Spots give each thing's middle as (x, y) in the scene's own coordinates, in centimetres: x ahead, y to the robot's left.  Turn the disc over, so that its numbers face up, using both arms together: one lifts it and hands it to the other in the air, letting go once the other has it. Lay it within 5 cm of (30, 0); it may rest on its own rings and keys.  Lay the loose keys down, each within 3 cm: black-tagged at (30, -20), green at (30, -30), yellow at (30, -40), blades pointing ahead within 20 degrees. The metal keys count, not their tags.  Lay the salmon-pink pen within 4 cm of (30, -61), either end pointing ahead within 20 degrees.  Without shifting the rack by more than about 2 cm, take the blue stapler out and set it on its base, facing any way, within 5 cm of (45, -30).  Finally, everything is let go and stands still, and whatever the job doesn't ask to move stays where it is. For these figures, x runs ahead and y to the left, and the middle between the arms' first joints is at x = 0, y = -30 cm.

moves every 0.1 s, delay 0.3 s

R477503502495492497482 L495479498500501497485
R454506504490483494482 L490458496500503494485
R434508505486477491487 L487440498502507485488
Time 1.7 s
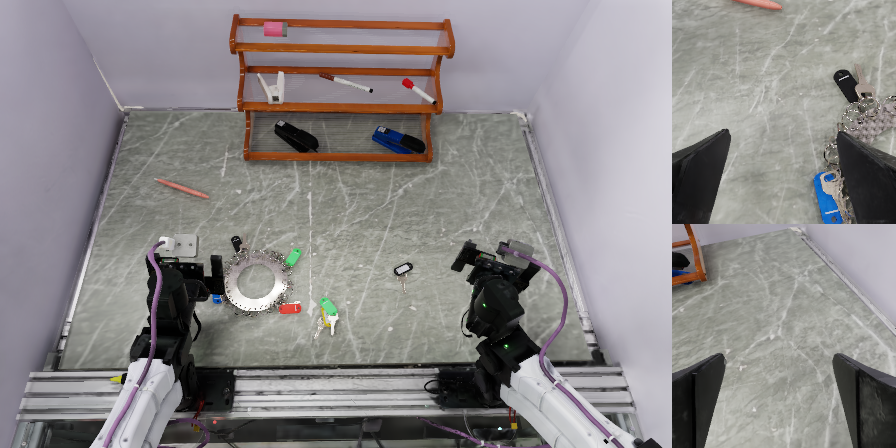C559 R588705360534505594594501466089 L432722358496532595600507502089

R430502506486476491500 L490431500504512477500
R432496507487478493500 L500443500502520470500
R432495508488478494500 L511456498499526464500
R429496508487476495500 L518453499501530460500
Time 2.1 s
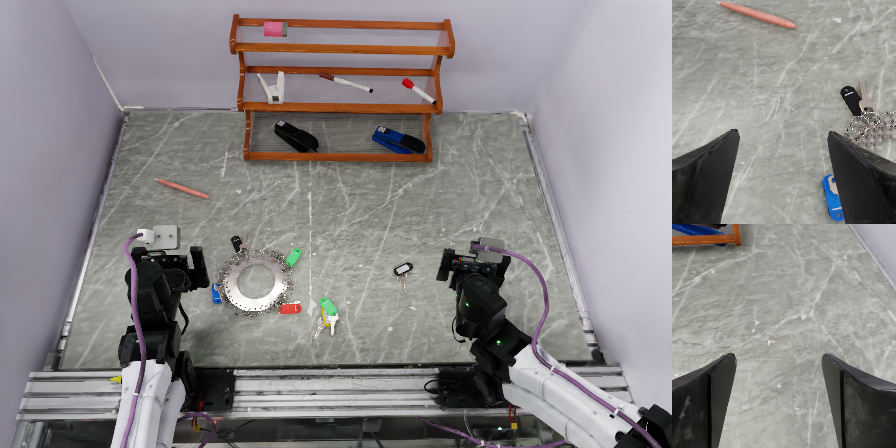C559 R570712361512518598599487491072 L423706359495528596600498506074

R425498507486475495500 L518443499505530459500
R423499506485474495500 L517439499508528462500
R421500505485473495500 L515442497508525465500
R421499504485472495500 L515454495507520473500
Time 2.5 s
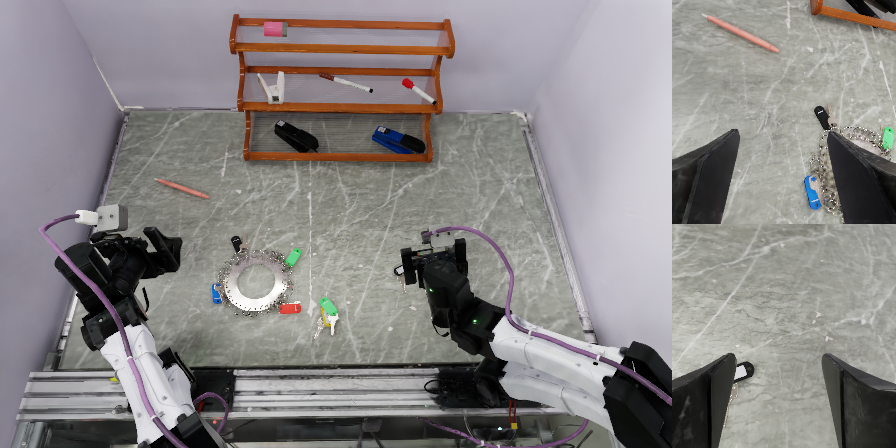C559 R550714363492534594596477517072 L420696360519528594593463492074

R421501503485471494500 L512461494506515480500
R421502502484470493500 L509470495506511489500
R421502501484469492500 L505478496505507494500
R421502499484469492500 L502483497504504498500
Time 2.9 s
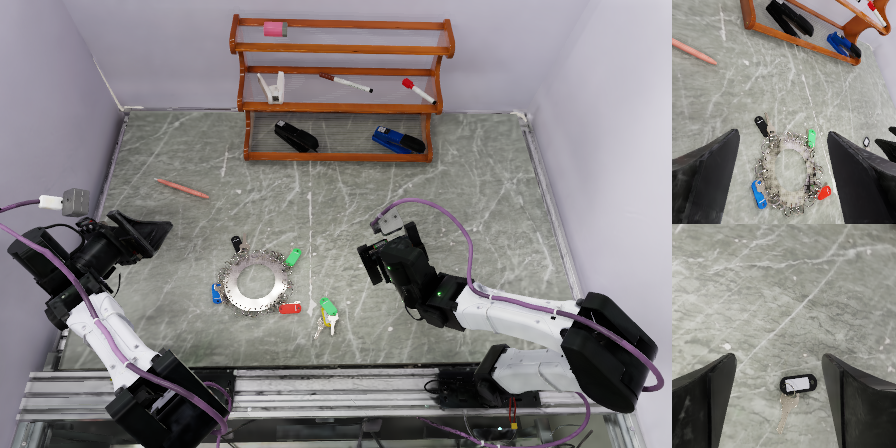C559 R528717365473551582587476544072 L422685360542516589574437476074

R422503497484468492500 L500486497503503500500
R424504496483468491500 L499488497503502500500
R426505495483468490500 L499489498503502500500
R427505494483468490500 L500493498
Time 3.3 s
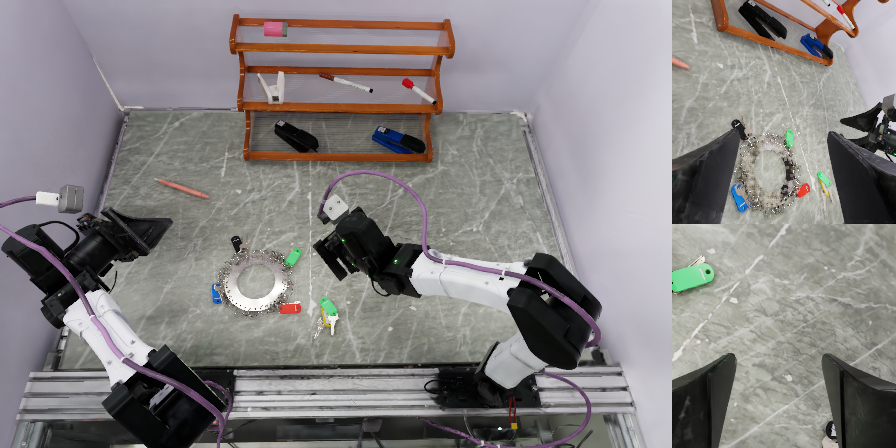C559 R504720367457566562569480569072 L423683360547511588569433472074

R429506492482467490500 L501495499
R439505490483470490500 L500496500
R448505488484472490500 L499497500
R467504485488478491500
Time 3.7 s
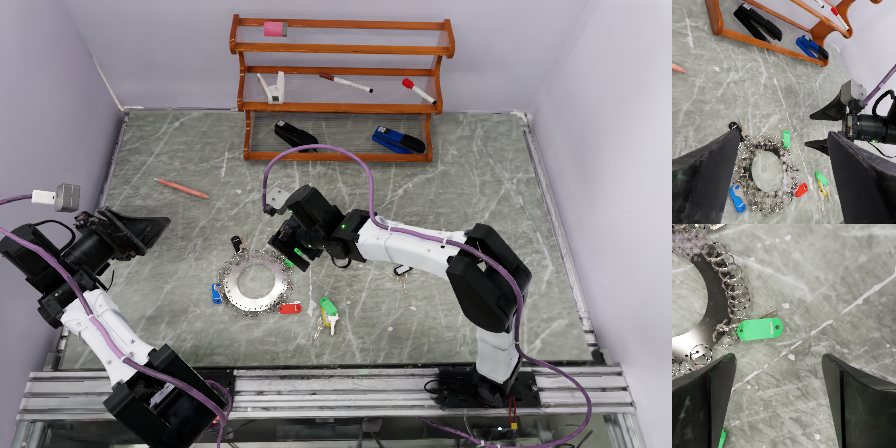C559 R480723370450578537546488588072 L423680359548509587568434469074

R480501484490483493500
R494499483493489495500
R498495487496492497500
R499493491498495499500
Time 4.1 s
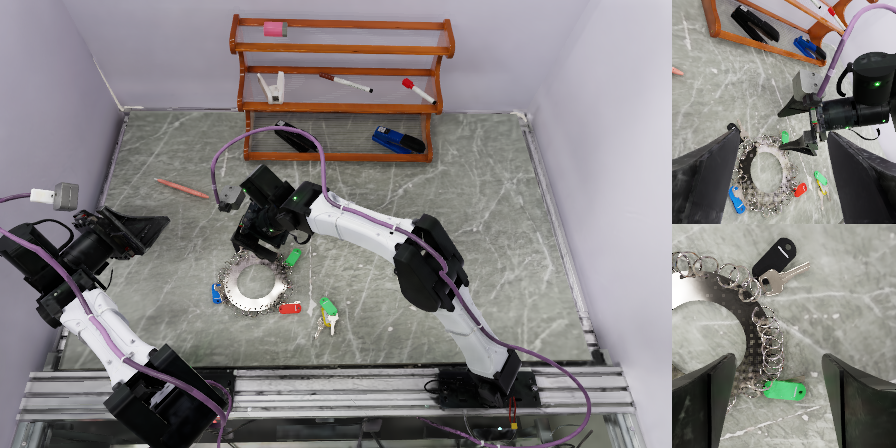C559 R465726370450585515525497597072 L423679359549509587568434469074

R496491494500496501500
R494491496500497502500
R493490497501497502500
R493491498501497502500
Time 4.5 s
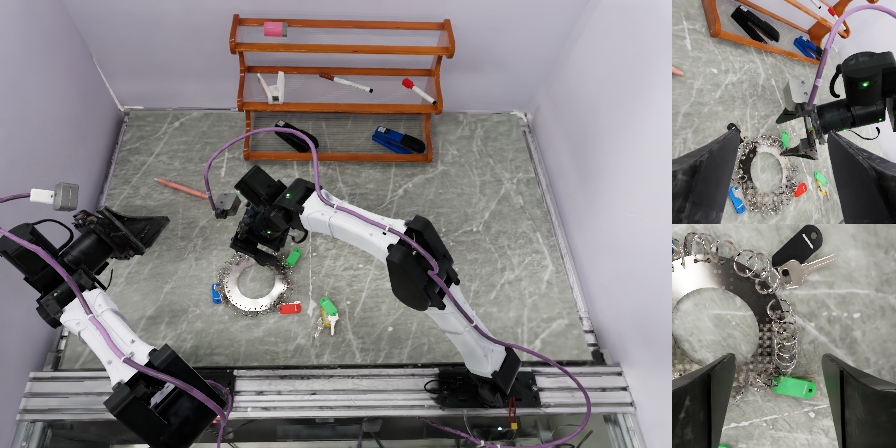C559 R467727368453588511522500597072 L423679359549509587568434469074

R495493499
R498499499
R501502500
R501503501
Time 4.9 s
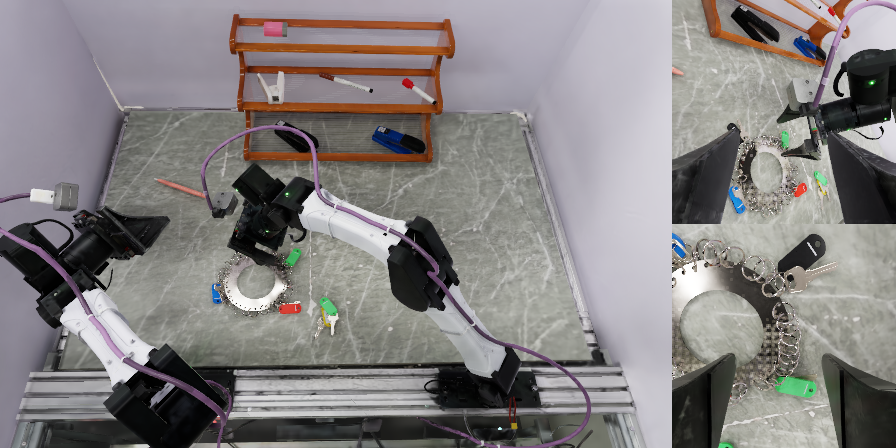C559 R464724367450586510519499598072 L423679359549509587568434469074

R501502501
hold
hold
hold
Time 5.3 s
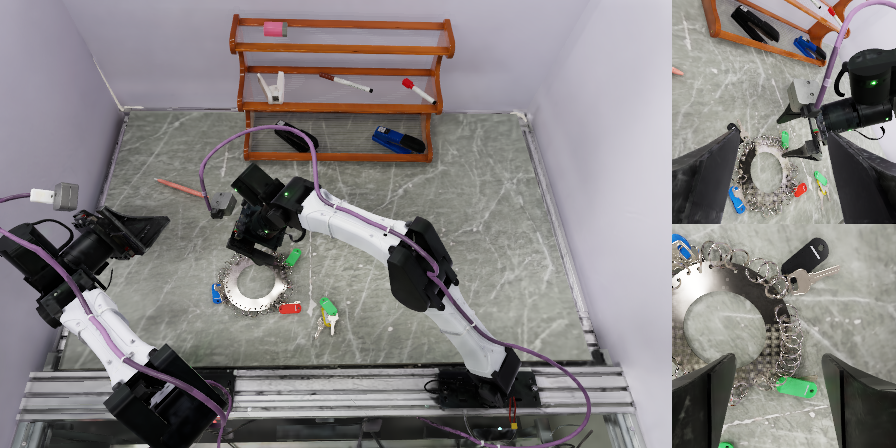C559 R465725367451587510519500598072 L423679359549509587568434469074

R498511501
R497519501
R496526501
R497526501
R497525500
R497520501
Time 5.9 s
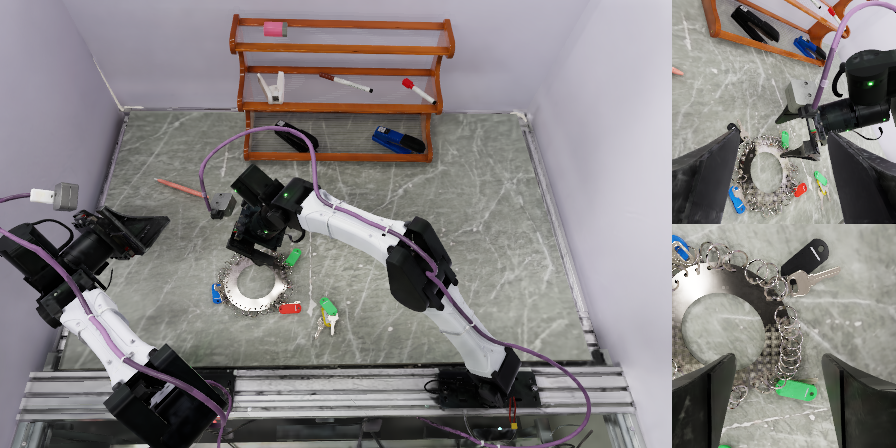C559 R464727367451587510519500598072 L423679359549509587568434469074

R497517501
R497514500
R498514500
R499514499
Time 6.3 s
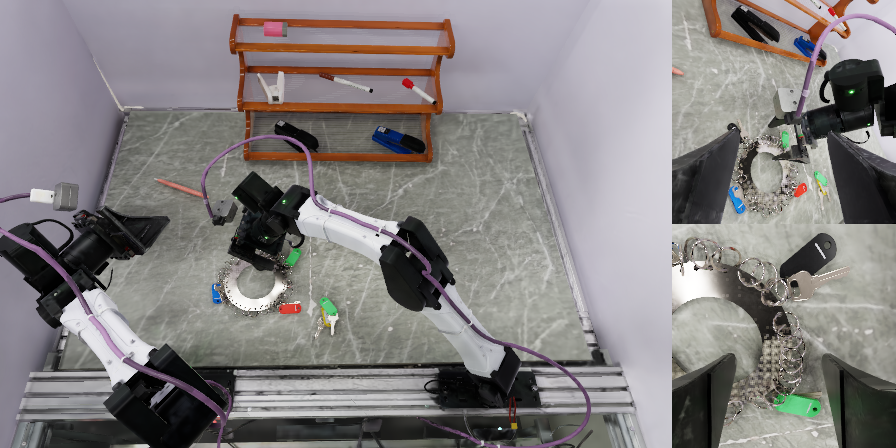C559 R464733367451587510519500598072 L423679359548509587569434469074

R499514499
R499515499
R499515499
R500513499
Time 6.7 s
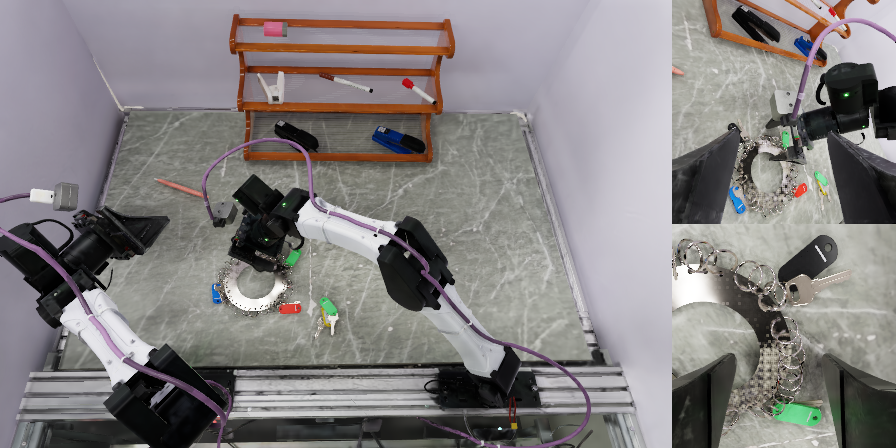C559 R464734368451587510519500598072 L423679360548509587569434469074

R500511498
R500508499
R500508499
R500508498
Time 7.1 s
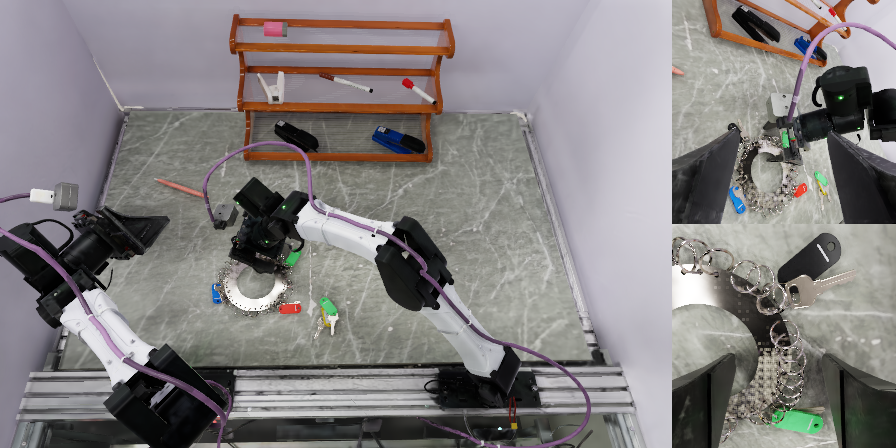C559 R464736368451587510519500598072 L423679360548509587569434469074

R500508498
R501507498
R500505498
R502505498
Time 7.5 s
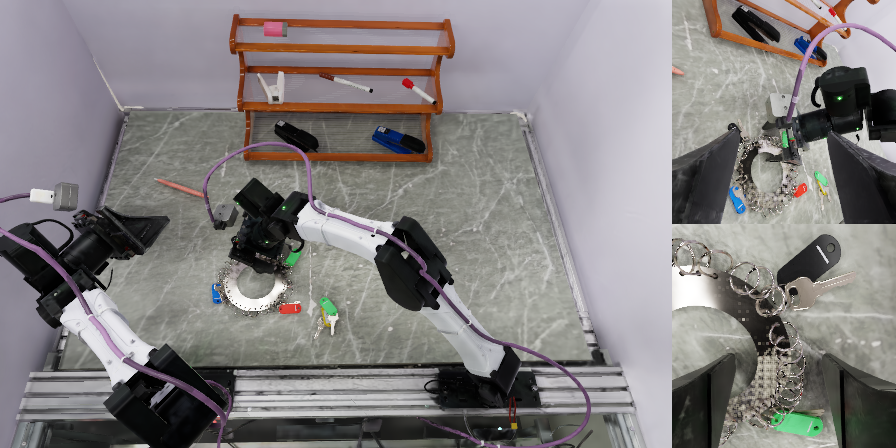C559 R463737368451586510519500598072 L423679360548509587569434469074

R503505498
R504505498
R504505498
R504505498
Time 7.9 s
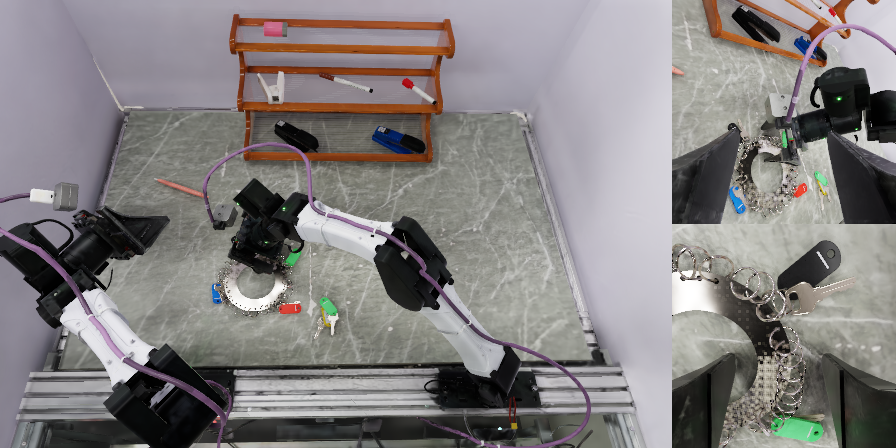C559 R463737368449586510519499598072 L423679360548509587569434469074

R504505498
R504505497
R504505497
R504505497498500498460
R504505497498500498460
R504505499499500497460
R505505500499501497465
R505505500499501497470
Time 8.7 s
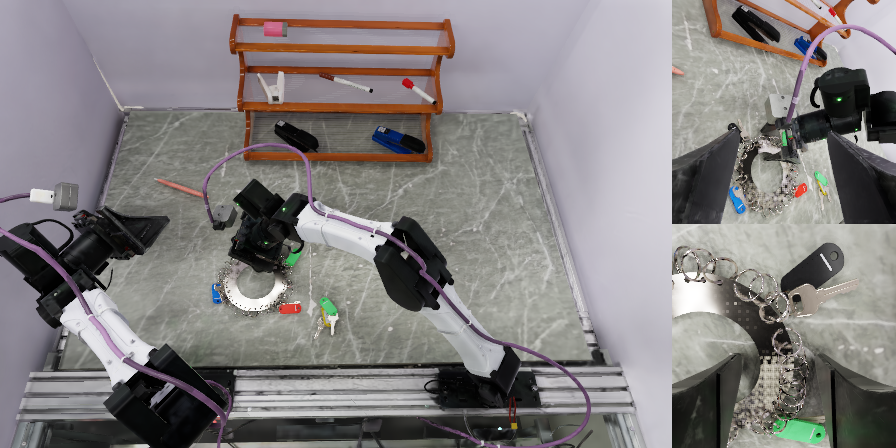C559 R462737367449585510518500598035 L423679360548509587569434469074

R506504499499501497473
R505504499499501497473
R505504499499500497473
R505504499
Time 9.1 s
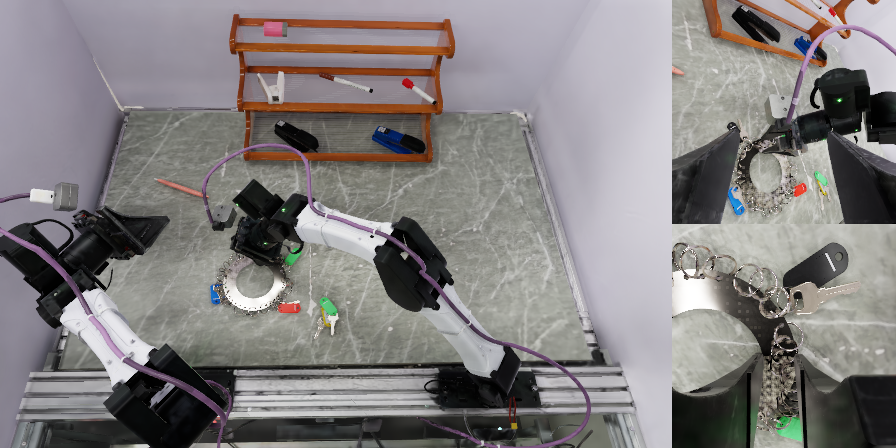C559 R462737367448585510518500598027 L423679360548509587569434469074

R504504500
R504503500
R504503500
R504503500
R504503500
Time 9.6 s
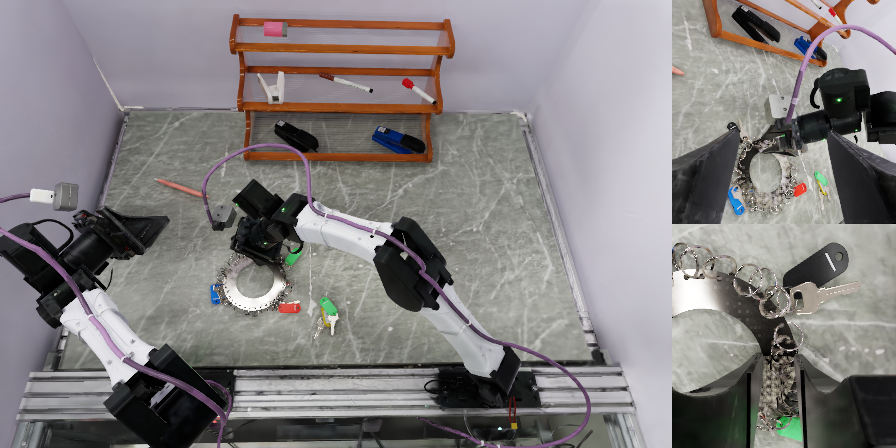C559 R462737367449585510518500598027 L423679360548509587569434469074

R503503500
R503503499
R503503499
R503503499
R503503499
R503503499
R503503499
R504490499
R505477499
R510463498
R511450498
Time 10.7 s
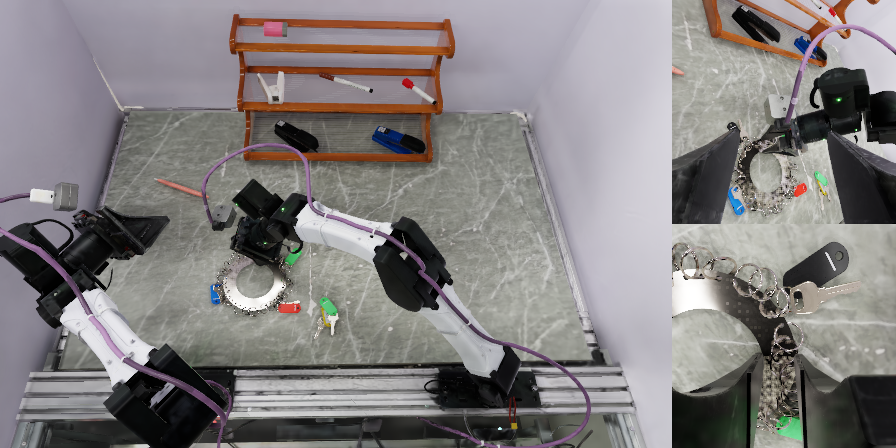C559 R462737367449586509518500598027 L423679360548509587569434469074

R506440499502500506490
R504426500503500509490
R497427504504500512490
R487430509506500516490
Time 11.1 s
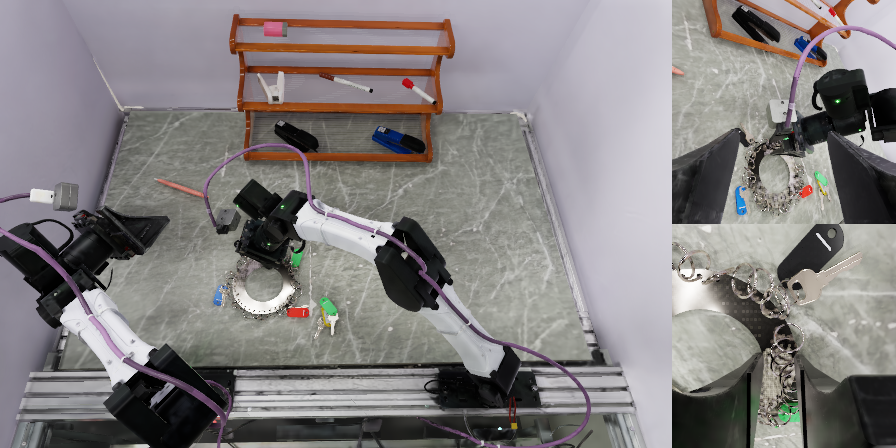C559 R469737364460592505518502598027 L423679360548509587569434469074

R478433514508500520490
R473435516509500521490
R471435517509500522490
R471435517509500522490
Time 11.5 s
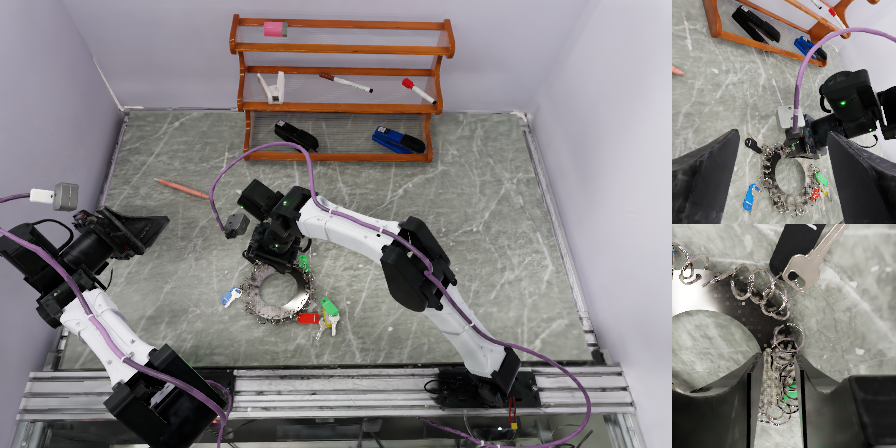C559 R476735361469595502519505598027 L423679360548509587569434469074

R478424515509500522490
R480432512508499519490
R490435506506499515490
R498446503501500513490
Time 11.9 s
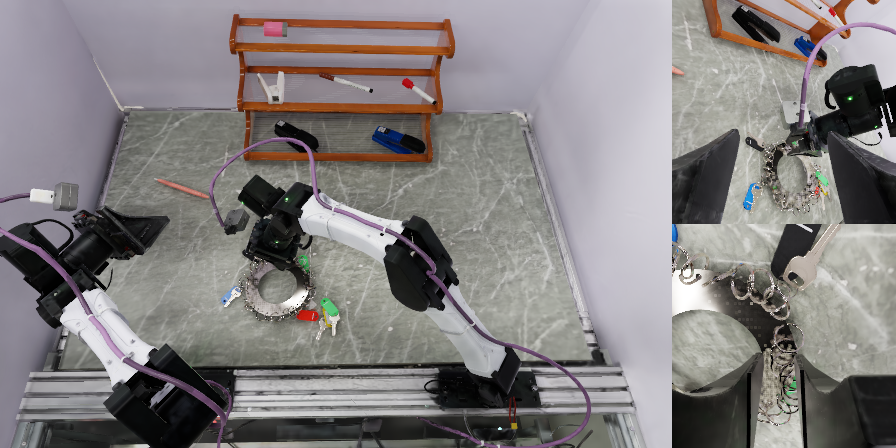C559 R474726364461592505520503598027 L423679360548509587569434469074

R508454500495502511490
R509462502489505513490
R506467505485507517490
R502472504482509520490
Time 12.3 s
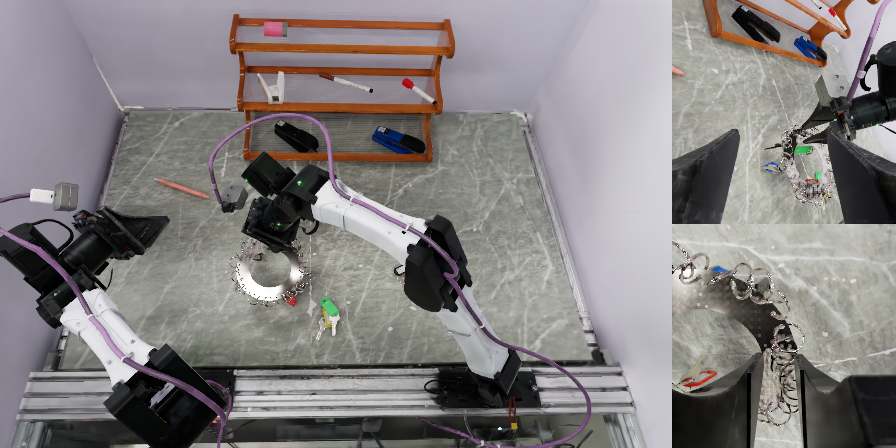C559 R474714365455589507520503598027 L423679360548509587569434469074

R499475502480510521490
R497479499479510522490
R494479500479509523490
R493479500479509523490
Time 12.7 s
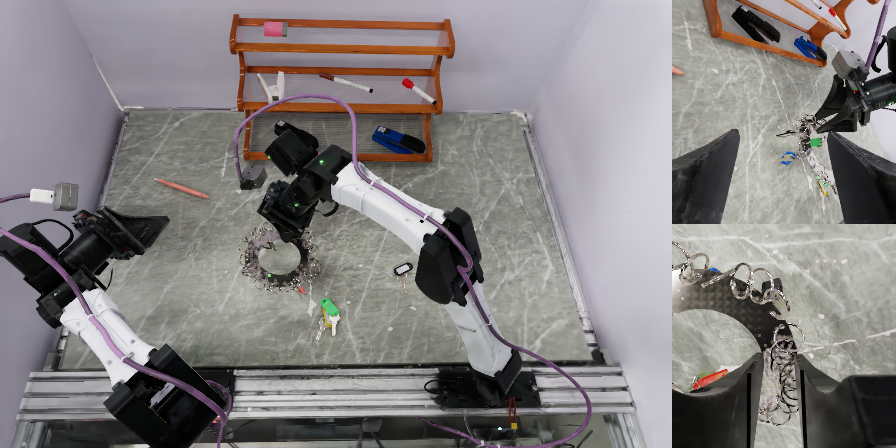C559 R481709369445584498530522593027 L423679360548509587569434469074

R492477502479509524490
R493476502480509524490
R493474502480509525490
R494473502480509525490
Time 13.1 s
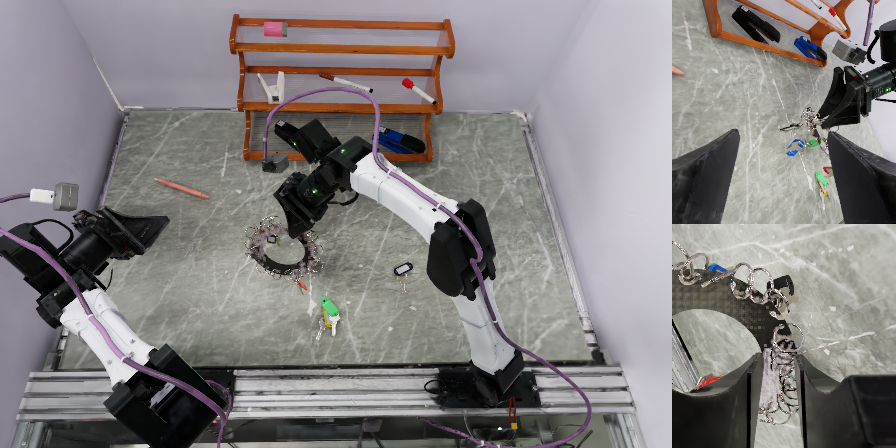C559 R484709371436576490536542583027 L423679360548509587569434469074

R494471503480509525490
R494471503480509525490
R495470504480508526490
R496470504481508526490 L514498505496500494500
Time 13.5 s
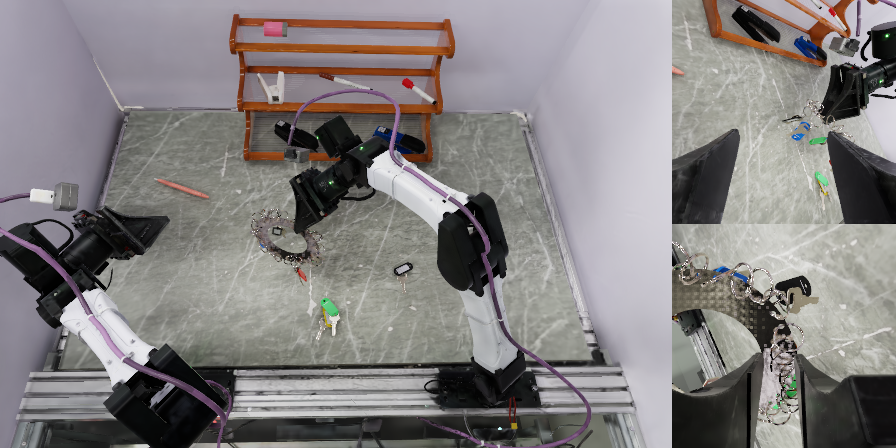C559 R486709373424563485539562568027 L423679360548509587569434469074

R497468504481507526490 L528495509492500487500
R495468502487504521490 L527495509492500488500
R495467502488503521490 L532492510490500485500
R497467502488504522490 L530490513489497483500
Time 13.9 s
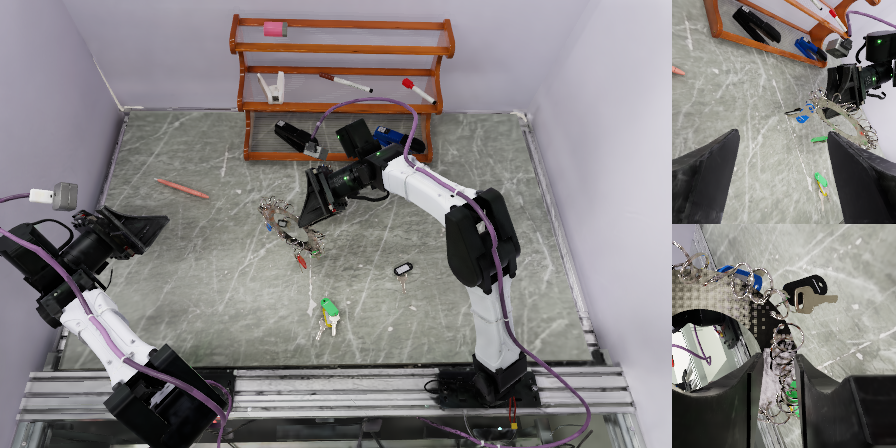C559 R488708376414548485537580547027 L425679360549510587566431471074

R498471498490502519490 L525493512490497485500
R502472501489503519490 L530492512489498483500
R502469504489504520490 L529491514488496481500
R501471501492502518490 L523493512491496485500
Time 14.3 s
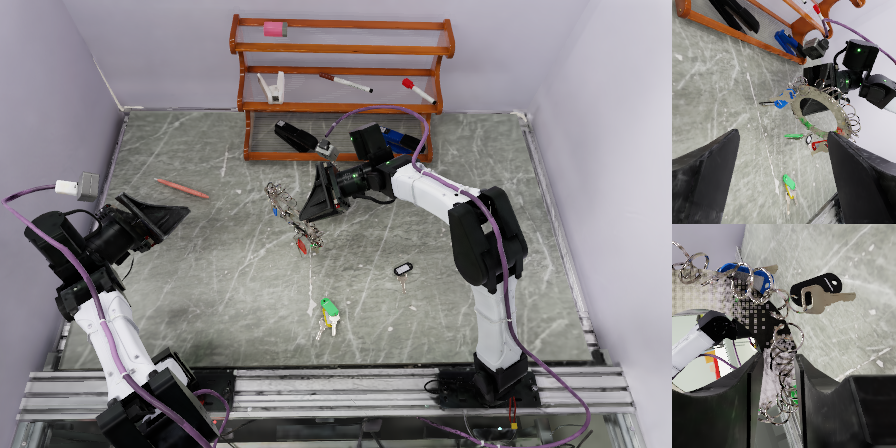C559 R489706378407534488530591529027 L438677363554511583554419476074

R504472501490503519490 L529492513490497483500
R504469502490504520490 L528491515489495482500
R504474499493502517490 L523491513492496485500
R506475501491503517490 L528491514491497483500
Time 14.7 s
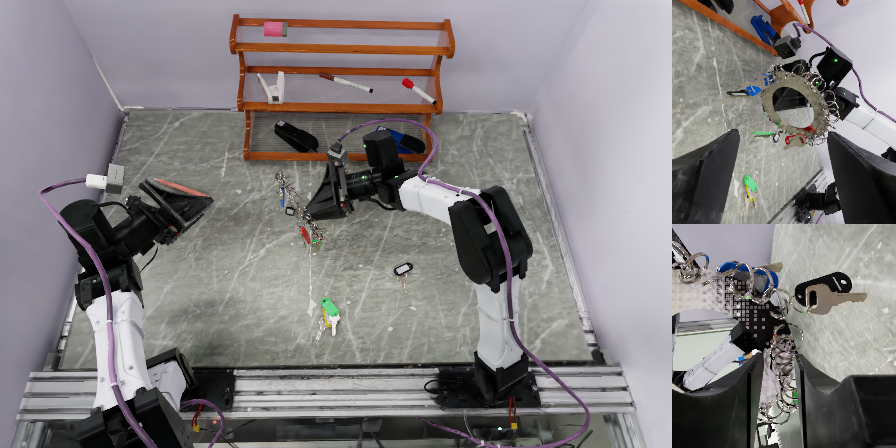C559 R490705380403524491522596516027 L446676366556512582542411484074

R506477503490504517490 L527490517489495481500
R505484500492502514490 L523492515491496485500
R504492499494501510490 L528490514491497483500
R501495497498499507490 L528486517491495482500
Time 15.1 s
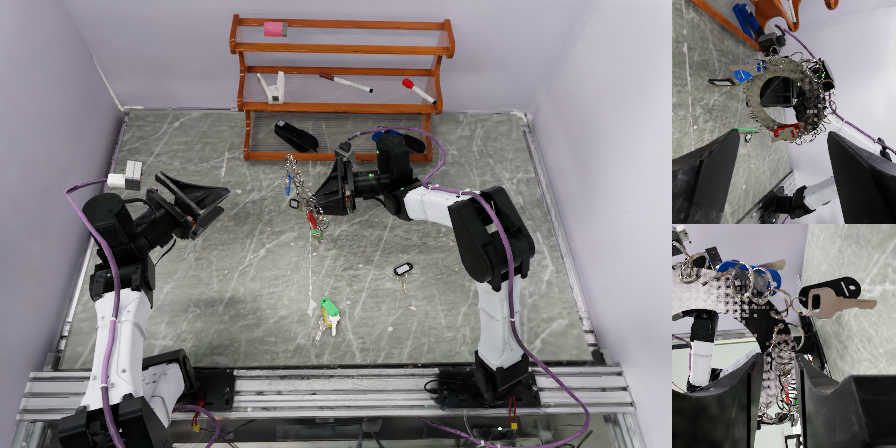C559 R491699382401510496510599504027 L455674369557513581529404494074

R501496495501499505490 L523485515494495485500
R501500495502499504490 L526483514494496484500
R501503495501499503490 L521479516495495484500
R501504496 L522478516496495484500
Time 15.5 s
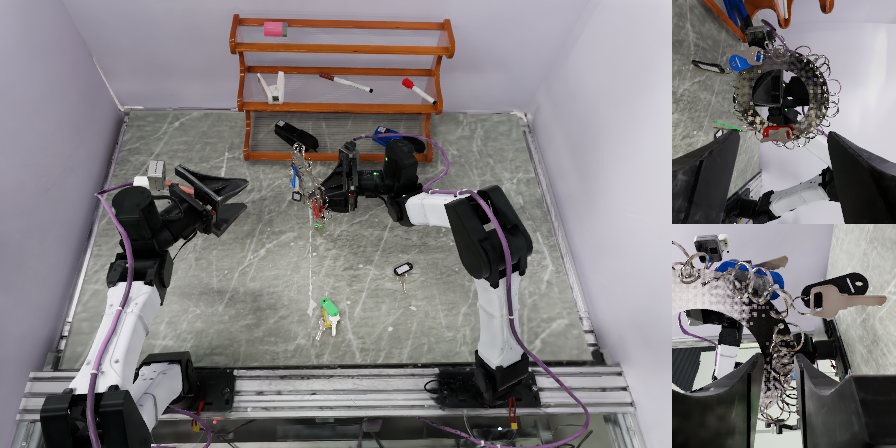C559 R492696383400503498503600498027 L467675371561515577515401507074

R500502498 L518478513499497488500
R500498499503500501490 L513474512501496489500
R499496500504500501490 L511471511503496490500
R499497500 L513471511503497490500
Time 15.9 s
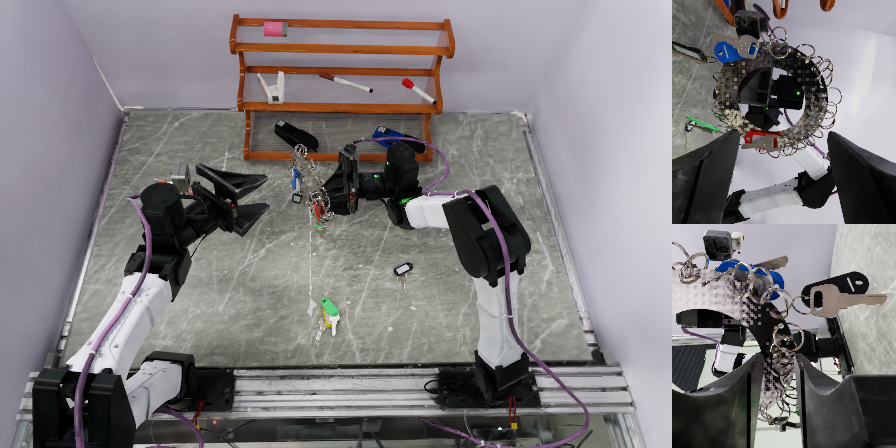C559 R493698381400502497502600495027 L474677373562517577503402519074

R499497500 L514473509503498491500
R499497500 L511474509503498492500
R499498500 L509474508503498492500
R499498500 L510474507504498492500
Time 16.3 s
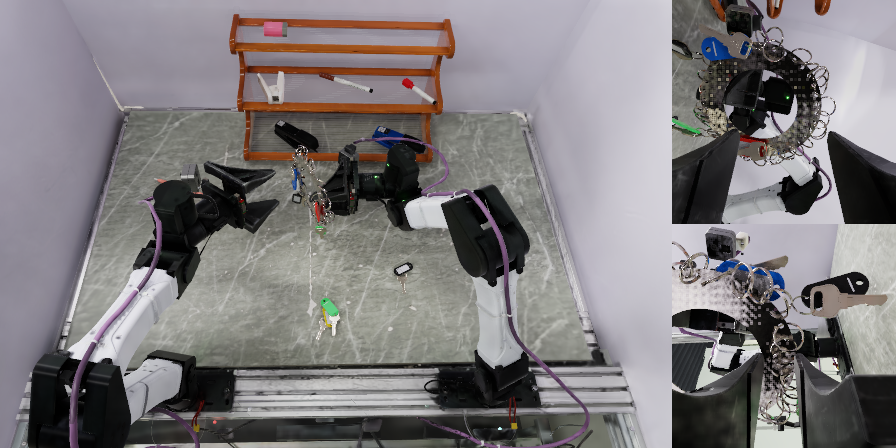C559 R493697381400501497501600497027 L477675376561516578496403522074

R499498500 L510475507504498492500
R500498500 L509476506504499493500
R500497500 L505476506505498495500
R500498500 L503476505506498496500
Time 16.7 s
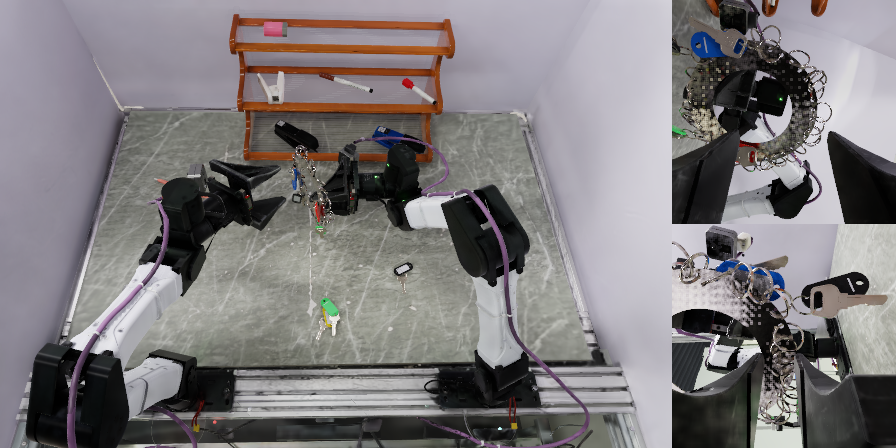C559 R493698381400501497501600498027 L479675377561515578492404525074

R500497500 L503476504506499497500
R500497500 L503477503506499497500
R500498500 L503477503506499497500
R500497500 L502481502506499497500
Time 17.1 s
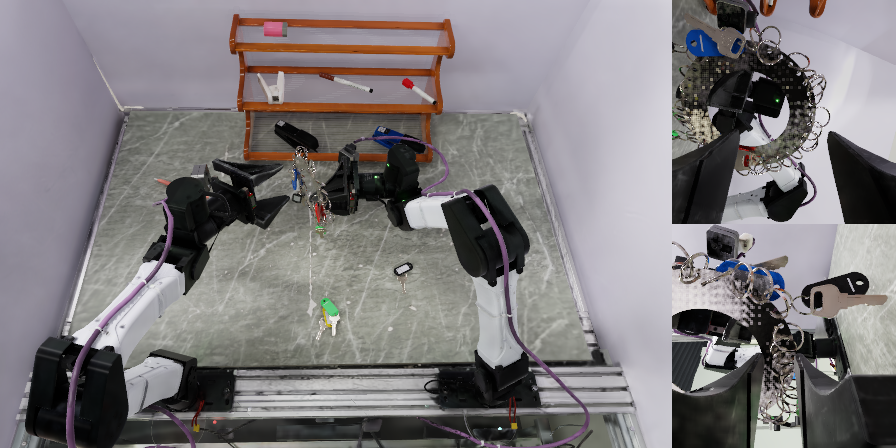C559 R493698381400501497501600499027 L480674378561515578489404526074

R499497500 L501488501504500498500
R500497500 L500494501
R500497500 L500498500
R500496500
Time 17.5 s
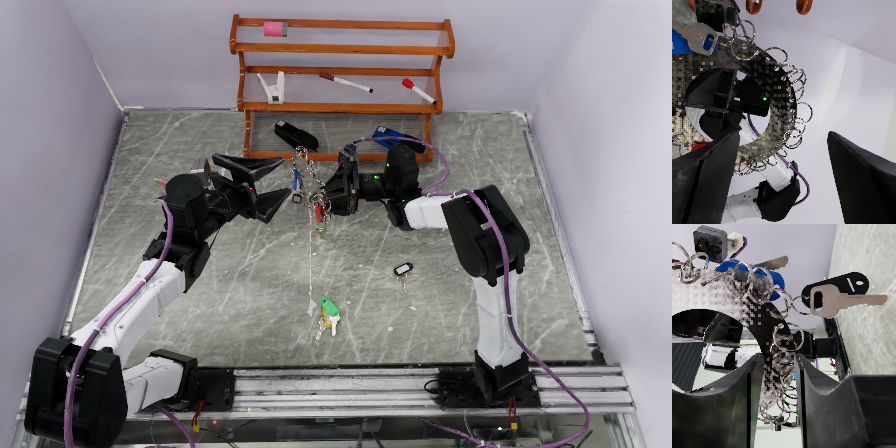C559 R493698381400501497501600498027 L481669378561509579487403521074

R500496500
R500497500
R500498500
hold
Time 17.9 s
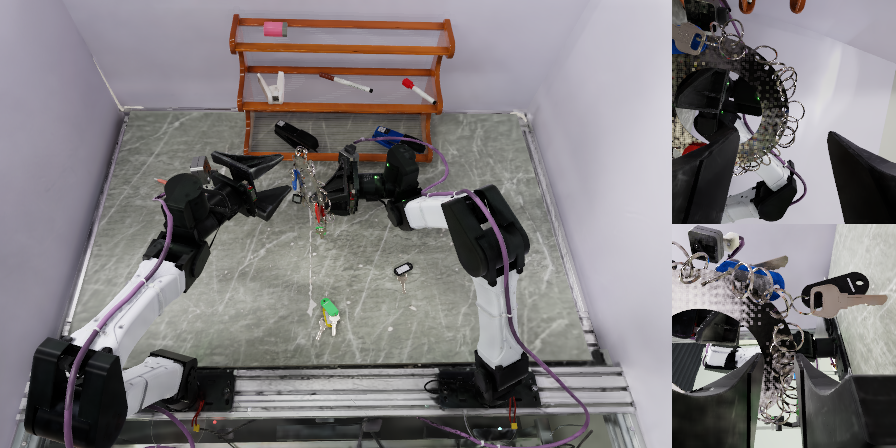C559 R493698381400501497501600498027 L481668378561508579487403520074

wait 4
L509503506500504501500
L519505512500507501500
L518504511500507501500
L521499508501505500500
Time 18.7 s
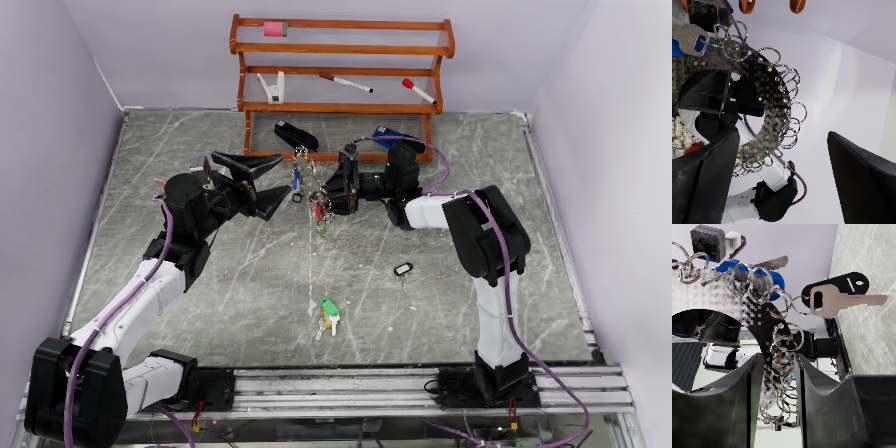C559 R493697381400501497501600498027 L481668379561509579487403521074

L518493505503503500500
L519490507504502499500
L513493507503500500500
L508496508503498500500
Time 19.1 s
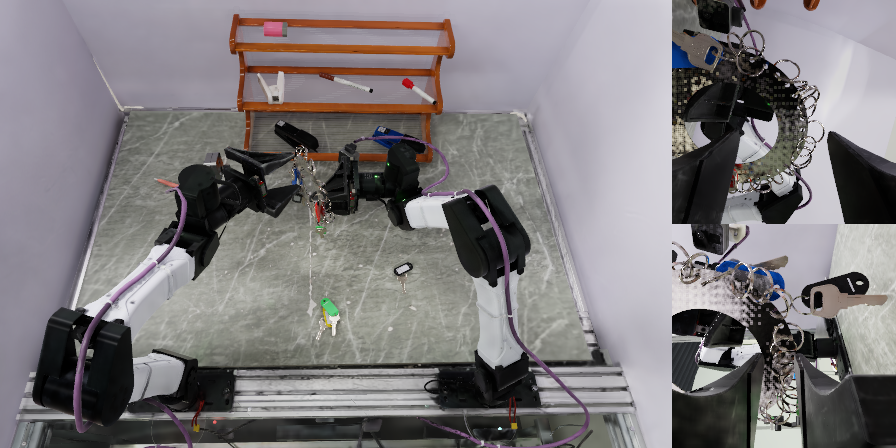C559 R493697381400501497501600498027 L487671382565511575489404525074

L506496507502498500500
L505495507502498500500
L504495503507498502482
L502494499512498505482
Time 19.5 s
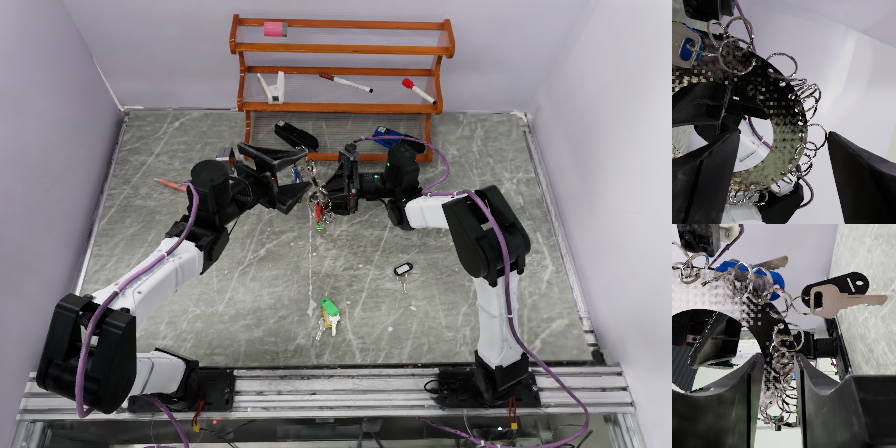C559 R493697381400501497501600498027 L491671383567511574489403524074

L502494496516498507477
L502500494516498509488
L501502493516498509482
L500505492514498509489
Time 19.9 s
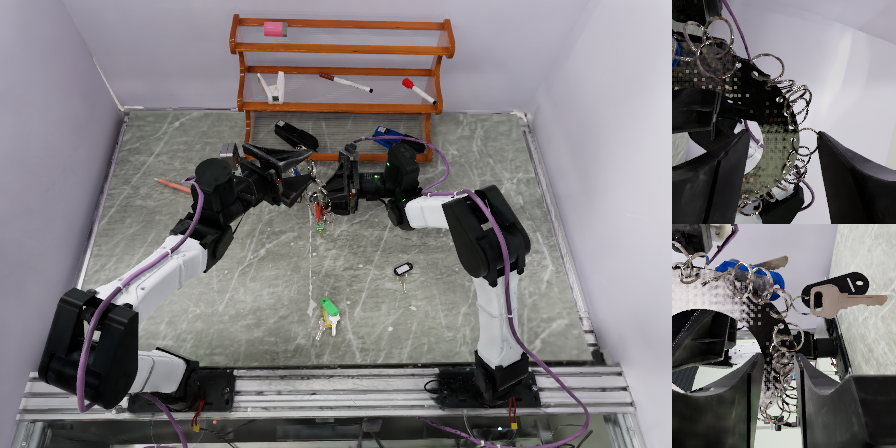C559 R493697381400501497501600498027 L493668384566506574491402517054

L498506493510498507460
L497506494506498504460
L497506495503499503460
L497506495501499502460
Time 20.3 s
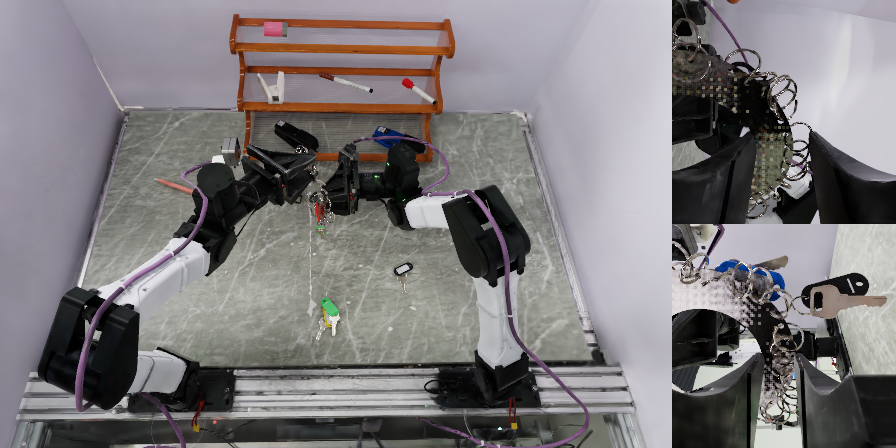C559 R493697381400501496501600498027 L494667383566501575497400503043

L497506496
L497506495
L497506496
L497505498
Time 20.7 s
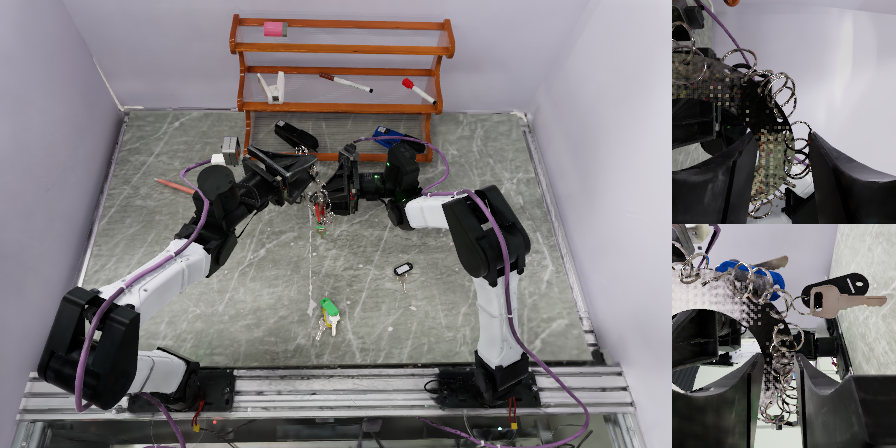C559 R493697381400501496501600498027 L494667383566500575499400500042

R500501500496500499490 L499502500501499501469
R501502501496500499490 L499502501501499502469
R501502501497500499490 L499502501501499502469
R501502501497500499490 L499502501
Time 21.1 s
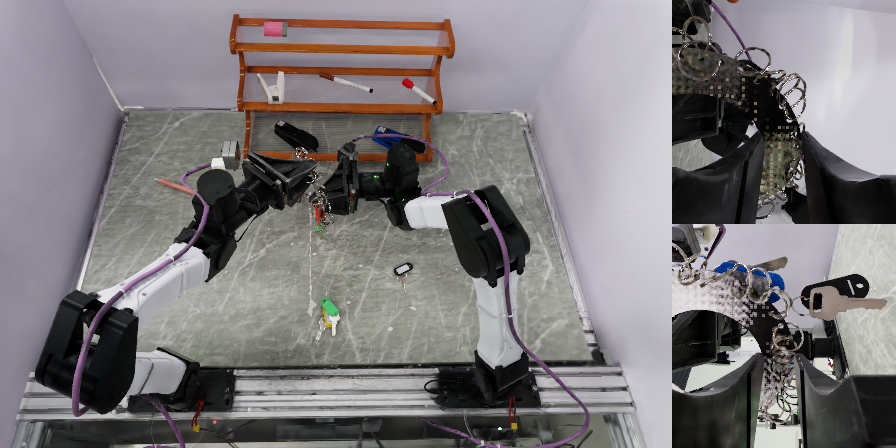C559 R492697381400500496500600501027 L494668381566500575498400501031

R501502501497501499490 L499502501
R501502501497501499490 L499502501
R501502501497501499490 L499502501
R501502501 L499502501
R501502501 L499502501
R501502501 L499502501
R501502501 L499502500
R501501501 L499502500
R501501501 L499502500
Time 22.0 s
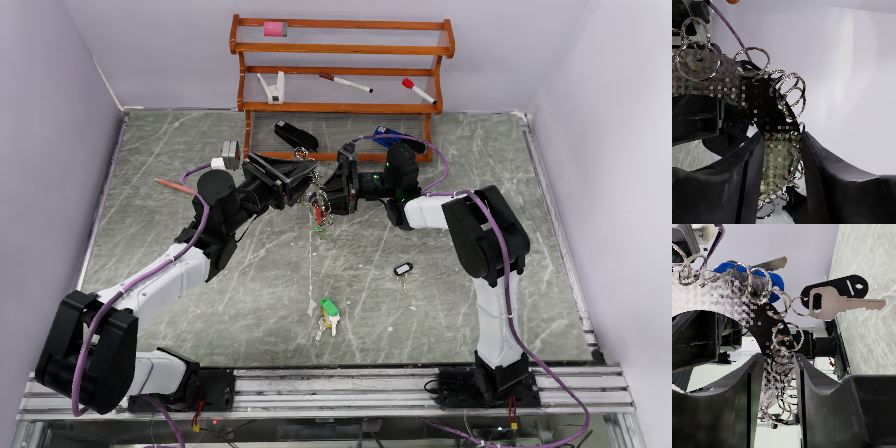C559 R492697381400501496501600500027 L494668381566500575499400501031

R501501501 L499502500
R501501502 L499502500
R501501501 L499502500
R501501502
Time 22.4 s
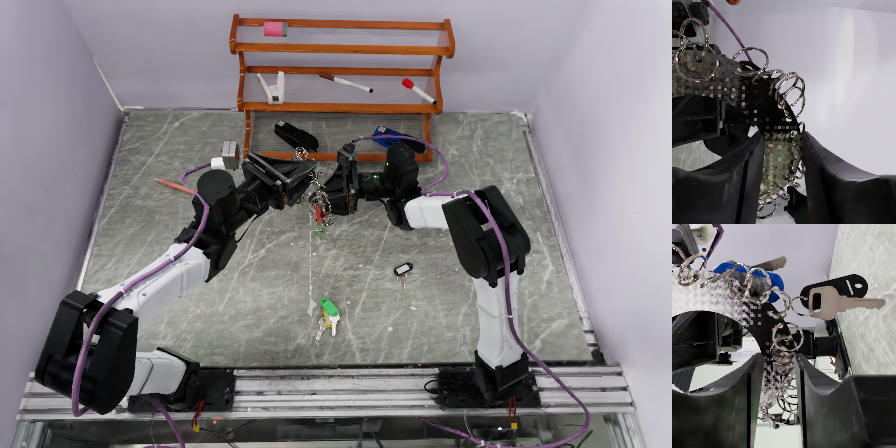C559 R492697381400501496501600499027 L494668381566500576499400500031

R501501502500501500529
R501501502500501500529
R501501501500500500528
R499501497504499501500 L501491501499501495472
R496501493505497501500 L501481501502501492472
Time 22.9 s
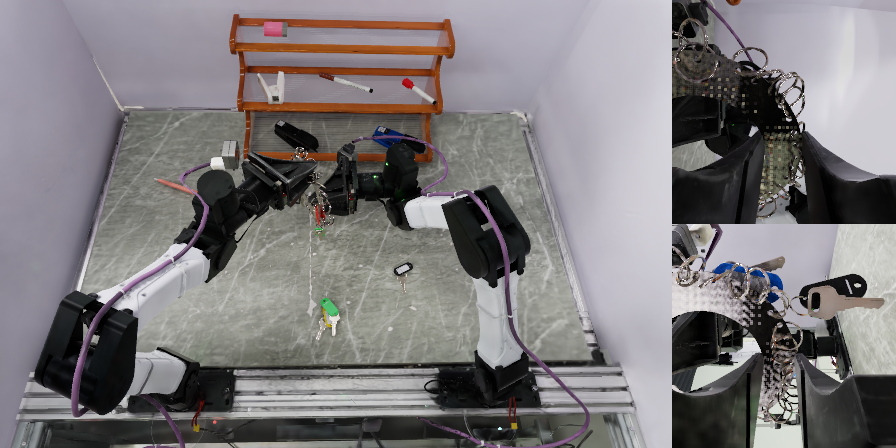C559 R493697382400502498502600495054 L494672381565504576505400501028

R496501493505497501500 L502480501502501492472
R497501494505497501500 L502481501502501493490
R498501496504498501500 L502483501503501494490
R498501496504498501500 L502486501503501496490
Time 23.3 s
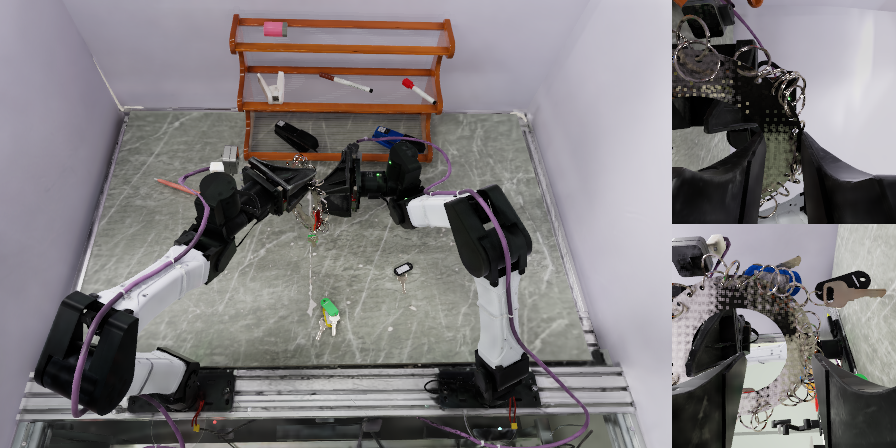C559 R494697383400502499502600494056 L494673381565505576505400503028

R513503502505498500500 L501488501502501497490
R528504509505497499500 L501492501
R532508503512494495470 L491497495501502502490
R532512497518493492470 L480501489500503506490
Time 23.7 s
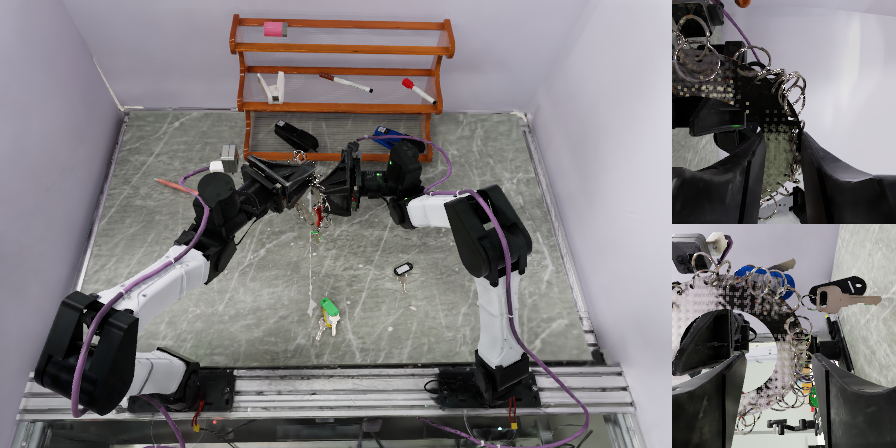C559 R494696383400501498501600498056 L494670381565501576500400501028

R519515480528489487478 L474511486499506514490
R507516463537484485500 L475520482499509522490
R501520454543481482500 L483536482497514532490
R498527447545479480500 L489548484495517539490
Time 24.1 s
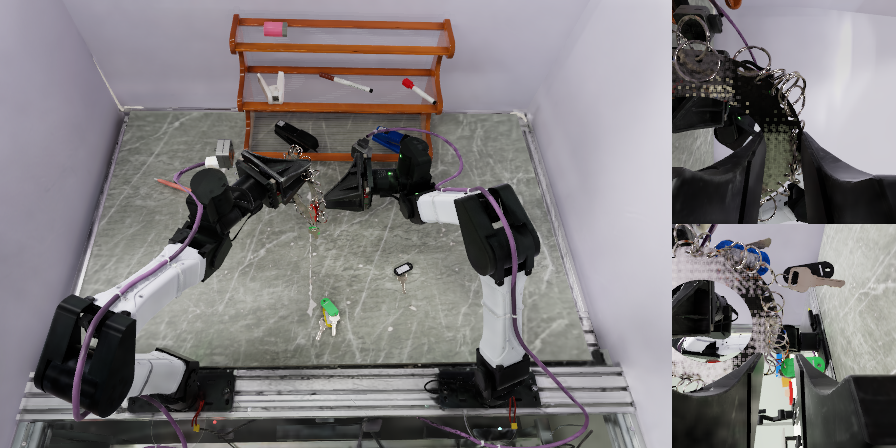C559 R502699383400507495506599515026 L488666381565499576500400499028

R497535441547479477500 L490554483494519543490
R500537440550479476500 L489560482493520545490
R504534445549476477500 L487567481491520546490
R508534451546475479500 L484571479489520547490
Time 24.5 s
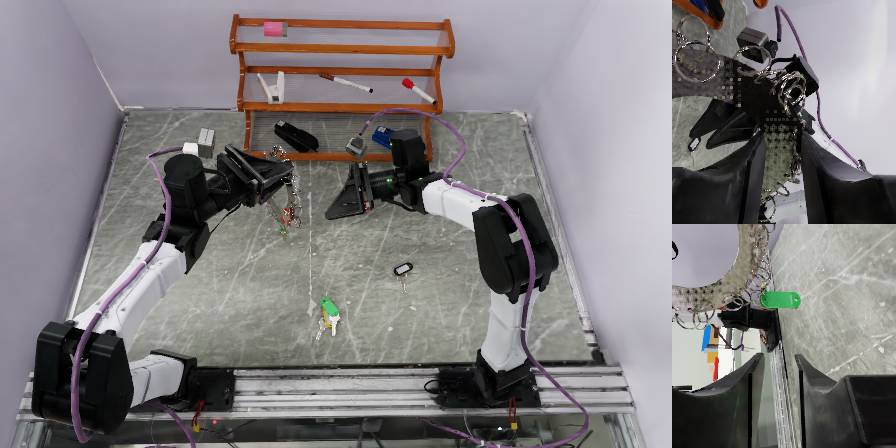C559 R500702371404525486513583554026 L482669380569516570528404494028

R513537459539472480500 L482570476489520547490
R515540461535470481500 L479567475490520547490
R518536463530464483500 L478565474491520547490
R519531465527459484500 L478563473491520548490
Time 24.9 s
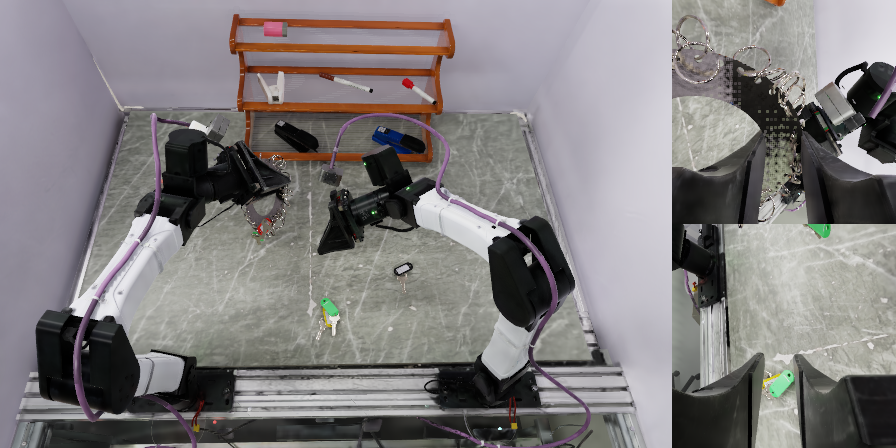C559 R497708354416551481503539592026 L478682380566548558565425489028

R520525467524455485500 L478561472491521548490
R518521469523453486500 L475558472491520548490
R519525468521451485500 L470556473491519546490
R522528465519451483500 L467555473492517544490
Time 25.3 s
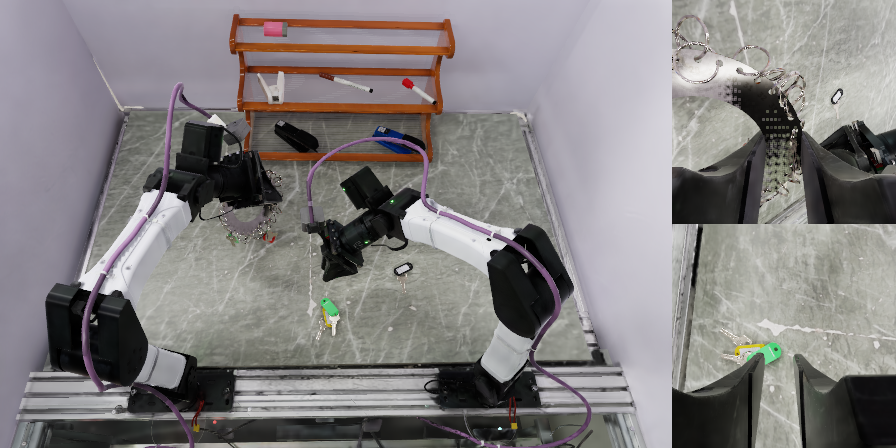C559 R499714346430566472474513596026 L475693378552569550585451480028

R523527466519451482500 L463553473492515538490
R523524468520451482500 L460553472492513533490
R523523469520451482500 L456558468491510525490
R523522471520452482500 L453562465490507520490
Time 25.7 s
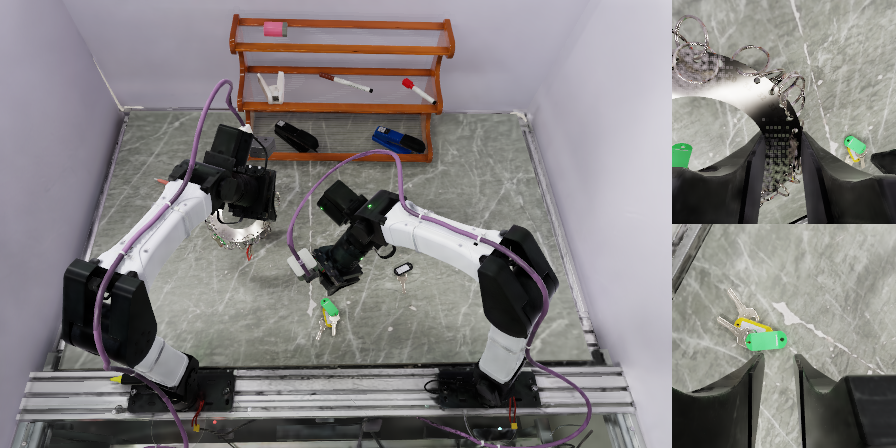C559 R501719337453580463433495574026 L470704376531584543593482468028

R523521476519456483500 L452560467492505514490
R523521479517460483500 L452552471495504510490
R524519485513470484500 L460542476498505507490
R526517489508478485500 L468536478498505506490
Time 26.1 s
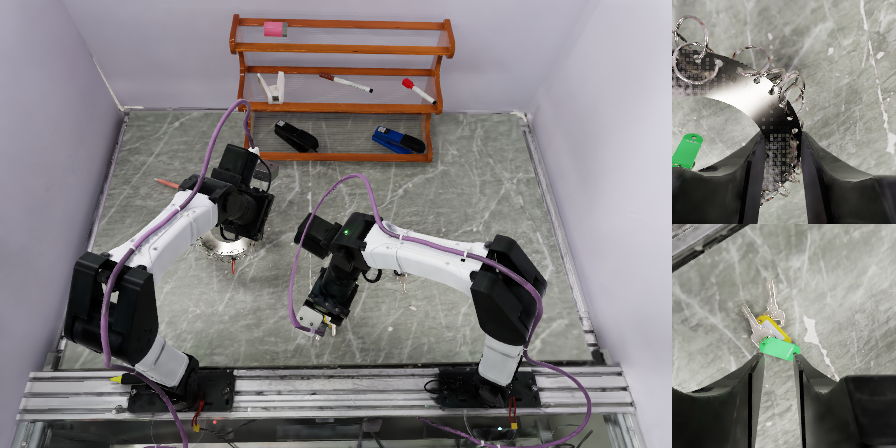C559 R502722328477592468406488532026 L460720370519591537593495463028

R524514494504488486500 L478531480497506505490
R523511496501494488500 L484529479496506504490
R521510495499498489500 L488526478495506503490
R521510493497499489500 L489525477494505503490
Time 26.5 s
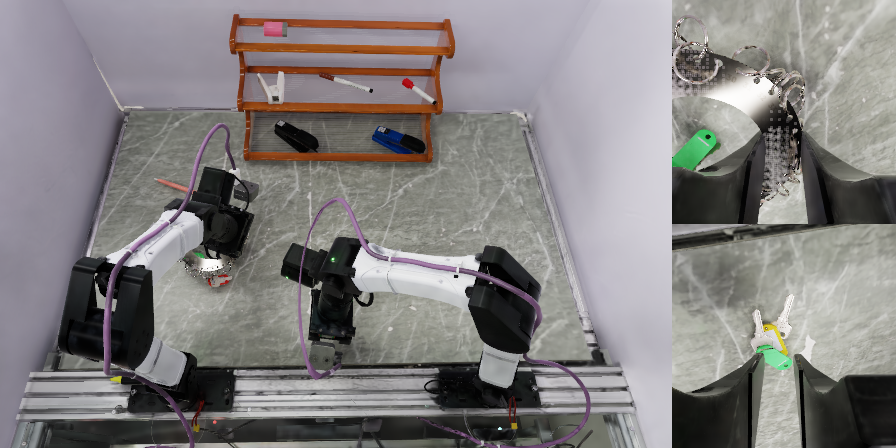C559 R503725325490597478401490504026 L449730368516590540593500464028

R520509492496500489500 L492521476492505503490
R520509492496500489500 L494518476492504503490
R518509492496501490500 L495516475491504503490
R515508494497501492500 L495517474490504504490
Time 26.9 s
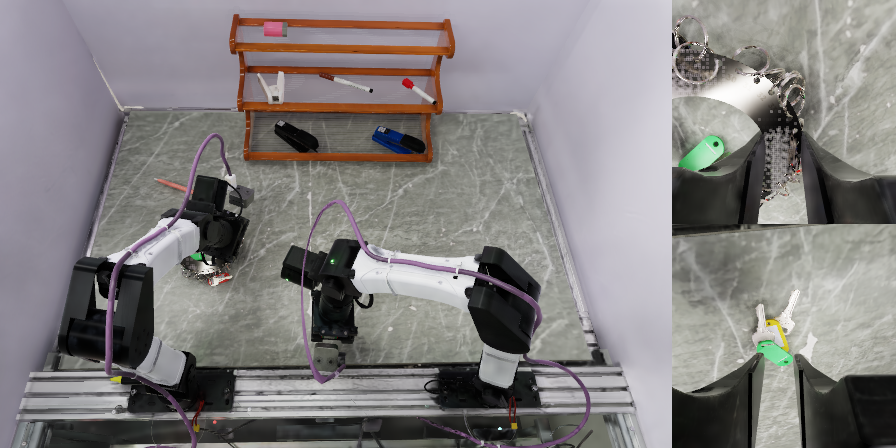C559 R503725326491597480400492502026 L447733369516589542593501463028

R510506495498501494500 L495517473490504504490
R506503497499501497500 L494517472490504504490
R502500499 L495516474490503503490
L496512479492502503490
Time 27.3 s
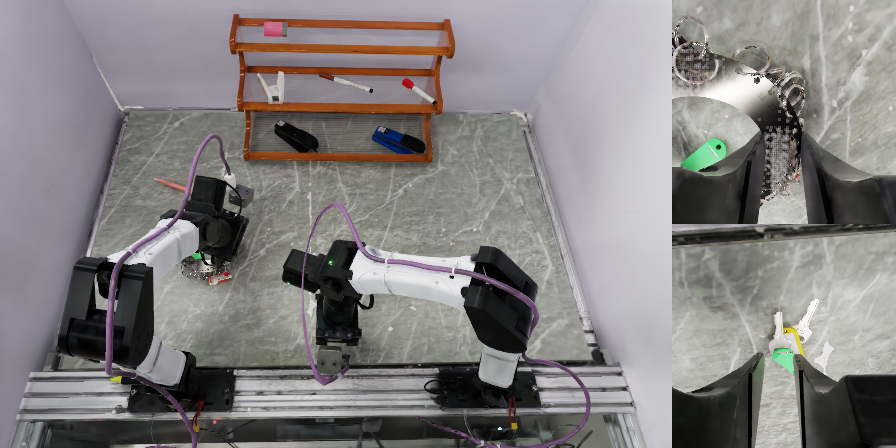C559 R508727324499597477400500502026 L447733369516589542593501462028

L498506487494501502490
L498505489495500501490
L499504490495500501490
L499504491496500500490
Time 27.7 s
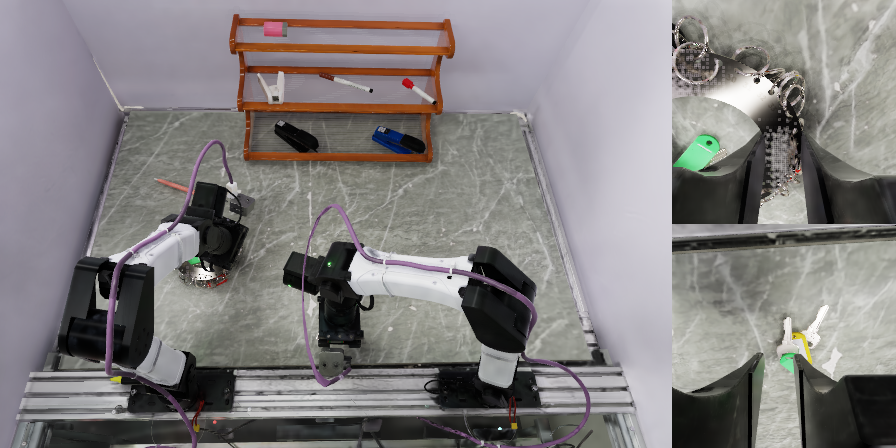C559 R508727324500597476400501502026 L446735366515591538592501460028

L500502495
L501501500
hold
hold
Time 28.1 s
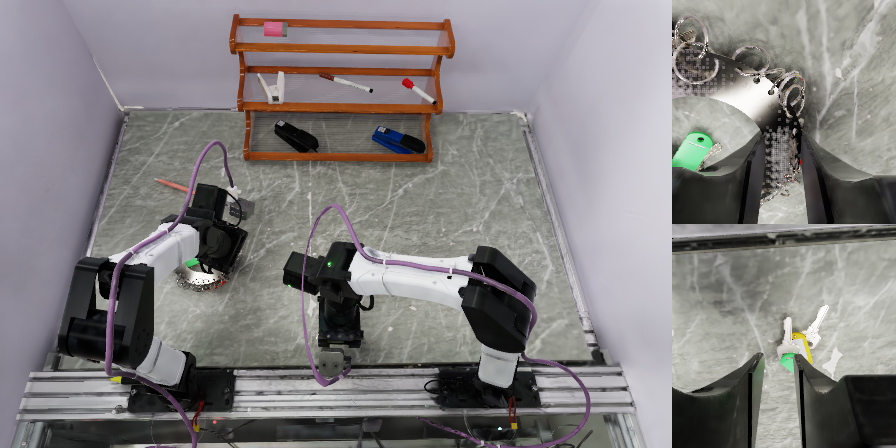C559 R508727324500597476400501502026 L446736363514593534591501460028

R495511500 L501501500500500499526
R491522499 L501501500500500499526
R491526499 L501501500500500500525
R490526499 L501499503
R491518500 L501485504
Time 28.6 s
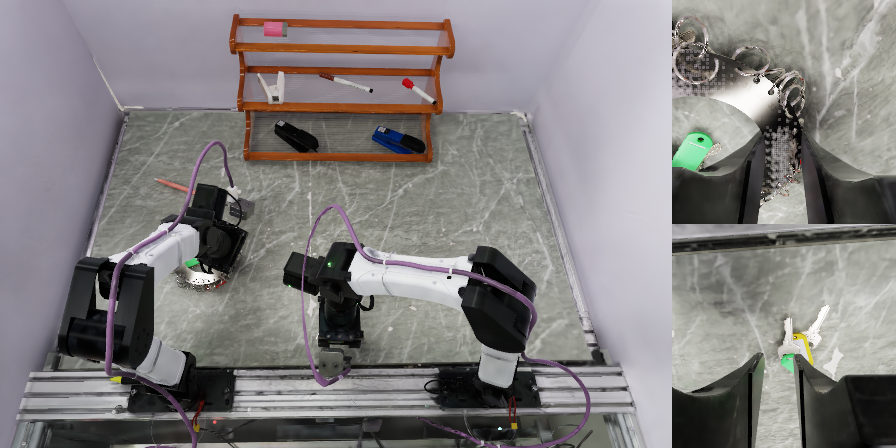C559 R509729324500597476400501503026 L446737362515593534591500459051

R491511501 L501475504
R492507501 L501467504
R494506500 L502465508503499499500
R496507499 L502465509505499499500
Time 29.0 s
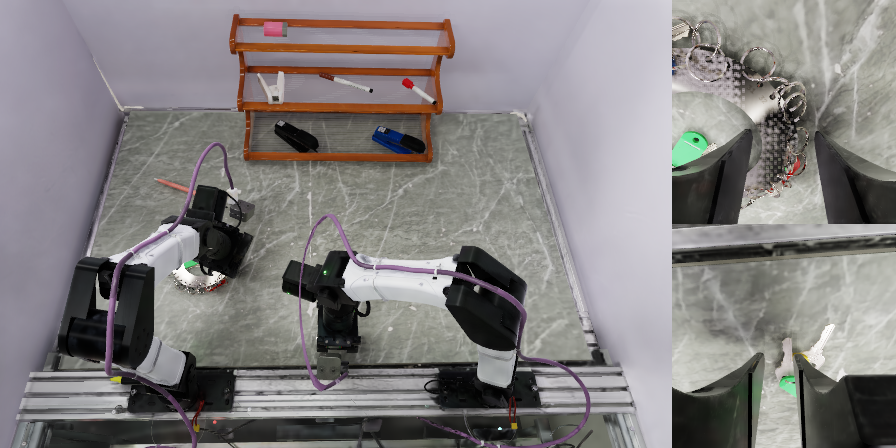C559 R508735323501597476400501503026 L445737361514594531591500459053

R497507499 L502469507504500499500
R497507499 L501472505
R496507499 L502473507503500499500
R496507500 L502474508504499499500
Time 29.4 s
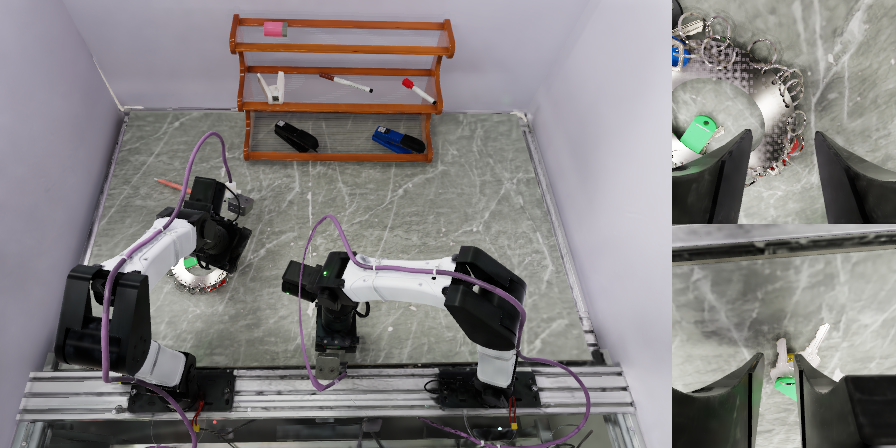C559 R507736323500597477400500503026 L445730361514594532591500459053

R496507499 L502476508504499499500
R497506499 L502476508504499499500
R497506499 L502475509505499499500
R497505499 L502477509505499499500
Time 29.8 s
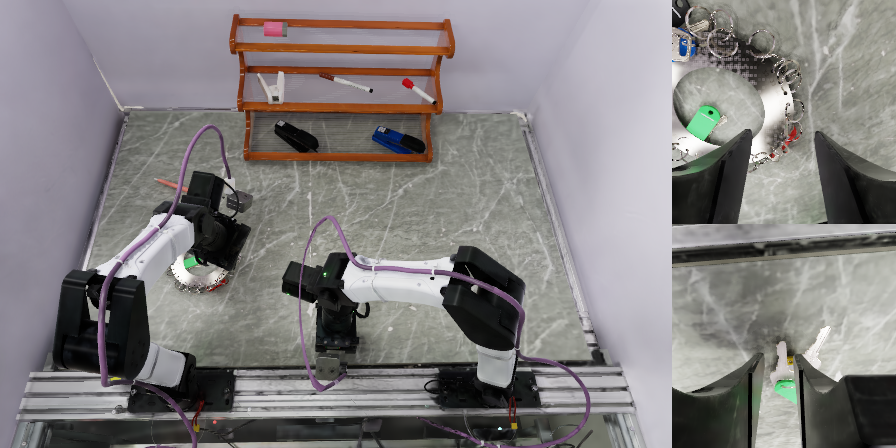C559 R507736324499597477400500503026 L445726361514594530591499459053

R497505499 L502480509505499499500
R497505499 L502483509505499499500
R497505499 L502484509505499499500
R497504499 L502484510506499499500
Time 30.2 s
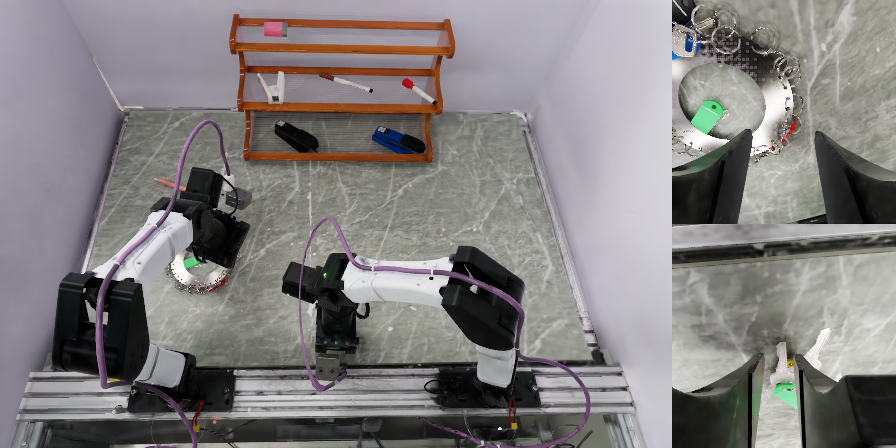C559 R507737324499597477400500503026 L445724361514594530591499459053

R498504499 L502484510506499499500
R499502500 L502486510505500499500
R499502500 L501490507504500500500
R499502500 L501497503
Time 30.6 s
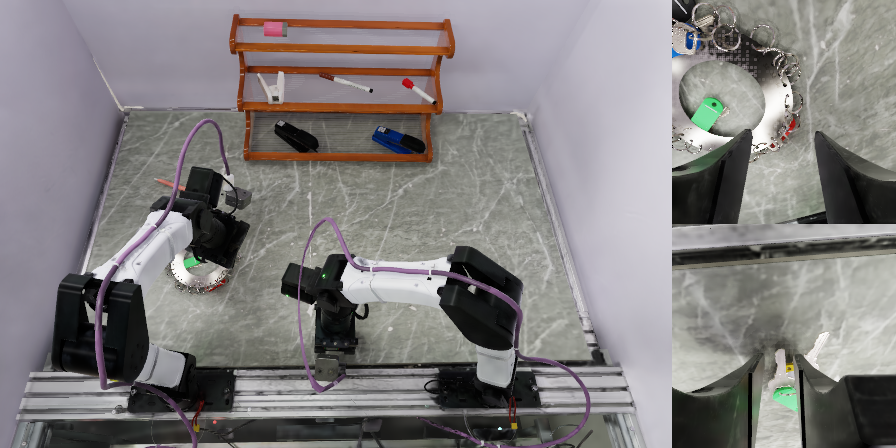C559 R506737323499597477400500503026 L445723361514594531591499459053

R499502500
R499502500 L500502499
L500502499
L499502499
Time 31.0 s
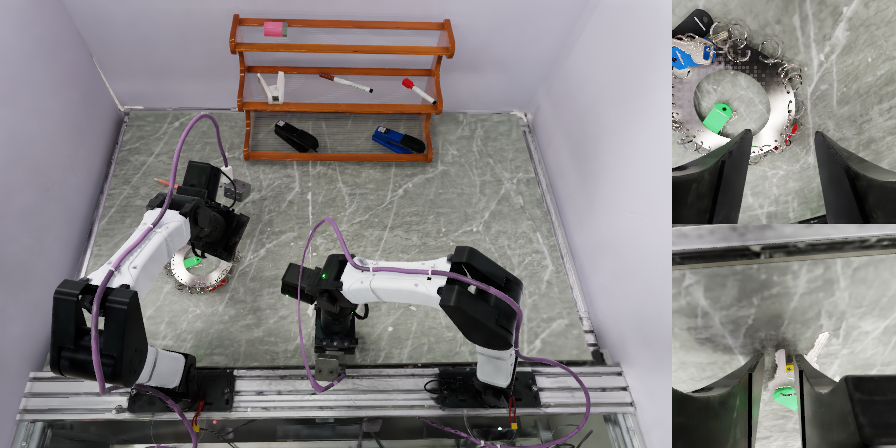C559 R506737323499597477400500503026 L446720363515593535592500460053

L499502499
L499502499
L499502499
L499502499
L499502499
L500502499
R500502499499500499474 L500502499
R500502499499500499474 L500502499
R502501500499500498483 L500502499
R505500500499500498494 L500502499
R504500500499500498494
R504500500499500498494
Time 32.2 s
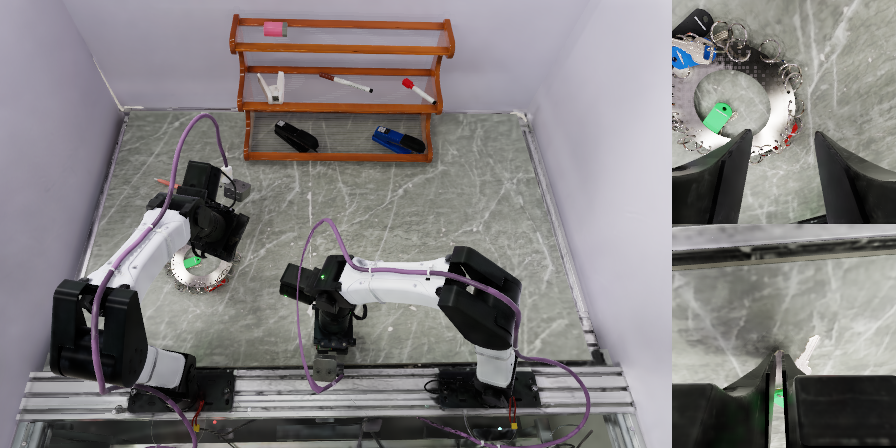C559 R505738323498597477400498503007 L446720363515593535592500460053

R505490502
R505480504
R505468508499503498494
R504456512499506499494
R502446520500510500494
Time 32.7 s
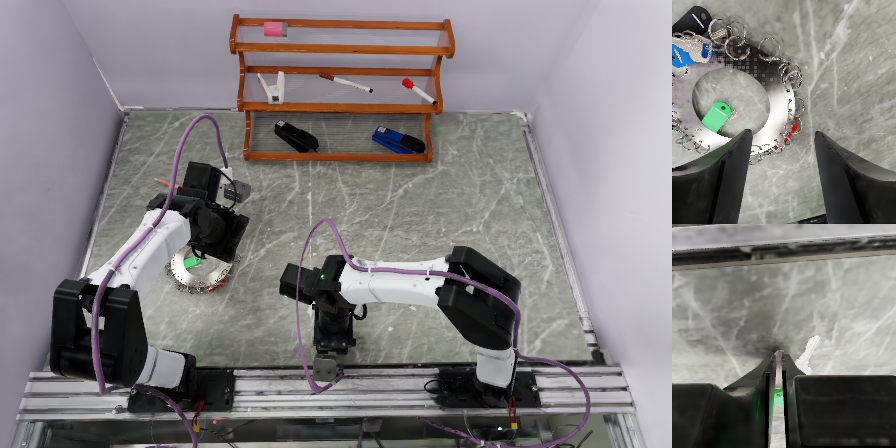C559 R505738323499597477400499503007 L446720363515593534592500460053

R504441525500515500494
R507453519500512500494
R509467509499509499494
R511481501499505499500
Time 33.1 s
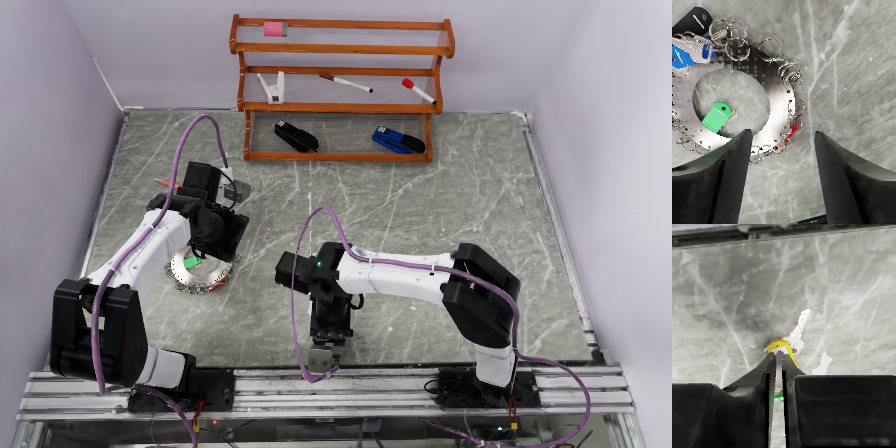C559 R504728328498597477400500508007 L446720363515593535592500460053

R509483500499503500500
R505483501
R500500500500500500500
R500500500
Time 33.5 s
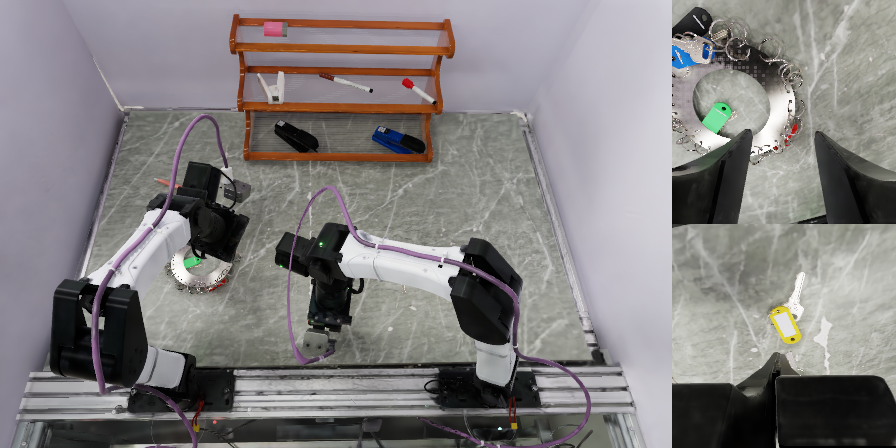C559 R505724330498597476401502514000 L446720363515593535592500460053

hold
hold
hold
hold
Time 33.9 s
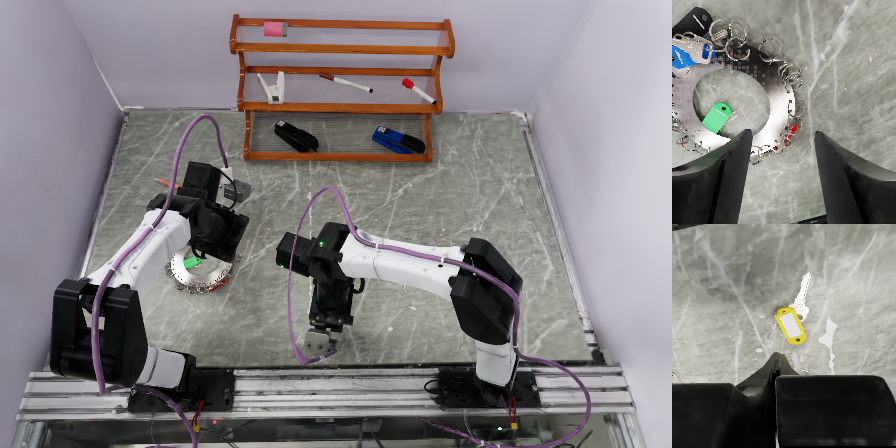C559 R506724330500597476401503514000 L446720363515593535592500460053

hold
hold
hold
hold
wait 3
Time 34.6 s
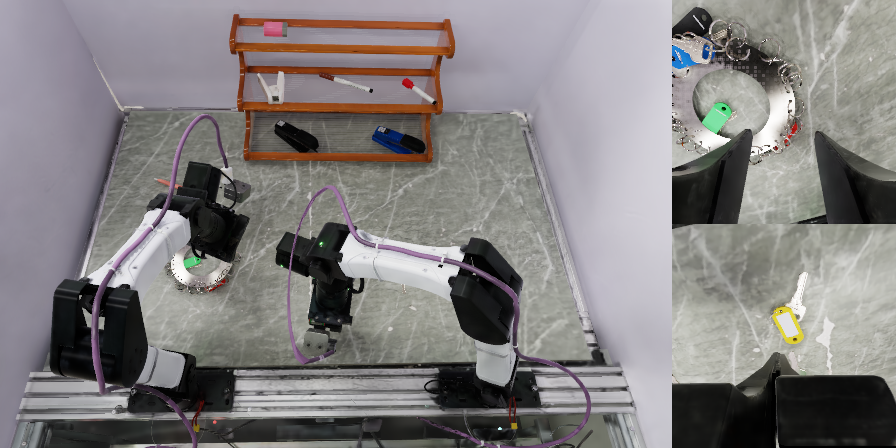C559 R505724330499597476401502514000 L446720363515593535592500460053

hold
hold
hold
hold
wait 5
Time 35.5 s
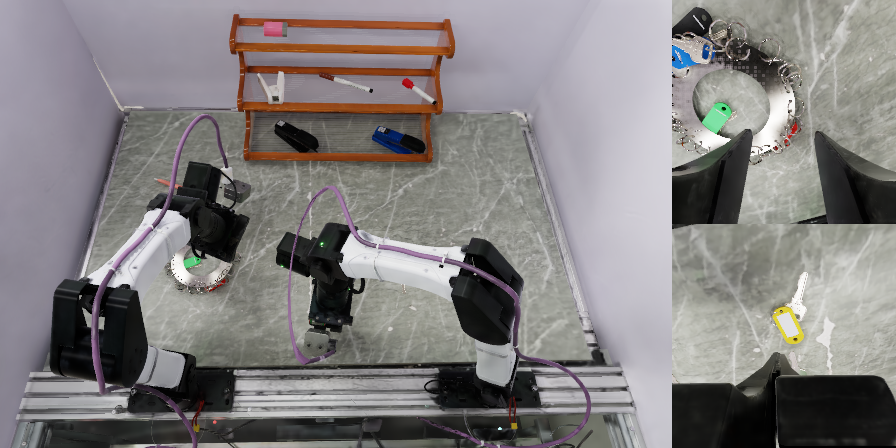C559 R505724330498597476401502514000 L446720363515593535592500460053

R501503511500499500530
R501505519500499500530
R502506525500499501526
R500506522
R498507520
R495508517500497500500
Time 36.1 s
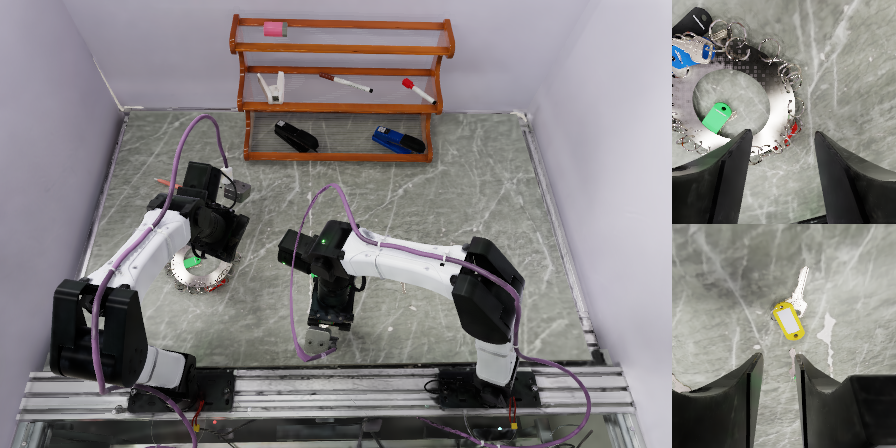C559 R506724333497597476401501515029 L446720363515593535592500460053

R495508518500497500500
R496508518
R496507517
R496507516500497500500
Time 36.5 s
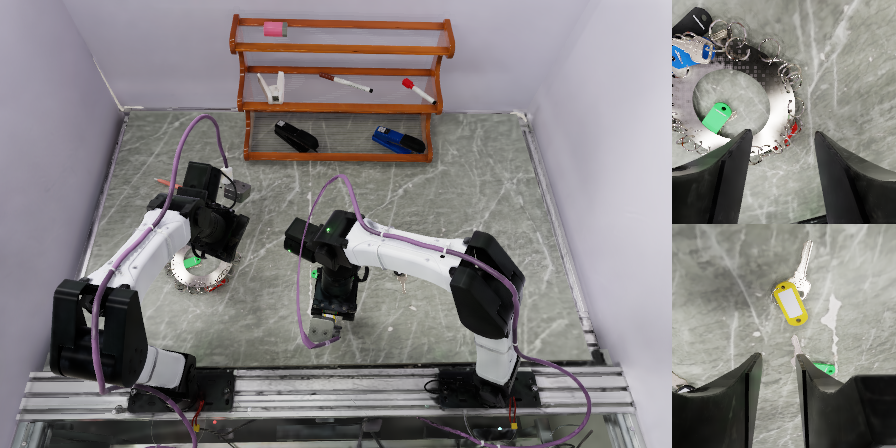C559 R507725337497597476401500515030 L446720363515593535592500460053

R497507515
R498507514
R497506512
R497505509
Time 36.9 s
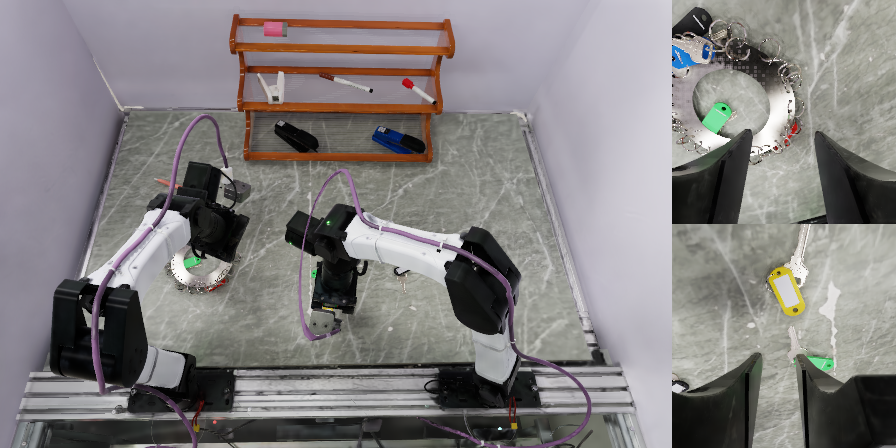C559 R507725340496597476401500513030 L446720363515593535592500460053

R497505507
R498505506
R498505506
R498505506
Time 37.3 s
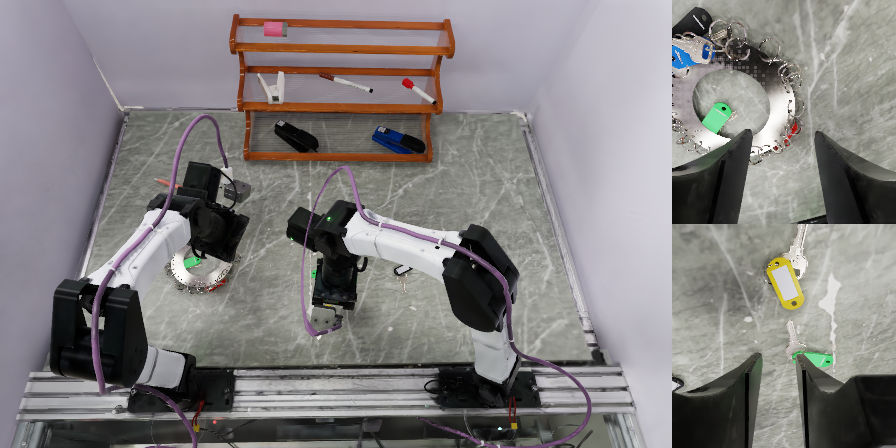C559 R507726342496597476401499513030 L446720363515593535592500460053

R499505505
R501504503
R502501502
hold
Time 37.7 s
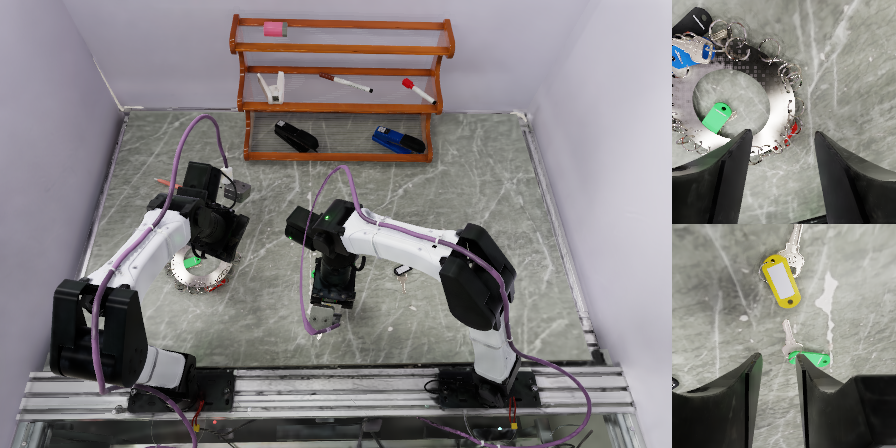C559 R506727343496597476401499512030 L446720363515593535592500460053

hold
hold
hold
hold
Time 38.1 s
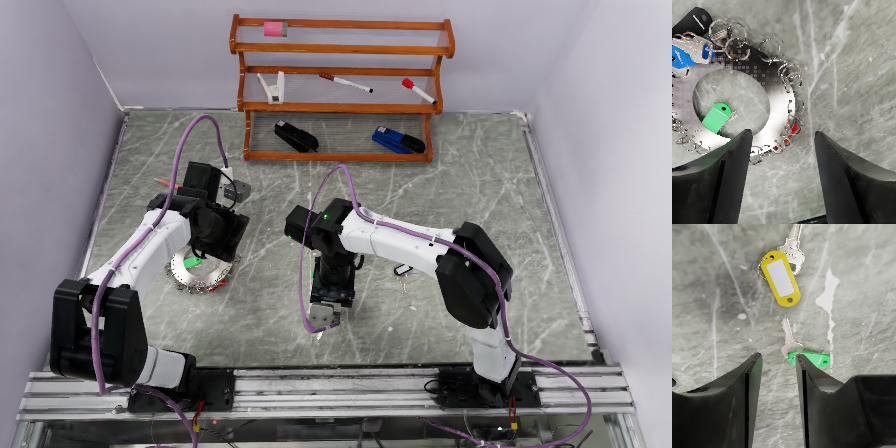C559 R506727343497597476401500512030 L446720363515593535592500460053

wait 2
R494515503509496500500
R489530506518493499500
R489534505517493499500
R489530502513495500500
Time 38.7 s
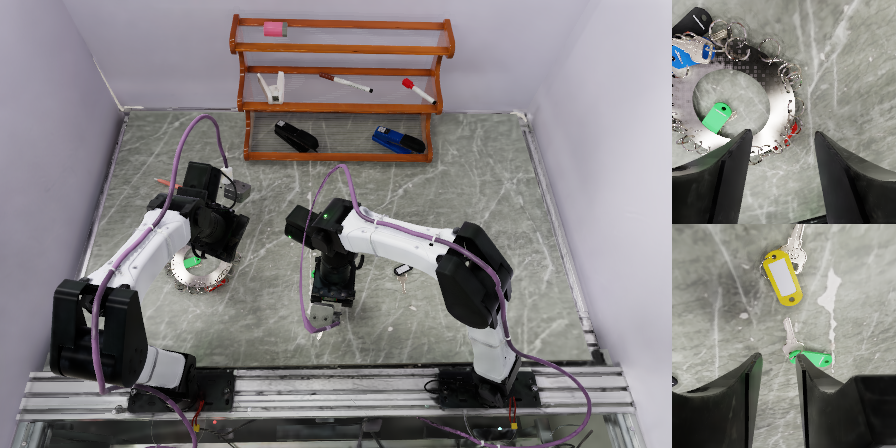C559 R506727344498597477401500512030 L446720363515593535592500460053

R489519504508498503500
R493514505505500503500
R496514501503500502500
R497514500
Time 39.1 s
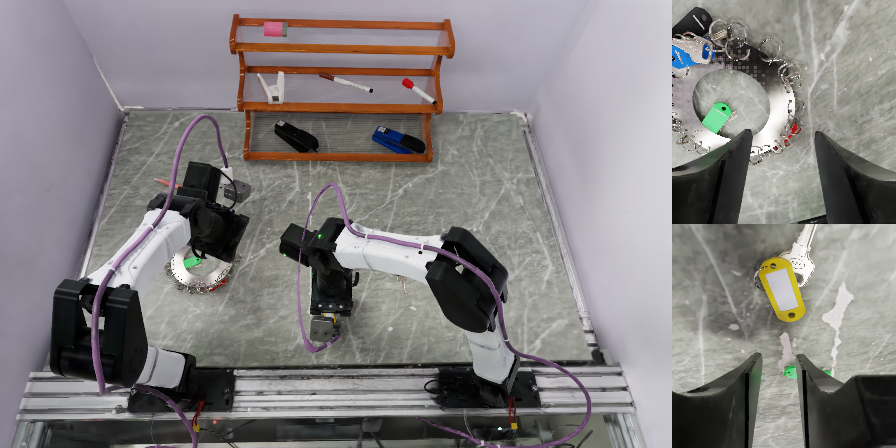C559 R505735345501599489400501505030 L446720363515593535592500460053

R498513498
R499511498
R499508497
R499507497
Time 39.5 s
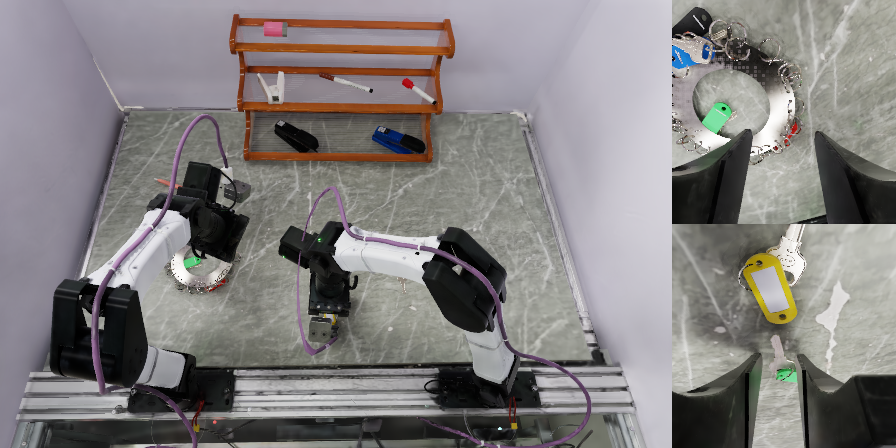C559 R504737345500600491400500505030 L446720363515593535592500460053

R500506496
R500506496
R500505497
R500504498
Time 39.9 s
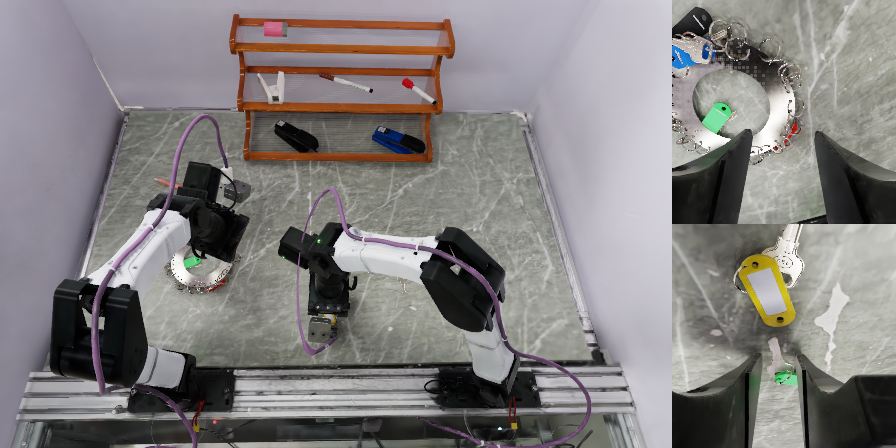C559 R504738346499600491400500505030 L446720363515593535592500460053

R501504498
R501504498
R501504498
R501504498
R501504498
R501504498
R501504498
R501504498
R501504498
R501504497500501499488
R501504496500501499488
R502504496499501499473
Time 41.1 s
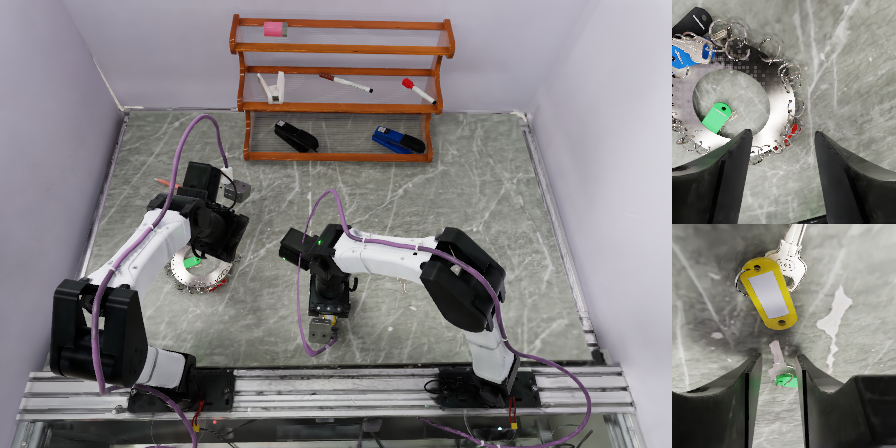C559 R504738346499600492400500505028 L446720363515593535592500460053

R501504496499500500481
R502503496498500499489
R504504495498500499493
R504503495498500499493
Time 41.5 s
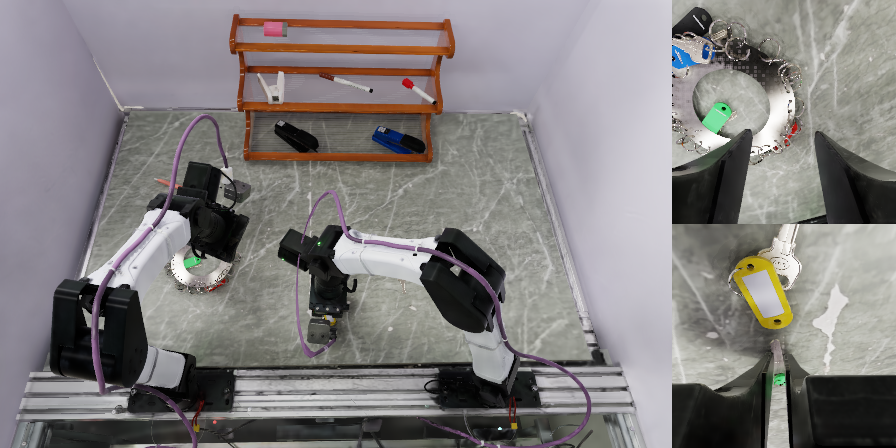C559 R503738346498600493400498505007 L446720363515593535592500460053

R504504495498500499493
R504492497
R504481498497500498493
R505468503497503498493
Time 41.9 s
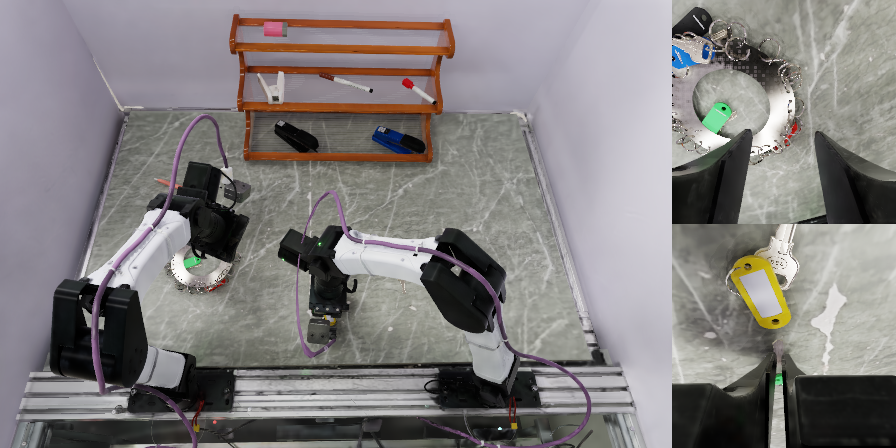C559 R503738346498600494400498505007 L446720363515593535592500460053

R505455508498505499493
R501443517499510501494
R505437523499515501494
R507449518499513501494
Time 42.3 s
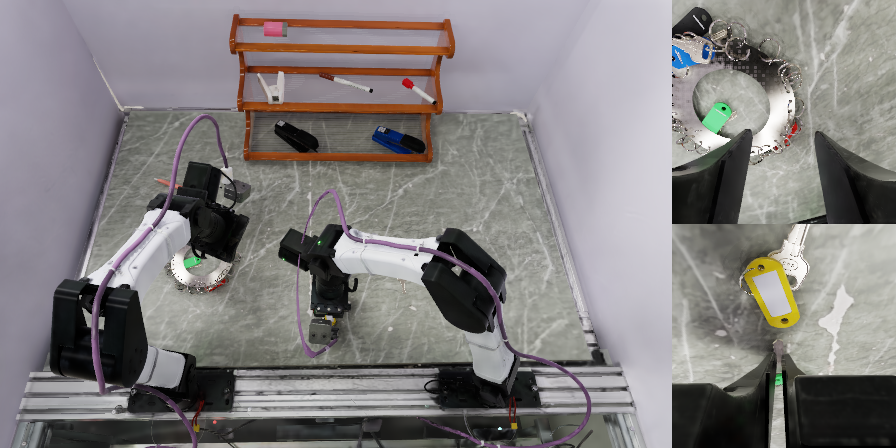C559 R504735346500600492400501505007 L446720363515593535592500460053

R508467508498509500494
R510485498497504498494
R506488496497502499494
R502488499
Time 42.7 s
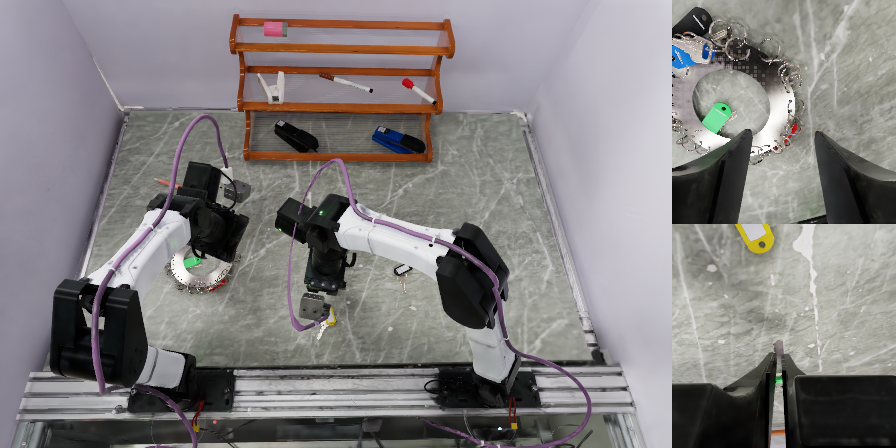C559 R503722353497600494401498516007 L446720363515593535592500460053

R501488500
R499488501
R498490502
R499493502
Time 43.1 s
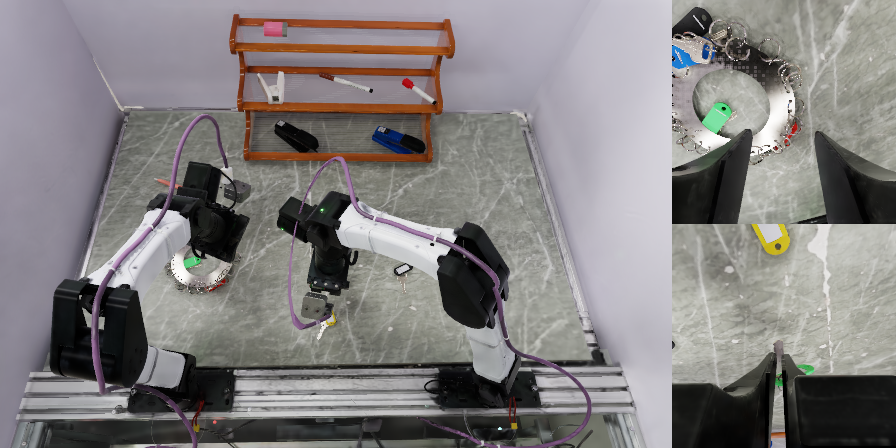C559 R505721351500600491402502517007 L446720363515593535592500460053

R499496501
R500498500
R499498500
R499498501
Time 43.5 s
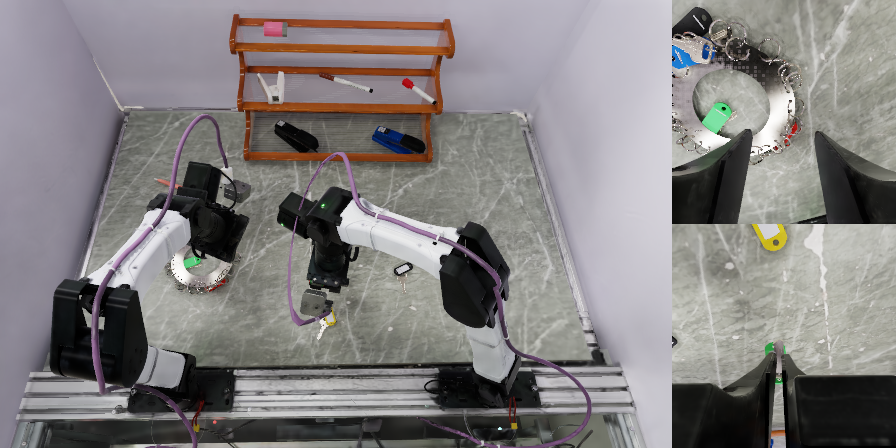C559 R505720352499600491402501518007 L446720363515593535592500460053

R499498501
R499498501
R499498501
R499498501
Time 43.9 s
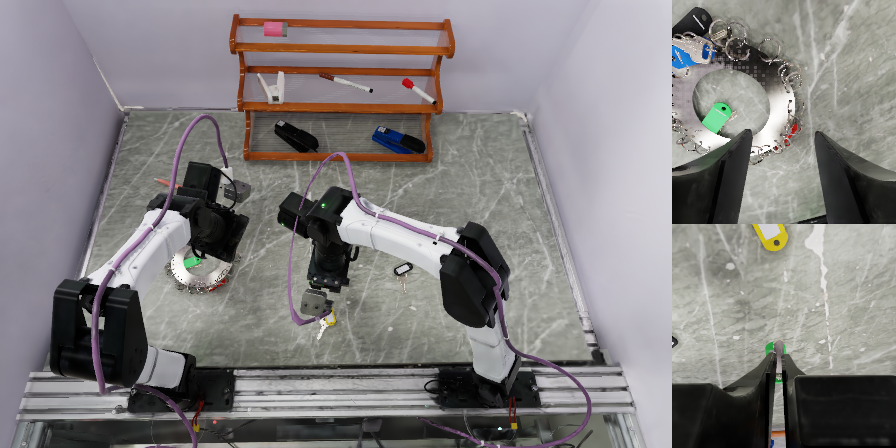C559 R505720352499600491402501518007 L446720363515593535592500460053

R499498501
R499498500
hold
hold
hold
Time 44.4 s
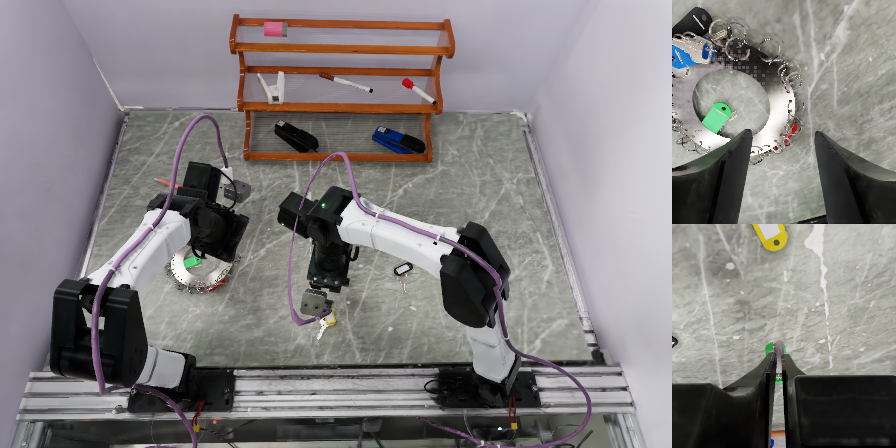C559 R505720352499600491402500518007 L446720363515593535592500460053

hold
hold
R499500503500517500494 L492501512499488499482
R499500505500534500494 L485502525499477499482
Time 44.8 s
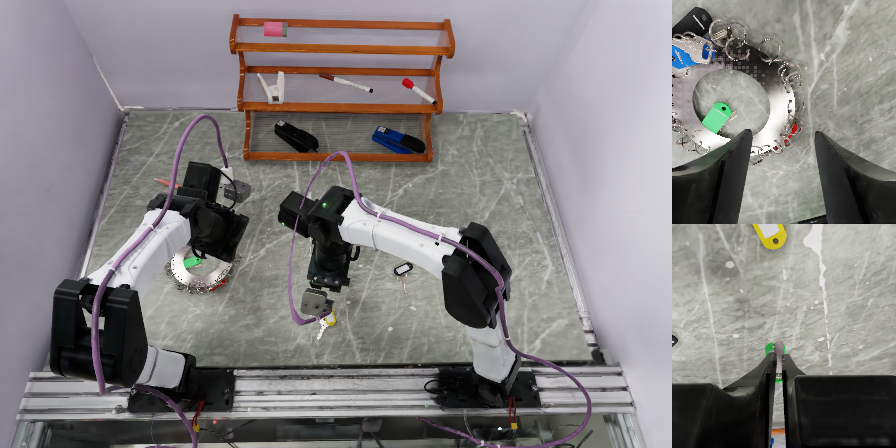C559 R505719352498600491402500518007 L446720363515593535592500460053

R498499507500548500494 L480502537499467498487
R498501509500556500494 L474498548501460498500
R499505509498560499494 L473494553503457499500
R500510509497562498494 L473493553503456499500
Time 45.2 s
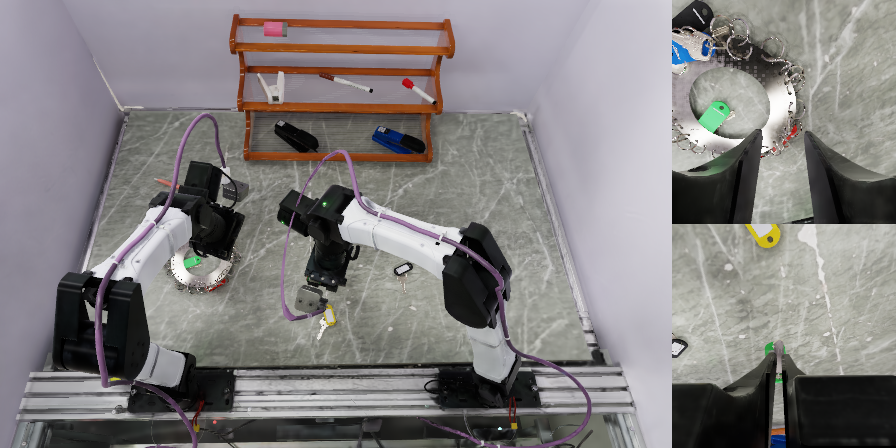C559 R505717352496600493408499538007 L444723365510594531596499472036

R500513509496563498494 L472495551502455499500
R501512508497563498494 L471496547502455499500
R500511508498563498494 L469497543500454499500
R500510510498563498494 L469498540499454499500
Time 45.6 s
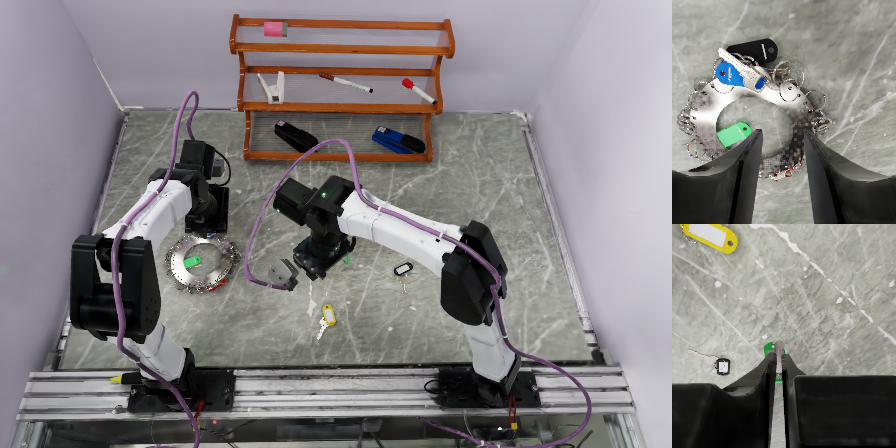C559 R504715355491600496442498581007 L438723380498594534600498510036

R499511511499563498494 L469498540499454500500
R500512511498563497494 L468500538498454500500
R501513511499563497494 L468500535497454500500
R501513511499563497494 L467500534497454500500
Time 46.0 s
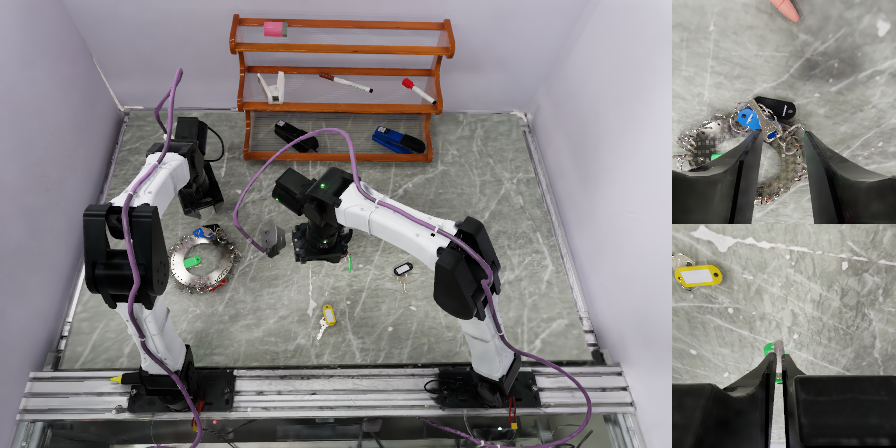C559 R504715356489599499496501600007 L431724395487594531588497548036

R502514510499564497494 L468500528496457500500
R501513511499564497494 L470500522496461500500
R501513512499563497494 L476500511495469501500
R501513513499563497494 L480500503495476501500
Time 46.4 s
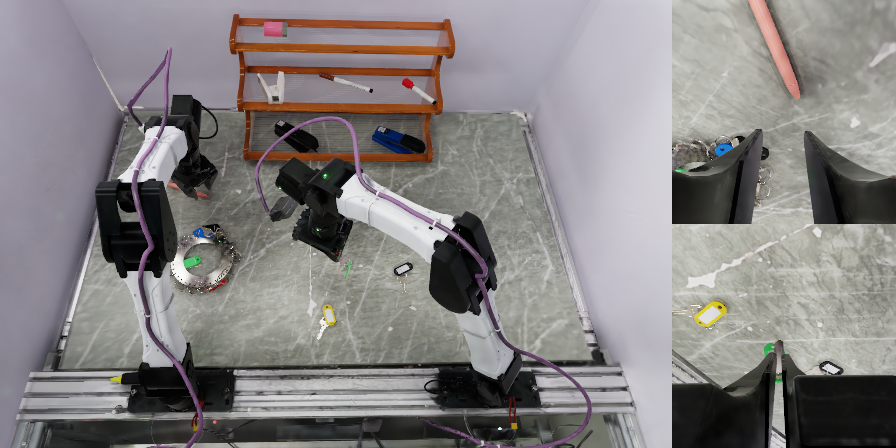C559 R505715358490599503552502586007 L425725409478595523562495578036

R502515513499561496494 L485499495495484502500
R502517513499559496494 L487499492496489502500
R502526517499550496494 L487498492497493503500
R502534521499541496494 L487498495498495503500
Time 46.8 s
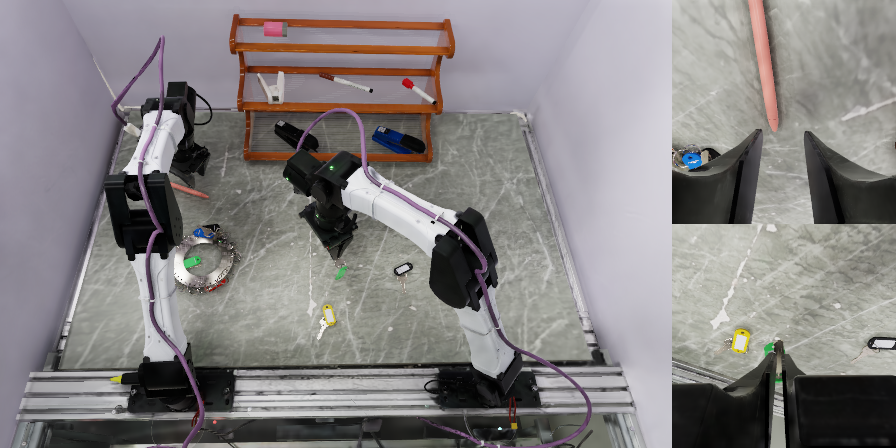C559 R505716360493600506590504543007 L422725415475595516542496591036

R503547526499528495494 L487498496498496503500
R502559531500517495494 L487498496498496503500
R502558528500509495494 L489498497499497502500
R502552524501504495494 L492499499
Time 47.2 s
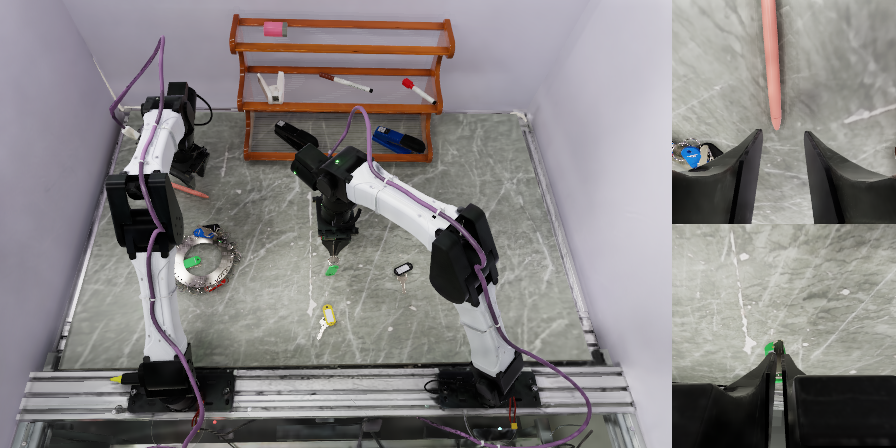C559 R505719364495600507600505502007 L421725413474596514539498592036

R503540516501502496494 L496500499
R503532512502501496494
R504527508502501496494
R506527506501501495494
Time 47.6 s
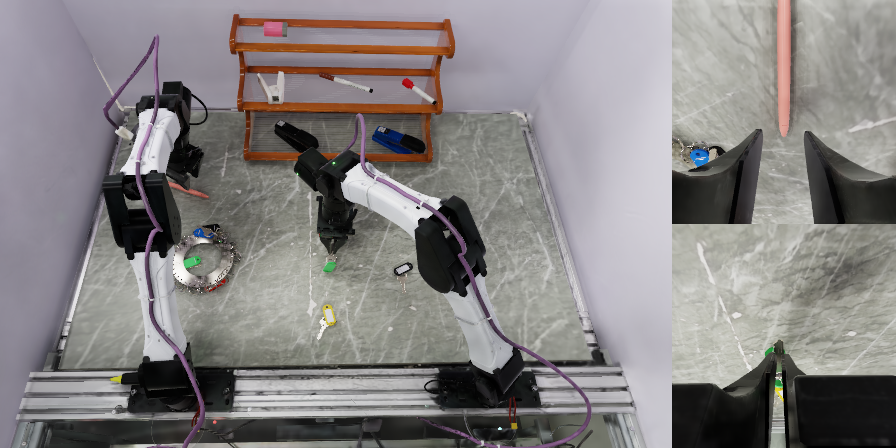C559 R505730371497600506600503494007 L418725413471595512536499593036

R507526504500501494494 L502500501
R508524503500501494494
R508523503499501494494
R508522502499500494494
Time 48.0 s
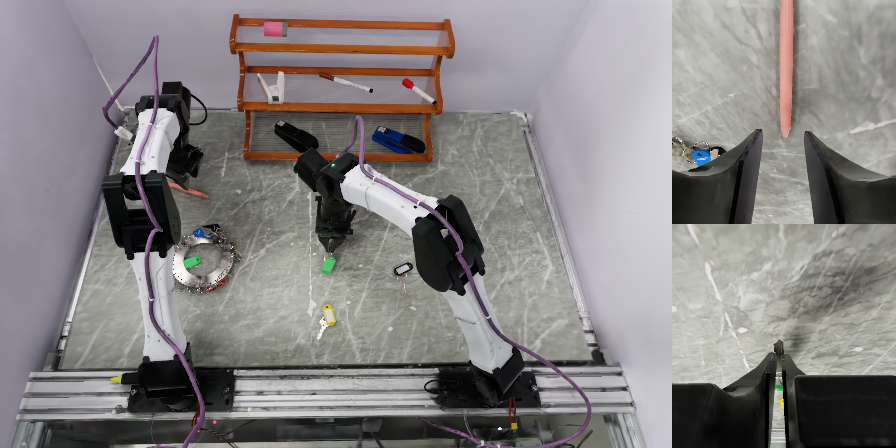C559 R504732372496600508600505494007 L418725412471595512536499593036

R508522502499500494494
R507519502500500495494
R506512502500500497494
R503504502
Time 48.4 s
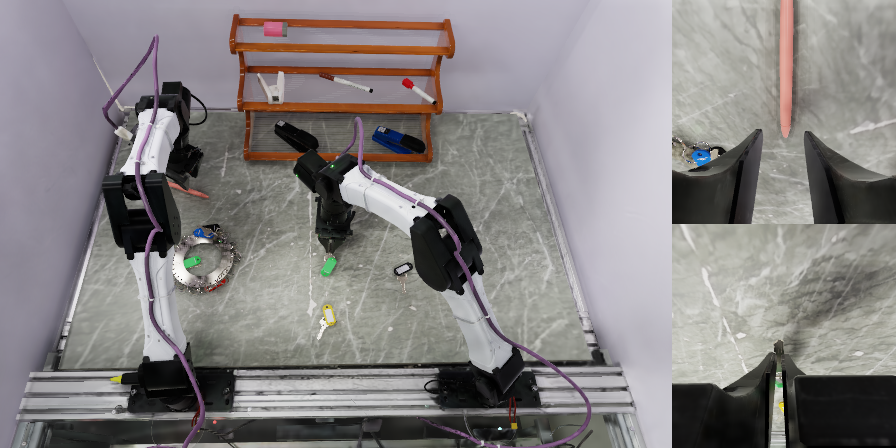C559 R504736372499600507600502494007 L418725412471595512536499593036

R500499502
hold
hold
hold
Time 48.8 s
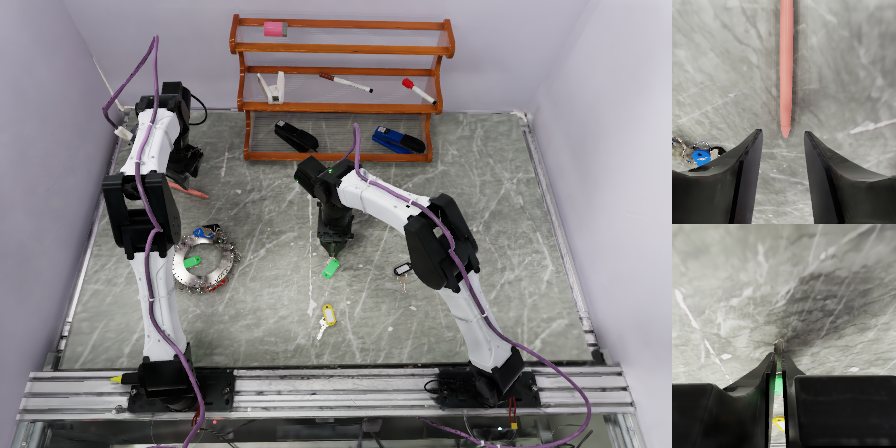C559 R506738373501600507600500493007 L418725412471595512536499593036

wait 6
R499499499500500500520
R499499499500500500520
R499499499500500500518
hold
hold
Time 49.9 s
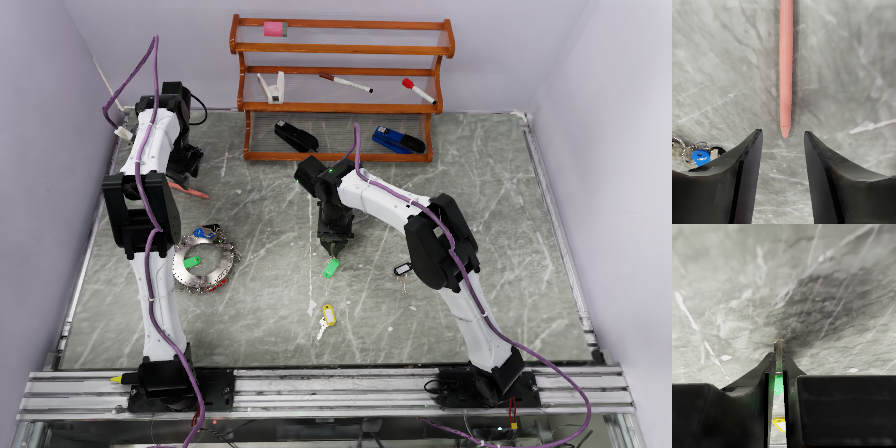C559 R506738373501600507600500493024 L418725413471595512536499593036

hold
hold
R500481501
R500464501
R507452496499499500500
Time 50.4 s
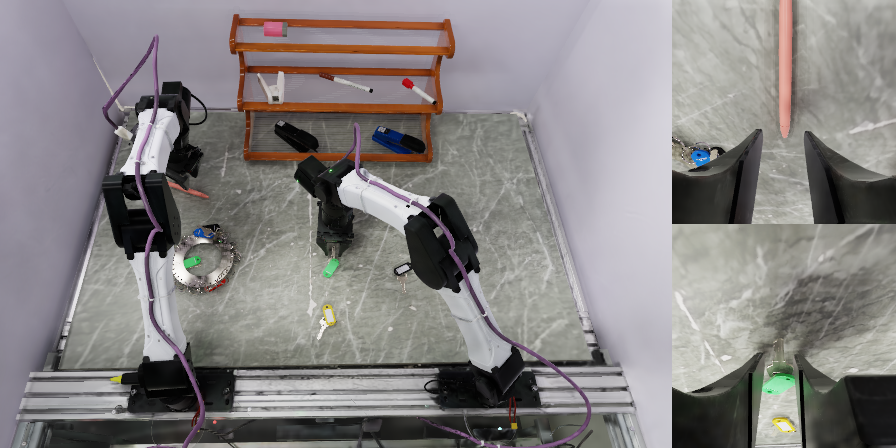C559 R506738373501600507600500493026 L418725413471595512536499593036

R516450488497499499500
R532467476493497498500
R541475472492496499500
R546483471492496501500
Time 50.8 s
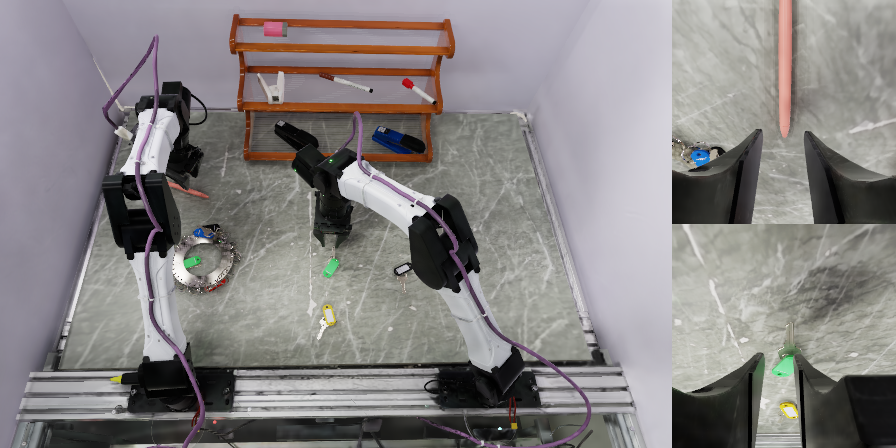C559 R505730374500600508600501493026 L418725413472595512536499593036

R547491471491495501500
R543497473492495502500
R540500473492494503500
R539500474493494504500
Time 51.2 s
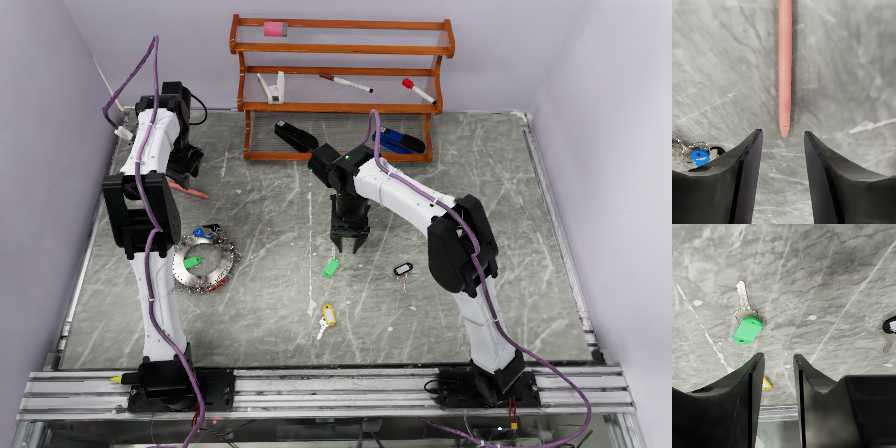C559 R518725366503600500600497495026 L418725413472595512536499593036

R539499475494493504500
R536498477495494504500
R526498483496494504500
R522498485497495504500
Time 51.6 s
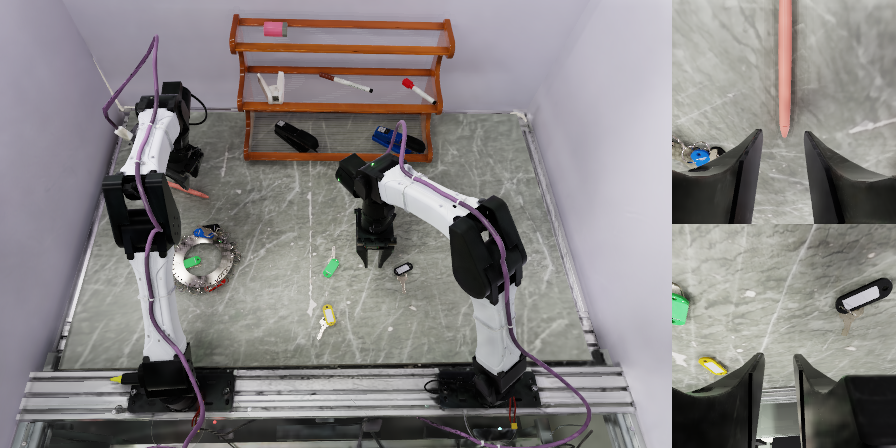C559 R532727357504599490600496499026 L418725413472595512536499593036

R519499486497495504500
R520500484496496503500
R518498486497497503500
R515498488498497503500
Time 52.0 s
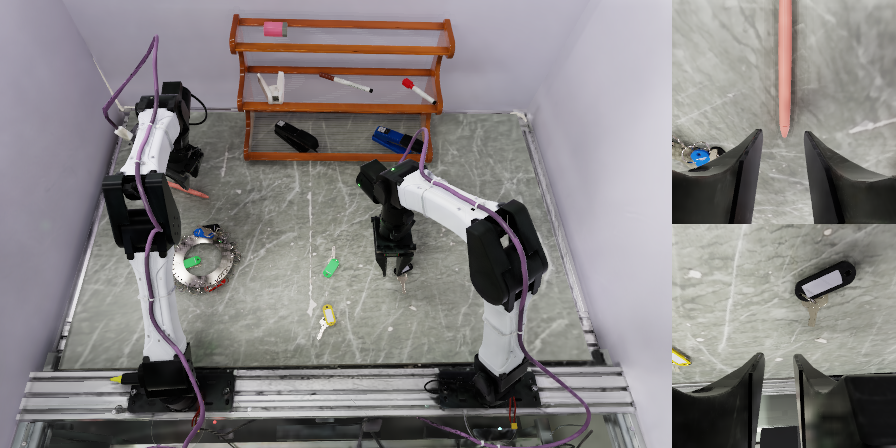C559 R538727354504599487600496503026 L418725413472595512536499593036

R512498489498497503500
R511498490498498503500
R510498490498498503500
R511498490498498503500
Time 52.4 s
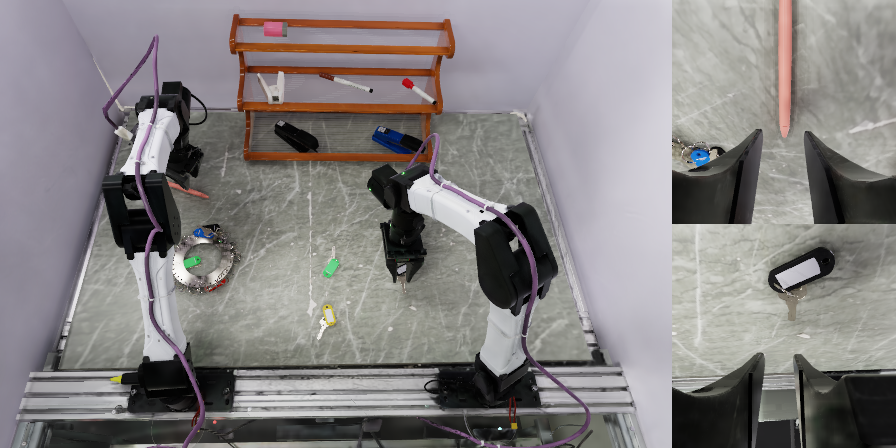C559 R543728351504599484600497505026 L418725413472595512536499593036

R511498490498498503500
R508497491499499503500
R505498492
R503497493
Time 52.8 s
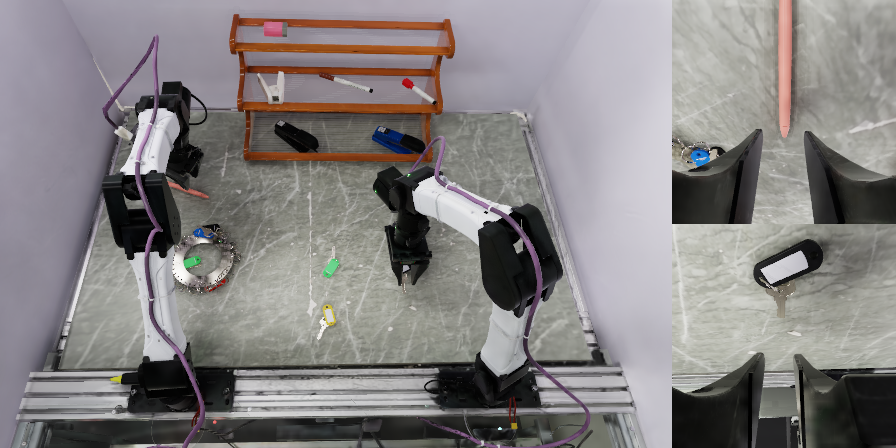C559 R546728350504598483600497506026 L418725413472595512536499593036

R502498494
R502497494
R502497494
R502497495
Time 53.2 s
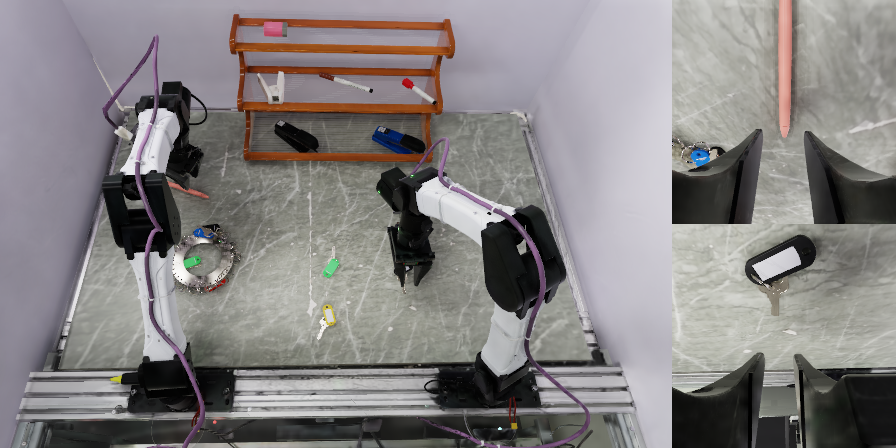C559 R546728349503598483600498506026 L418725413472595512536499593036

R502498497
hold
hold
hold
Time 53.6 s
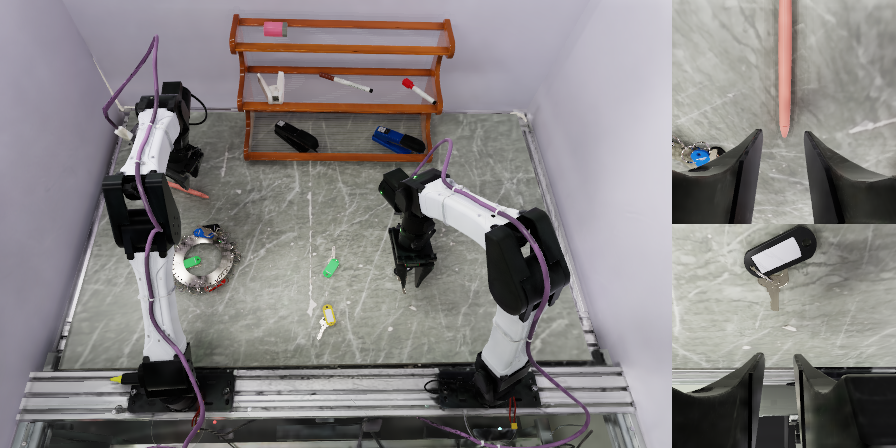C559 R547727348501598483600500507026 L418725413472595512536499593036

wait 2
R498510502
R496518504
R495524506
R494526506
R495522504
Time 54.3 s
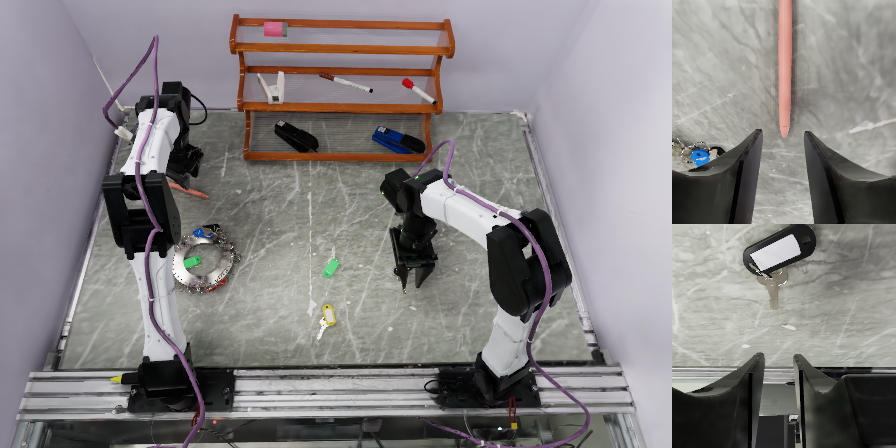C559 R547728348501599483600500507026 L418725413472595512536499593036

R496519503
R496516501
R497517500
R498517499
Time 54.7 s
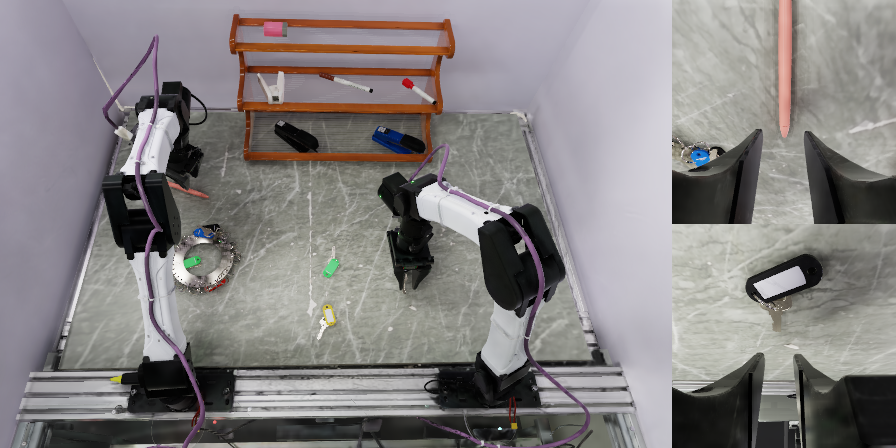C559 R546733350501599483600501507026 L418725413472595512536499593036

R498515499
R498515499
R498516499
R498514498
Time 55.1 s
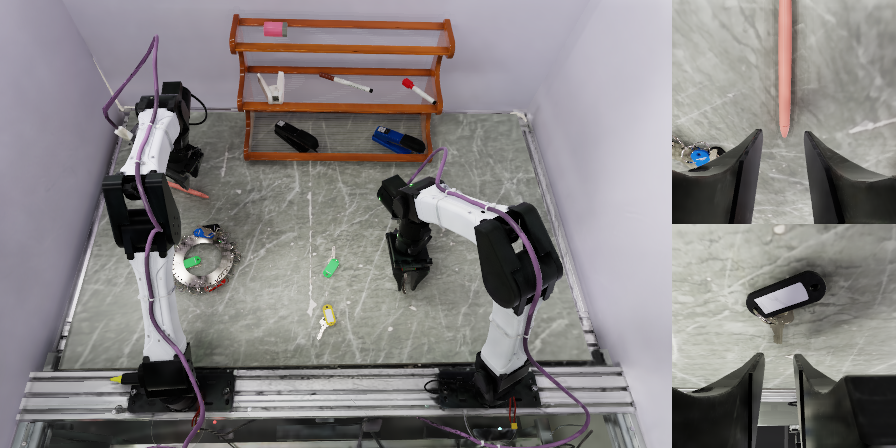C559 R546735350500599484600501507026 L418725413472595512536499593036

R498512498
R498509498
R498507498
R498507497
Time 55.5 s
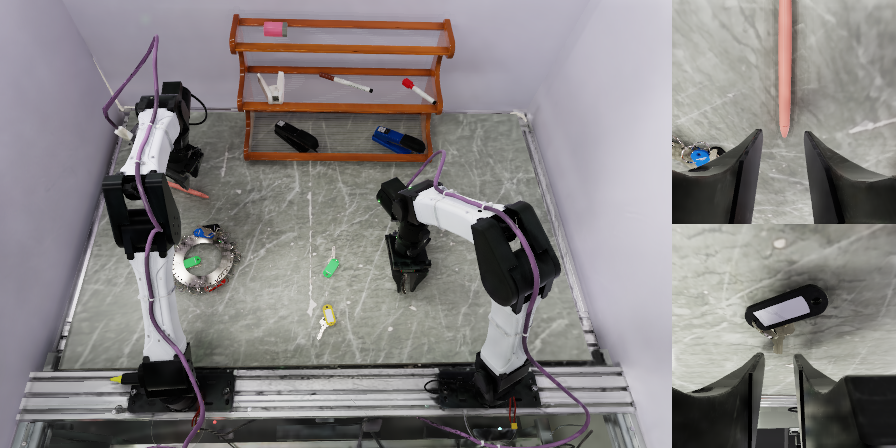C559 R546738350500599484600501507026 L418725413472595512536499593036

R499507497498500498500
R499506498
R500504499
R499502500
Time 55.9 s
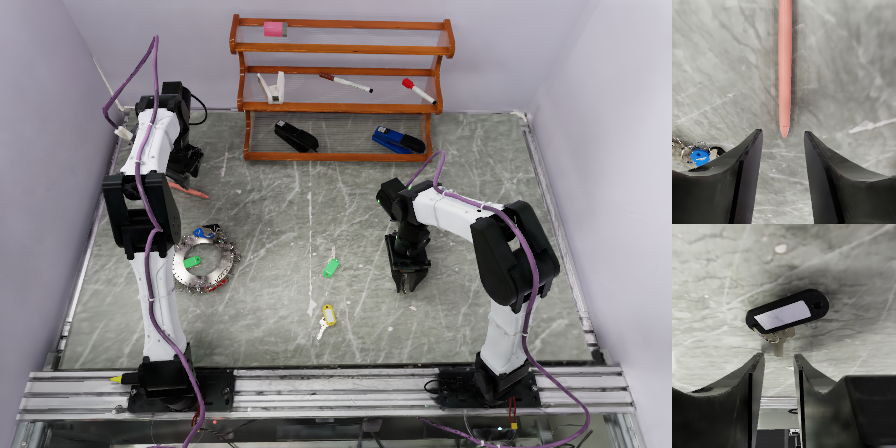C559 R546738350501599483600501507026 L418725413472595512536499593036

R499502500
R499502500
R499502500
R499502500
R499502500
R499502500
R499502500
R499502500
R499502500
R499503501499500499492
R499503503499500499492
R499503503499500500476
R499502502500500500481
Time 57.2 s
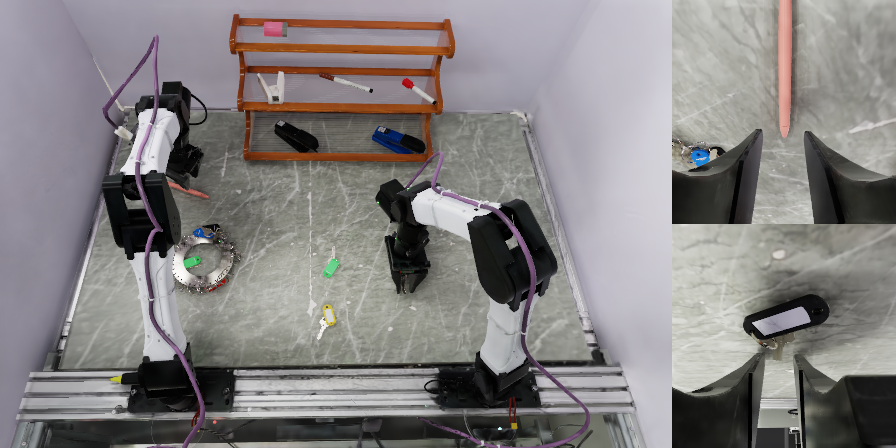C559 R546739350502598482600500507022 L418725413472595512536499593036

R498502503501500501489
R498502504501500501494
R498502504501500501494
R498502503501500501494
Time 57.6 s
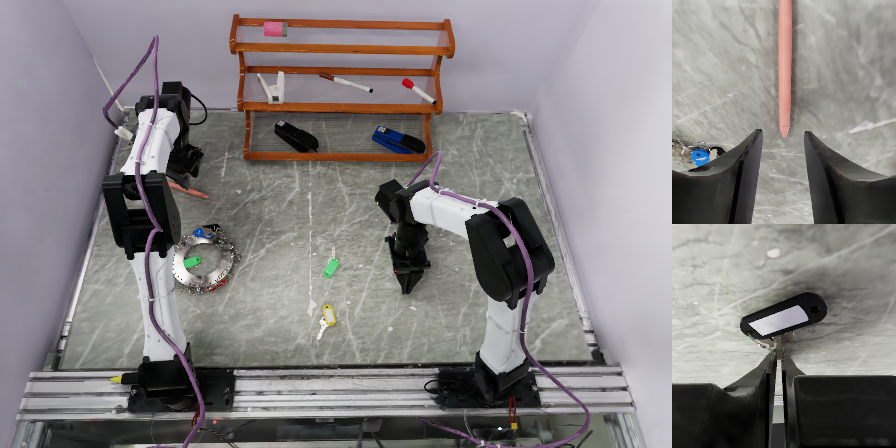C559 R546739349503598480600499507006 L418725413472595512536499593036

R497491502
R495480502
R490467502502498501494
R486455502502495501494
R480444501501490501494
R478437499500486501494
R487449496500489500494
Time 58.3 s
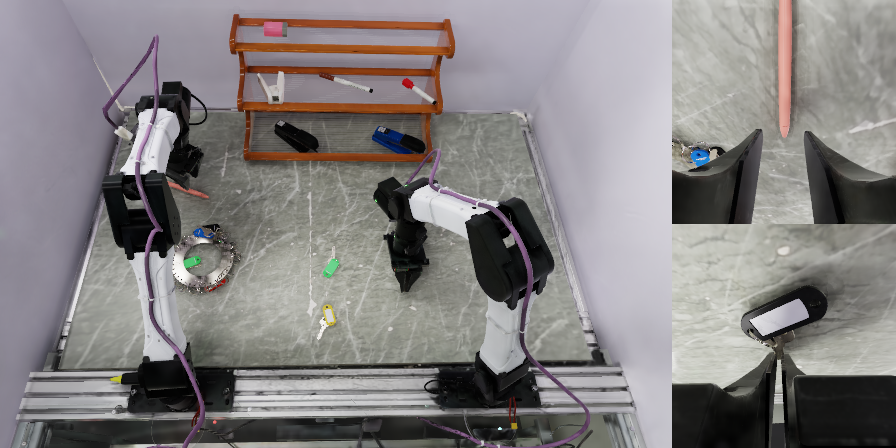C559 R544735351502598482600499508006 L418725413472595512536499593036

R498467492498492499494
R509484488496496497494
R509488491496497498494
R507489494498497499494
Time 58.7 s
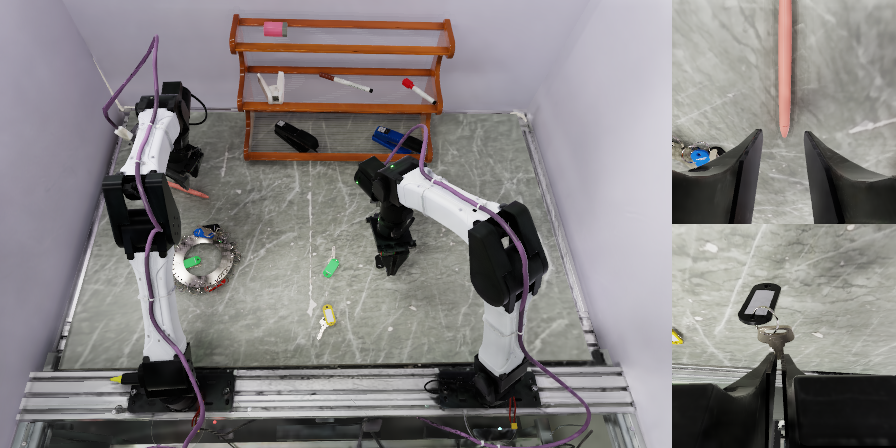C559 R536723352502599485598501518006 L418725413472595512536499593036

R505489496
R504490498
R502491500
R500493502
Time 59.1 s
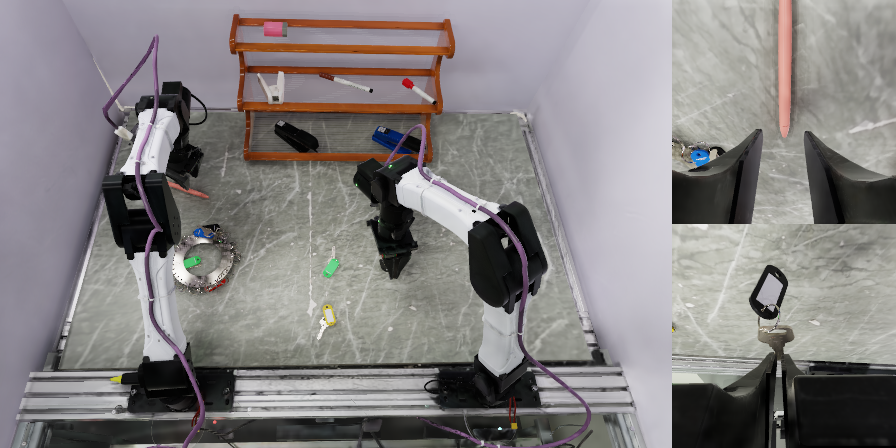C559 R537722351504598481598499519006 L418725413472595512536499593036

R499495501
R499496501
R499496501
R499497502
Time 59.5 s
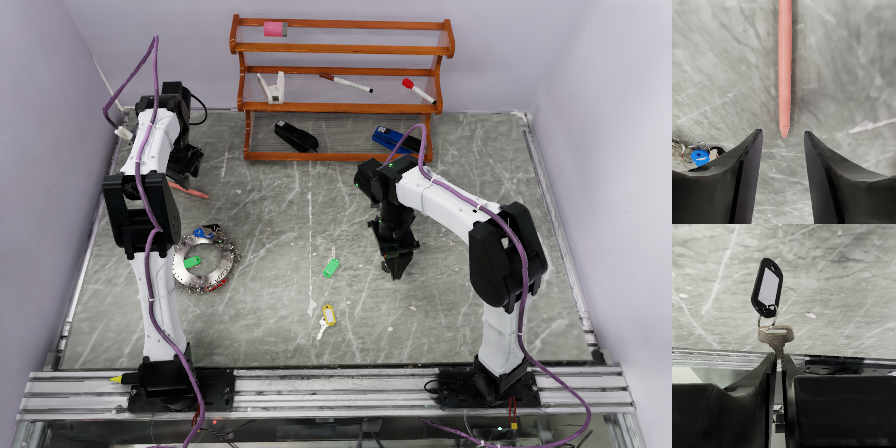C559 R538721350505598481598499521006 L418725413472595512536499593036

hold
hold
hold
hold
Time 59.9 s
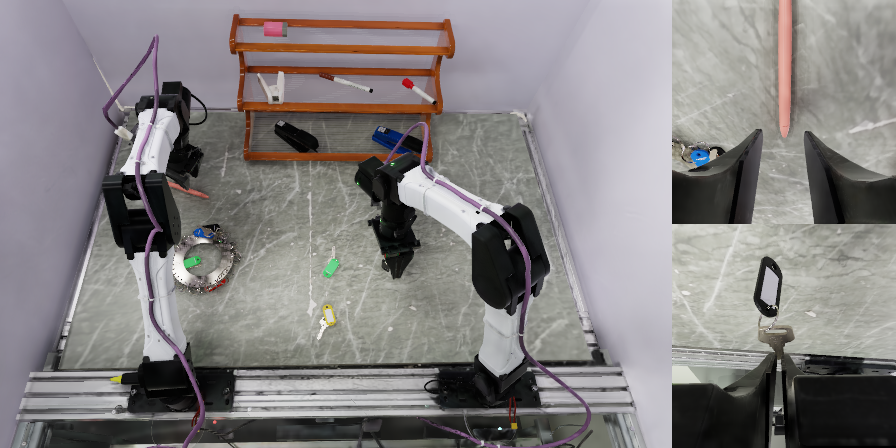C559 R538720350504598482598500521006 L418725413472595512536499593036

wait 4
R488498502500485500494
R476495504500469500494
R467493506500456500494
R466497502498448497494
R473500500497445494494
R477498502498445493494
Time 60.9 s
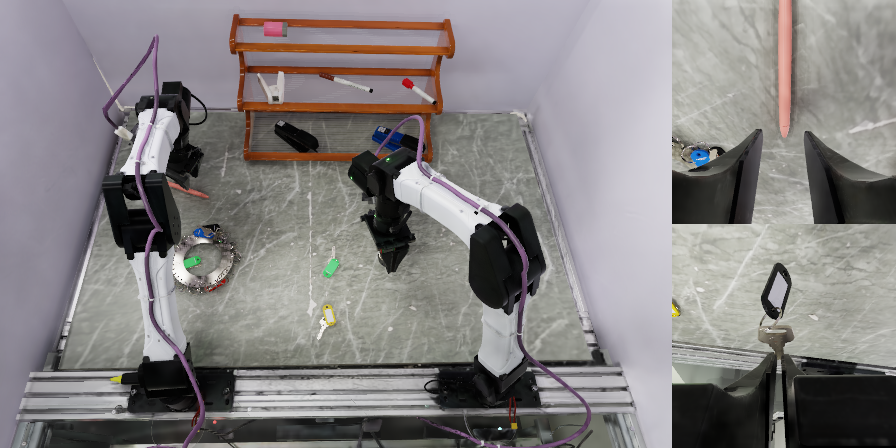C559 R528716353503599488589503545006 L418725413472595512536499593036

R478497504499444493494
R477497505499444493494
R476499506499443492494
R476502506499443492494
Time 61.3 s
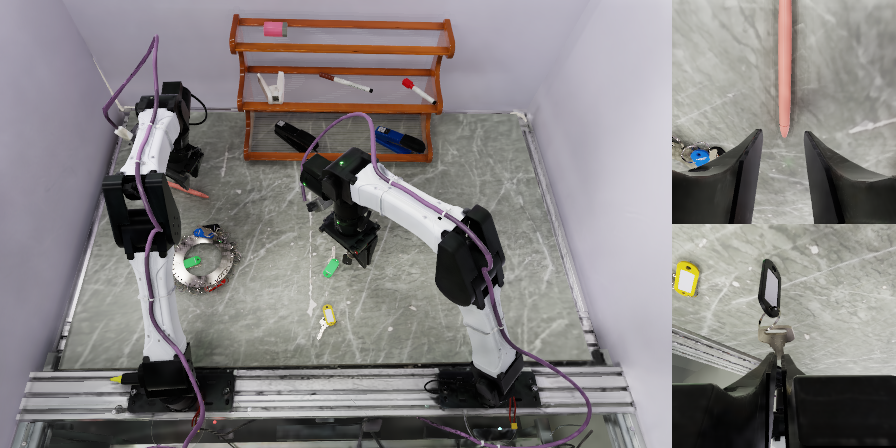C559 R516713354508599493554501584006 L418725413472595512536499593036

R476506507499442491494
R476508507499442492494
R475511509500442492494
R474513510500442493494
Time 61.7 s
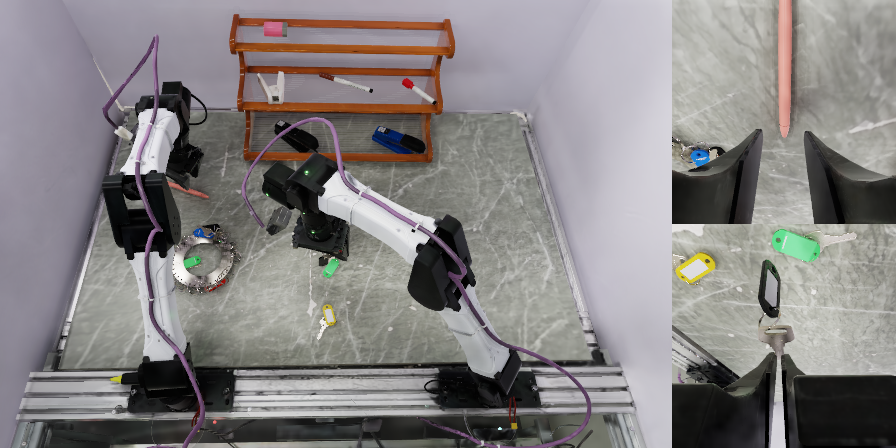C559 R507711355511599500510498599006 L418725413472595512536499593036

R472515511501442493494
R467517512501442495494
R463518513502441496494
R460519514502441497494
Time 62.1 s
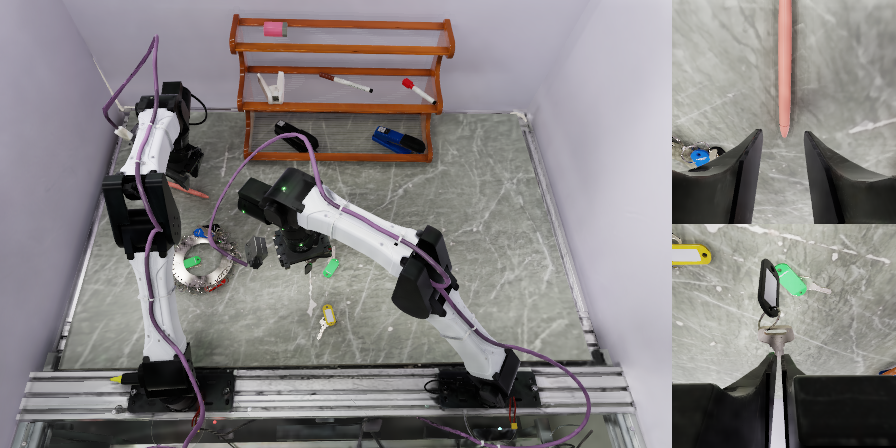C559 R499712357512599507458499591006 L418725413472595512536499593036

R461523515503443497494
R464529515502446497494
R472539518502454496494
R476541520502461498494
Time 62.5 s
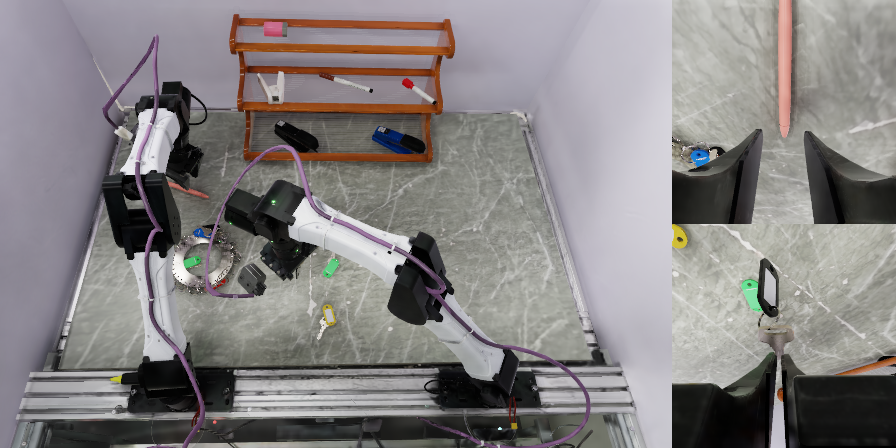C559 R489713359506599514418497557006 L418725413472595512536499593036

R482547525502471499494
R486551528502477500494
R492547528502484500494
R495546526501488500494
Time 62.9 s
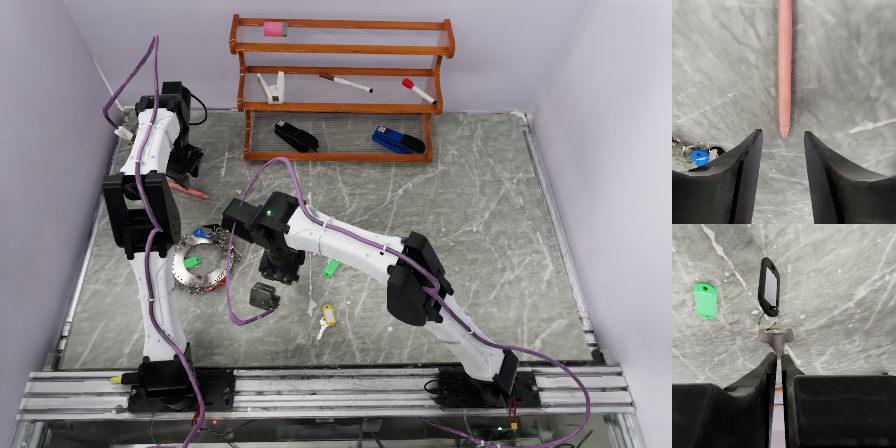C559 R482723363502599516402500518006 L418725413472595512536499593036

R497541517500491499494
R498537510499494498494
R500533504499496498494
R501528503499498498494
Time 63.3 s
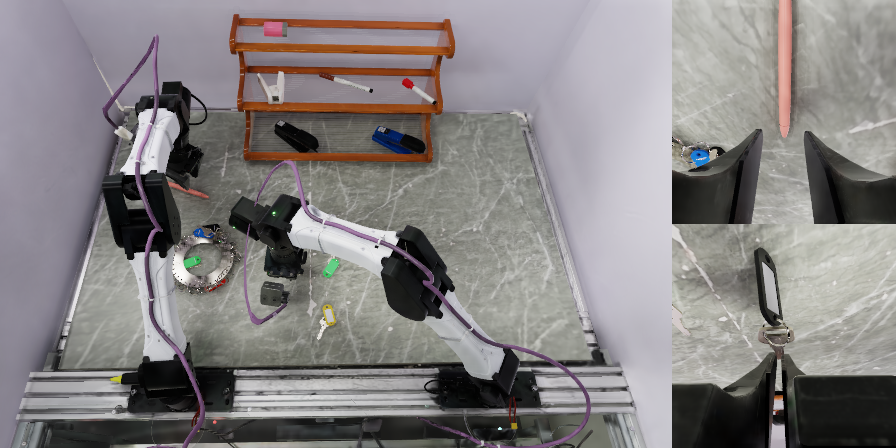C559 R481730370499598518400497508006 L418725413472595512536499593036

R503525502498499497494
R504522502498499497494
R504521501498500497494
R504519501
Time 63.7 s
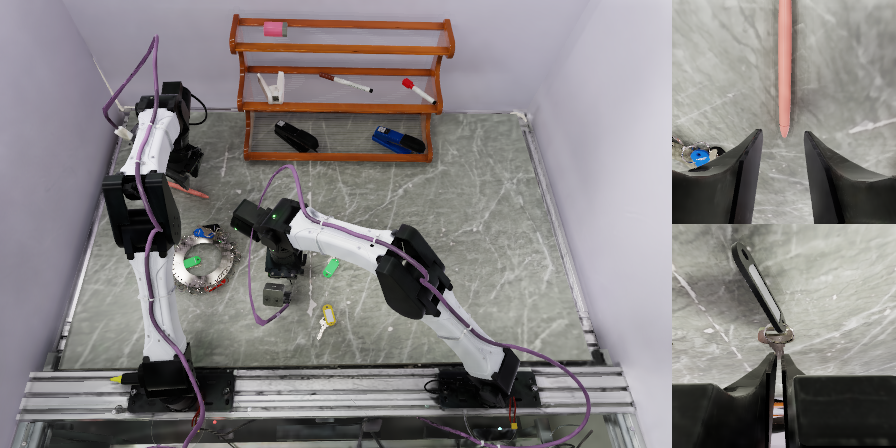C559 R480733371498598519400497505006 L418725413472595512536499593036

R504519502
R504519502
R504517501
R504513501
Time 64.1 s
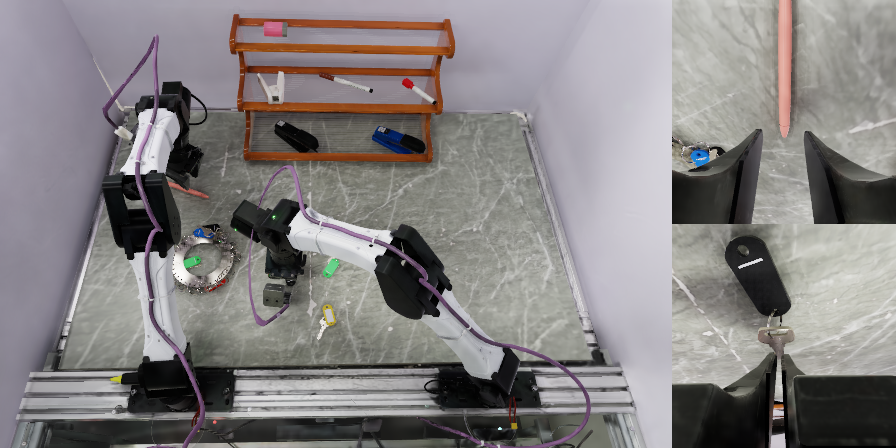C559 R480734371498598518400498504006 L418725413472595512536499593036

R503506500
R501502500
hold
hold
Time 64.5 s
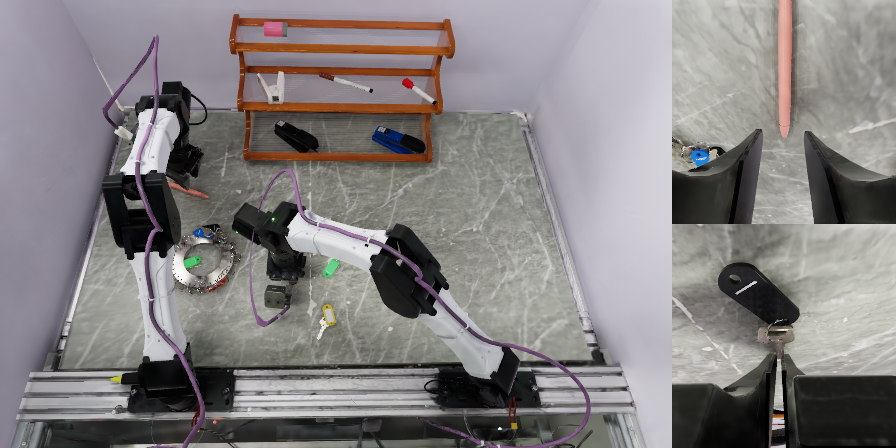C559 R481738371501598517400500505006 L418725413472595512536499593036

hold
R501500499500500500520
R501500499500500500520
R500500499500500500518
R499498500
R499498499
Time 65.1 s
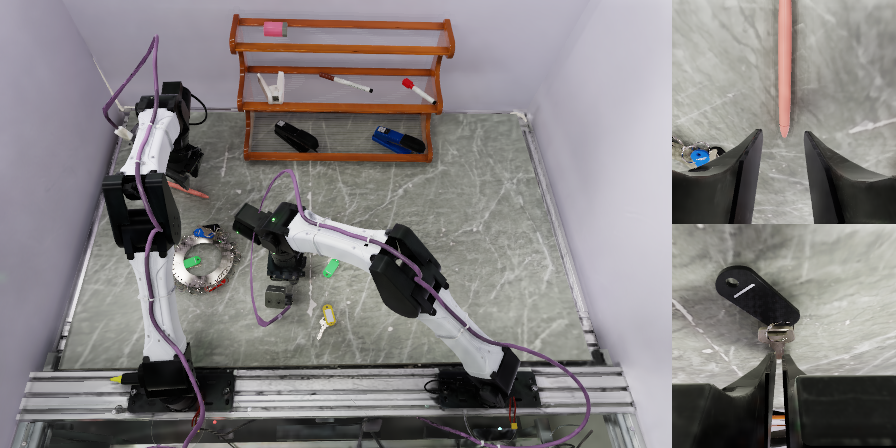C559 R481739371501598517400500505024 L418725413472595512536499593036

R499498499
R499498499
R499481499
R499463500
R502450491498501501500
R506442483496503502500
R516459467492505501500
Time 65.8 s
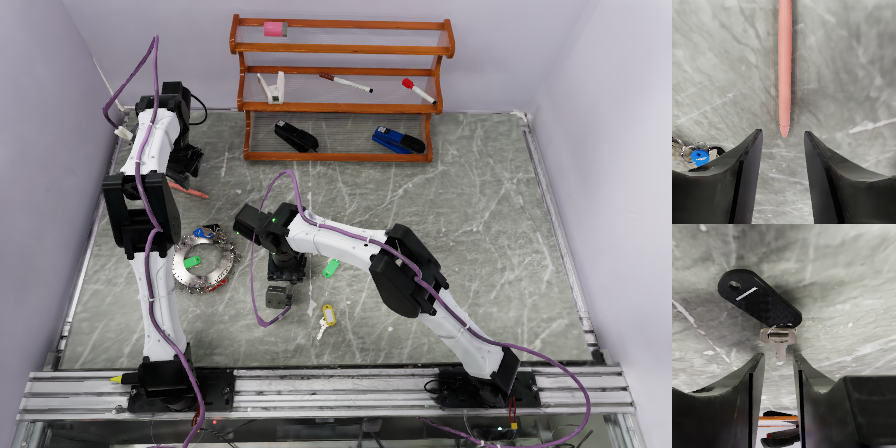C559 R481737371501599517400500505025 L418725413472595512536499593036

R521469456490508502500
R522477451490510503500
R515483458492509503500
R511488458492509504500
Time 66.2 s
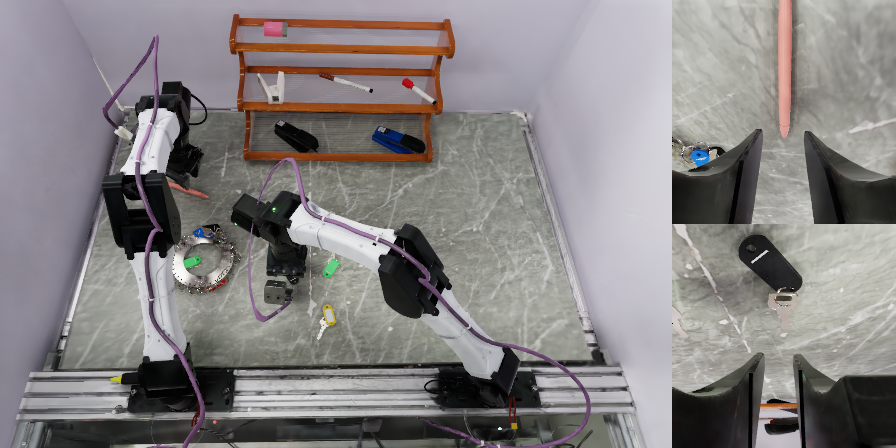C559 R484728367501599512400500508025 L418725413472595512536499593036

R511492458491510505500
R515494453490511505500
R508489462493509506500
R504487461493510508500
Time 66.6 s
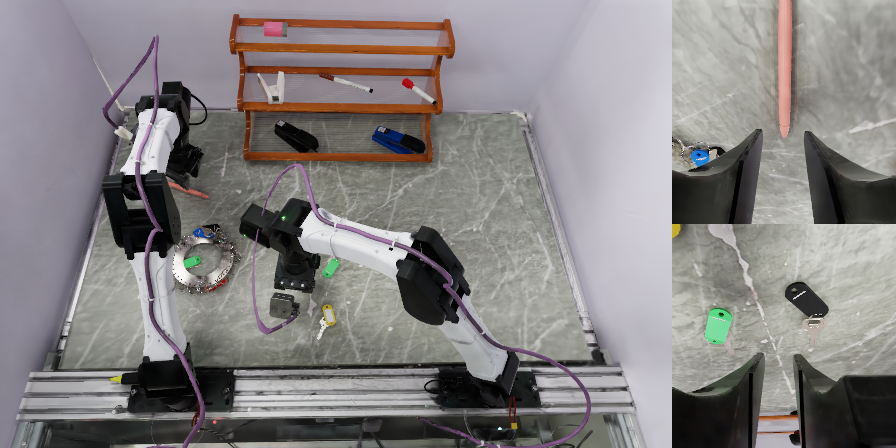C559 R491728355502600502401502515025 L418725413472595512536499593036

R505489460492510508500
R510493455490511506500
R506491461492509506500
R503491465493509506500
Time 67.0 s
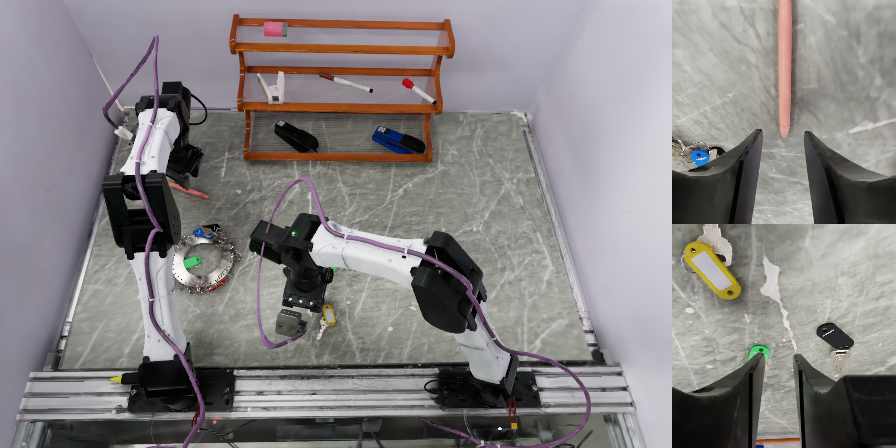C559 R496728343500600493402502522025 L418725413472595512536499593036

R502492470493508506500
R503493472494508505500
R502492475494507505500
R500491478495506505500
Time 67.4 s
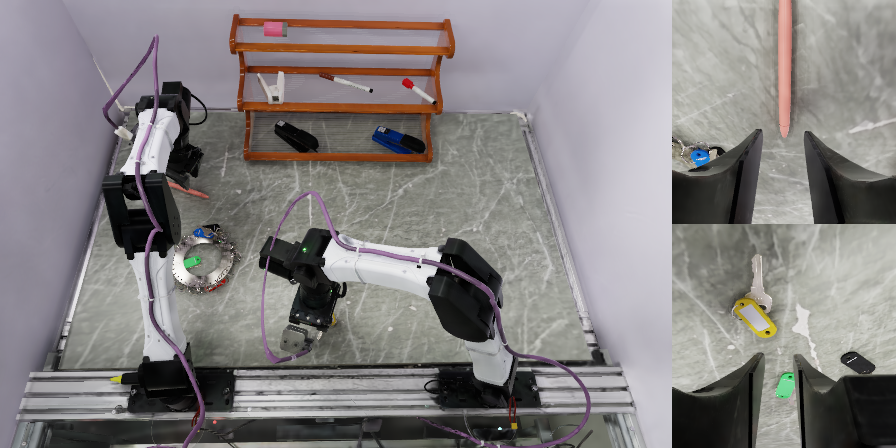C559 R499728333498599486404502529025 L418725413472595512536499593036

R499491481496505505500
R499491483497504504500
R499491484497504504500
R499491484497504504500
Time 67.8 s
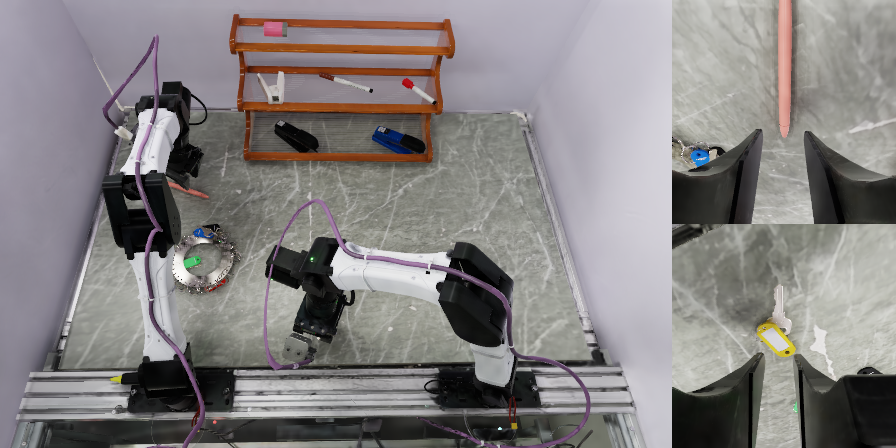C559 R501729328495598481406502533025 L418725413472595512536499593036

R499492484497504504500
R498492486497503504500
R497491489498502504500
R496491491499502503500
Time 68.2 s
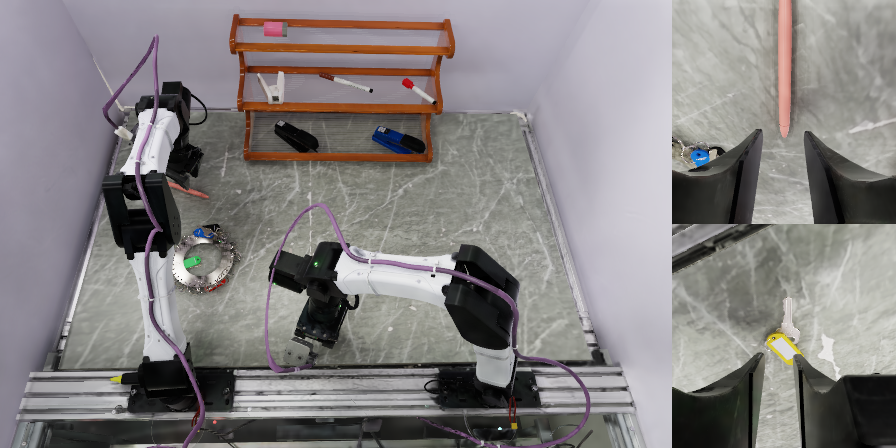C559 R503729325494598479406502535025 L418725413472595512536499593036

R496491493499501503500
R496491493499501503500
R496491493499501503500
R497492494
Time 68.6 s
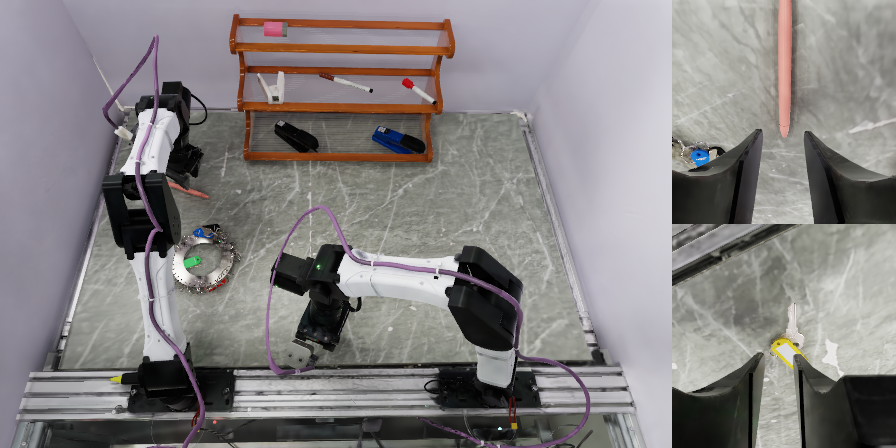C559 R503729324494597478407502536025 L418725413472595512536499593036

R498494496
R499498498
hold
hold
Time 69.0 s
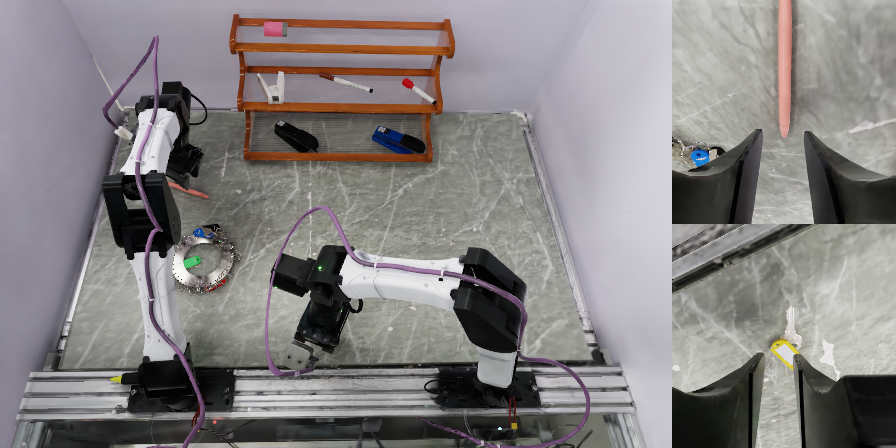C559 R502727322490597478407499537025 L418725413472595512536499593036

hold
R496510501
R492518501
R490523500500498499500
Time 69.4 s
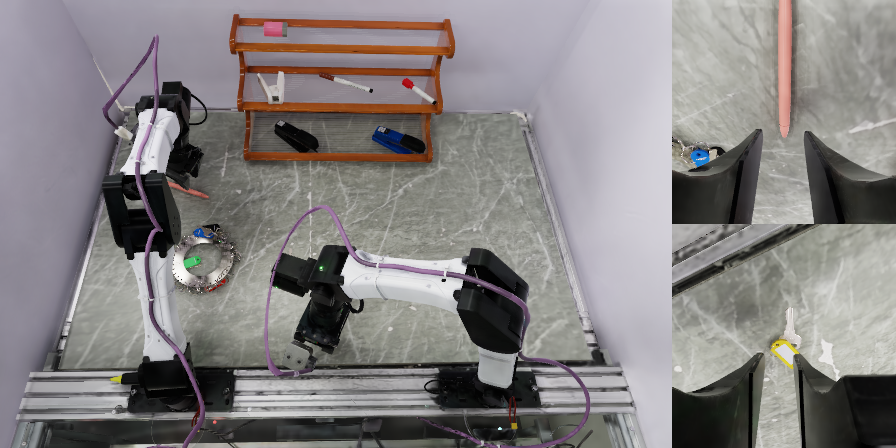C559 R502726322490597478407499537025 L418725413472595512536499593036

R491527500
R494524500
R497521500
R499518500
R501519500
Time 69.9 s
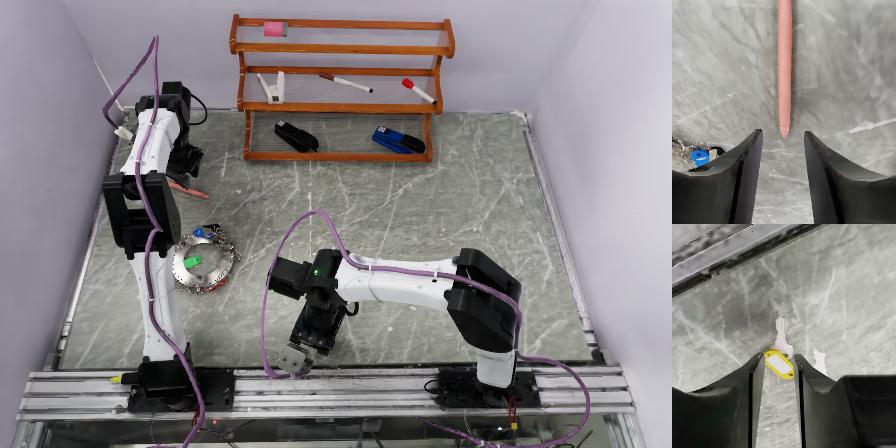C559 R499731322490597478407499536025 L418725413472595512536499593036

R502519500
R501518500
R501518500
R501519500
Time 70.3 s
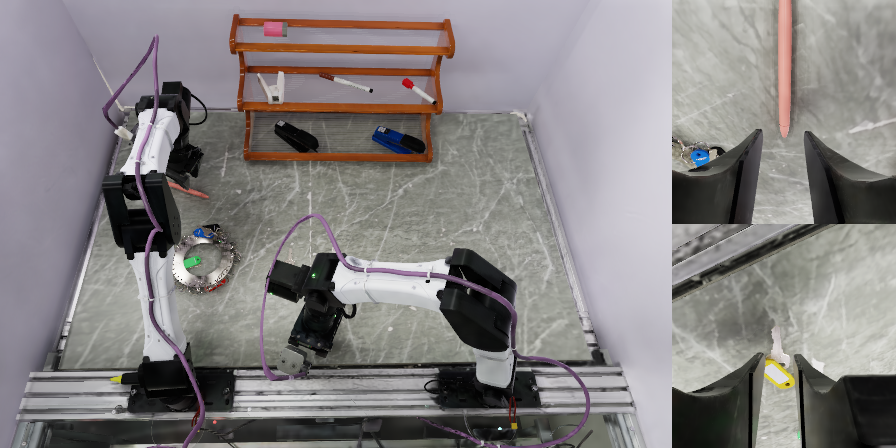C559 R499733322490597478407498536025 L418725413472595512536499593036

R502517500
R502515500
R501512500
R502511500
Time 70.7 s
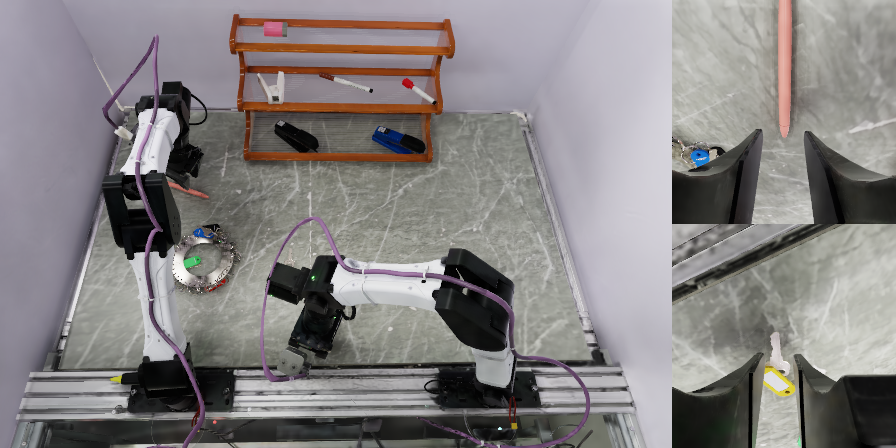C559 R498736322489597478407498536025 L418725413472595512536499593036

R503510500
R503511500
R503509500
R502506500
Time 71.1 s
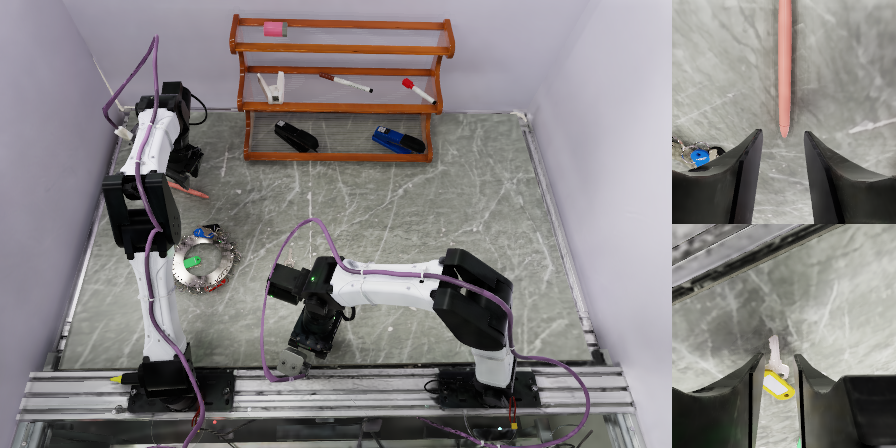C559 R498736322489597478407498536025 L418725413472595512536499593036

R501503500
R501503500
R501503500
R501503500
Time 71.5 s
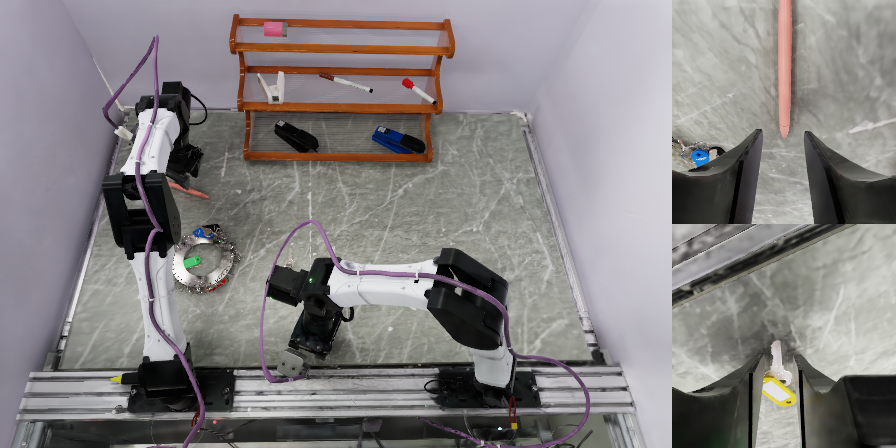C559 R498738322491597477407500536025 L418725413472595512536499593036

R501503500
R501503500
R501503500
R501503500
R501503500
R501503500
R501503500500500499492
R501503499500500499492
R501503499500500499476
R501503499500500499481
R502503499500500499489
R503503499500500499493
R503503499500500499493
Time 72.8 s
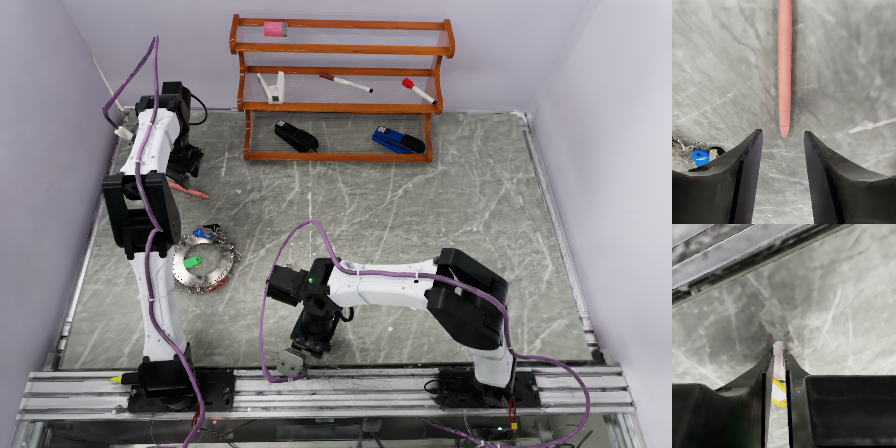C559 R498738322490597478407498536007 L418725413472595512536499593036

R503503499500500499493
R505492500
R506481502
R509469506500502499493
R512456510500505499493
R512442517501510501493
R511429523502515504493
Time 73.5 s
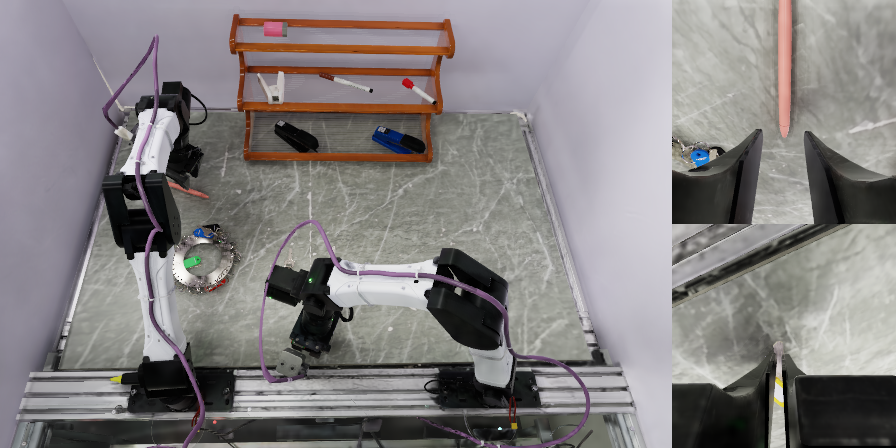C559 R499738322492597477407501536007 L418725413472595512536499593036

R509438522503513505493
R507454515502510504493
R505471507502505503494
R503479505502503502494
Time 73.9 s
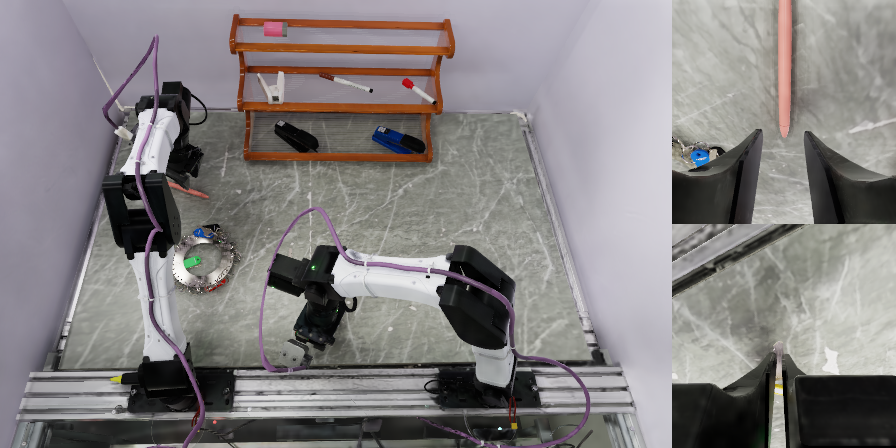C559 R502727326491597477410502544007 L418725413472595512536499593036

R500479506502503503494
R499479507502503504494
R498480507503503504494
R497483507503502504494
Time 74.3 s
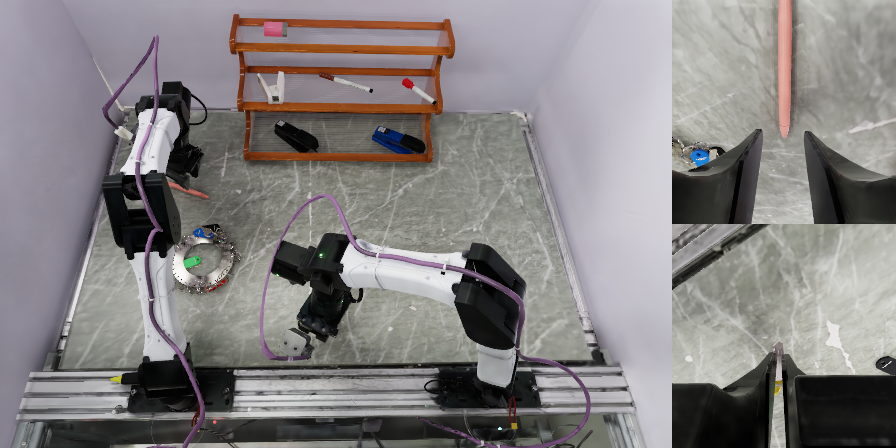C559 R504724326493597477411504546007 L418725413472595512536499593036

R498489504502501503494
R499497503
R501502502
R500503501
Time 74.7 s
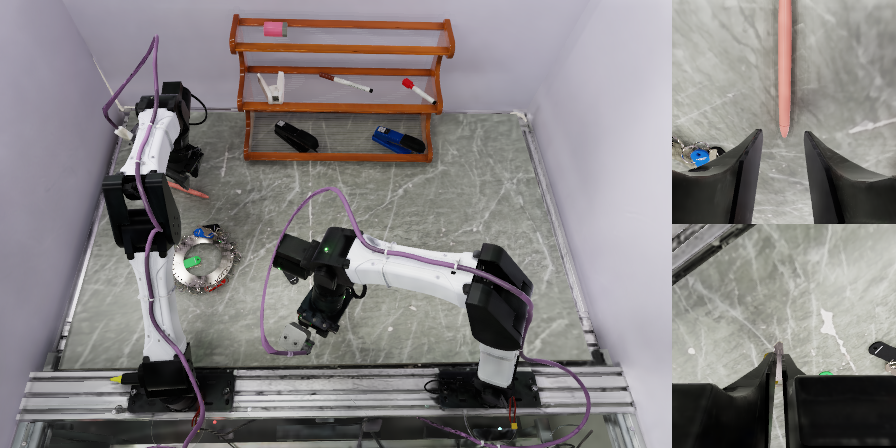C559 R503719327488597479412499548007 L418725413472595512536499593036

R500503500
R500503500
R500503500
R500503500
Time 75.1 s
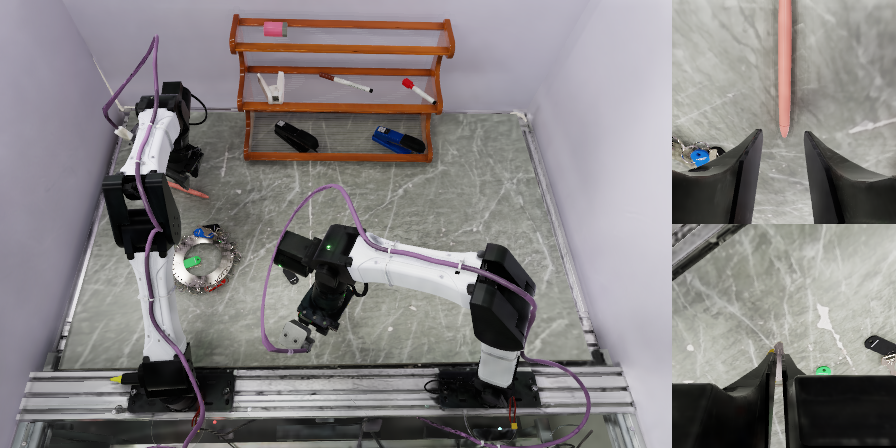C559 R503718327488597479412499548007 L418725413472595512536499593036

R500503499
R500503500
R500503500
R500503500
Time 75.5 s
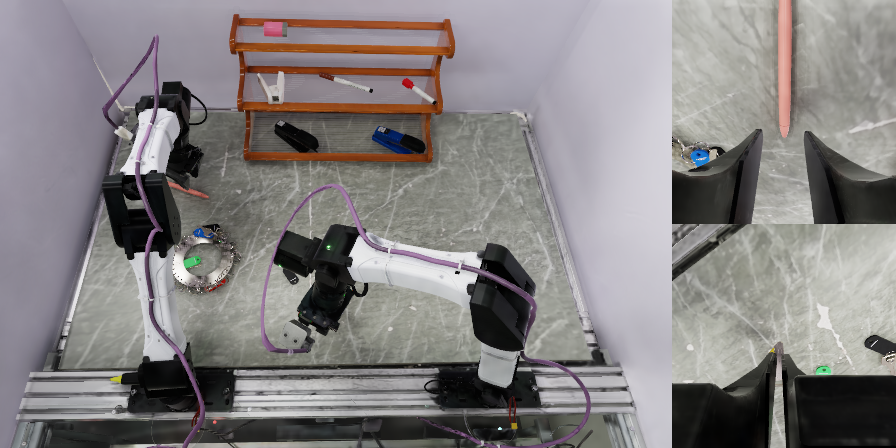C559 R503718327488597479412499548007 L418725413472595512536499593036

R500503500
R500503499
R500503499
R500502499
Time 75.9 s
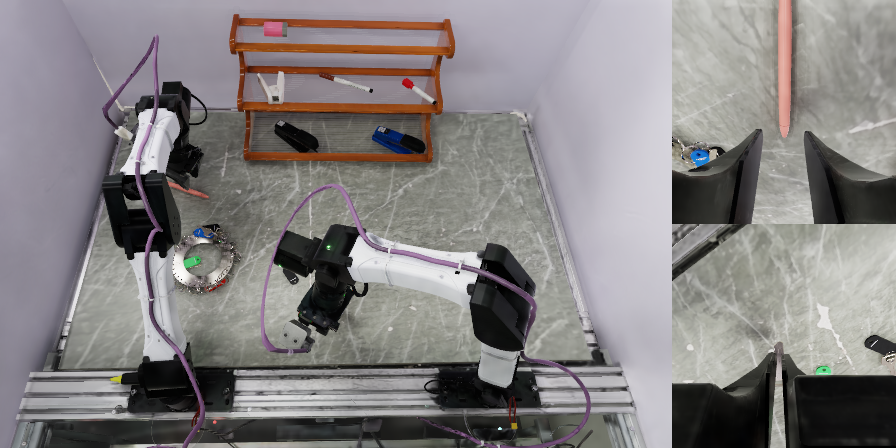C559 R503718327488597479412499548007 L418725413472595512536499593036

R500502499
R501502499
R501502499
R501502499
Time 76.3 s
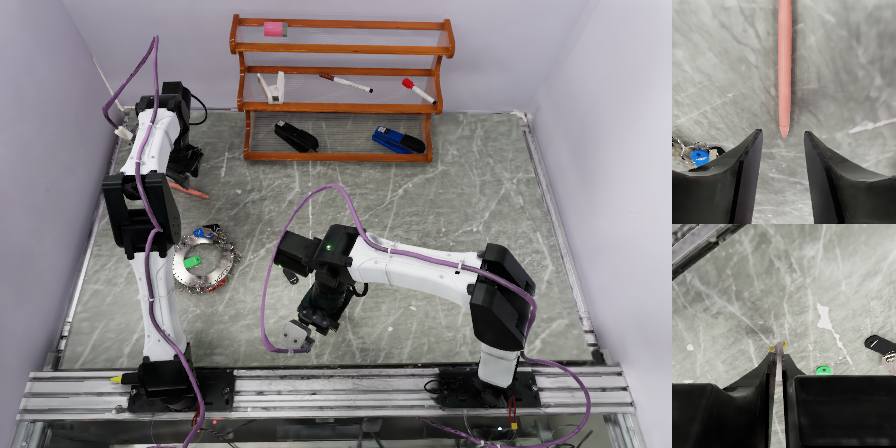C559 R503718327488597479412499548007 L418725413472595512536499593036

R501502499
hold
hold
hold
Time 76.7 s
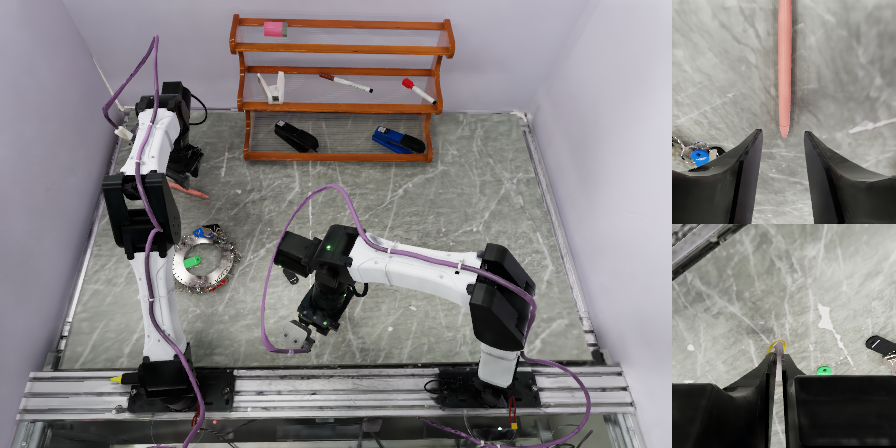C559 R503719327488597479412500548007 L418725413472595512536499593036

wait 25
R505498509500517500494
R511496517500533500494
R516493525500548500494
R518488531501557501494
R517482532502560503494
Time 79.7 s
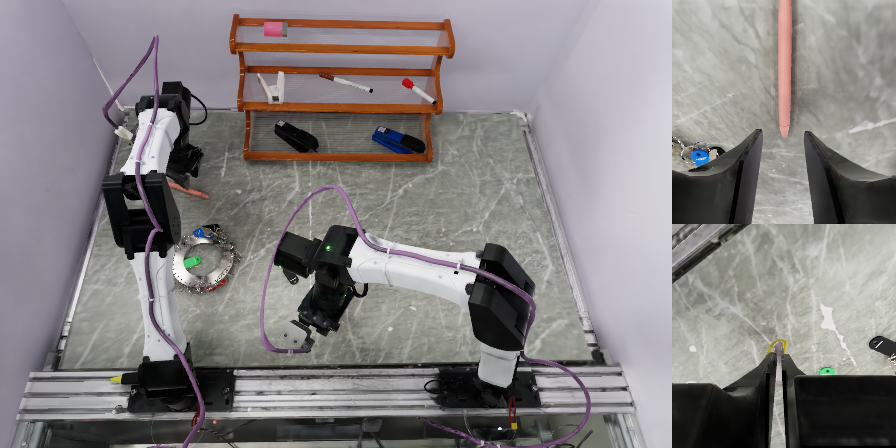C559 R505720328488597479417502555007 L418725413472595512536499593036

R516480531503561504494
R516481530503562503494
R516483530503562503494
R516486530503563503494
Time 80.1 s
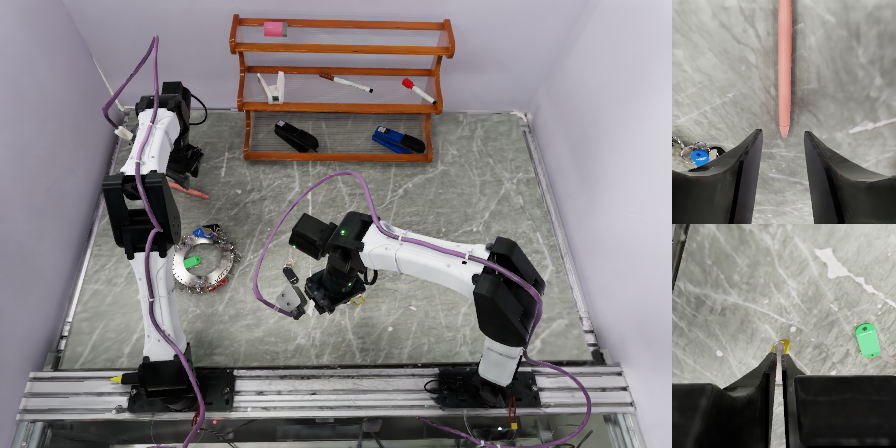C559 R511719336482598487456504590007 L418725413472595512536499593036

R517488530503563503494
R518490531504563503494
R517491531504563503494
R517492531504563503494
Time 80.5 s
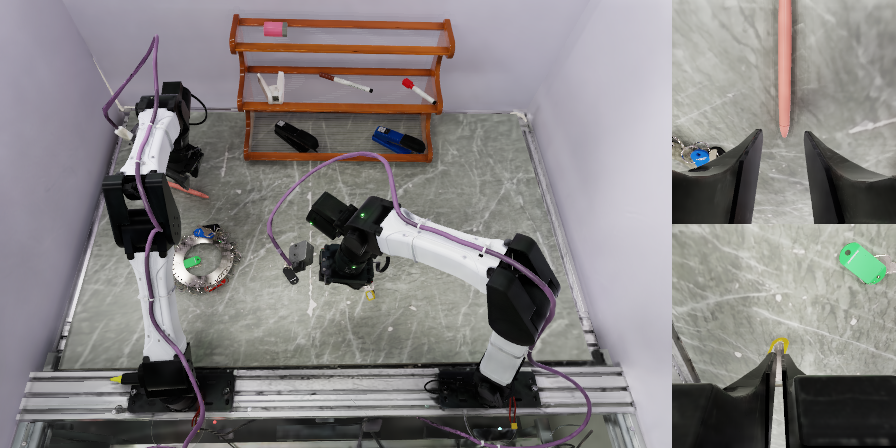C559 R517718344480598500513503599007 L418725413472595512536499593036

R517493531505564503494
R517494531505564502494
R518495531505564501494
R517498532505561501494
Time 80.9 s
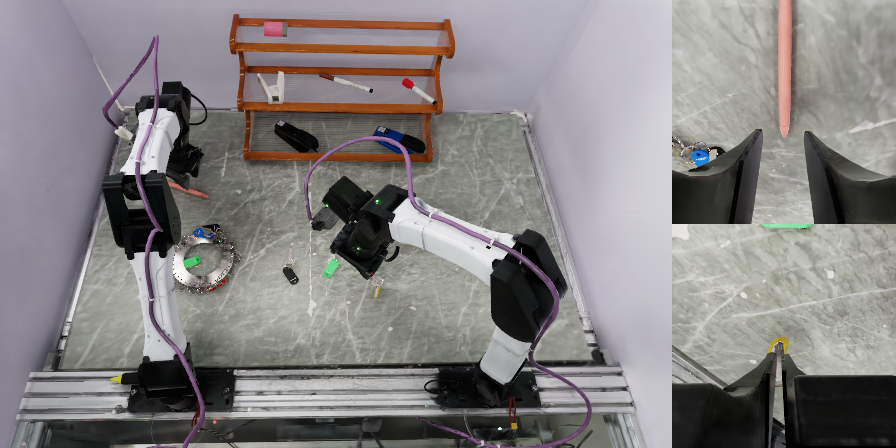C559 R523718352485598512570502571007 L418725413472595512536499593036

R517502533505558501494
R513512534504548500494
R510520535504538500494
R504530538505525500494
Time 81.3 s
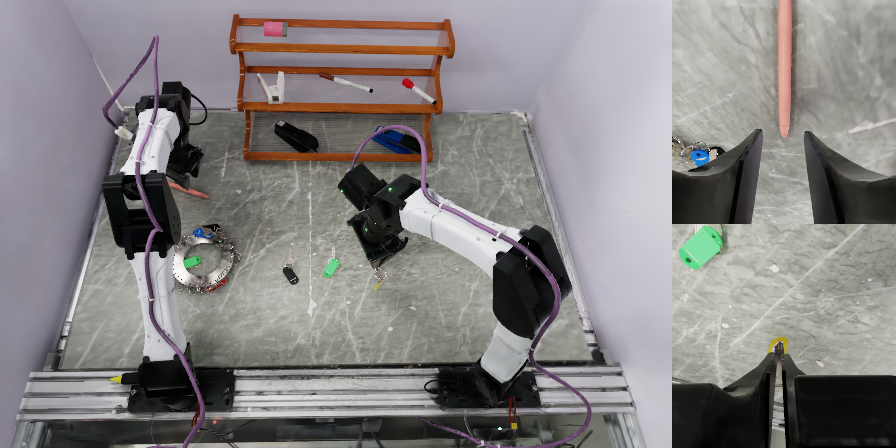C559 R528719358494598518596501529007 L418725413472595512536499593036

R500536540507516501494
R498533537507509501494
R499528532507505501494
R499517526507504500494
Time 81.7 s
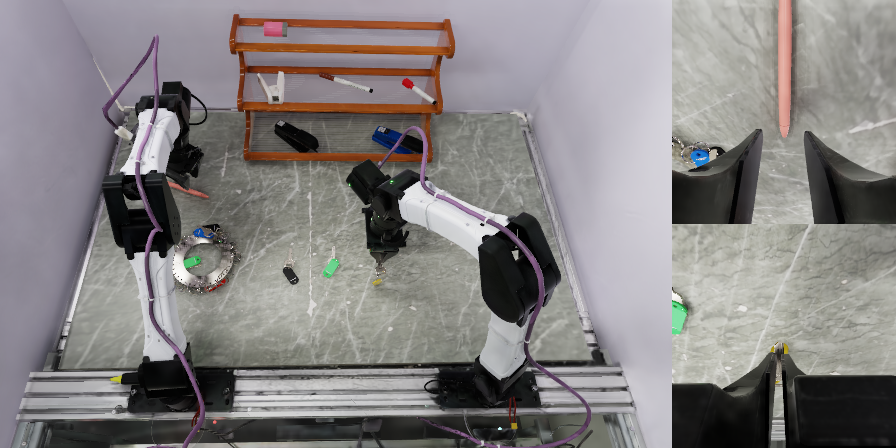C559 R531728365500599517600499501007 L418725413472595512536499593036

R500511521507503500494
R501506516506502500494
R502505513505502499494
R503503511504502499494
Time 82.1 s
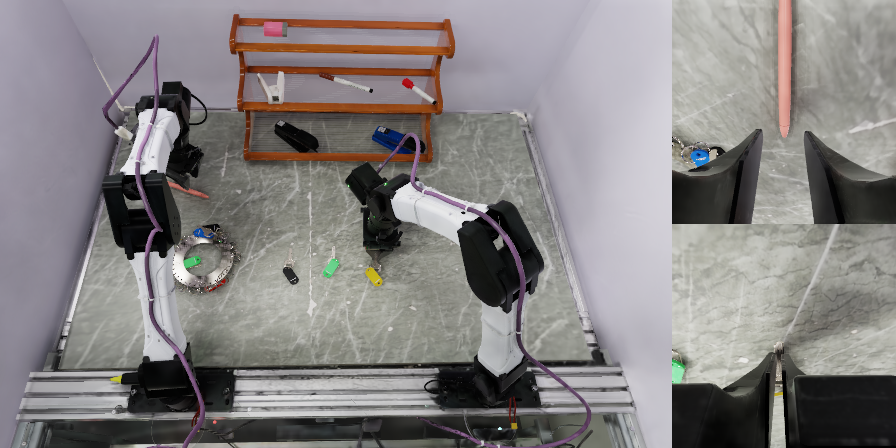C559 R530736370500598519600500498007 L418725413472595512536499593036

R504502511504502499494
R504501510504502499494
R505500509504502499494
R505499509503502499494
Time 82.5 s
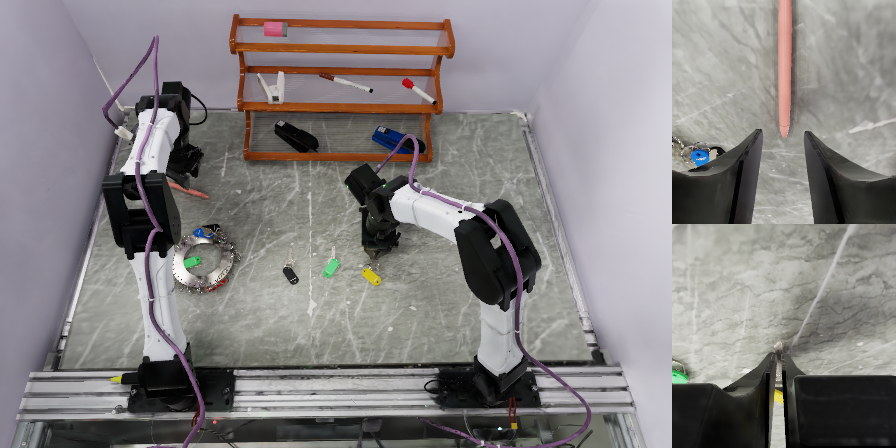C559 R529738371499598520600501498007 L418725413472595512536499593036

R504499509503502499494
R504499509503502499494
R504499507503502499494
R501500504
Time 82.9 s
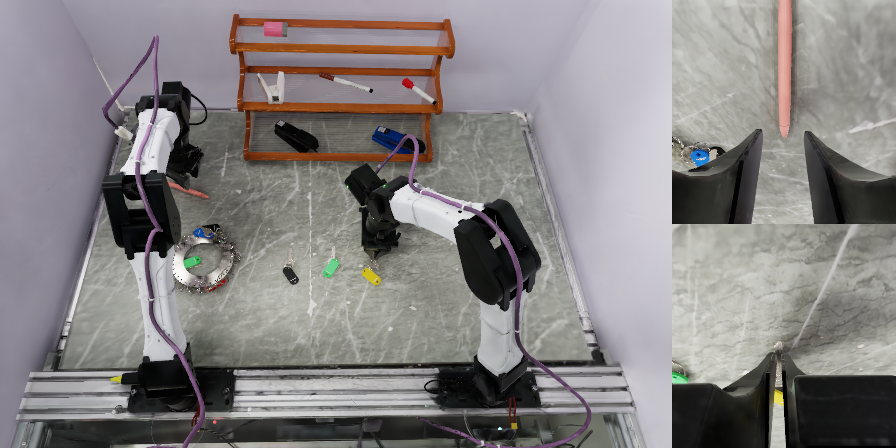C559 R530738372500598521600501497007 L418725413472595512536499593036

hold
hold
R499500498
R499500498
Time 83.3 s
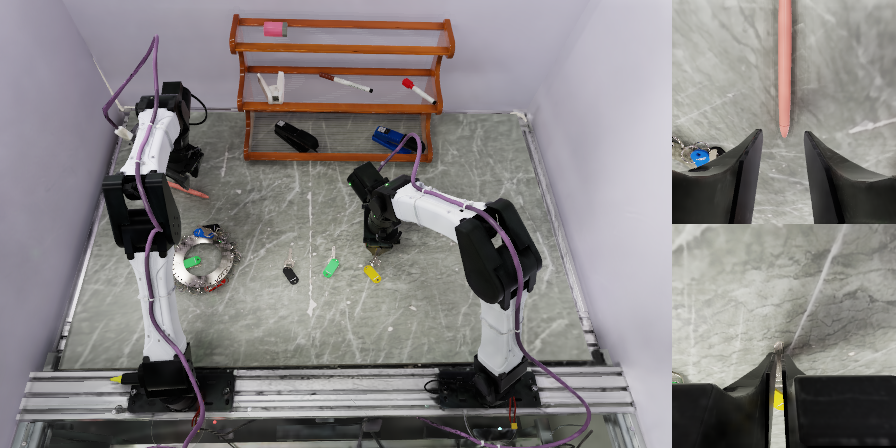C559 R531738374501597523600500495007 L418725413472595512536499593036

R499500498
R499500498
R499500498
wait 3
R500500499499499500520
R500500499499499500520
R500500499499499500518
hold
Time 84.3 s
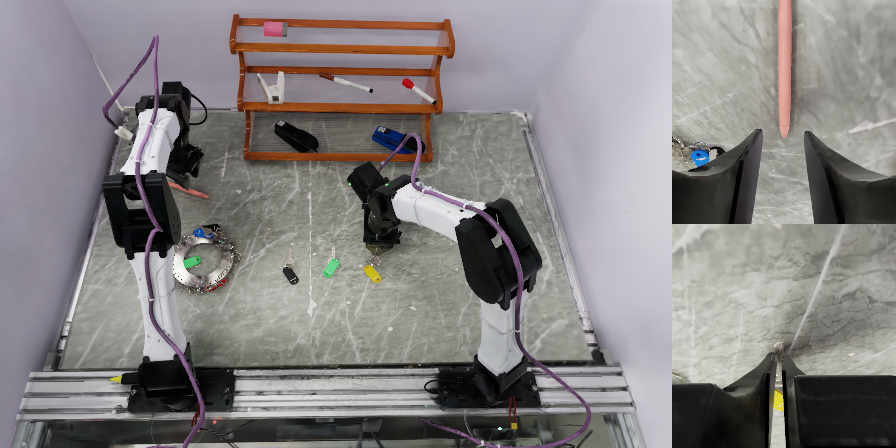C559 R531738374501597523600500495008 L418725413472595512536499593036

hold
hold
hold
hold
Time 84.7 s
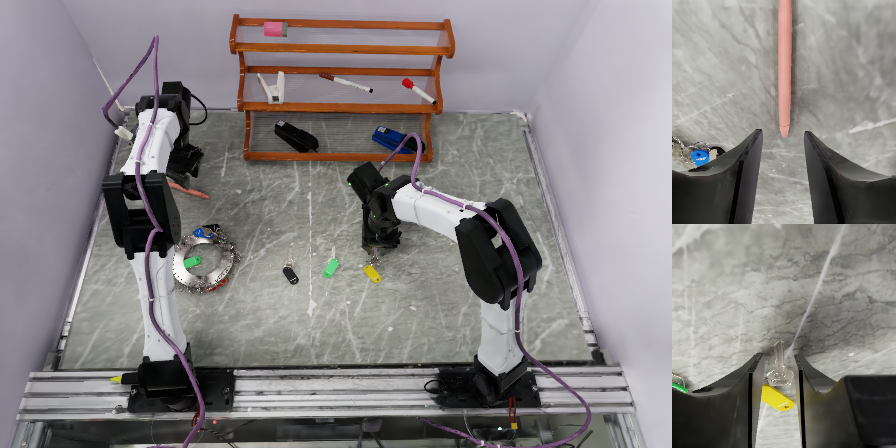C559 R531738374501597523600500495026 L418725413472595512536499593036

hold
R499482500
R499464501
R494444505502499505524
R488429509503499510524
R478424513505498521518 L499515501
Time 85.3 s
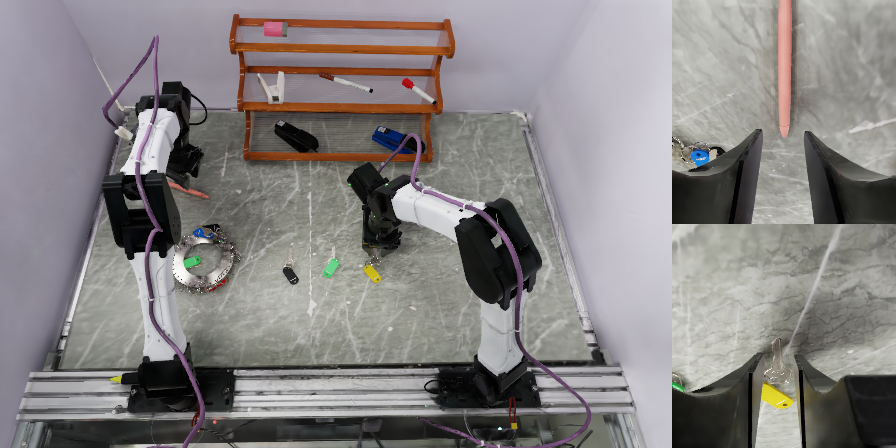C559 R531736373502598521600499495026 L418725413472595512536499593036

R469423517506498531500 L499530503499499500500
R464426521506498538500 L499535502
R459428523506497542500 L499531503
R456431524507496541500 L499524503
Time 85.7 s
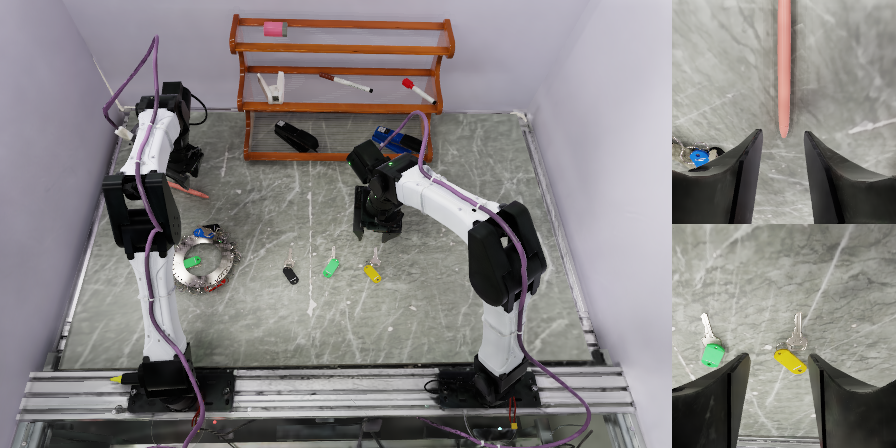C559 R525719377488597523599513496049 L418727413472595512536499593036

R455433524509496540500 L499517503
R462440520509497533500 L499516502
R470447517509498527500 L499517501
R480456513508500520500 L499515500
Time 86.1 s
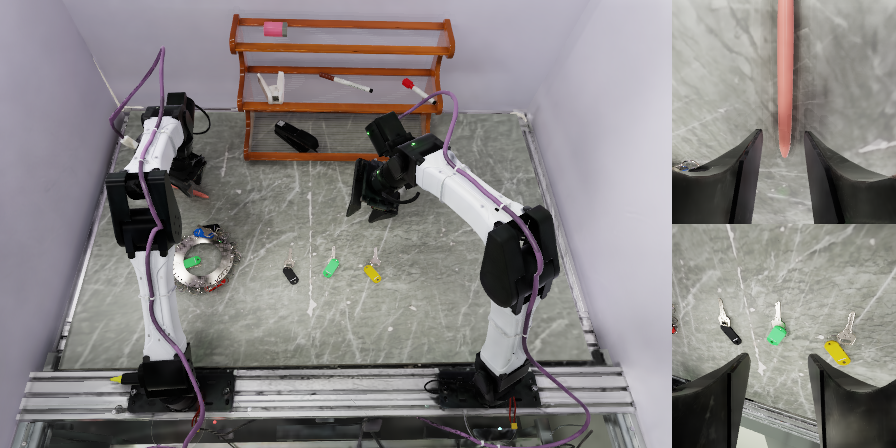C559 R515706383455586523588547497049 L418733413472595511536499593036

R487462511508500515500 L499512500
R491466510508501511500 L499510499
R494469510508501509500 L499510498
R495470509508501508500 L499509498
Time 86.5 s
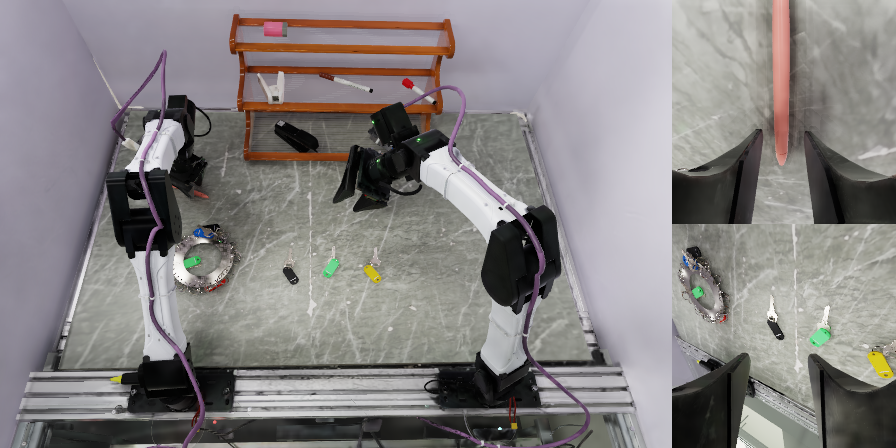C559 R510701384444580523582558498049 L418735414472595512536499593036

R496470509508501508500 L499506498
R497472508507501507500 L499502499
R497478507506501505500
R498489504503500502500
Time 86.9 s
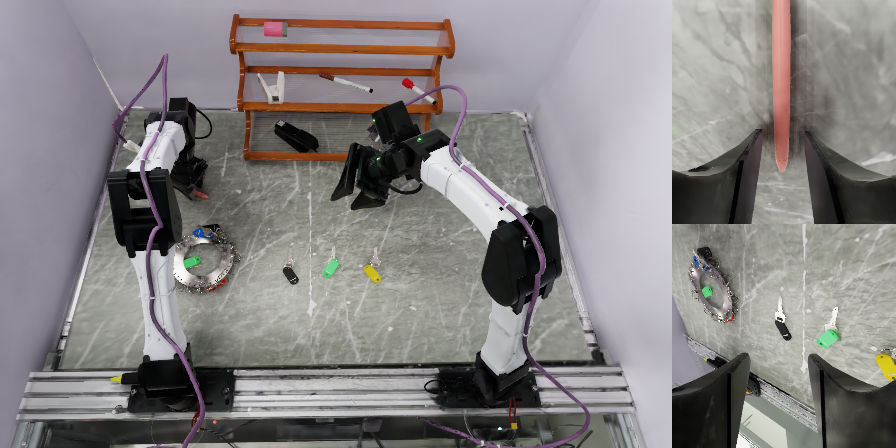C559 R509699385442578524580560499049 L418737413472595511536500593036

hold
R500506499
R500507499
R500507499
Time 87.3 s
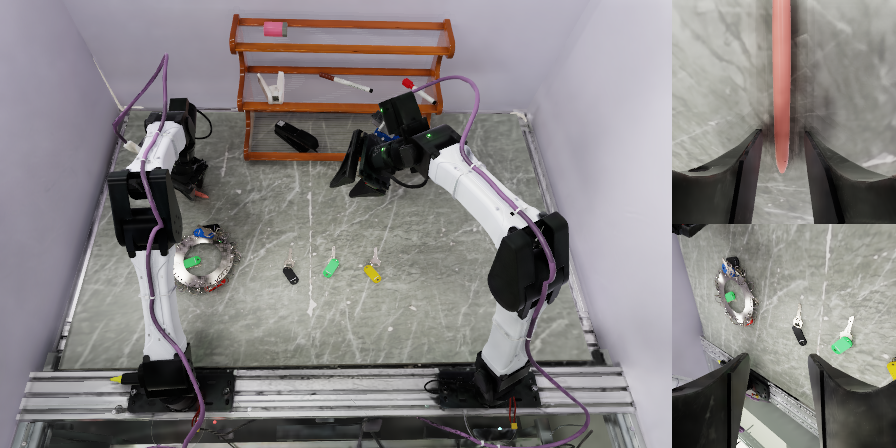C559 R509692387438572530576565502049 L418737413472595511536500593036

R500507499
R500508499
R501508498
R501508498
R501507498
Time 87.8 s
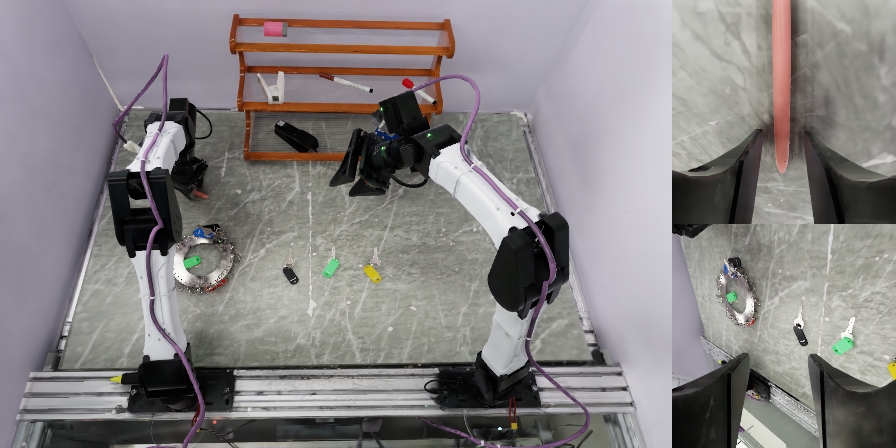C559 R509691387438572530576565503049 L418737413472595511536500593036

R500505499
R500503499
hold
hold
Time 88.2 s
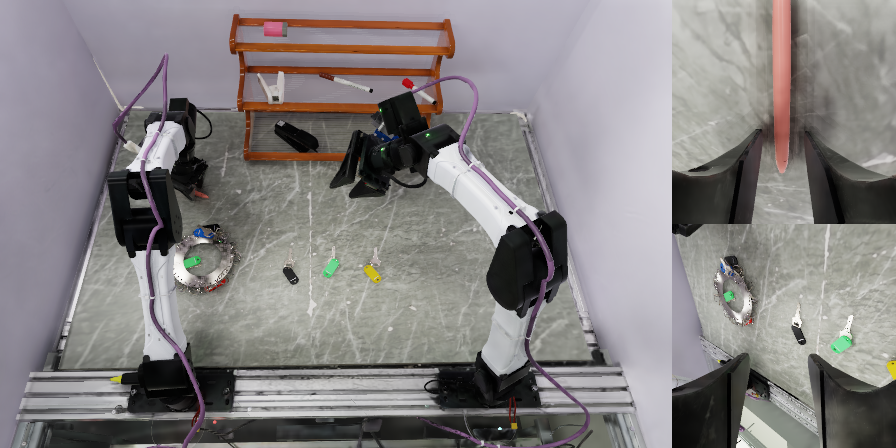C559 R509693387438573528577564501049 L418737413472595511536500593036

hold
L499501500500500500464
L499501500500500500464
L499501497499500501476
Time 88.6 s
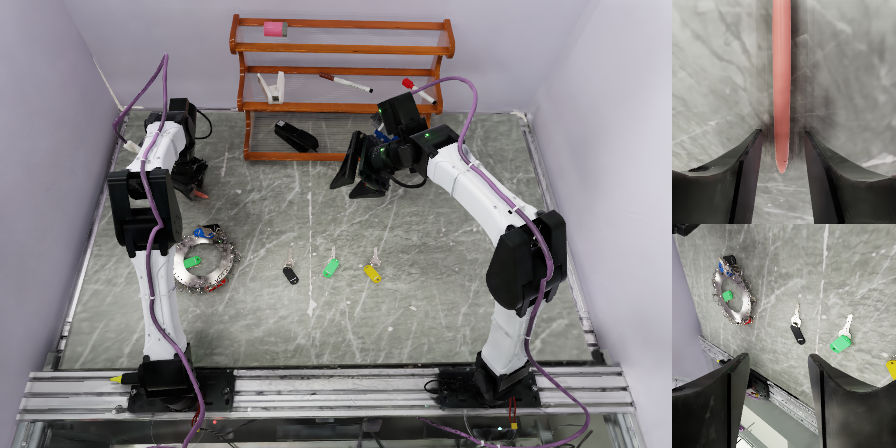C559 R509693387438574528577564501049 L418737413472595511536500593036

L499501496498501501490
L499501496498501500490
L499501496498501501490
L501487494
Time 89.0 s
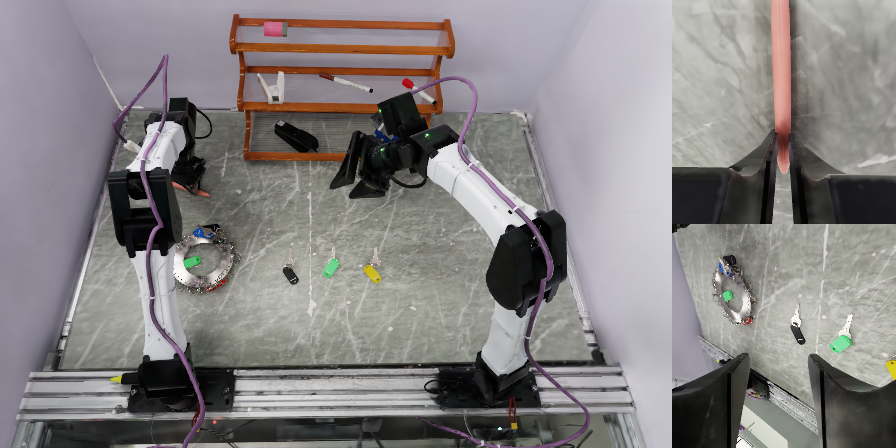C559 R509693387438574528577564501049 L418737414472595512535498594010

L502472493
L511459480
L521445470
L532434465504502499490
L542427464508504497490
L551434468512510492490
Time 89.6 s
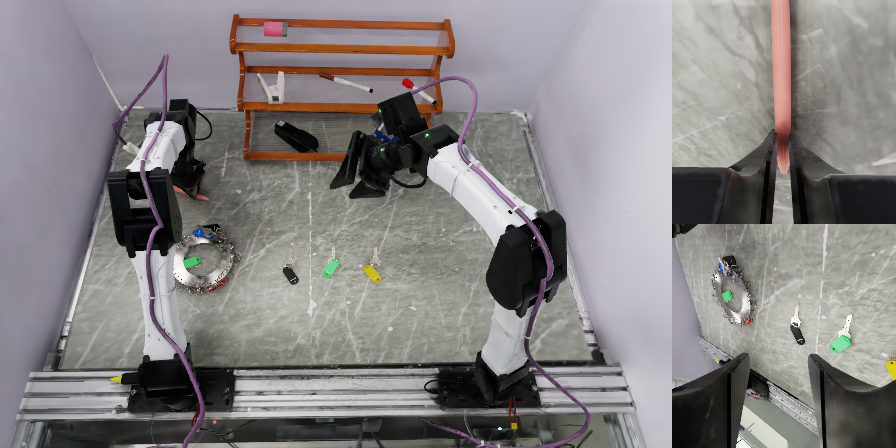C559 R509693387439574528577564501049 L419736409472596506535505594010

L556448471514515487490
L564463477516521481490
L571470484519527476490
L577471491523531473490
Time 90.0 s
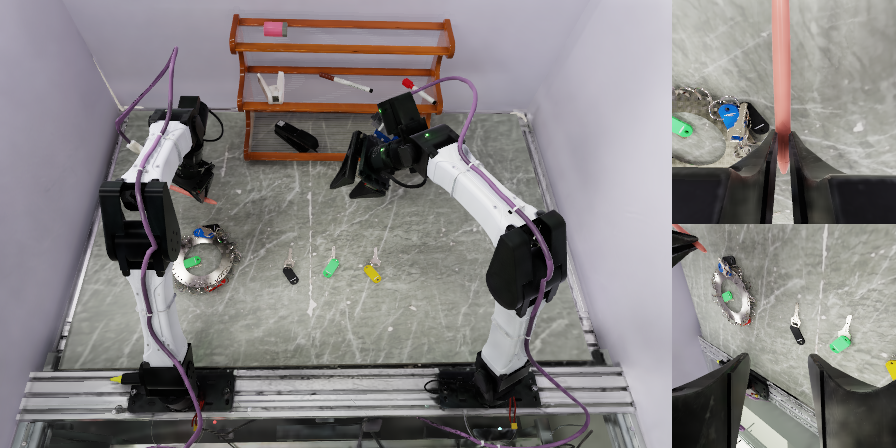C559 R509693387439574528577564501049 L431720395475596512542500591010

L581469495525534471490
L583466496527535470490
L584464497528535470490
L585463495528536470490
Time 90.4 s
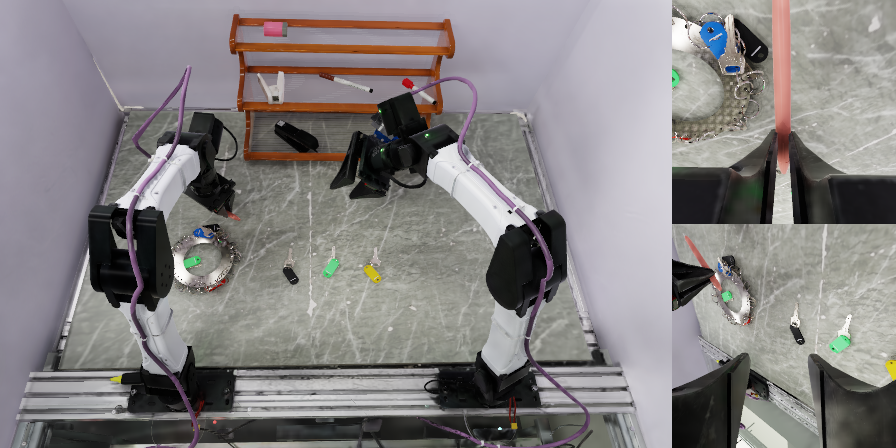C559 R509693387439574528577564501049 L452718384503597526561478576010

L585460494528536469490
L586458494528536468490
L585457492528536468490
L579456492527534469490
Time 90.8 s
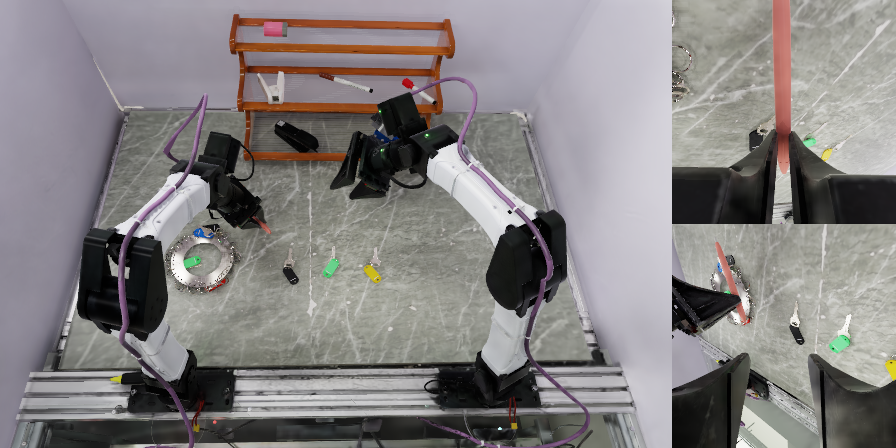C559 R509693387439574528577564501049 L470716379530589534571455555010

L573455492527532471490
L557455496524526475490
L545457499521521479490
L530462503517514484490
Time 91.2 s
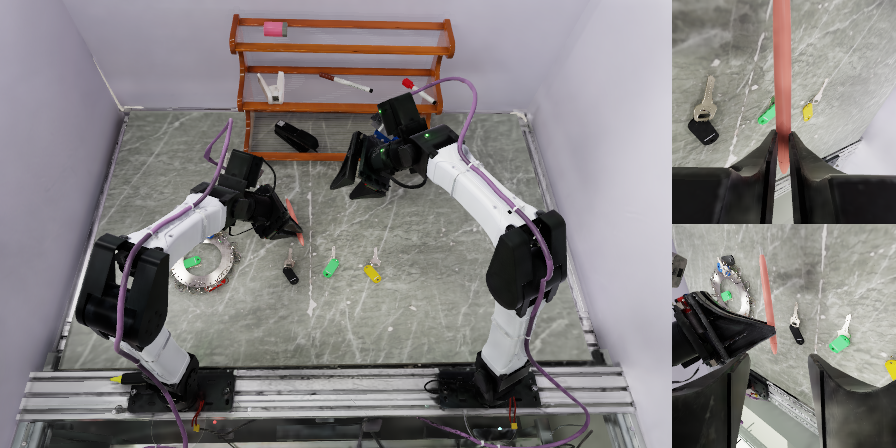C559 R509693387439574528577564501049 L491715373559574533569433527010

L520468504513510488490
L515474502510508491490
L513476501509508493490
L512477501509507493490
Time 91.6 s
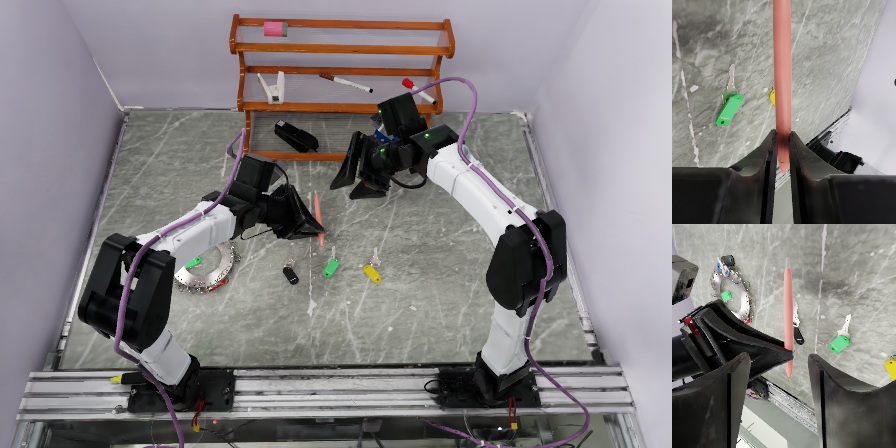C559 R509693387439574528577564501049 L499710373571563533562423512010

L511477501508507493490
L510478502508506494490
L507482502506505495490
L505485502505503497490
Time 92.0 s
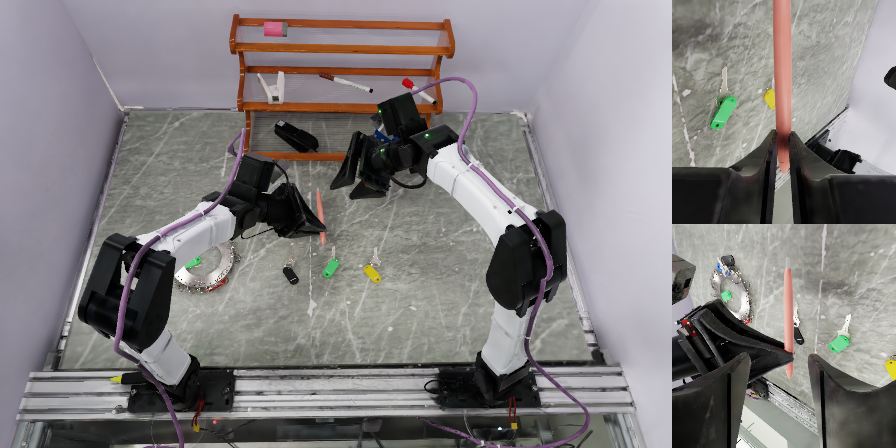C559 R509693387439574528577564501049 L500708373574559533560421508010

L503487503504501498490
L502489503503500499490
L501491503
L500495502
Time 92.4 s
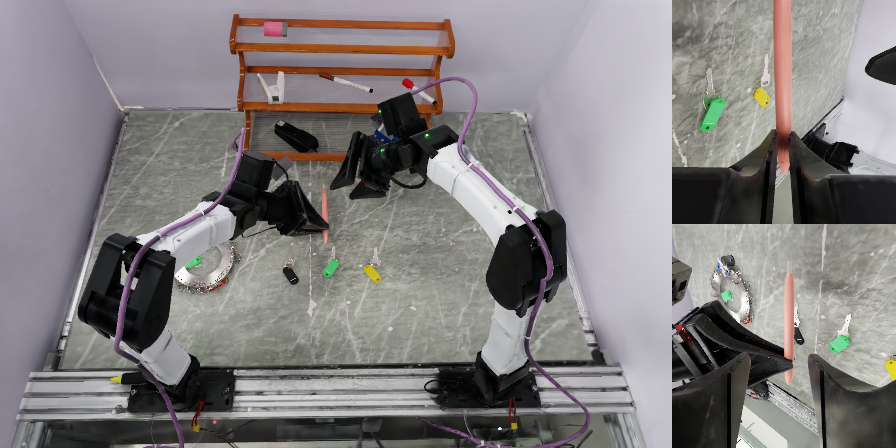C559 R509693387439574528577564501049 L501706373577556532558419504010

hold
L499502500
L499503500
L499503500
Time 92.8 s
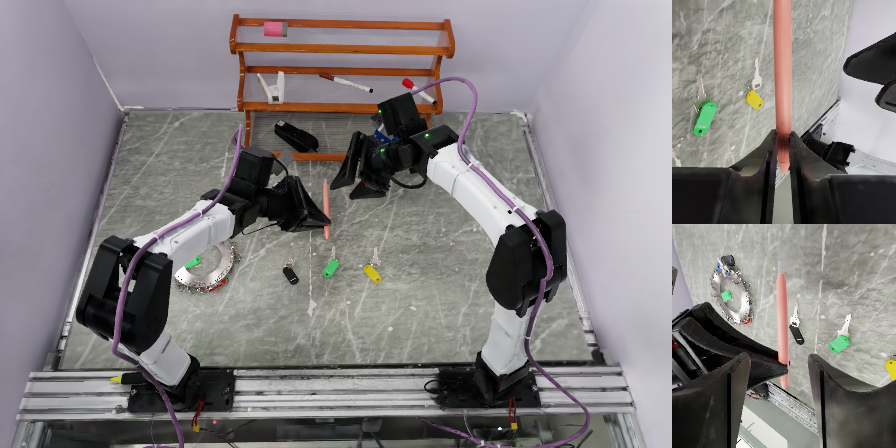C559 R509693387439574528577564501049 L502704373577554533557418502010

L499503500
L499503500
L499503500
L499503500
L499503500
L499503500
R493508501 L499502500
R487515501501500501500 L499502500
R484519501 L500502500
R484518501
R484514502
R486513504
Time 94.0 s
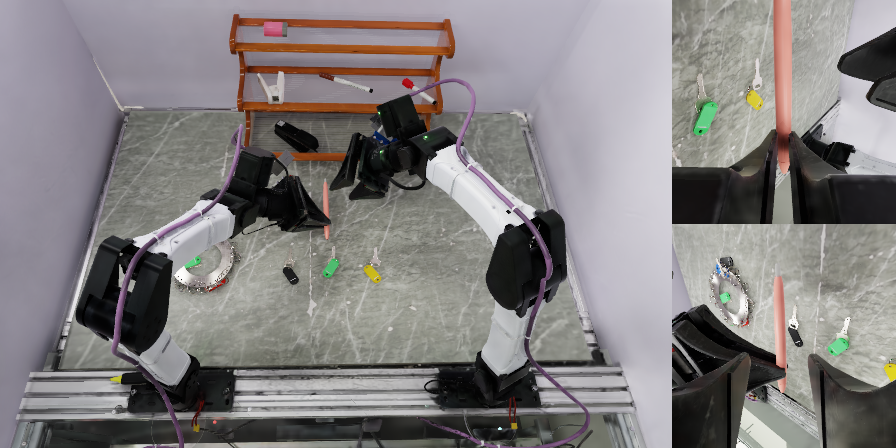C559 R508697386439574528577563502049 L502704373577555533557418502010

R487515504
R488517503498503500500
R489517502497502500500
R490517502497502500500
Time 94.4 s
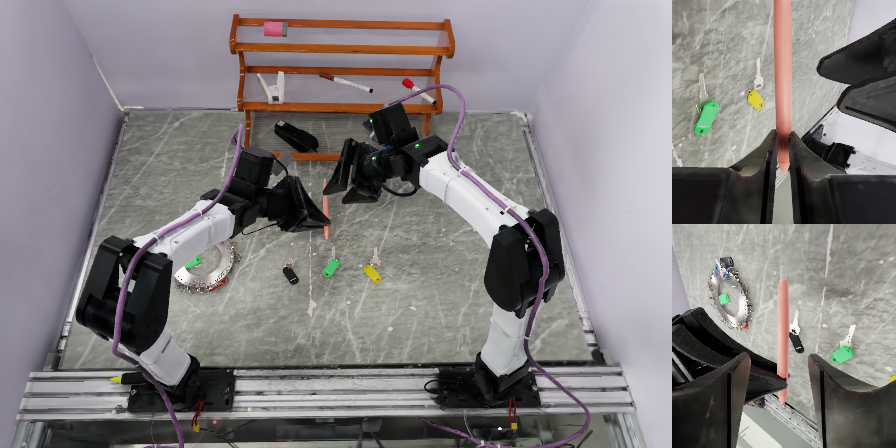C559 R505698387438572530577564505049 L502704373577555533558418502010

R489516502497502500500
R490515502497502500500
R492513501497502499500
R494510501497502500500
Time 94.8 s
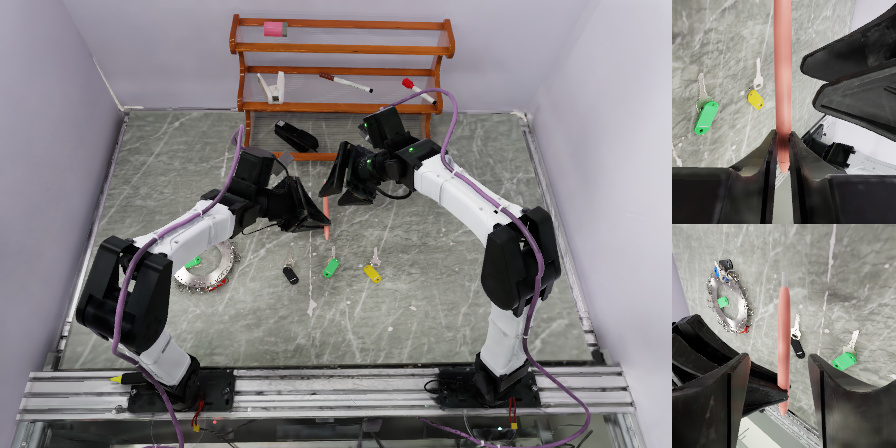C559 R503701387438572530576564504049 L502704373577555533558418502010

R496509501497502500500
R496509501497502500500
R496509500497502499500
R497509500497501499500
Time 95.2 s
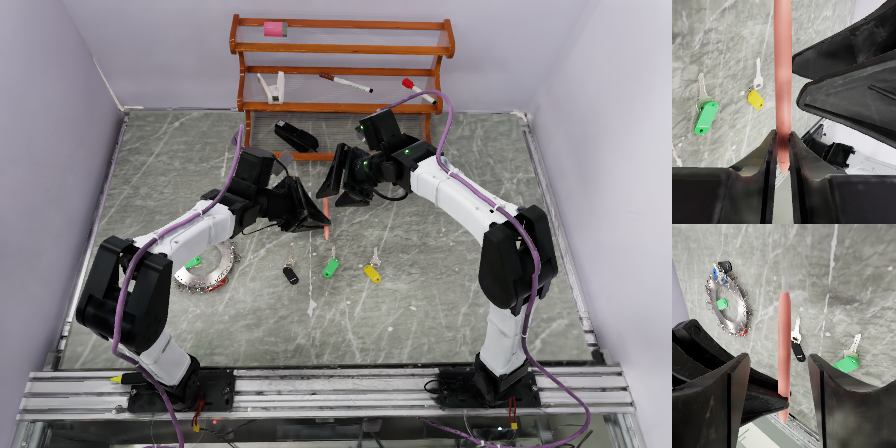C559 R501702387438572530577564504049 L502704373577555533558418502010

R498506499498501499460
R499502500499501500460
R500498500500500500461
R500498500501500500488
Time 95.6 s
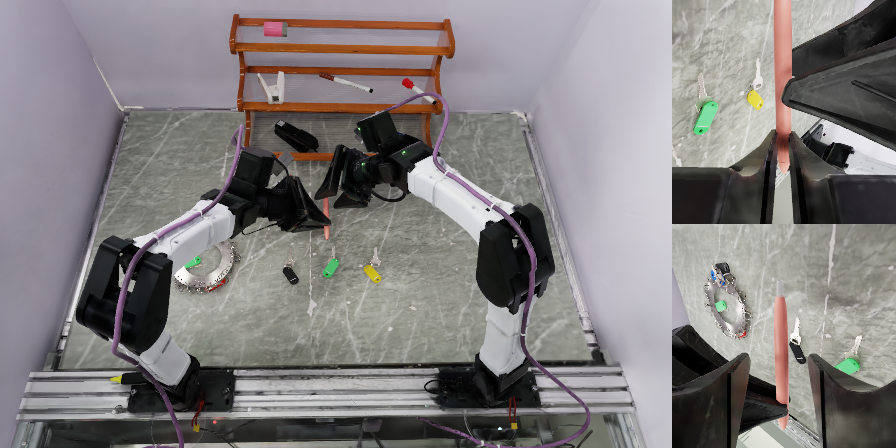C559 R501704387439573529577564502039 L502704373577555533558418502010

R500497500501500501490
R500497500500500501490
R500497500500500501490
R500497500
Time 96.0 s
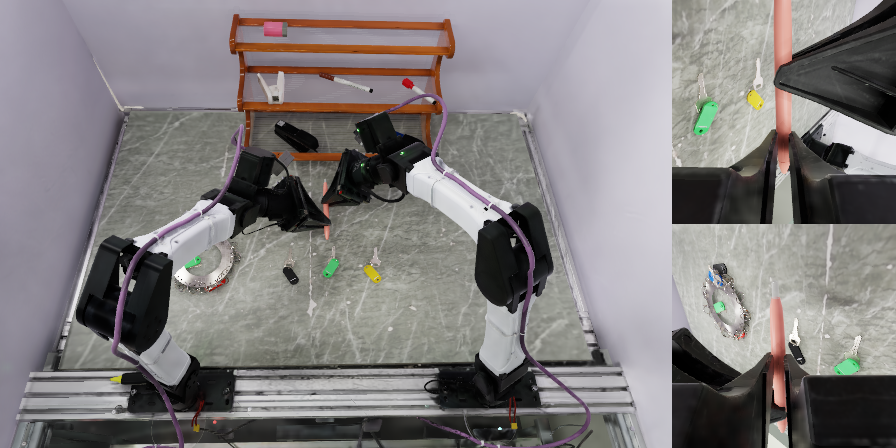C559 R501705387439574529577564501010 L502704373577555533558418502010

R500497500
R500497500
R500498500
R500498500
R500497500
R500498500
R500498500
R500498500
R499498500
R499498499
R499498499
R499498499
R500498500 L499500499500500500530
R499498500 L500500499500500500530
R500498500 L500500500500500500527
L500500500
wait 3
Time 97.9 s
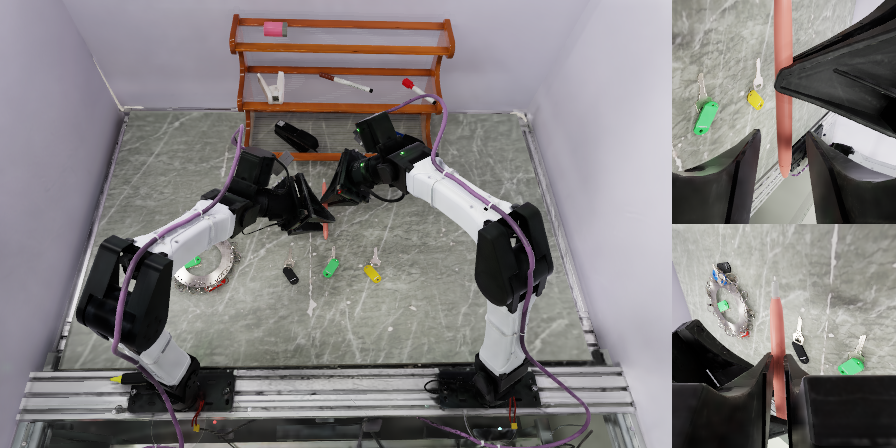C559 R500704387438573529576565500010 L502704373577555533558418502039

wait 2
L486492499501500501500
L473485498502500502500
L464478496503500503500
R514501500501500498490 L454473496507499505500
R526502499501500497490 L451471494511500508500
R530503498501499496490 L458478491510501509500
R540506499500500494490 L459486489511501512500
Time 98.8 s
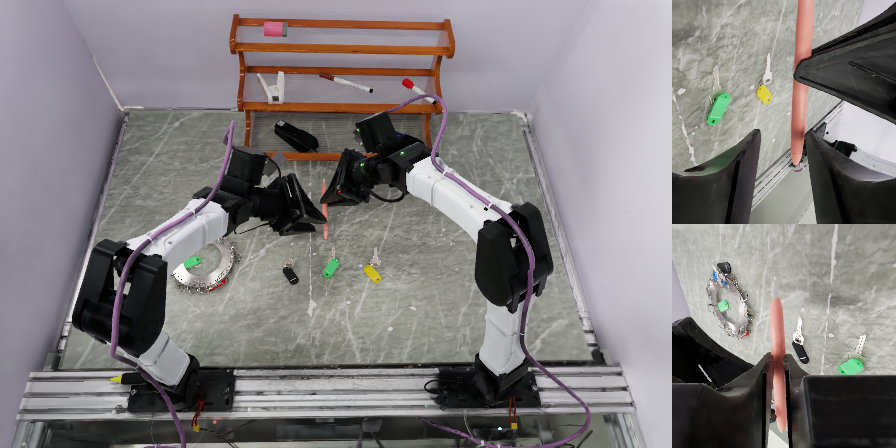C559 R501704386438573529576564501010 L492701373573558535561421503039

R544510497500499492490 L458492489512500514500
R542514493498499491490 L458496490512499515500
R545516492498499489490 L456497491512498516500
R546516492498499487490 L456502490511497517500
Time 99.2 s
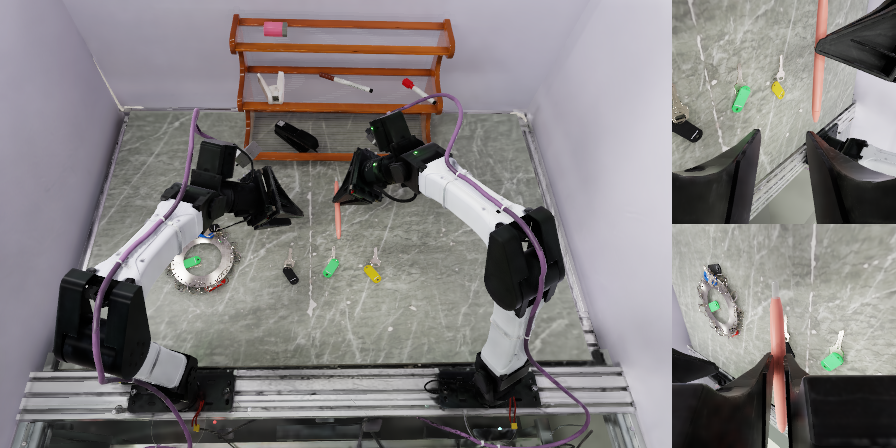C559 R512704387442575531579561502010 L482695372568560542567426495039

R550519491498499485490 L454507489510497518500
R552520490498499484490 L453508488510496518500
R553521490498499484490 L453509487510496518500
R553521489498499484490 L453508487510497518500
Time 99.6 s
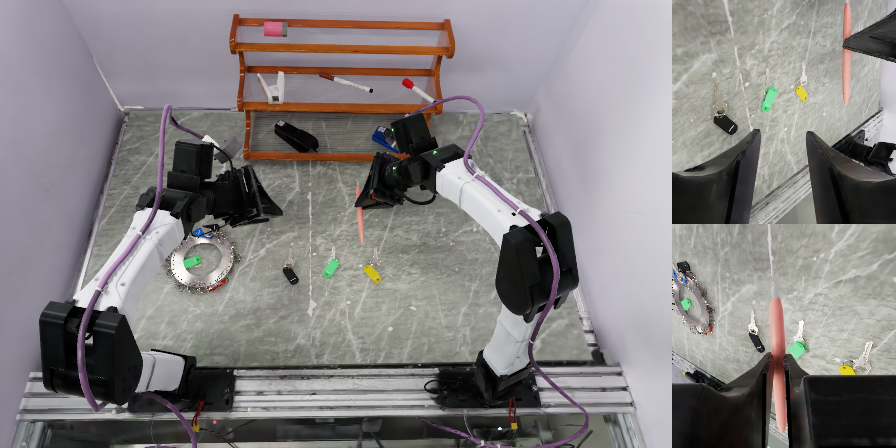C559 R522707386448580531584554502010 L472692371561561550575435489039

R539516491498499488490 L465509490507498514500
R539516491497499488490 L465509490507498515500
R541516491497499488490 L465510490507498515500
R548519490497499486490 L458509488508497517500
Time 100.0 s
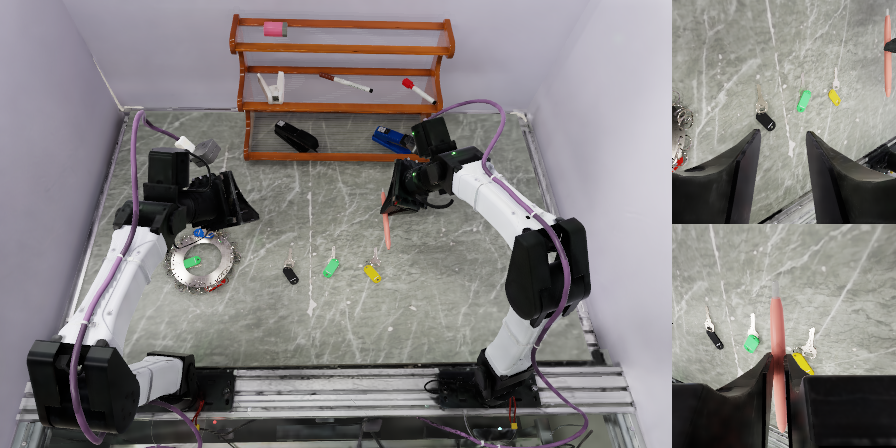C559 R537711384459586532591543502010 L460691369550562560584447485039

R539516491497500489490 L466507490506497513500
R539515491497499488490 L467507491507497514500
R540515490498499487490 L466508490507498514500
R548518489497499486490 L459510489508497516500
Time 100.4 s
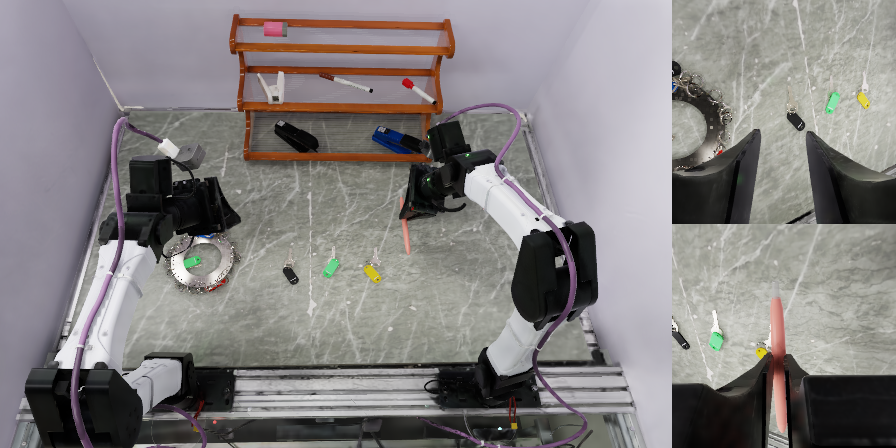C559 R548714383468589532594533502010 L451691367541562567590459483039

R539515490497500489490 L467507491506497513500
R539514491497500488490 L468506492507498513500
R540515490497499487490 L467507492507498514500
R547518489497500486490 L460508490508497516500
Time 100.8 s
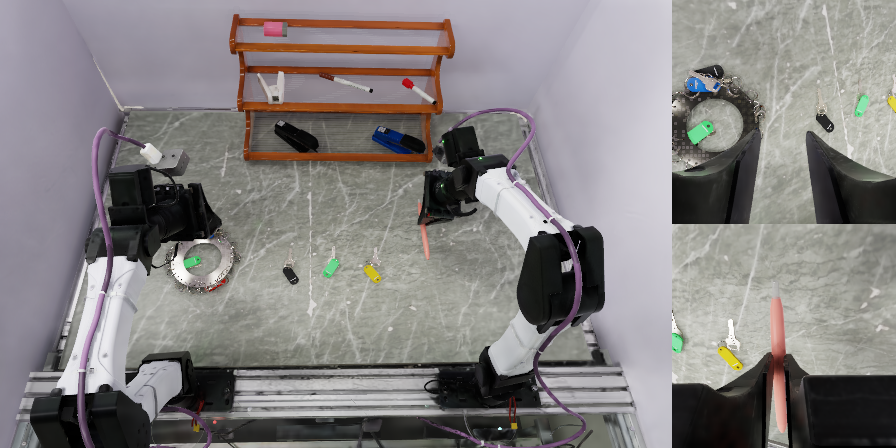C559 R558717382477592532597524502010 L442690365532560573594470483039

R538514491497500489490 L470505492507498512500
R538517492498500489490 L469502493509499514500
R536519494498499489490 L466502494510500515500
R536520494498500489490 L464503494511499515500
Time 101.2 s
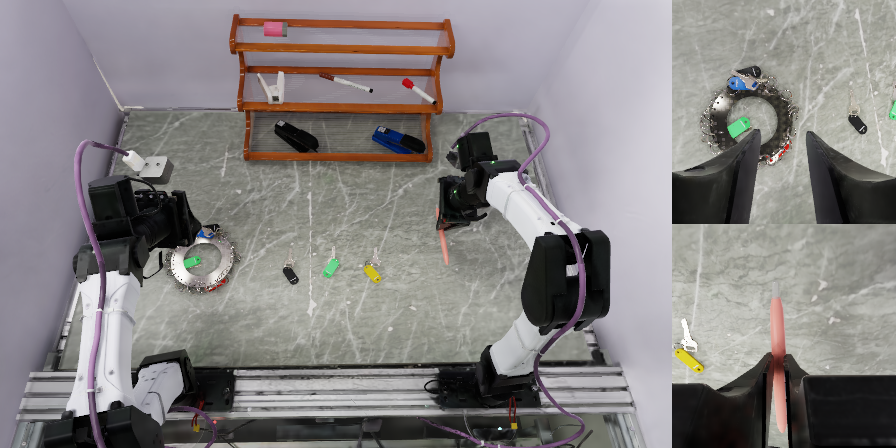C559 R569721380486594531599514501010 L432691363522558578597483486039

R531523497499500491490 L476502496508501511500
R522525499500500493490 L490501499506503507500
R516526499500499494490 L498502501503504504500
R513524501499500495490 L498503501502502502500
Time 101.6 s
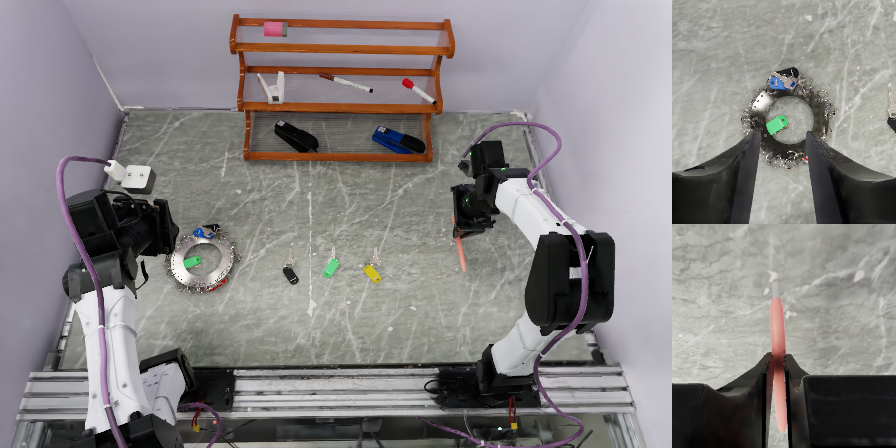C559 R578725378494595530600506502010 L422690361512554583599495489039

R511521503499500497490 L498504500
R509520502 L498505500
R507523499497501498490 L498504499
R505523497496501498490 L499502499
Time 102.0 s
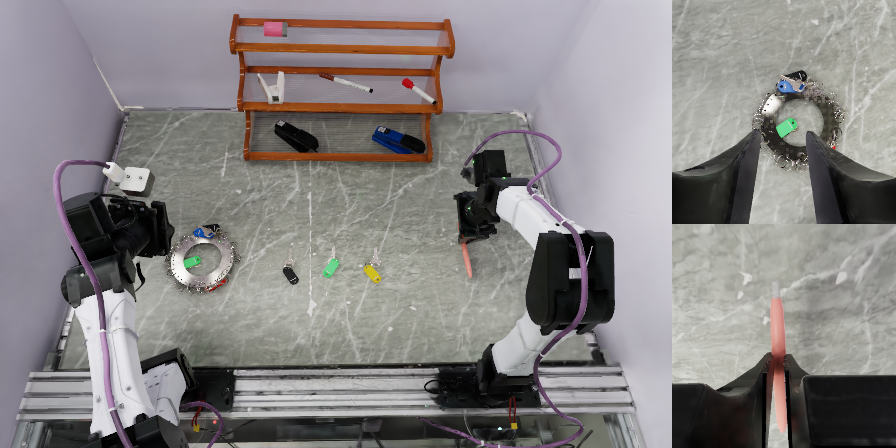C559 R581729378497595532600502503010 L422690362513552584599498486039

R505521497496501499490
R504521498496501499490
R504521497496501499490
R504520497496501499490
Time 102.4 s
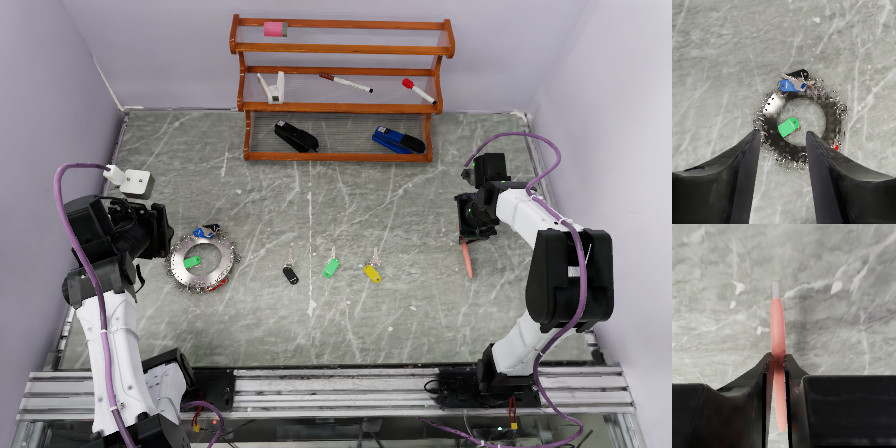C559 R582732379498594533600501503010 L422691361513552585599499485039

R504518496496501499490
R504515496496501499490
R504514496496501499490
R504514495496501499490
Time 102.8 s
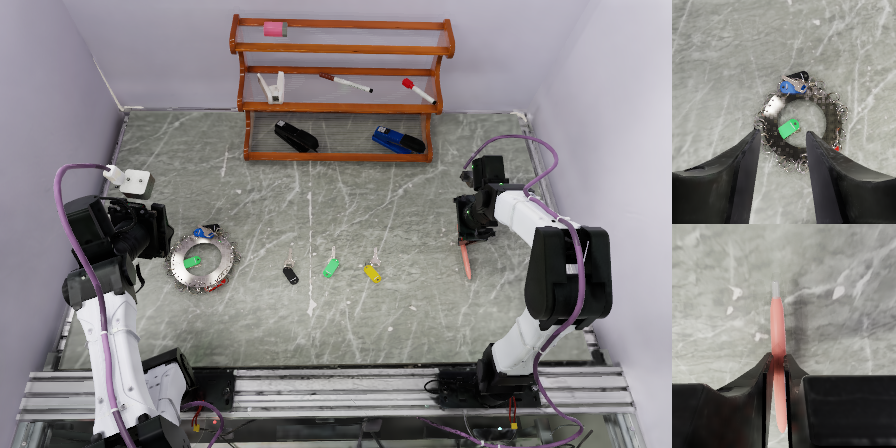C559 R582734379498594533600501503010 L422691361513551585599499485039

R504514495495501499490
R504512495495501499490
R503507497497501499490
R502502498
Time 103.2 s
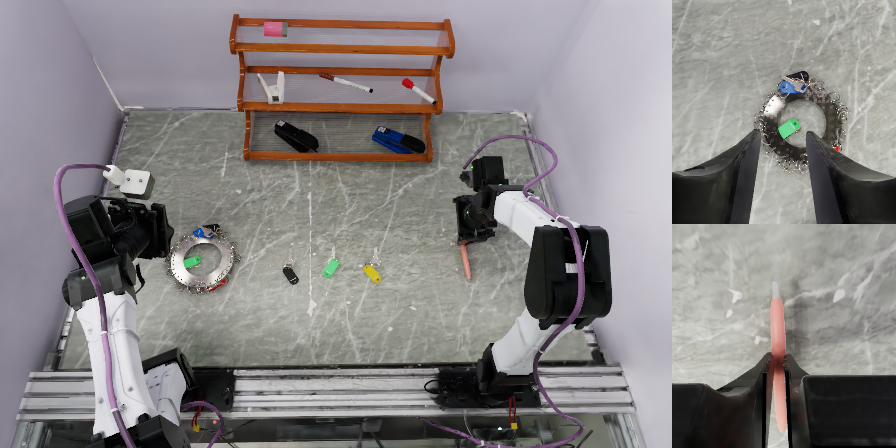C559 R582736379498595532600501503010 L422691361513551585599499485039

hold
hold
hold
hold
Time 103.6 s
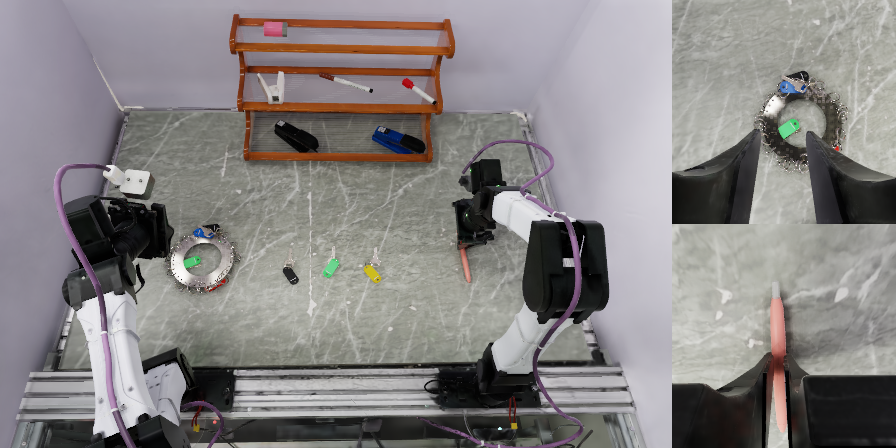C559 R582738378499595530600501503010 L422691361513551585599499485039

hold
hold
R500499499500500500524
R500499499500500500524
R500499499500500500522
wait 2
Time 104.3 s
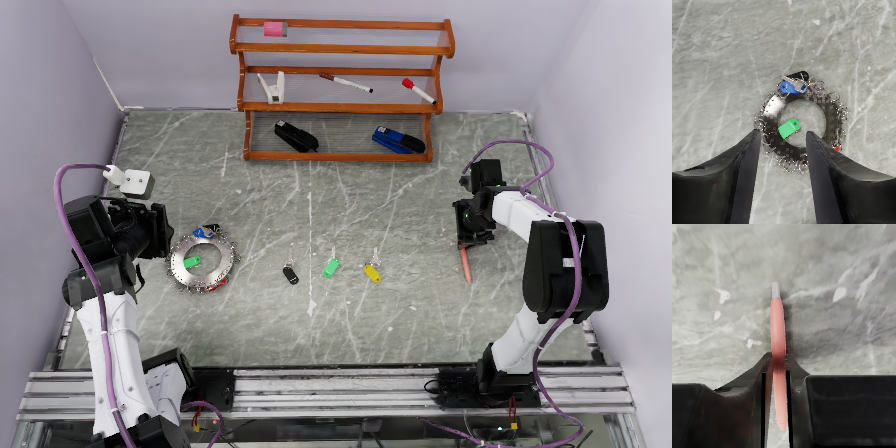C559 R583738378499595530600500503032 L422691361513551585599499485039

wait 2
R500481500
R500464500
R499449506504498501525
R497439517509496503525
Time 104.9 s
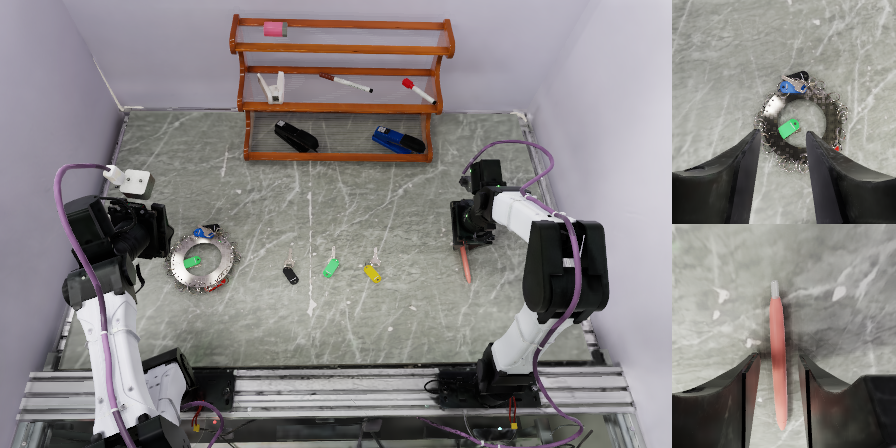C559 R583738378499596529600500502033 L422691361513551585599499485039

R495453528518490505518
R491471534523485508500
R488485540527480510500
R485491548532478511500
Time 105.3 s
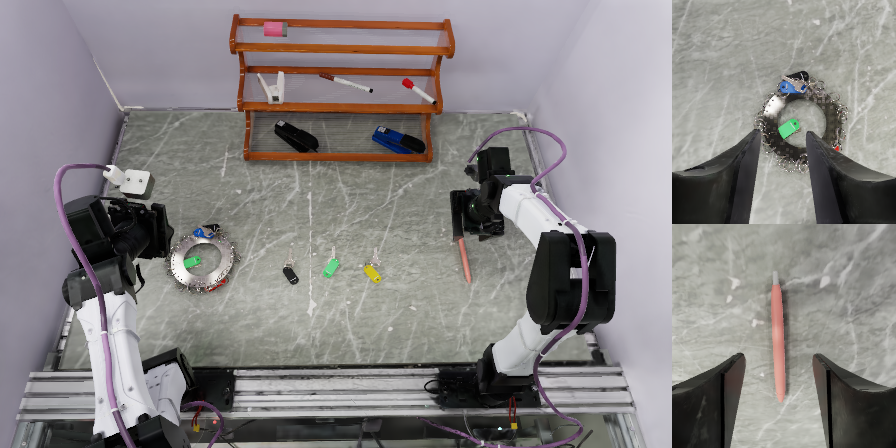C559 R583724380499593536600500504058 L422691361513551585599499485039

R483488555536476512500
R482483561540475512500
R481477564542474512500
R481477565543474512500
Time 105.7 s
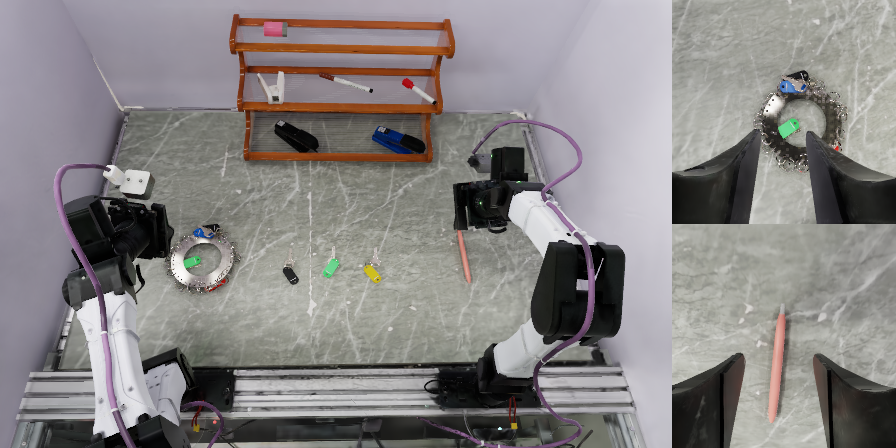C559 R582725387485584552598506519058 L422691361513552585599499485039

R480480562542473512500
R479482558541473512500
R479478557542473511500
R478474555543473511500
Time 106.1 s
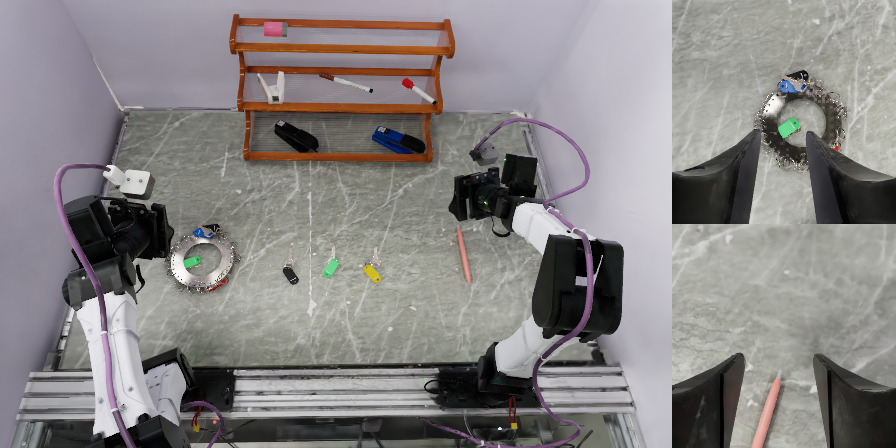C559 R580723402465561571592507539058 L422691361513552585599499485039

R478474554540475509500
R477473554537478508500
R478470553531483506500
R478471548525487505500
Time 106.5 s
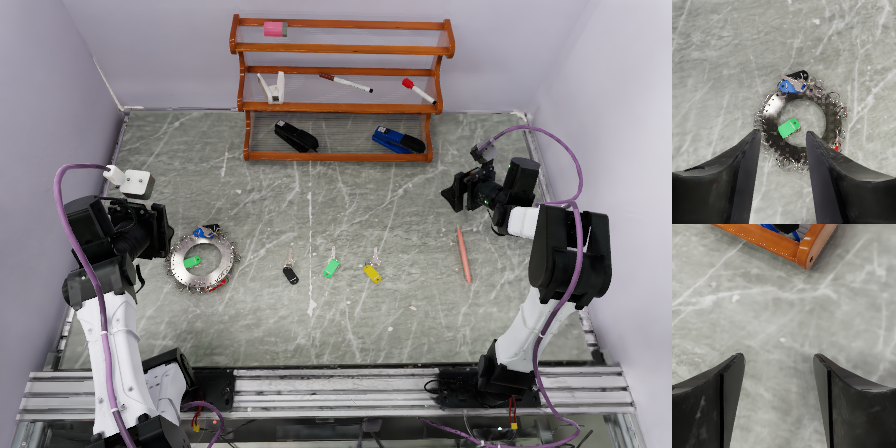C559 R577727415446535577582503557058 L422691361513552585599499485039

R479476535518490503500
R481482525512492503500
R482487514508493502500
R484490509505494502500
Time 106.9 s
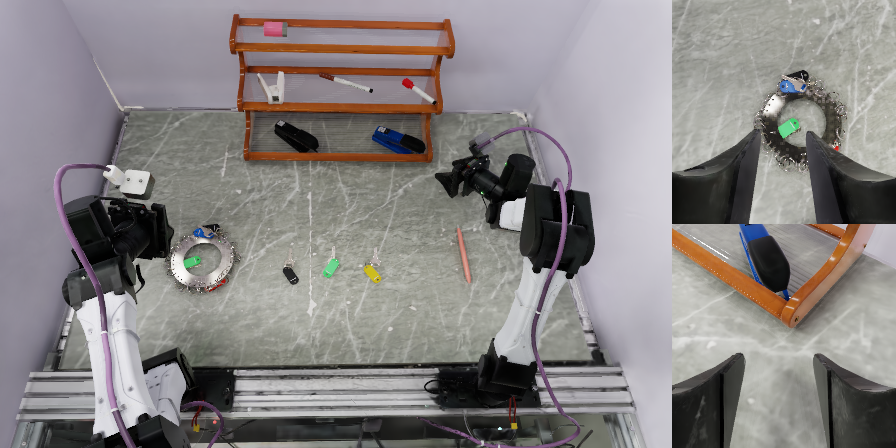C559 R575724429438515577577493563058 L422691361513552585599499485039

R486491506504494502500
R487491506504495502500
R487492505504495502500
R487493505504495502500
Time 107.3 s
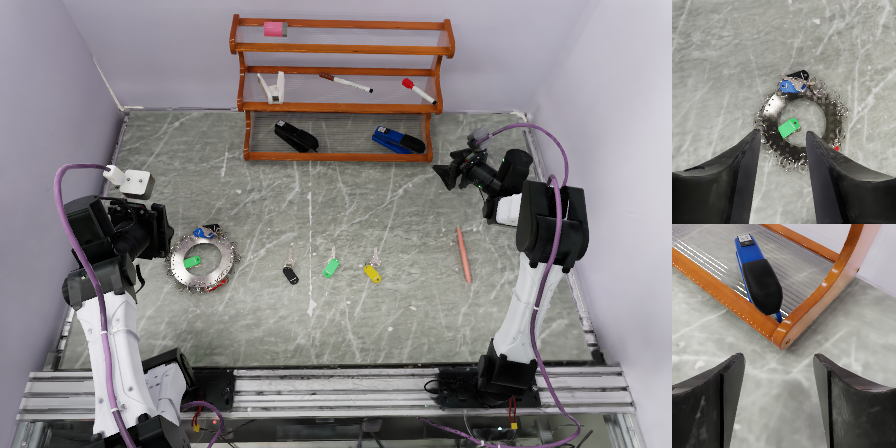C559 R574723432437513576576491564058 L422691361513552585599499485039

R489494504503495501500
R492496502502497501500
R497497501
hold
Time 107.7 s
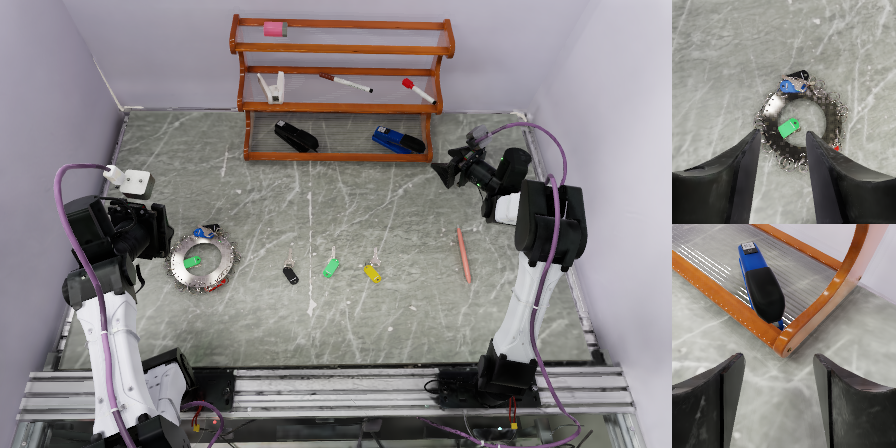C559 R572722433434510575574490567058 L422691361513552585599499485039

hold
hold
hold
hold
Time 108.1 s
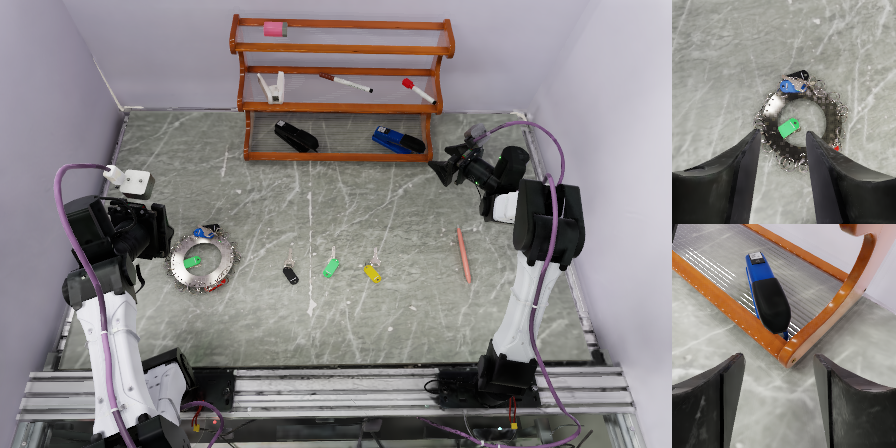C559 R570720433433509574573490568058 L422691361513552585599499485039

R494502507
R486504515
R479505521
R477507522
R486507515497502500500
R492507514497503500500
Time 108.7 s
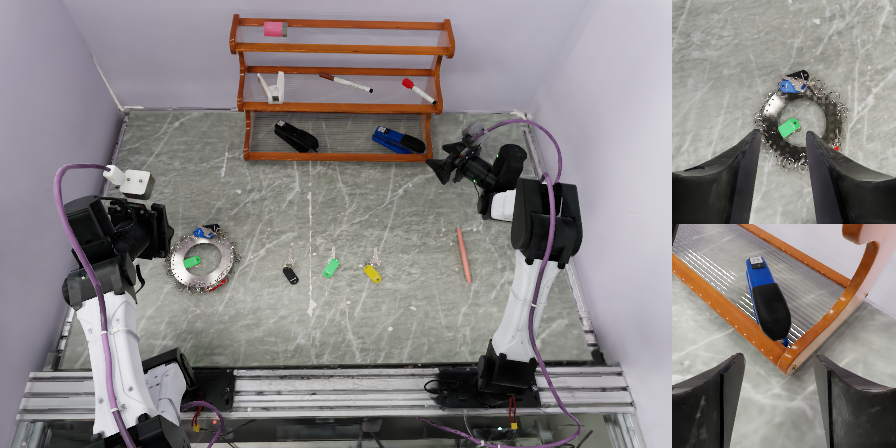C559 R567720436431507572571488569058 L422691361513552585599499485039

R495506513497504500500
R494506514497504500500
R491508511496503500500
R493507509496503500500
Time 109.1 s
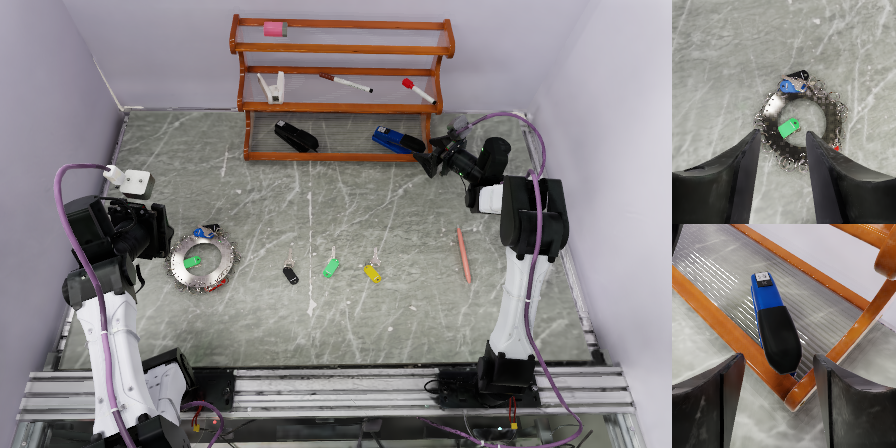C559 R561721441431507572571487569058 L422691361513552585599499485039

R498507506496503500500
R499506506497503500500
R499507506497503500500
R497506508497503500500
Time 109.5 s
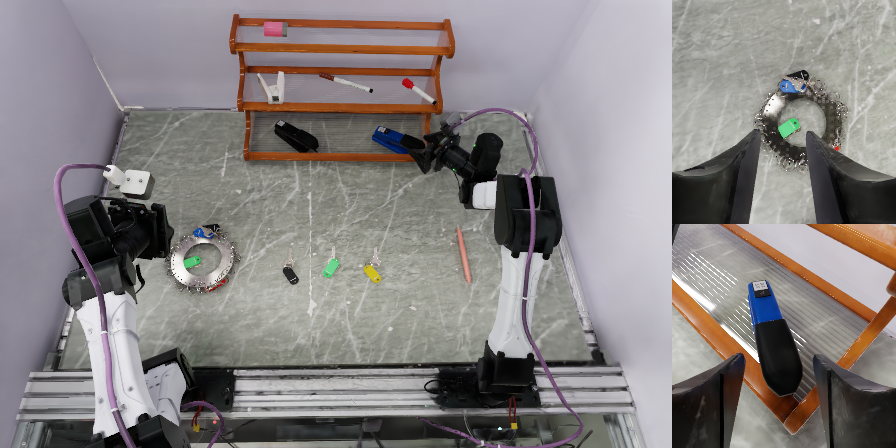C559 R558721444431507572571487569058 L422691361513552585599499485039

R496507507497503500500
R497506505497503500500
R500505503497503500500
R502505502497502500500
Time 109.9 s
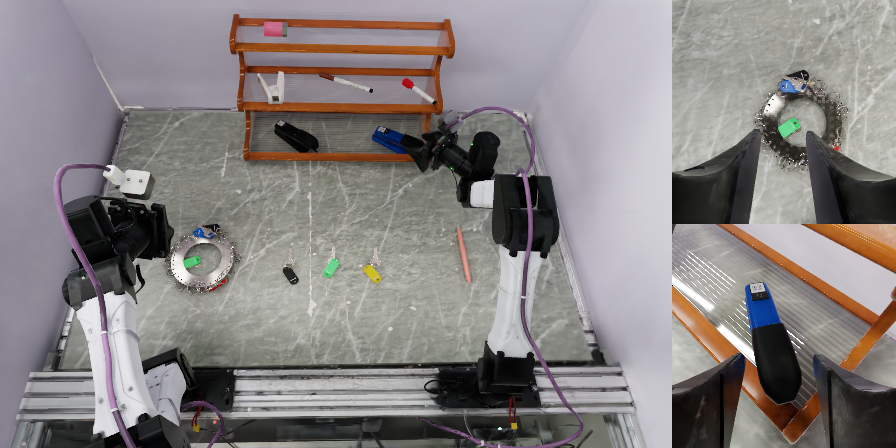C559 R557722445431507572571487569058 L422691361513552585599499485039

R503504502497502500500
R503504502497502500500
R503504501497502500500
R503504501497502500500
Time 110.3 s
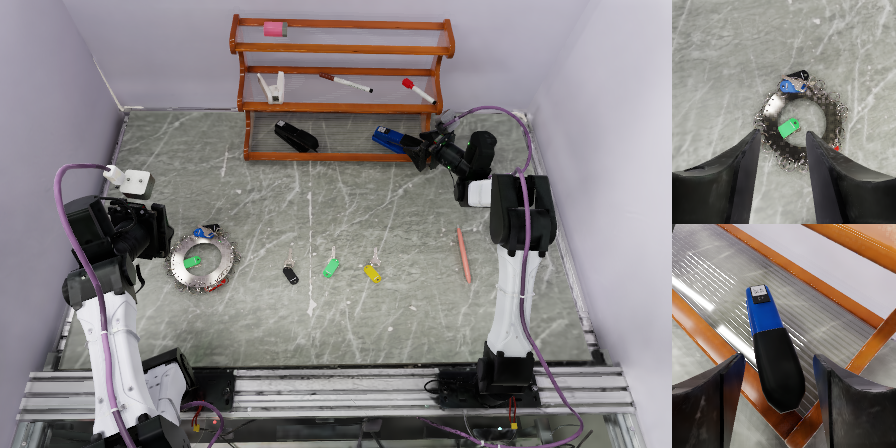C559 R556722446431507572571488569058 L422691361513552585599499485039

R503503501
R502501501
hold
hold
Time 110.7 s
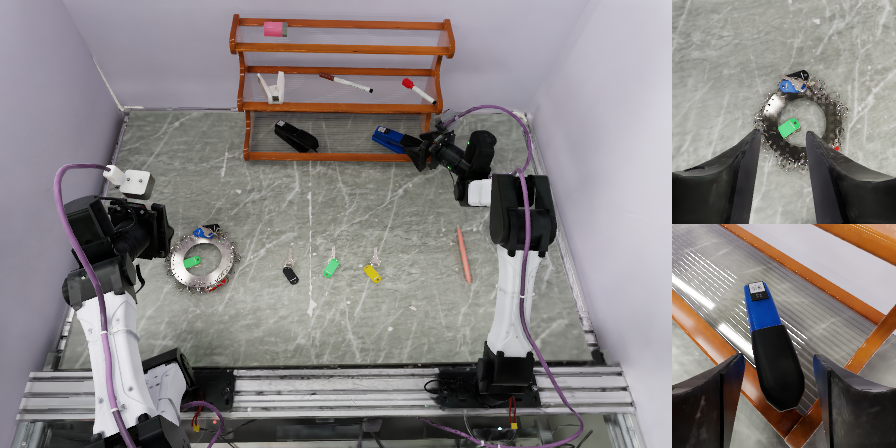C559 R556723446432509573572489568058 L422691361513552585599499485039

hold
hold
R500498500
hold
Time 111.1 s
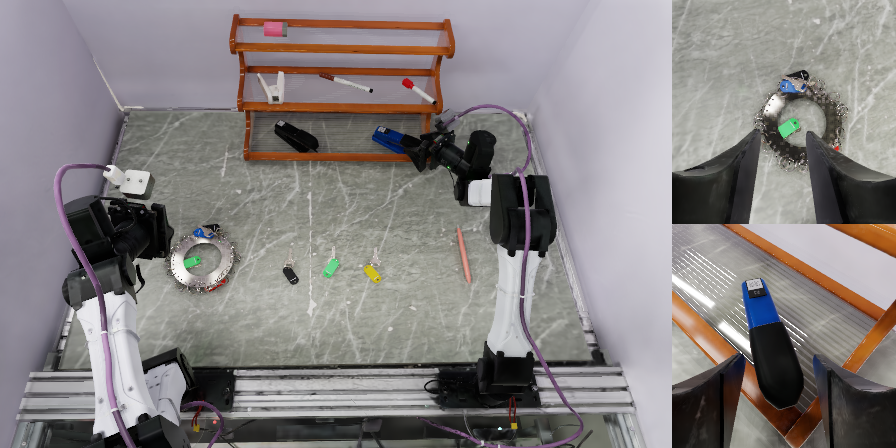C559 R557724446433510573573490568058 L422691361513552585599499485039

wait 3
R500498500501500500460
R500498500501500500460
R500498500501500500460
R501498501501500500466
R501499501501500500466
R500499501501500500466
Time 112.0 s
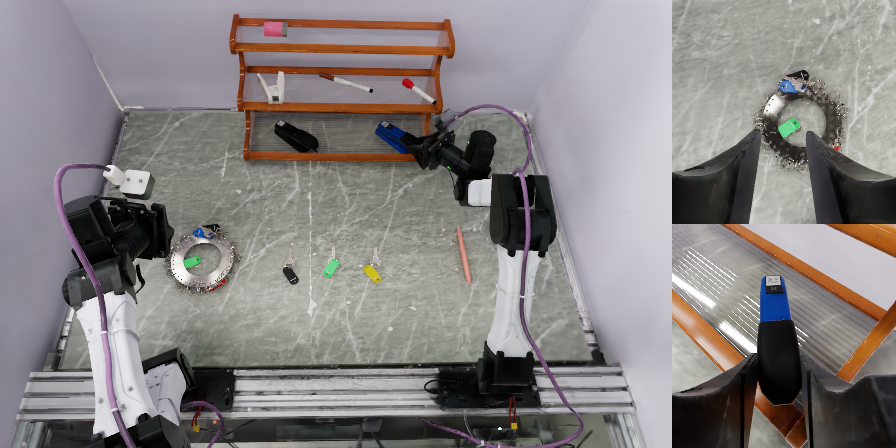C559 R556724446433510573572490568034 L422691361513552585599499485039

R496498505501504501490
R492497510501509503490
R490496514501513504490
R487495517501515504490
R486494518502516505490
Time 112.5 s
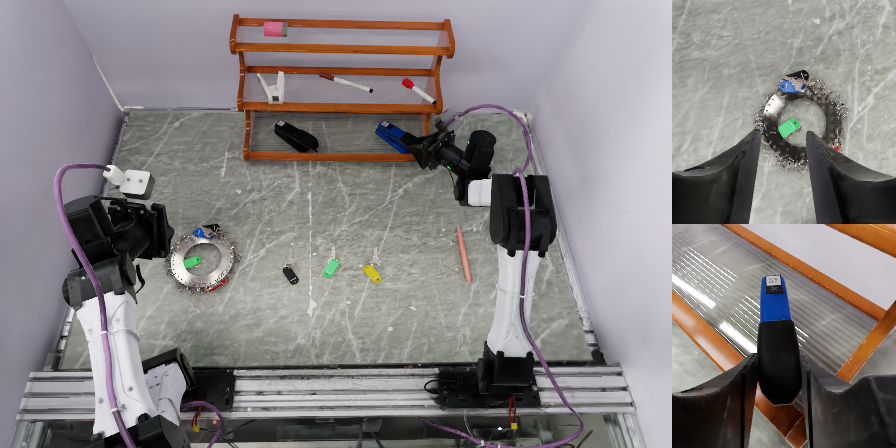C559 R557724447434510575574491566034 L422691361513552585599499485039

R488494519502517505490
R494495514502513504490
R498495510502509503490
R500489505502508504490
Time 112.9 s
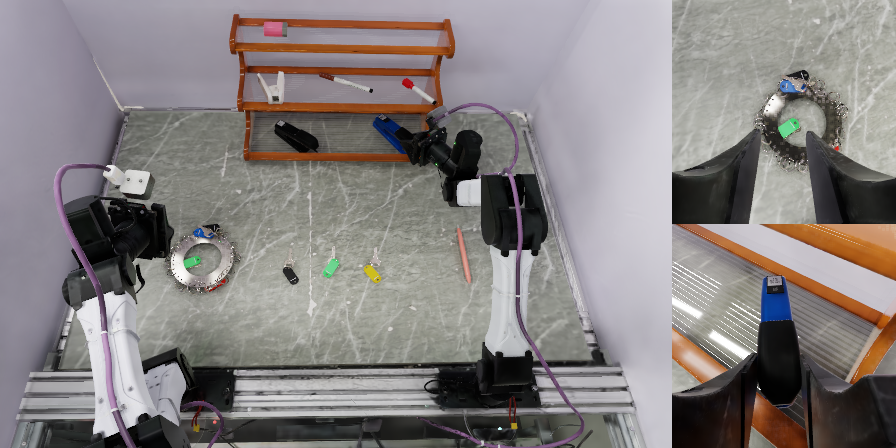C559 R552723451444508583582493556034 L422691361513552585599499485039

R499483503502508505490
R496477501502510507490
R494471499503510507490
R495471498504507506490
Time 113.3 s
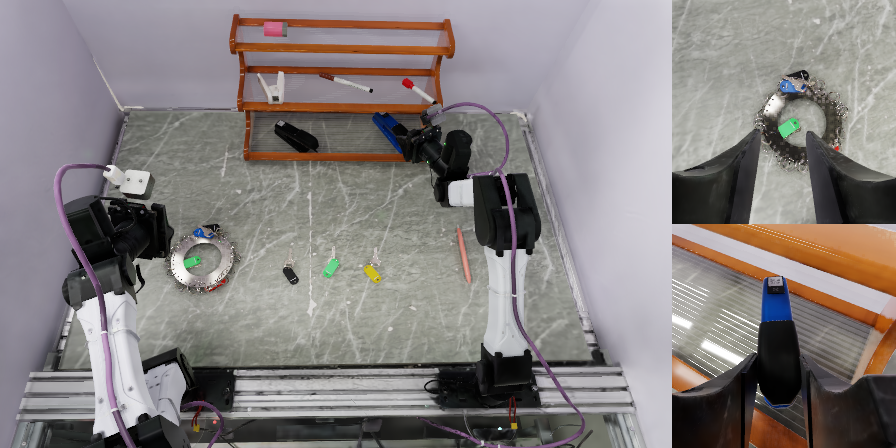C559 R551723453451507587587496549034 L422691361513552585599499485039

R496472497504505504490
R498473497505502503490
R499472497505502502490
R499472497506501502490
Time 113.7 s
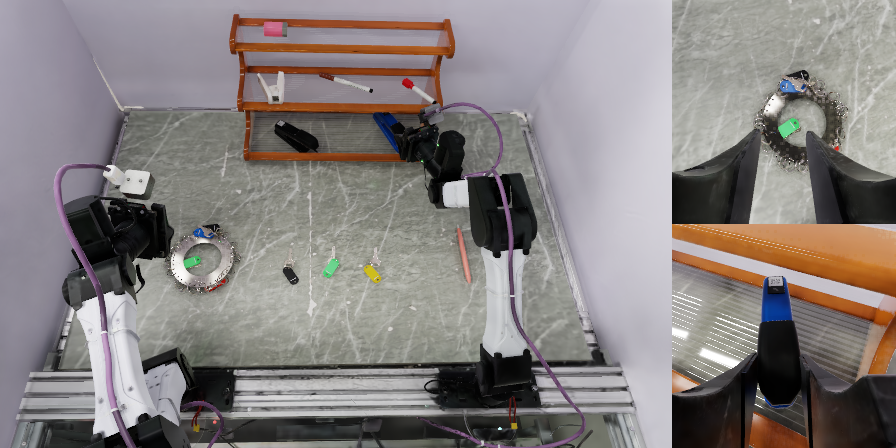C559 R549723453458507590591500543034 L422691361513552585599499485039

R499473497506501502490
R499473498506500501490
R498475500506500501490
R497482501505499501490
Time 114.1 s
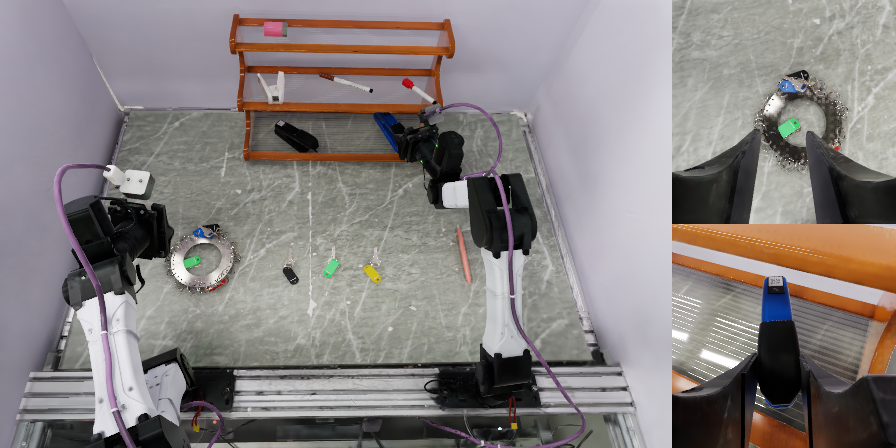C559 R550721452459507591591501541034 L422691361513552585599499485039

R498491501503499501490
hold
R500505500
R500506500
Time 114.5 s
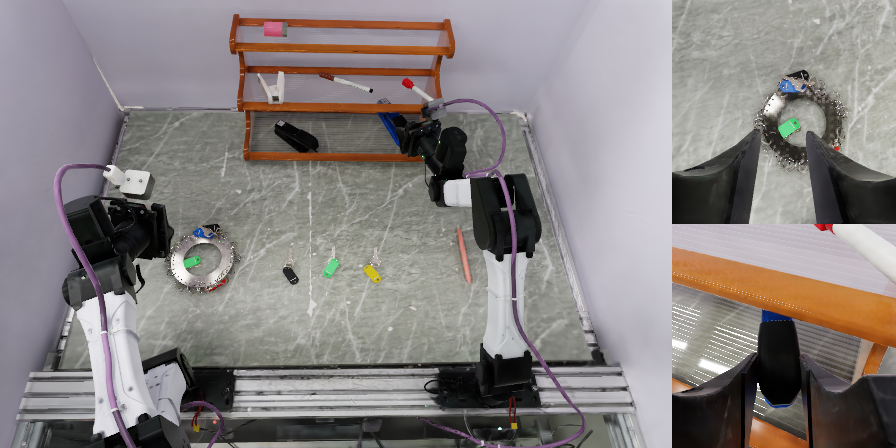C559 R549715452459502591591500541034 L422691361513552585599499485039

R500505500
R500505500
R500505500
R500505500
R501505500
R501505500
R501505500
R498502486
R496500471
R497499471
R491484467
R487478466503499500490
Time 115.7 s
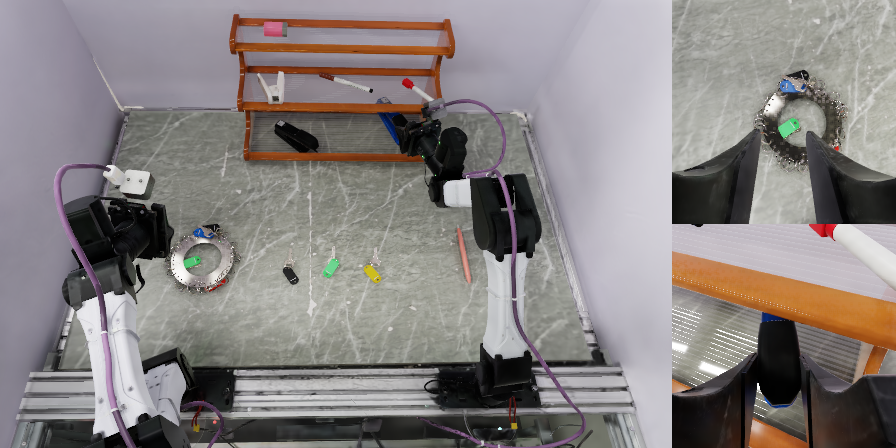C559 R550718449459504591591501541034 L422691361513552585599499485039

R487486464
R485484464501498499490
R486480465503498499490
R486480461502498499490
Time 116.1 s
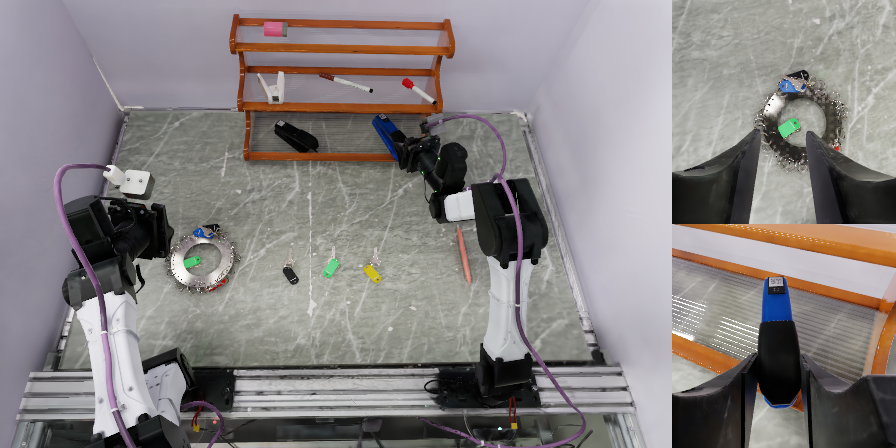C559 R546719436456507589590502544034 L422691361513552585599499485039

R483481459502497499490
R481484459502496499490
R480486460502496498490
R487489473502498498490
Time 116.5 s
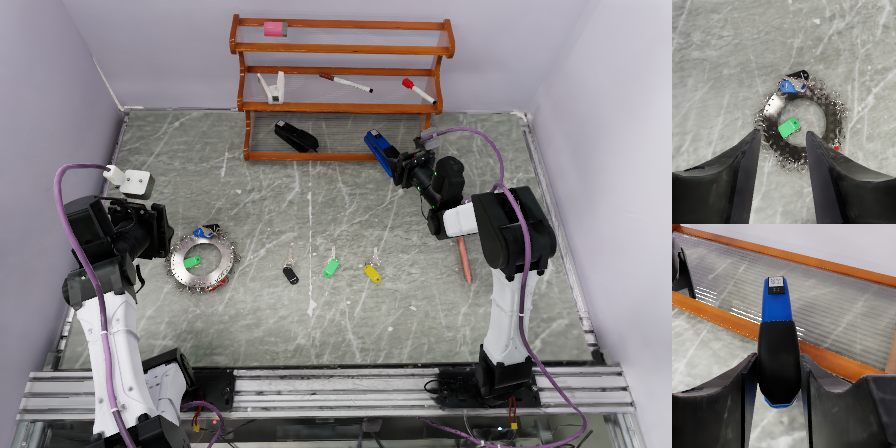C559 R541717425453509588588502547034 L422691361513552585599499485039

R483491476502498498490
R478492477501497498490
R473496473500496497490
R466496474500493497490
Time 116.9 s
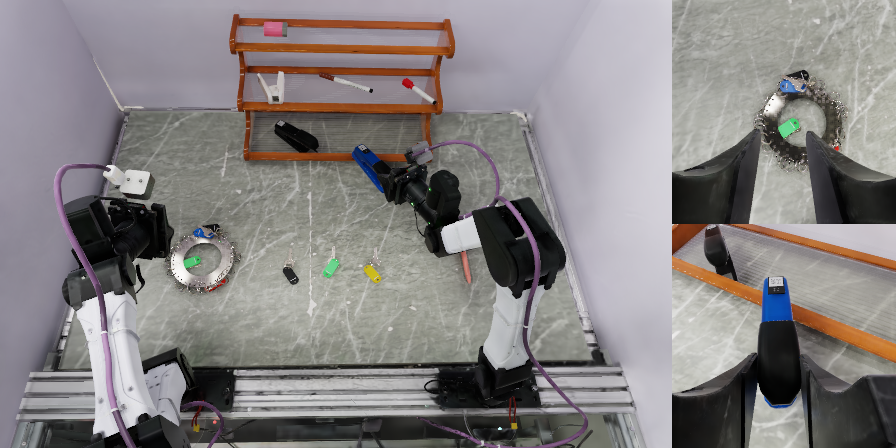C559 R535715415448510585585502553034 L422691361513552585599499485039

R463498478499493497490
R464502482498493496490
R475504488498496496490
R479508492499497496490
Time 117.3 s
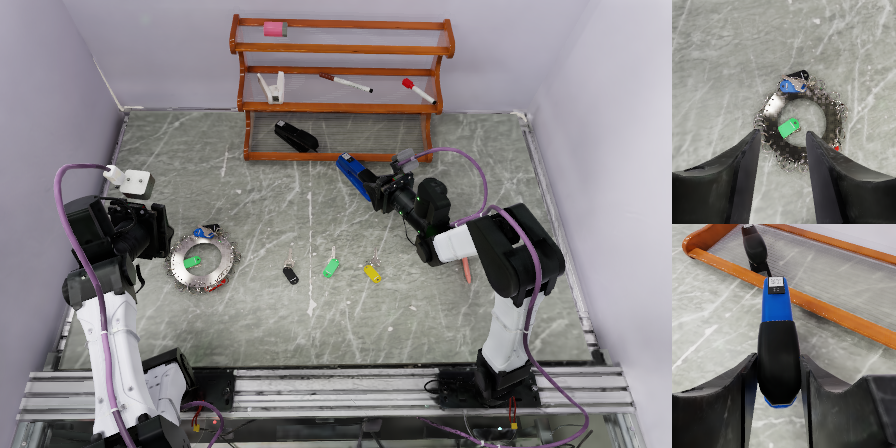C559 R522714406440511579580502560034 L422691361513552585599499485039

R484509497500498497490
R485512499500499497490
R484514500500498497490
R489510503
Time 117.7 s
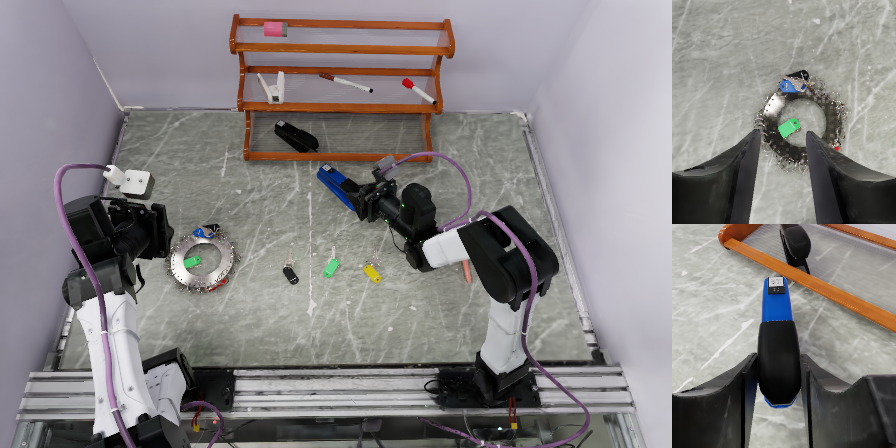C559 R516716402436513576576502565034 L422691361513552585599499485039

R494506505
R497504507503501499490
R497505507503501499490
R498506507503501499490
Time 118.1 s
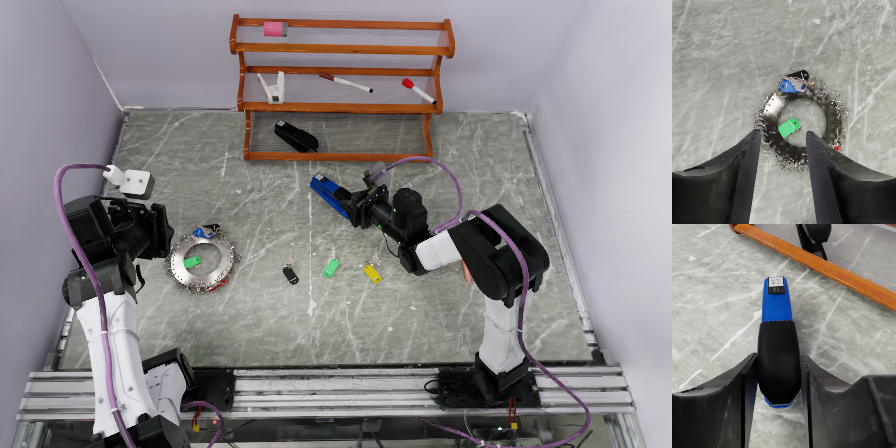C559 R513721400434517573575503567034 L422691361513552585599499485039

R498505506503501499490
R498504506503501499490
R498505506503501499490
R498504506503501499490
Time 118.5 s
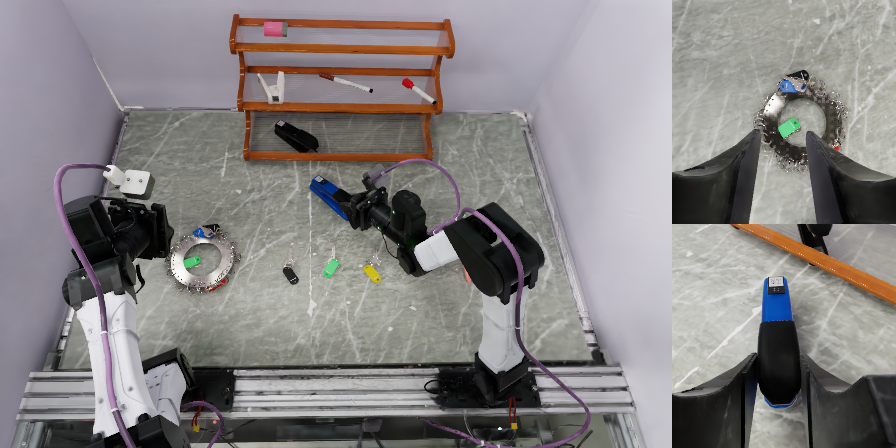C559 R512723400434517573575503567034 L422691361513552585599499485039

R498503506503501499490
R498501505503501499490
R498499505503501499490
R498500505503501498490
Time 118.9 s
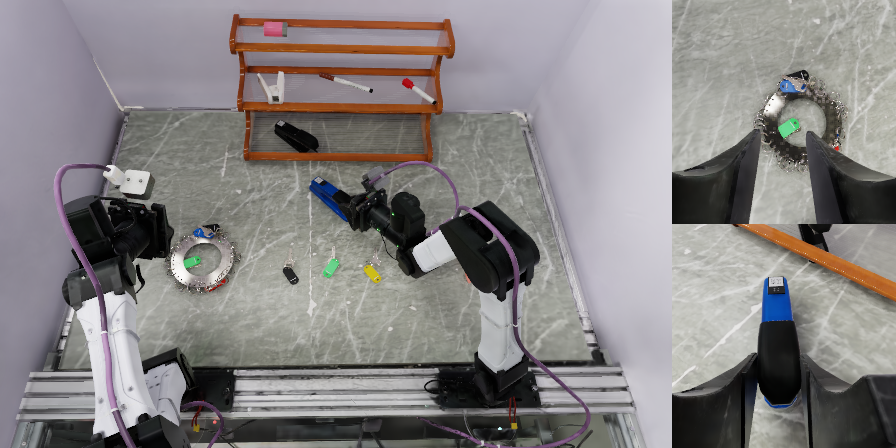C559 R512725400434516573575503567034 L422691361513552585599499485039

R499500505502501498490
R499500505
R499499504
R499500502
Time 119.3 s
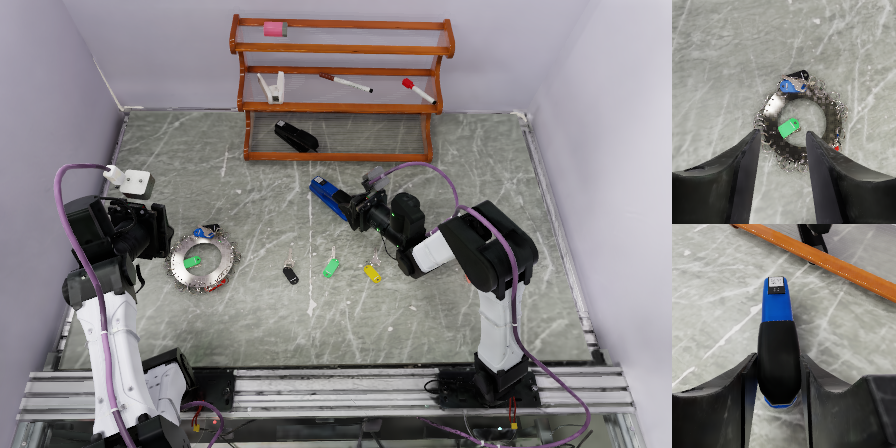C559 R512725401434515574575502566034 L422691361513552585599499485039

hold
R500502499
hold
hold
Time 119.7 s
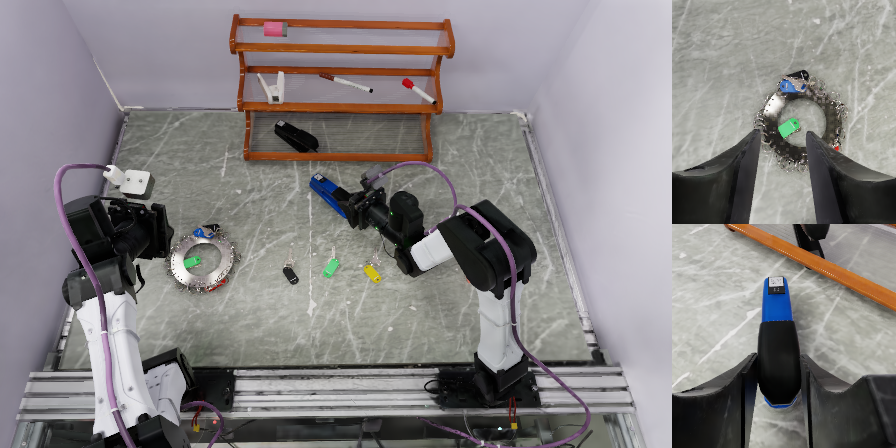C559 R512724402435515574575500566034 L422691361513552585599499485039

hold
R500501499499500500529
R500501499499500500529
R500501499499500500528
R501504499
R501505498
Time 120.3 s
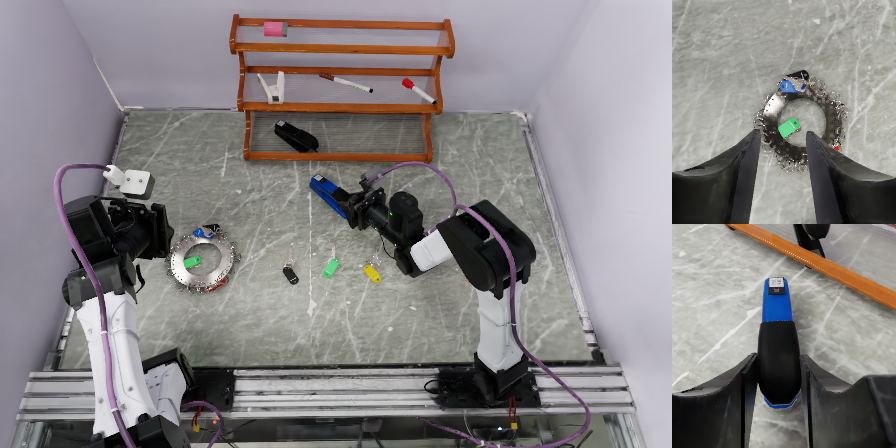C559 R512723402435514574575500566060 L422691361513552585599499485039

R501505498
R501505498
R509490489
R518476479
R530463472498501499500
R537454471498502499500
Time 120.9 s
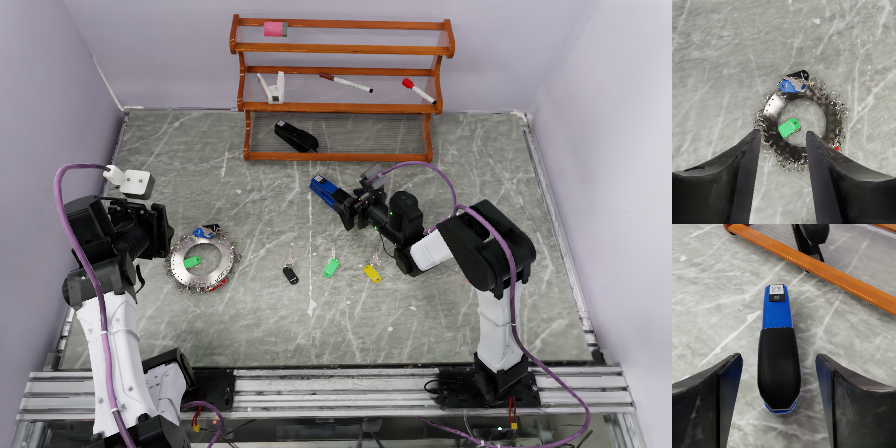C559 R512723402435514574575500566062 L422691361513552585599499485039

R543466480496503498500
R549486488492505495500
R546506492489505494500
R545516493487505492500
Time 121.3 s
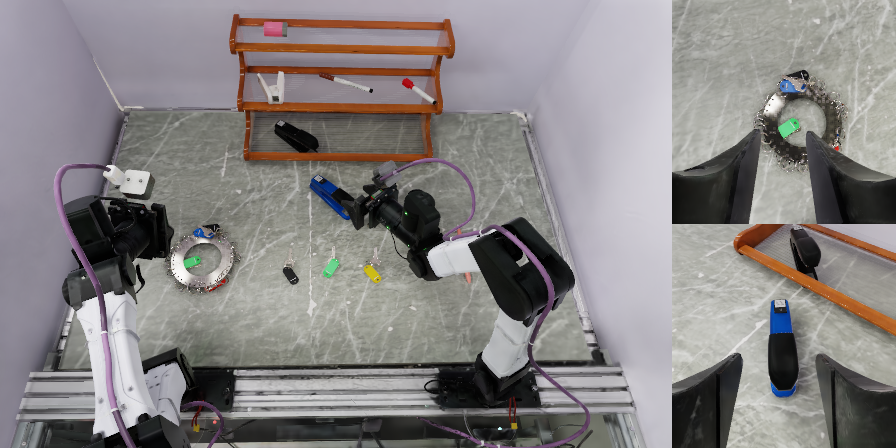C559 R521703395437508577577499564062 L422691361513552585599499485039

R544516492487504493500
R543512493489504493500
R533511493491502495500
R526511493492501495500
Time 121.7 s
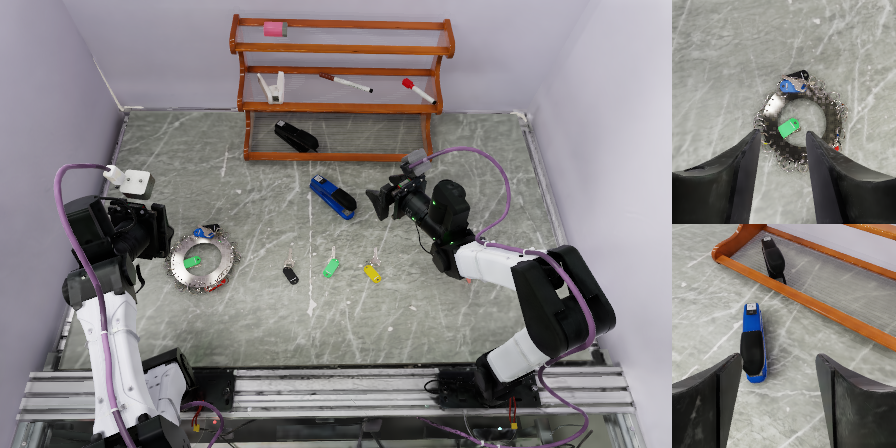C559 R532700396442514580581500558062 L422691361513552585599499485039

R522512493492501496500
R522509495493501496500
R521503496495501497500
R517501497496500497500
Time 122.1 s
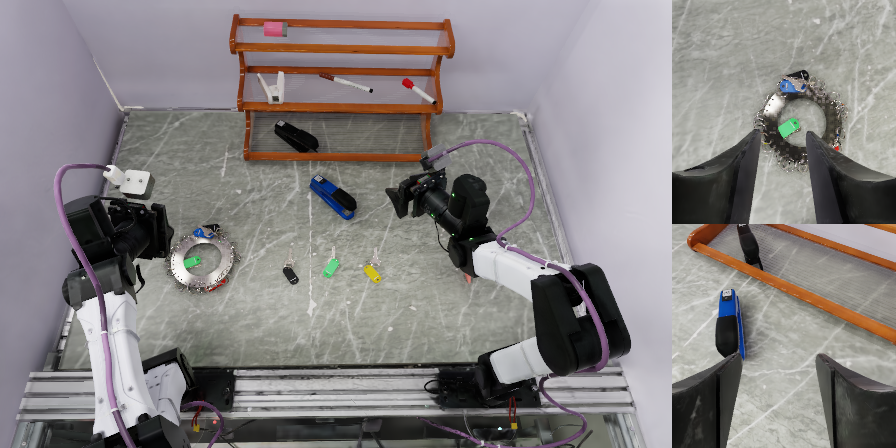C559 R542700396447520582584500555062 L422691361513552585599499485039

R513500497497500498500
R512498498
R511496499498500499500
R512495500
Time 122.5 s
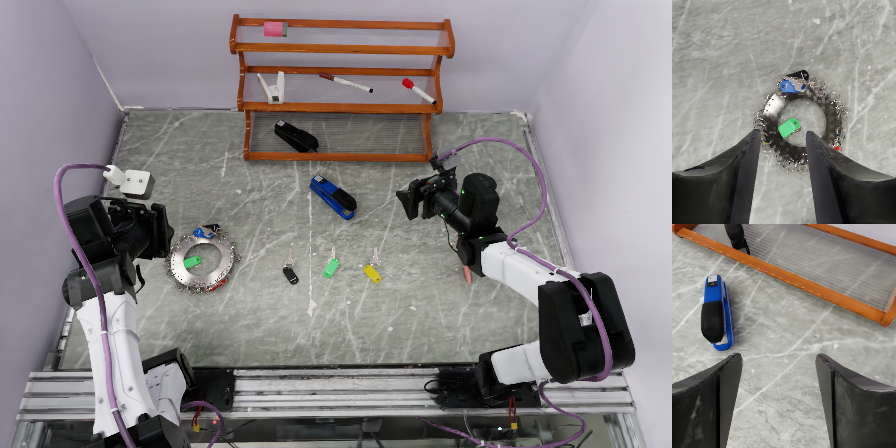C559 R547701395449525583585501552062 L422691361513552585599499485039

R511495500499500499500
R508496499
R505497499
R503497499
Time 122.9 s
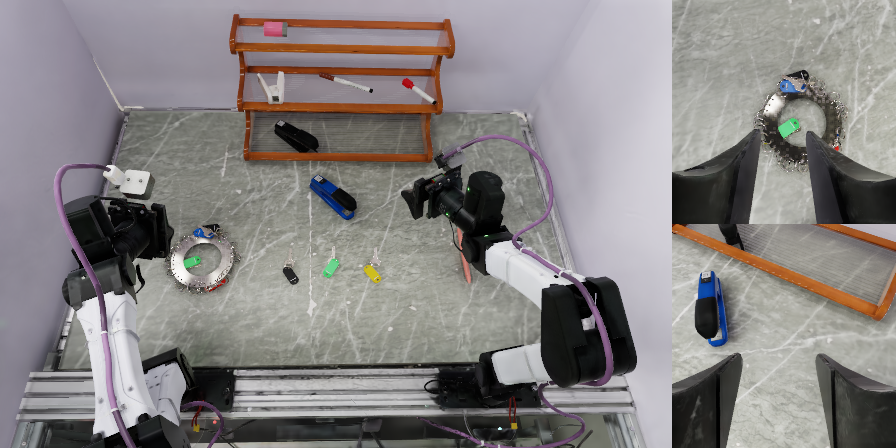C559 R550700395450526583586501551062 L422691361513552585599499485039

R503497499
R503497500
R503497500
R502496500
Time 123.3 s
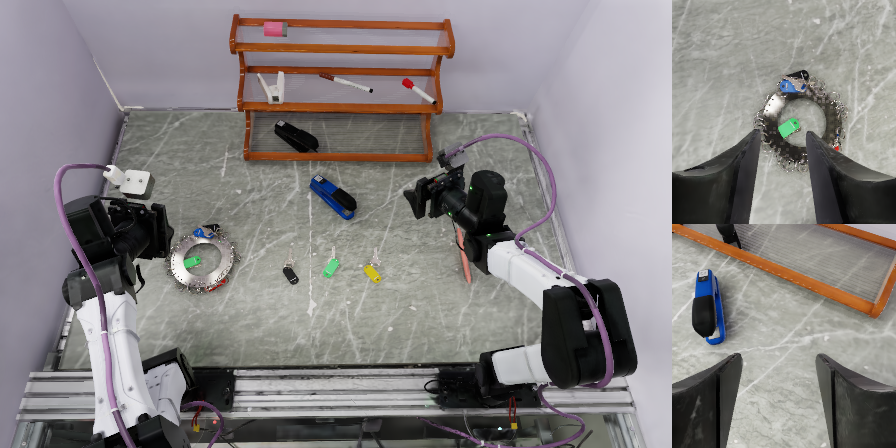C559 R550701395451527583586501551062 L422691361513552585599499485039

R501497500
hold
hold
hold
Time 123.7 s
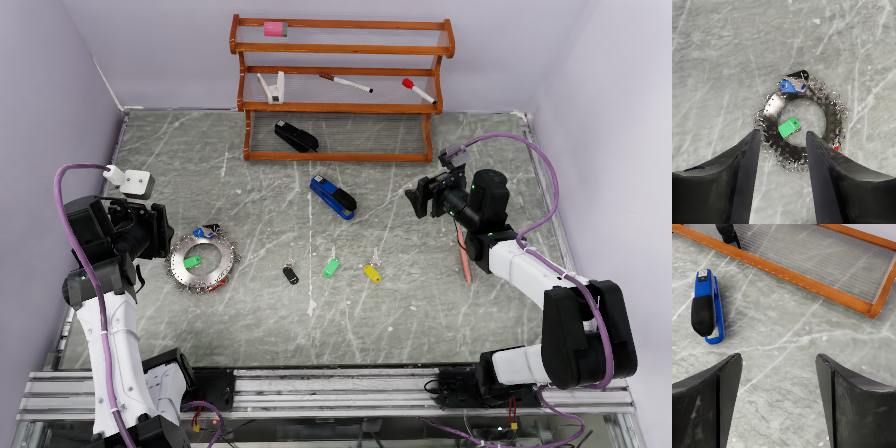C559 R551699395450526582586501552062 L422691361513552585599499485039

hold
hold
hold
hold
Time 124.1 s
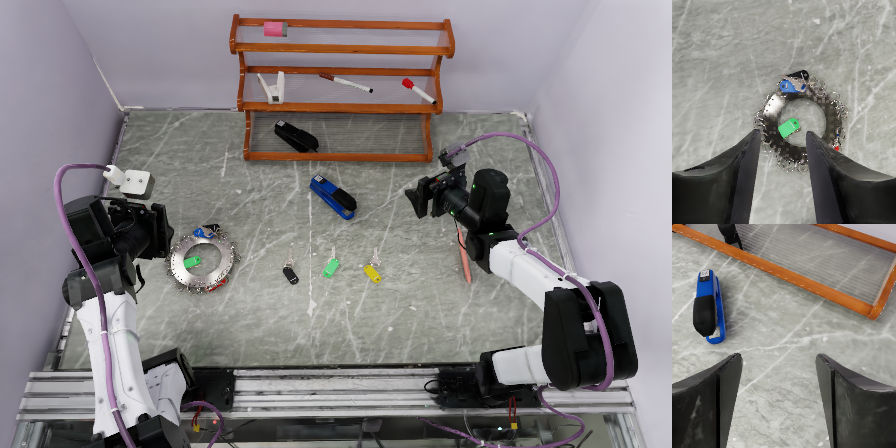C559 R551699395450526582585501552062 L422691361513552585599499485039

hold
hold
hold
hold
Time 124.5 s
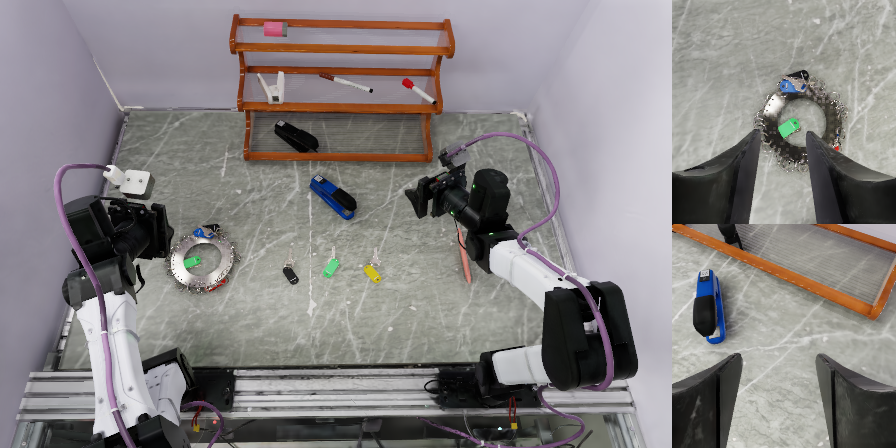C559 R551699395450526582585501552062 L422691361513552585599499485039

hold
hold
hold
hold
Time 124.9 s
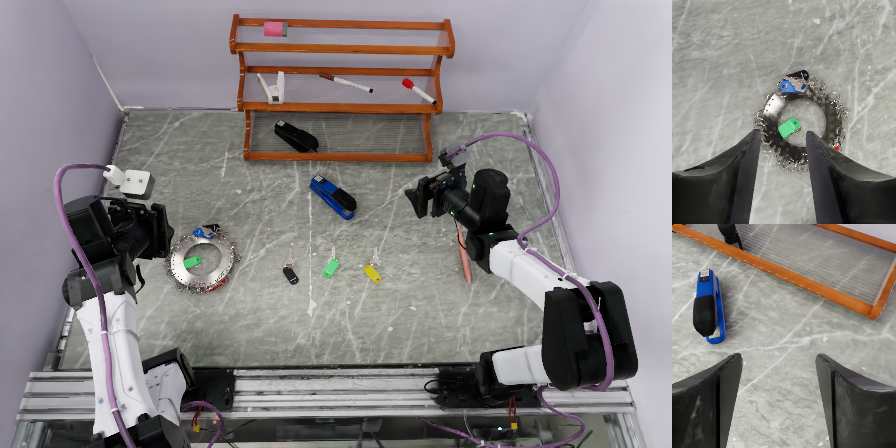C559 R551699395450526582585501552062 L422691361513552585599499485039

done
